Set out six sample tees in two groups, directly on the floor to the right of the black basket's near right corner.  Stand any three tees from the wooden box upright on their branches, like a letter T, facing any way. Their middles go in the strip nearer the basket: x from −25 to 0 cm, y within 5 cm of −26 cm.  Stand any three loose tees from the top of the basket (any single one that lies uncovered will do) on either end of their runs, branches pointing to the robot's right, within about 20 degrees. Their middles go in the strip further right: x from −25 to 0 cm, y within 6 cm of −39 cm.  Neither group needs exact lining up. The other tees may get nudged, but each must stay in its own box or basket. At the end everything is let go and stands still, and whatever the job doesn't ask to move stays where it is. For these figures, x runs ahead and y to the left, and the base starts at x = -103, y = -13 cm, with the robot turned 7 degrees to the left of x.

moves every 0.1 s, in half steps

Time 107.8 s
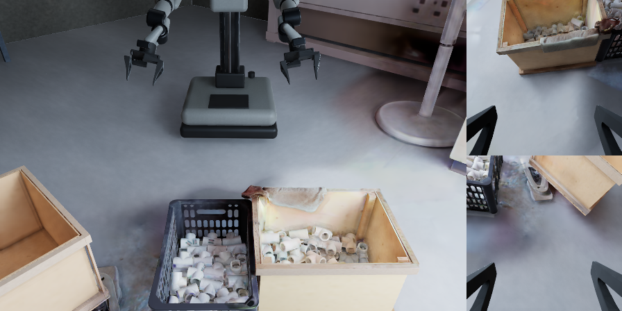C534 R416626545484567428403478501087e431571660 L557623540510566425402520504089e551571657

B505501501
B510501497
B515502496
B518502496
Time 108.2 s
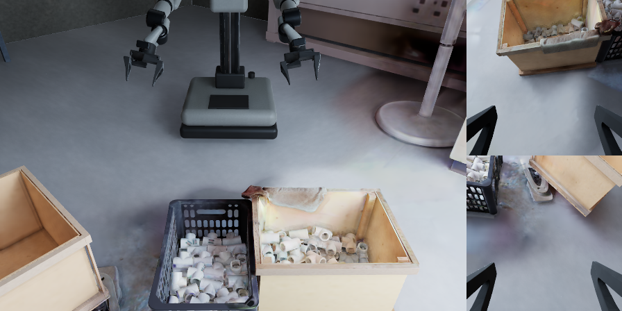C534 R415626543484567428403478501087e431571658 L557623538510566425402520504089e551571655

B519502495
B519502495
B520503495
B520503494
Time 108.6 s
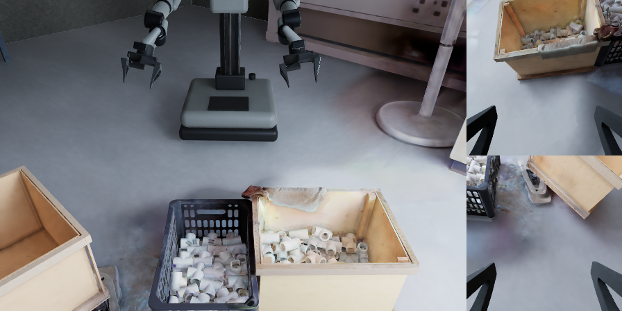C534 R414626538483567428403478502087e431571654 L555623532510566425402520505089e551571650

B520503495
B520503495
B519503495
B519503494
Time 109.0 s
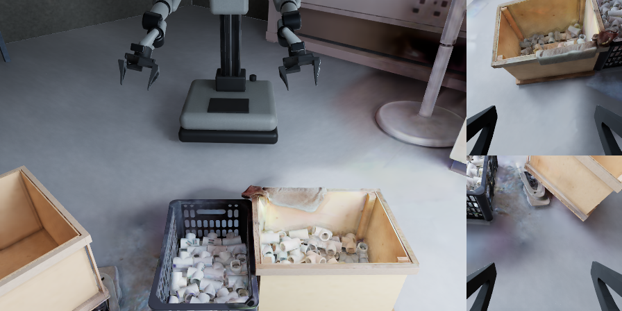C534 R413626534483567428403478503087e431571650 L554623526509566425402520506089e551571644

B519502494
B519502494
B520502495
B520503495
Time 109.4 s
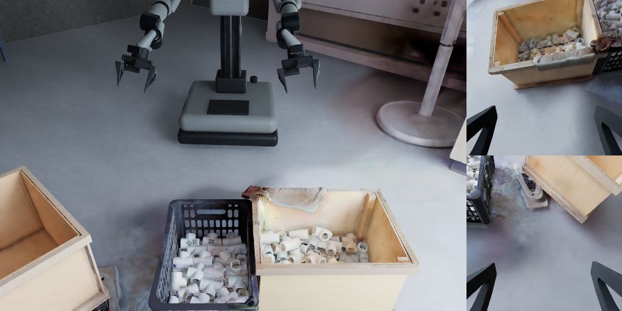C534 R411626530482567428403478504087e430571645 L552623520508566425402520508089e551571638

B520503495
B520503495
B519503495
B519503495
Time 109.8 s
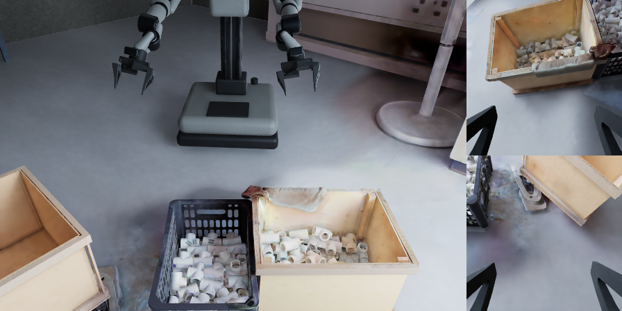C534 R410626526481567429403478505087e430571641 L551623514507566425402520509089e550571632

B519503494
B519502494
B520502495
B520502495
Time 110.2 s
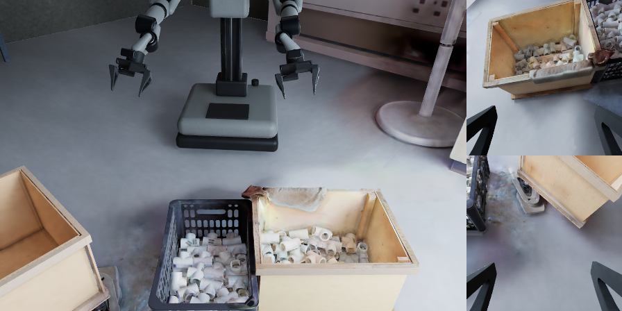C534 R408626522480567429403478506087e430571637 L549623509506566425403520510089e550571626

B520503495
B520503495
B519503494
B519503494
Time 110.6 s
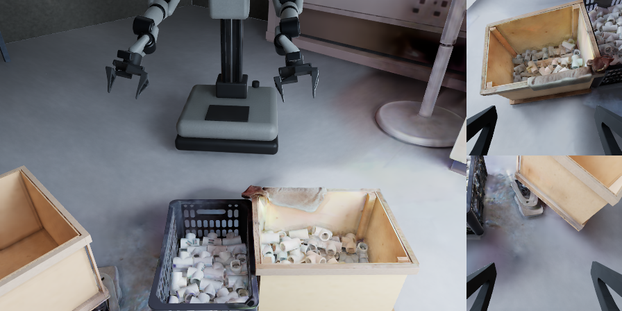C534 R407626518479567429403478507087e430571632 L547623503505566425403520511089e550571621

B519502495
B519502495
B520502495
B520502495
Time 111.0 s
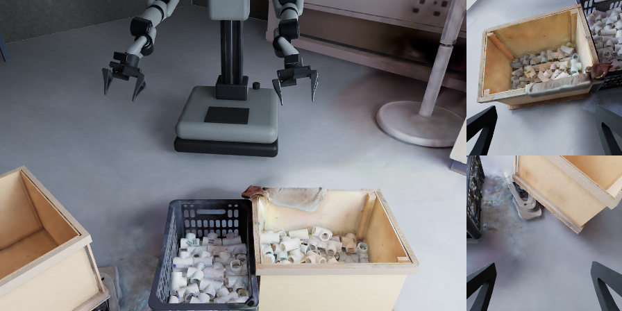C534 R405626514478567429403478508087e429571628 L545623497504566425403520512089e549571615

B520503494
B520503494
B519503495
B519503495
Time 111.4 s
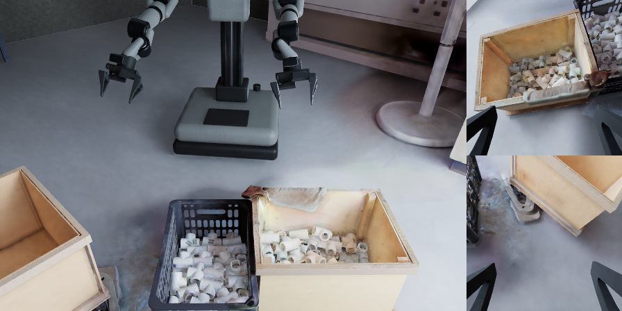C534 R403626509478567429403478510087e429571623 L544623491503566425403520513089e549571609

B519502495
B519502495
B520502494
B520502494
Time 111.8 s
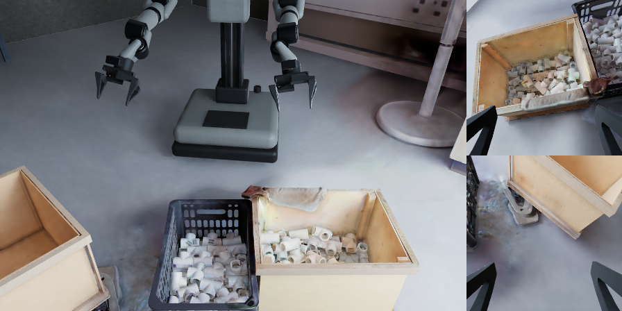C534 R402626505477567430403478511087e429571619 L542623486503566425403520514089e548571604

B520502495
B520502495
B519502495
B519502495
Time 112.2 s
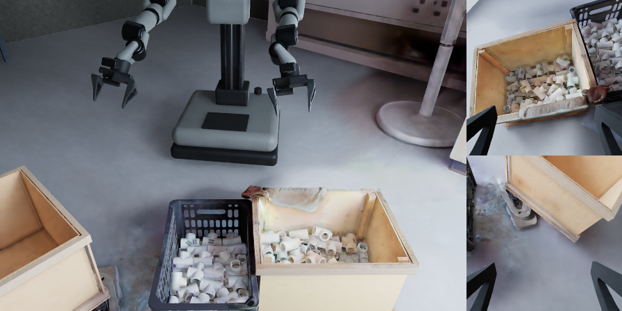C534 R400626501476567430403478512087e428571615 L540623480502566425403520515089e548571598

B519502495
B519502495
B520502494
B520501494
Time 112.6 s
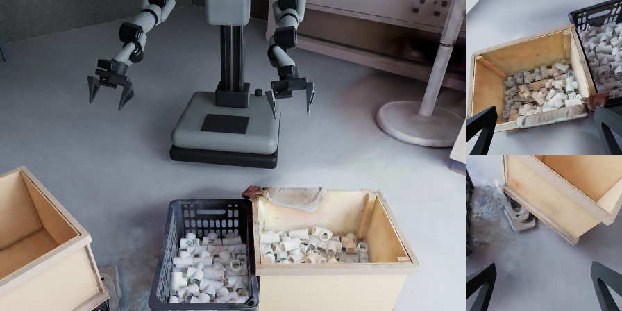C534 R398626497475567430403478513087e428571610 L538623475501566425403520516089e547571592

B520501494
B520501495
B519501495
B519501495
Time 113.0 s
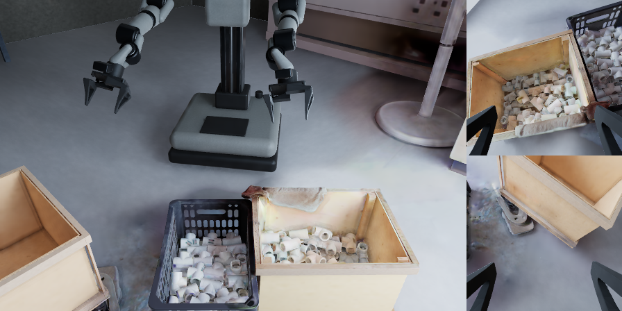C534 R396626493474567431404478514087e427571606 L536623469500566425404520517089e546571586

B519501495
B520501494
B520501495
B520501495
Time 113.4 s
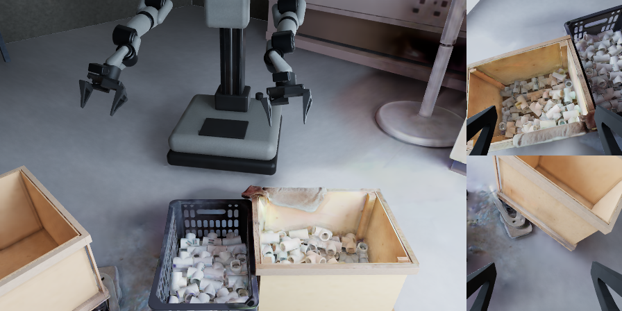C534 R394626489474567431404478515087e427571602 L534623463499566425404520519089e545571581

B520501494
B520501495
B520501495
B520501495
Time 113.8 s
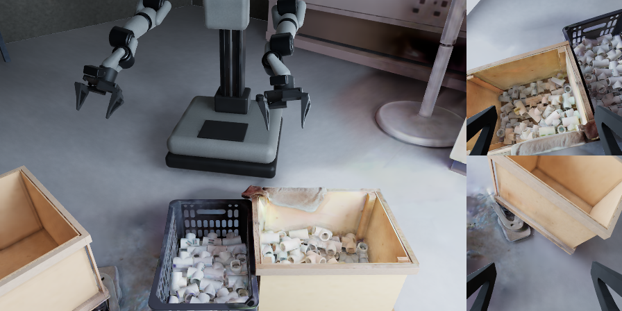C534 R393626485473567431404478516087e426571597 L531623458498566425404520520089e544571575

B519501495
B519501495
B519501494
B519501494
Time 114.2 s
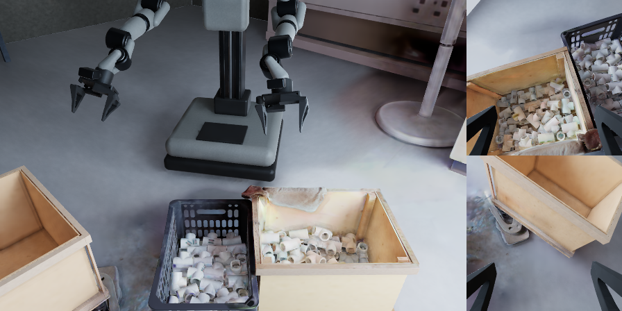C534 R391626481472567431404478517087e425571593 L529623452497566425404520521089e543571569

B520501494
B520501495
B520501495
B520501495
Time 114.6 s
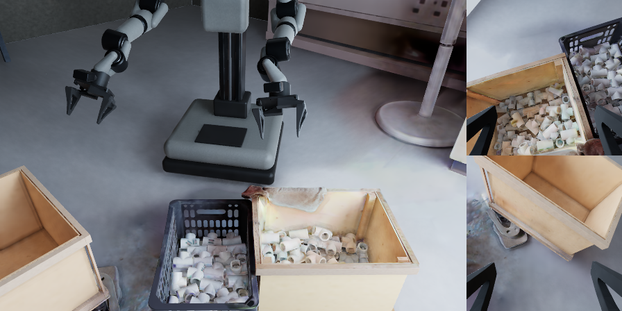C534 R388626477471567432404478518087e425571589 L527623447497566425405520522089e542571564

B520501495
B520501494
B520501494
B519501495
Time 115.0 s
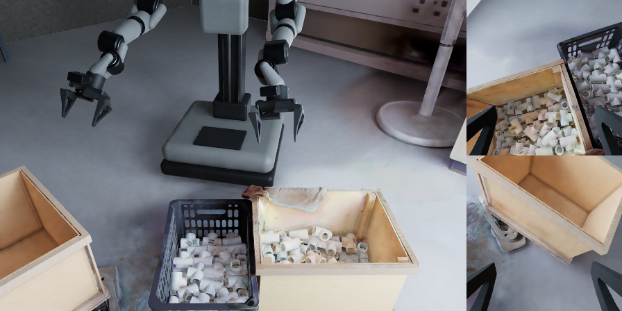C534 R386626474470567432404478519087e424571584 L524623441496566425405520523089e541571558

B519501495
B519501495
B520501495
B520501494
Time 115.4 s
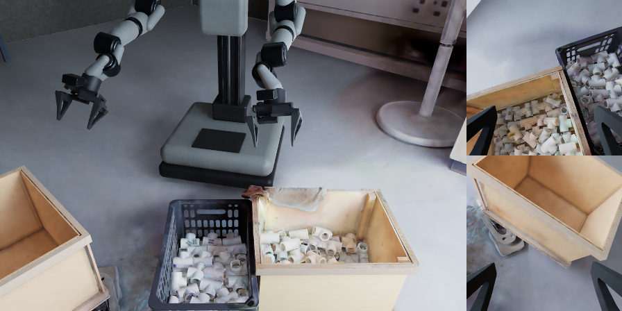C534 R384626470470567432405478520087e423571580 L522623436495566425405520524089e540571552

B520501494
B520501494
B520501495
B520501495
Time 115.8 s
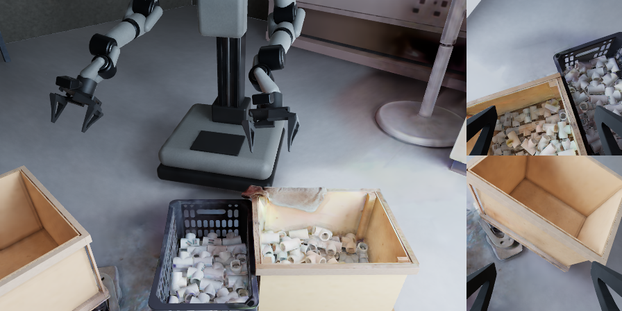C534 R382626466469567433405478522087e422571576 L519623430494566425405520525089e539571547

B520501495
B520501495
B519501495
B519501495
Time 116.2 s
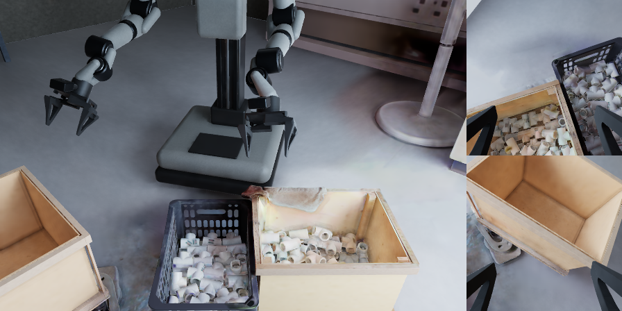C534 R380626462468567433405478523087e421571571 L516623425493566425406520526089e537571541

B519501494
B520501494
B520501495
B520501495
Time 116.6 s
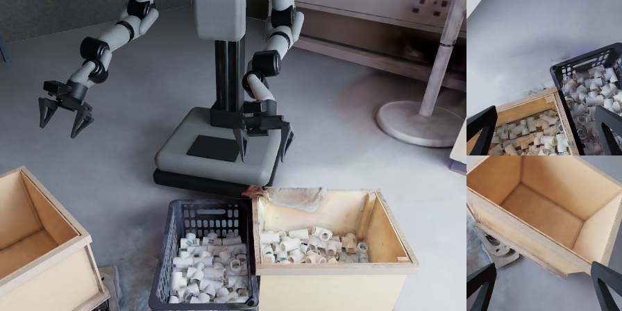C534 R377626458467567434405478524087e420571567 L514623420492566425406520527089e536571535

B520501495
B520501495
B520501494
B520501494
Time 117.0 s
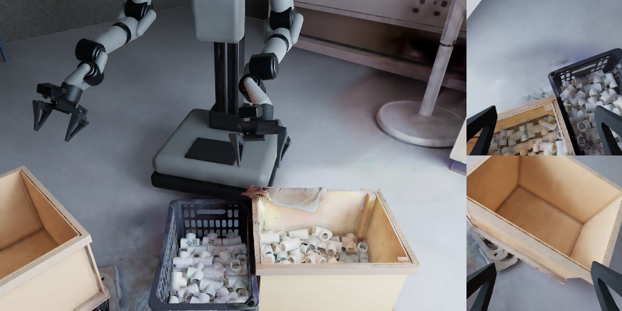C534 R375626454467567434406478525087e419571563 L511623414491566425406520528089e535571530

B519501495
B519501495
B519501495
B520501495
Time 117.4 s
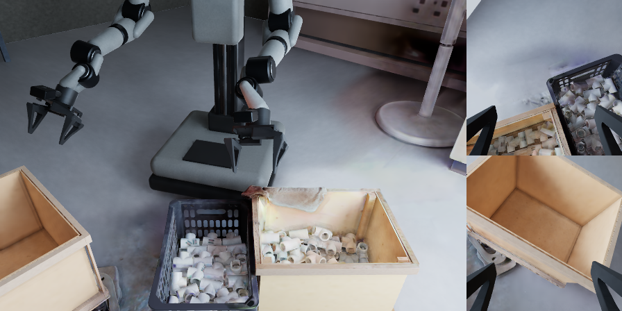C534 R373626451466567434406478526087e418571559 L508623409491566425407520529089e533571524

B520501495
B520501494
B520501494
B520501495
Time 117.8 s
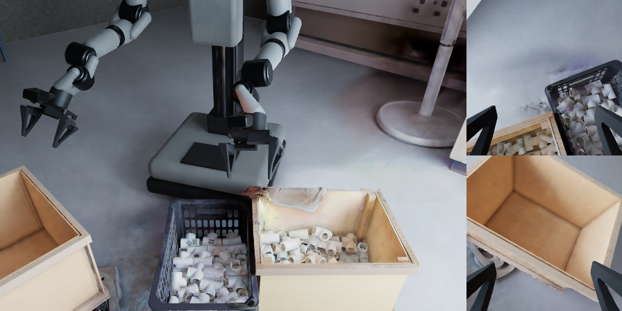C534 R370626447465567435406478527087e416571554 L505623404490566425407520531089e531571519

B520501495
B520501495
B520501495
B520501495
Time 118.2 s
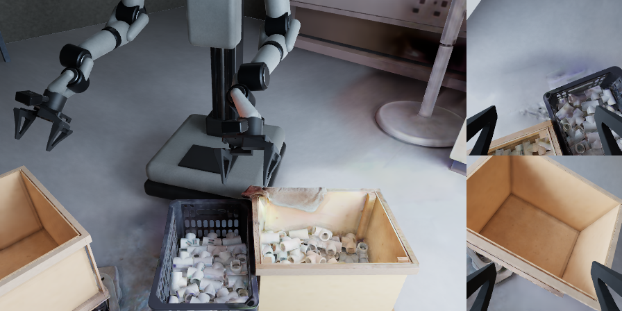C534 R368626443464567435407478528087e415571550 L502623399489566425407520532089e530571513

B519501494
B514501496
B509500498
B505500499
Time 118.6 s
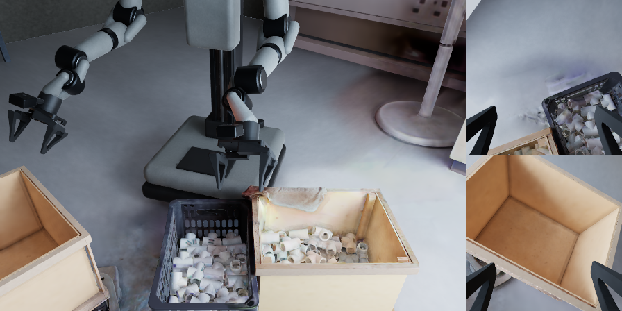C534 R366626440464567435407478529087e414571547 L500623395488566425408520532089e529571509

hold
hold
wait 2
R525512494502494499500 L516512511503498501500
R549522488505488496500 L531526524505494503500
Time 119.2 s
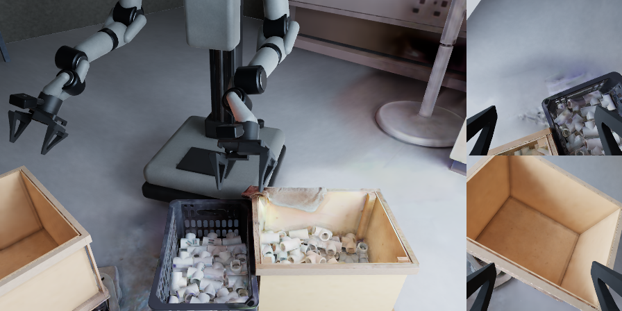C534 R368627440465568435406478527087e414571547 L501624395488566426407520532089e529572510

R569530486507484496500 L543538534508492504500
R570534488509486495500 L546542538509492503500
R569530486507486496500 L543536534507494502500
R568530484507486496500 L540534533508494504500e500514532
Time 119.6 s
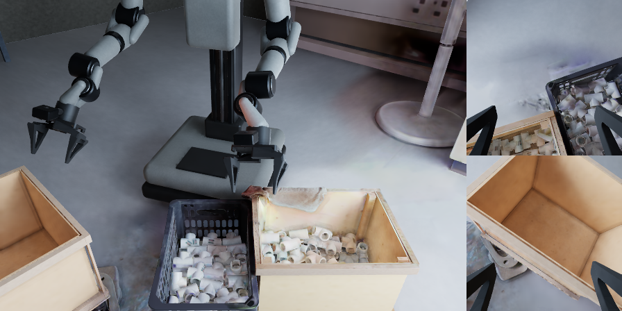C534 R381633438473572436404479517087e416571545 L509631401491569428405517528089e531574515

R568528482507484496500 L542538537508492504500e499514534
R570528481507484496500 L542540539508492504500
R544516486503490497500 L521526527506496504500
R544516486503490497500 L523524526506496504500
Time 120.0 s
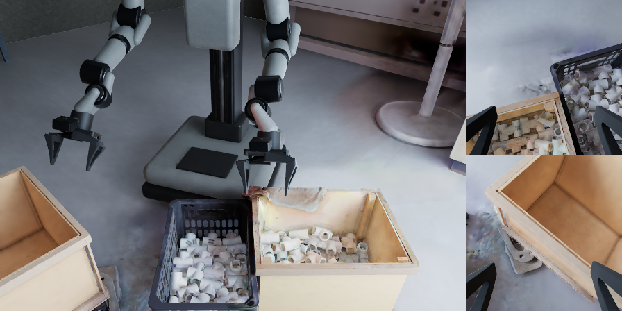C534 R392638435481575437402481508087e418571543 L516637408493573432404513524089e531575520

R556520484505486496500 L534526527506494504500
R576526481506484494500 L545534534508492504500
R548514486503490497500 L528530527507496502500
R544512486501490497500 L525528525505496503500
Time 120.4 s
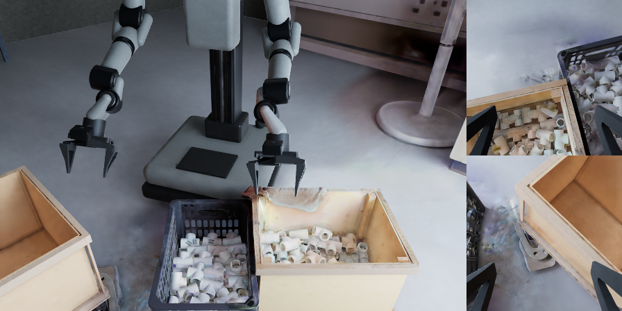C534 R403643433487578439401484499087e420570539 L522642412495575434403511520089e533576523

R556516484503486497500 L533532529506494504500
R579524485504484494500 L547540539509492503500
R580520486503484495500 L547548546512492504500
R575516486503484495500 L545544542510492505500
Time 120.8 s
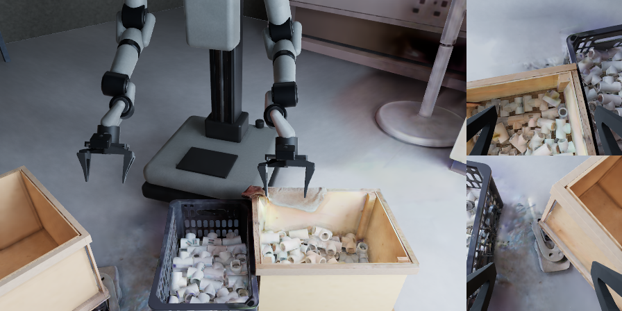C534 R416648432496580440401487489087e423570536 L530648418497578437401508515089e534577526

R576518488503484495500 L547542539508492504500
R576516488500484494500 L542540537508492504500
R578514489500484494500 L542540537509494503500
R577516491502484493500 L539538536508494504500
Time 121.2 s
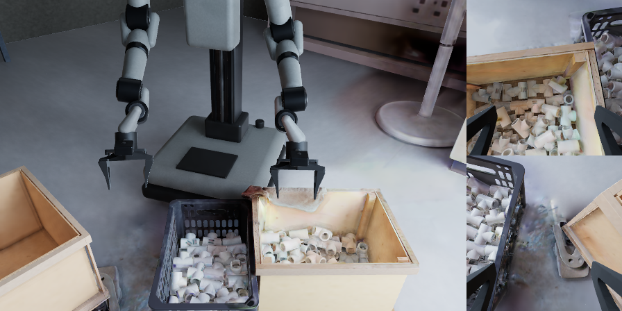C534 R430652430505581441403491479087e426569533 L538655425498581441401505510089e535577528

R580514493500484494500 L540534533508494504500
R580510493498484494500 L537534534508494504500
R570508494498486494500 L530528528506494504500
R569510498500486494500 L532528527505494503500
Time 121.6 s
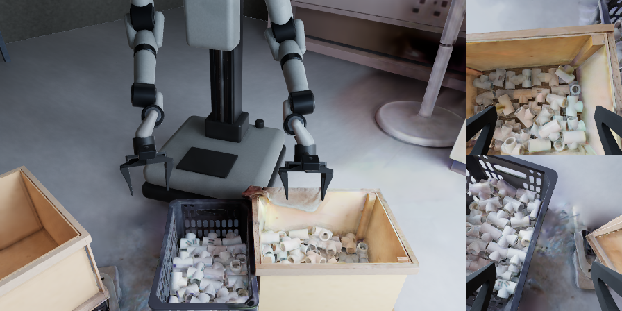C534 R444654429514580442405494470087e430569530 L545661430499583444400503506089e536577529

R571510498500486494500 L533530529508494504500
R551506496501490496500 L522520522505496503500
R544502494499492496500 L521516518503496503500
R542500493497490497500 L520518517503496503500
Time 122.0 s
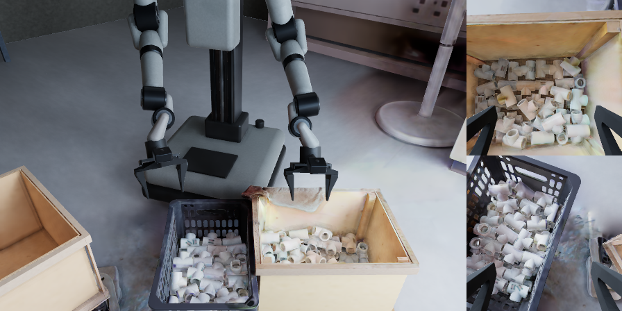C534 R454656429520580443407497464087e434568527 L549665434500585447400501502089e536577530

R537502496499492496500 L518516515
R531504498499492498500 L514512512
R530502496499494498500 L513510508501498502500
R528500497 L516512511
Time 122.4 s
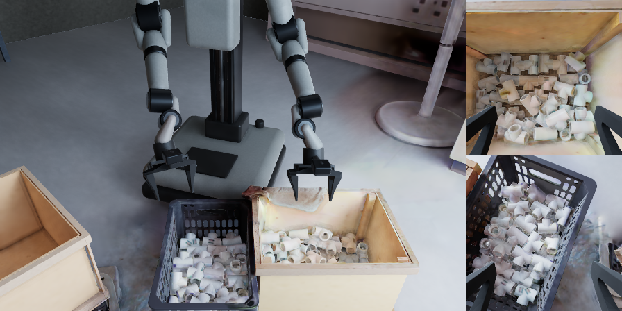C534 R460657429523579444408498460087e436567525 L552668436500586448400501501089e537577530

R523498494499496498500 L514510510503498501500
R520500496499494498500 L510506505
R519504500 L513506506503498501500
R511500496 L510506505
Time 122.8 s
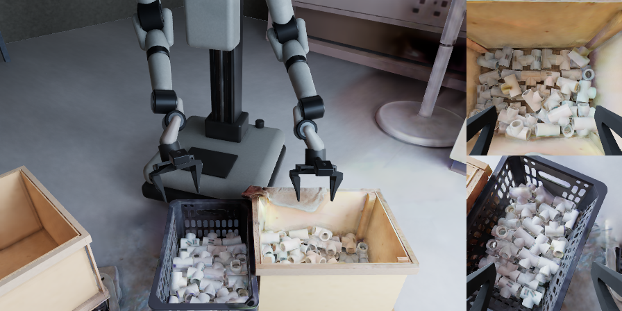C534 R464658430526579445410499457087e438566524 L554669438501586449400501500089e537576530

R511498496499498498500 L510506505
R511500496 L510506505501498502500
R512502498499496498500 L511502503
R510500497 L506500498
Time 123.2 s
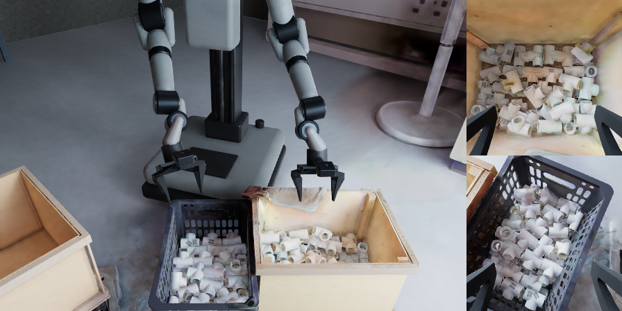C534 R466658430527579445410500456087e439566523 L556671440501587450400500498089e537576530

R503496495
R500496494
R501498496 L501498496
R499498496 L501498496
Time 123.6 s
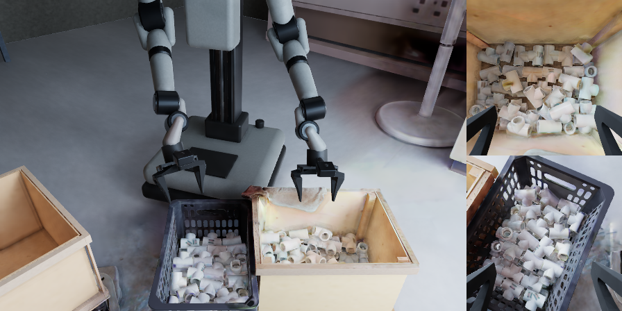C534 R466658429527579445410500456087e439565522 L555671440501587450400500498089e537576530

R499498498 L501498497
hold
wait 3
L501508497502510499500
L503516497502520499500
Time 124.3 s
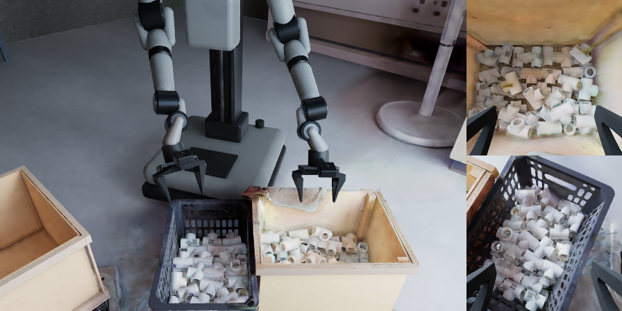C534 R466658429528579445410500455087e439565522 L556671439498587450400499502089e538576528

R500504500 L507526496501530496494
R501508502500496500500 L504530494501536496494
R502512506502494499500 L507534496503540495492
R504512505502494499500 L510530491503540495495
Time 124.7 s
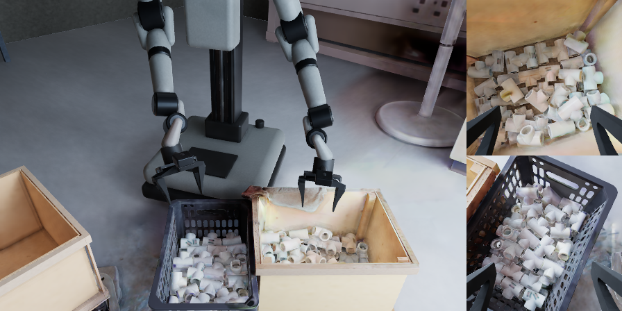C534 R466660430529579446412501453087e438565522 L557678439488587453404501526080e542573520

R503510503502494499500 L508528487503540495492
R505510503500492500500 L503528482501540496495
R503516503500492500500 L503534482499540496493
R492532513502494499500 L505544490501540496500
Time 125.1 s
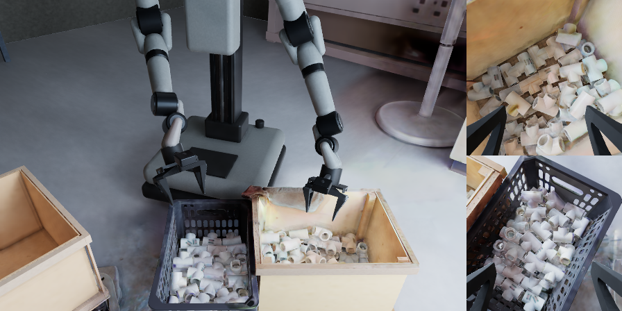C534 R467659429532578447414501449087e435570524 L558683436477587457415504552070e543572509

R493538517504494501500 L506550498503540495493
R496536514503494501500 L504548494503538495495
R502532512502494499500 L501542489500536494493
R501526508 L491536492500524500500
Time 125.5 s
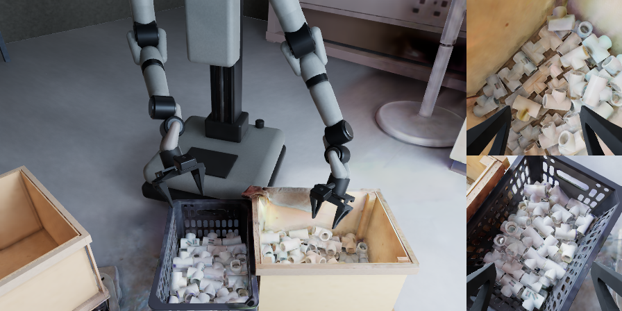C534 R467662430534579449416501446087e430582528 L561689435471589464430506571061e544578504

R499526511502496499500 L495542497502526499500e496550495
R502524512 L502538499502532493500e498550492
R502518506 L504530492499522498500
R500522506502496499500 L496534495500524500500
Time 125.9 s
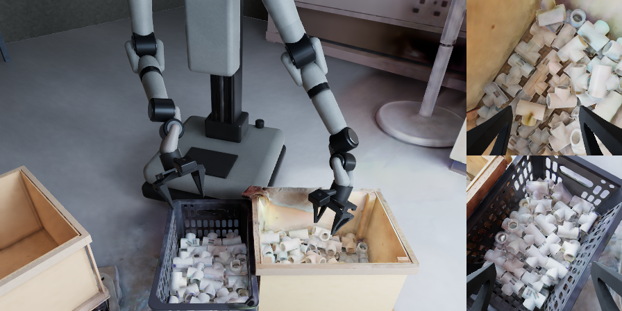C534 R467664431536579450417503444087e427590530 L561693435467590470444507582060e545586503

R500516506 L493530498503518501500
R499516504500496500500 L503534497501526497493
R500518506501496502500 L505532496499532492493
R502518506 L504530494501524497500
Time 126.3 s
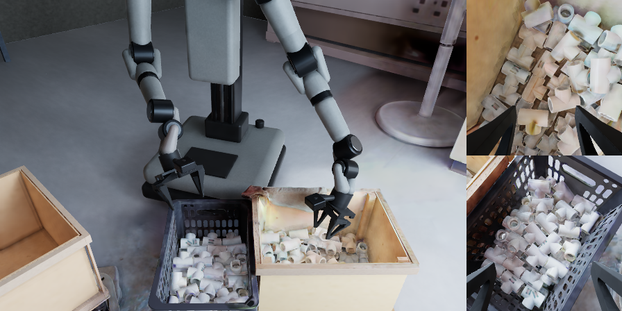C534 R467665432537579451418502443087e424598531 L561697434464590476458507591053e547592502

R502520506502496499500 L504536499504526499500
R502522508 L503534497500532494500
R502518506 L504528494499524498500
R502520508502496499500 L506534498502526499500
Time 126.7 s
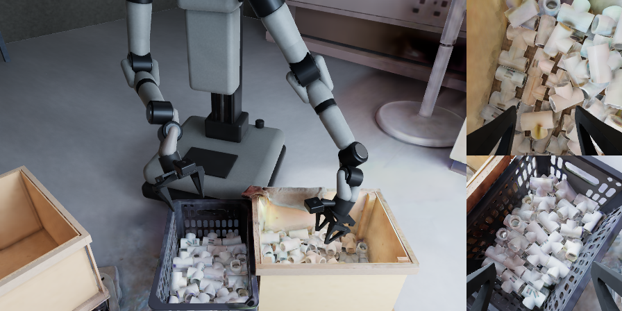C534 R467666432538579452419504441087e421606532 L562701434461591484475507597053e549598501

R502520506500494500500 L503534501502532493500
R501518504 L503528495501526497500
R502520506 L506532498502526499500
R504520507502496499500 L502532499500532494500
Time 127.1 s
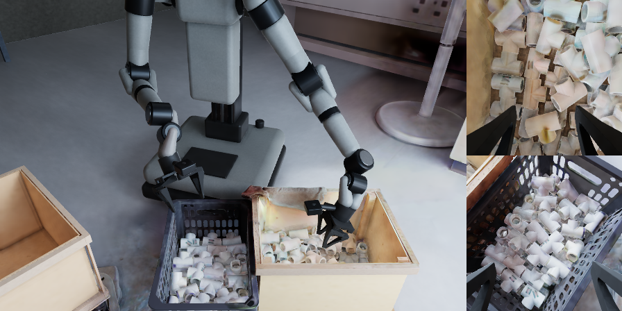C534 R467667432539579453420503440087e418614532 L562705434461592491494507600053e551605499

R504518505 L503528495501524497500
R502518506 L506532498504526499500
R502518506500496500500 L504532499500532494500
R502520506 L503528497501524497500
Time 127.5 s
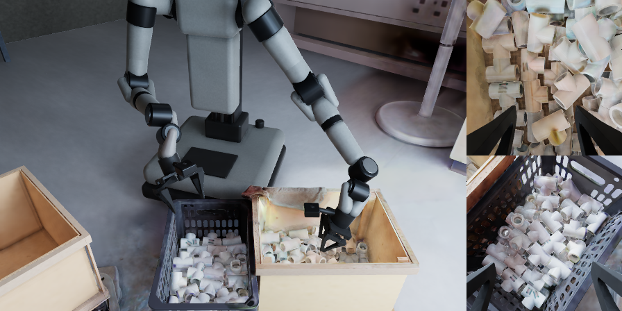C534 R467668433540579454422504438087e416622530 L563708434462592499513506599053e553611497

R500520506 L506532500502526499500
R504518507502496499500 L502532499500532494500
R501516504 L503530497501524497500
R501516502 L504530501501524497500
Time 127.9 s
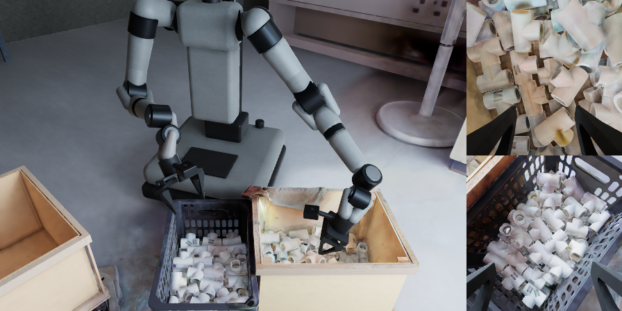C534 R467669433541580455423504437087e414629529 L563712434464593507531505595053e554618494

R501514504 L503524495502518499500
R501516504 L506530498502524499500
R498512501 L501524496500518500500
R499512498500498500500 L504528499501520497500
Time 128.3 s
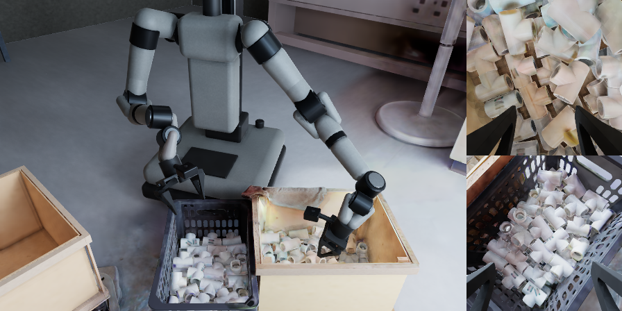C534 R467671434541580456423504436087e413637527 L564714433466593512544505590053e555624492

R502512499 L504528501503522497500
R500510500 L502528499501524497500
R502508499 L499524496500516500500
R504510501499498498500e491534484 L501524497501516497500
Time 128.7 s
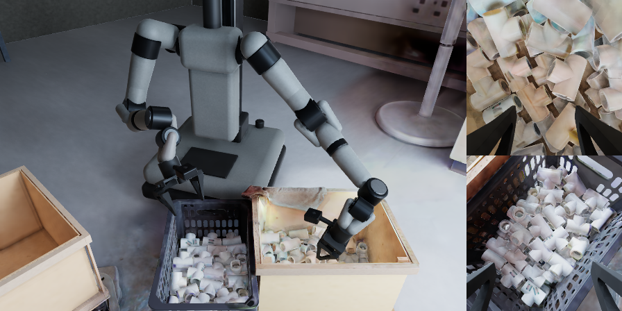C534 R468671434542580457424505435087e412644524 L564717433469594517555504583053e555630490

R504508501e488532483 L502524499501520497500
R497508497 L502522499501520497500
R492510496 L502520499502510499500
R498512501 L503516501
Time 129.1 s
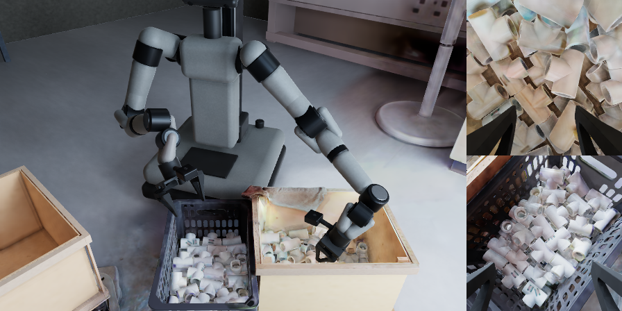C534 R467672434542580457424505435087e410648522 L564719433472594520563502577053e556634488

L501510502
L498506501
L496506501
L496508501
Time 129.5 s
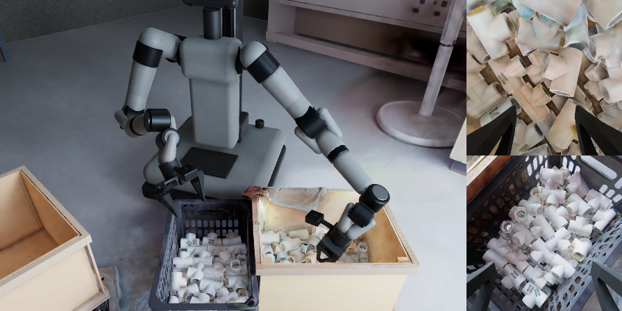C534 R468672434542580457424505435087e410648522 L565719433472594520563502578053e556634488

L498506501
L497506503
L496506501
L498506501
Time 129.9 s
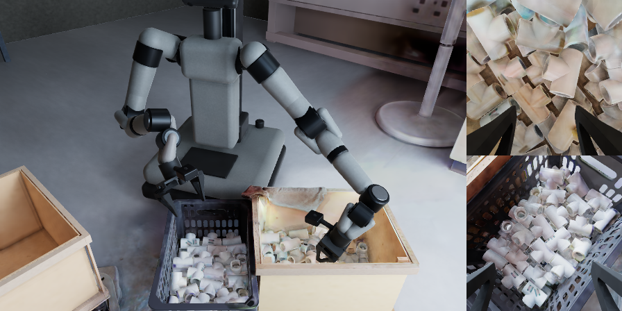C534 R468672434542580457424505435087e410648522 L565720433472594520563502577053e556635489

L500504500
hold
hold
L507500496500504494500e503502501
L519494487502510480500e513498506
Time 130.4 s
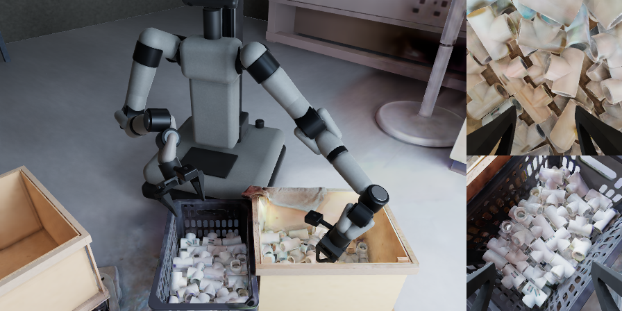C534 R467672434542580457424505435087e410648522 L565719432474594521565501576053e556635489

L525488481507516464500e523494513
L520488489511520456500e534490520
L502492506510522461500e537484524
L495504525513518468500e532486519
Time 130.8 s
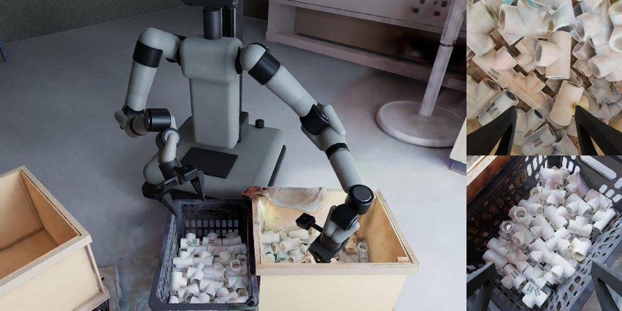C534 R467672434542580457424505435087e410648522 L564718431503596528573479565053e561633492

L497508528512512479500e518492511
L503506516506504492500e508496504
L508502506
L509500501
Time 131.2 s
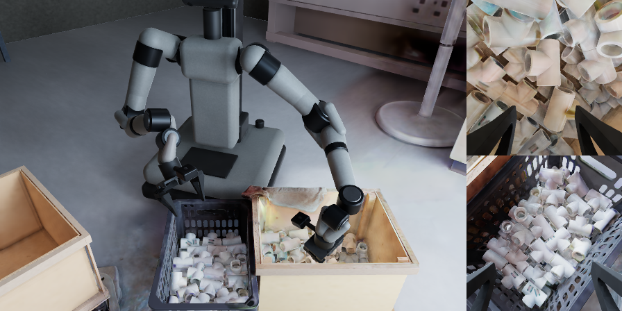C534 R467672434542580457424505435087e410648522 L564718433510594532574472561053e563632493

L504502501
L504504501
L504504501
L503502501
L505514503497500490500
L511530507494500483500
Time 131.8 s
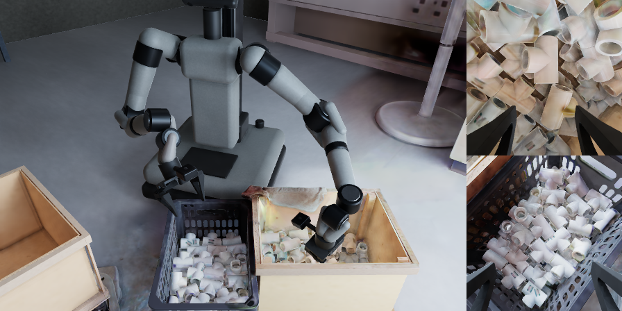C534 R467672434542580457424505435087e410648522 L565719433513594530572470562053e563632494

L508546512493502477500
L512556517493500473500e506506511
L511554515494500483500e496506501
L513542506496502493500
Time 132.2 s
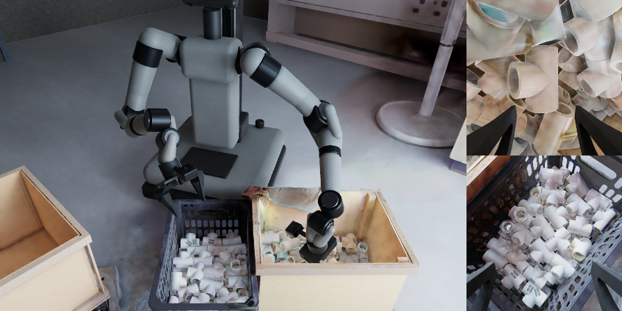C534 R467672434542580457424505435087e410648522 L567730438527592528567461563053e564634497

L513528494
L506526500
L494526502
L497522499
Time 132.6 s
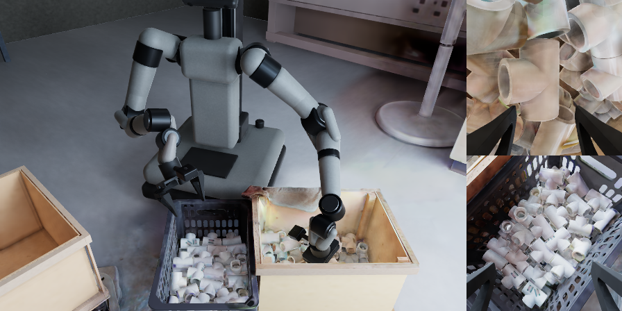C534 R467672434542580457424505435087e410648522 L570734438529592527567461563053e562636496

L502518499
L497514497
L494508496499500503460
L496504495499500503460
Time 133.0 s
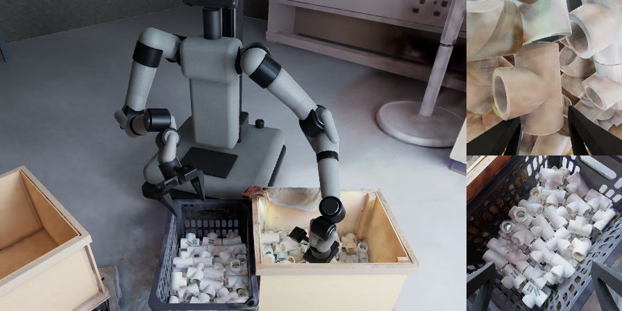C534 R467672434542580457424505435087e410648522 L570737440528592527567460563037e561638496

L496500493499500503460
L496500493498500501468
L495500491498500501468
L496500493498500501468
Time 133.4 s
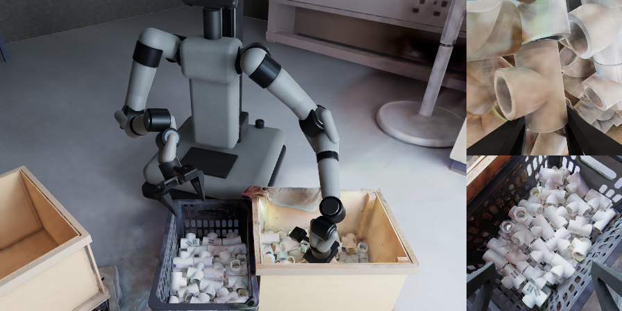C534 R467672434542580457424505435087e410648522 L570737439528592527567461563033e561638496

L494500494
L496500495
L496492495
L494484494
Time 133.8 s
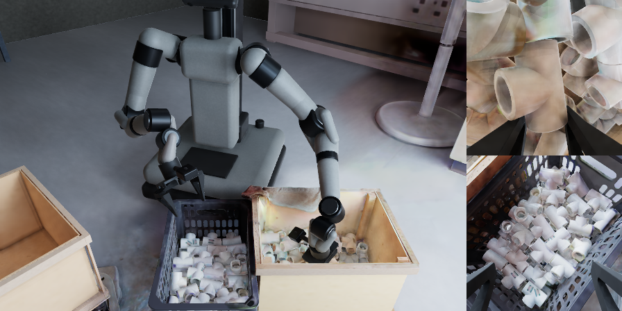C534 R468672434542580457424505435087e410648522 L569736438527592526567462563033e561637496

L490470489
L495460491
L492458490
L491458490
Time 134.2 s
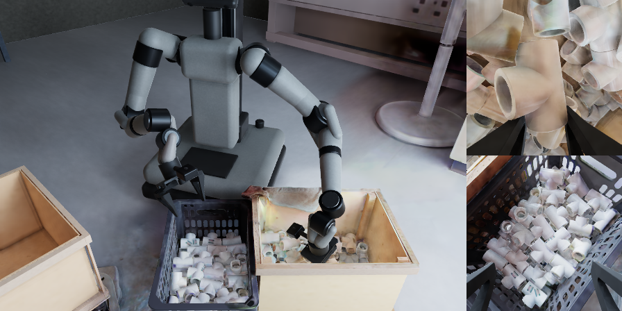C534 R468672434542580457424505435087e410648522 L566728436527593526567463564033e564634496

L494472496e510470492
L500484500e505474490
L504492499
L506498498
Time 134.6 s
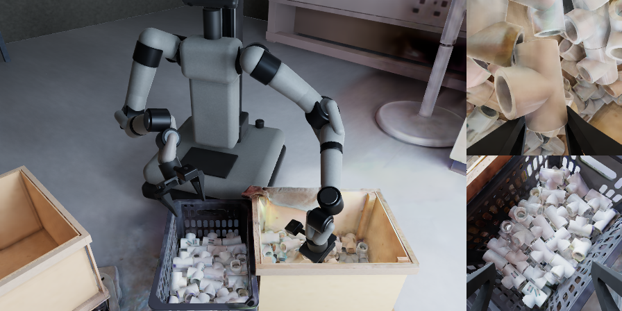C534 R468672434542580457424505435087e410648522 L565725435528592526568462563033e565630495

L504500501
L503502501
L504502501
L503504501
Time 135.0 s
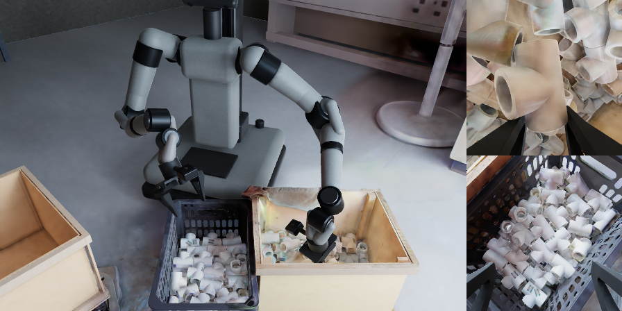C534 R468672434542580457424505435087e410648522 L566725435528592526567462563033e565630495

L503502501
hold
hold
hold
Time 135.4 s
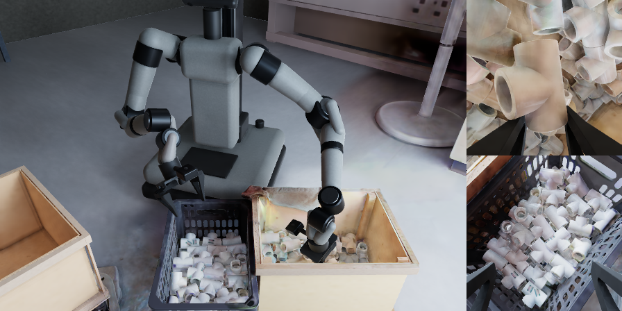C534 R468672434542580457424505435087e410648522 L566725435528592526567462563033e565630495

hold
hold
hold
R501498502492494502500 L492478501503496501490
R502494506485488505500 L484456501505490503490
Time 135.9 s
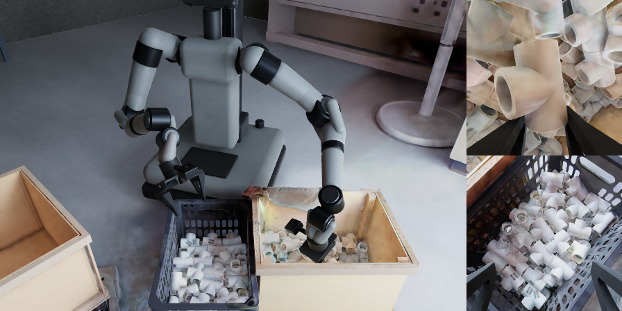C534 R468671434543578455425503433087e409648522 L564723436525593528566462565033e566628495

R499498511482486508495 L481432500507488502490
R495502510482486510495 L482426502507486502490
R495502510480486511500 L483428506509486501490e513440494
R496502508487490506500 L494458506506492500490e503454491
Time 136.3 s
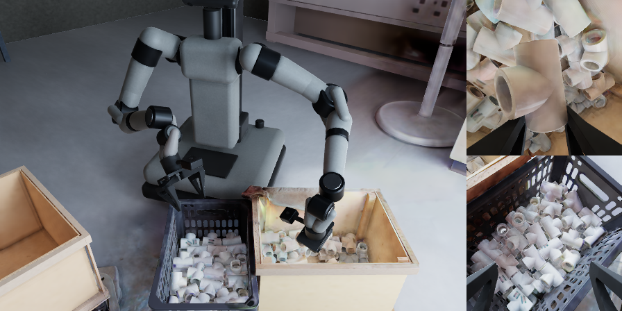C534 R469669436544574449432490428084e403646526 L559710437519592535561461569033e569619495

R496504508489492506493e472482511 L491452499504490501490
R498502507484488509493e468478512 L485438501507484502490
R497498509480486511495 L481426506509486501490
R496500508487492506500 L486452502504492501490
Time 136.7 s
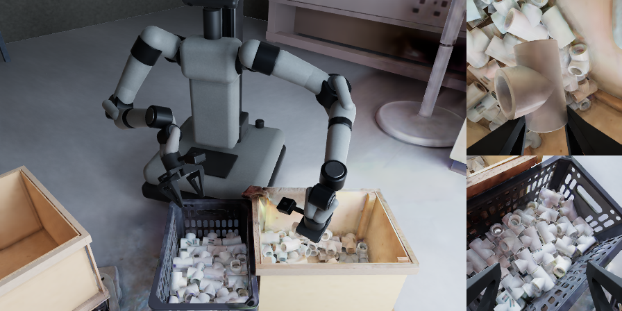C534 R469668437544570444438479425078e398642529 L556698436514591539555461573033e570611494

R497504509487490506494 L485456507507490502490e499460496
R499502511482486510494 L473450515511484503490e496456495
R498502513480486511495 L470434506509482503490
R495498510478486511493 L463428497506480504490
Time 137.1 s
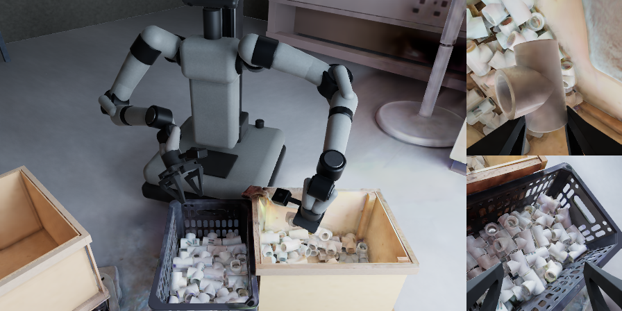C534 R469667438546565439445467423072e394640532 L550689438506589546548457577033e570604494

R497498511478484511493 L453442511510480505490
R497500509480486511495 L457458516512484504490
R494500508480486511494e473468515 L452466520512482504490e492474496
R497498511478484509494e473466515 L444468522513478506490e491472497
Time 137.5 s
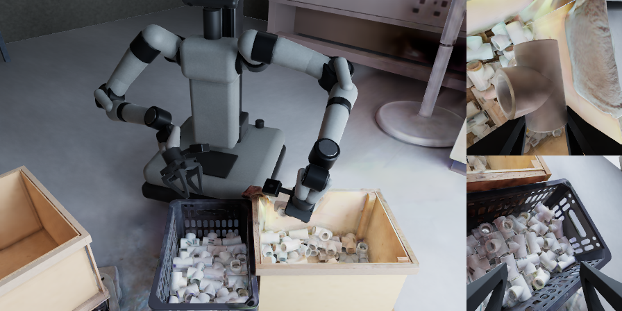C534 R470665440550558435456453424065e390636535 L541681442496585553537452579033e570598494

R492500509480488511495 L445468512509480508490
R490502508480488511494 L437468506507480508490
R496502512478486511494 L427474515511478509490
R495502510480488511500 L432480518511482507490
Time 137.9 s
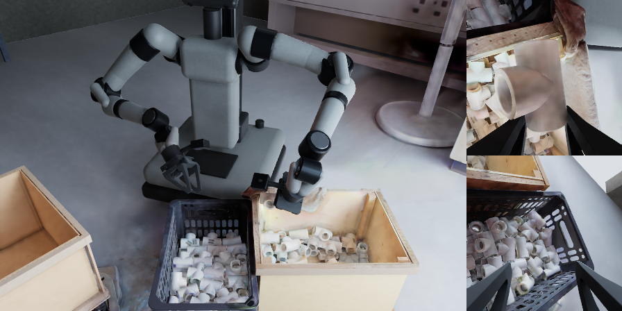C534 R470663442552551432466439428059e386631538 L530674445482580557526448581033e569595494

R494502513480488511495 L434480517509482508490
R496496514478484509495 L430476519509478510490e488482496
R494500515480486511500e484470509 L434478517509480510490e488482496
R495500516480488511500e485468507 L434474511509480508490
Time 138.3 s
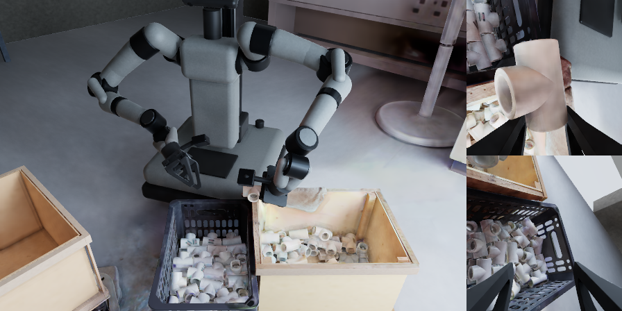C534 R471661445557543430476427436055e384627540 L518670449469574559516442580033e568593494

R495498516478486511500 L432470510507476508490
R490500514480488511500 L433476515509480508490
R492502520479486513500 L434478517509482508490
R494498525473482515500 L430478519511478509490
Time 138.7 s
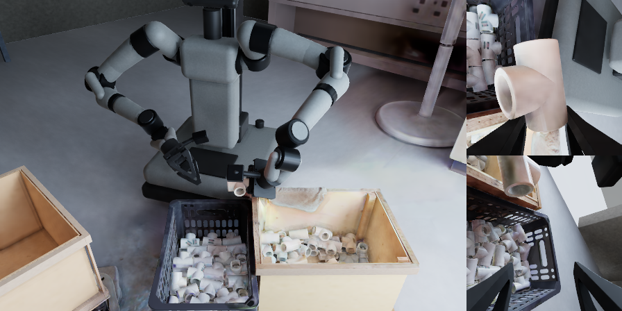C534 R472658448562535430487416447055e382623542 L505665452456569557504438578033e567591493

R493502517482488510500 L448484515506488506490
R491502518482490510500 L458486512506490504490
R495498523477486512500 L457484510506486504490
R494502521484488509500e493474504 L461488511504490507490
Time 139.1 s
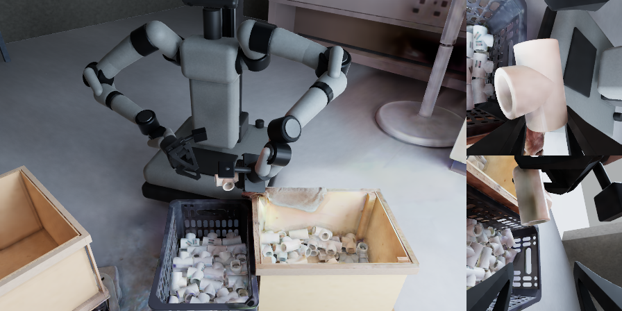C534 R472655452567528431497409459055e380620544 L497662454448565556499434575033e566591493

R493502517484488509500e494476502 L467490509504494505490
R493498517478486511500 L471492507505492503490
R493500517480488511500 L469490508504494505490
R493506517486490509500 L472490505502496506490
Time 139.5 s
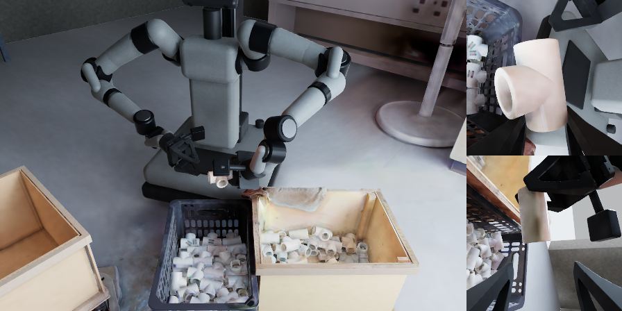C534 R472653455571522433504404472055e379617545 L493660456443562555496432573033e566591492

R495504516486490509500 L478492503501496504490
R494504515486490509500 L478494505501496502490
R494506513490494508500 L480494504501498502490
R493506511490494508500 L480494502501498504490
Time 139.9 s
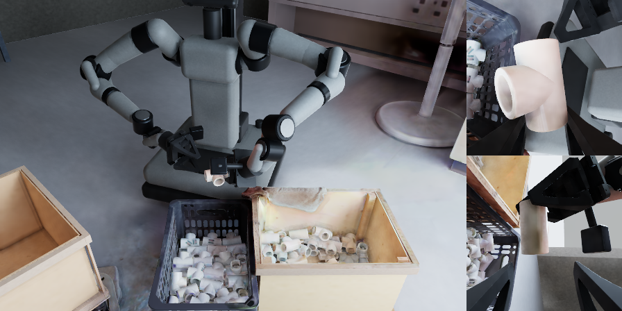C534 R472651458574519436509402482055e379615546 L490659457441561553493430572033e566591492

R494506515490492508500 L480492502501496504490
R496504514490492508500e496506512 L480494502
R494510508494496506500e497510511 L486496502
R495510504 L491496499
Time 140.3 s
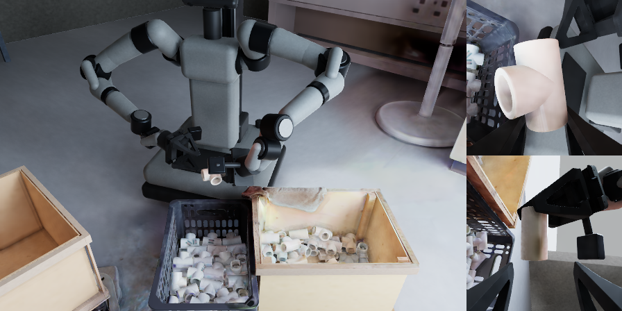C534 R472651459576517437513401489055e379615547 L488659457440560553492430571033e566592492

R498510507 L494496500
R497510505 L494498500
R497510505 L494498500
R497510503 L494498500
R499508503 L494498500
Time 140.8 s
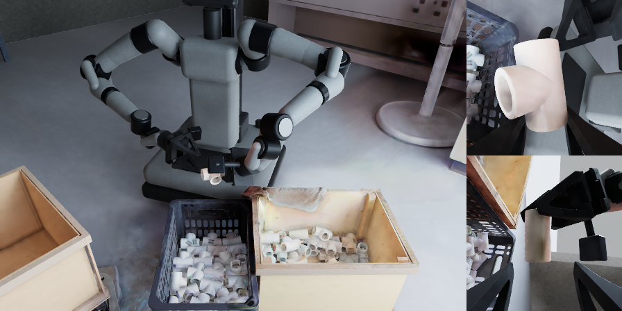C534 R472651459576517437513402489055e378615547 L488658457440560553493430571033e566592492

R499506503 L496500501
R498506501
R500504500
R500504500
hold
R510508492499500496500
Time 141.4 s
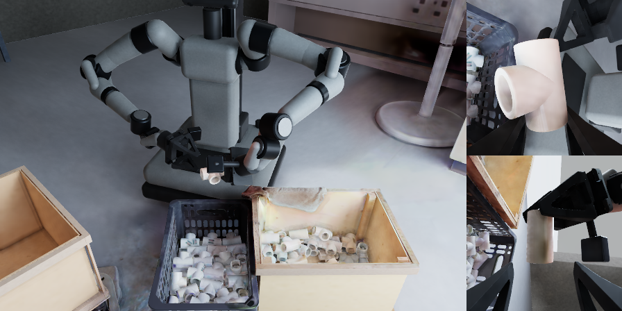C534 R472652460576518438514402488055e379616547 L487658457440560553493430571033e566592492

R520514485496500495500
R530516477494502494500
R531512473492502494500
R521504480494502494500e516550492
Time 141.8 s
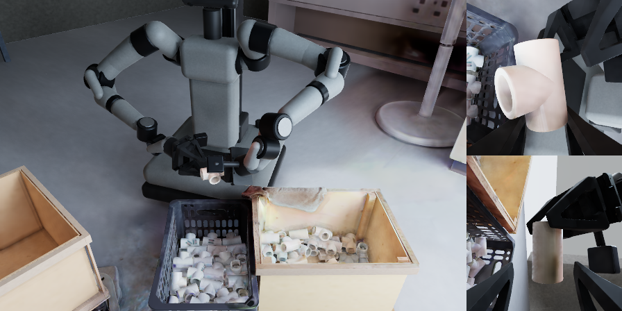C534 R477655456576514437511401491055e381623544 L487658457440560553493430571033e566592492

R517502480e514546498
R520506483
R525502487
R517504486
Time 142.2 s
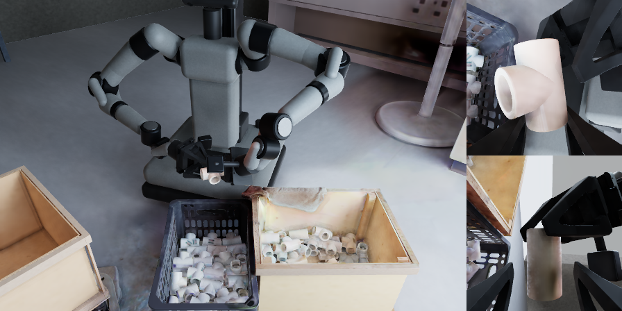C534 R480655454576512437509401492055e384629542 L487658457440560553493430571033e566592492

R510506486
R510504486
R508502485e510526499
R508502485e511528501
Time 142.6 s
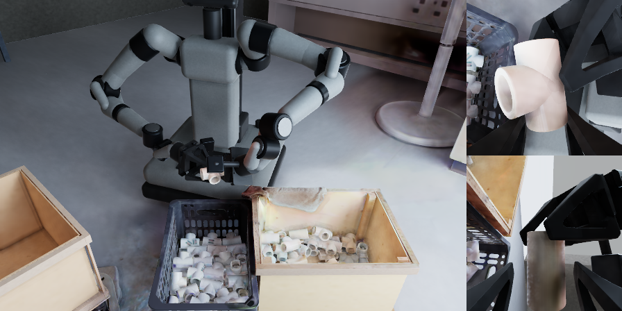C534 R482655451576513436510401492055e385631541 L487658457440560553493430571033e566592492

R511504490
R511502496500498500460
R503502497500498500460
R499504496500500500460
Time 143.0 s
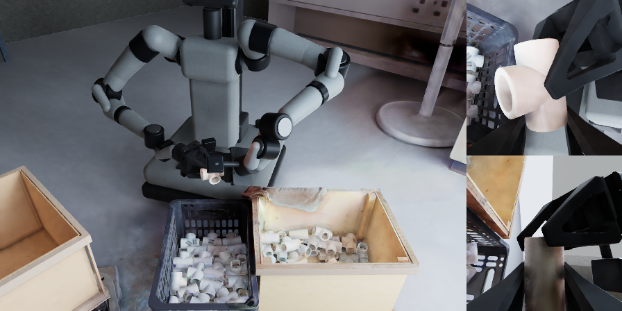C534 R483655451576512437509401492033e386633541 L487658457440560553493430571033e566592492

R499504496500500500468
R499504496500500500468
R499504496500500500468
R499504496
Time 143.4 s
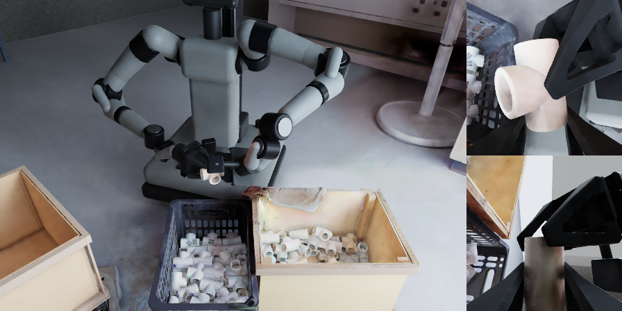C534 R484655451577512437509401493033e386633541 L487658457440560553493430571033e566592492

R497504499
R497504499
R497504499
R497504499
R497504499
R497504499
R499504498
hold
L498502501501498502520
L498502501501498502520
L498502501500498500518
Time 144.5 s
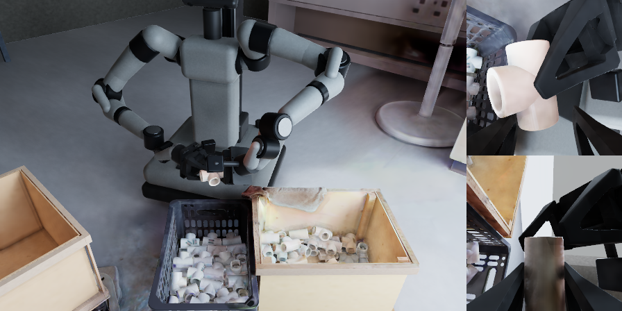C534 R483656450576513437510401492033e386633541 L487657457439559553493430571049e566592492

R503496501 L503504497
R503494503 L503504497
R503496501 L501504497
R503496501 L501504497
R490508509 L513492487
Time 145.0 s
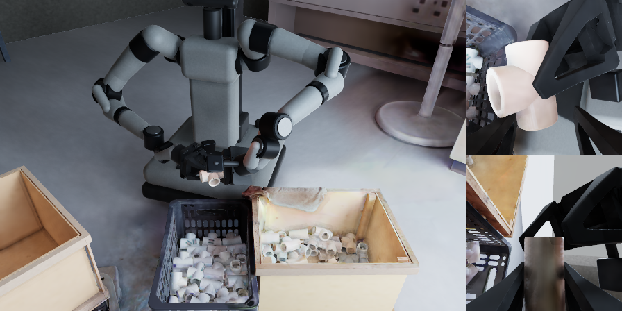C534 R483657451576513437510401492033e386633541 L487657457439559553493430571051e566591492

R480518517502500499490 L526480477
R456534506515506501490 L545478471503496497500
R443542493526510502490 L560486464502492493500
R437538483530510503490 L563512475504486486500
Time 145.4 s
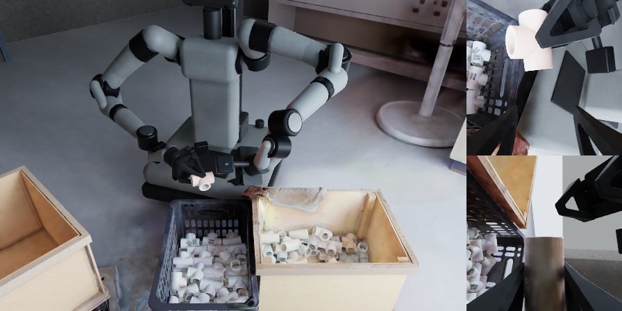C534 R475662451574520436510402480033e384630544 L495655452439561551489430571051e567589493

R439536480530510503490 L564532483506482481500
R450530481524508503490e490492508 L553534489505484484500
R450532481524510503490e492494507 L555542488505482482500
R448536481528510501490 L562550490506480479500
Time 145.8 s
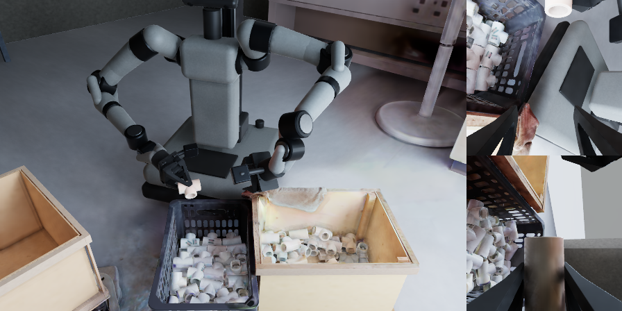C534 R466666447570532436509408463033e382628545 L504659448441566546474431567051e567589494

R451540486526508502490 L557548494506482481500
R445532480525510505490 L557546494506482481500
R444530478527510504490 L560548491506480481500
R450528481522510503490 L558544491505482482500
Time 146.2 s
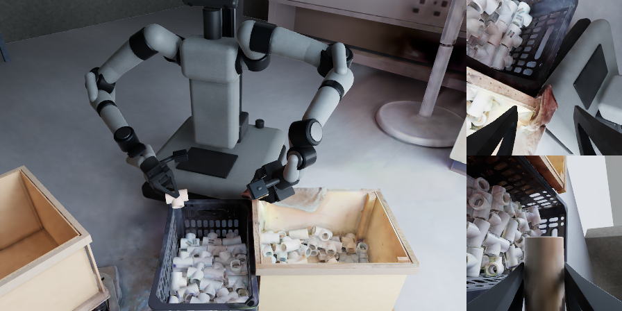C534 R456672443565545439508416446033e381625544 L515667446444572541458433561051e568590495

R448530481522510503490 L559546495506482481500
R448532481528510501490 L561548493506482481500
R448526477524508503490 L554546493505482484500
R451524478522508503490 L553544495505482484500
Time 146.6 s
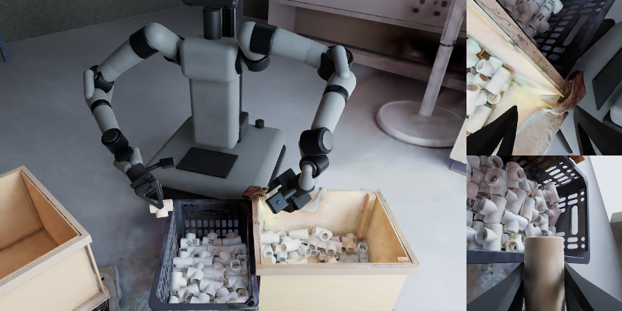C534 R446678440560557444505427432033e381623543 L526675444448578536443437553051e568592494

R456526481525508500490 L557546494506482481500
R458524480523508501490 L551542496507484483500
R460534488523510501490 L548544499505484484500
R467544496527510500490 L552546500505480482500
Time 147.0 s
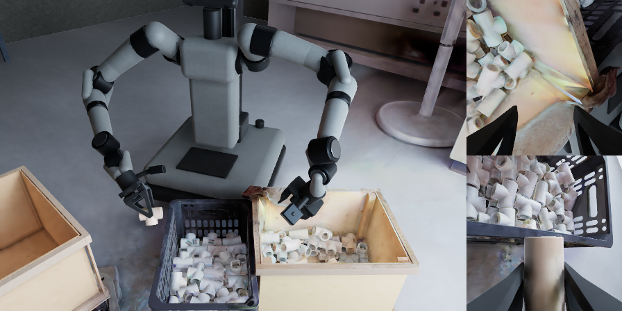C534 R438684438557566452502440420033e381623541 L536682443454583533430444544051e568594494

R470544497523508501490 L549540503505482484500
R476550504521508501490 L548538512506484485500
R485560511525508500490 L546538512506482485500
R487566517525508500490 L551540515505482484500
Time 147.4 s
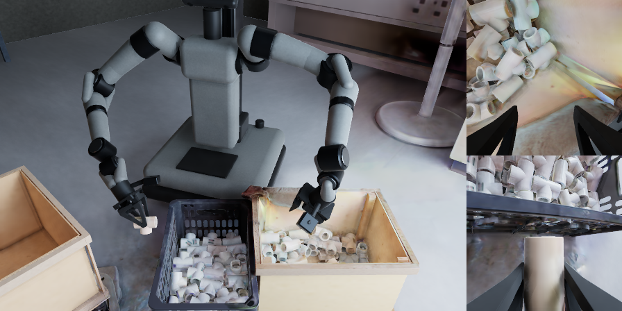C534 R433694439554574460498454411033e383625539 L546689444460586530420451534051e568596494

R488570521525508500490 L553540521505482484500
R492576526527508500490 L552538523505480484500
R492574528527508500490 L558536523505480484500
R493576530527508500490 L558536523505480484500
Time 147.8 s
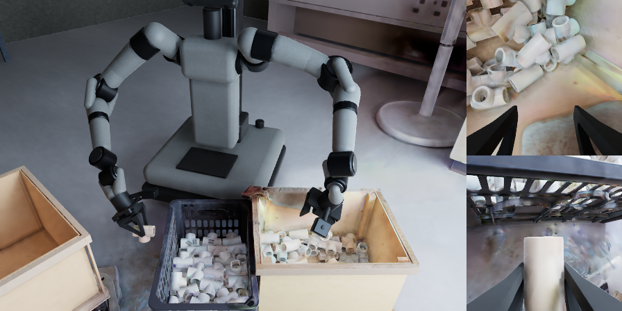C534 R430706442551581471493470405033e385629537 L555696448466590528412459523051e569599494

R493578530529508499490 L556536522506480485500
R495568525525508498490 L549530520506484487500
R495564523523508499490 L547530520506484485500
R494564521523508499490 L544532519504484486500
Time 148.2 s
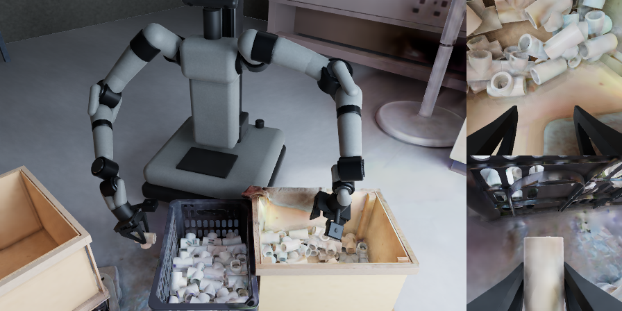C534 R428719447550585482489486402033e388633534 L564701451471592527406467512051e570601495

R496544512516506499490 L532524515503488491500
R499538511512504498490 L528522514504490492500
R497540509512504498490 L527522512503490491500
R495534510510504499490 L525520511502492493500
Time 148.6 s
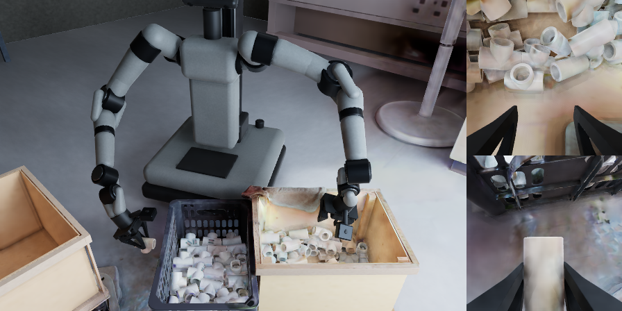C534 R426726449550586488485495401033e391636532 L570705453476593527404474504051e570602495

R502536512506502500490 L516520511503494495500
R504532505504500501490 L516518510503492495500
R501530504 L518518509503492495500
R501526504 L513516508501494497500
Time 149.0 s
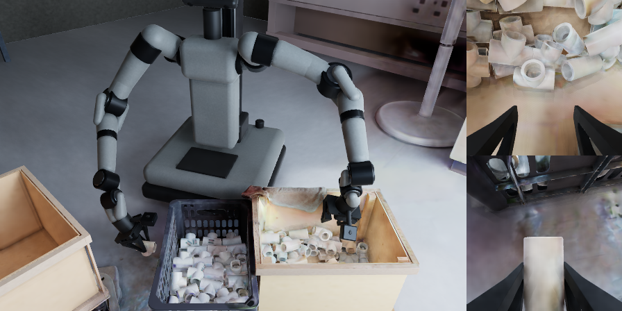C534 R426731450550586490485498401033e394638530 L573707455478594527403477500051e570604495

R503524503 L510514505501496497500
R503524503 L510514505501496496500
R503520503 L510512505
R503518501 L508512506501496497500
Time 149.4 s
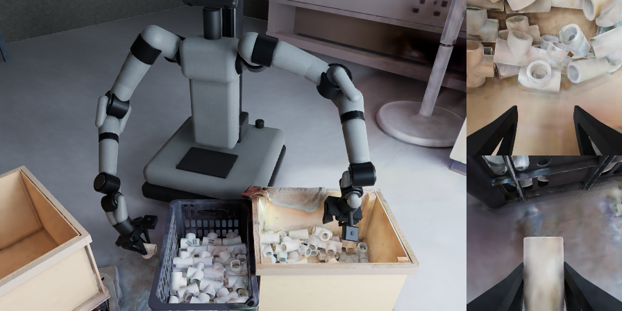C534 R426734450550586491485498401033e395640530 L575708456479594527402479498051e570604495

R503518501 L511512509
R503520501 L511512507501496497500
R501516504 L506510504
R501510504 L503508503
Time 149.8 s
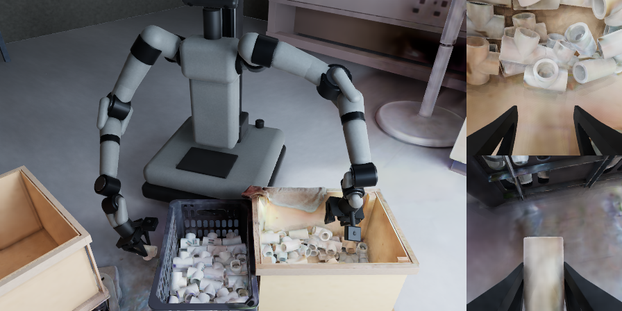C534 R426736450550586491485498401033e397641529 L577709456480594527402480496051e570605495

R503506501 L501506502
R503506501 L501506502
R501506502 L501506502
R501506502 L501506502
R501506502 L501506502
R501506502 L501504502
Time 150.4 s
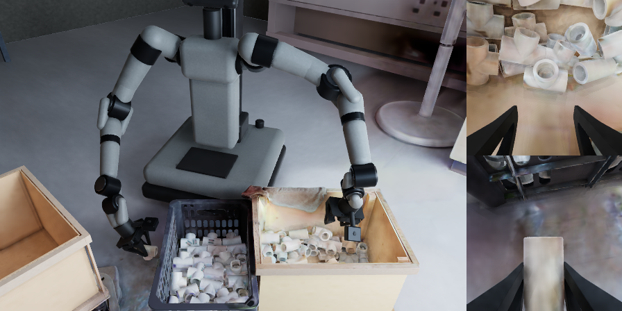C534 R427736450550586491485499401033e397641529 L577709456480594527402480496051e570605495

hold
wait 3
R496512499499498498490 L496516501
R493522498501494496490 L492530502502498499500
R496526501 L487546506
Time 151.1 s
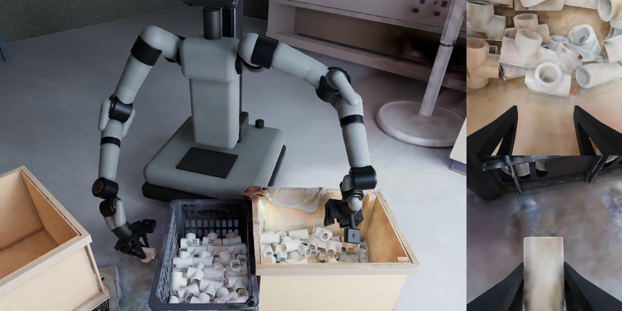C534 R424739450551586491486498401033e399643527 L576713457480594527402481495051e569608494

R506524504 L481552506
R511516503 L485550505
R504512501 L489546506
R501506502500500500520 L493538504
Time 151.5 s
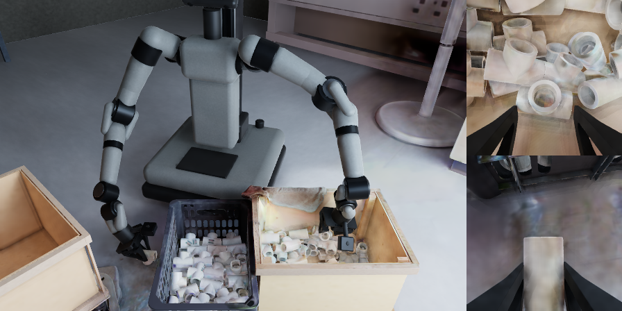C534 R425741450552585492487498401033e401644526 L574722458479594527402480494051e567614493

R501504502500500500520 L492532502
R501502504502500499518 L494526502
R503502503502500499506 L494524502
R501502504 L494518502
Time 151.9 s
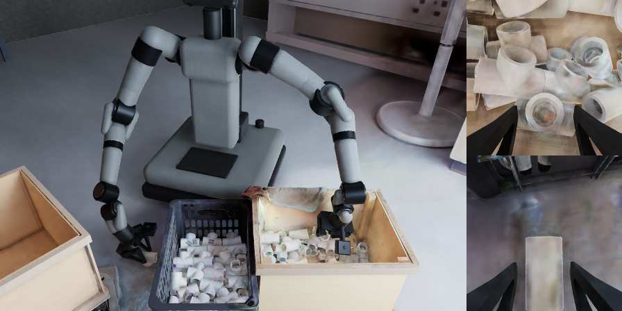C534 R425741450552585492487499401048e401644526 L573726459479594527402480494051e566617492

L496514501
L501508497500500500460
R501504502 L501506497500500500460
R499504503 L499504498500500500462
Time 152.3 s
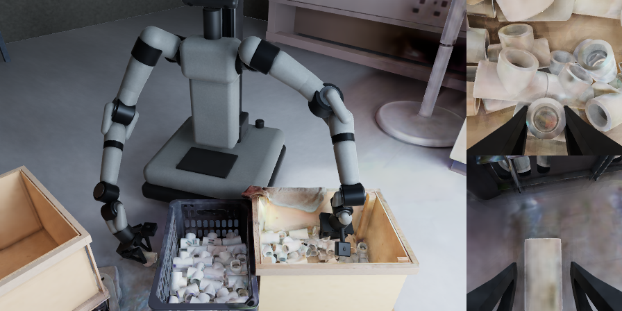C534 R426741450552585492487498401049e401644526 L573728459480594527402481495032e565618492

L496502501501500502469
R496490501 L497494499501500502469
R492480502 L499484498501500502469
R484460501 L504466494
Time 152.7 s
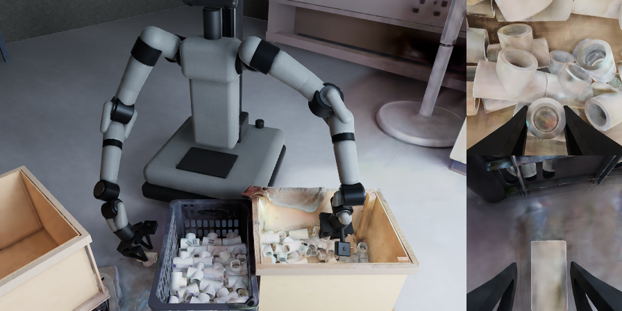C534 R426739451553585493487500401049e399643527 L573727459480594527402481495032e566617492

R476444497 L510452491
R471436495 L515446487
R472440497 L511450488
R479460499 L503466495
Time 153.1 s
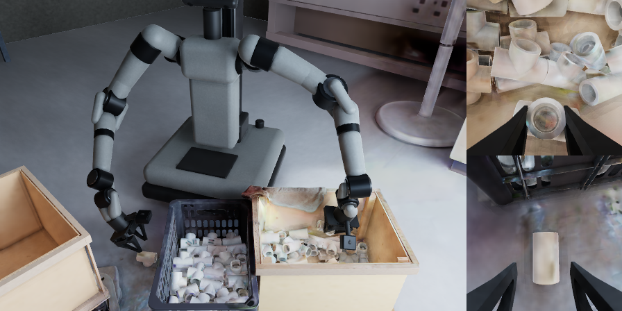C534 R423728451552585492487499401049e392637531 L575718457480594527402481495032e568612493

R485476499 L499480496
R491484499 L502488499
R496488499 L499492498
R494492496 L497492499
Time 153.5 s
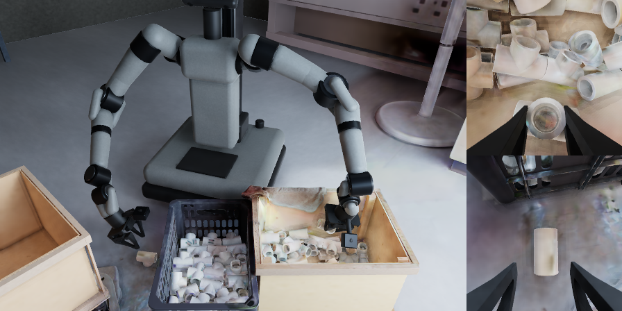C534 R422725451552585492487499401049e390635532 L575717457480594527402481495032e568610493

R496496495 L496494499
R497498497 L497496499
R497498497 L497496499
R497498497 L497496499
L497498499
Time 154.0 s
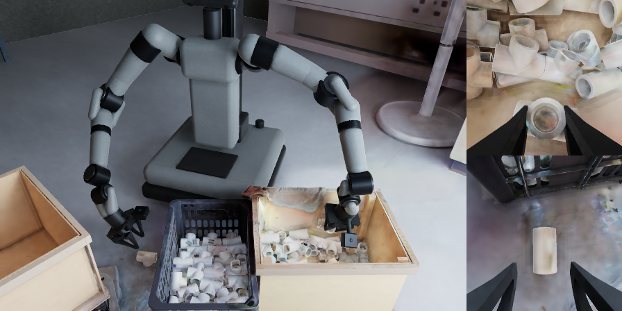C534 R421725451552585492487499401049e390635532 L575716457480594527402480495032e568610493

hold
hold
hold
R503488497497500499500 L489482491500498506490
R506472494496502495500 L478464484498496513490
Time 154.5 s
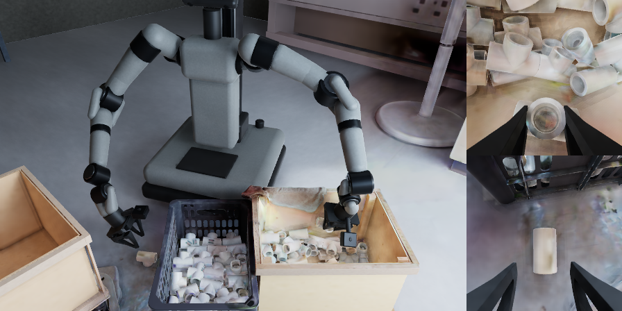C534 R422723451553584492487499401049e390634533 L573714456476593527403477494032e568609493

R518452484493504492500 L459440465495494523490
R527444479490506489500 L448428458493490530490
R536436474489508485500 L437422449490488535490
R537436473488508483500 L436420447491488537490
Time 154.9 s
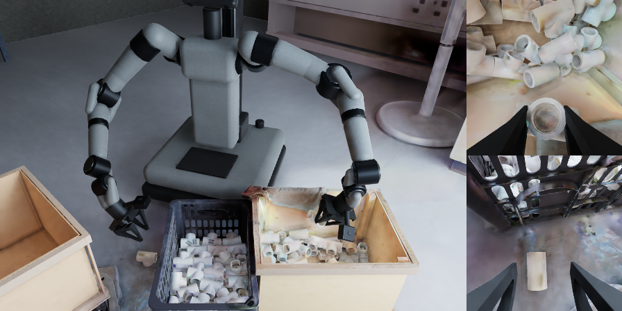C534 R428711447560578486483495402049e387632535 L562700449455587522411457489032e569603493

R536434474486508483500 L435422450493490536490
R537432471486510483500 L433424450493490536490
R536430469486510483500 L428432452493490536490
R533428466486510483500 L423436452491490537490
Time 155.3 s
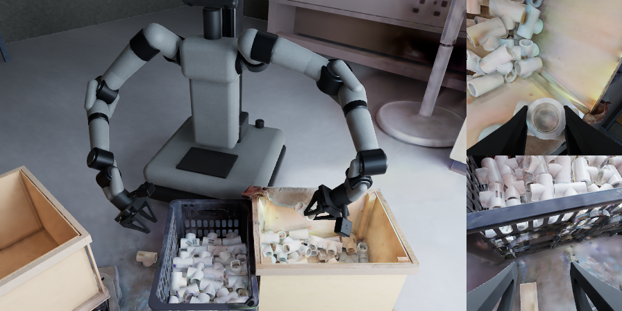C534 R437698443569569476477490403049e385630537 L549685440434574514425435485032e569600493

R528436470489508485500 L422452456492490534490
R521448474489508487500 L431464462495492529490
R520456477490508489500 L438470466496492527490e480502483
R520458477490508489500 L434472465496492527490e479502482
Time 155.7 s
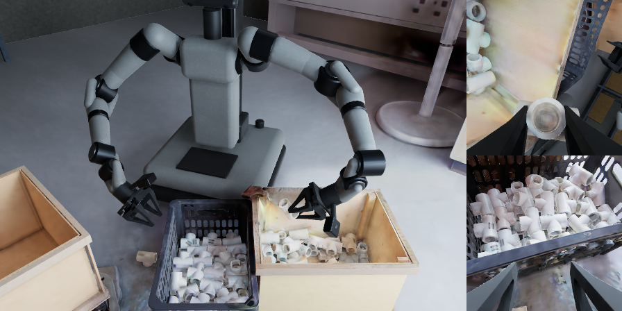C534 R443687439574560469472486405049e385629537 L536677434420559508441421482032e566601491

R520460479489508487500 L431474462494494525490
R520460479489508487500 L428476460492494526490
R513480487495506491500 L456488474494496515490
R512482486495506491500 L460490475496494514490
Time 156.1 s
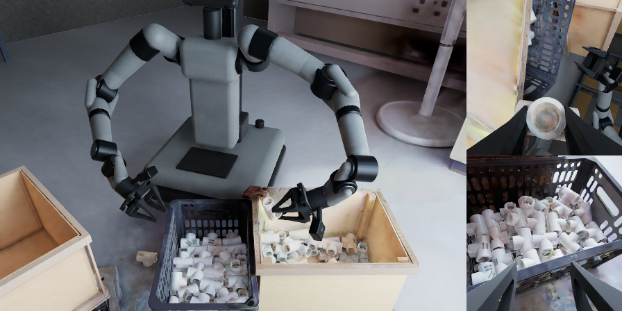C534 R446681436576554464468484407049e385630537 L524671428411546503455413483032e564602488

R517474480492506488500 L450488470495492516490
R522466478489508485500 L434484467495492523490
R520476485492504488500 L456494481498498513490
R518478486492504488500 L457494478498496513490
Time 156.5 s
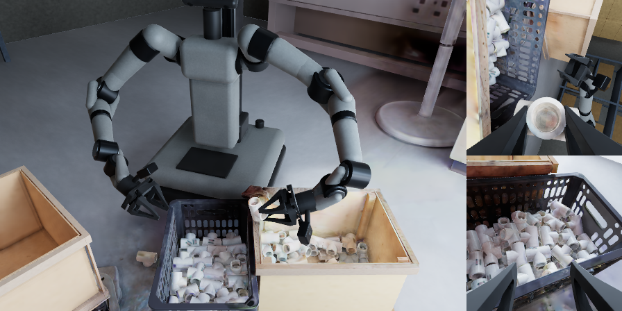C534 R449676433579546460464482409049e385631537 L514668424406534499467407483032e561604486

R517476480491506486500 L448488471495494518490e478510484
R522470476489508485500 L436482464495492523490e473512482
R516480484492506490500 L451488478497496516490
R516482484492506488500e513530502 L453486478495496516490
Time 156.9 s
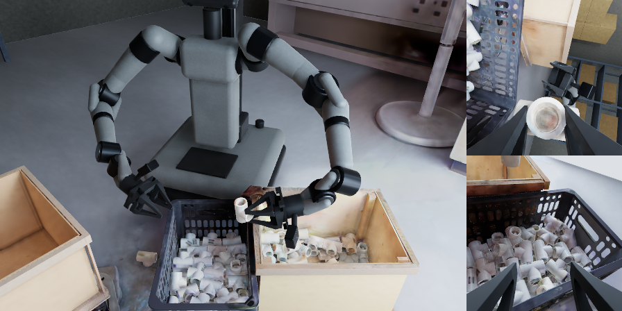C534 R451672431580539455459481411049e387634537 L504664419403522495479403485032e557606484

R516476478488508483500e517534501 L449486473495494518490
R523476480488508483500 L439486469497492522490
R526474477489508480500 L431486470495494525490
R527468472486510477500 L435486469495492523490
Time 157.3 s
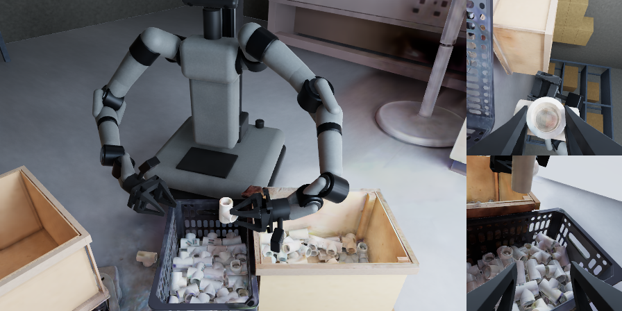C534 R456666427582525449453479414049e390639537 L493659413401507490494401487032e554609481

R516476478490508482500 L460496480499494515490
R512482479491510484500 L463498485500496513490
R512478473489512480500 L466500480500494513490
R514482479491508484500 L472500484499496509490
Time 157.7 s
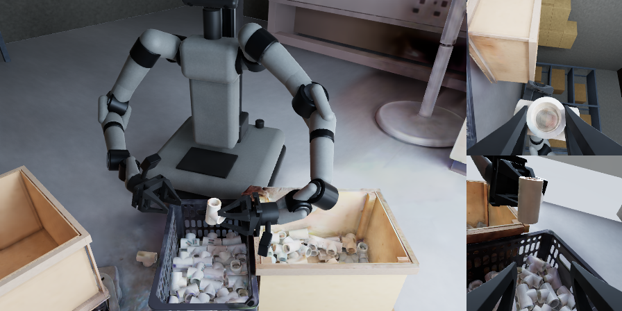C534 R460661423582512444447479418049e393643536 L486657410401498487504401488032e550612480

R515484480493508485500 L473498488499496509490
R508482479491510486500 L479500486499496509490
R508482480491508486500 L479500488499496509490
R507488483494506487500 L476502491501496508490
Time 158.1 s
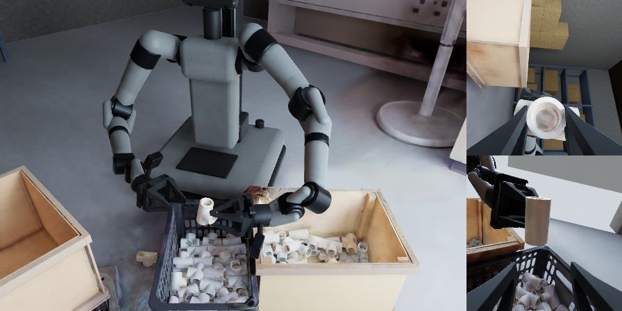C534 R463657421581502441443479421049e397647534 L482655408401492485510401490032e548614478

R503492484494508489500 L483504493500496506490
R503492484495508491500 L485504492
R503496489498506492500 L487508494499498503490
R500496487496506495500 L485508494499498504490
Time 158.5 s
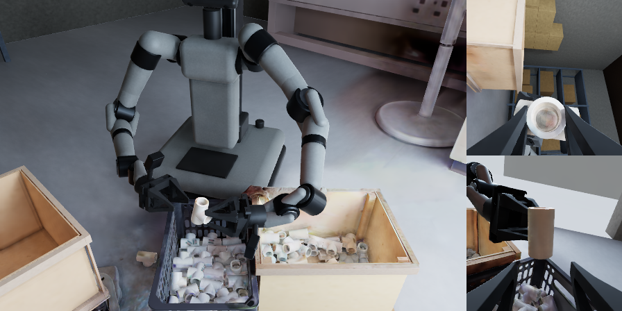C534 R464655419579497439440481422049e399649533 L479654407402488485513401490032e547615478

R498494488496506493500 L487506492
R498496488496506493500 L489504491499498504490
R497500490498504494500 L492506494
R496504493 L497506497
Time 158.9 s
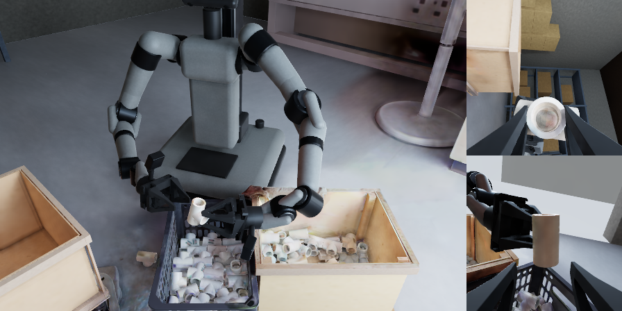C534 R465654418579493439439481423049e401650533 L477653406402486484515402491032e545616477

R494504494 L500510500
R494504494 L499508498
R494504494 L499508498
R497504497 L499508498
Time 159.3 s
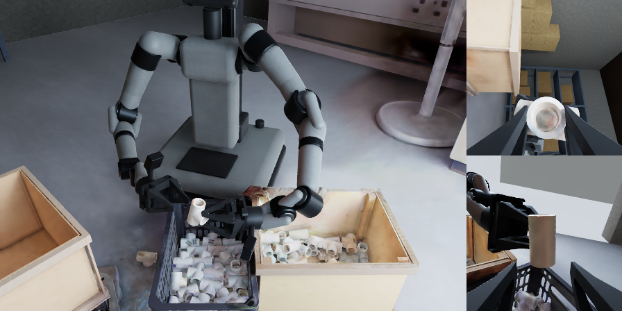C534 R465654418578493438438481424049e401650533 L477654406402486484516402491032e545616477

L500508500
L499506498
hold
hold
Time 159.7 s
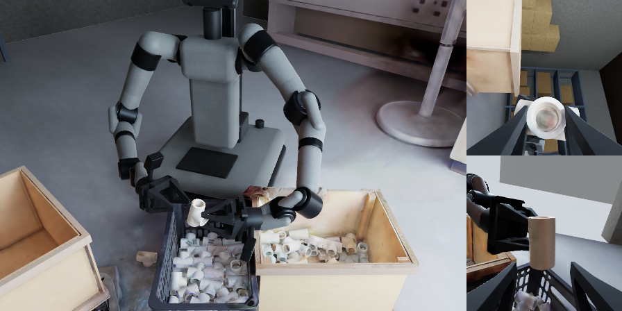C534 R465654417578492438438481424049e402650532 L477654406402486484516402491032e545616477

hold
hold
R515502489498502501500
R529502480
R527498487
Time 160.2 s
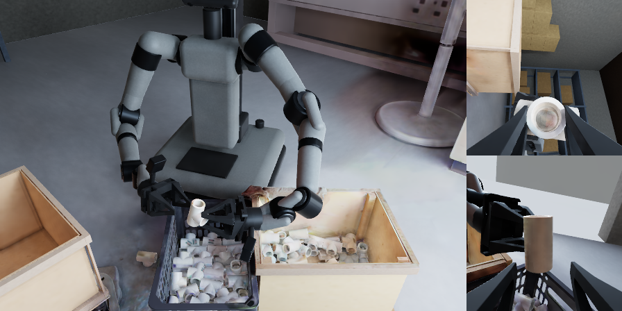C534 R466654415577492436436481426049e404651531 L477654406402486484516402491032e545616477

R528496489
R527498485499500498500
R530498484
R526496489
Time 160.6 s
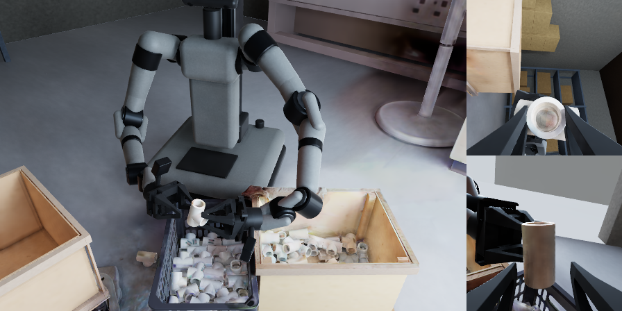C534 R470654412576491436435482426049e408652528 L477654406402486484516402491032e545616477

R520498491
R518496492
R518498492
R517498494
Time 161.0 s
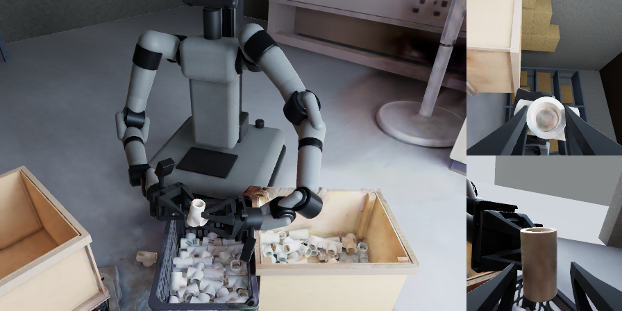C534 R473654410576490436435482426049e410652526 L477654406402486484516402491032e545616477

R517500494
R517498494
R514498498499498503460
R510498499499498503460
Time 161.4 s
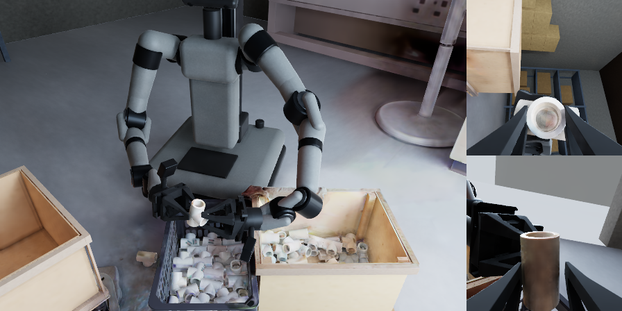C534 R474653409576490436435481426036e411652525 L477654405402486484516402491032e545616477

R506502500501498502462
R502502499501498502468
R502500499501498502468
R502500499501498502468
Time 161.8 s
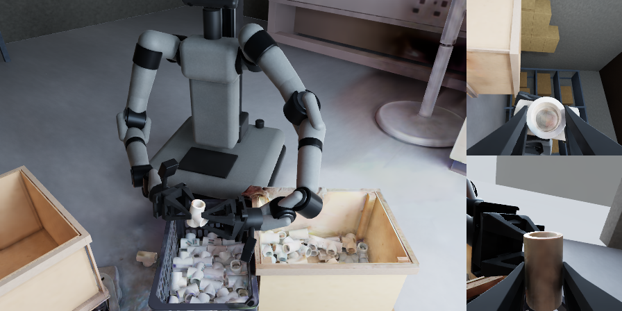C534 R475653409576491436436481426033e411651524 L477654405403486483516402492032e545616477

R502502499
hold
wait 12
L500502500500500500520
L500502500500500500520
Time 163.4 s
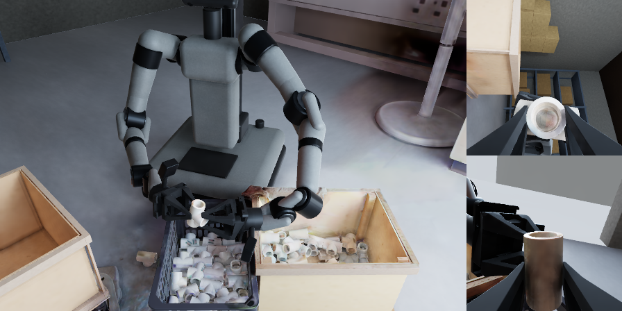C534 R475653409577491436436481426033e411651524 L477654405403485483516402492039e545616477

L502502499500500500518
L500500500
hold
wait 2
R485498501 L522504503
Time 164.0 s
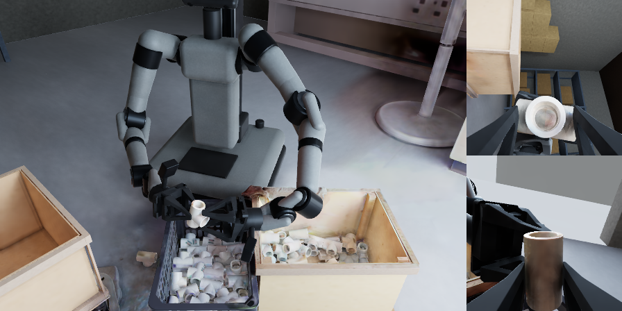C534 R475653409577492437436481425033e410651524 L477654405402486483516402492049e546616478

R470498497 L545508508
R449510506508502504490 L566518516500502494500
R435520513512506511490 L575522517500502487500
R444520514512506511490 L559514512499502490500
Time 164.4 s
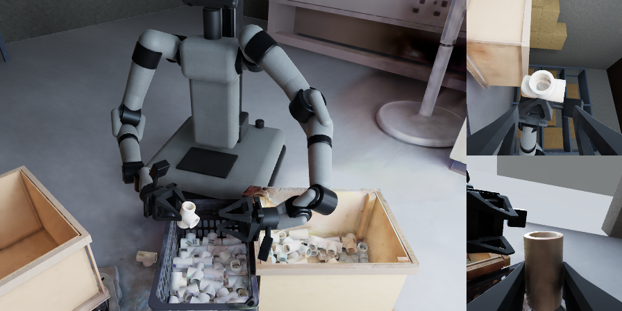C534 R467657411577499436437483424033e405649527 L489658409401492485510401491049e550615479

R444522516514506512490 L554516516498504486500
R440528522517506513490 L556522522498508480500
R439528524516506516490 L558524523497508478500
R437534525518506515490 L563522519497508478500
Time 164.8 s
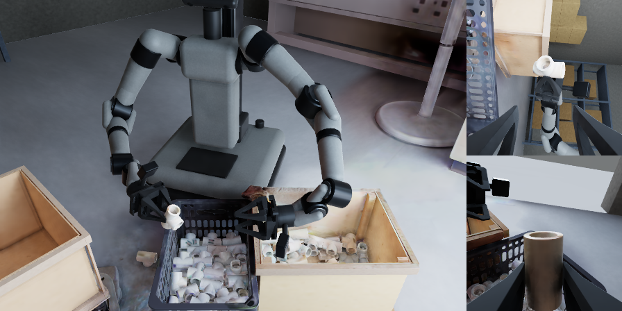C534 R456663415574514434436486425033e397645533 L499663413401506491495400492049e554613481

R437532527518506515490 L560522522497510478500
R443530525515504514490 L556522522498508480500
R443532525518506515490 L556522524495508478500
R444534527520506515490 L559526525496508476500
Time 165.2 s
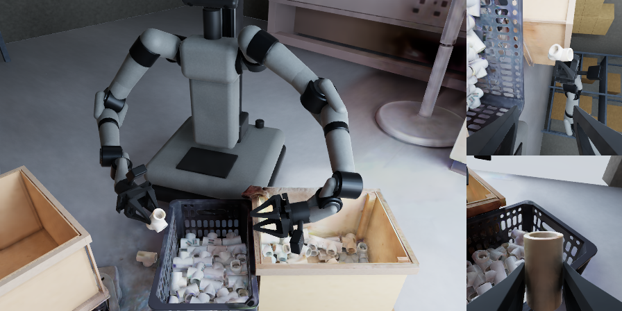C534 R445670421570530435435489425033e390640538 L510668418402522498478403495049e558610483

R445528526518504515490 L558526523497508478500
R444530527518504515490 L559526525497508478500
R444532529518504515490e478480522 L559524525497510478500
R448530528517504513490e482484521 L556524524497510478500
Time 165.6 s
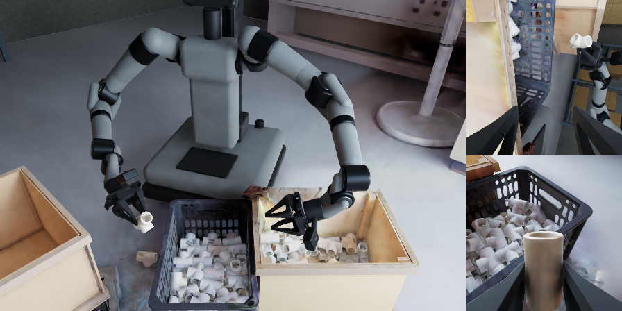C534 R435676426564545438433492426033e385634541 L522674423408538504462408498049e561607486

R451532529517504513490 L558524523496508476500
R449538531520506517490 L559526525496510476500
R457534529518504515490 L559526521496510476500
R475536533516504516490 L557526519496510474500
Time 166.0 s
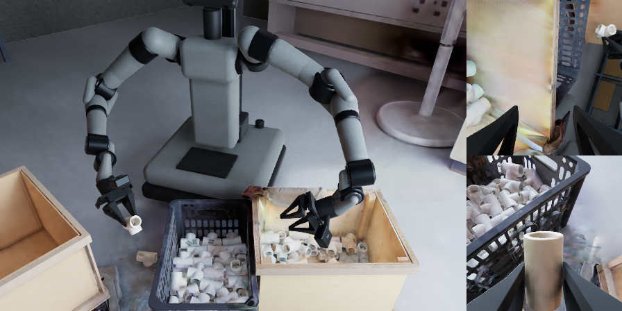C534 R425684432556559443431495428033e382631544 L533680429416553509447415501049e563604488

R486548540518504517490 L554526522494510475500
R493546536517504513490 L548524518494508477500
R494546532515506514490 L549526515496508476500
R499548534516508516490 L547534516496510474500
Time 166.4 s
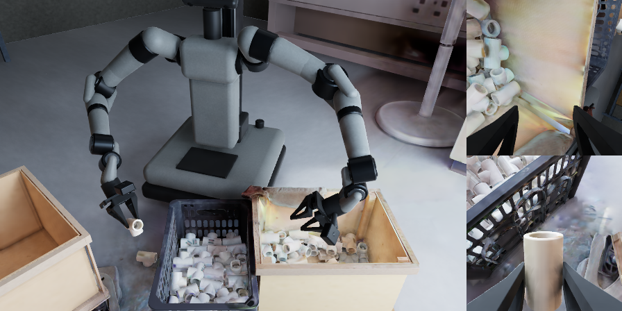C534 R424694440548572450429498430033e381629545 L542686433426566513435425507049e565602490

R506548538515506514490 L539534515496508474500
R506550538515504514490 L540532514496508474500
R504552539518506515490 L543536515496508474500
R506552538517506513490 L536534513494508477500
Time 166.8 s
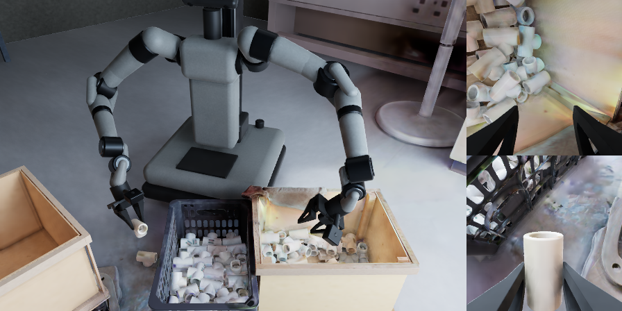C534 R424705449538583458426500433033e382630544 L549692436439578515423438513049e566601491

R511548532515504514490 L539534515496508474500
R507554535516506516490 L542540518495508472500
R512552536517506513490 L537536515496508476500
R506554536517506513490 L540540519498508473500
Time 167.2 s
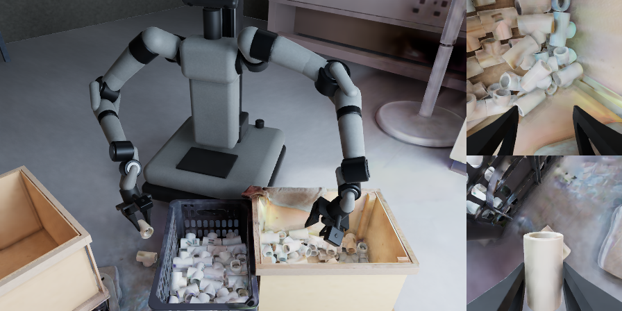C534 R425714456528590467424500435033e385633543 L557699439455588516414453519049e567601492

R505560540518506515490 L549546520496510468500
R507544529511504509490 L535536516497506478500
R508538525511504507490 L535536518497506478500
R502540525512506511490 L544540517494510470500
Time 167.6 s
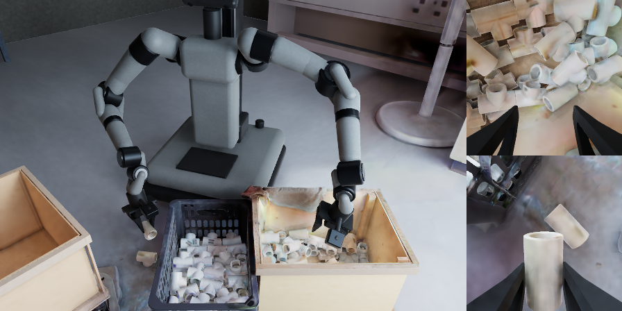C534 R426723462520595475422501438033e387637541 L565707442474595516408470525049e568602493

R504530518509504508490 L531532517498506480500
R510532518506502504490 L524528515499504484500
R502534514506502506490 L530528509496506480500
R502530512506502504490 L521524508497506484500
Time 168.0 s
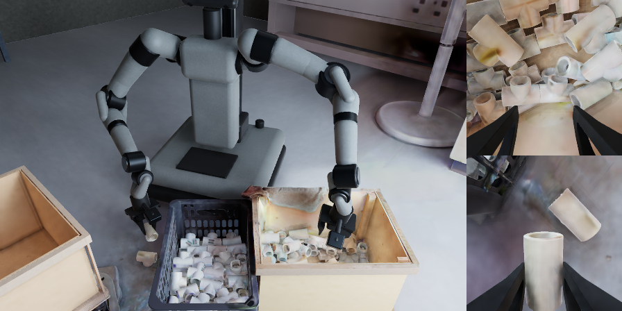C534 R426728465516597480420501439033e390640540 L571712445487598515406483529049e568603493

R505526509e512522504 L517524513500504487500
R503524503 L519520506498504488500
R504524505502502499490 L515520508499504490500
R504522501 L509520508499504490500
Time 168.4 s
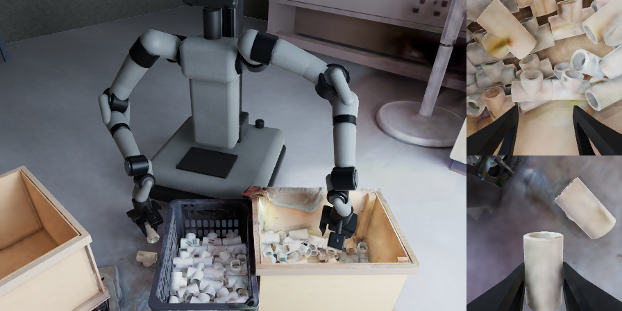C534 R426733467515597482420501440033e391642541 L575715447495599515405491531049e568604494

R505516496 L509518503497504490500
R503518497 L508516504498504492500
R504514499 L503514503
R504514499 L503514503499502496500
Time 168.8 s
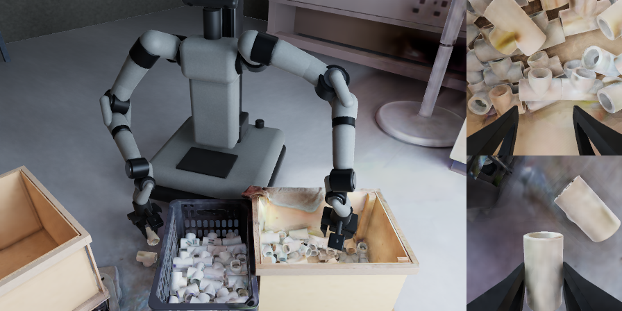C534 R426735466515597482420501440033e392644540 L576717448500599514406496533049e568605494

R504516499 L505514503498504494500
R504516499 L508514504499504492500
R504512499 L503510501
R506506498 L497508499
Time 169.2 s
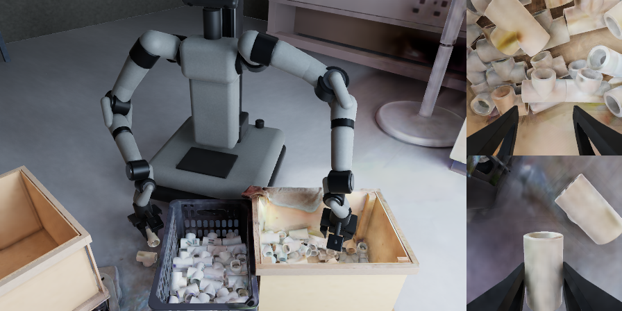C534 R426737466515597482420501440033e393644540 L577718448504599514406499534049e568606494

R504504499 L500504500
R502504499 L500504500
R502504499 L502504499
R502504499 L502504499
L500504500
hold
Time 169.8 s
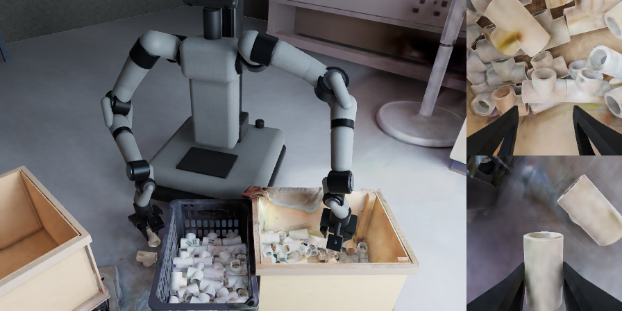C534 R426737467515597481420501440033e393645540 L577718448504599514406499535049e568606494

hold
hold
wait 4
R502512499497498499490 L503516501500496500500
R504522499493498498490 L503532503500494500500
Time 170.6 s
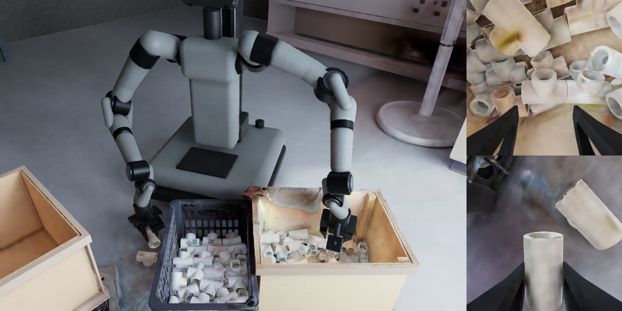C534 R427738465516597479421500439033e393645540 L578720449505599514406499534049e567608493

R503528503 L502548506501492502505
R502528506 L500554500499492503505
R498518501 L499550498499494503500
R499510498 L496548501
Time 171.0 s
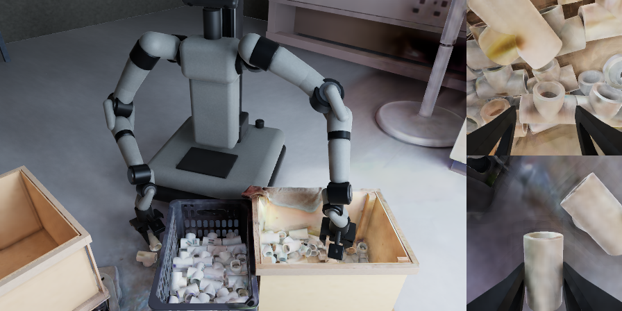C534 R427742466516596479421500439033e395647541 L579730450505599514405500530053e565615492

R499506498501500502519 L492538501
R499504498501500502519 L491532499
R500504500500500500518 L493526498
R498502501500500500506 L496524499
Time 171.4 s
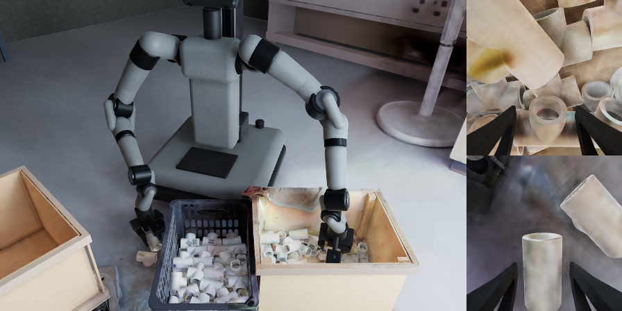C534 R427742466516596479421500439047e395647540 L579736450505599514405500530053e563620491

L496518499
L493514498
L497508497499498503460
L499504496499498503460
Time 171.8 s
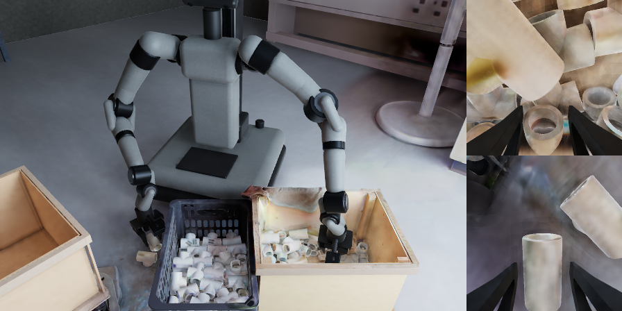C534 R427742466516596478421500439047e395647540 L578738450505599514405500530036e562622490

L499502498499498503460
L499500498499498503469
R499490503 L499492498499498503469
R499478503 L499484496501500502469
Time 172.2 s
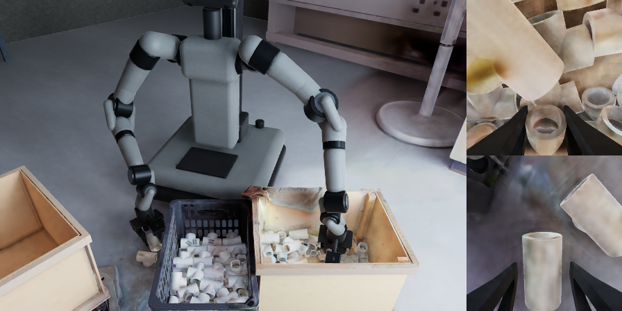C534 R427742466516596479421500439047e394646541 L578737450504599514405500530032e562621491

R496458506 L498466494
R494442502 L499452492
R488436502 L502442487
R486440502 L504444486
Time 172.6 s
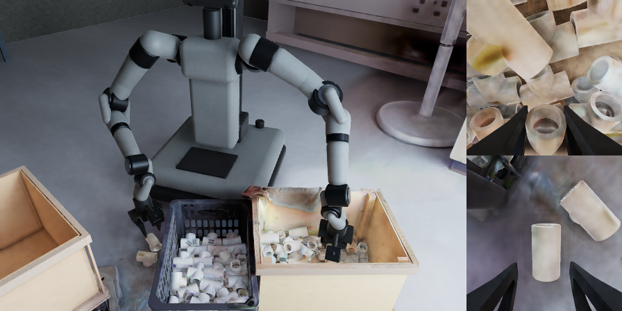C534 R427731468517596480421501439047e390642543 L577730449502599514405498531032e565616491

R488456502 L506462492
R489466499 L506476494
R493482498 L503486497
R495492497 L501492497
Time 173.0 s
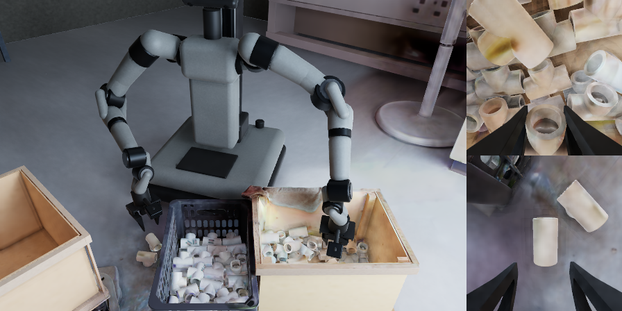C534 R426726468517596480421501439047e388639544 L577726449503599514405498531032e566612492

R494498496 L503494495
R496496495 L503494495
R496498495 L503494495
R496498495 L503494495
R497498497 L503496497
hold
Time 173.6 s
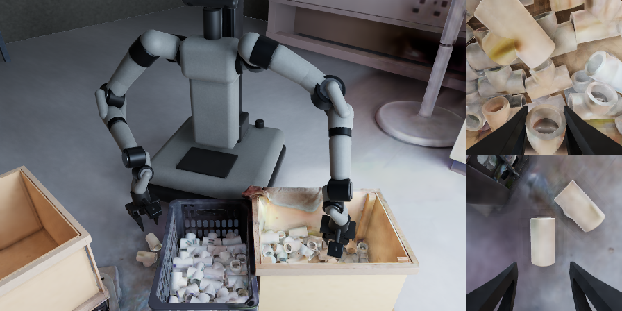C534 R426725468516596479421500439047e388639544 L578726449503599513405499530032e566612492

hold
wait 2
R501484496 L486482496500498506490
R502468493497498499500 L473460494501496515490
R505446477491498497500 L451430485501494527490
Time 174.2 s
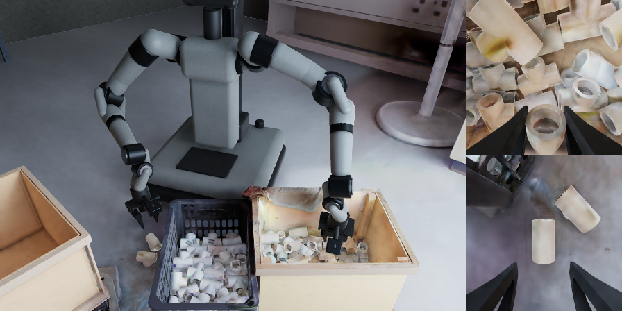C534 R426721467517596478421500439047e387638544 L574720448497599514405493529032e567608493

R507438470488498496500 L437416483501492535490
R510432465487498494500 L429408481502492539490
R511428465487498492500 L427408482502492539490
R511426463487498492500 L425408483501492540490
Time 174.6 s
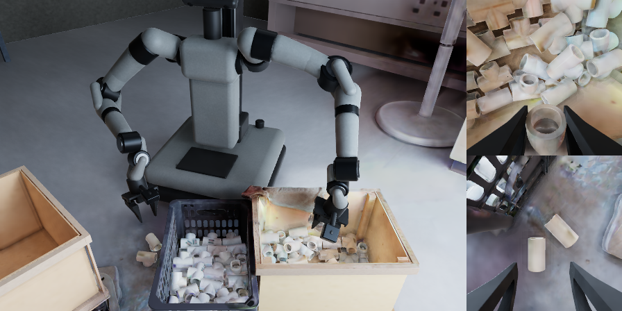C534 R428706460522592469422498438047e384634544 L560703445471594515408468523032e569598495

R512426467487498494500 L424408481501492542490
R514428466487498494500 L424408481503492541490
R514428466487496492500 L420408476501492542490
R514432466485496492505 L412416474501492542490
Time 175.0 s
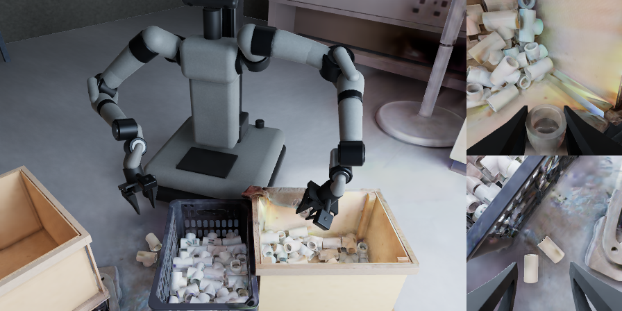C534 R431691452527588461422495437048e383630543 L545685442445582515419443517032e570592497

R517436467484496490505 L409426473501492542490
R519450475486496490500 L414446476501494535490
R517464482487498492500 L420460476502496531490
R516472486489498491500 L423468477501496529490
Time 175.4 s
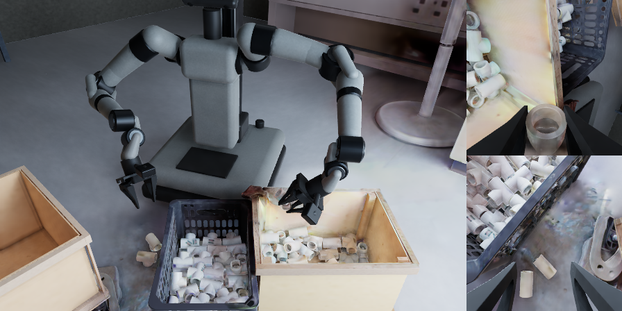C534 R434680447532582452423493436049e382628543 L530675438428568513433427512032e569591496

R512484492492498494500 L450478483501498521490
R511490494492498494500 L454482482500498519490
R515488493489498491500 L441480475499496523490
R517482488486498490500 L422476473501494529490
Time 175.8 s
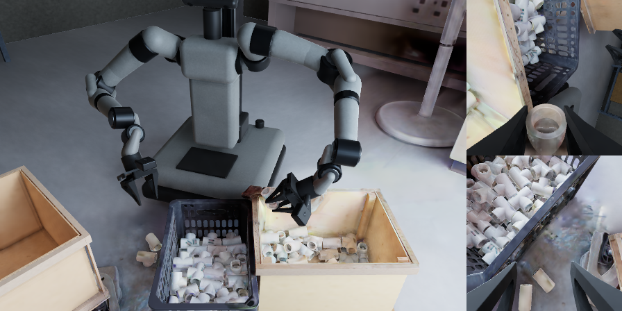C534 R436675445537576447424491436049e381629544 L519670435419558512443418510032e568593494

R510492492492498494500 L444484483501498521490
R511496494492498494500 L450488483502496518490
R516490492487498492500 L440484478501494523490
R518488492484498490500 L426480474501494527490
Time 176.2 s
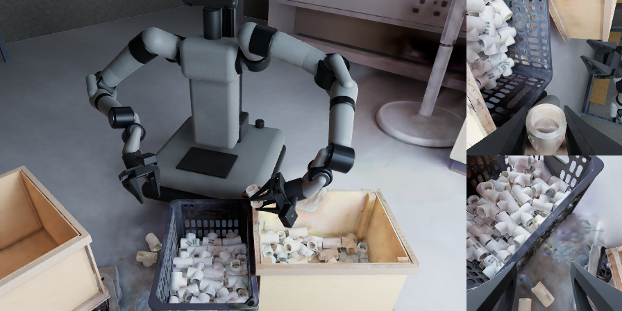C534 R439672443541570441424490435049e381629545 L508665431411545510456411507032e566596491

R511496496489498493500 L448492483500498519490
R509498495489498493500e496496508 L452492482501498516490
R512494492487498492500e496496508 L442486477501494523490
R516494492487498492500 L426480474501494529490
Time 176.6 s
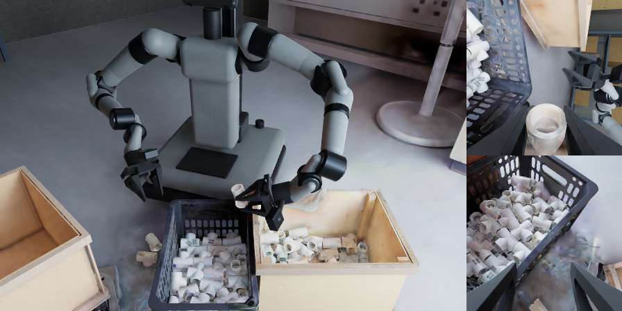C534 R442668441546561435425487435049e381630547 L497661428406532508468405506032e563600488

R509500495492498494500 L448492483502498518490
R511502496492498494500 L450494483501496516490
R515496493487498492500 L442484477501494523490
R518494492486498490500 L432482474502494525490
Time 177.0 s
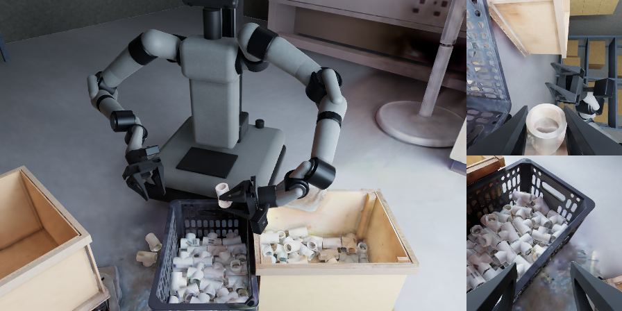C534 R444666439549553431425486435049e381631548 L487658424402519506481402504032e560604485

R520490489481496487500 L425484478502496527490
R523482486477496487500e506514504 L427484476502494527490
R518492492486498490500e503506501 L452490482502496518490
R518498492487498492500 L460494486501496516490
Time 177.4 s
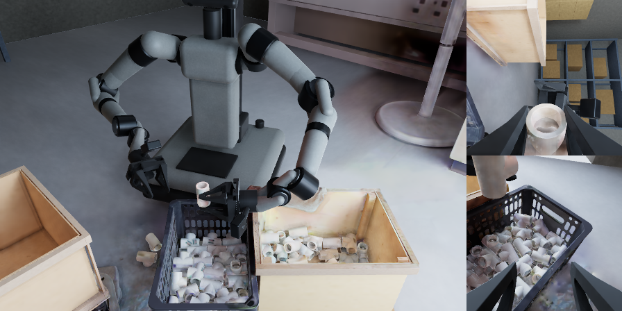C534 R447661437554540426425483436049e382633549 L475654421400505504495400503032e555610482

R518488486482496489500 L460492481501496516490
R518492492486496490500 L470494485500496513490
R517500494489498491500 L465492490501498515490
R518494490484498490500 L471492488501496515490
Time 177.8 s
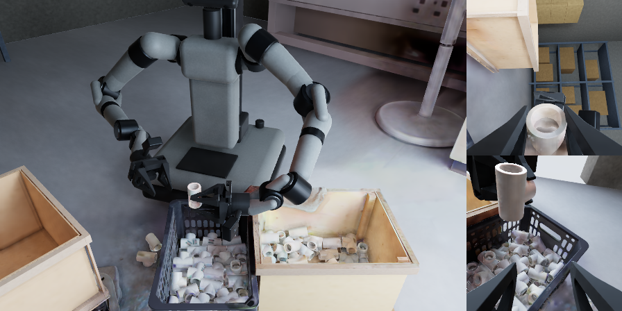C534 R450658435557528423425480437049e383636549 L469653419400499502501400502032e552612480

R518494490487498492500 L472492490500496513490
R512500492491498492500 L477494493501498510490
R511500494492498494500 L482496491501498510490
R511500494494498494500 L482496491501498510490
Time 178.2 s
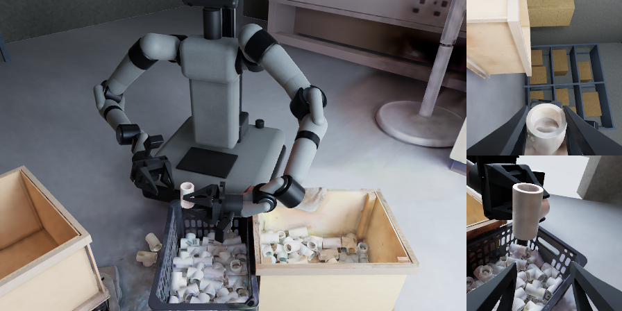C534 R453655433559519422425478438049e385639549 L465651417400493501507400502032e549614479

R509504497496498495500 L485498494501498508490
R508504498494498496500 L487498494501498508490
R508504498494498496500 L487496492501498508490
R509504497494498496500 L487496492501496508490
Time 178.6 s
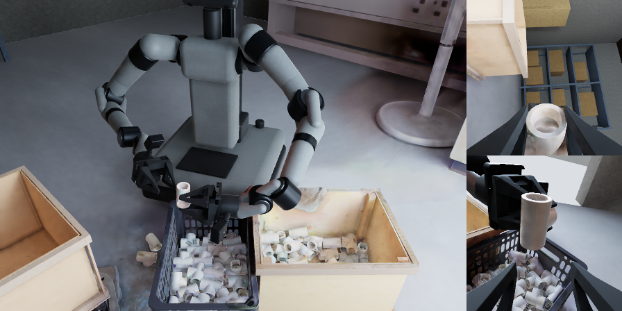C534 R454654432560514421425478438049e386641549 L463651417400490500510400502032e548616479

R508506498 L490498495500498506490e498520501
R504508499 L497502497e499518503
R502510499 L496506501
R503510501 L495506504
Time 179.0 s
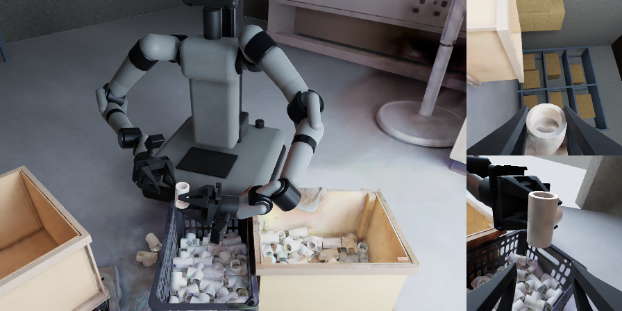C534 R454654432560513421425477438049e387642549 L463649415401488498512401503032e548617479

R503510501 L495506504
R503510501 L497506503
R502508499 L497506503
R502504499 L498504501
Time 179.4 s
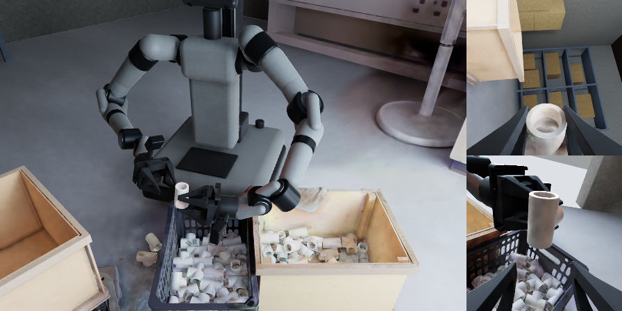C534 R454654432561513422425478438049e387642549 L462650415401488499512401502032e548617479

hold
hold
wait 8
R508506493502498493500
R514510485502498487500
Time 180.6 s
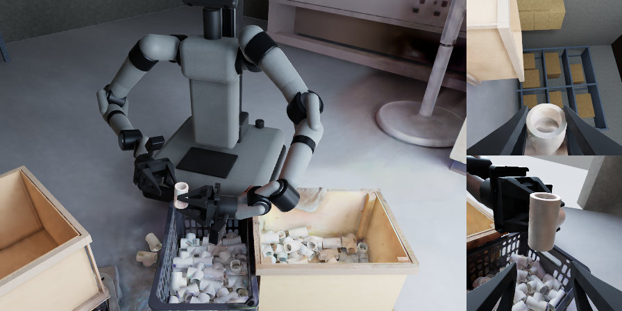C534 R455655431562512422425479437049e388643548 L462650415401488499512401502032e548618479

R522514476502498480500
R527512472501498479500
R519504481500498487500
R515498482500500494500
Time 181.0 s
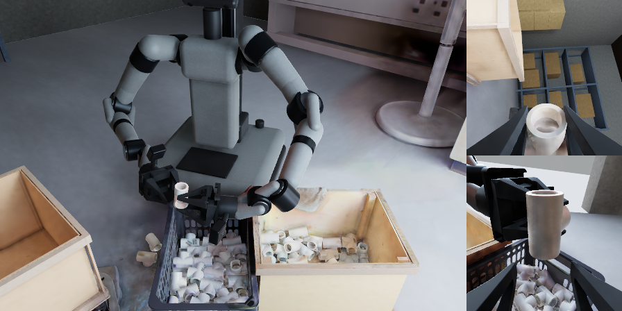C534 R459657427563507423424488436049e394649544 L462650415401488499512401502032e548618479

R515498480
R517500480
R511498488
R510498491
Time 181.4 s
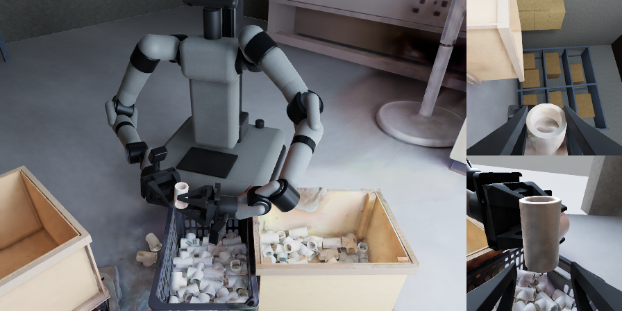C534 R461657424563505422423489437049e396650542 L462650415401488499512401502032e548618479

R511502490
R513502487
R513500489
R510500491
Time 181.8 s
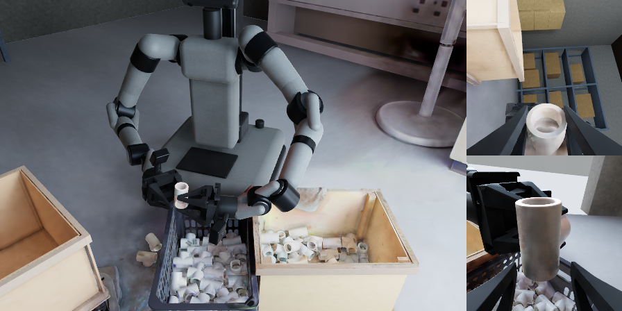C534 R462657422563505422423489437049e397651540 L462650416401488499512401502032e548618479

R512502492
R509502495501498502460
R506502500501498502460
R503500501501498502462
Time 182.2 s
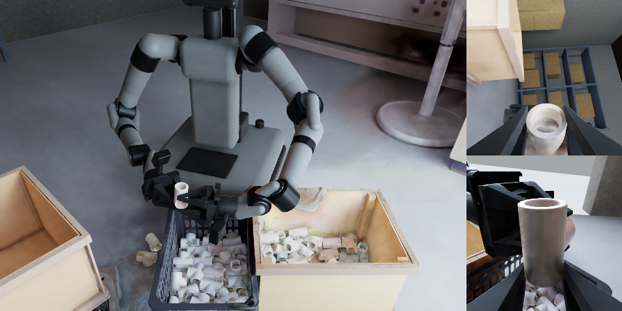C534 R464657421564505423424489436032e398651539 L462650415401488499512401502032e548618479

R500500500500500500469
R499500498500500500469
R499500498500500500469
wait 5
L500502500500500500520
L500502500500500500520
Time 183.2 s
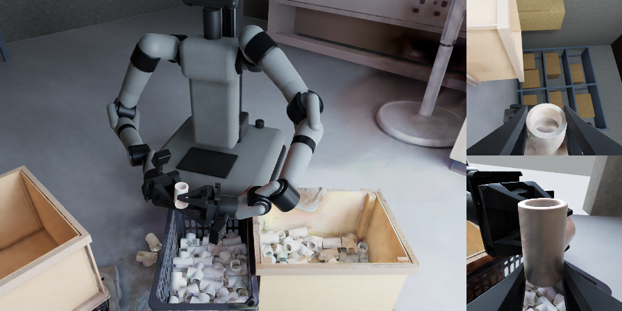C534 R464657421564506423424489436032e398651539 L462650415401488499512401502039e548618479

L500504500500500500518
hold
hold
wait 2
R488500502 L523506501
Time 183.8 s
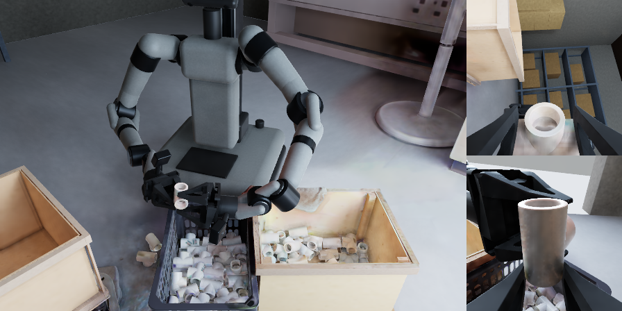C534 R464658421564506423424489436032e398650539 L462650415401488499512401503050e548617479

R473498502 L547508501
R454510513508500504490 L556512505498504494500
R442518529515498508490 L557512500492506488500
R445528543522494510490 L537504498484510484500
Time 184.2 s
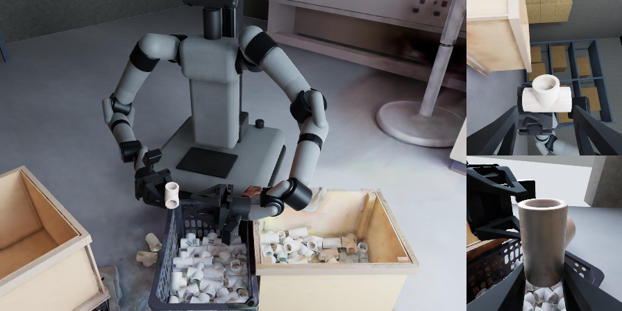C534 R456660425565513425425492434032e393647543 L471654418400494504506400505050e550616480

R442532547525494511490 L521500501483514480500
R456528538520496508490 L508492499485512486500
R456526540520496508490 L507488496485512486500
R454530545521496508490 L503496503484514482500
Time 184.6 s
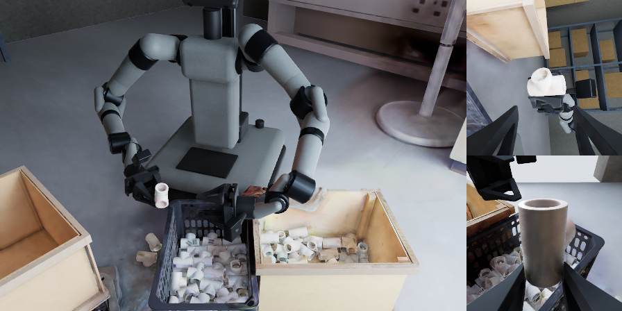C534 R447665433566527430427498431032e385639548 L474655419401509514493401515050e550613479

R456524538518496509490 L503494501485512486500
R454526538520496508490 L503492501485512486500
R454526545523494507490 L504496505484516482500
R456522538520496508490 L499492504485514486500
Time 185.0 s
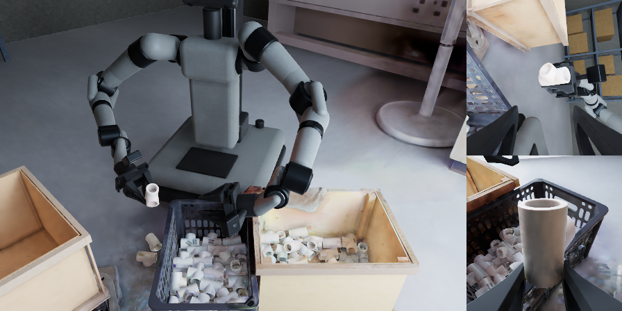C534 R438670440566540436429505429032e380631553 L476656419405524520482405527050e549609478

R454524538518498511490 L497490505486514488500
R456526546522496510490 L501500510484518482500
R458524539520496508490 L502498508487514485500
R456524538520496508490e487474519 L500492506485514486500
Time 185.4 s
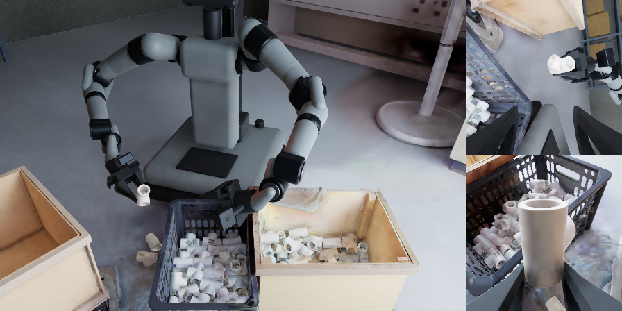C534 R430675448565552444431510429032e376624556 L477657420411537527475411538050e548606477

R451528543523494507490e489472518 L502498508484516482500
R458526539519496506490 L504498505487514485500
R460532545521496506490 L501494504485514486500
R450534548524496509490 L502498508484518482500
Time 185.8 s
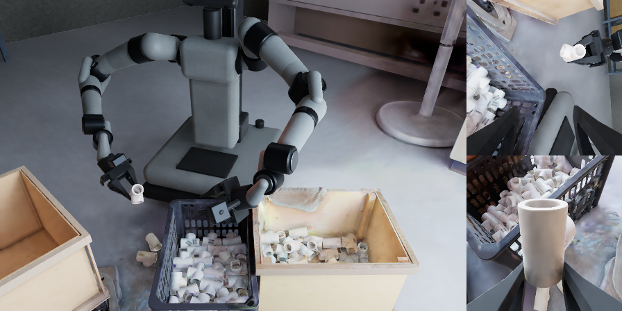C534 R423679455564562454433516428032e375619559 L478658422420551531468419549050e547602477

R452532541521498508490 L502498508486516483500
R452530541521498508490 L503494503484514484500
R453534549526496508490 L502496508484516482500
R455530542521498508490 L504498505487514485500
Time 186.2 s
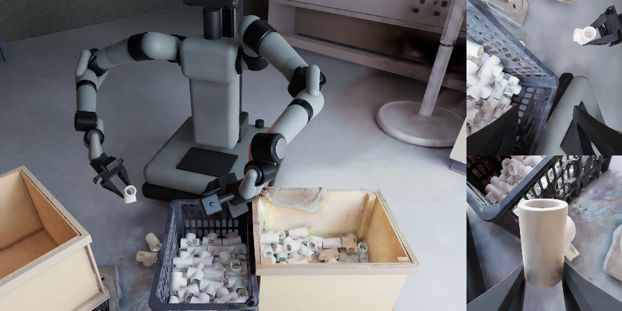C534 R415684463562571466433524429032e374614560 L479659424430563534464428560050e546598477

R463538542522496510490 L506500500484514482500
R473548551528494510490 L508504506480518477500
R488562552531496511490 L506508506479524475500
R510562543529496512490 L510512499481524475500
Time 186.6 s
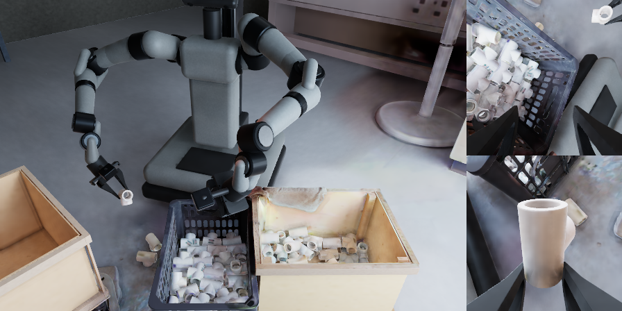C534 R409694473556581482433531433032e374614559 L482661425447578533462443572050e545595477

R519542525518496505490 L504508499489516485500
R522542522518496505490 L500514500492516488500
R521552527522496510490 L510528497490520482500
R528550527521496506490 L504524499495518485500
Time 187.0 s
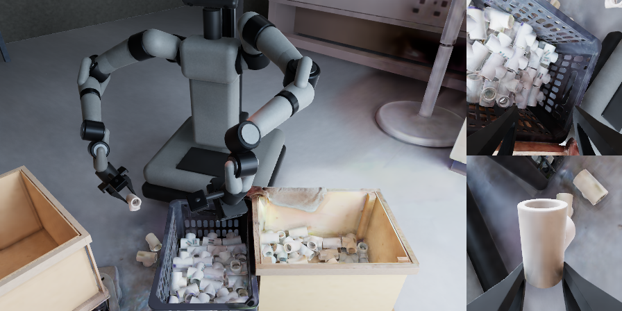C534 R413703478552585495432537436032e376619555 L484666424461586533464452580050e541593476

R531548525518494503490 L501524497495518485500
R524554528521496508490 L508530493492522482500
R523548526519496506490 L508528498495518485500
R531548525520496504490 L506530498495520485500
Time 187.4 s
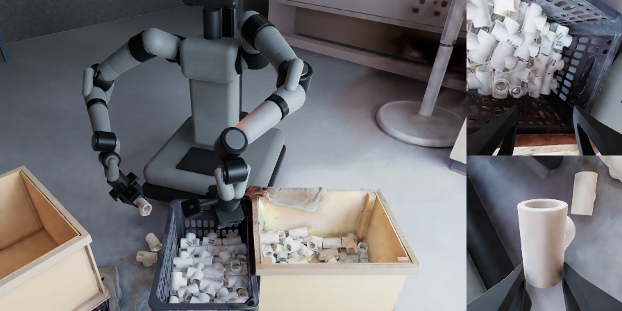C534 R418712483548587508432543440032e379625550 L487673424476591534469460587050e536594475

R526554527524496509490 L512536492493524479500
R522540522517496507490 L505526496495518485500
R527534518513496502490 L502528499495518485500
R519540519516496505490 L513536494493524479500
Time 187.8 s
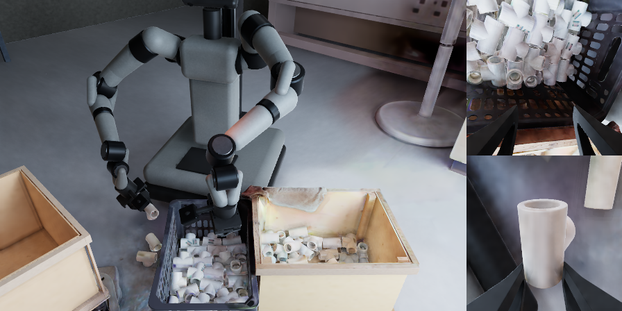C534 R421720487543588519431546444032e382630545 L490679422494595531477469592050e532595474

R521548527519496506490 L515550495493530473500
R527542525516496505490 L511550496494530475500
R517536513512498504490 L510548497492528475500
R511534513509500503490 L511546496492526475500
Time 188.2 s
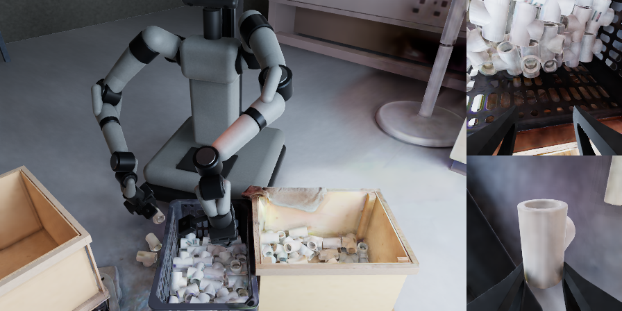C534 R425728491540587529431549447032e387634540 L493688421518596524490478597050e525597473

R506522506 L506532498497516484500
R506522506 L503530497496514489500
R503526510 L509528495496516487500
R504526511 L510528497496514487500
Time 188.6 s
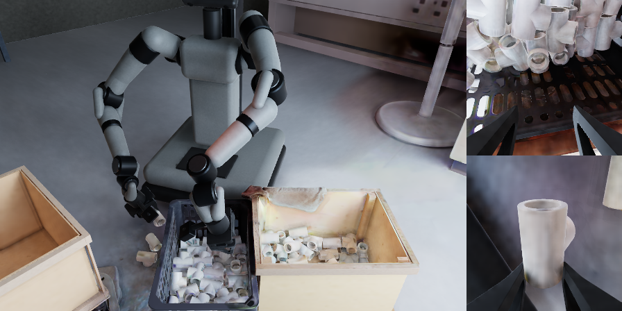C534 R425731491539587530430549448032e388636539 L495694420530594519498481598050e521600473

R504522507 L504526499497512490500
R504520505 L505520496498510492500
R504520505 L507520496498510492500
R504518507 L505516496498508494500
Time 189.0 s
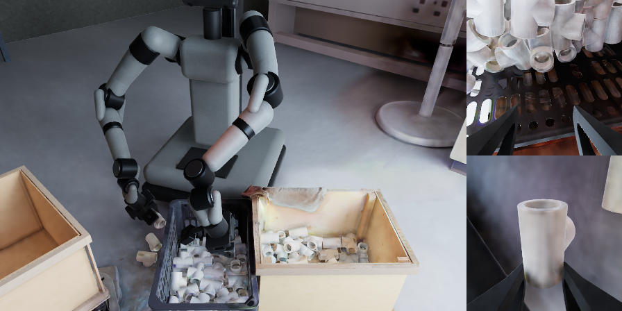C534 R425734491539587530430549448032e389637538 L496697420536592515503482598050e518602473

R504518507 L503518497498508494500
R504518505 L503518497496508493500
R502518506 L504518499496508493500
R502514508 L500512500499506496500
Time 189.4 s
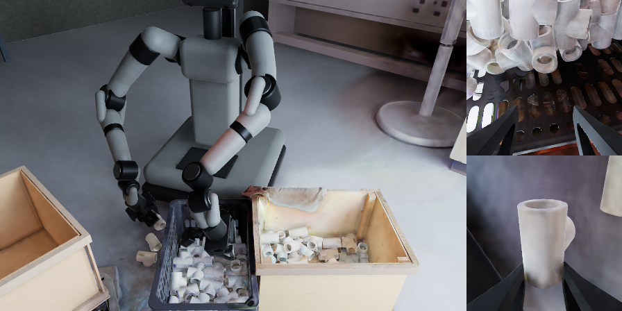C534 R425736491539587530430549448032e390638538 L497699420541591512508484598050e517603473

R504508507 L499506498
R504506505 L503504497
R504506505 L504504499
R504506505 L504504499
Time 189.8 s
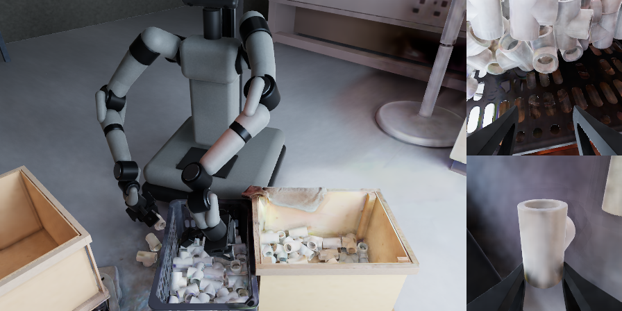C534 R425736491539587530430549448032e390639538 L497699419541590511508484598050e516604473

R504506505 L504504499
R501504504
hold
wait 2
R500516500498502494490 L501516504
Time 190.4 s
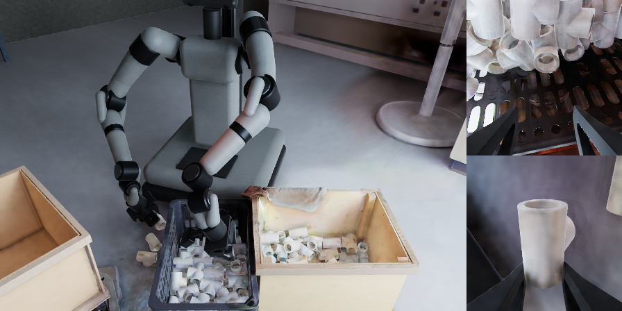C534 R426737492540587530431550448032e390639539 L497700419541590511508485598050e516604473

R503530501494504489490 L502532508498500501500
R499532504498504494490 L503548516498502501500
R499526504 L502556518498502501500
R497518497 L502552514
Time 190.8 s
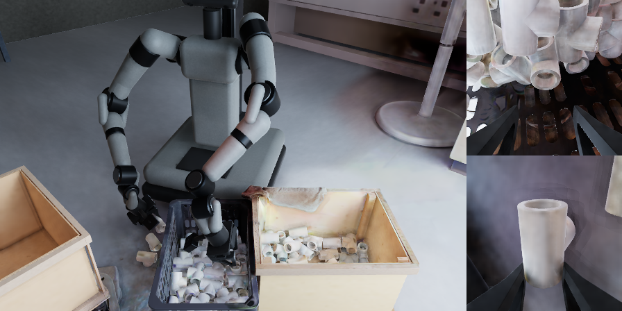C534 R425742493543586528431551448032e391641539 L498709421541591509510486598050e517609473

R504510494 L504548511
R503504497499500498520 L504536505
R499502496497502499520 L501530504
R499502496498502501518 L496524501
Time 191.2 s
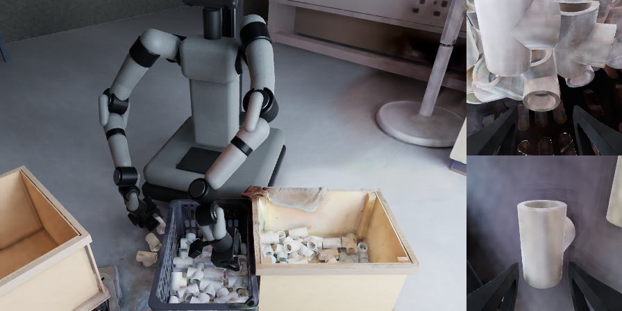C534 R426743492544585528432552448046e392642539 L501715423542590509509486599050e516613473

R499502498500500500505 L496522501
L496516501
L496512501
L492506496498500501460
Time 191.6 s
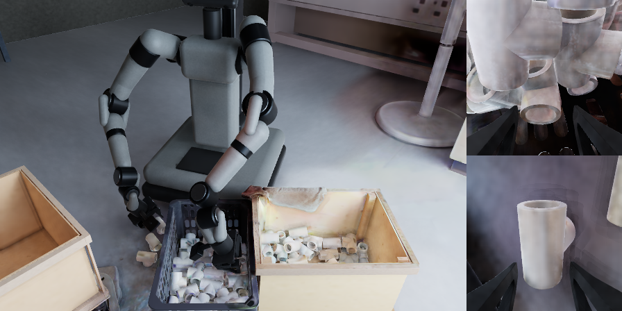C534 R426743492544585528432552448048e392642539 L501718423542590509509486599043e515615474

L494504494498500501460
L492502494499500503463
L493502498501500502468
R494492496 L491494499501502502468
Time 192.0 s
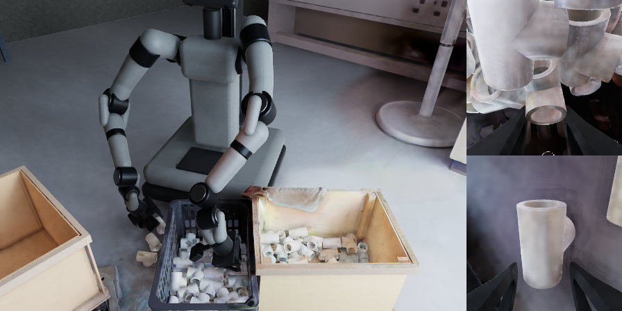C534 R426743492544585528432552448048e391642539 L501718422542590509509486599032e515615474

R489480491 L489484497500500500468
R480462485 L486466496
R474448483 L483450493e513474496
R472446484 L481446494e515470495
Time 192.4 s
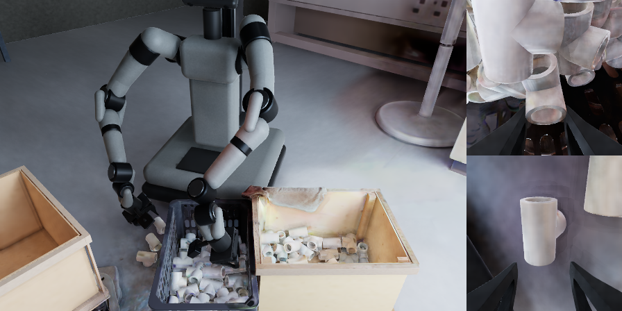C534 R422735489543586527432551448048e389638539 L500713422543590509510486599032e516613473

R472448486 L481450494
R483464493 L485464494
R491478499 L487478498
R499486503 L493490504
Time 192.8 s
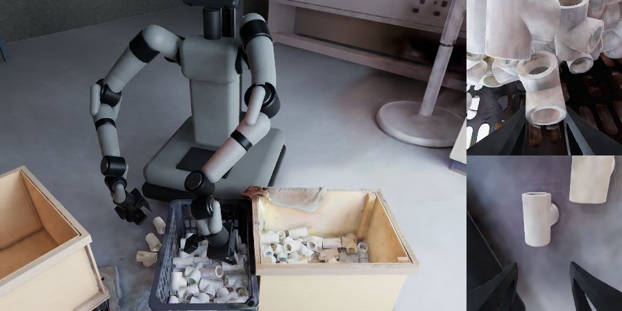C534 R418729486543586527431551448048e387633538 L498708420542590507510487599032e517609473

R501490504 L494492506
R501494502 L495492504
R501498504 L496494501
R504500505 L497496503
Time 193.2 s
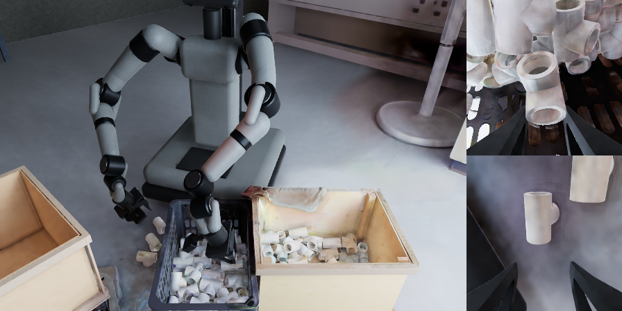C534 R418728486543586527432551448048e386632538 L498707421542591508510487599032e517609473

R502500506 L499496503
R502500506 L498496501
R503500503
hold
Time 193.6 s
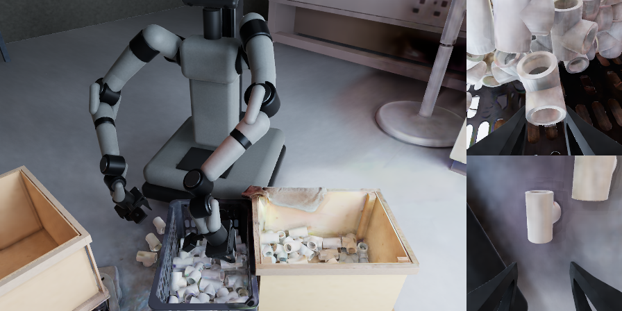C534 R418728487543586528432551448048e386632538 L497706421542590508510486599032e517608473

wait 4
R492482494498498501500 L498494501501504504490
R484462489498496501500 L496484501502506508490
R482448485497482505500 L499478496502512512490
R487444485494468508500 L504476494503516516490
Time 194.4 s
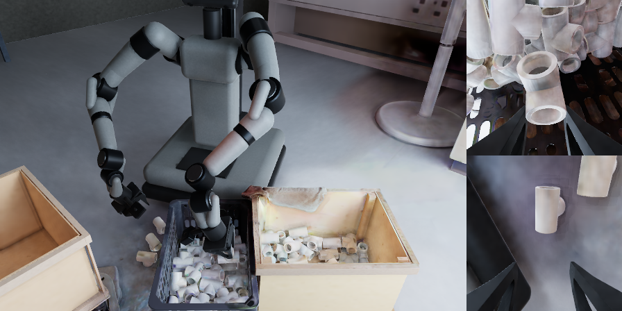C534 R417720486540586531436551442048e384626537 L495703422537593509516484597032e521605473

R497442484492460507500 L503476495504520520490
R493440479492460507500 L504474492502522520490
R487440481492460509500 L501472491502520520490
R492440482492460509500 L499472492503520522490
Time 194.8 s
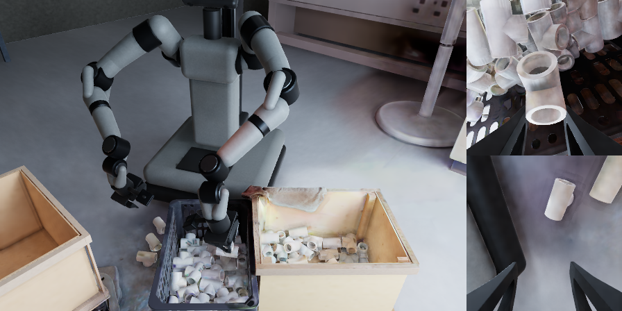C534 R417709484527589538453546425048e383616534 L495698423525596510533482593032e530599474

R494438483490460508500 L498472492503520522490
R492440482490460508500 L500472494503520522490
R491440484492460507500 L498472494503520522490
R492440484492460509500 L496472495503520522490
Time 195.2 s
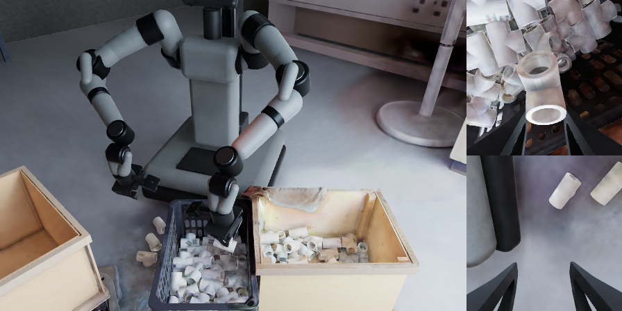C534 R417697482512591539474541412048e383605533 L494693424512598512549483586032e538595476

R494440483492460509500 L493474498504520524490
R494440483492460507500 L490474501504520524490
R493440485492460507500 L485476505503520522490
R494442487492460509500e509440501 L480478511503520522490
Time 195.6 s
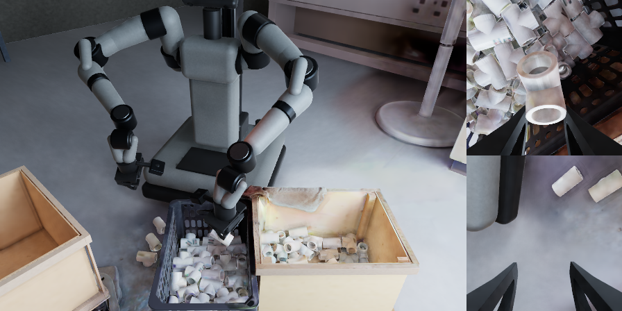C534 R417685480497593536498536407048e384595533 L491688426500599516563488577032e543593478

R500448487492460509504e515440499 L471478516504520524490
R505450482492460507505 L469480521504520524490
R516456484491458505500 L466484524506520523490
R518466492494458506500 L461486530506520523490
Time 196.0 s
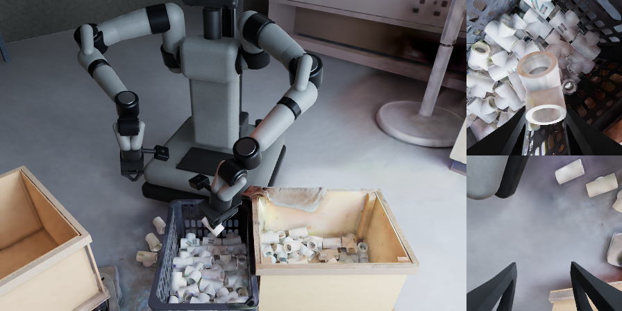C534 R418676479484594529523533408049e386585534 L485683430488597521575496566032e545592479

R520474498494458508500e518462496 L460488532506520523490
R521476493492458509500e522460495 L458488533506520525490
R528476489489456506500 L457488531506520525490
R532476488489458506500 L458488533507520523490
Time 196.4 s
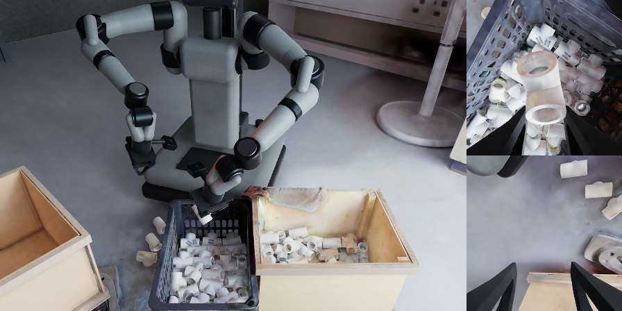C534 R422671479472594520546531417049e389578534 L477679437477593528584505554032e546593479

R529480493494458506500 L457486535507520523490
R529480493494458506500e522466497 L456486533507520523490e505528496
R529478493492458507500e523462499 L457486535507520523490e503532497
R531476492491458505500 L461490540509522522490
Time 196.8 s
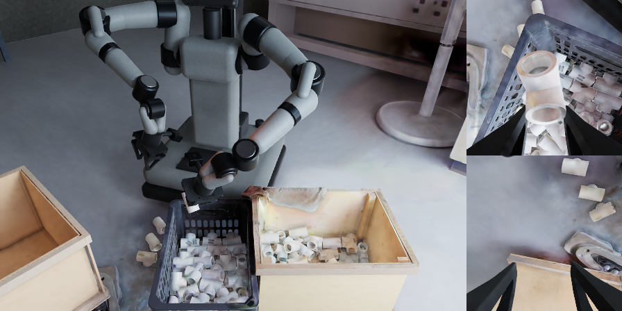C534 R427666479463593508565531431049e392573534 L468674443467587536589516542032e547597479

R530476490491456505500 L462492540509522520490
R528480495494458506500 L456488540507522523490
R530480494494458506500 L457486535507522523490
R532478494493456504500 L459488535509520522490
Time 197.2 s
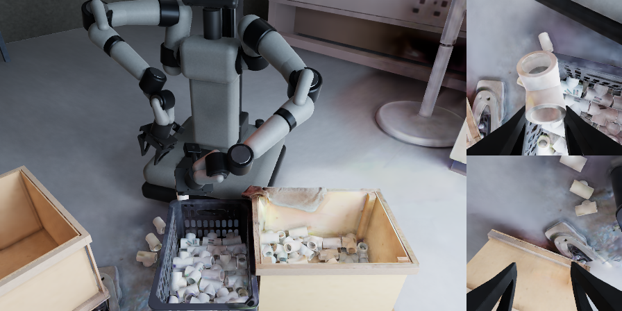C534 R432662478459591493581532451049e394568535 L460671451461580546592528528032e545601477

R532480496493456504500e519472506 L459490535509520520490
R530480496494458506500e519472506 L459488536509520520490
R529478493492458507500 L462488531507520521490
R532478494491458505500 L465490528506518519490
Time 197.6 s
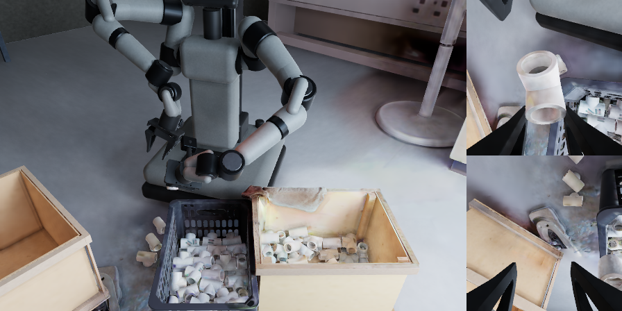C534 R438657478460588477590535475049e397563536 L453667457458572555590540517032e541606476

R530480496493458504500 L471494526507514515490
R528480497496458506500 L472494524507514515490
R528480497494460506500 L476496518504510513490
R526480496493466504500 L482498514503508510490
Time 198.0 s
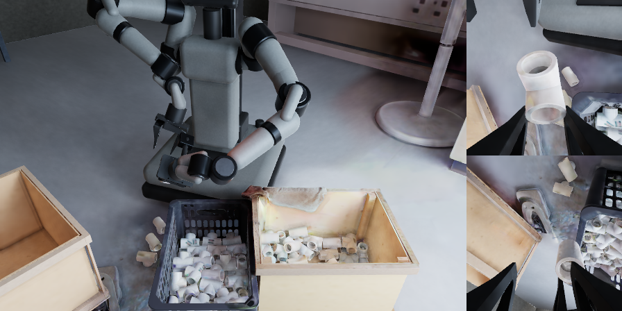C534 R443653478464586463592538499049e399560538 L448665462457567561588546511032e537610475

R520484498497474503500 L487500511504506507490
R513488496497480503500 L488498508504504507490
R515488493496480501500 L490500508502504508490
R517488494496480501500 L490502508502504506490
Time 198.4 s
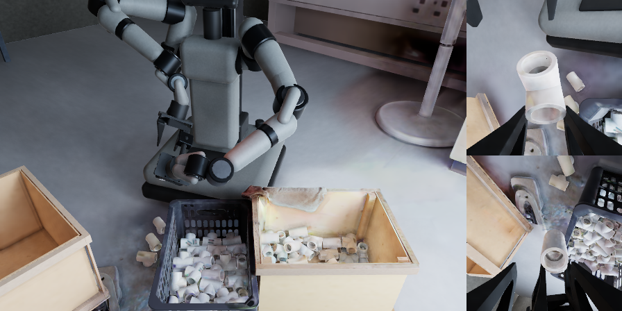C534 R446652479467584457591541511049e400559540 L446664464457564563586550508032e536611474

R513490494496486501500e511486509 L491502505
R513490496496486501500e513484508 L492500507504504505490
R511490496496484501500 L490500508504506507490
R510496499498486501500 L492502507502504506490
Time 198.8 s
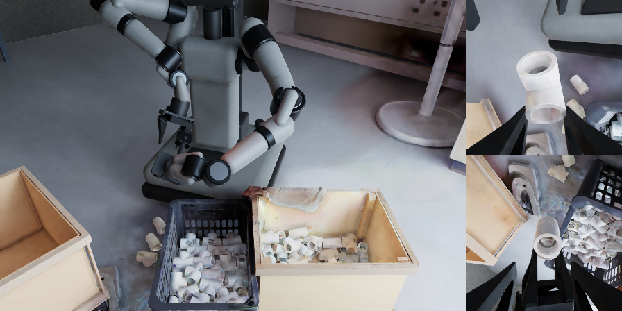C534 R448649478471583452589542518049e401556541 L445663465457562566585552506032e534612474

R506502500500494500500 L495504504
hold
hold
hold
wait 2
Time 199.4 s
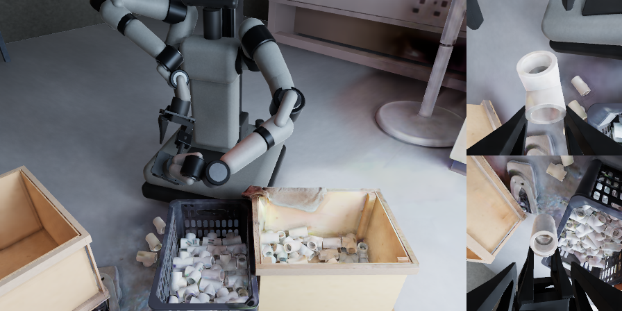C534 R448649478471583452589542520049e401556541 L444664465457562566585552506032e534613474

hold
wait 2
R497512497
R493522492501498497500
R488534489
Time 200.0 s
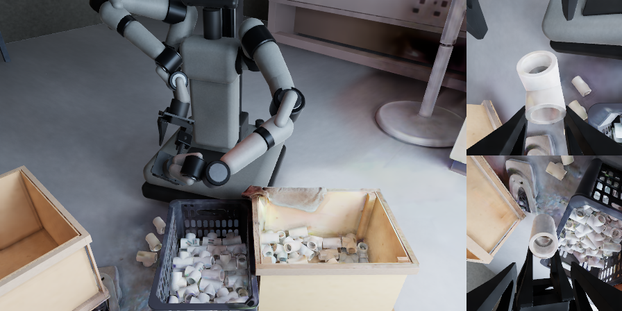C534 R447651477472583451589542521049e401557540 L444664465457562566585553506032e534613474

R487538485503500497500
R493526492
R495522491
R496522489
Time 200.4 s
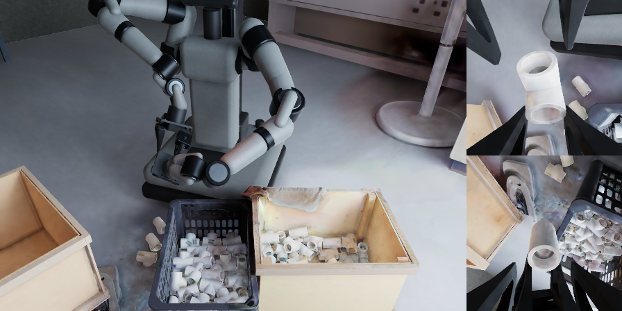C534 R446655475473584452589541522049e400560538 L444664465457562566585553506032e534613474

R494524489
R495520491
R495520491
R495520491e506504487
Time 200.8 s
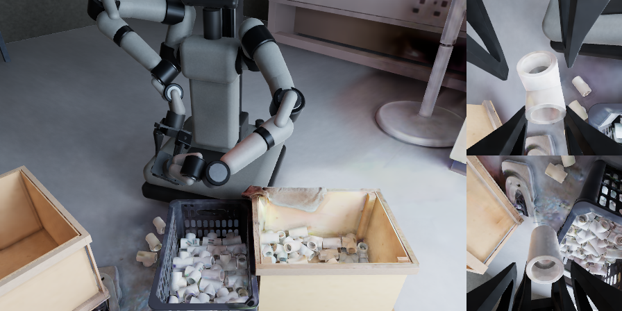C534 R445659473474584453589540522049e400561536 L444664465457562566585553506032e534613474

R498516494e507502489
R498512494
R496510489
R497510490498500501460
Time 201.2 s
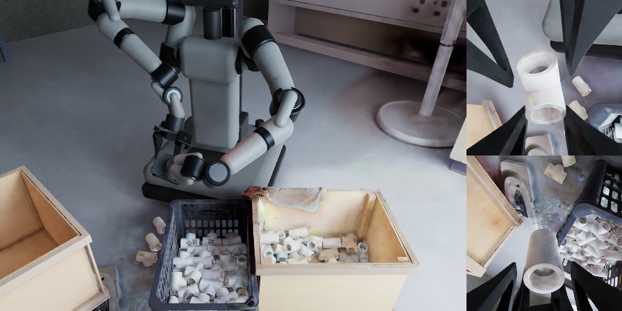C534 R444660472473584452589540522044e401562534 L444664465457562566585553506032e534613474

R499508496500500500460
R500506500500500500462
R500504500500500500468
R500504500500502500468
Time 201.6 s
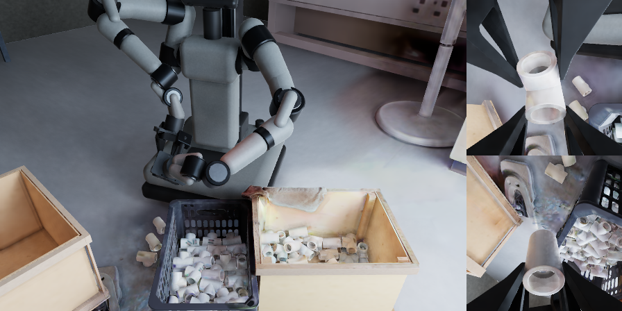C534 R444661472473584452589541522033e401562534 L444664465457562566585553506032e534613474

R500504500500502500468
R500504500
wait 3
L500502500500500500520
L500502500500500500520
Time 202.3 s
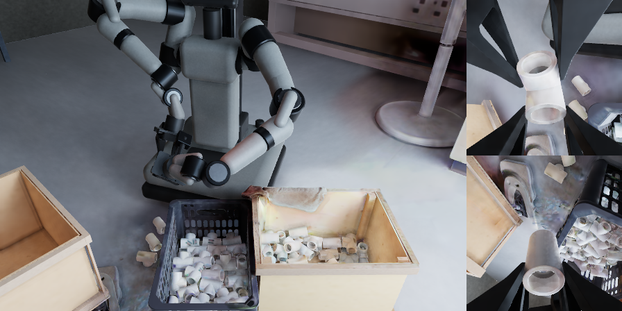C534 R444661472474584452589540522033e401562534 L444664465457562566585553506040e534613474

L500502500500500500518
hold
hold
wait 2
R491514511 L509490489
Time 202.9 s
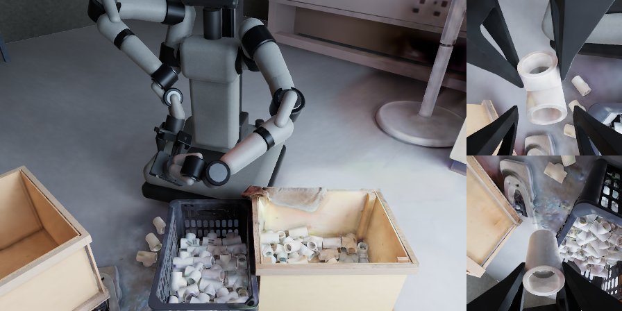C534 R444661472473584452589540521033e400562534 L444663465457561566585553506050e534613474

R482524523 L516480478
R473540538501512496490 L526480464499498496500
R471546547501522489490 L529482459496496495500
R478536537501518491490 L525488469496496495500
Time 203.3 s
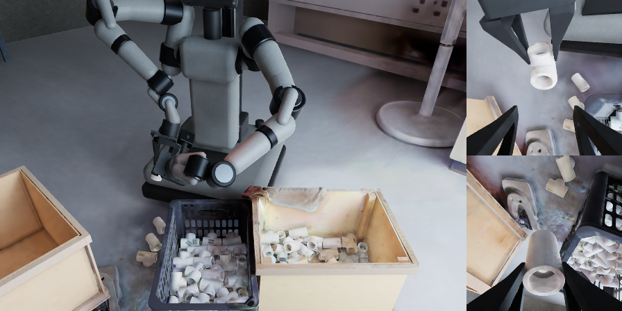C534 R438669479471585456592538513033e397565536 L447659460456561566585553508050e534611474

R476536537499518490490 L529510472495490491500
R474540538496524489490 L531530473494484487500e518478505
R472544543501524491490 L529530474494484487500e518478505
R477540539501522489490 L527530474494482487500
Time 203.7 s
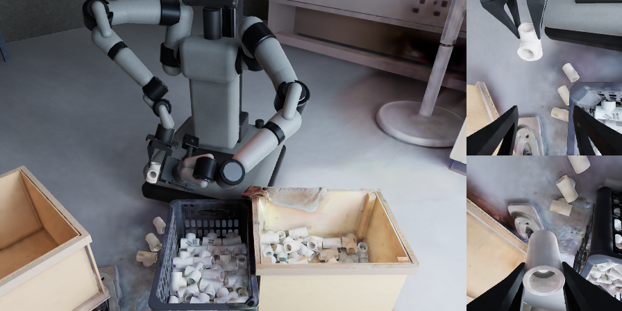C534 R433676485470586459595532497033e392570540 L452663455455566560587548513050e537608474

R474540538498526488490 L529534472491480486500
R474542542503522489490 L530532476494484487500
R478542541501522489490e469538529 L529532478494484487500
R474542538498526488490e468544536 L529536474494480487500
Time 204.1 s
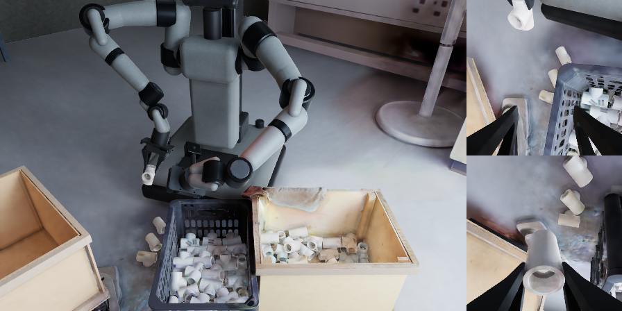C534 R426684492469588464595526481033e388575544 L456669450453572551588542522050e541606476

R478540541500524487490 L529532480494482487500
R477540526500526487490 L532536475493480485496
R473544513499532485490 L532542470491478484500
R468548492501536485490 L539546466490474482500
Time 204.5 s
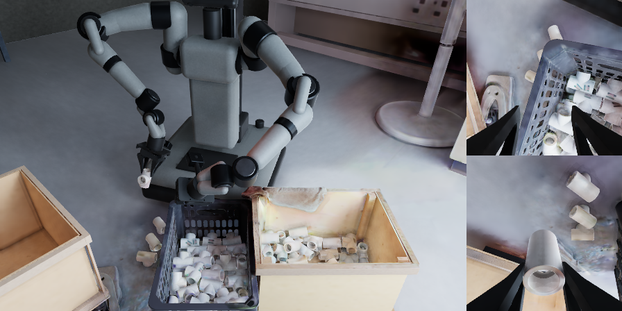C534 R421692497469591471591518462033e384582547 L462677445454579541588534534046e544605477

R467542469501538485490e482548502 L540544468490474482500
R474534452499536484490e485550494 L536536469492476482500
R472540461503538484490 L532532470492476482500
R472542461503538484490 L529528472492474482500
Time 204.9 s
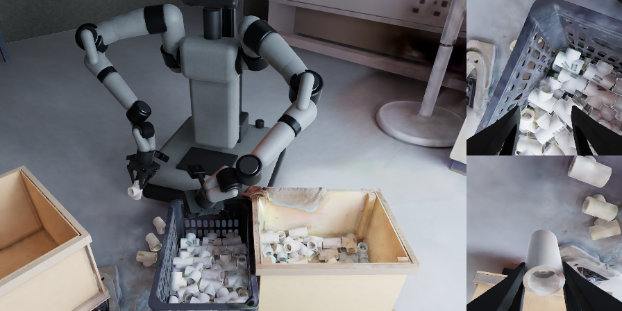C534 R414700489472594480578511439033e382590546 L468685440459586529584525548046e546603478

R477538449499536485490 L528524476494474481500
R481536449499534484490 L528522476494476481500
R481540454501534483490 L525518475492476482500
R477538451501536485490 L525520475492474482500
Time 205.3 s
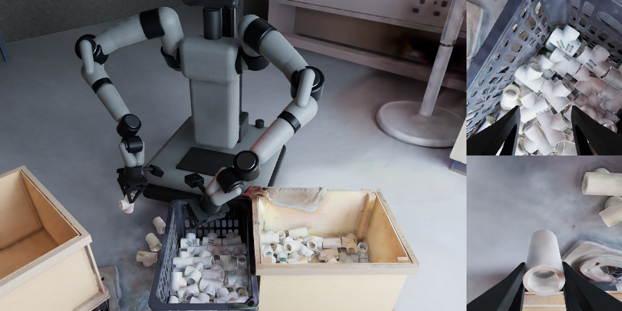C534 R407706479477597488561505421033e381598541 L472690435466592519577516561046e547600479

R481538449501536485490 L524520477494474481500
R481538449501536483490 L526520477494474481500
R482538451501534483490 L522520478494476483500
R479538450499534485490 L518518479494478483500e495508497
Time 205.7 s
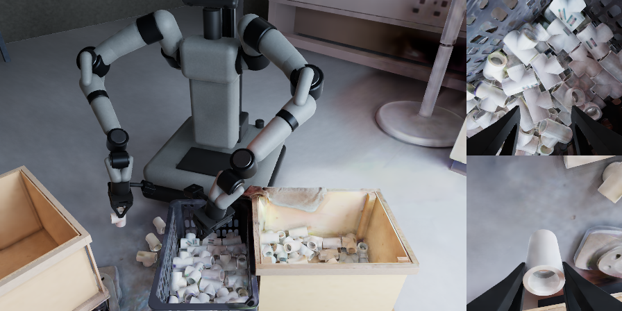C534 R401713469484599495538501407033e382606537 L479694430477597509566509574046e546599479

R484538451499534485490 L515518480494476483500
R486536452501534483490 L517522482496476480500
R484536452501534485490 L520526485498476480500
R486532458500528487490 L521528487498478480500
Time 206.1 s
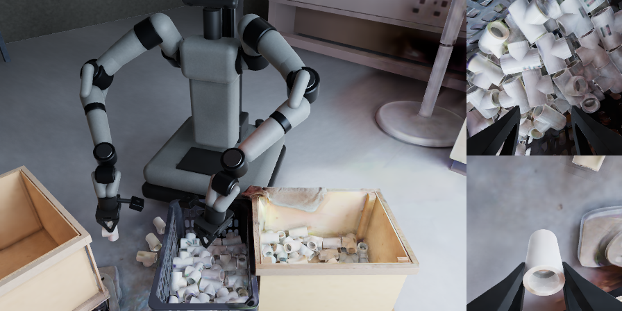C534 R396720460492600498514499401033e385615532 L481697425487599502553505585046e544601478

R493528465501524489490 L526526483498476480500
R497526472501518489490 L526526483498476480500
R496524474501516491490 L523526486498476480500
R501526483500510494490 L522528491498480482500
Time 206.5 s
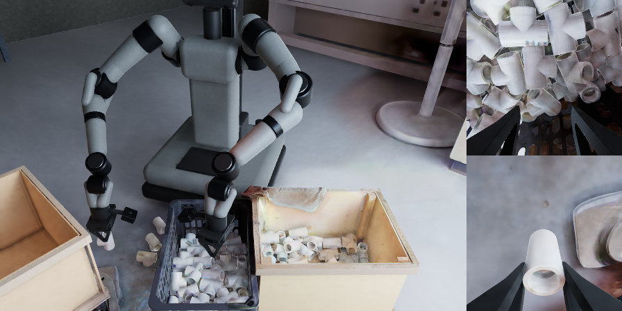C534 R393724455497600499500499400033e388621529 L486701421500600498538502592046e539603476

R507528489499504496490 L518524492499484485500
R508520493 L514516498501490489500
R506516492 L512514498501492491500
R500512487 L510512499499492492500
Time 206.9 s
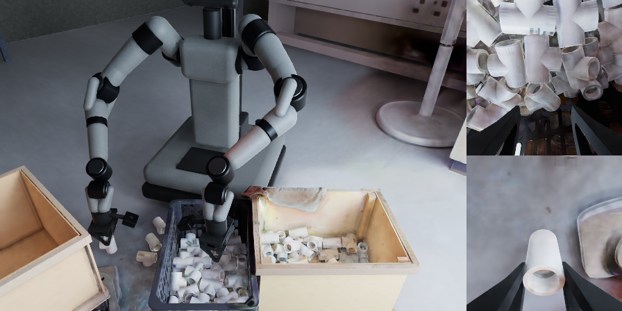C534 R393729455499600501499501400033e389624527 L487703419506600496531501595046e536605475

R501514489 L512514498499490492500
R506512492 L511512501500494494500
R506512492 L510512499500494494500
R503512491 L514512498500492494500
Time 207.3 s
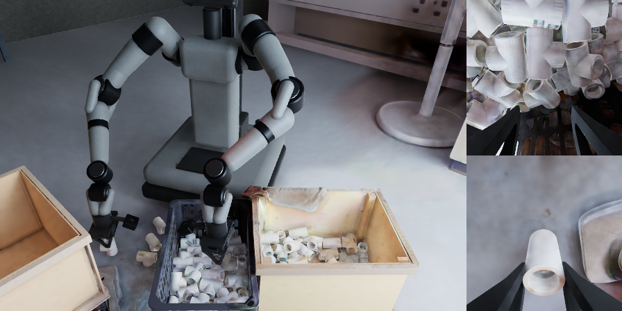C534 R394731455499600501499501400033e390626527 L489704418510599496526502596046e534606474

R501512491 L512512498502492493500
R503508491 L509510501503496495500
R503502491 L503506503
R503498489 L503504503
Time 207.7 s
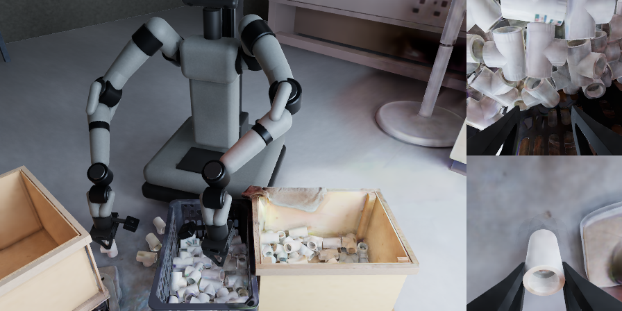C534 R394733455499600501499501400033e391627526 L489705418512599496524501597046e533607474

R501498491 L505504503
R501498489 L507504502
R501498489 L504504501
R502498493 L503504501
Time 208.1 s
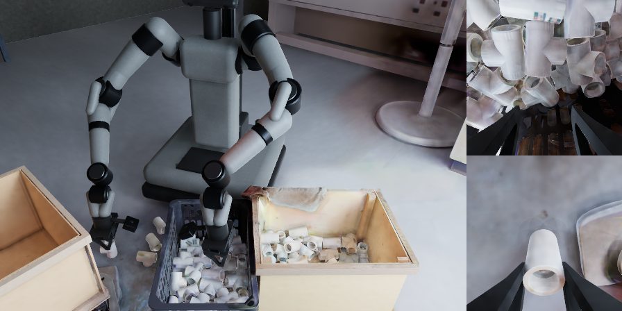C534 R394733454499600500499500400033e391627526 L490705418512599497524500597046e533607474

hold
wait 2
R499512498502504499490 L498512501492506502500
R499524498501508497490 L498522501485512505500
R503528501501506497490 L497534503475520508500
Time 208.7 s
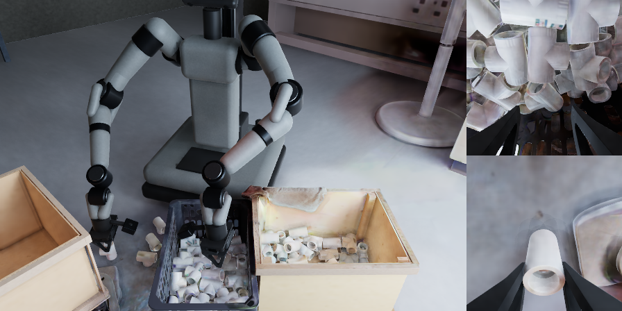C534 R393734453500600499496499400033e393628525 L489708418510599489529507596046e534609475

R504530507 L504542501473522507500
R503520503 L506548498481514506500
R502512499 L503550495490506503500
R501506497500500500519 L499542492
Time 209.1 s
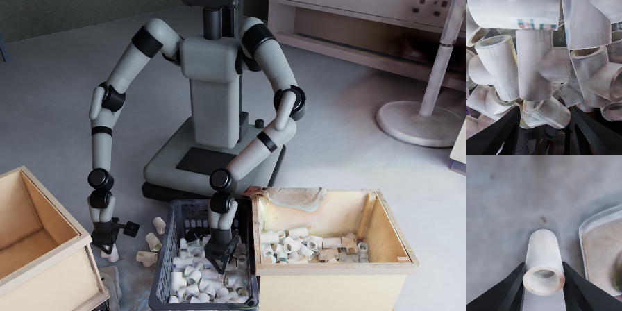C534 R394737454500600500496500400033e394630525 L491717418508597479536517592046e536613476

R500506500500500500519 L494530489
R501504502500500500518 L486520490
R501504502500500500506 L491520490
R501504502 L494518496
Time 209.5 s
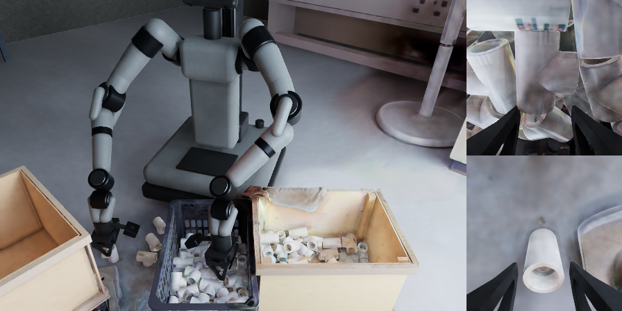C534 R394738454500600499496499400047e394630524 L491721417508597479536517592046e534617476

R499504503 L492514496
R499504503 L491506492499502503460
R499504503 L491502490499502503460
L493498492497502503468
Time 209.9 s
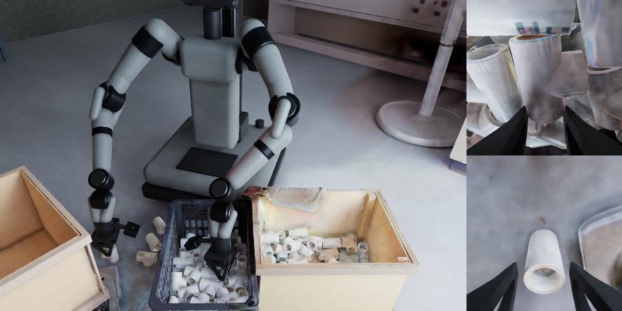C534 R394738454500600500496500400047e394630524 L490723416507597479536517592032e533618476

L494498494497502503469
R500490500 L497490497499500503469
R500478500 L497482499499500503469
R500456500 L495464504
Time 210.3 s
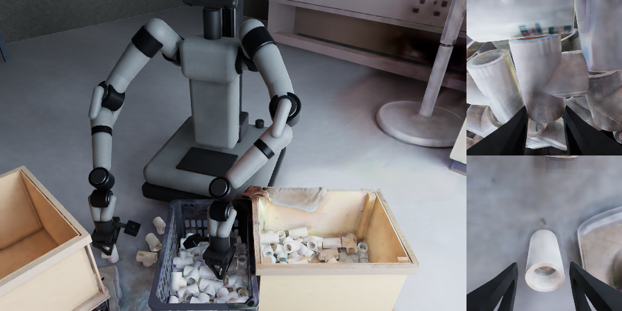C534 R395736454500600499497499400047e393629525 L489721417506598479537518591032e534617476

R495440497 L498448501
R492432496 L499446503
R489436499 L501450504
R492456502 L505468503
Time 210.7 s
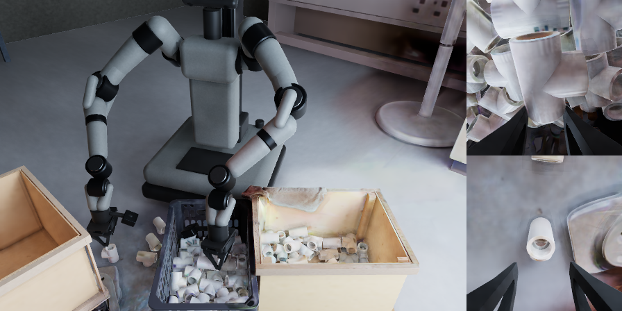C534 R394724453500600498497498400047e388622528 L488712418505597478537519591032e537611476

R495474504 L508482498
R497484505 L506490498
R502490506 L503492501
R499492503 L501494502
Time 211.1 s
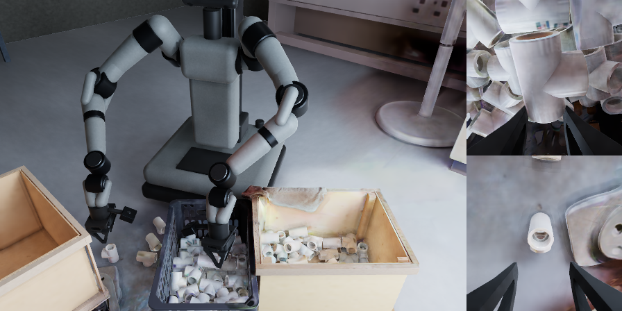C534 R394721453500600498497498400047e387620529 L488711418505597478537519591032e538610476

R499496503 L504496499
R499500504 L504496499
R501500504 L504496499
L504496499
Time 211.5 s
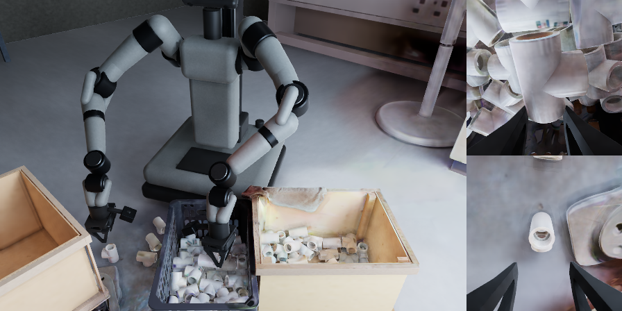C534 R394721454500600499496499400047e387619529 L489710418505597478537519591032e538610476

hold
hold
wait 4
R513480496504504492500 L498492501499500503490
R526456489506508487500 L496480501498498507490
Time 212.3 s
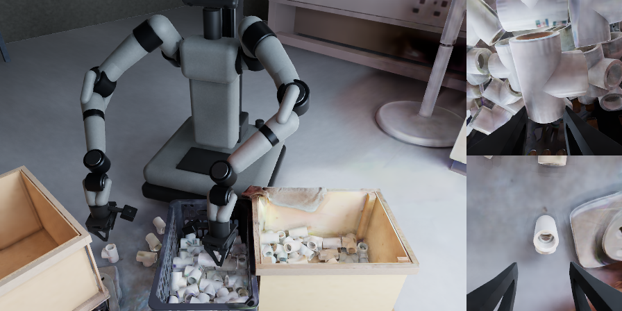C534 R396719455503600502495503400047e387618529 L489709419504598479537519591032e539608477

R533438479505510484500 L497470497496496512490
R532430470503512482500 L499468490495494516490
R528438476503512484500 L498468486493494517490
R529440480503510484500 L497466484493492517490
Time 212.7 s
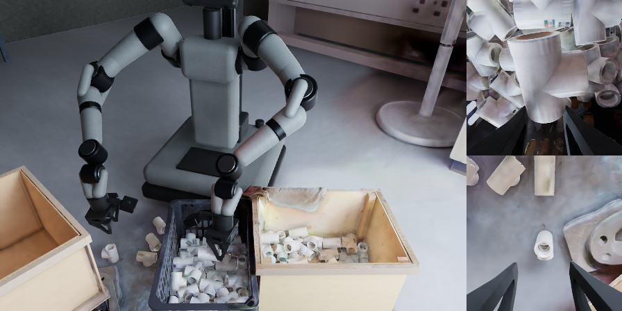C534 R403707451515599506488508401047e386614528 L489704419496597477531523592032e544606478

R533438479505510482500 L491466490494494519490
R534436476505512482500 L492466490494494519490
R536434474505512484505 L497468490494494519490
R543436476505510482505 L495468491494492519490
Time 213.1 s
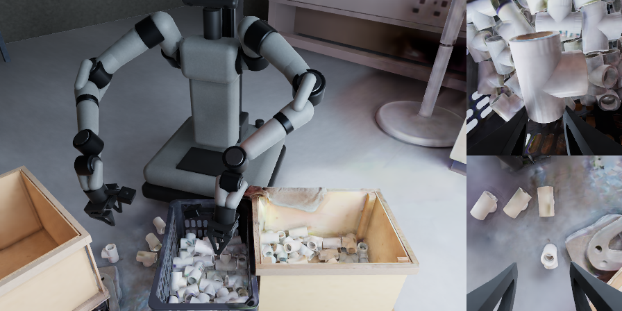C534 R409695448528596509481515403048e386611527 L487696418485595474524529593032e549603480

R542438474505510482500 L495468491494492519490
R548440472504510480500 L493476498494494521490
R551442471504512480500 L493478498494494521490
R551448471505512482500 L496480499495492518490
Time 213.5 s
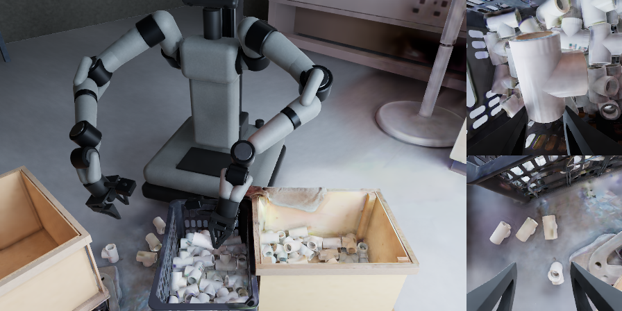C534 R417683444541591510475522406049e387609524 L485690418474592471516534593032e554601483

R555450467504510480500 L491480499495492518490
R558452466506510479500 L490480501494494521490
R552458466506512479500 L490484503494494519490
R554464465506512479500 L493488504494492521490
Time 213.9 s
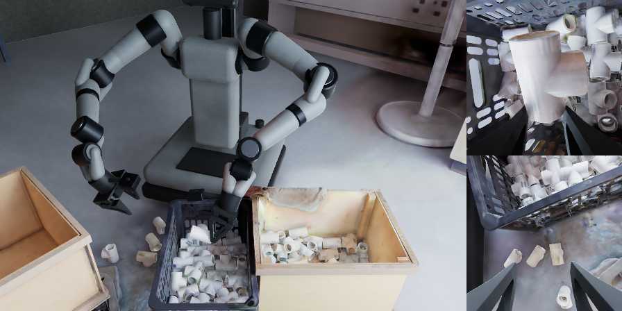C534 R428674438554584510471530409049e390609520 L483686419463587467507538592032e558600485

R560464464506514479500 L487486506495492523490
R551474471505510484500 L489490506495492518490
R551474471505510484500 L488492508494492519490
R551472469506512481500 L481490513494490525490
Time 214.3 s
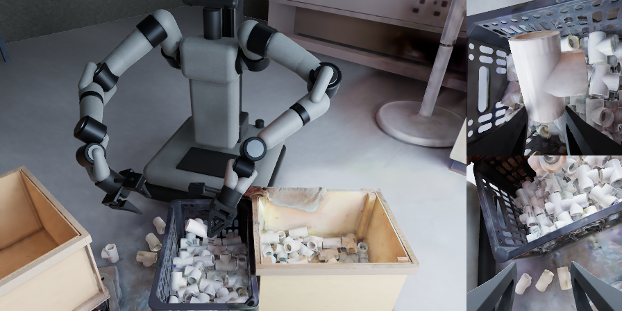C534 R438668433564576509468537413049e394610515 L480683421453580463497540591032e561601488

R536480476502508487500 L489496510497492518490
R534486481503506489500 L492496507497492516490
R531486479504508488500 L487490506494492521490
R525488481503506491500e516496484 L488494508495494516490
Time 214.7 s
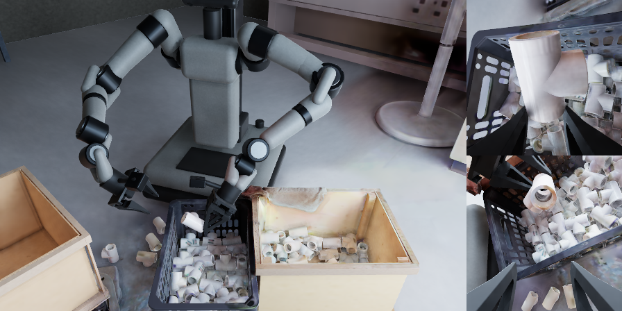C534 R445664430570570508468542415049e398611512 L477682424445573460488541590032e563602489

R525490486501504491500e515494487 L492500509496494514490
R520492483502506493500 L491494505495492516490
R517492482500504494500 L492496507496494514490
R518492486500504494500 L495498504497494511490
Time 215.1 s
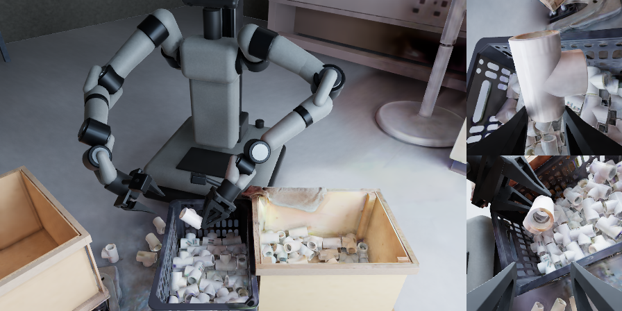C534 R449663428574567508468545417049e400610510 L475681426440567457482541589032e564603490

R515492487500504494500 L494496502497494509490
R513492487501506496500 L494496502495496510490
R509498489 L496496499496496508490
R508496487499504496500 L498500501496496508490
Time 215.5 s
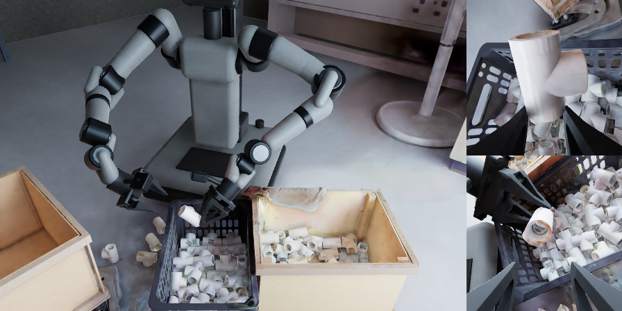C534 R451661427576565508468547418049e401610509 L474680427437563455478541588032e565604491

R510496486501504496500 L494496502497494509490e509520508
R511496488501504496500 L495498504497496509490e509522508
R508500491 L499502503497496505490
R504498492 L505508496
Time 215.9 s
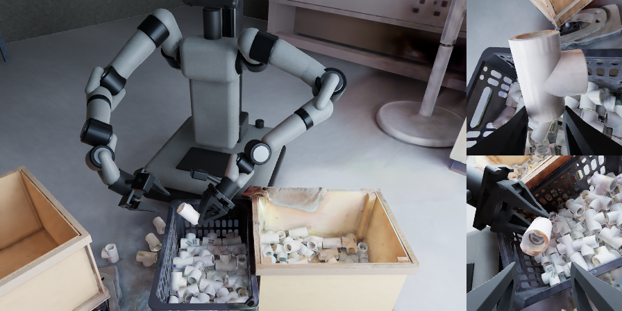C534 R452660426577564507468548418049e402610508 L473679428435560453474540588032e566607492

R500502494 L503504495
R500502494 L501502497
R498502494 L501502497
R500502494
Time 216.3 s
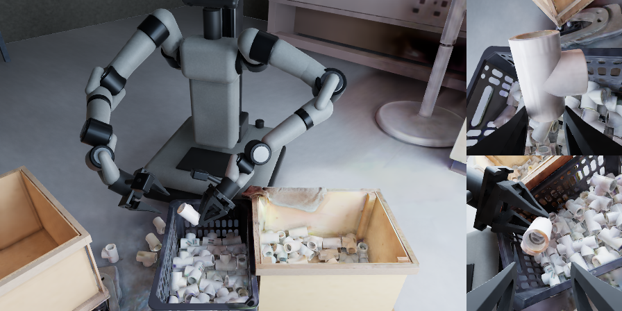C534 R452660426577563507468548418049e402610508 L473679428435560453473541587032e566607492

R499502496
hold
hold
hold
R509504503496500506500
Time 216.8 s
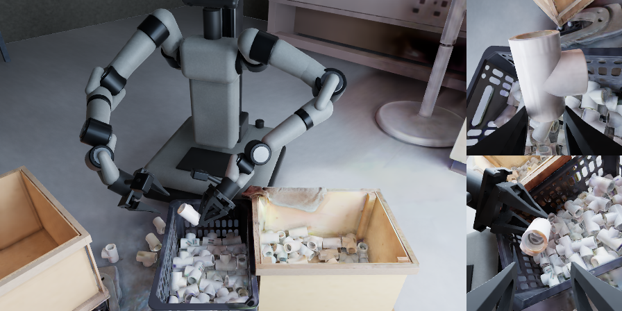C534 R452660425577564506467547418049e402610508 L473679428435559452473541587032e566607492

R520508508492500513500
R533510519487498519500
R533520523488498521500
R518516517494498513500
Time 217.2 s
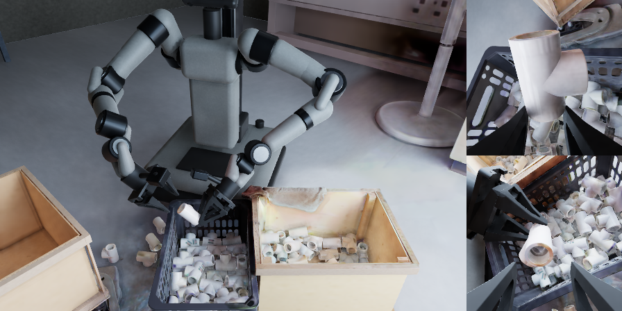C534 R458660427569572500463535414049e401611509 L473679428435559452473541587032e566607492

R512522511
R513526506
R517532507
R515524508
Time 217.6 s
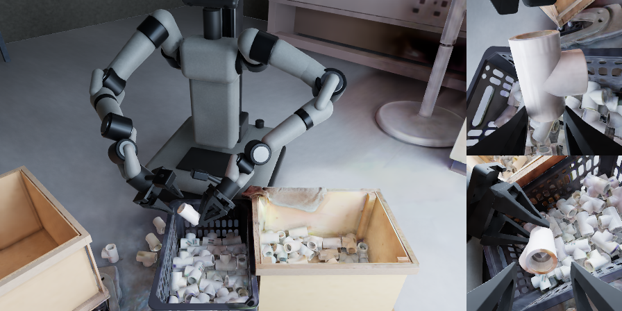C534 R461663427569573500462535414049e401612509 L473679428435559452473541587032e566607492

R511520507
R508520504
R510522505
R510522505
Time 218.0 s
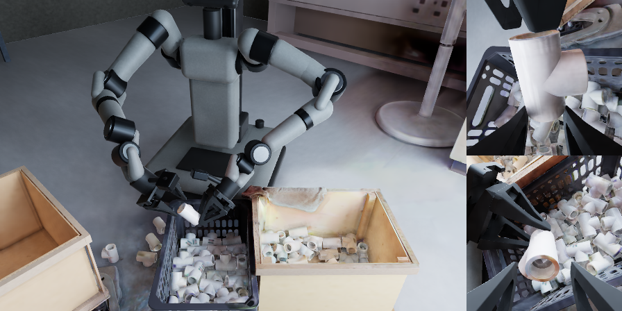C534 R462665427569573500462535414049e402614509 L473679428435559452473541587032e566607492

R510520505
R510520505
R506518506501500502460
R504514505501500502460
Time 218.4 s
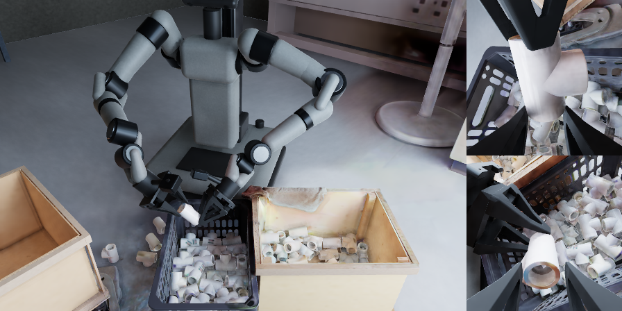C534 R464666427569573499462535415035e403615508 L473679428435559452473541587032e566607492

R502512506503498501462
R499510504503498501469
R502510506501498502469
R500510506501500502469
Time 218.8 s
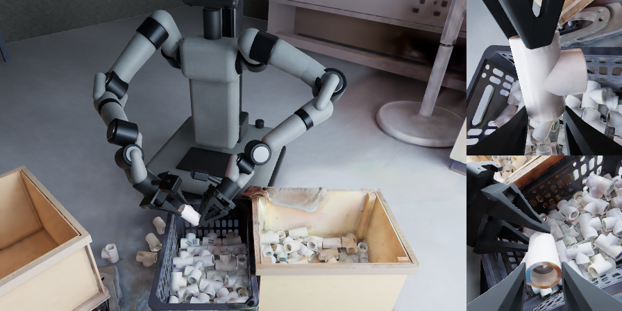C534 R464667427568573500462535415032e403615508 L473679428436560452473541587032e566607492

R502508506
R501508504
R501506504
R501506502
R501504502
R501504502
R501504502
R501504502
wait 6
L499502498500502500520
L499502498500502500520
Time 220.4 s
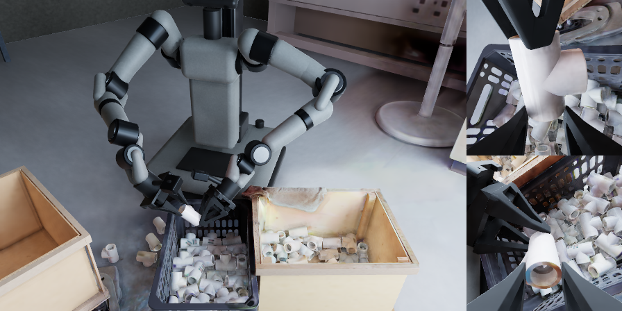C534 R464668428568573500462536415032e403615508 L473679428435560452473541587039e566607492

L499500498500500500518
R498494494 L504506501
R498492492 L504506501
R498494494 L503506501
R499496496 L500506500
R486506490 L511496509
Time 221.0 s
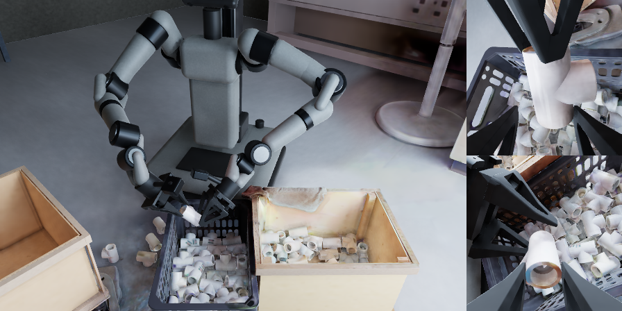C534 R464669428568573501462536415032e403615509 L473679428435559452473541587049e566606492

R474518483498498501490 L520486517
R454526500496492506490 L529482518
R443528525493484511490 L530486520
R447526536494482513490 L525490519504500499500
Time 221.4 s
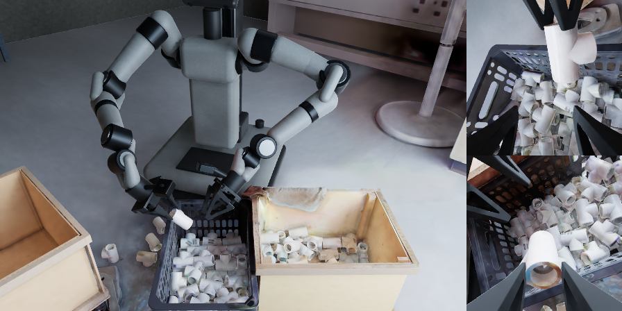C534 R456673430565576502466531411032e400615511 L478675430435559452474541587049e569601495

R441528538492484515490 L518500511506502494500
R442526540490482514490 L513510506507504489500
R441524545492480513490 L509518508511504488500
R455518529495488510490 L506516506508502493500
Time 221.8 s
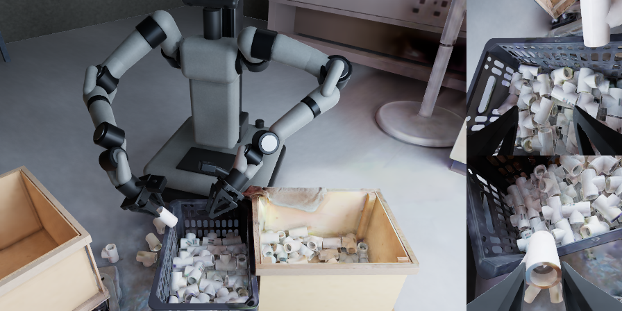C534 R445678437557582505474523406032e393612518 L480675431438564456478540589049e569599496

R457518529495486510490 L504518505508504491500
R453520536491482511490 L505526503511504488500
R444526548492480515490 L504530501512504486500
R453522530495488510490 L500520500508504491500
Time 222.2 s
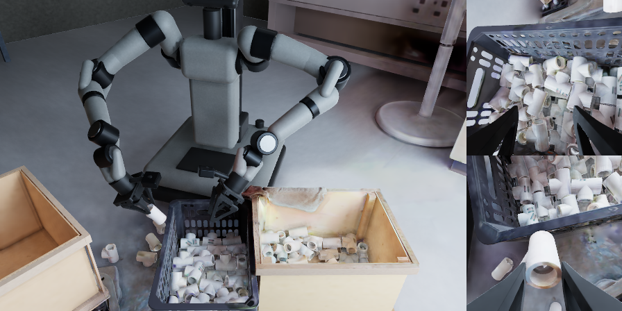C534 R436682444550587506483517403032e388610524 L481679432442571461482535592049e568599495

R456520527495486510490 L498520501508504491500
R453526536492482513490 L502528499510504486500
R442534548492480515490 L502532499511504484500
R457524531495490510490 L498518501508504491500
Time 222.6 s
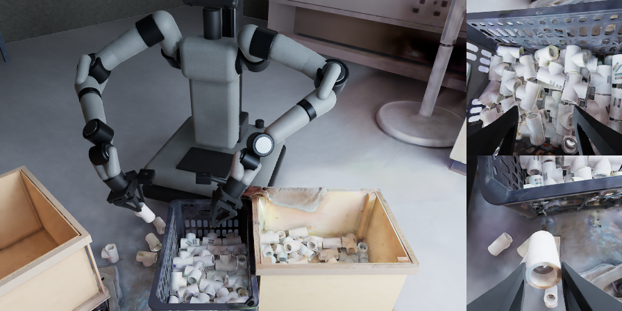C534 R427686451542591507493511401032e384608529 L481683432447578467487531594049e566601492

R461530523493490511490 L498520501508504491505
R463544529492484513490 L502528499509504489505
R456554540492480515490 L501534497510506486500
R467538528497490509490 L498520501508504491500
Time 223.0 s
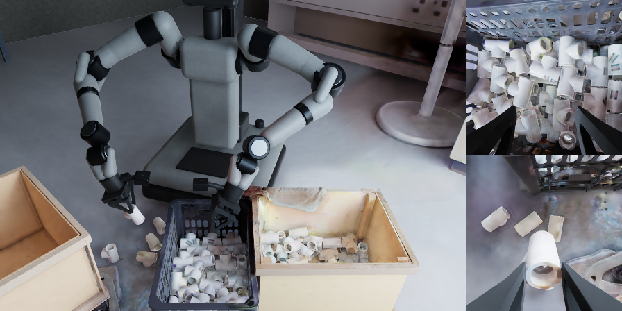C534 R419692456533594506502505400032e382607533 L481687431452584473492526596053e564602490

R472540524497490509490 L498520501508502491500
R468550523492484513490 L498526501509504489500
R460564532493482517490 L500534500512506485500
R470550529497492511490 L498522501508504491500
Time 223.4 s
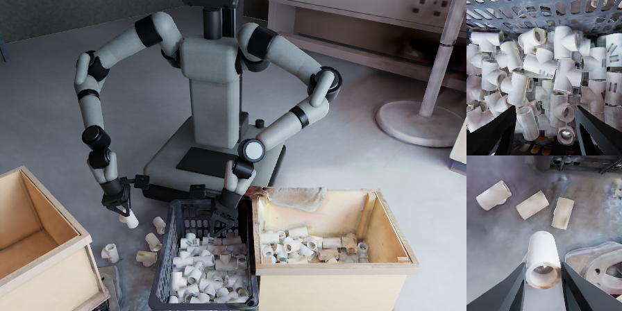C534 R413701460523597504512501401032e381608536 L482691430458588479496522598054e561604487

R468546525496492512490e495520516 L498522501508504491500
R464552525492486515490e495520516 L501530502510504486500
R463562533494484515490 L501536502511504484500
R463564535494484515490 L496536506514506485500
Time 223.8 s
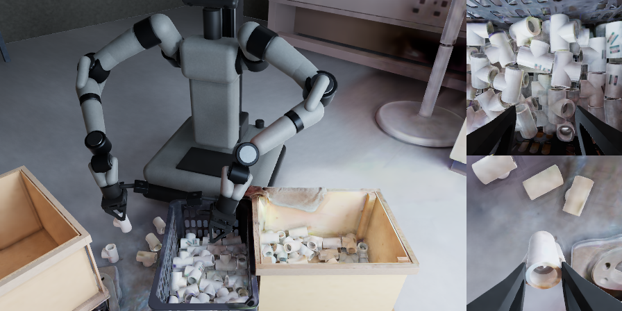C534 R406709464513599500521497402032e381611538 L482696430465593485500516599054e557606485

R454564534492484515490 L497538505514506485500
R469544527497490509490 L501526504509504489500
R477540525499492509490 L499526504509504489500
R478540518497490509490 L499528504511504488500e479522488
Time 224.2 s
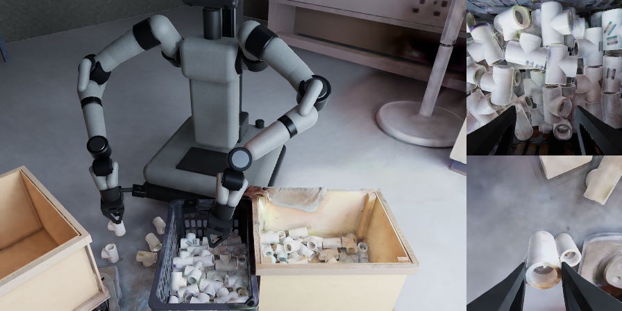C534 R400717468505600497529495404032e381613540 L482700429473596492505510599054e553608482

R482534516497494505490 L501524502508502491500e485520492
R493536517501496502490 L496522506508502493500
R497534509 L503526508510502491500
R494532508 L502522506506502492500
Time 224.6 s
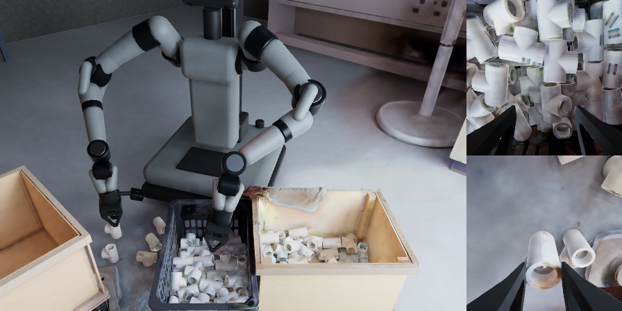C534 R397723470502600496531496405032e381615540 L482703429478598496506505600054e549611480

R504528507 L500520506506502494500
R507524502 L502518506506502494500
R504524501 L503516503504502494500
R504520499 L500514506504502494500
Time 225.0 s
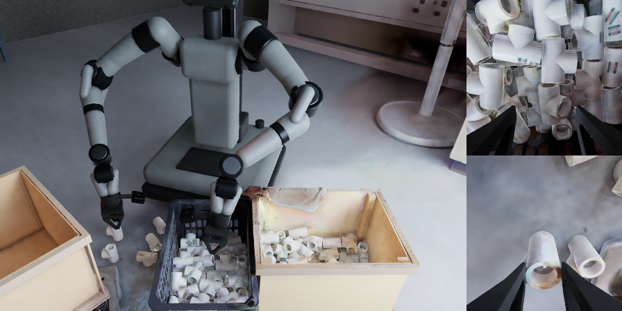C534 R397726471502600497531496405032e382617539 L482705429481598499507502600054e547612479

R503518497 L501514504504502494500
R503518497 L501516504504502494500
R504518499 L501516504504502494500
R504514501 L500512506505502496500
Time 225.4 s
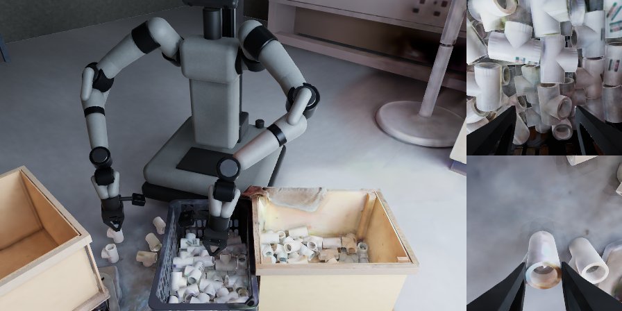C534 R397729471502600497531496405032e382619539 L482707429484599501508500600054e545612478

R504508499 L500508506
R503506497 L501506504
R501504497 L504508505
R502506499 L502508506
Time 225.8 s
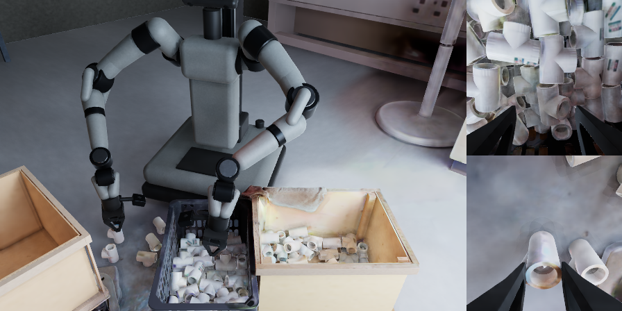C534 R397729471502600497531496405032e382619538 L482707429484599502509500600054e545612478

R502504499 L502506506
L501504502
L501504502
L501504502
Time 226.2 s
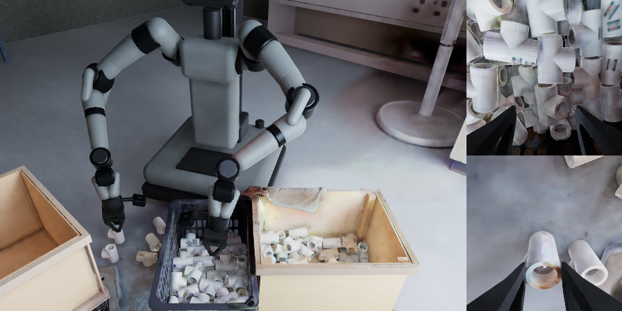C534 R397729471503600496531496405032e383620538 L482707430485599502509499600054e545613478

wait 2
R499514503 L499516503
R501526502503500501490 L498530507
R501530504 L499546509497498499500
R507526502 L497554509
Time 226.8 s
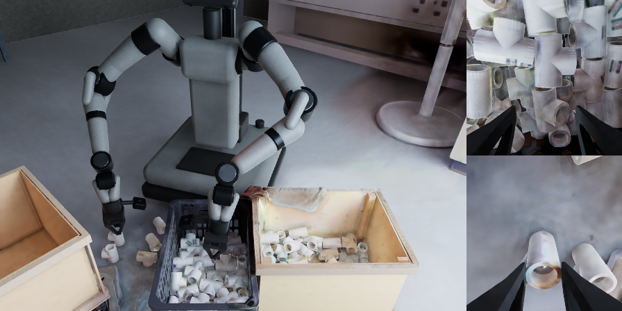C534 R397733471502600497531497405032e384622537 L483713431486599502508499600054e543615478

R504516501 L494552506
R502512499 L497546503
R502506499498500501520 L496538499
R500504500498500501520 L495534497
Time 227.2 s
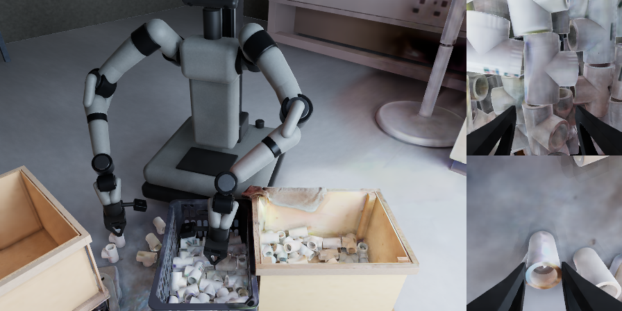C534 R397735471502600497531497405039e384623537 L483721432487599503508498600054e541621479

R502502499500500500518 L494528496
R499504503500500500506 L494522494
R501504504 L494516496
R501502502 L496514495
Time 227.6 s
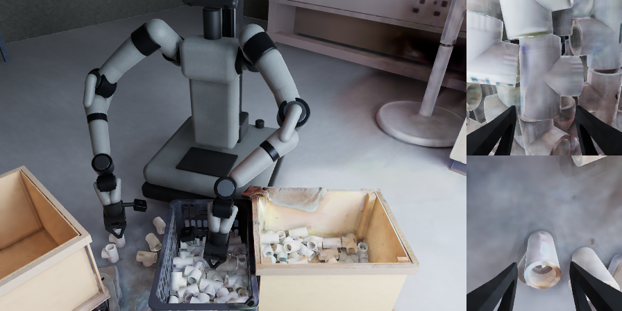C534 R397735471502600497532496405048e384623537 L482725433487599503508498600054e540623479

L496508493498500501460
L497504492498500501460
L498502494498500501460
L499500496498500501469
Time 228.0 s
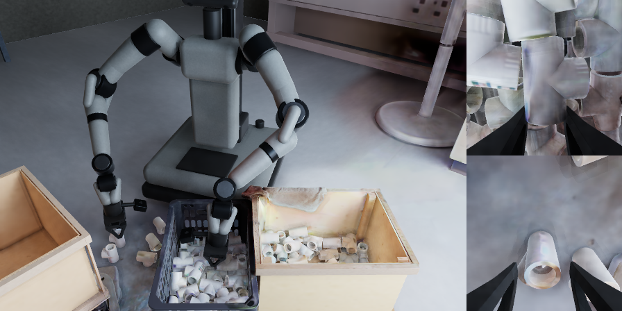C534 R397735471502600497531496405048e384624537 L482726432487599502509499600032e539624479

L499500496498500501469
L499500496498498501469
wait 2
R500490500 L499492496
R500478500 L501484497
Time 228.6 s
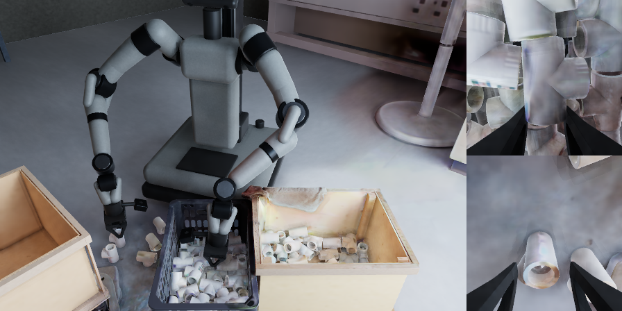C534 R398734470502600496532496405048e384622537 L482725432487599502509499600032e539623479

R497458503 L499466498
R492442503 L499452498
R490436501 L499446496
R488440502 L501450497
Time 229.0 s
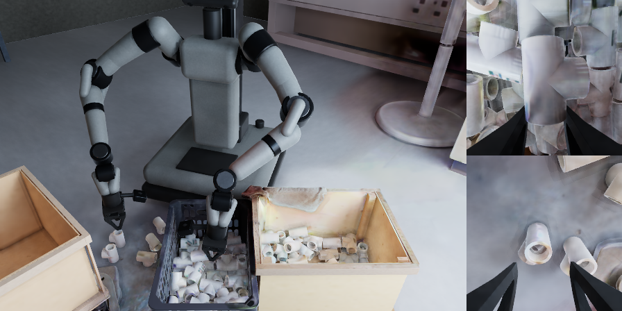C534 R398723470503600496532495405048e381616540 L481716431485599500508501600032e542619478

R489460504 L508470504
R491478503 L511486503
R496488506 L510496505
R500492506 L505498509
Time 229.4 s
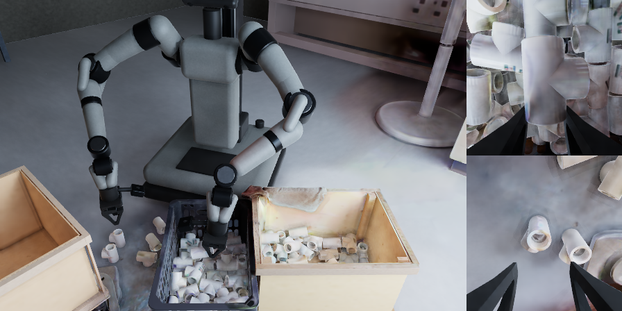C534 R398718470502600496532495405048e380612541 L481713430486599500508501600032e543616478

R497494503 L504498507
R495498504 L504500507
R497500505 L506500506
R499502504 L506500506
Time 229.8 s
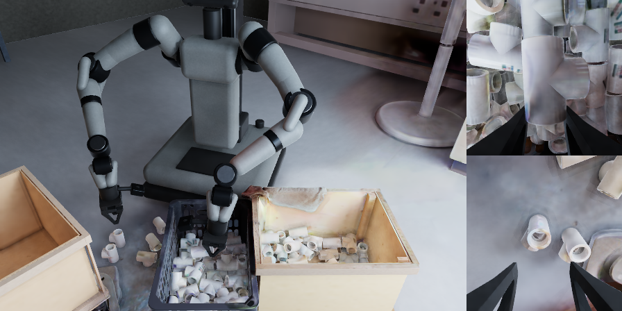C534 R397718470502600495532495405048e380611541 L482713431486599501508501600032e543616478

R499502503 L503500503
R497502503
hold
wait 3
R504482492503506495500 L503476497496502508490
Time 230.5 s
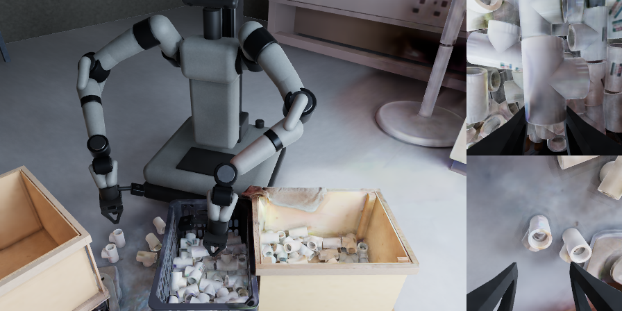C534 R398717471503600497531496405048e380611541 L482712432486599501508500600032e545615479

R508462487504510488500 L505450496494502513490
R510436472504516482500 L512416485485500524490
R513420458503520478500 L515398476477498531490
R517414456504522475500 L510396473475498533490
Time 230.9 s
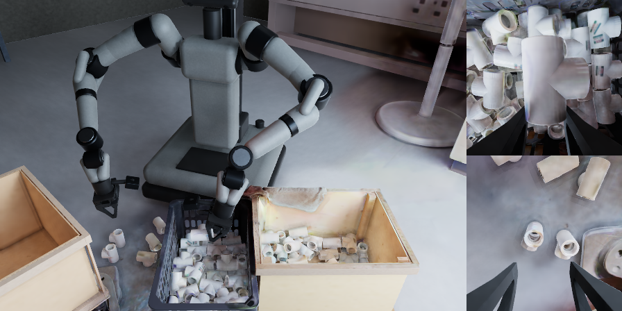C534 R400706467516599501518498402048e379607542 L482696432469595494509509599032e555607483

R521416461506520475500 L503404476475496533490
R519416462506520475500 L477422487476498535490
R518416460504522473500 L459436490476498535490
R513422462505522477500 L454456494481498532490
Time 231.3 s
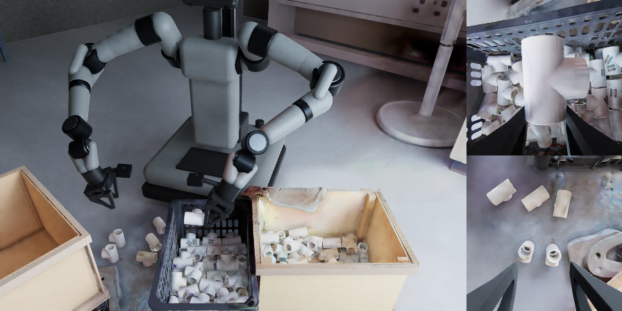C534 R405689460535594502504501400048e379603541 L477680429447583480504526596032e563601489

R510430467506520479500 L448466500483500531490
R508448474503516484500 L461476496485498524490
R510450472503516484500 L461474496487498523490
R516444472506518481500 L453470497483498526490
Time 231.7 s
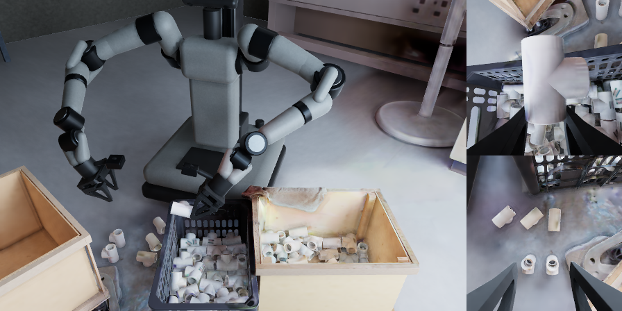C534 R407678456547588502492506401048e379601540 L468674430434570473499535594032e564603490

R513446468503516484500 L456470495485500524490
R518442465501514485500 L456474500487500523490
R525442467504516482500 L449468498484498528490
R521448468503514484500 L449470500485500526490
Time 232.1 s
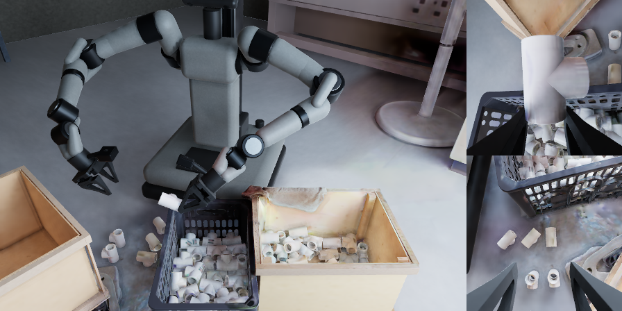C534 R411666450557582499482511402048e379599538 L459669430424556467493543590032e563606489

R524446465503514484500 L456476500488500521490
R529444465504516482500 L461474496486500521490
R529446465503516482500e504508486 L465474495488500521490e495538497
R528444463503514482500e504508486 L470482497491498518490
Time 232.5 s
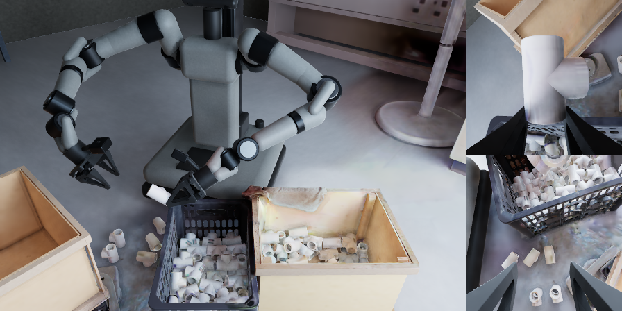C534 R415655444566575494472516405048e380598536 L452664429418544464488548587032e562611488

R533448466504514482500 L472486499490498516490
R539458472504512482500 L471484501490500516490
R519474481501508491500 L483490499495498510490
R507472477498510494500 L490490495494498508490
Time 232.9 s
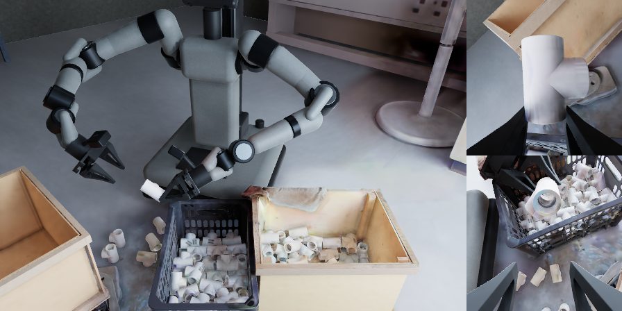C534 R421648441572569492469523408048e381598533 L448661431414536463485550585032e561615488

R510472478499510492500 L489490493494498508490
R513472477501510491500 L485490494495498510490
R512476479500508494500 L489492493494496508490
R507484483499506496500 L494496494496496506490
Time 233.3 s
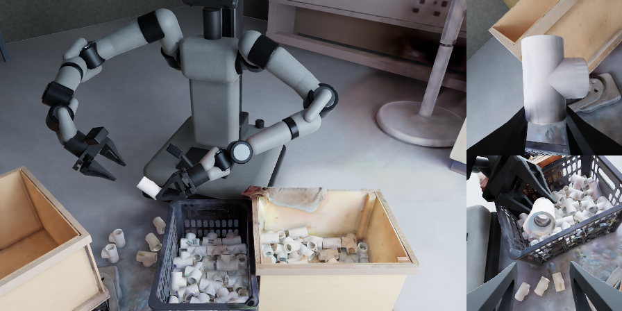C534 R423644438575565490465526410048e381598532 L446660431413532462483551584032e560617488

R506486485499504496500 L496496493496498506490
R506486485499506496500 L494494494496498506490
R506484485498506494500 L493494492496498506490
R506484485499504496500 L493494492496496506490
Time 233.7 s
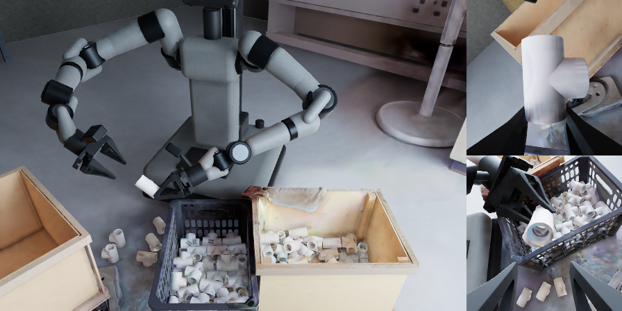C534 R424641437577563488464527411048e382598531 L444659431412530462482552583032e560618488

R508484485499504496500 L493494492496496508490e497524503
R506490487 L496498493497498505490e499524504
R501494491
R499498492 L497500503
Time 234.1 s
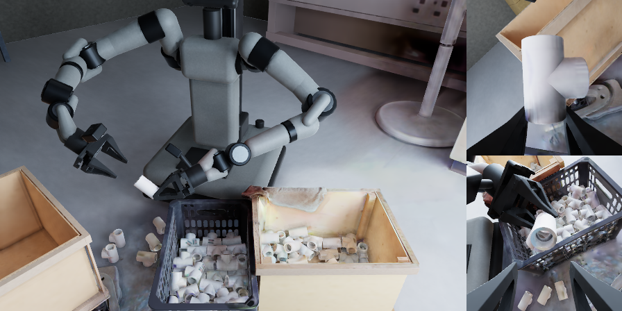C534 R425640436578562488464528411048e382598531 L444658430412527461480553582032e560620488

R497498492 L496498501
R497498492
R497498492
R500498494
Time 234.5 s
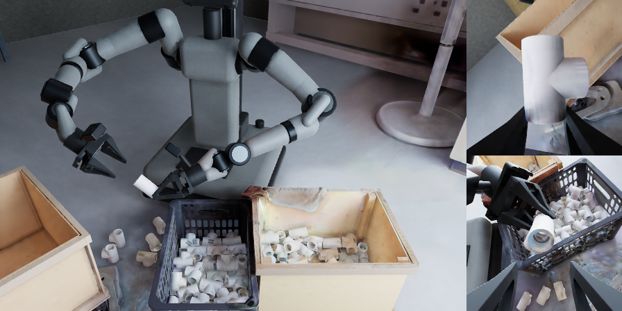C534 R425639435578562487463528411048e382598531 L444658430412527461480553582032e560620488

hold
hold
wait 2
R509508501496502501500
R520516502491502505500
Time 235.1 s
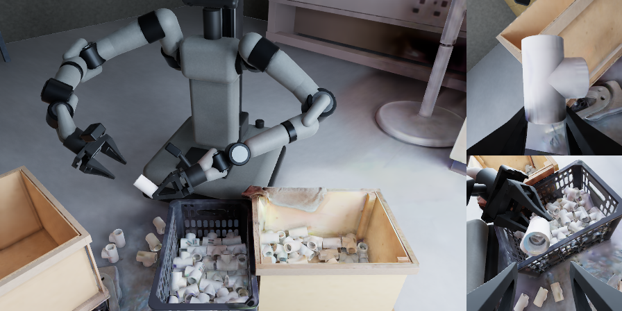C534 R426639434577562484461525411048e382598531 L444658430412527461480553582032e559620488

R533522506491498505500
R534532508492498503500
R521530508
R520526508
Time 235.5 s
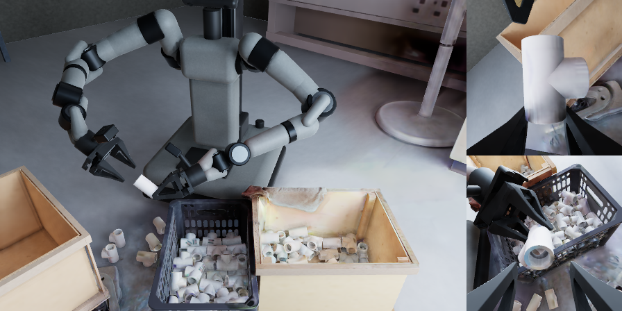C534 R431642434575563480461519410048e382600531 L444658430412527461480553582032e559620488

R518524503
R522524503
R523524505
R521520506
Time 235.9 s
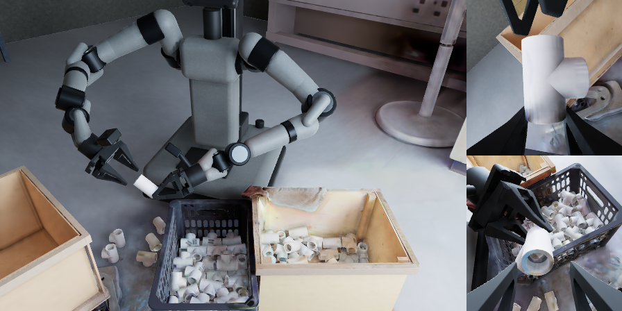C534 R432644433575562480460519410048e382601531 L444658430412527461480553582032e559620488

R520520504
R520520504
R519520506
R515520506
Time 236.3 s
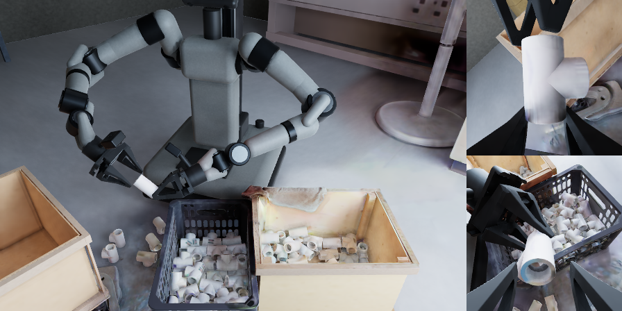C534 R435645432576562480460519410048e383602530 L444658430412527461480553582032e559620488

R513518506503498501460
R511516507503498501460
R506512506500498500463
R504510505500500500469 L497500503
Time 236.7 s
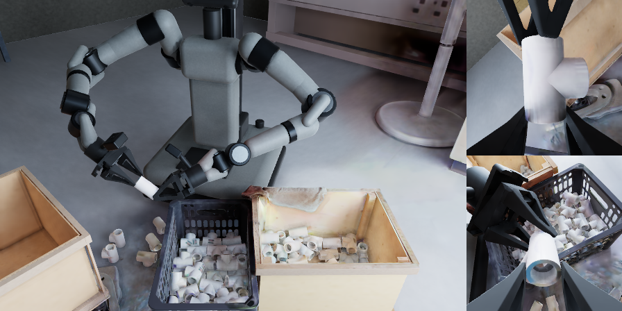C534 R436646433576562480461520410032e383602529 L444658429413528460479553582032e560620488

R504510505500500500469
R504510505500498500469
R504510505 L497498503
R504508505 L497498503
R501508504
R501506504
R501506504
R501506504
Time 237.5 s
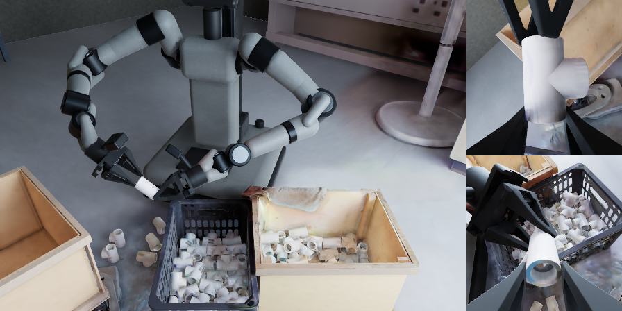C534 R436647433576562480461519410032e383603530 L444659429412528460479553582032e560621488

R503506503
R503506503
R501506502
R501506504 L498500501498500501520
R501506502 L498500501498500501520
R501506502 L498500501500500500518
L506510494
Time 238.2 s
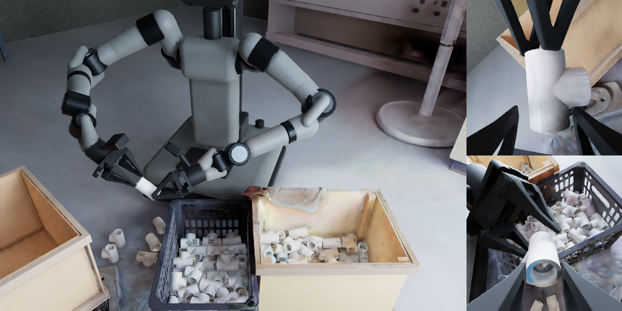C534 R436647433576562481461520410032e383603530 L443657430412526461480553582049e559621488

L506508494
L504506494
L505506496
R485508494501500502488 L515502501
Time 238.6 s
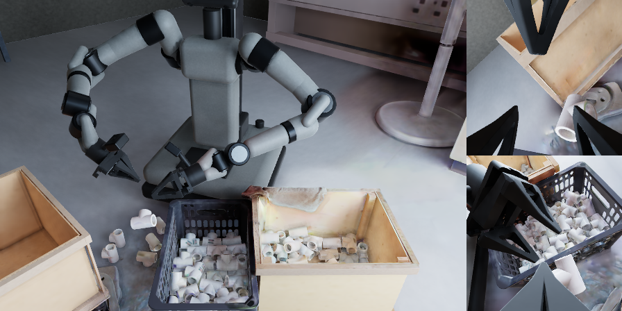C534 R436647433576563481461519410000e383603530 L443657431412526461480553582049e559621488

R469514489 L525498505
R500500500 L500500500500500500500
R500500500 L500500500
R502496499 L497498503
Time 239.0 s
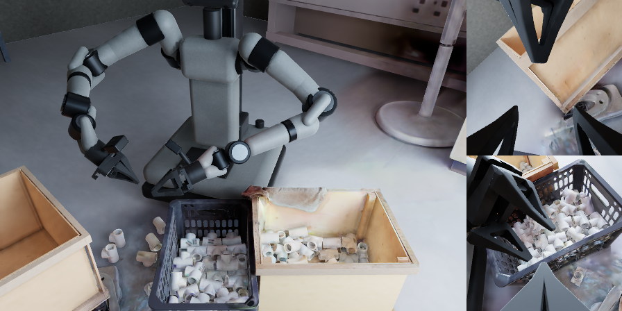C534 R435648433575563481462519410000e383603529 L443656432411525462480553582049e560620488

R489502497 L508502499
R491500499 L509508495
R493498498 L507508496
R495498497 L508508498
R493498498 L508508498
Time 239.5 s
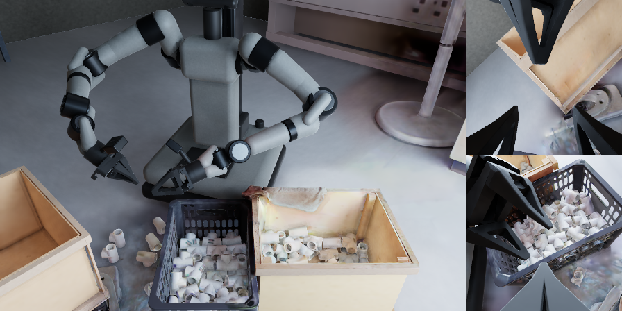C534 R435649433576563481462520410000e383604529 L444656432411525462480553582049e560620488

R483526506501508504514 L505506496
R475552513502514506510 L502504499
R468572519504520505523 L502502499
R473580526506520504515
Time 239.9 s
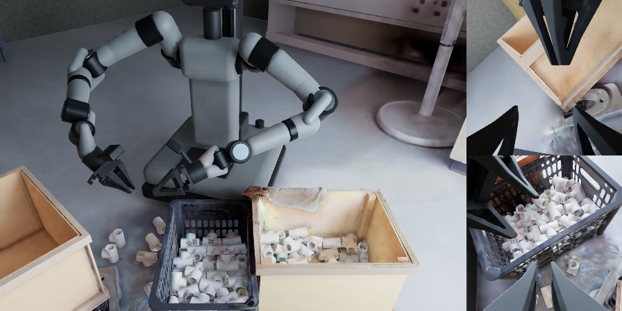C534 R430658434571566475452518414016e381605532 L444656432411526462480553582049e561619489

R472574524506520504511
R473570519504520507517
R477572518504520507517
R479574520506520504511
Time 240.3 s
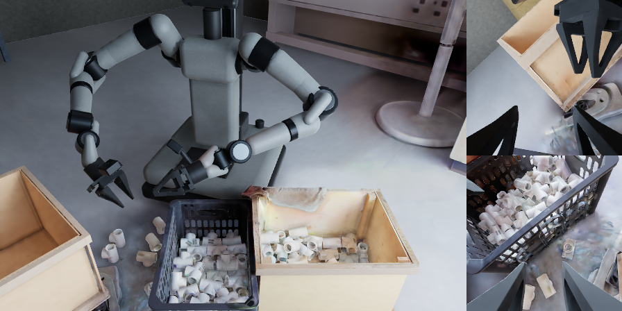C534 R424671437564570467440518422033e380609537 L444656431411526461480553582049e561619489

R484578516506520504513
R487580511504520505512
R490578508504518505508
R498578501505516503508
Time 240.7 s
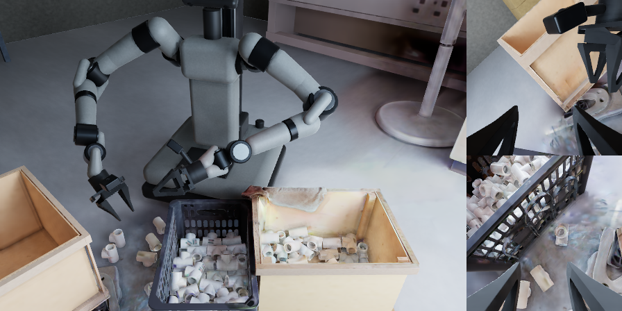C534 R420685438556573460429517431043e380616538 L444656431411526461480553582049e561619489

R502580493505516503507e516558491
R507578489504516505506e520560489
R510576486503516503500
R510574480503516503500
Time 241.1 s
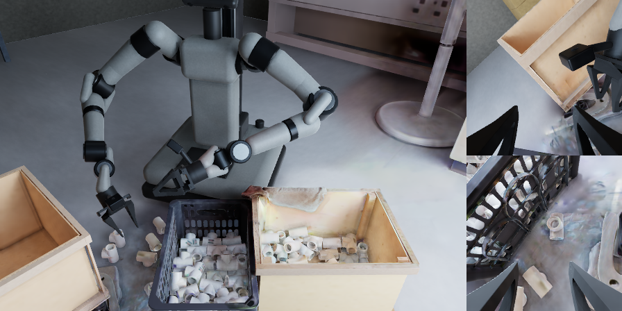C534 R421700436550575457422517440046e384626535 L444656431411526461480553582049e561619489

R511566477501514504500
R515566476501512504500
R515568476501514504500
R511544484501510502500
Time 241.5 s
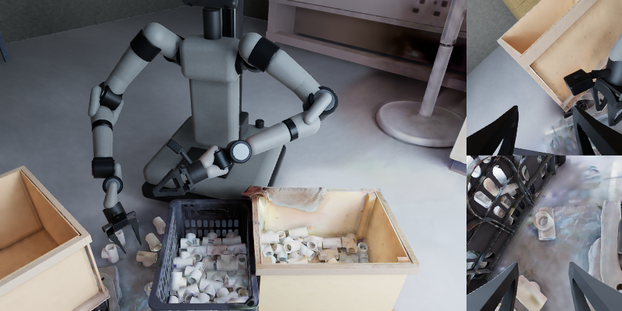C534 R423713433543578454417515447046e390634531 L444656431411526461480553582049e561619489

R515536487500508500500
R508538480499508503500
R503530484499506503500
R510530492502506499500
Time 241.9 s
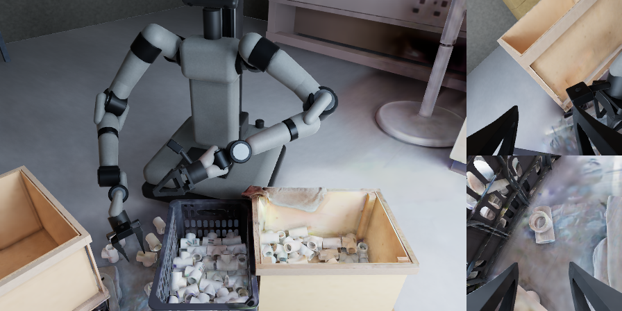C534 R424719431541578453414514450046e394638528 L444656431411526461480553582049e561619489

R506526487500506500500
R504524488500506500500
R506520492500504500500
R503516491499504503500
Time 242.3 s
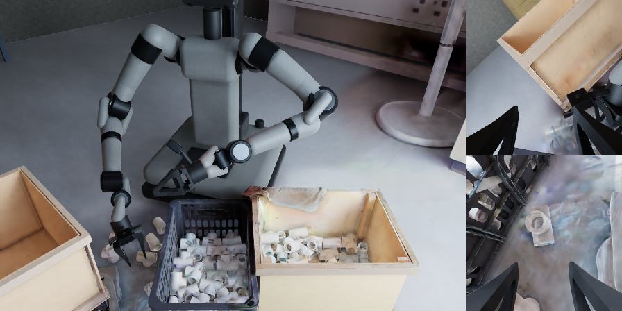C534 R425724429539579452413514453046e397640527 L444656431411526461480553582049e561619489

R501516491499506503500
R504514494
R503514495
R500514494
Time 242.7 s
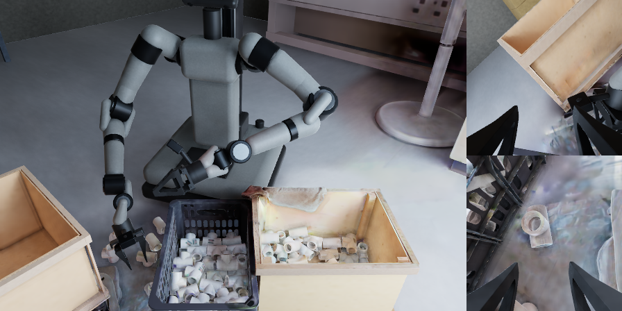C534 R425726428537579451412513454046e399641526 L444656431411526461480553582049e561619489

R501514491500504500500
R503508495
R505504496
hold
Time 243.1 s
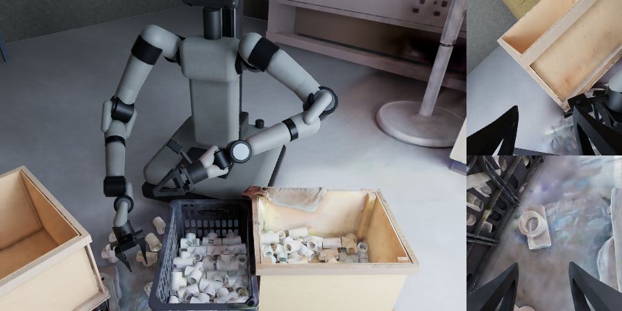C534 R425727428537579451412514455046e401642525 L444656431411526461480553582049e561619489

hold
hold
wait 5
R507516496498500501500
R514530491496500499500
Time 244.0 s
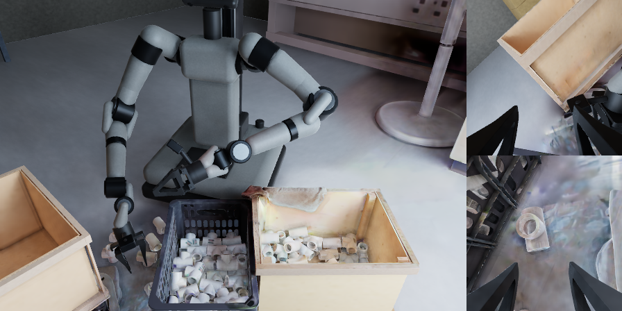C534 R425729427536579450411512456046e402643524 L444656431411526461480553582049e561619489

R526546489493500498500
R534554487492500496500
R532550488494498496500
R530544488
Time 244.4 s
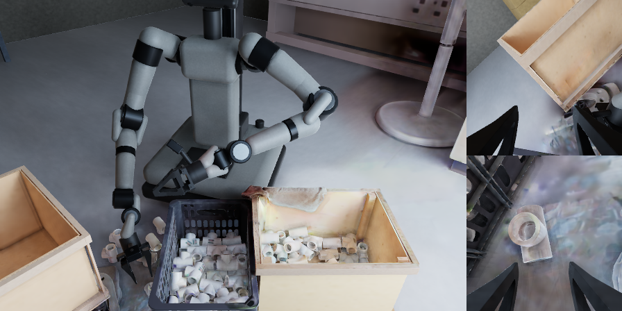C534 R428739424535577446411510456046e410647520 L444656431411526461480553582049e561619489

R523532488
R523524488
R522520491
R518518492
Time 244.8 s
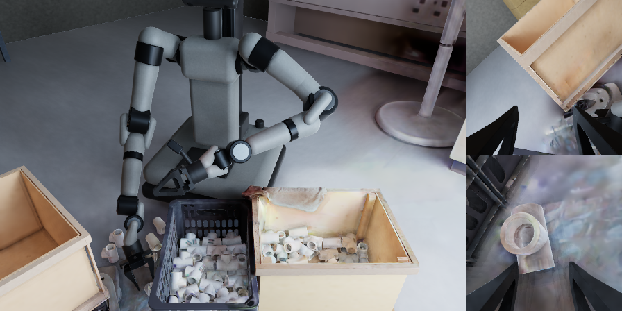C534 R430744423535576446411510456046e418647515 L444656431411526461480553582049e561619489

R517514494
R516510497
R514506498499498498460
R508502499499498498460
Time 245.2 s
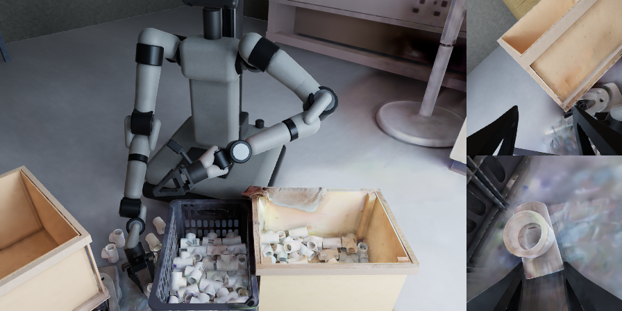C534 R431746422536576446411511456035e421648513 L444656431411526461480553582049e561619489

R504502501501498497465
R503500501501500497467
R503500501500500500467
R500502500500498500467
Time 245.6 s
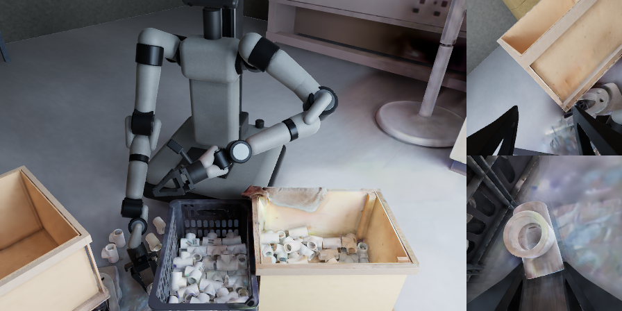C534 R433746422537576447411512455034e422648513 L444656431411526461480553582049e561619489

R491500497
hold
R505492503
R497486505
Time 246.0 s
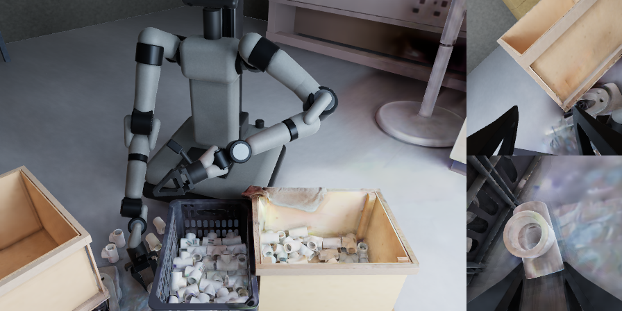C534 R435746423539576448412514454034e420647513 L444656431411526462480553582049e561619489

R478468505
R461454504497504505490e432492537
R465448501497502505490e434496543
R470454504
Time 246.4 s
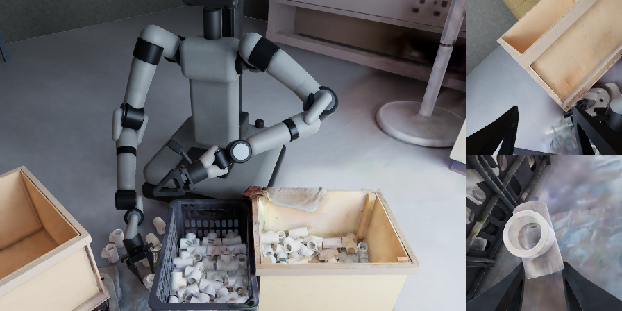C534 R432737424538575446412513455034e410644518 L445656431411526461480553582049e561619489

R480476511
R484484503
R490488495
R498490492
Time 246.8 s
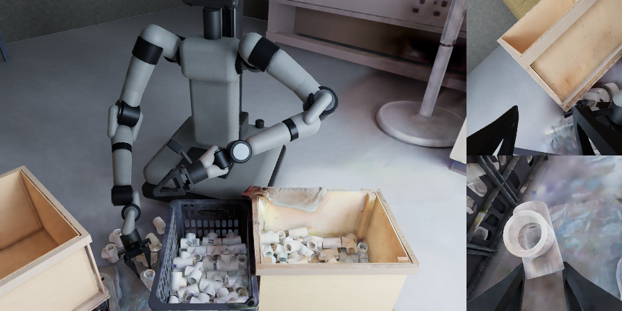C534 R429735426537576447411513455034e406643521 L445656431411526461480553582049e561619489

R499494492
R498496494
R498496492
R498496492
R498496494
R499496496
R501496496
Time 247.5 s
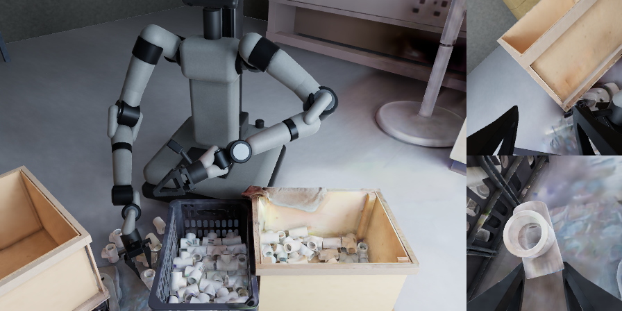C534 R430734426538576447412513455034e406643521 L445656431411526461480553582049e561619489

R497498497
R496502499
R497502499
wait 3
R492486501496496501490 L505510503500506500500
R484470501491490505490 L512516504500512500500
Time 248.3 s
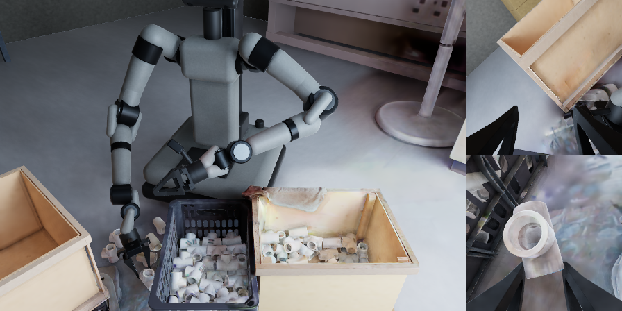C534 R428732425537575446412510453034e404642522 L445656432410525464481553583049e561619489

R473452502488484508490 L523530507499518498500
R472444505486482509490 L529536505499520496500
R471434507484480509490 L532542508500522494500
R471432509486480509490 L531540511499524496500
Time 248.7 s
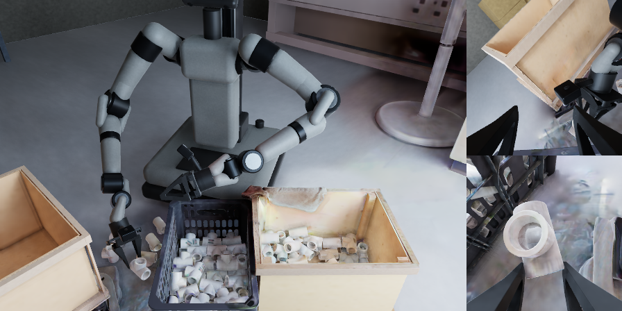C534 R423720425539572443418498443034e396636526 L449661433406526477494554584049e563619490

R482458508491486505490 L521528506499516498500
R488456508491486505490 L516532503501516496500
R497446516489482506490 L513530506499522496500
R500458513491486505490 L512526498499516498500
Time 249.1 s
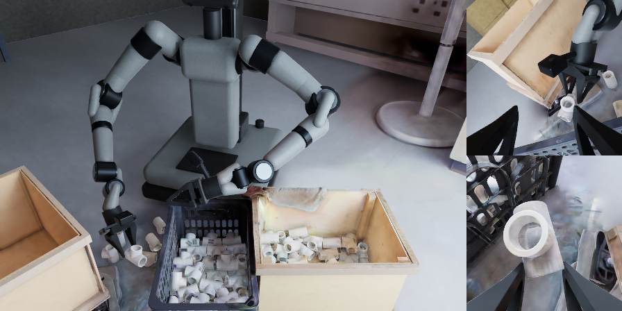C534 R420709426541569441424490436034e389630530 L454665433405528488505555583049e562620490

R495452510491488505490 L501522502500514500500
R506446519490484508490 L492522502500518500500
R507456516491486505490 L493518498499514498500
R503448510491488505490 L491518499501514497500
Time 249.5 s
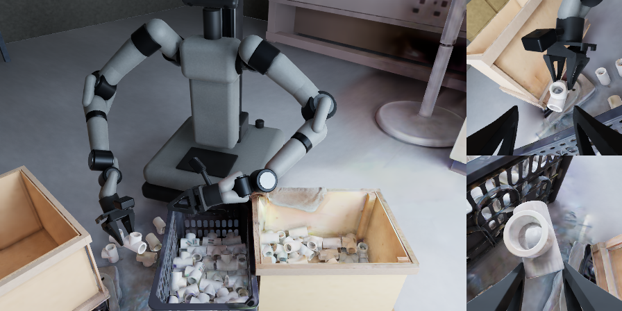C534 R421699428544567440430483430034e385623533 L454668433404529497514555582049e560623489

R508444518490486508490 L485514501500516500500
R514450517492486507490e480478523 L487512494500512500500
R508452512491488505490e484480522 L486510496500510500500
R506460517493490504490 L487510498500512500500
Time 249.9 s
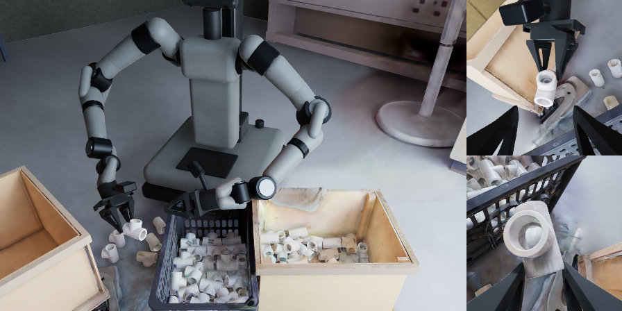C534 R422688430545565439437475427034e382618537 L452670431404529504520555581049e556627487

R509468522495488504490 L486510496498510501500
R509468514495490504490 L487508498500508500500
R510472511495492504490 L487508500500508500500
R511480513497492503490 L491506497500508500500
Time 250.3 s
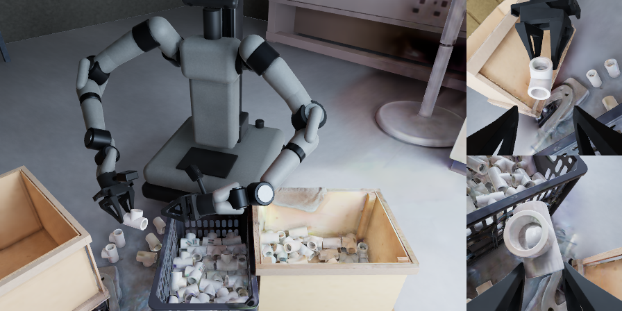C534 R423681432547564439442470424034e380613540 L450672431405529509524555580049e553629486

R508486512499492503490 L492504496498506501500
R505494509 L494502500
R507496508 L494502500499504498500
R512496511500496500490 L494504500499506498500
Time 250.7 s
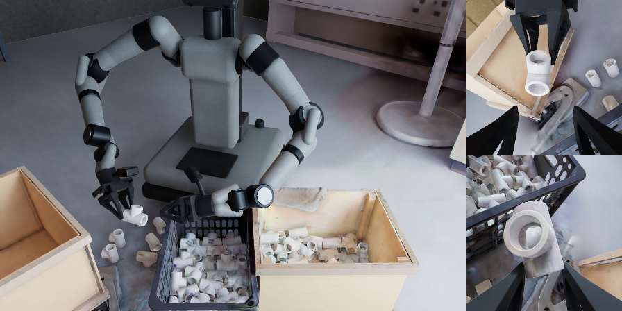C534 R423678433547563439444468424034e379611541 L450672430405529511526555579049e551630485

R512492511498494501490 L492504496500506500500
R509492510498494501490 L491504499498506501500
R507494508 L492504501
R507500508 L494502502
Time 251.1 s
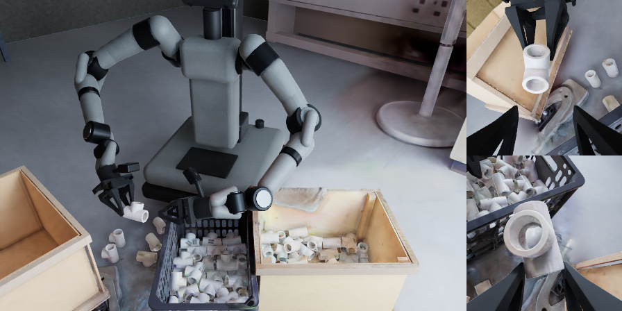C534 R424676433548563438445466423034e379610541 L449672430405529513528555578049e549631485

R507506508
R507508508
R506508506
R506506504
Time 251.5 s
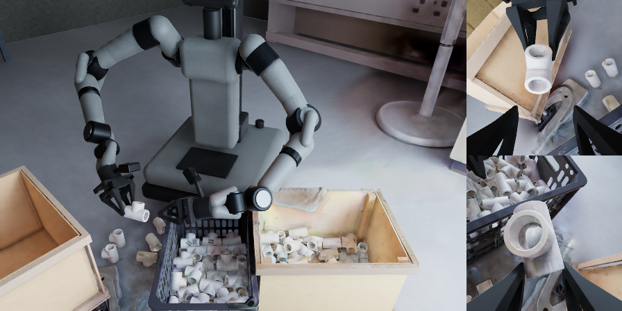C534 R424676434548563439446467423034e379610541 L449672430405529514528556578049e549631484

R503504503
R503504503
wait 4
L487502498
L472506497
L456506500501502502500
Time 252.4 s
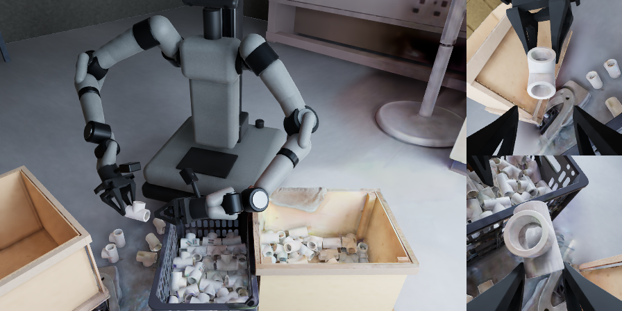C534 R425676434548563439446467423034e379610541 L445672430405529514529557577049e547632484

L452508501
L468506500
L475506500
L477510499
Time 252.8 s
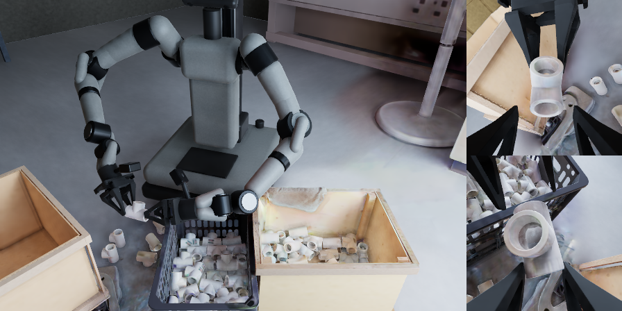C534 R425676434548563439446467423034e379610541 L439673430405528515529557577049e542635483

L475512502
L484506503
L488508502
L489510499
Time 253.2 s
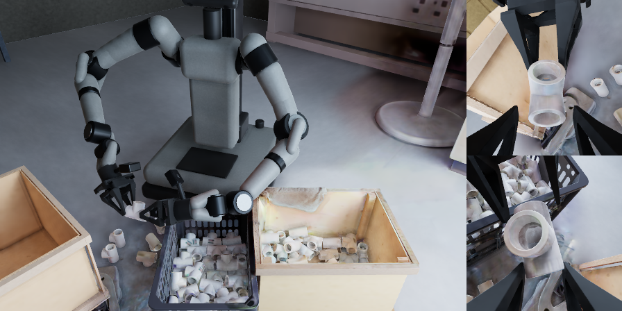C534 R425676434548563439446467423034e379610541 L436674430406529516530557577049e540636482

L484508501
L485506501
L487508500
L489508497
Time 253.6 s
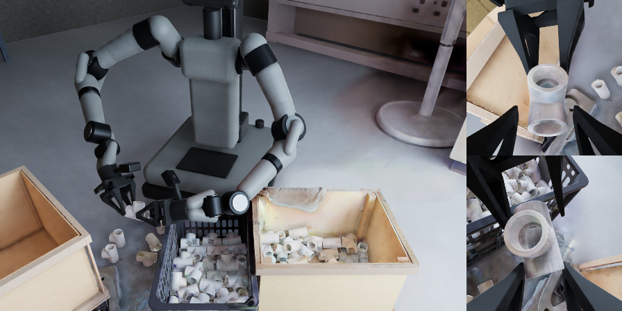C534 R425676434548563439446467423034e379610541 L433675431406529516530557577049e538636482

L491506499501496502460
L496506499501496502460
L499504498501498502463
L499504498501498502468
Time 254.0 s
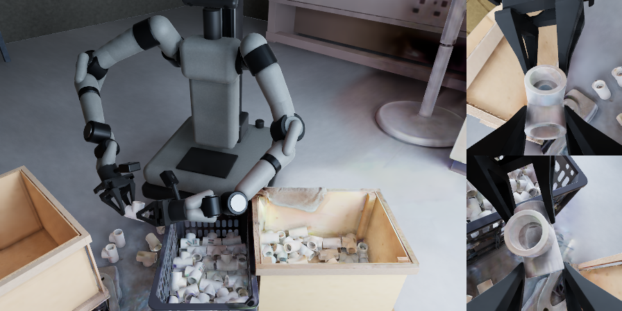C534 R424676434548563439446467423034e379610542 L433675431406529516530557577032e537637482

L499504498501496502468
L501504496500496500468
L501502496
hold
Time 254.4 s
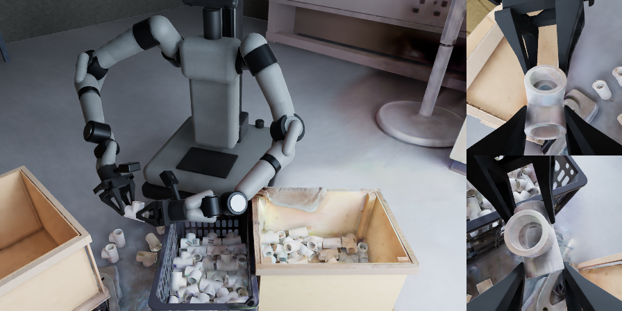C534 R424676434548563439446466423034e379610542 L432675431405528516530557576032e537637482

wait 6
R500502500500500500520
R500502500500500500520
R502502499500500500518
R499500498500500500506 L499502504
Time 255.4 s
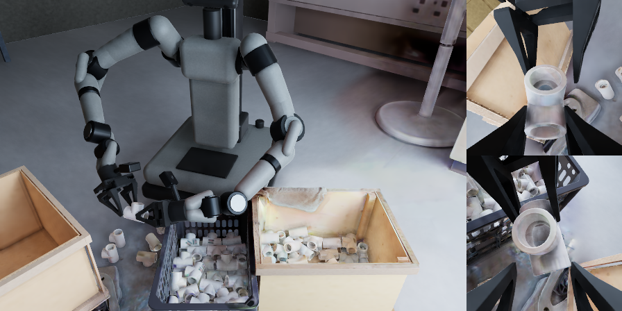C534 R424677434548563440447467422050e379610542 L432675430405528514528557577032e537637482

L499500504
L499500504
L501502504
R485486513 L503504501
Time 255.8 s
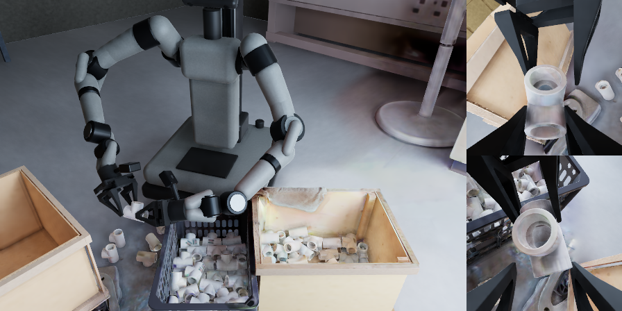C534 R424676435549563440446467422050e378609542 L432675430405528514528557577032e537637482

R473470528 L501504502
R461456536501500497500 L511504494494498502490
R453452536504502494500 L519502487489494506490
R459460528504502494500 L522502484489492506490
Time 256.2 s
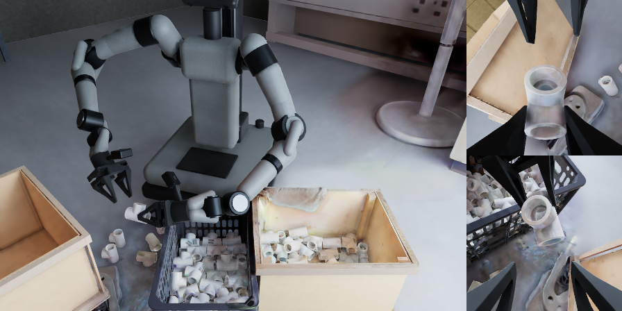C534 R419669442551563441445471422050e376602549 L434675429404528511526561575032e539637483

R457456523506502487500 L526502483485490505490
R455446517510502478500 L528496482480488509490
R453448511509504482500 L528496482482488508490
R451450510511504482500 L518492492482488508490
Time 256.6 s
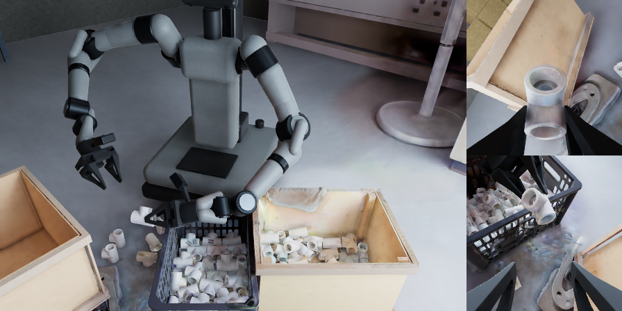C534 R413659446559559446442485420050e375596554 L439674426403524500518571568032e542637484

R449450517517504474500 L508480499476486510490
R453460509511504482500 L503482501482488508490
R456460508511506482500 L489476512482488508490
R465458516516504472500 L475462525475484508490
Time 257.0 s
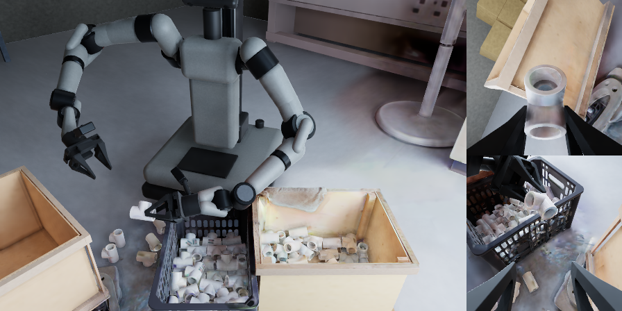C534 R407651449569553451440504420050e375592557 L438668426402517488508582557032e547638487

R461456515517504469500 L461446540472484511490
R458460512517506474500 L462450540474486511490
R475476508513504481500 L478474524484490507490
R479476507510504480500 L478472524482490508490e501522515
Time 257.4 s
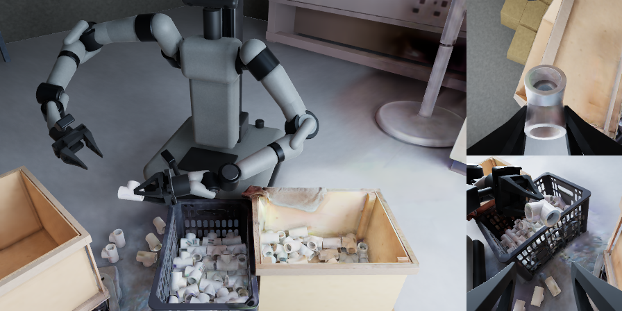C534 R402645451577545454441524423050e375590558 L431658433403509478498590543032e549639489

R476468510515504474500 L469462529478484509490e497528518
R475476508513504481500 L470464531482490510490
R475476508511504482500 L468462530482492510490
R478468511513504475500 L467458528478486509490
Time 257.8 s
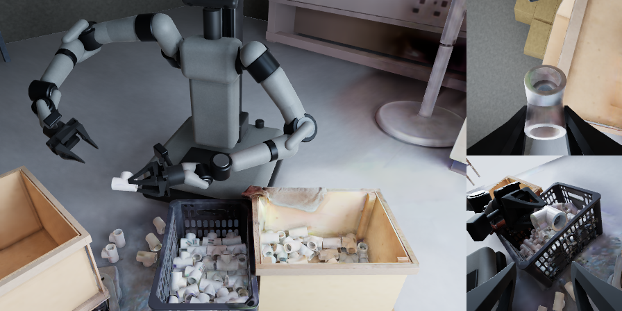C534 R399640454583535457445541427050e375590558 L427652437405501468491595528032e548642491

R477474507511504482500 L468460531483490512490
R477474507513504481500 L467456534483492512490e475542521
R478466509515504474500 L467456528478486509490e470548524
R477472506510504480500 L469462529484490509490
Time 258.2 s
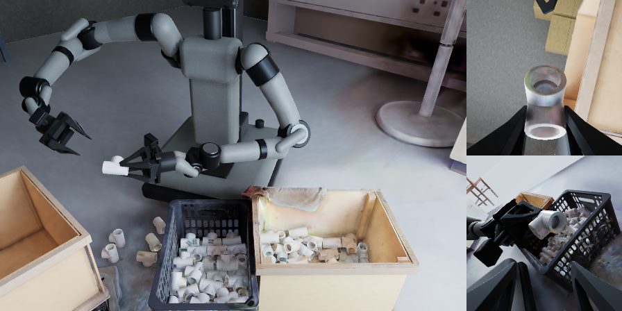C534 R395635456587526458451556433050e375589558 L420643443408489461483598513032e544649495

R481472506510502480500 L466462530484492509490
R482468508515502474500 L466456530478486509490
R482472504510504480500 L469460529482490510490e464536518
R485472505508504480500 L470454531483492512490e460536519
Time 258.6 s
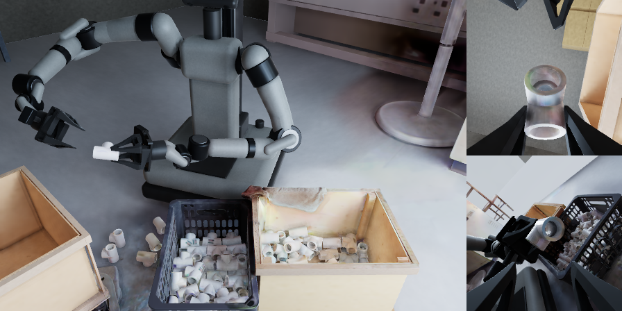C534 R393630458590516459460569439050e375589557 L415635448412479457478597498032e538653496

R485472507512502477500 L473462521482488510490
R481474506510502480500 L470464525484490508490
R484474503507502483500 L474470523487492506490
R489478504508502485500 L480478515489492506490e469520514
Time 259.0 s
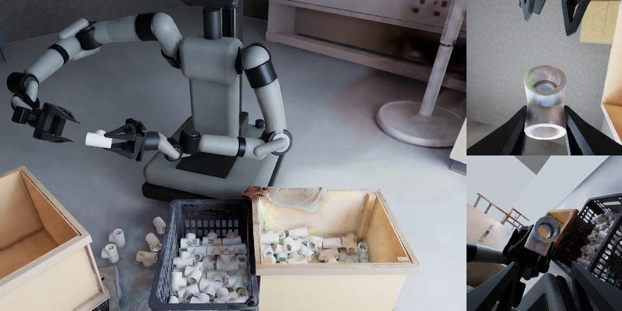C534 R390626460591507459469578446050e375589557 L410628453416470454474595486032e532656498

R488482502506502487500e496512501 L482482514491496505490e471522516
R490484501503502491500e496512501 L485488511493496504490
R494494502502502493500 L489498506
R498506507506500492500 L490498508498498501490
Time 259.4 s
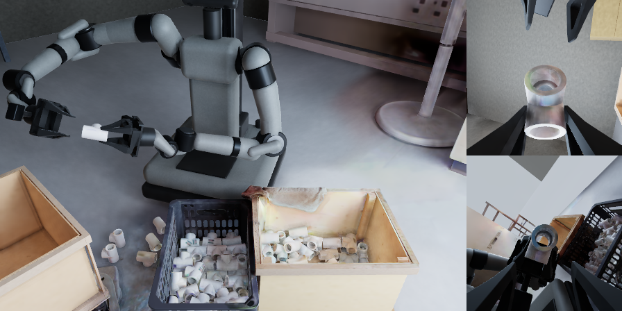C534 R389622460591502458473581447050e375590557 L408624454419465453472594480032e528659500

R496502506506500492500 L490496508496496501490
R496498506506500492500 L488494508494496502490
R490496503504502494500 L488492508e481514513
R492498502503502495500 L492494507496498501490e483516514
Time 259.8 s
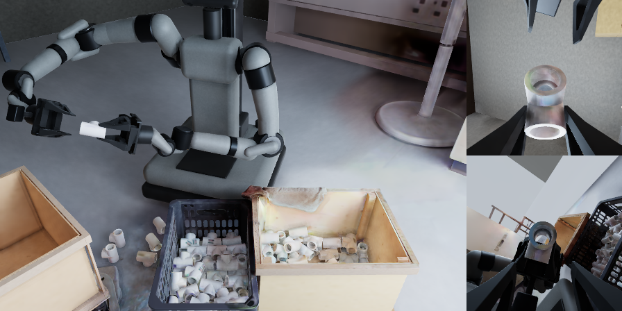C534 R388621461591500458477583450050e375590557 L407623456420463453471593476032e526660500

R494500500 L494502502
R496500499 L497502499
R496502499
R496502499
R496502499 L497504499
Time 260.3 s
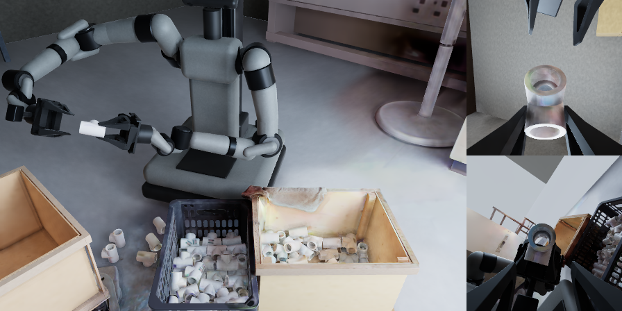C534 R388621461590499457477584450050e375590557 L406623456420463452471593476032e525660501

R496502501
L497504499
L499504498
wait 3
R510500492499500503500
R521498487498498507500
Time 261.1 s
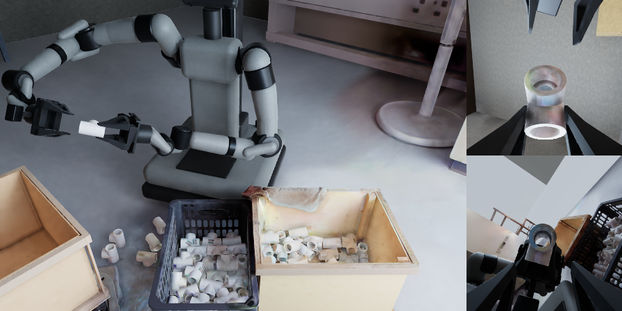C534 R388621461590499457477584451050e375590556 L406623456420463452471593476032e524661501

R534498481497498509500
R544494479497496509500
R533494485497496505500
R526500489
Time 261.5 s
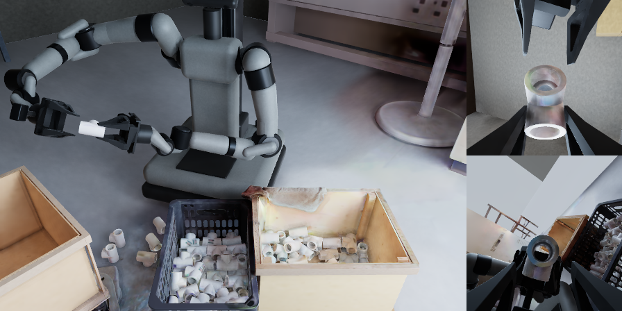C534 R393620458591502458474582449050e375590556 L406623456420463452471593476032e524661501

R526504489
R530504488
R526500489
R523500493
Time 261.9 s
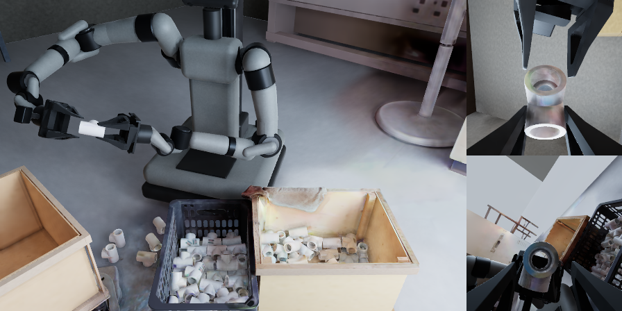C534 R396620456591502458475583450050e375590555 L406623456420463452471593476032e524661501

R523500493
R521502493
R519500494
R521502493
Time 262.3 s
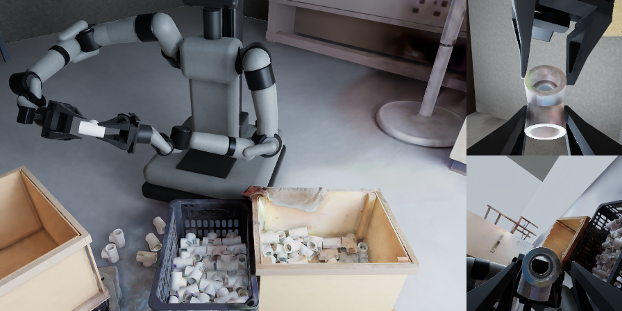C534 R399620455591502458475583450050e375590555 L406623456420463452471593476032e524661501

R517500494499498503460
R511500496499498503460
R508500499499500503461
R508502499499500503468
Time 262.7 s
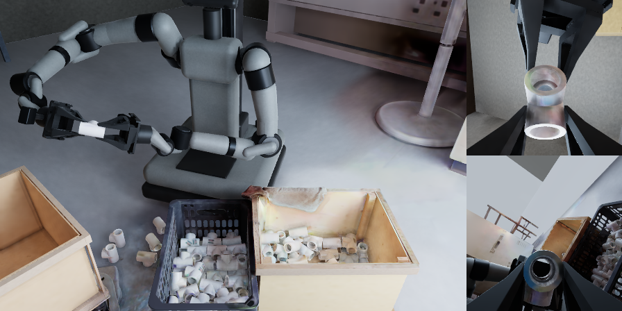C534 R399620454590502457475582449033e375590555 L406623456420463452471593476032e524661501

R508502499499498503468
R508502499499498503468
R506500500
R506500500
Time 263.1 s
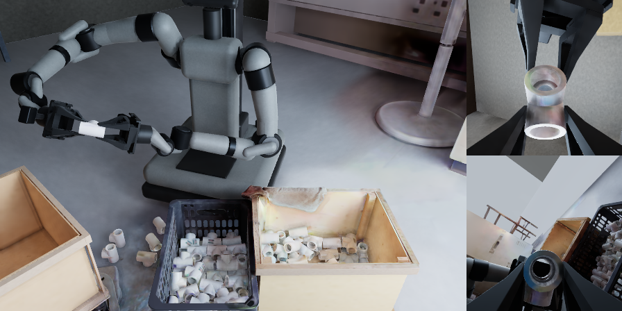C534 R400620454590502457474582449033e375590555 L406622456421463452471593476032e524661501

R504502501
R504504501
R504504501
R504504501
R504502501
R504504501
R504504501 L500502500502500499519
R504504501 L498502501502500499519
R504504501 L497504499502500499518
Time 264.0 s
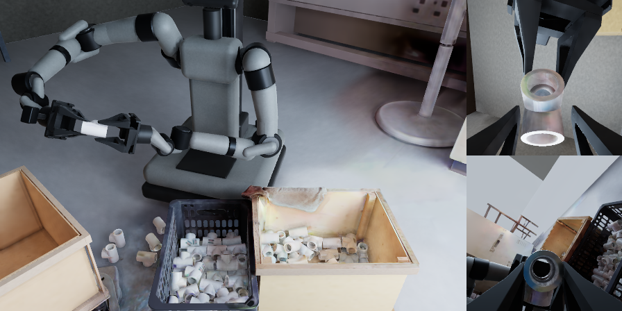C534 R401620455591502458475582449033e375590555 L406623456421463452471593476048e525661501

R495502497 L500504500500500500505
R495502497
hold
R497502499
R484498490 L513508508
R472494484499500503490 L528514516
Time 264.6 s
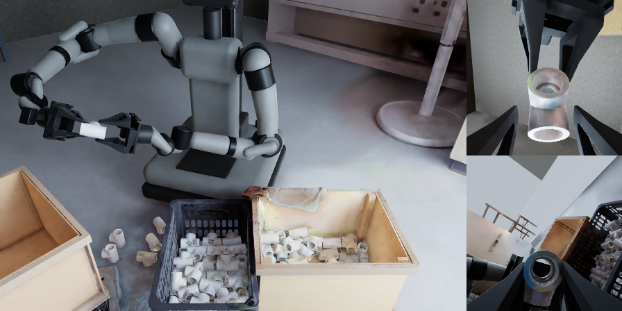C534 R399621454591503458473582449033e375591554 L407623456420463452471593476050e526661502

R480522496492492507490 L535520522
R499552511487486513490 L532520521
R505562515491486511490 L525514517e523512524
R506570519491488511490 L523510513e518512523
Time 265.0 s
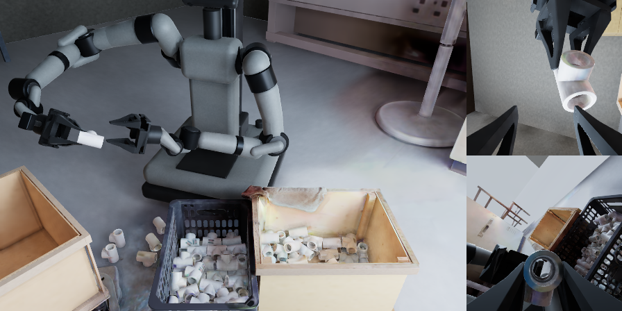C534 R397628454593510464469575441033e375594552 L412626460420464452472593477050e531662505

R511570520487486513490 L523512513
R513582525490484514490 L527512512
R511560520496488508490 L520506508
R512556517494488506490 L520508508
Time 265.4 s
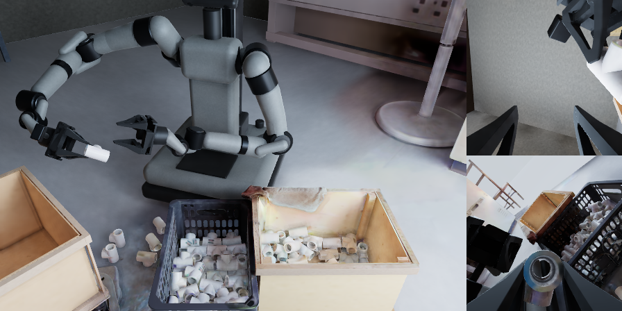C534 R398641457594516470467567433033e375598552 L416628462420464452472593477050e535662508

R513564519489486510490 L521508512
R512578523490484514490 L526510515
R511560520496490508490 L518508511
R512556517494490506490e497536505 L521498512e518504517
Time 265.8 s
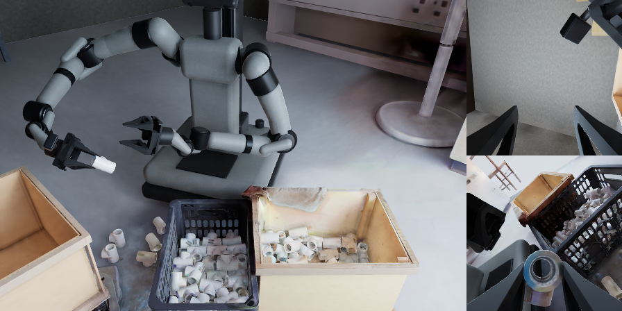C534 R399652460594523477467559426033e375603551 L420629464420464452472593477050e539662510

R509566520489488512490e497540505 L526488515e523502518
R513582527490484514490 L532488515
R513558521494488508490 L521496508
R514554517494488506490 L519498506
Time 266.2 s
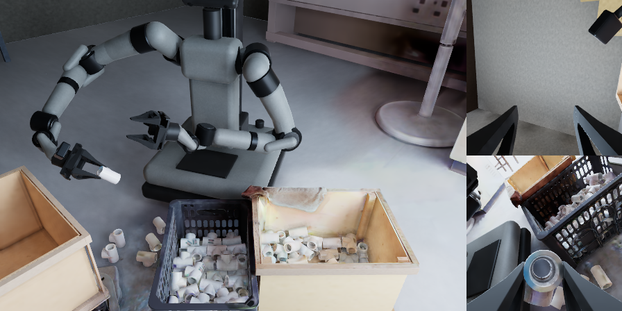C534 R401663463594530482469550419033e375609552 L424627467420462452470593476050e543661513

R511564520489486512490 L520496508
R510580524490486514490 L525494511
R507560521494492508490 L515500506
R506558519494490508490 L514500504
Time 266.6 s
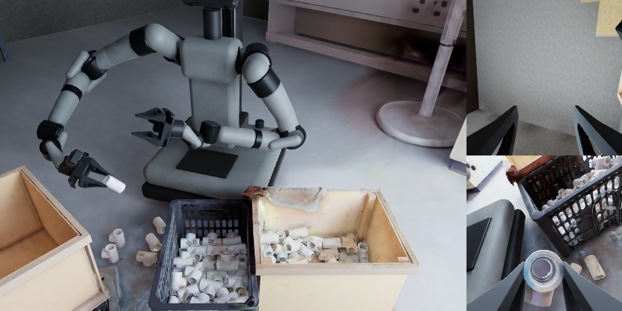C534 R402675466592538488472541413033e375613551 L428625469420462453470593476050e547660513

R505568522490488514490 L515498506
R508580525489486516490 L519496506
R506554519494492508490 L511502503e516486491
R502552520495492510490 L509500503e515486487
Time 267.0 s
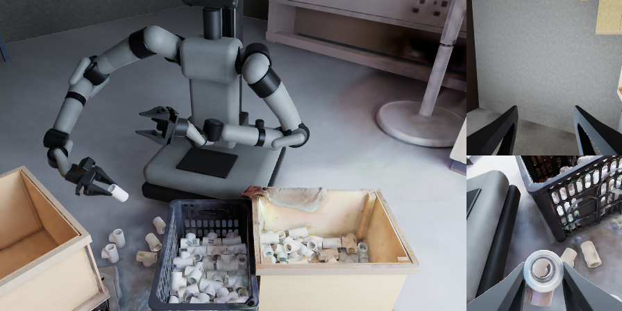C534 R403686470589546493476532409033e376618551 L430625470420463452471593476050e550659514

R498564526489486516490 L511496507
R499566528489486516490 L513494506
R499572534490486514490 L508494506
R495572535487484517490 L505498503
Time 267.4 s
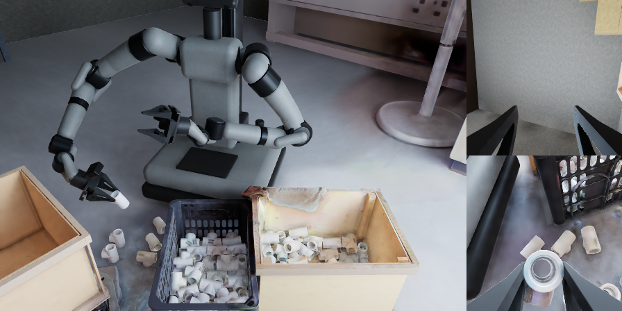C534 R402698475583556497483521404033e377622551 L432624471420464452472593476050e551657513

R496564533490488516490
R497562530490488516490 Le503490484
R495566531487486519490 Le503488482
R497556528490488514490
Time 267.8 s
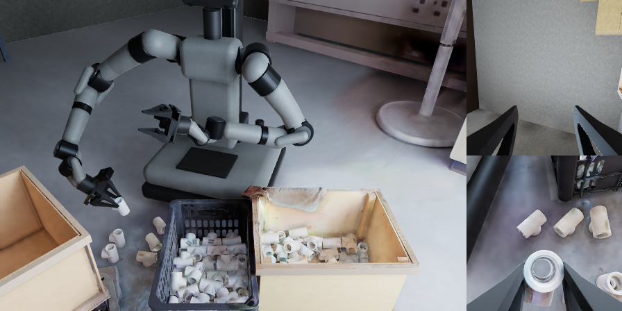C534 R400709480575566500490510401033e378625552 L432623471420463452471593476050e552656511

R497556528491488511490
R494558527488488514490
R496558527488490514490
R500552525493490511490
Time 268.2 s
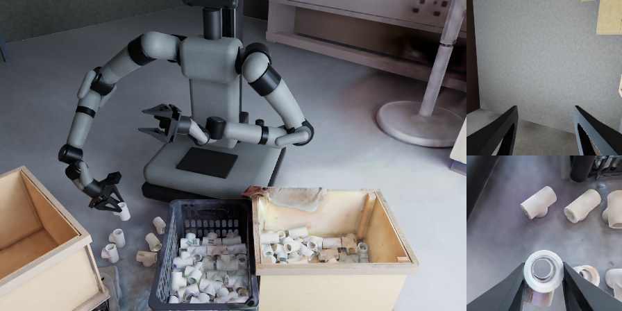C534 R399719485568573501499502400033e379629553 L432623471420463452471593476050e552655511

R499532515497496505490
R499526504497498503490 L498504501e501492485
R499528503 L498504501e501490485
R501528504
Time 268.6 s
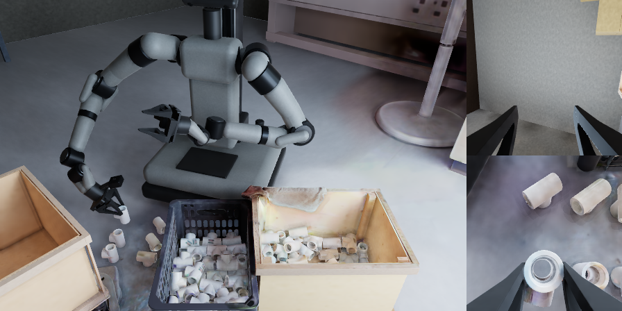C534 R399724486566575500501500400033e380632552 L432623471420463453471593476050e552654509

R504526507
R503522503
R499522503
R501518504
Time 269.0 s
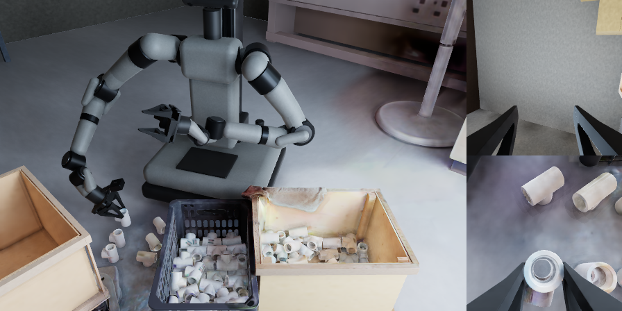C534 R399728486566575500501500400033e382634551 L432623471420463452471593476050e552654509

R503518503
R501518504
R501520504 Le501492489
R502514506 Le501492489
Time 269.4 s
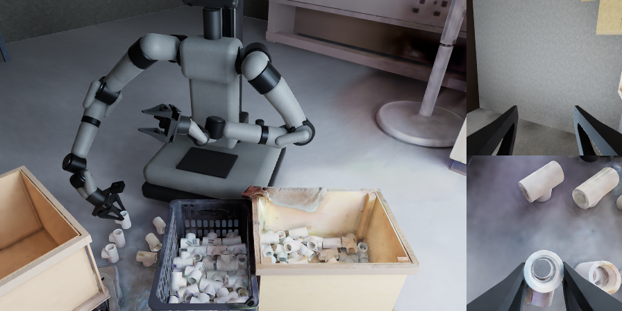C534 R399730486566575499500499400033e383636550 L432623471420463452471593476050e552653508

R504508507
R502506506
R500506506
R502506506
R502504506
R501504504
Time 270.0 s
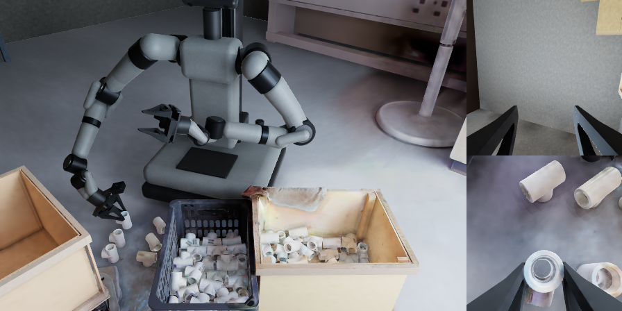C534 R399731487566575500500499400033e383637551 L432623471420463452471593476050e553653508

R499504503
hold
hold
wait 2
R501516502493496504490
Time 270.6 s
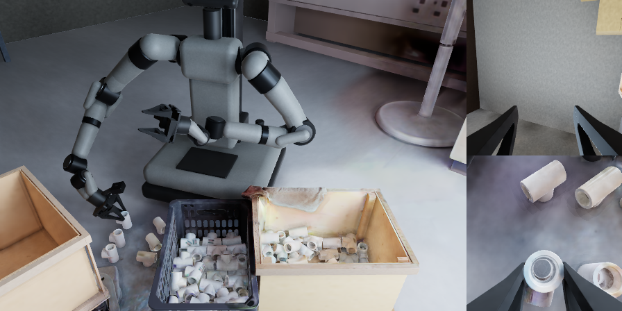C534 R399731487566576500501499400033e383637550 L432623471420463452471593476050e553653508

R501530502486494509490
R504532501491498505490
R504526501
R501516496
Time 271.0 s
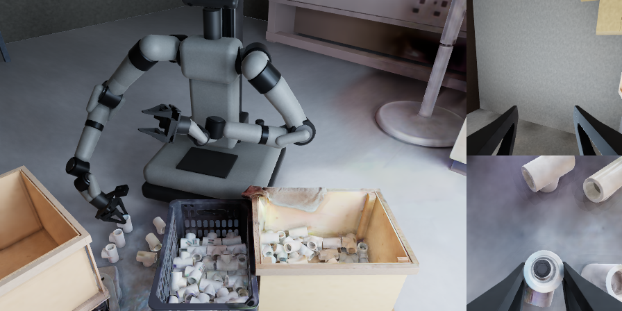C534 R399736487563578498503495400033e385640550 L432623471420463452471593476050e553653508

R500510494
R501506497498500501520
R502504499500500500519
R503504501500500500518
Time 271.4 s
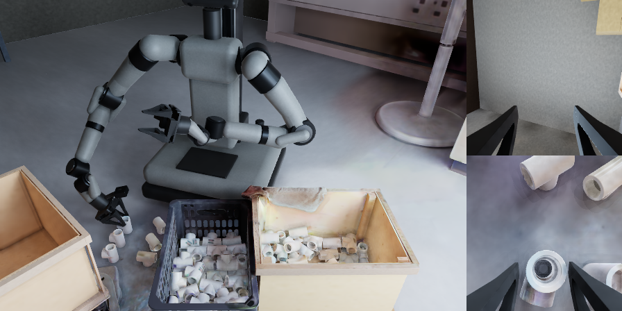C534 R399737487563578498503494400046e386641549 L432623471420463452471593476050e553653508

R502502499500500500506
hold
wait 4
R496490499
R491478499
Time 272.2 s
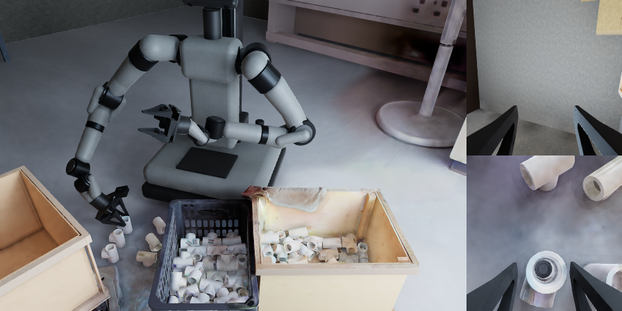C534 R399736487563577498503495400048e385640550 L432623471420463452471593476050e553653508

R480448502
R465424501
R454408496499498503500
R454408494499496503500
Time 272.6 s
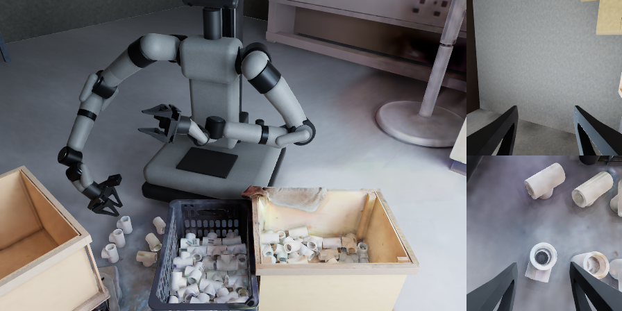C534 R394722487564577498504494400048e379630554 L432623471420463452471593476050e553653508

R463420495501492502500
R468428494501492502500
R477440493501492502500
R483450493500492500500
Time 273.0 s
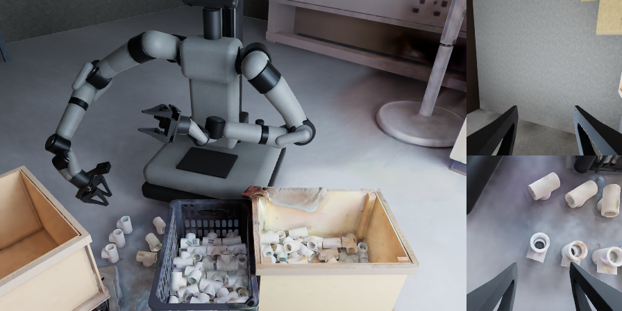C534 R389709486563578501508495400048e376622554 L432623471420463452471593476050e553653508

R491474497
R497490499
hold
hold
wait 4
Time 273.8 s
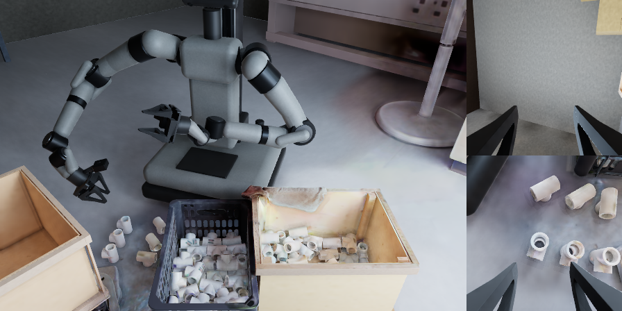C534 R388707486563577502509495401048e376621554 L432623471420463452471593476050e553653508

hold
hold
hold
hold
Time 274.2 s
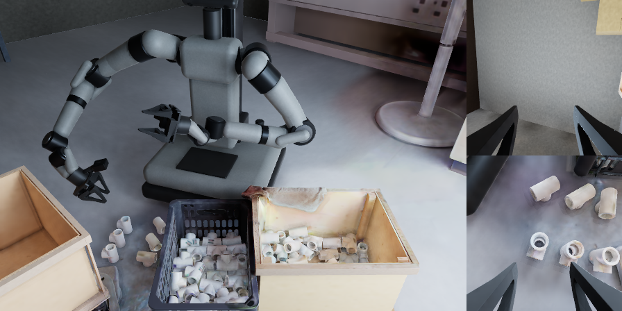C534 R388707486563577502509495401048e376621554 L432623471420463452471593476050e553653508

hold
hold
hold
hold
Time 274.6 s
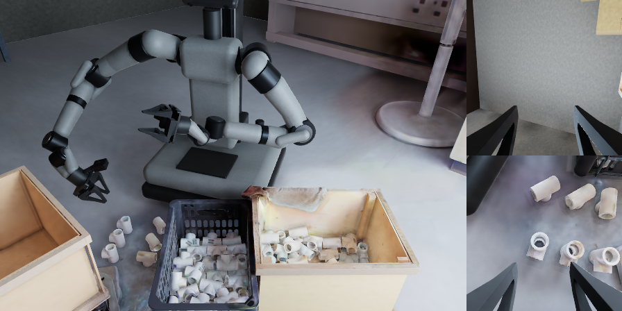C534 R388707486563577502509495401048e376621554 L432623471420463452471593476050e553653508

hold
hold
hold
hold
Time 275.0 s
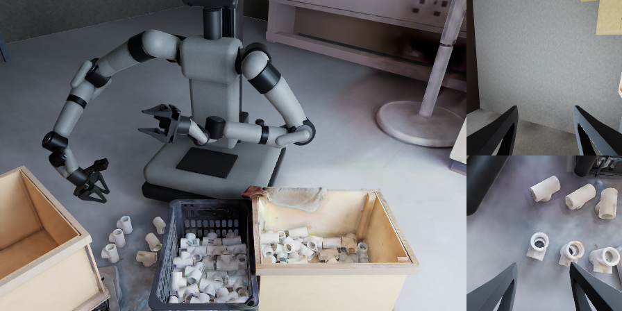C534 R388707486563577502509495401048e376621554 L432623471420463452471593476050e553653508

done
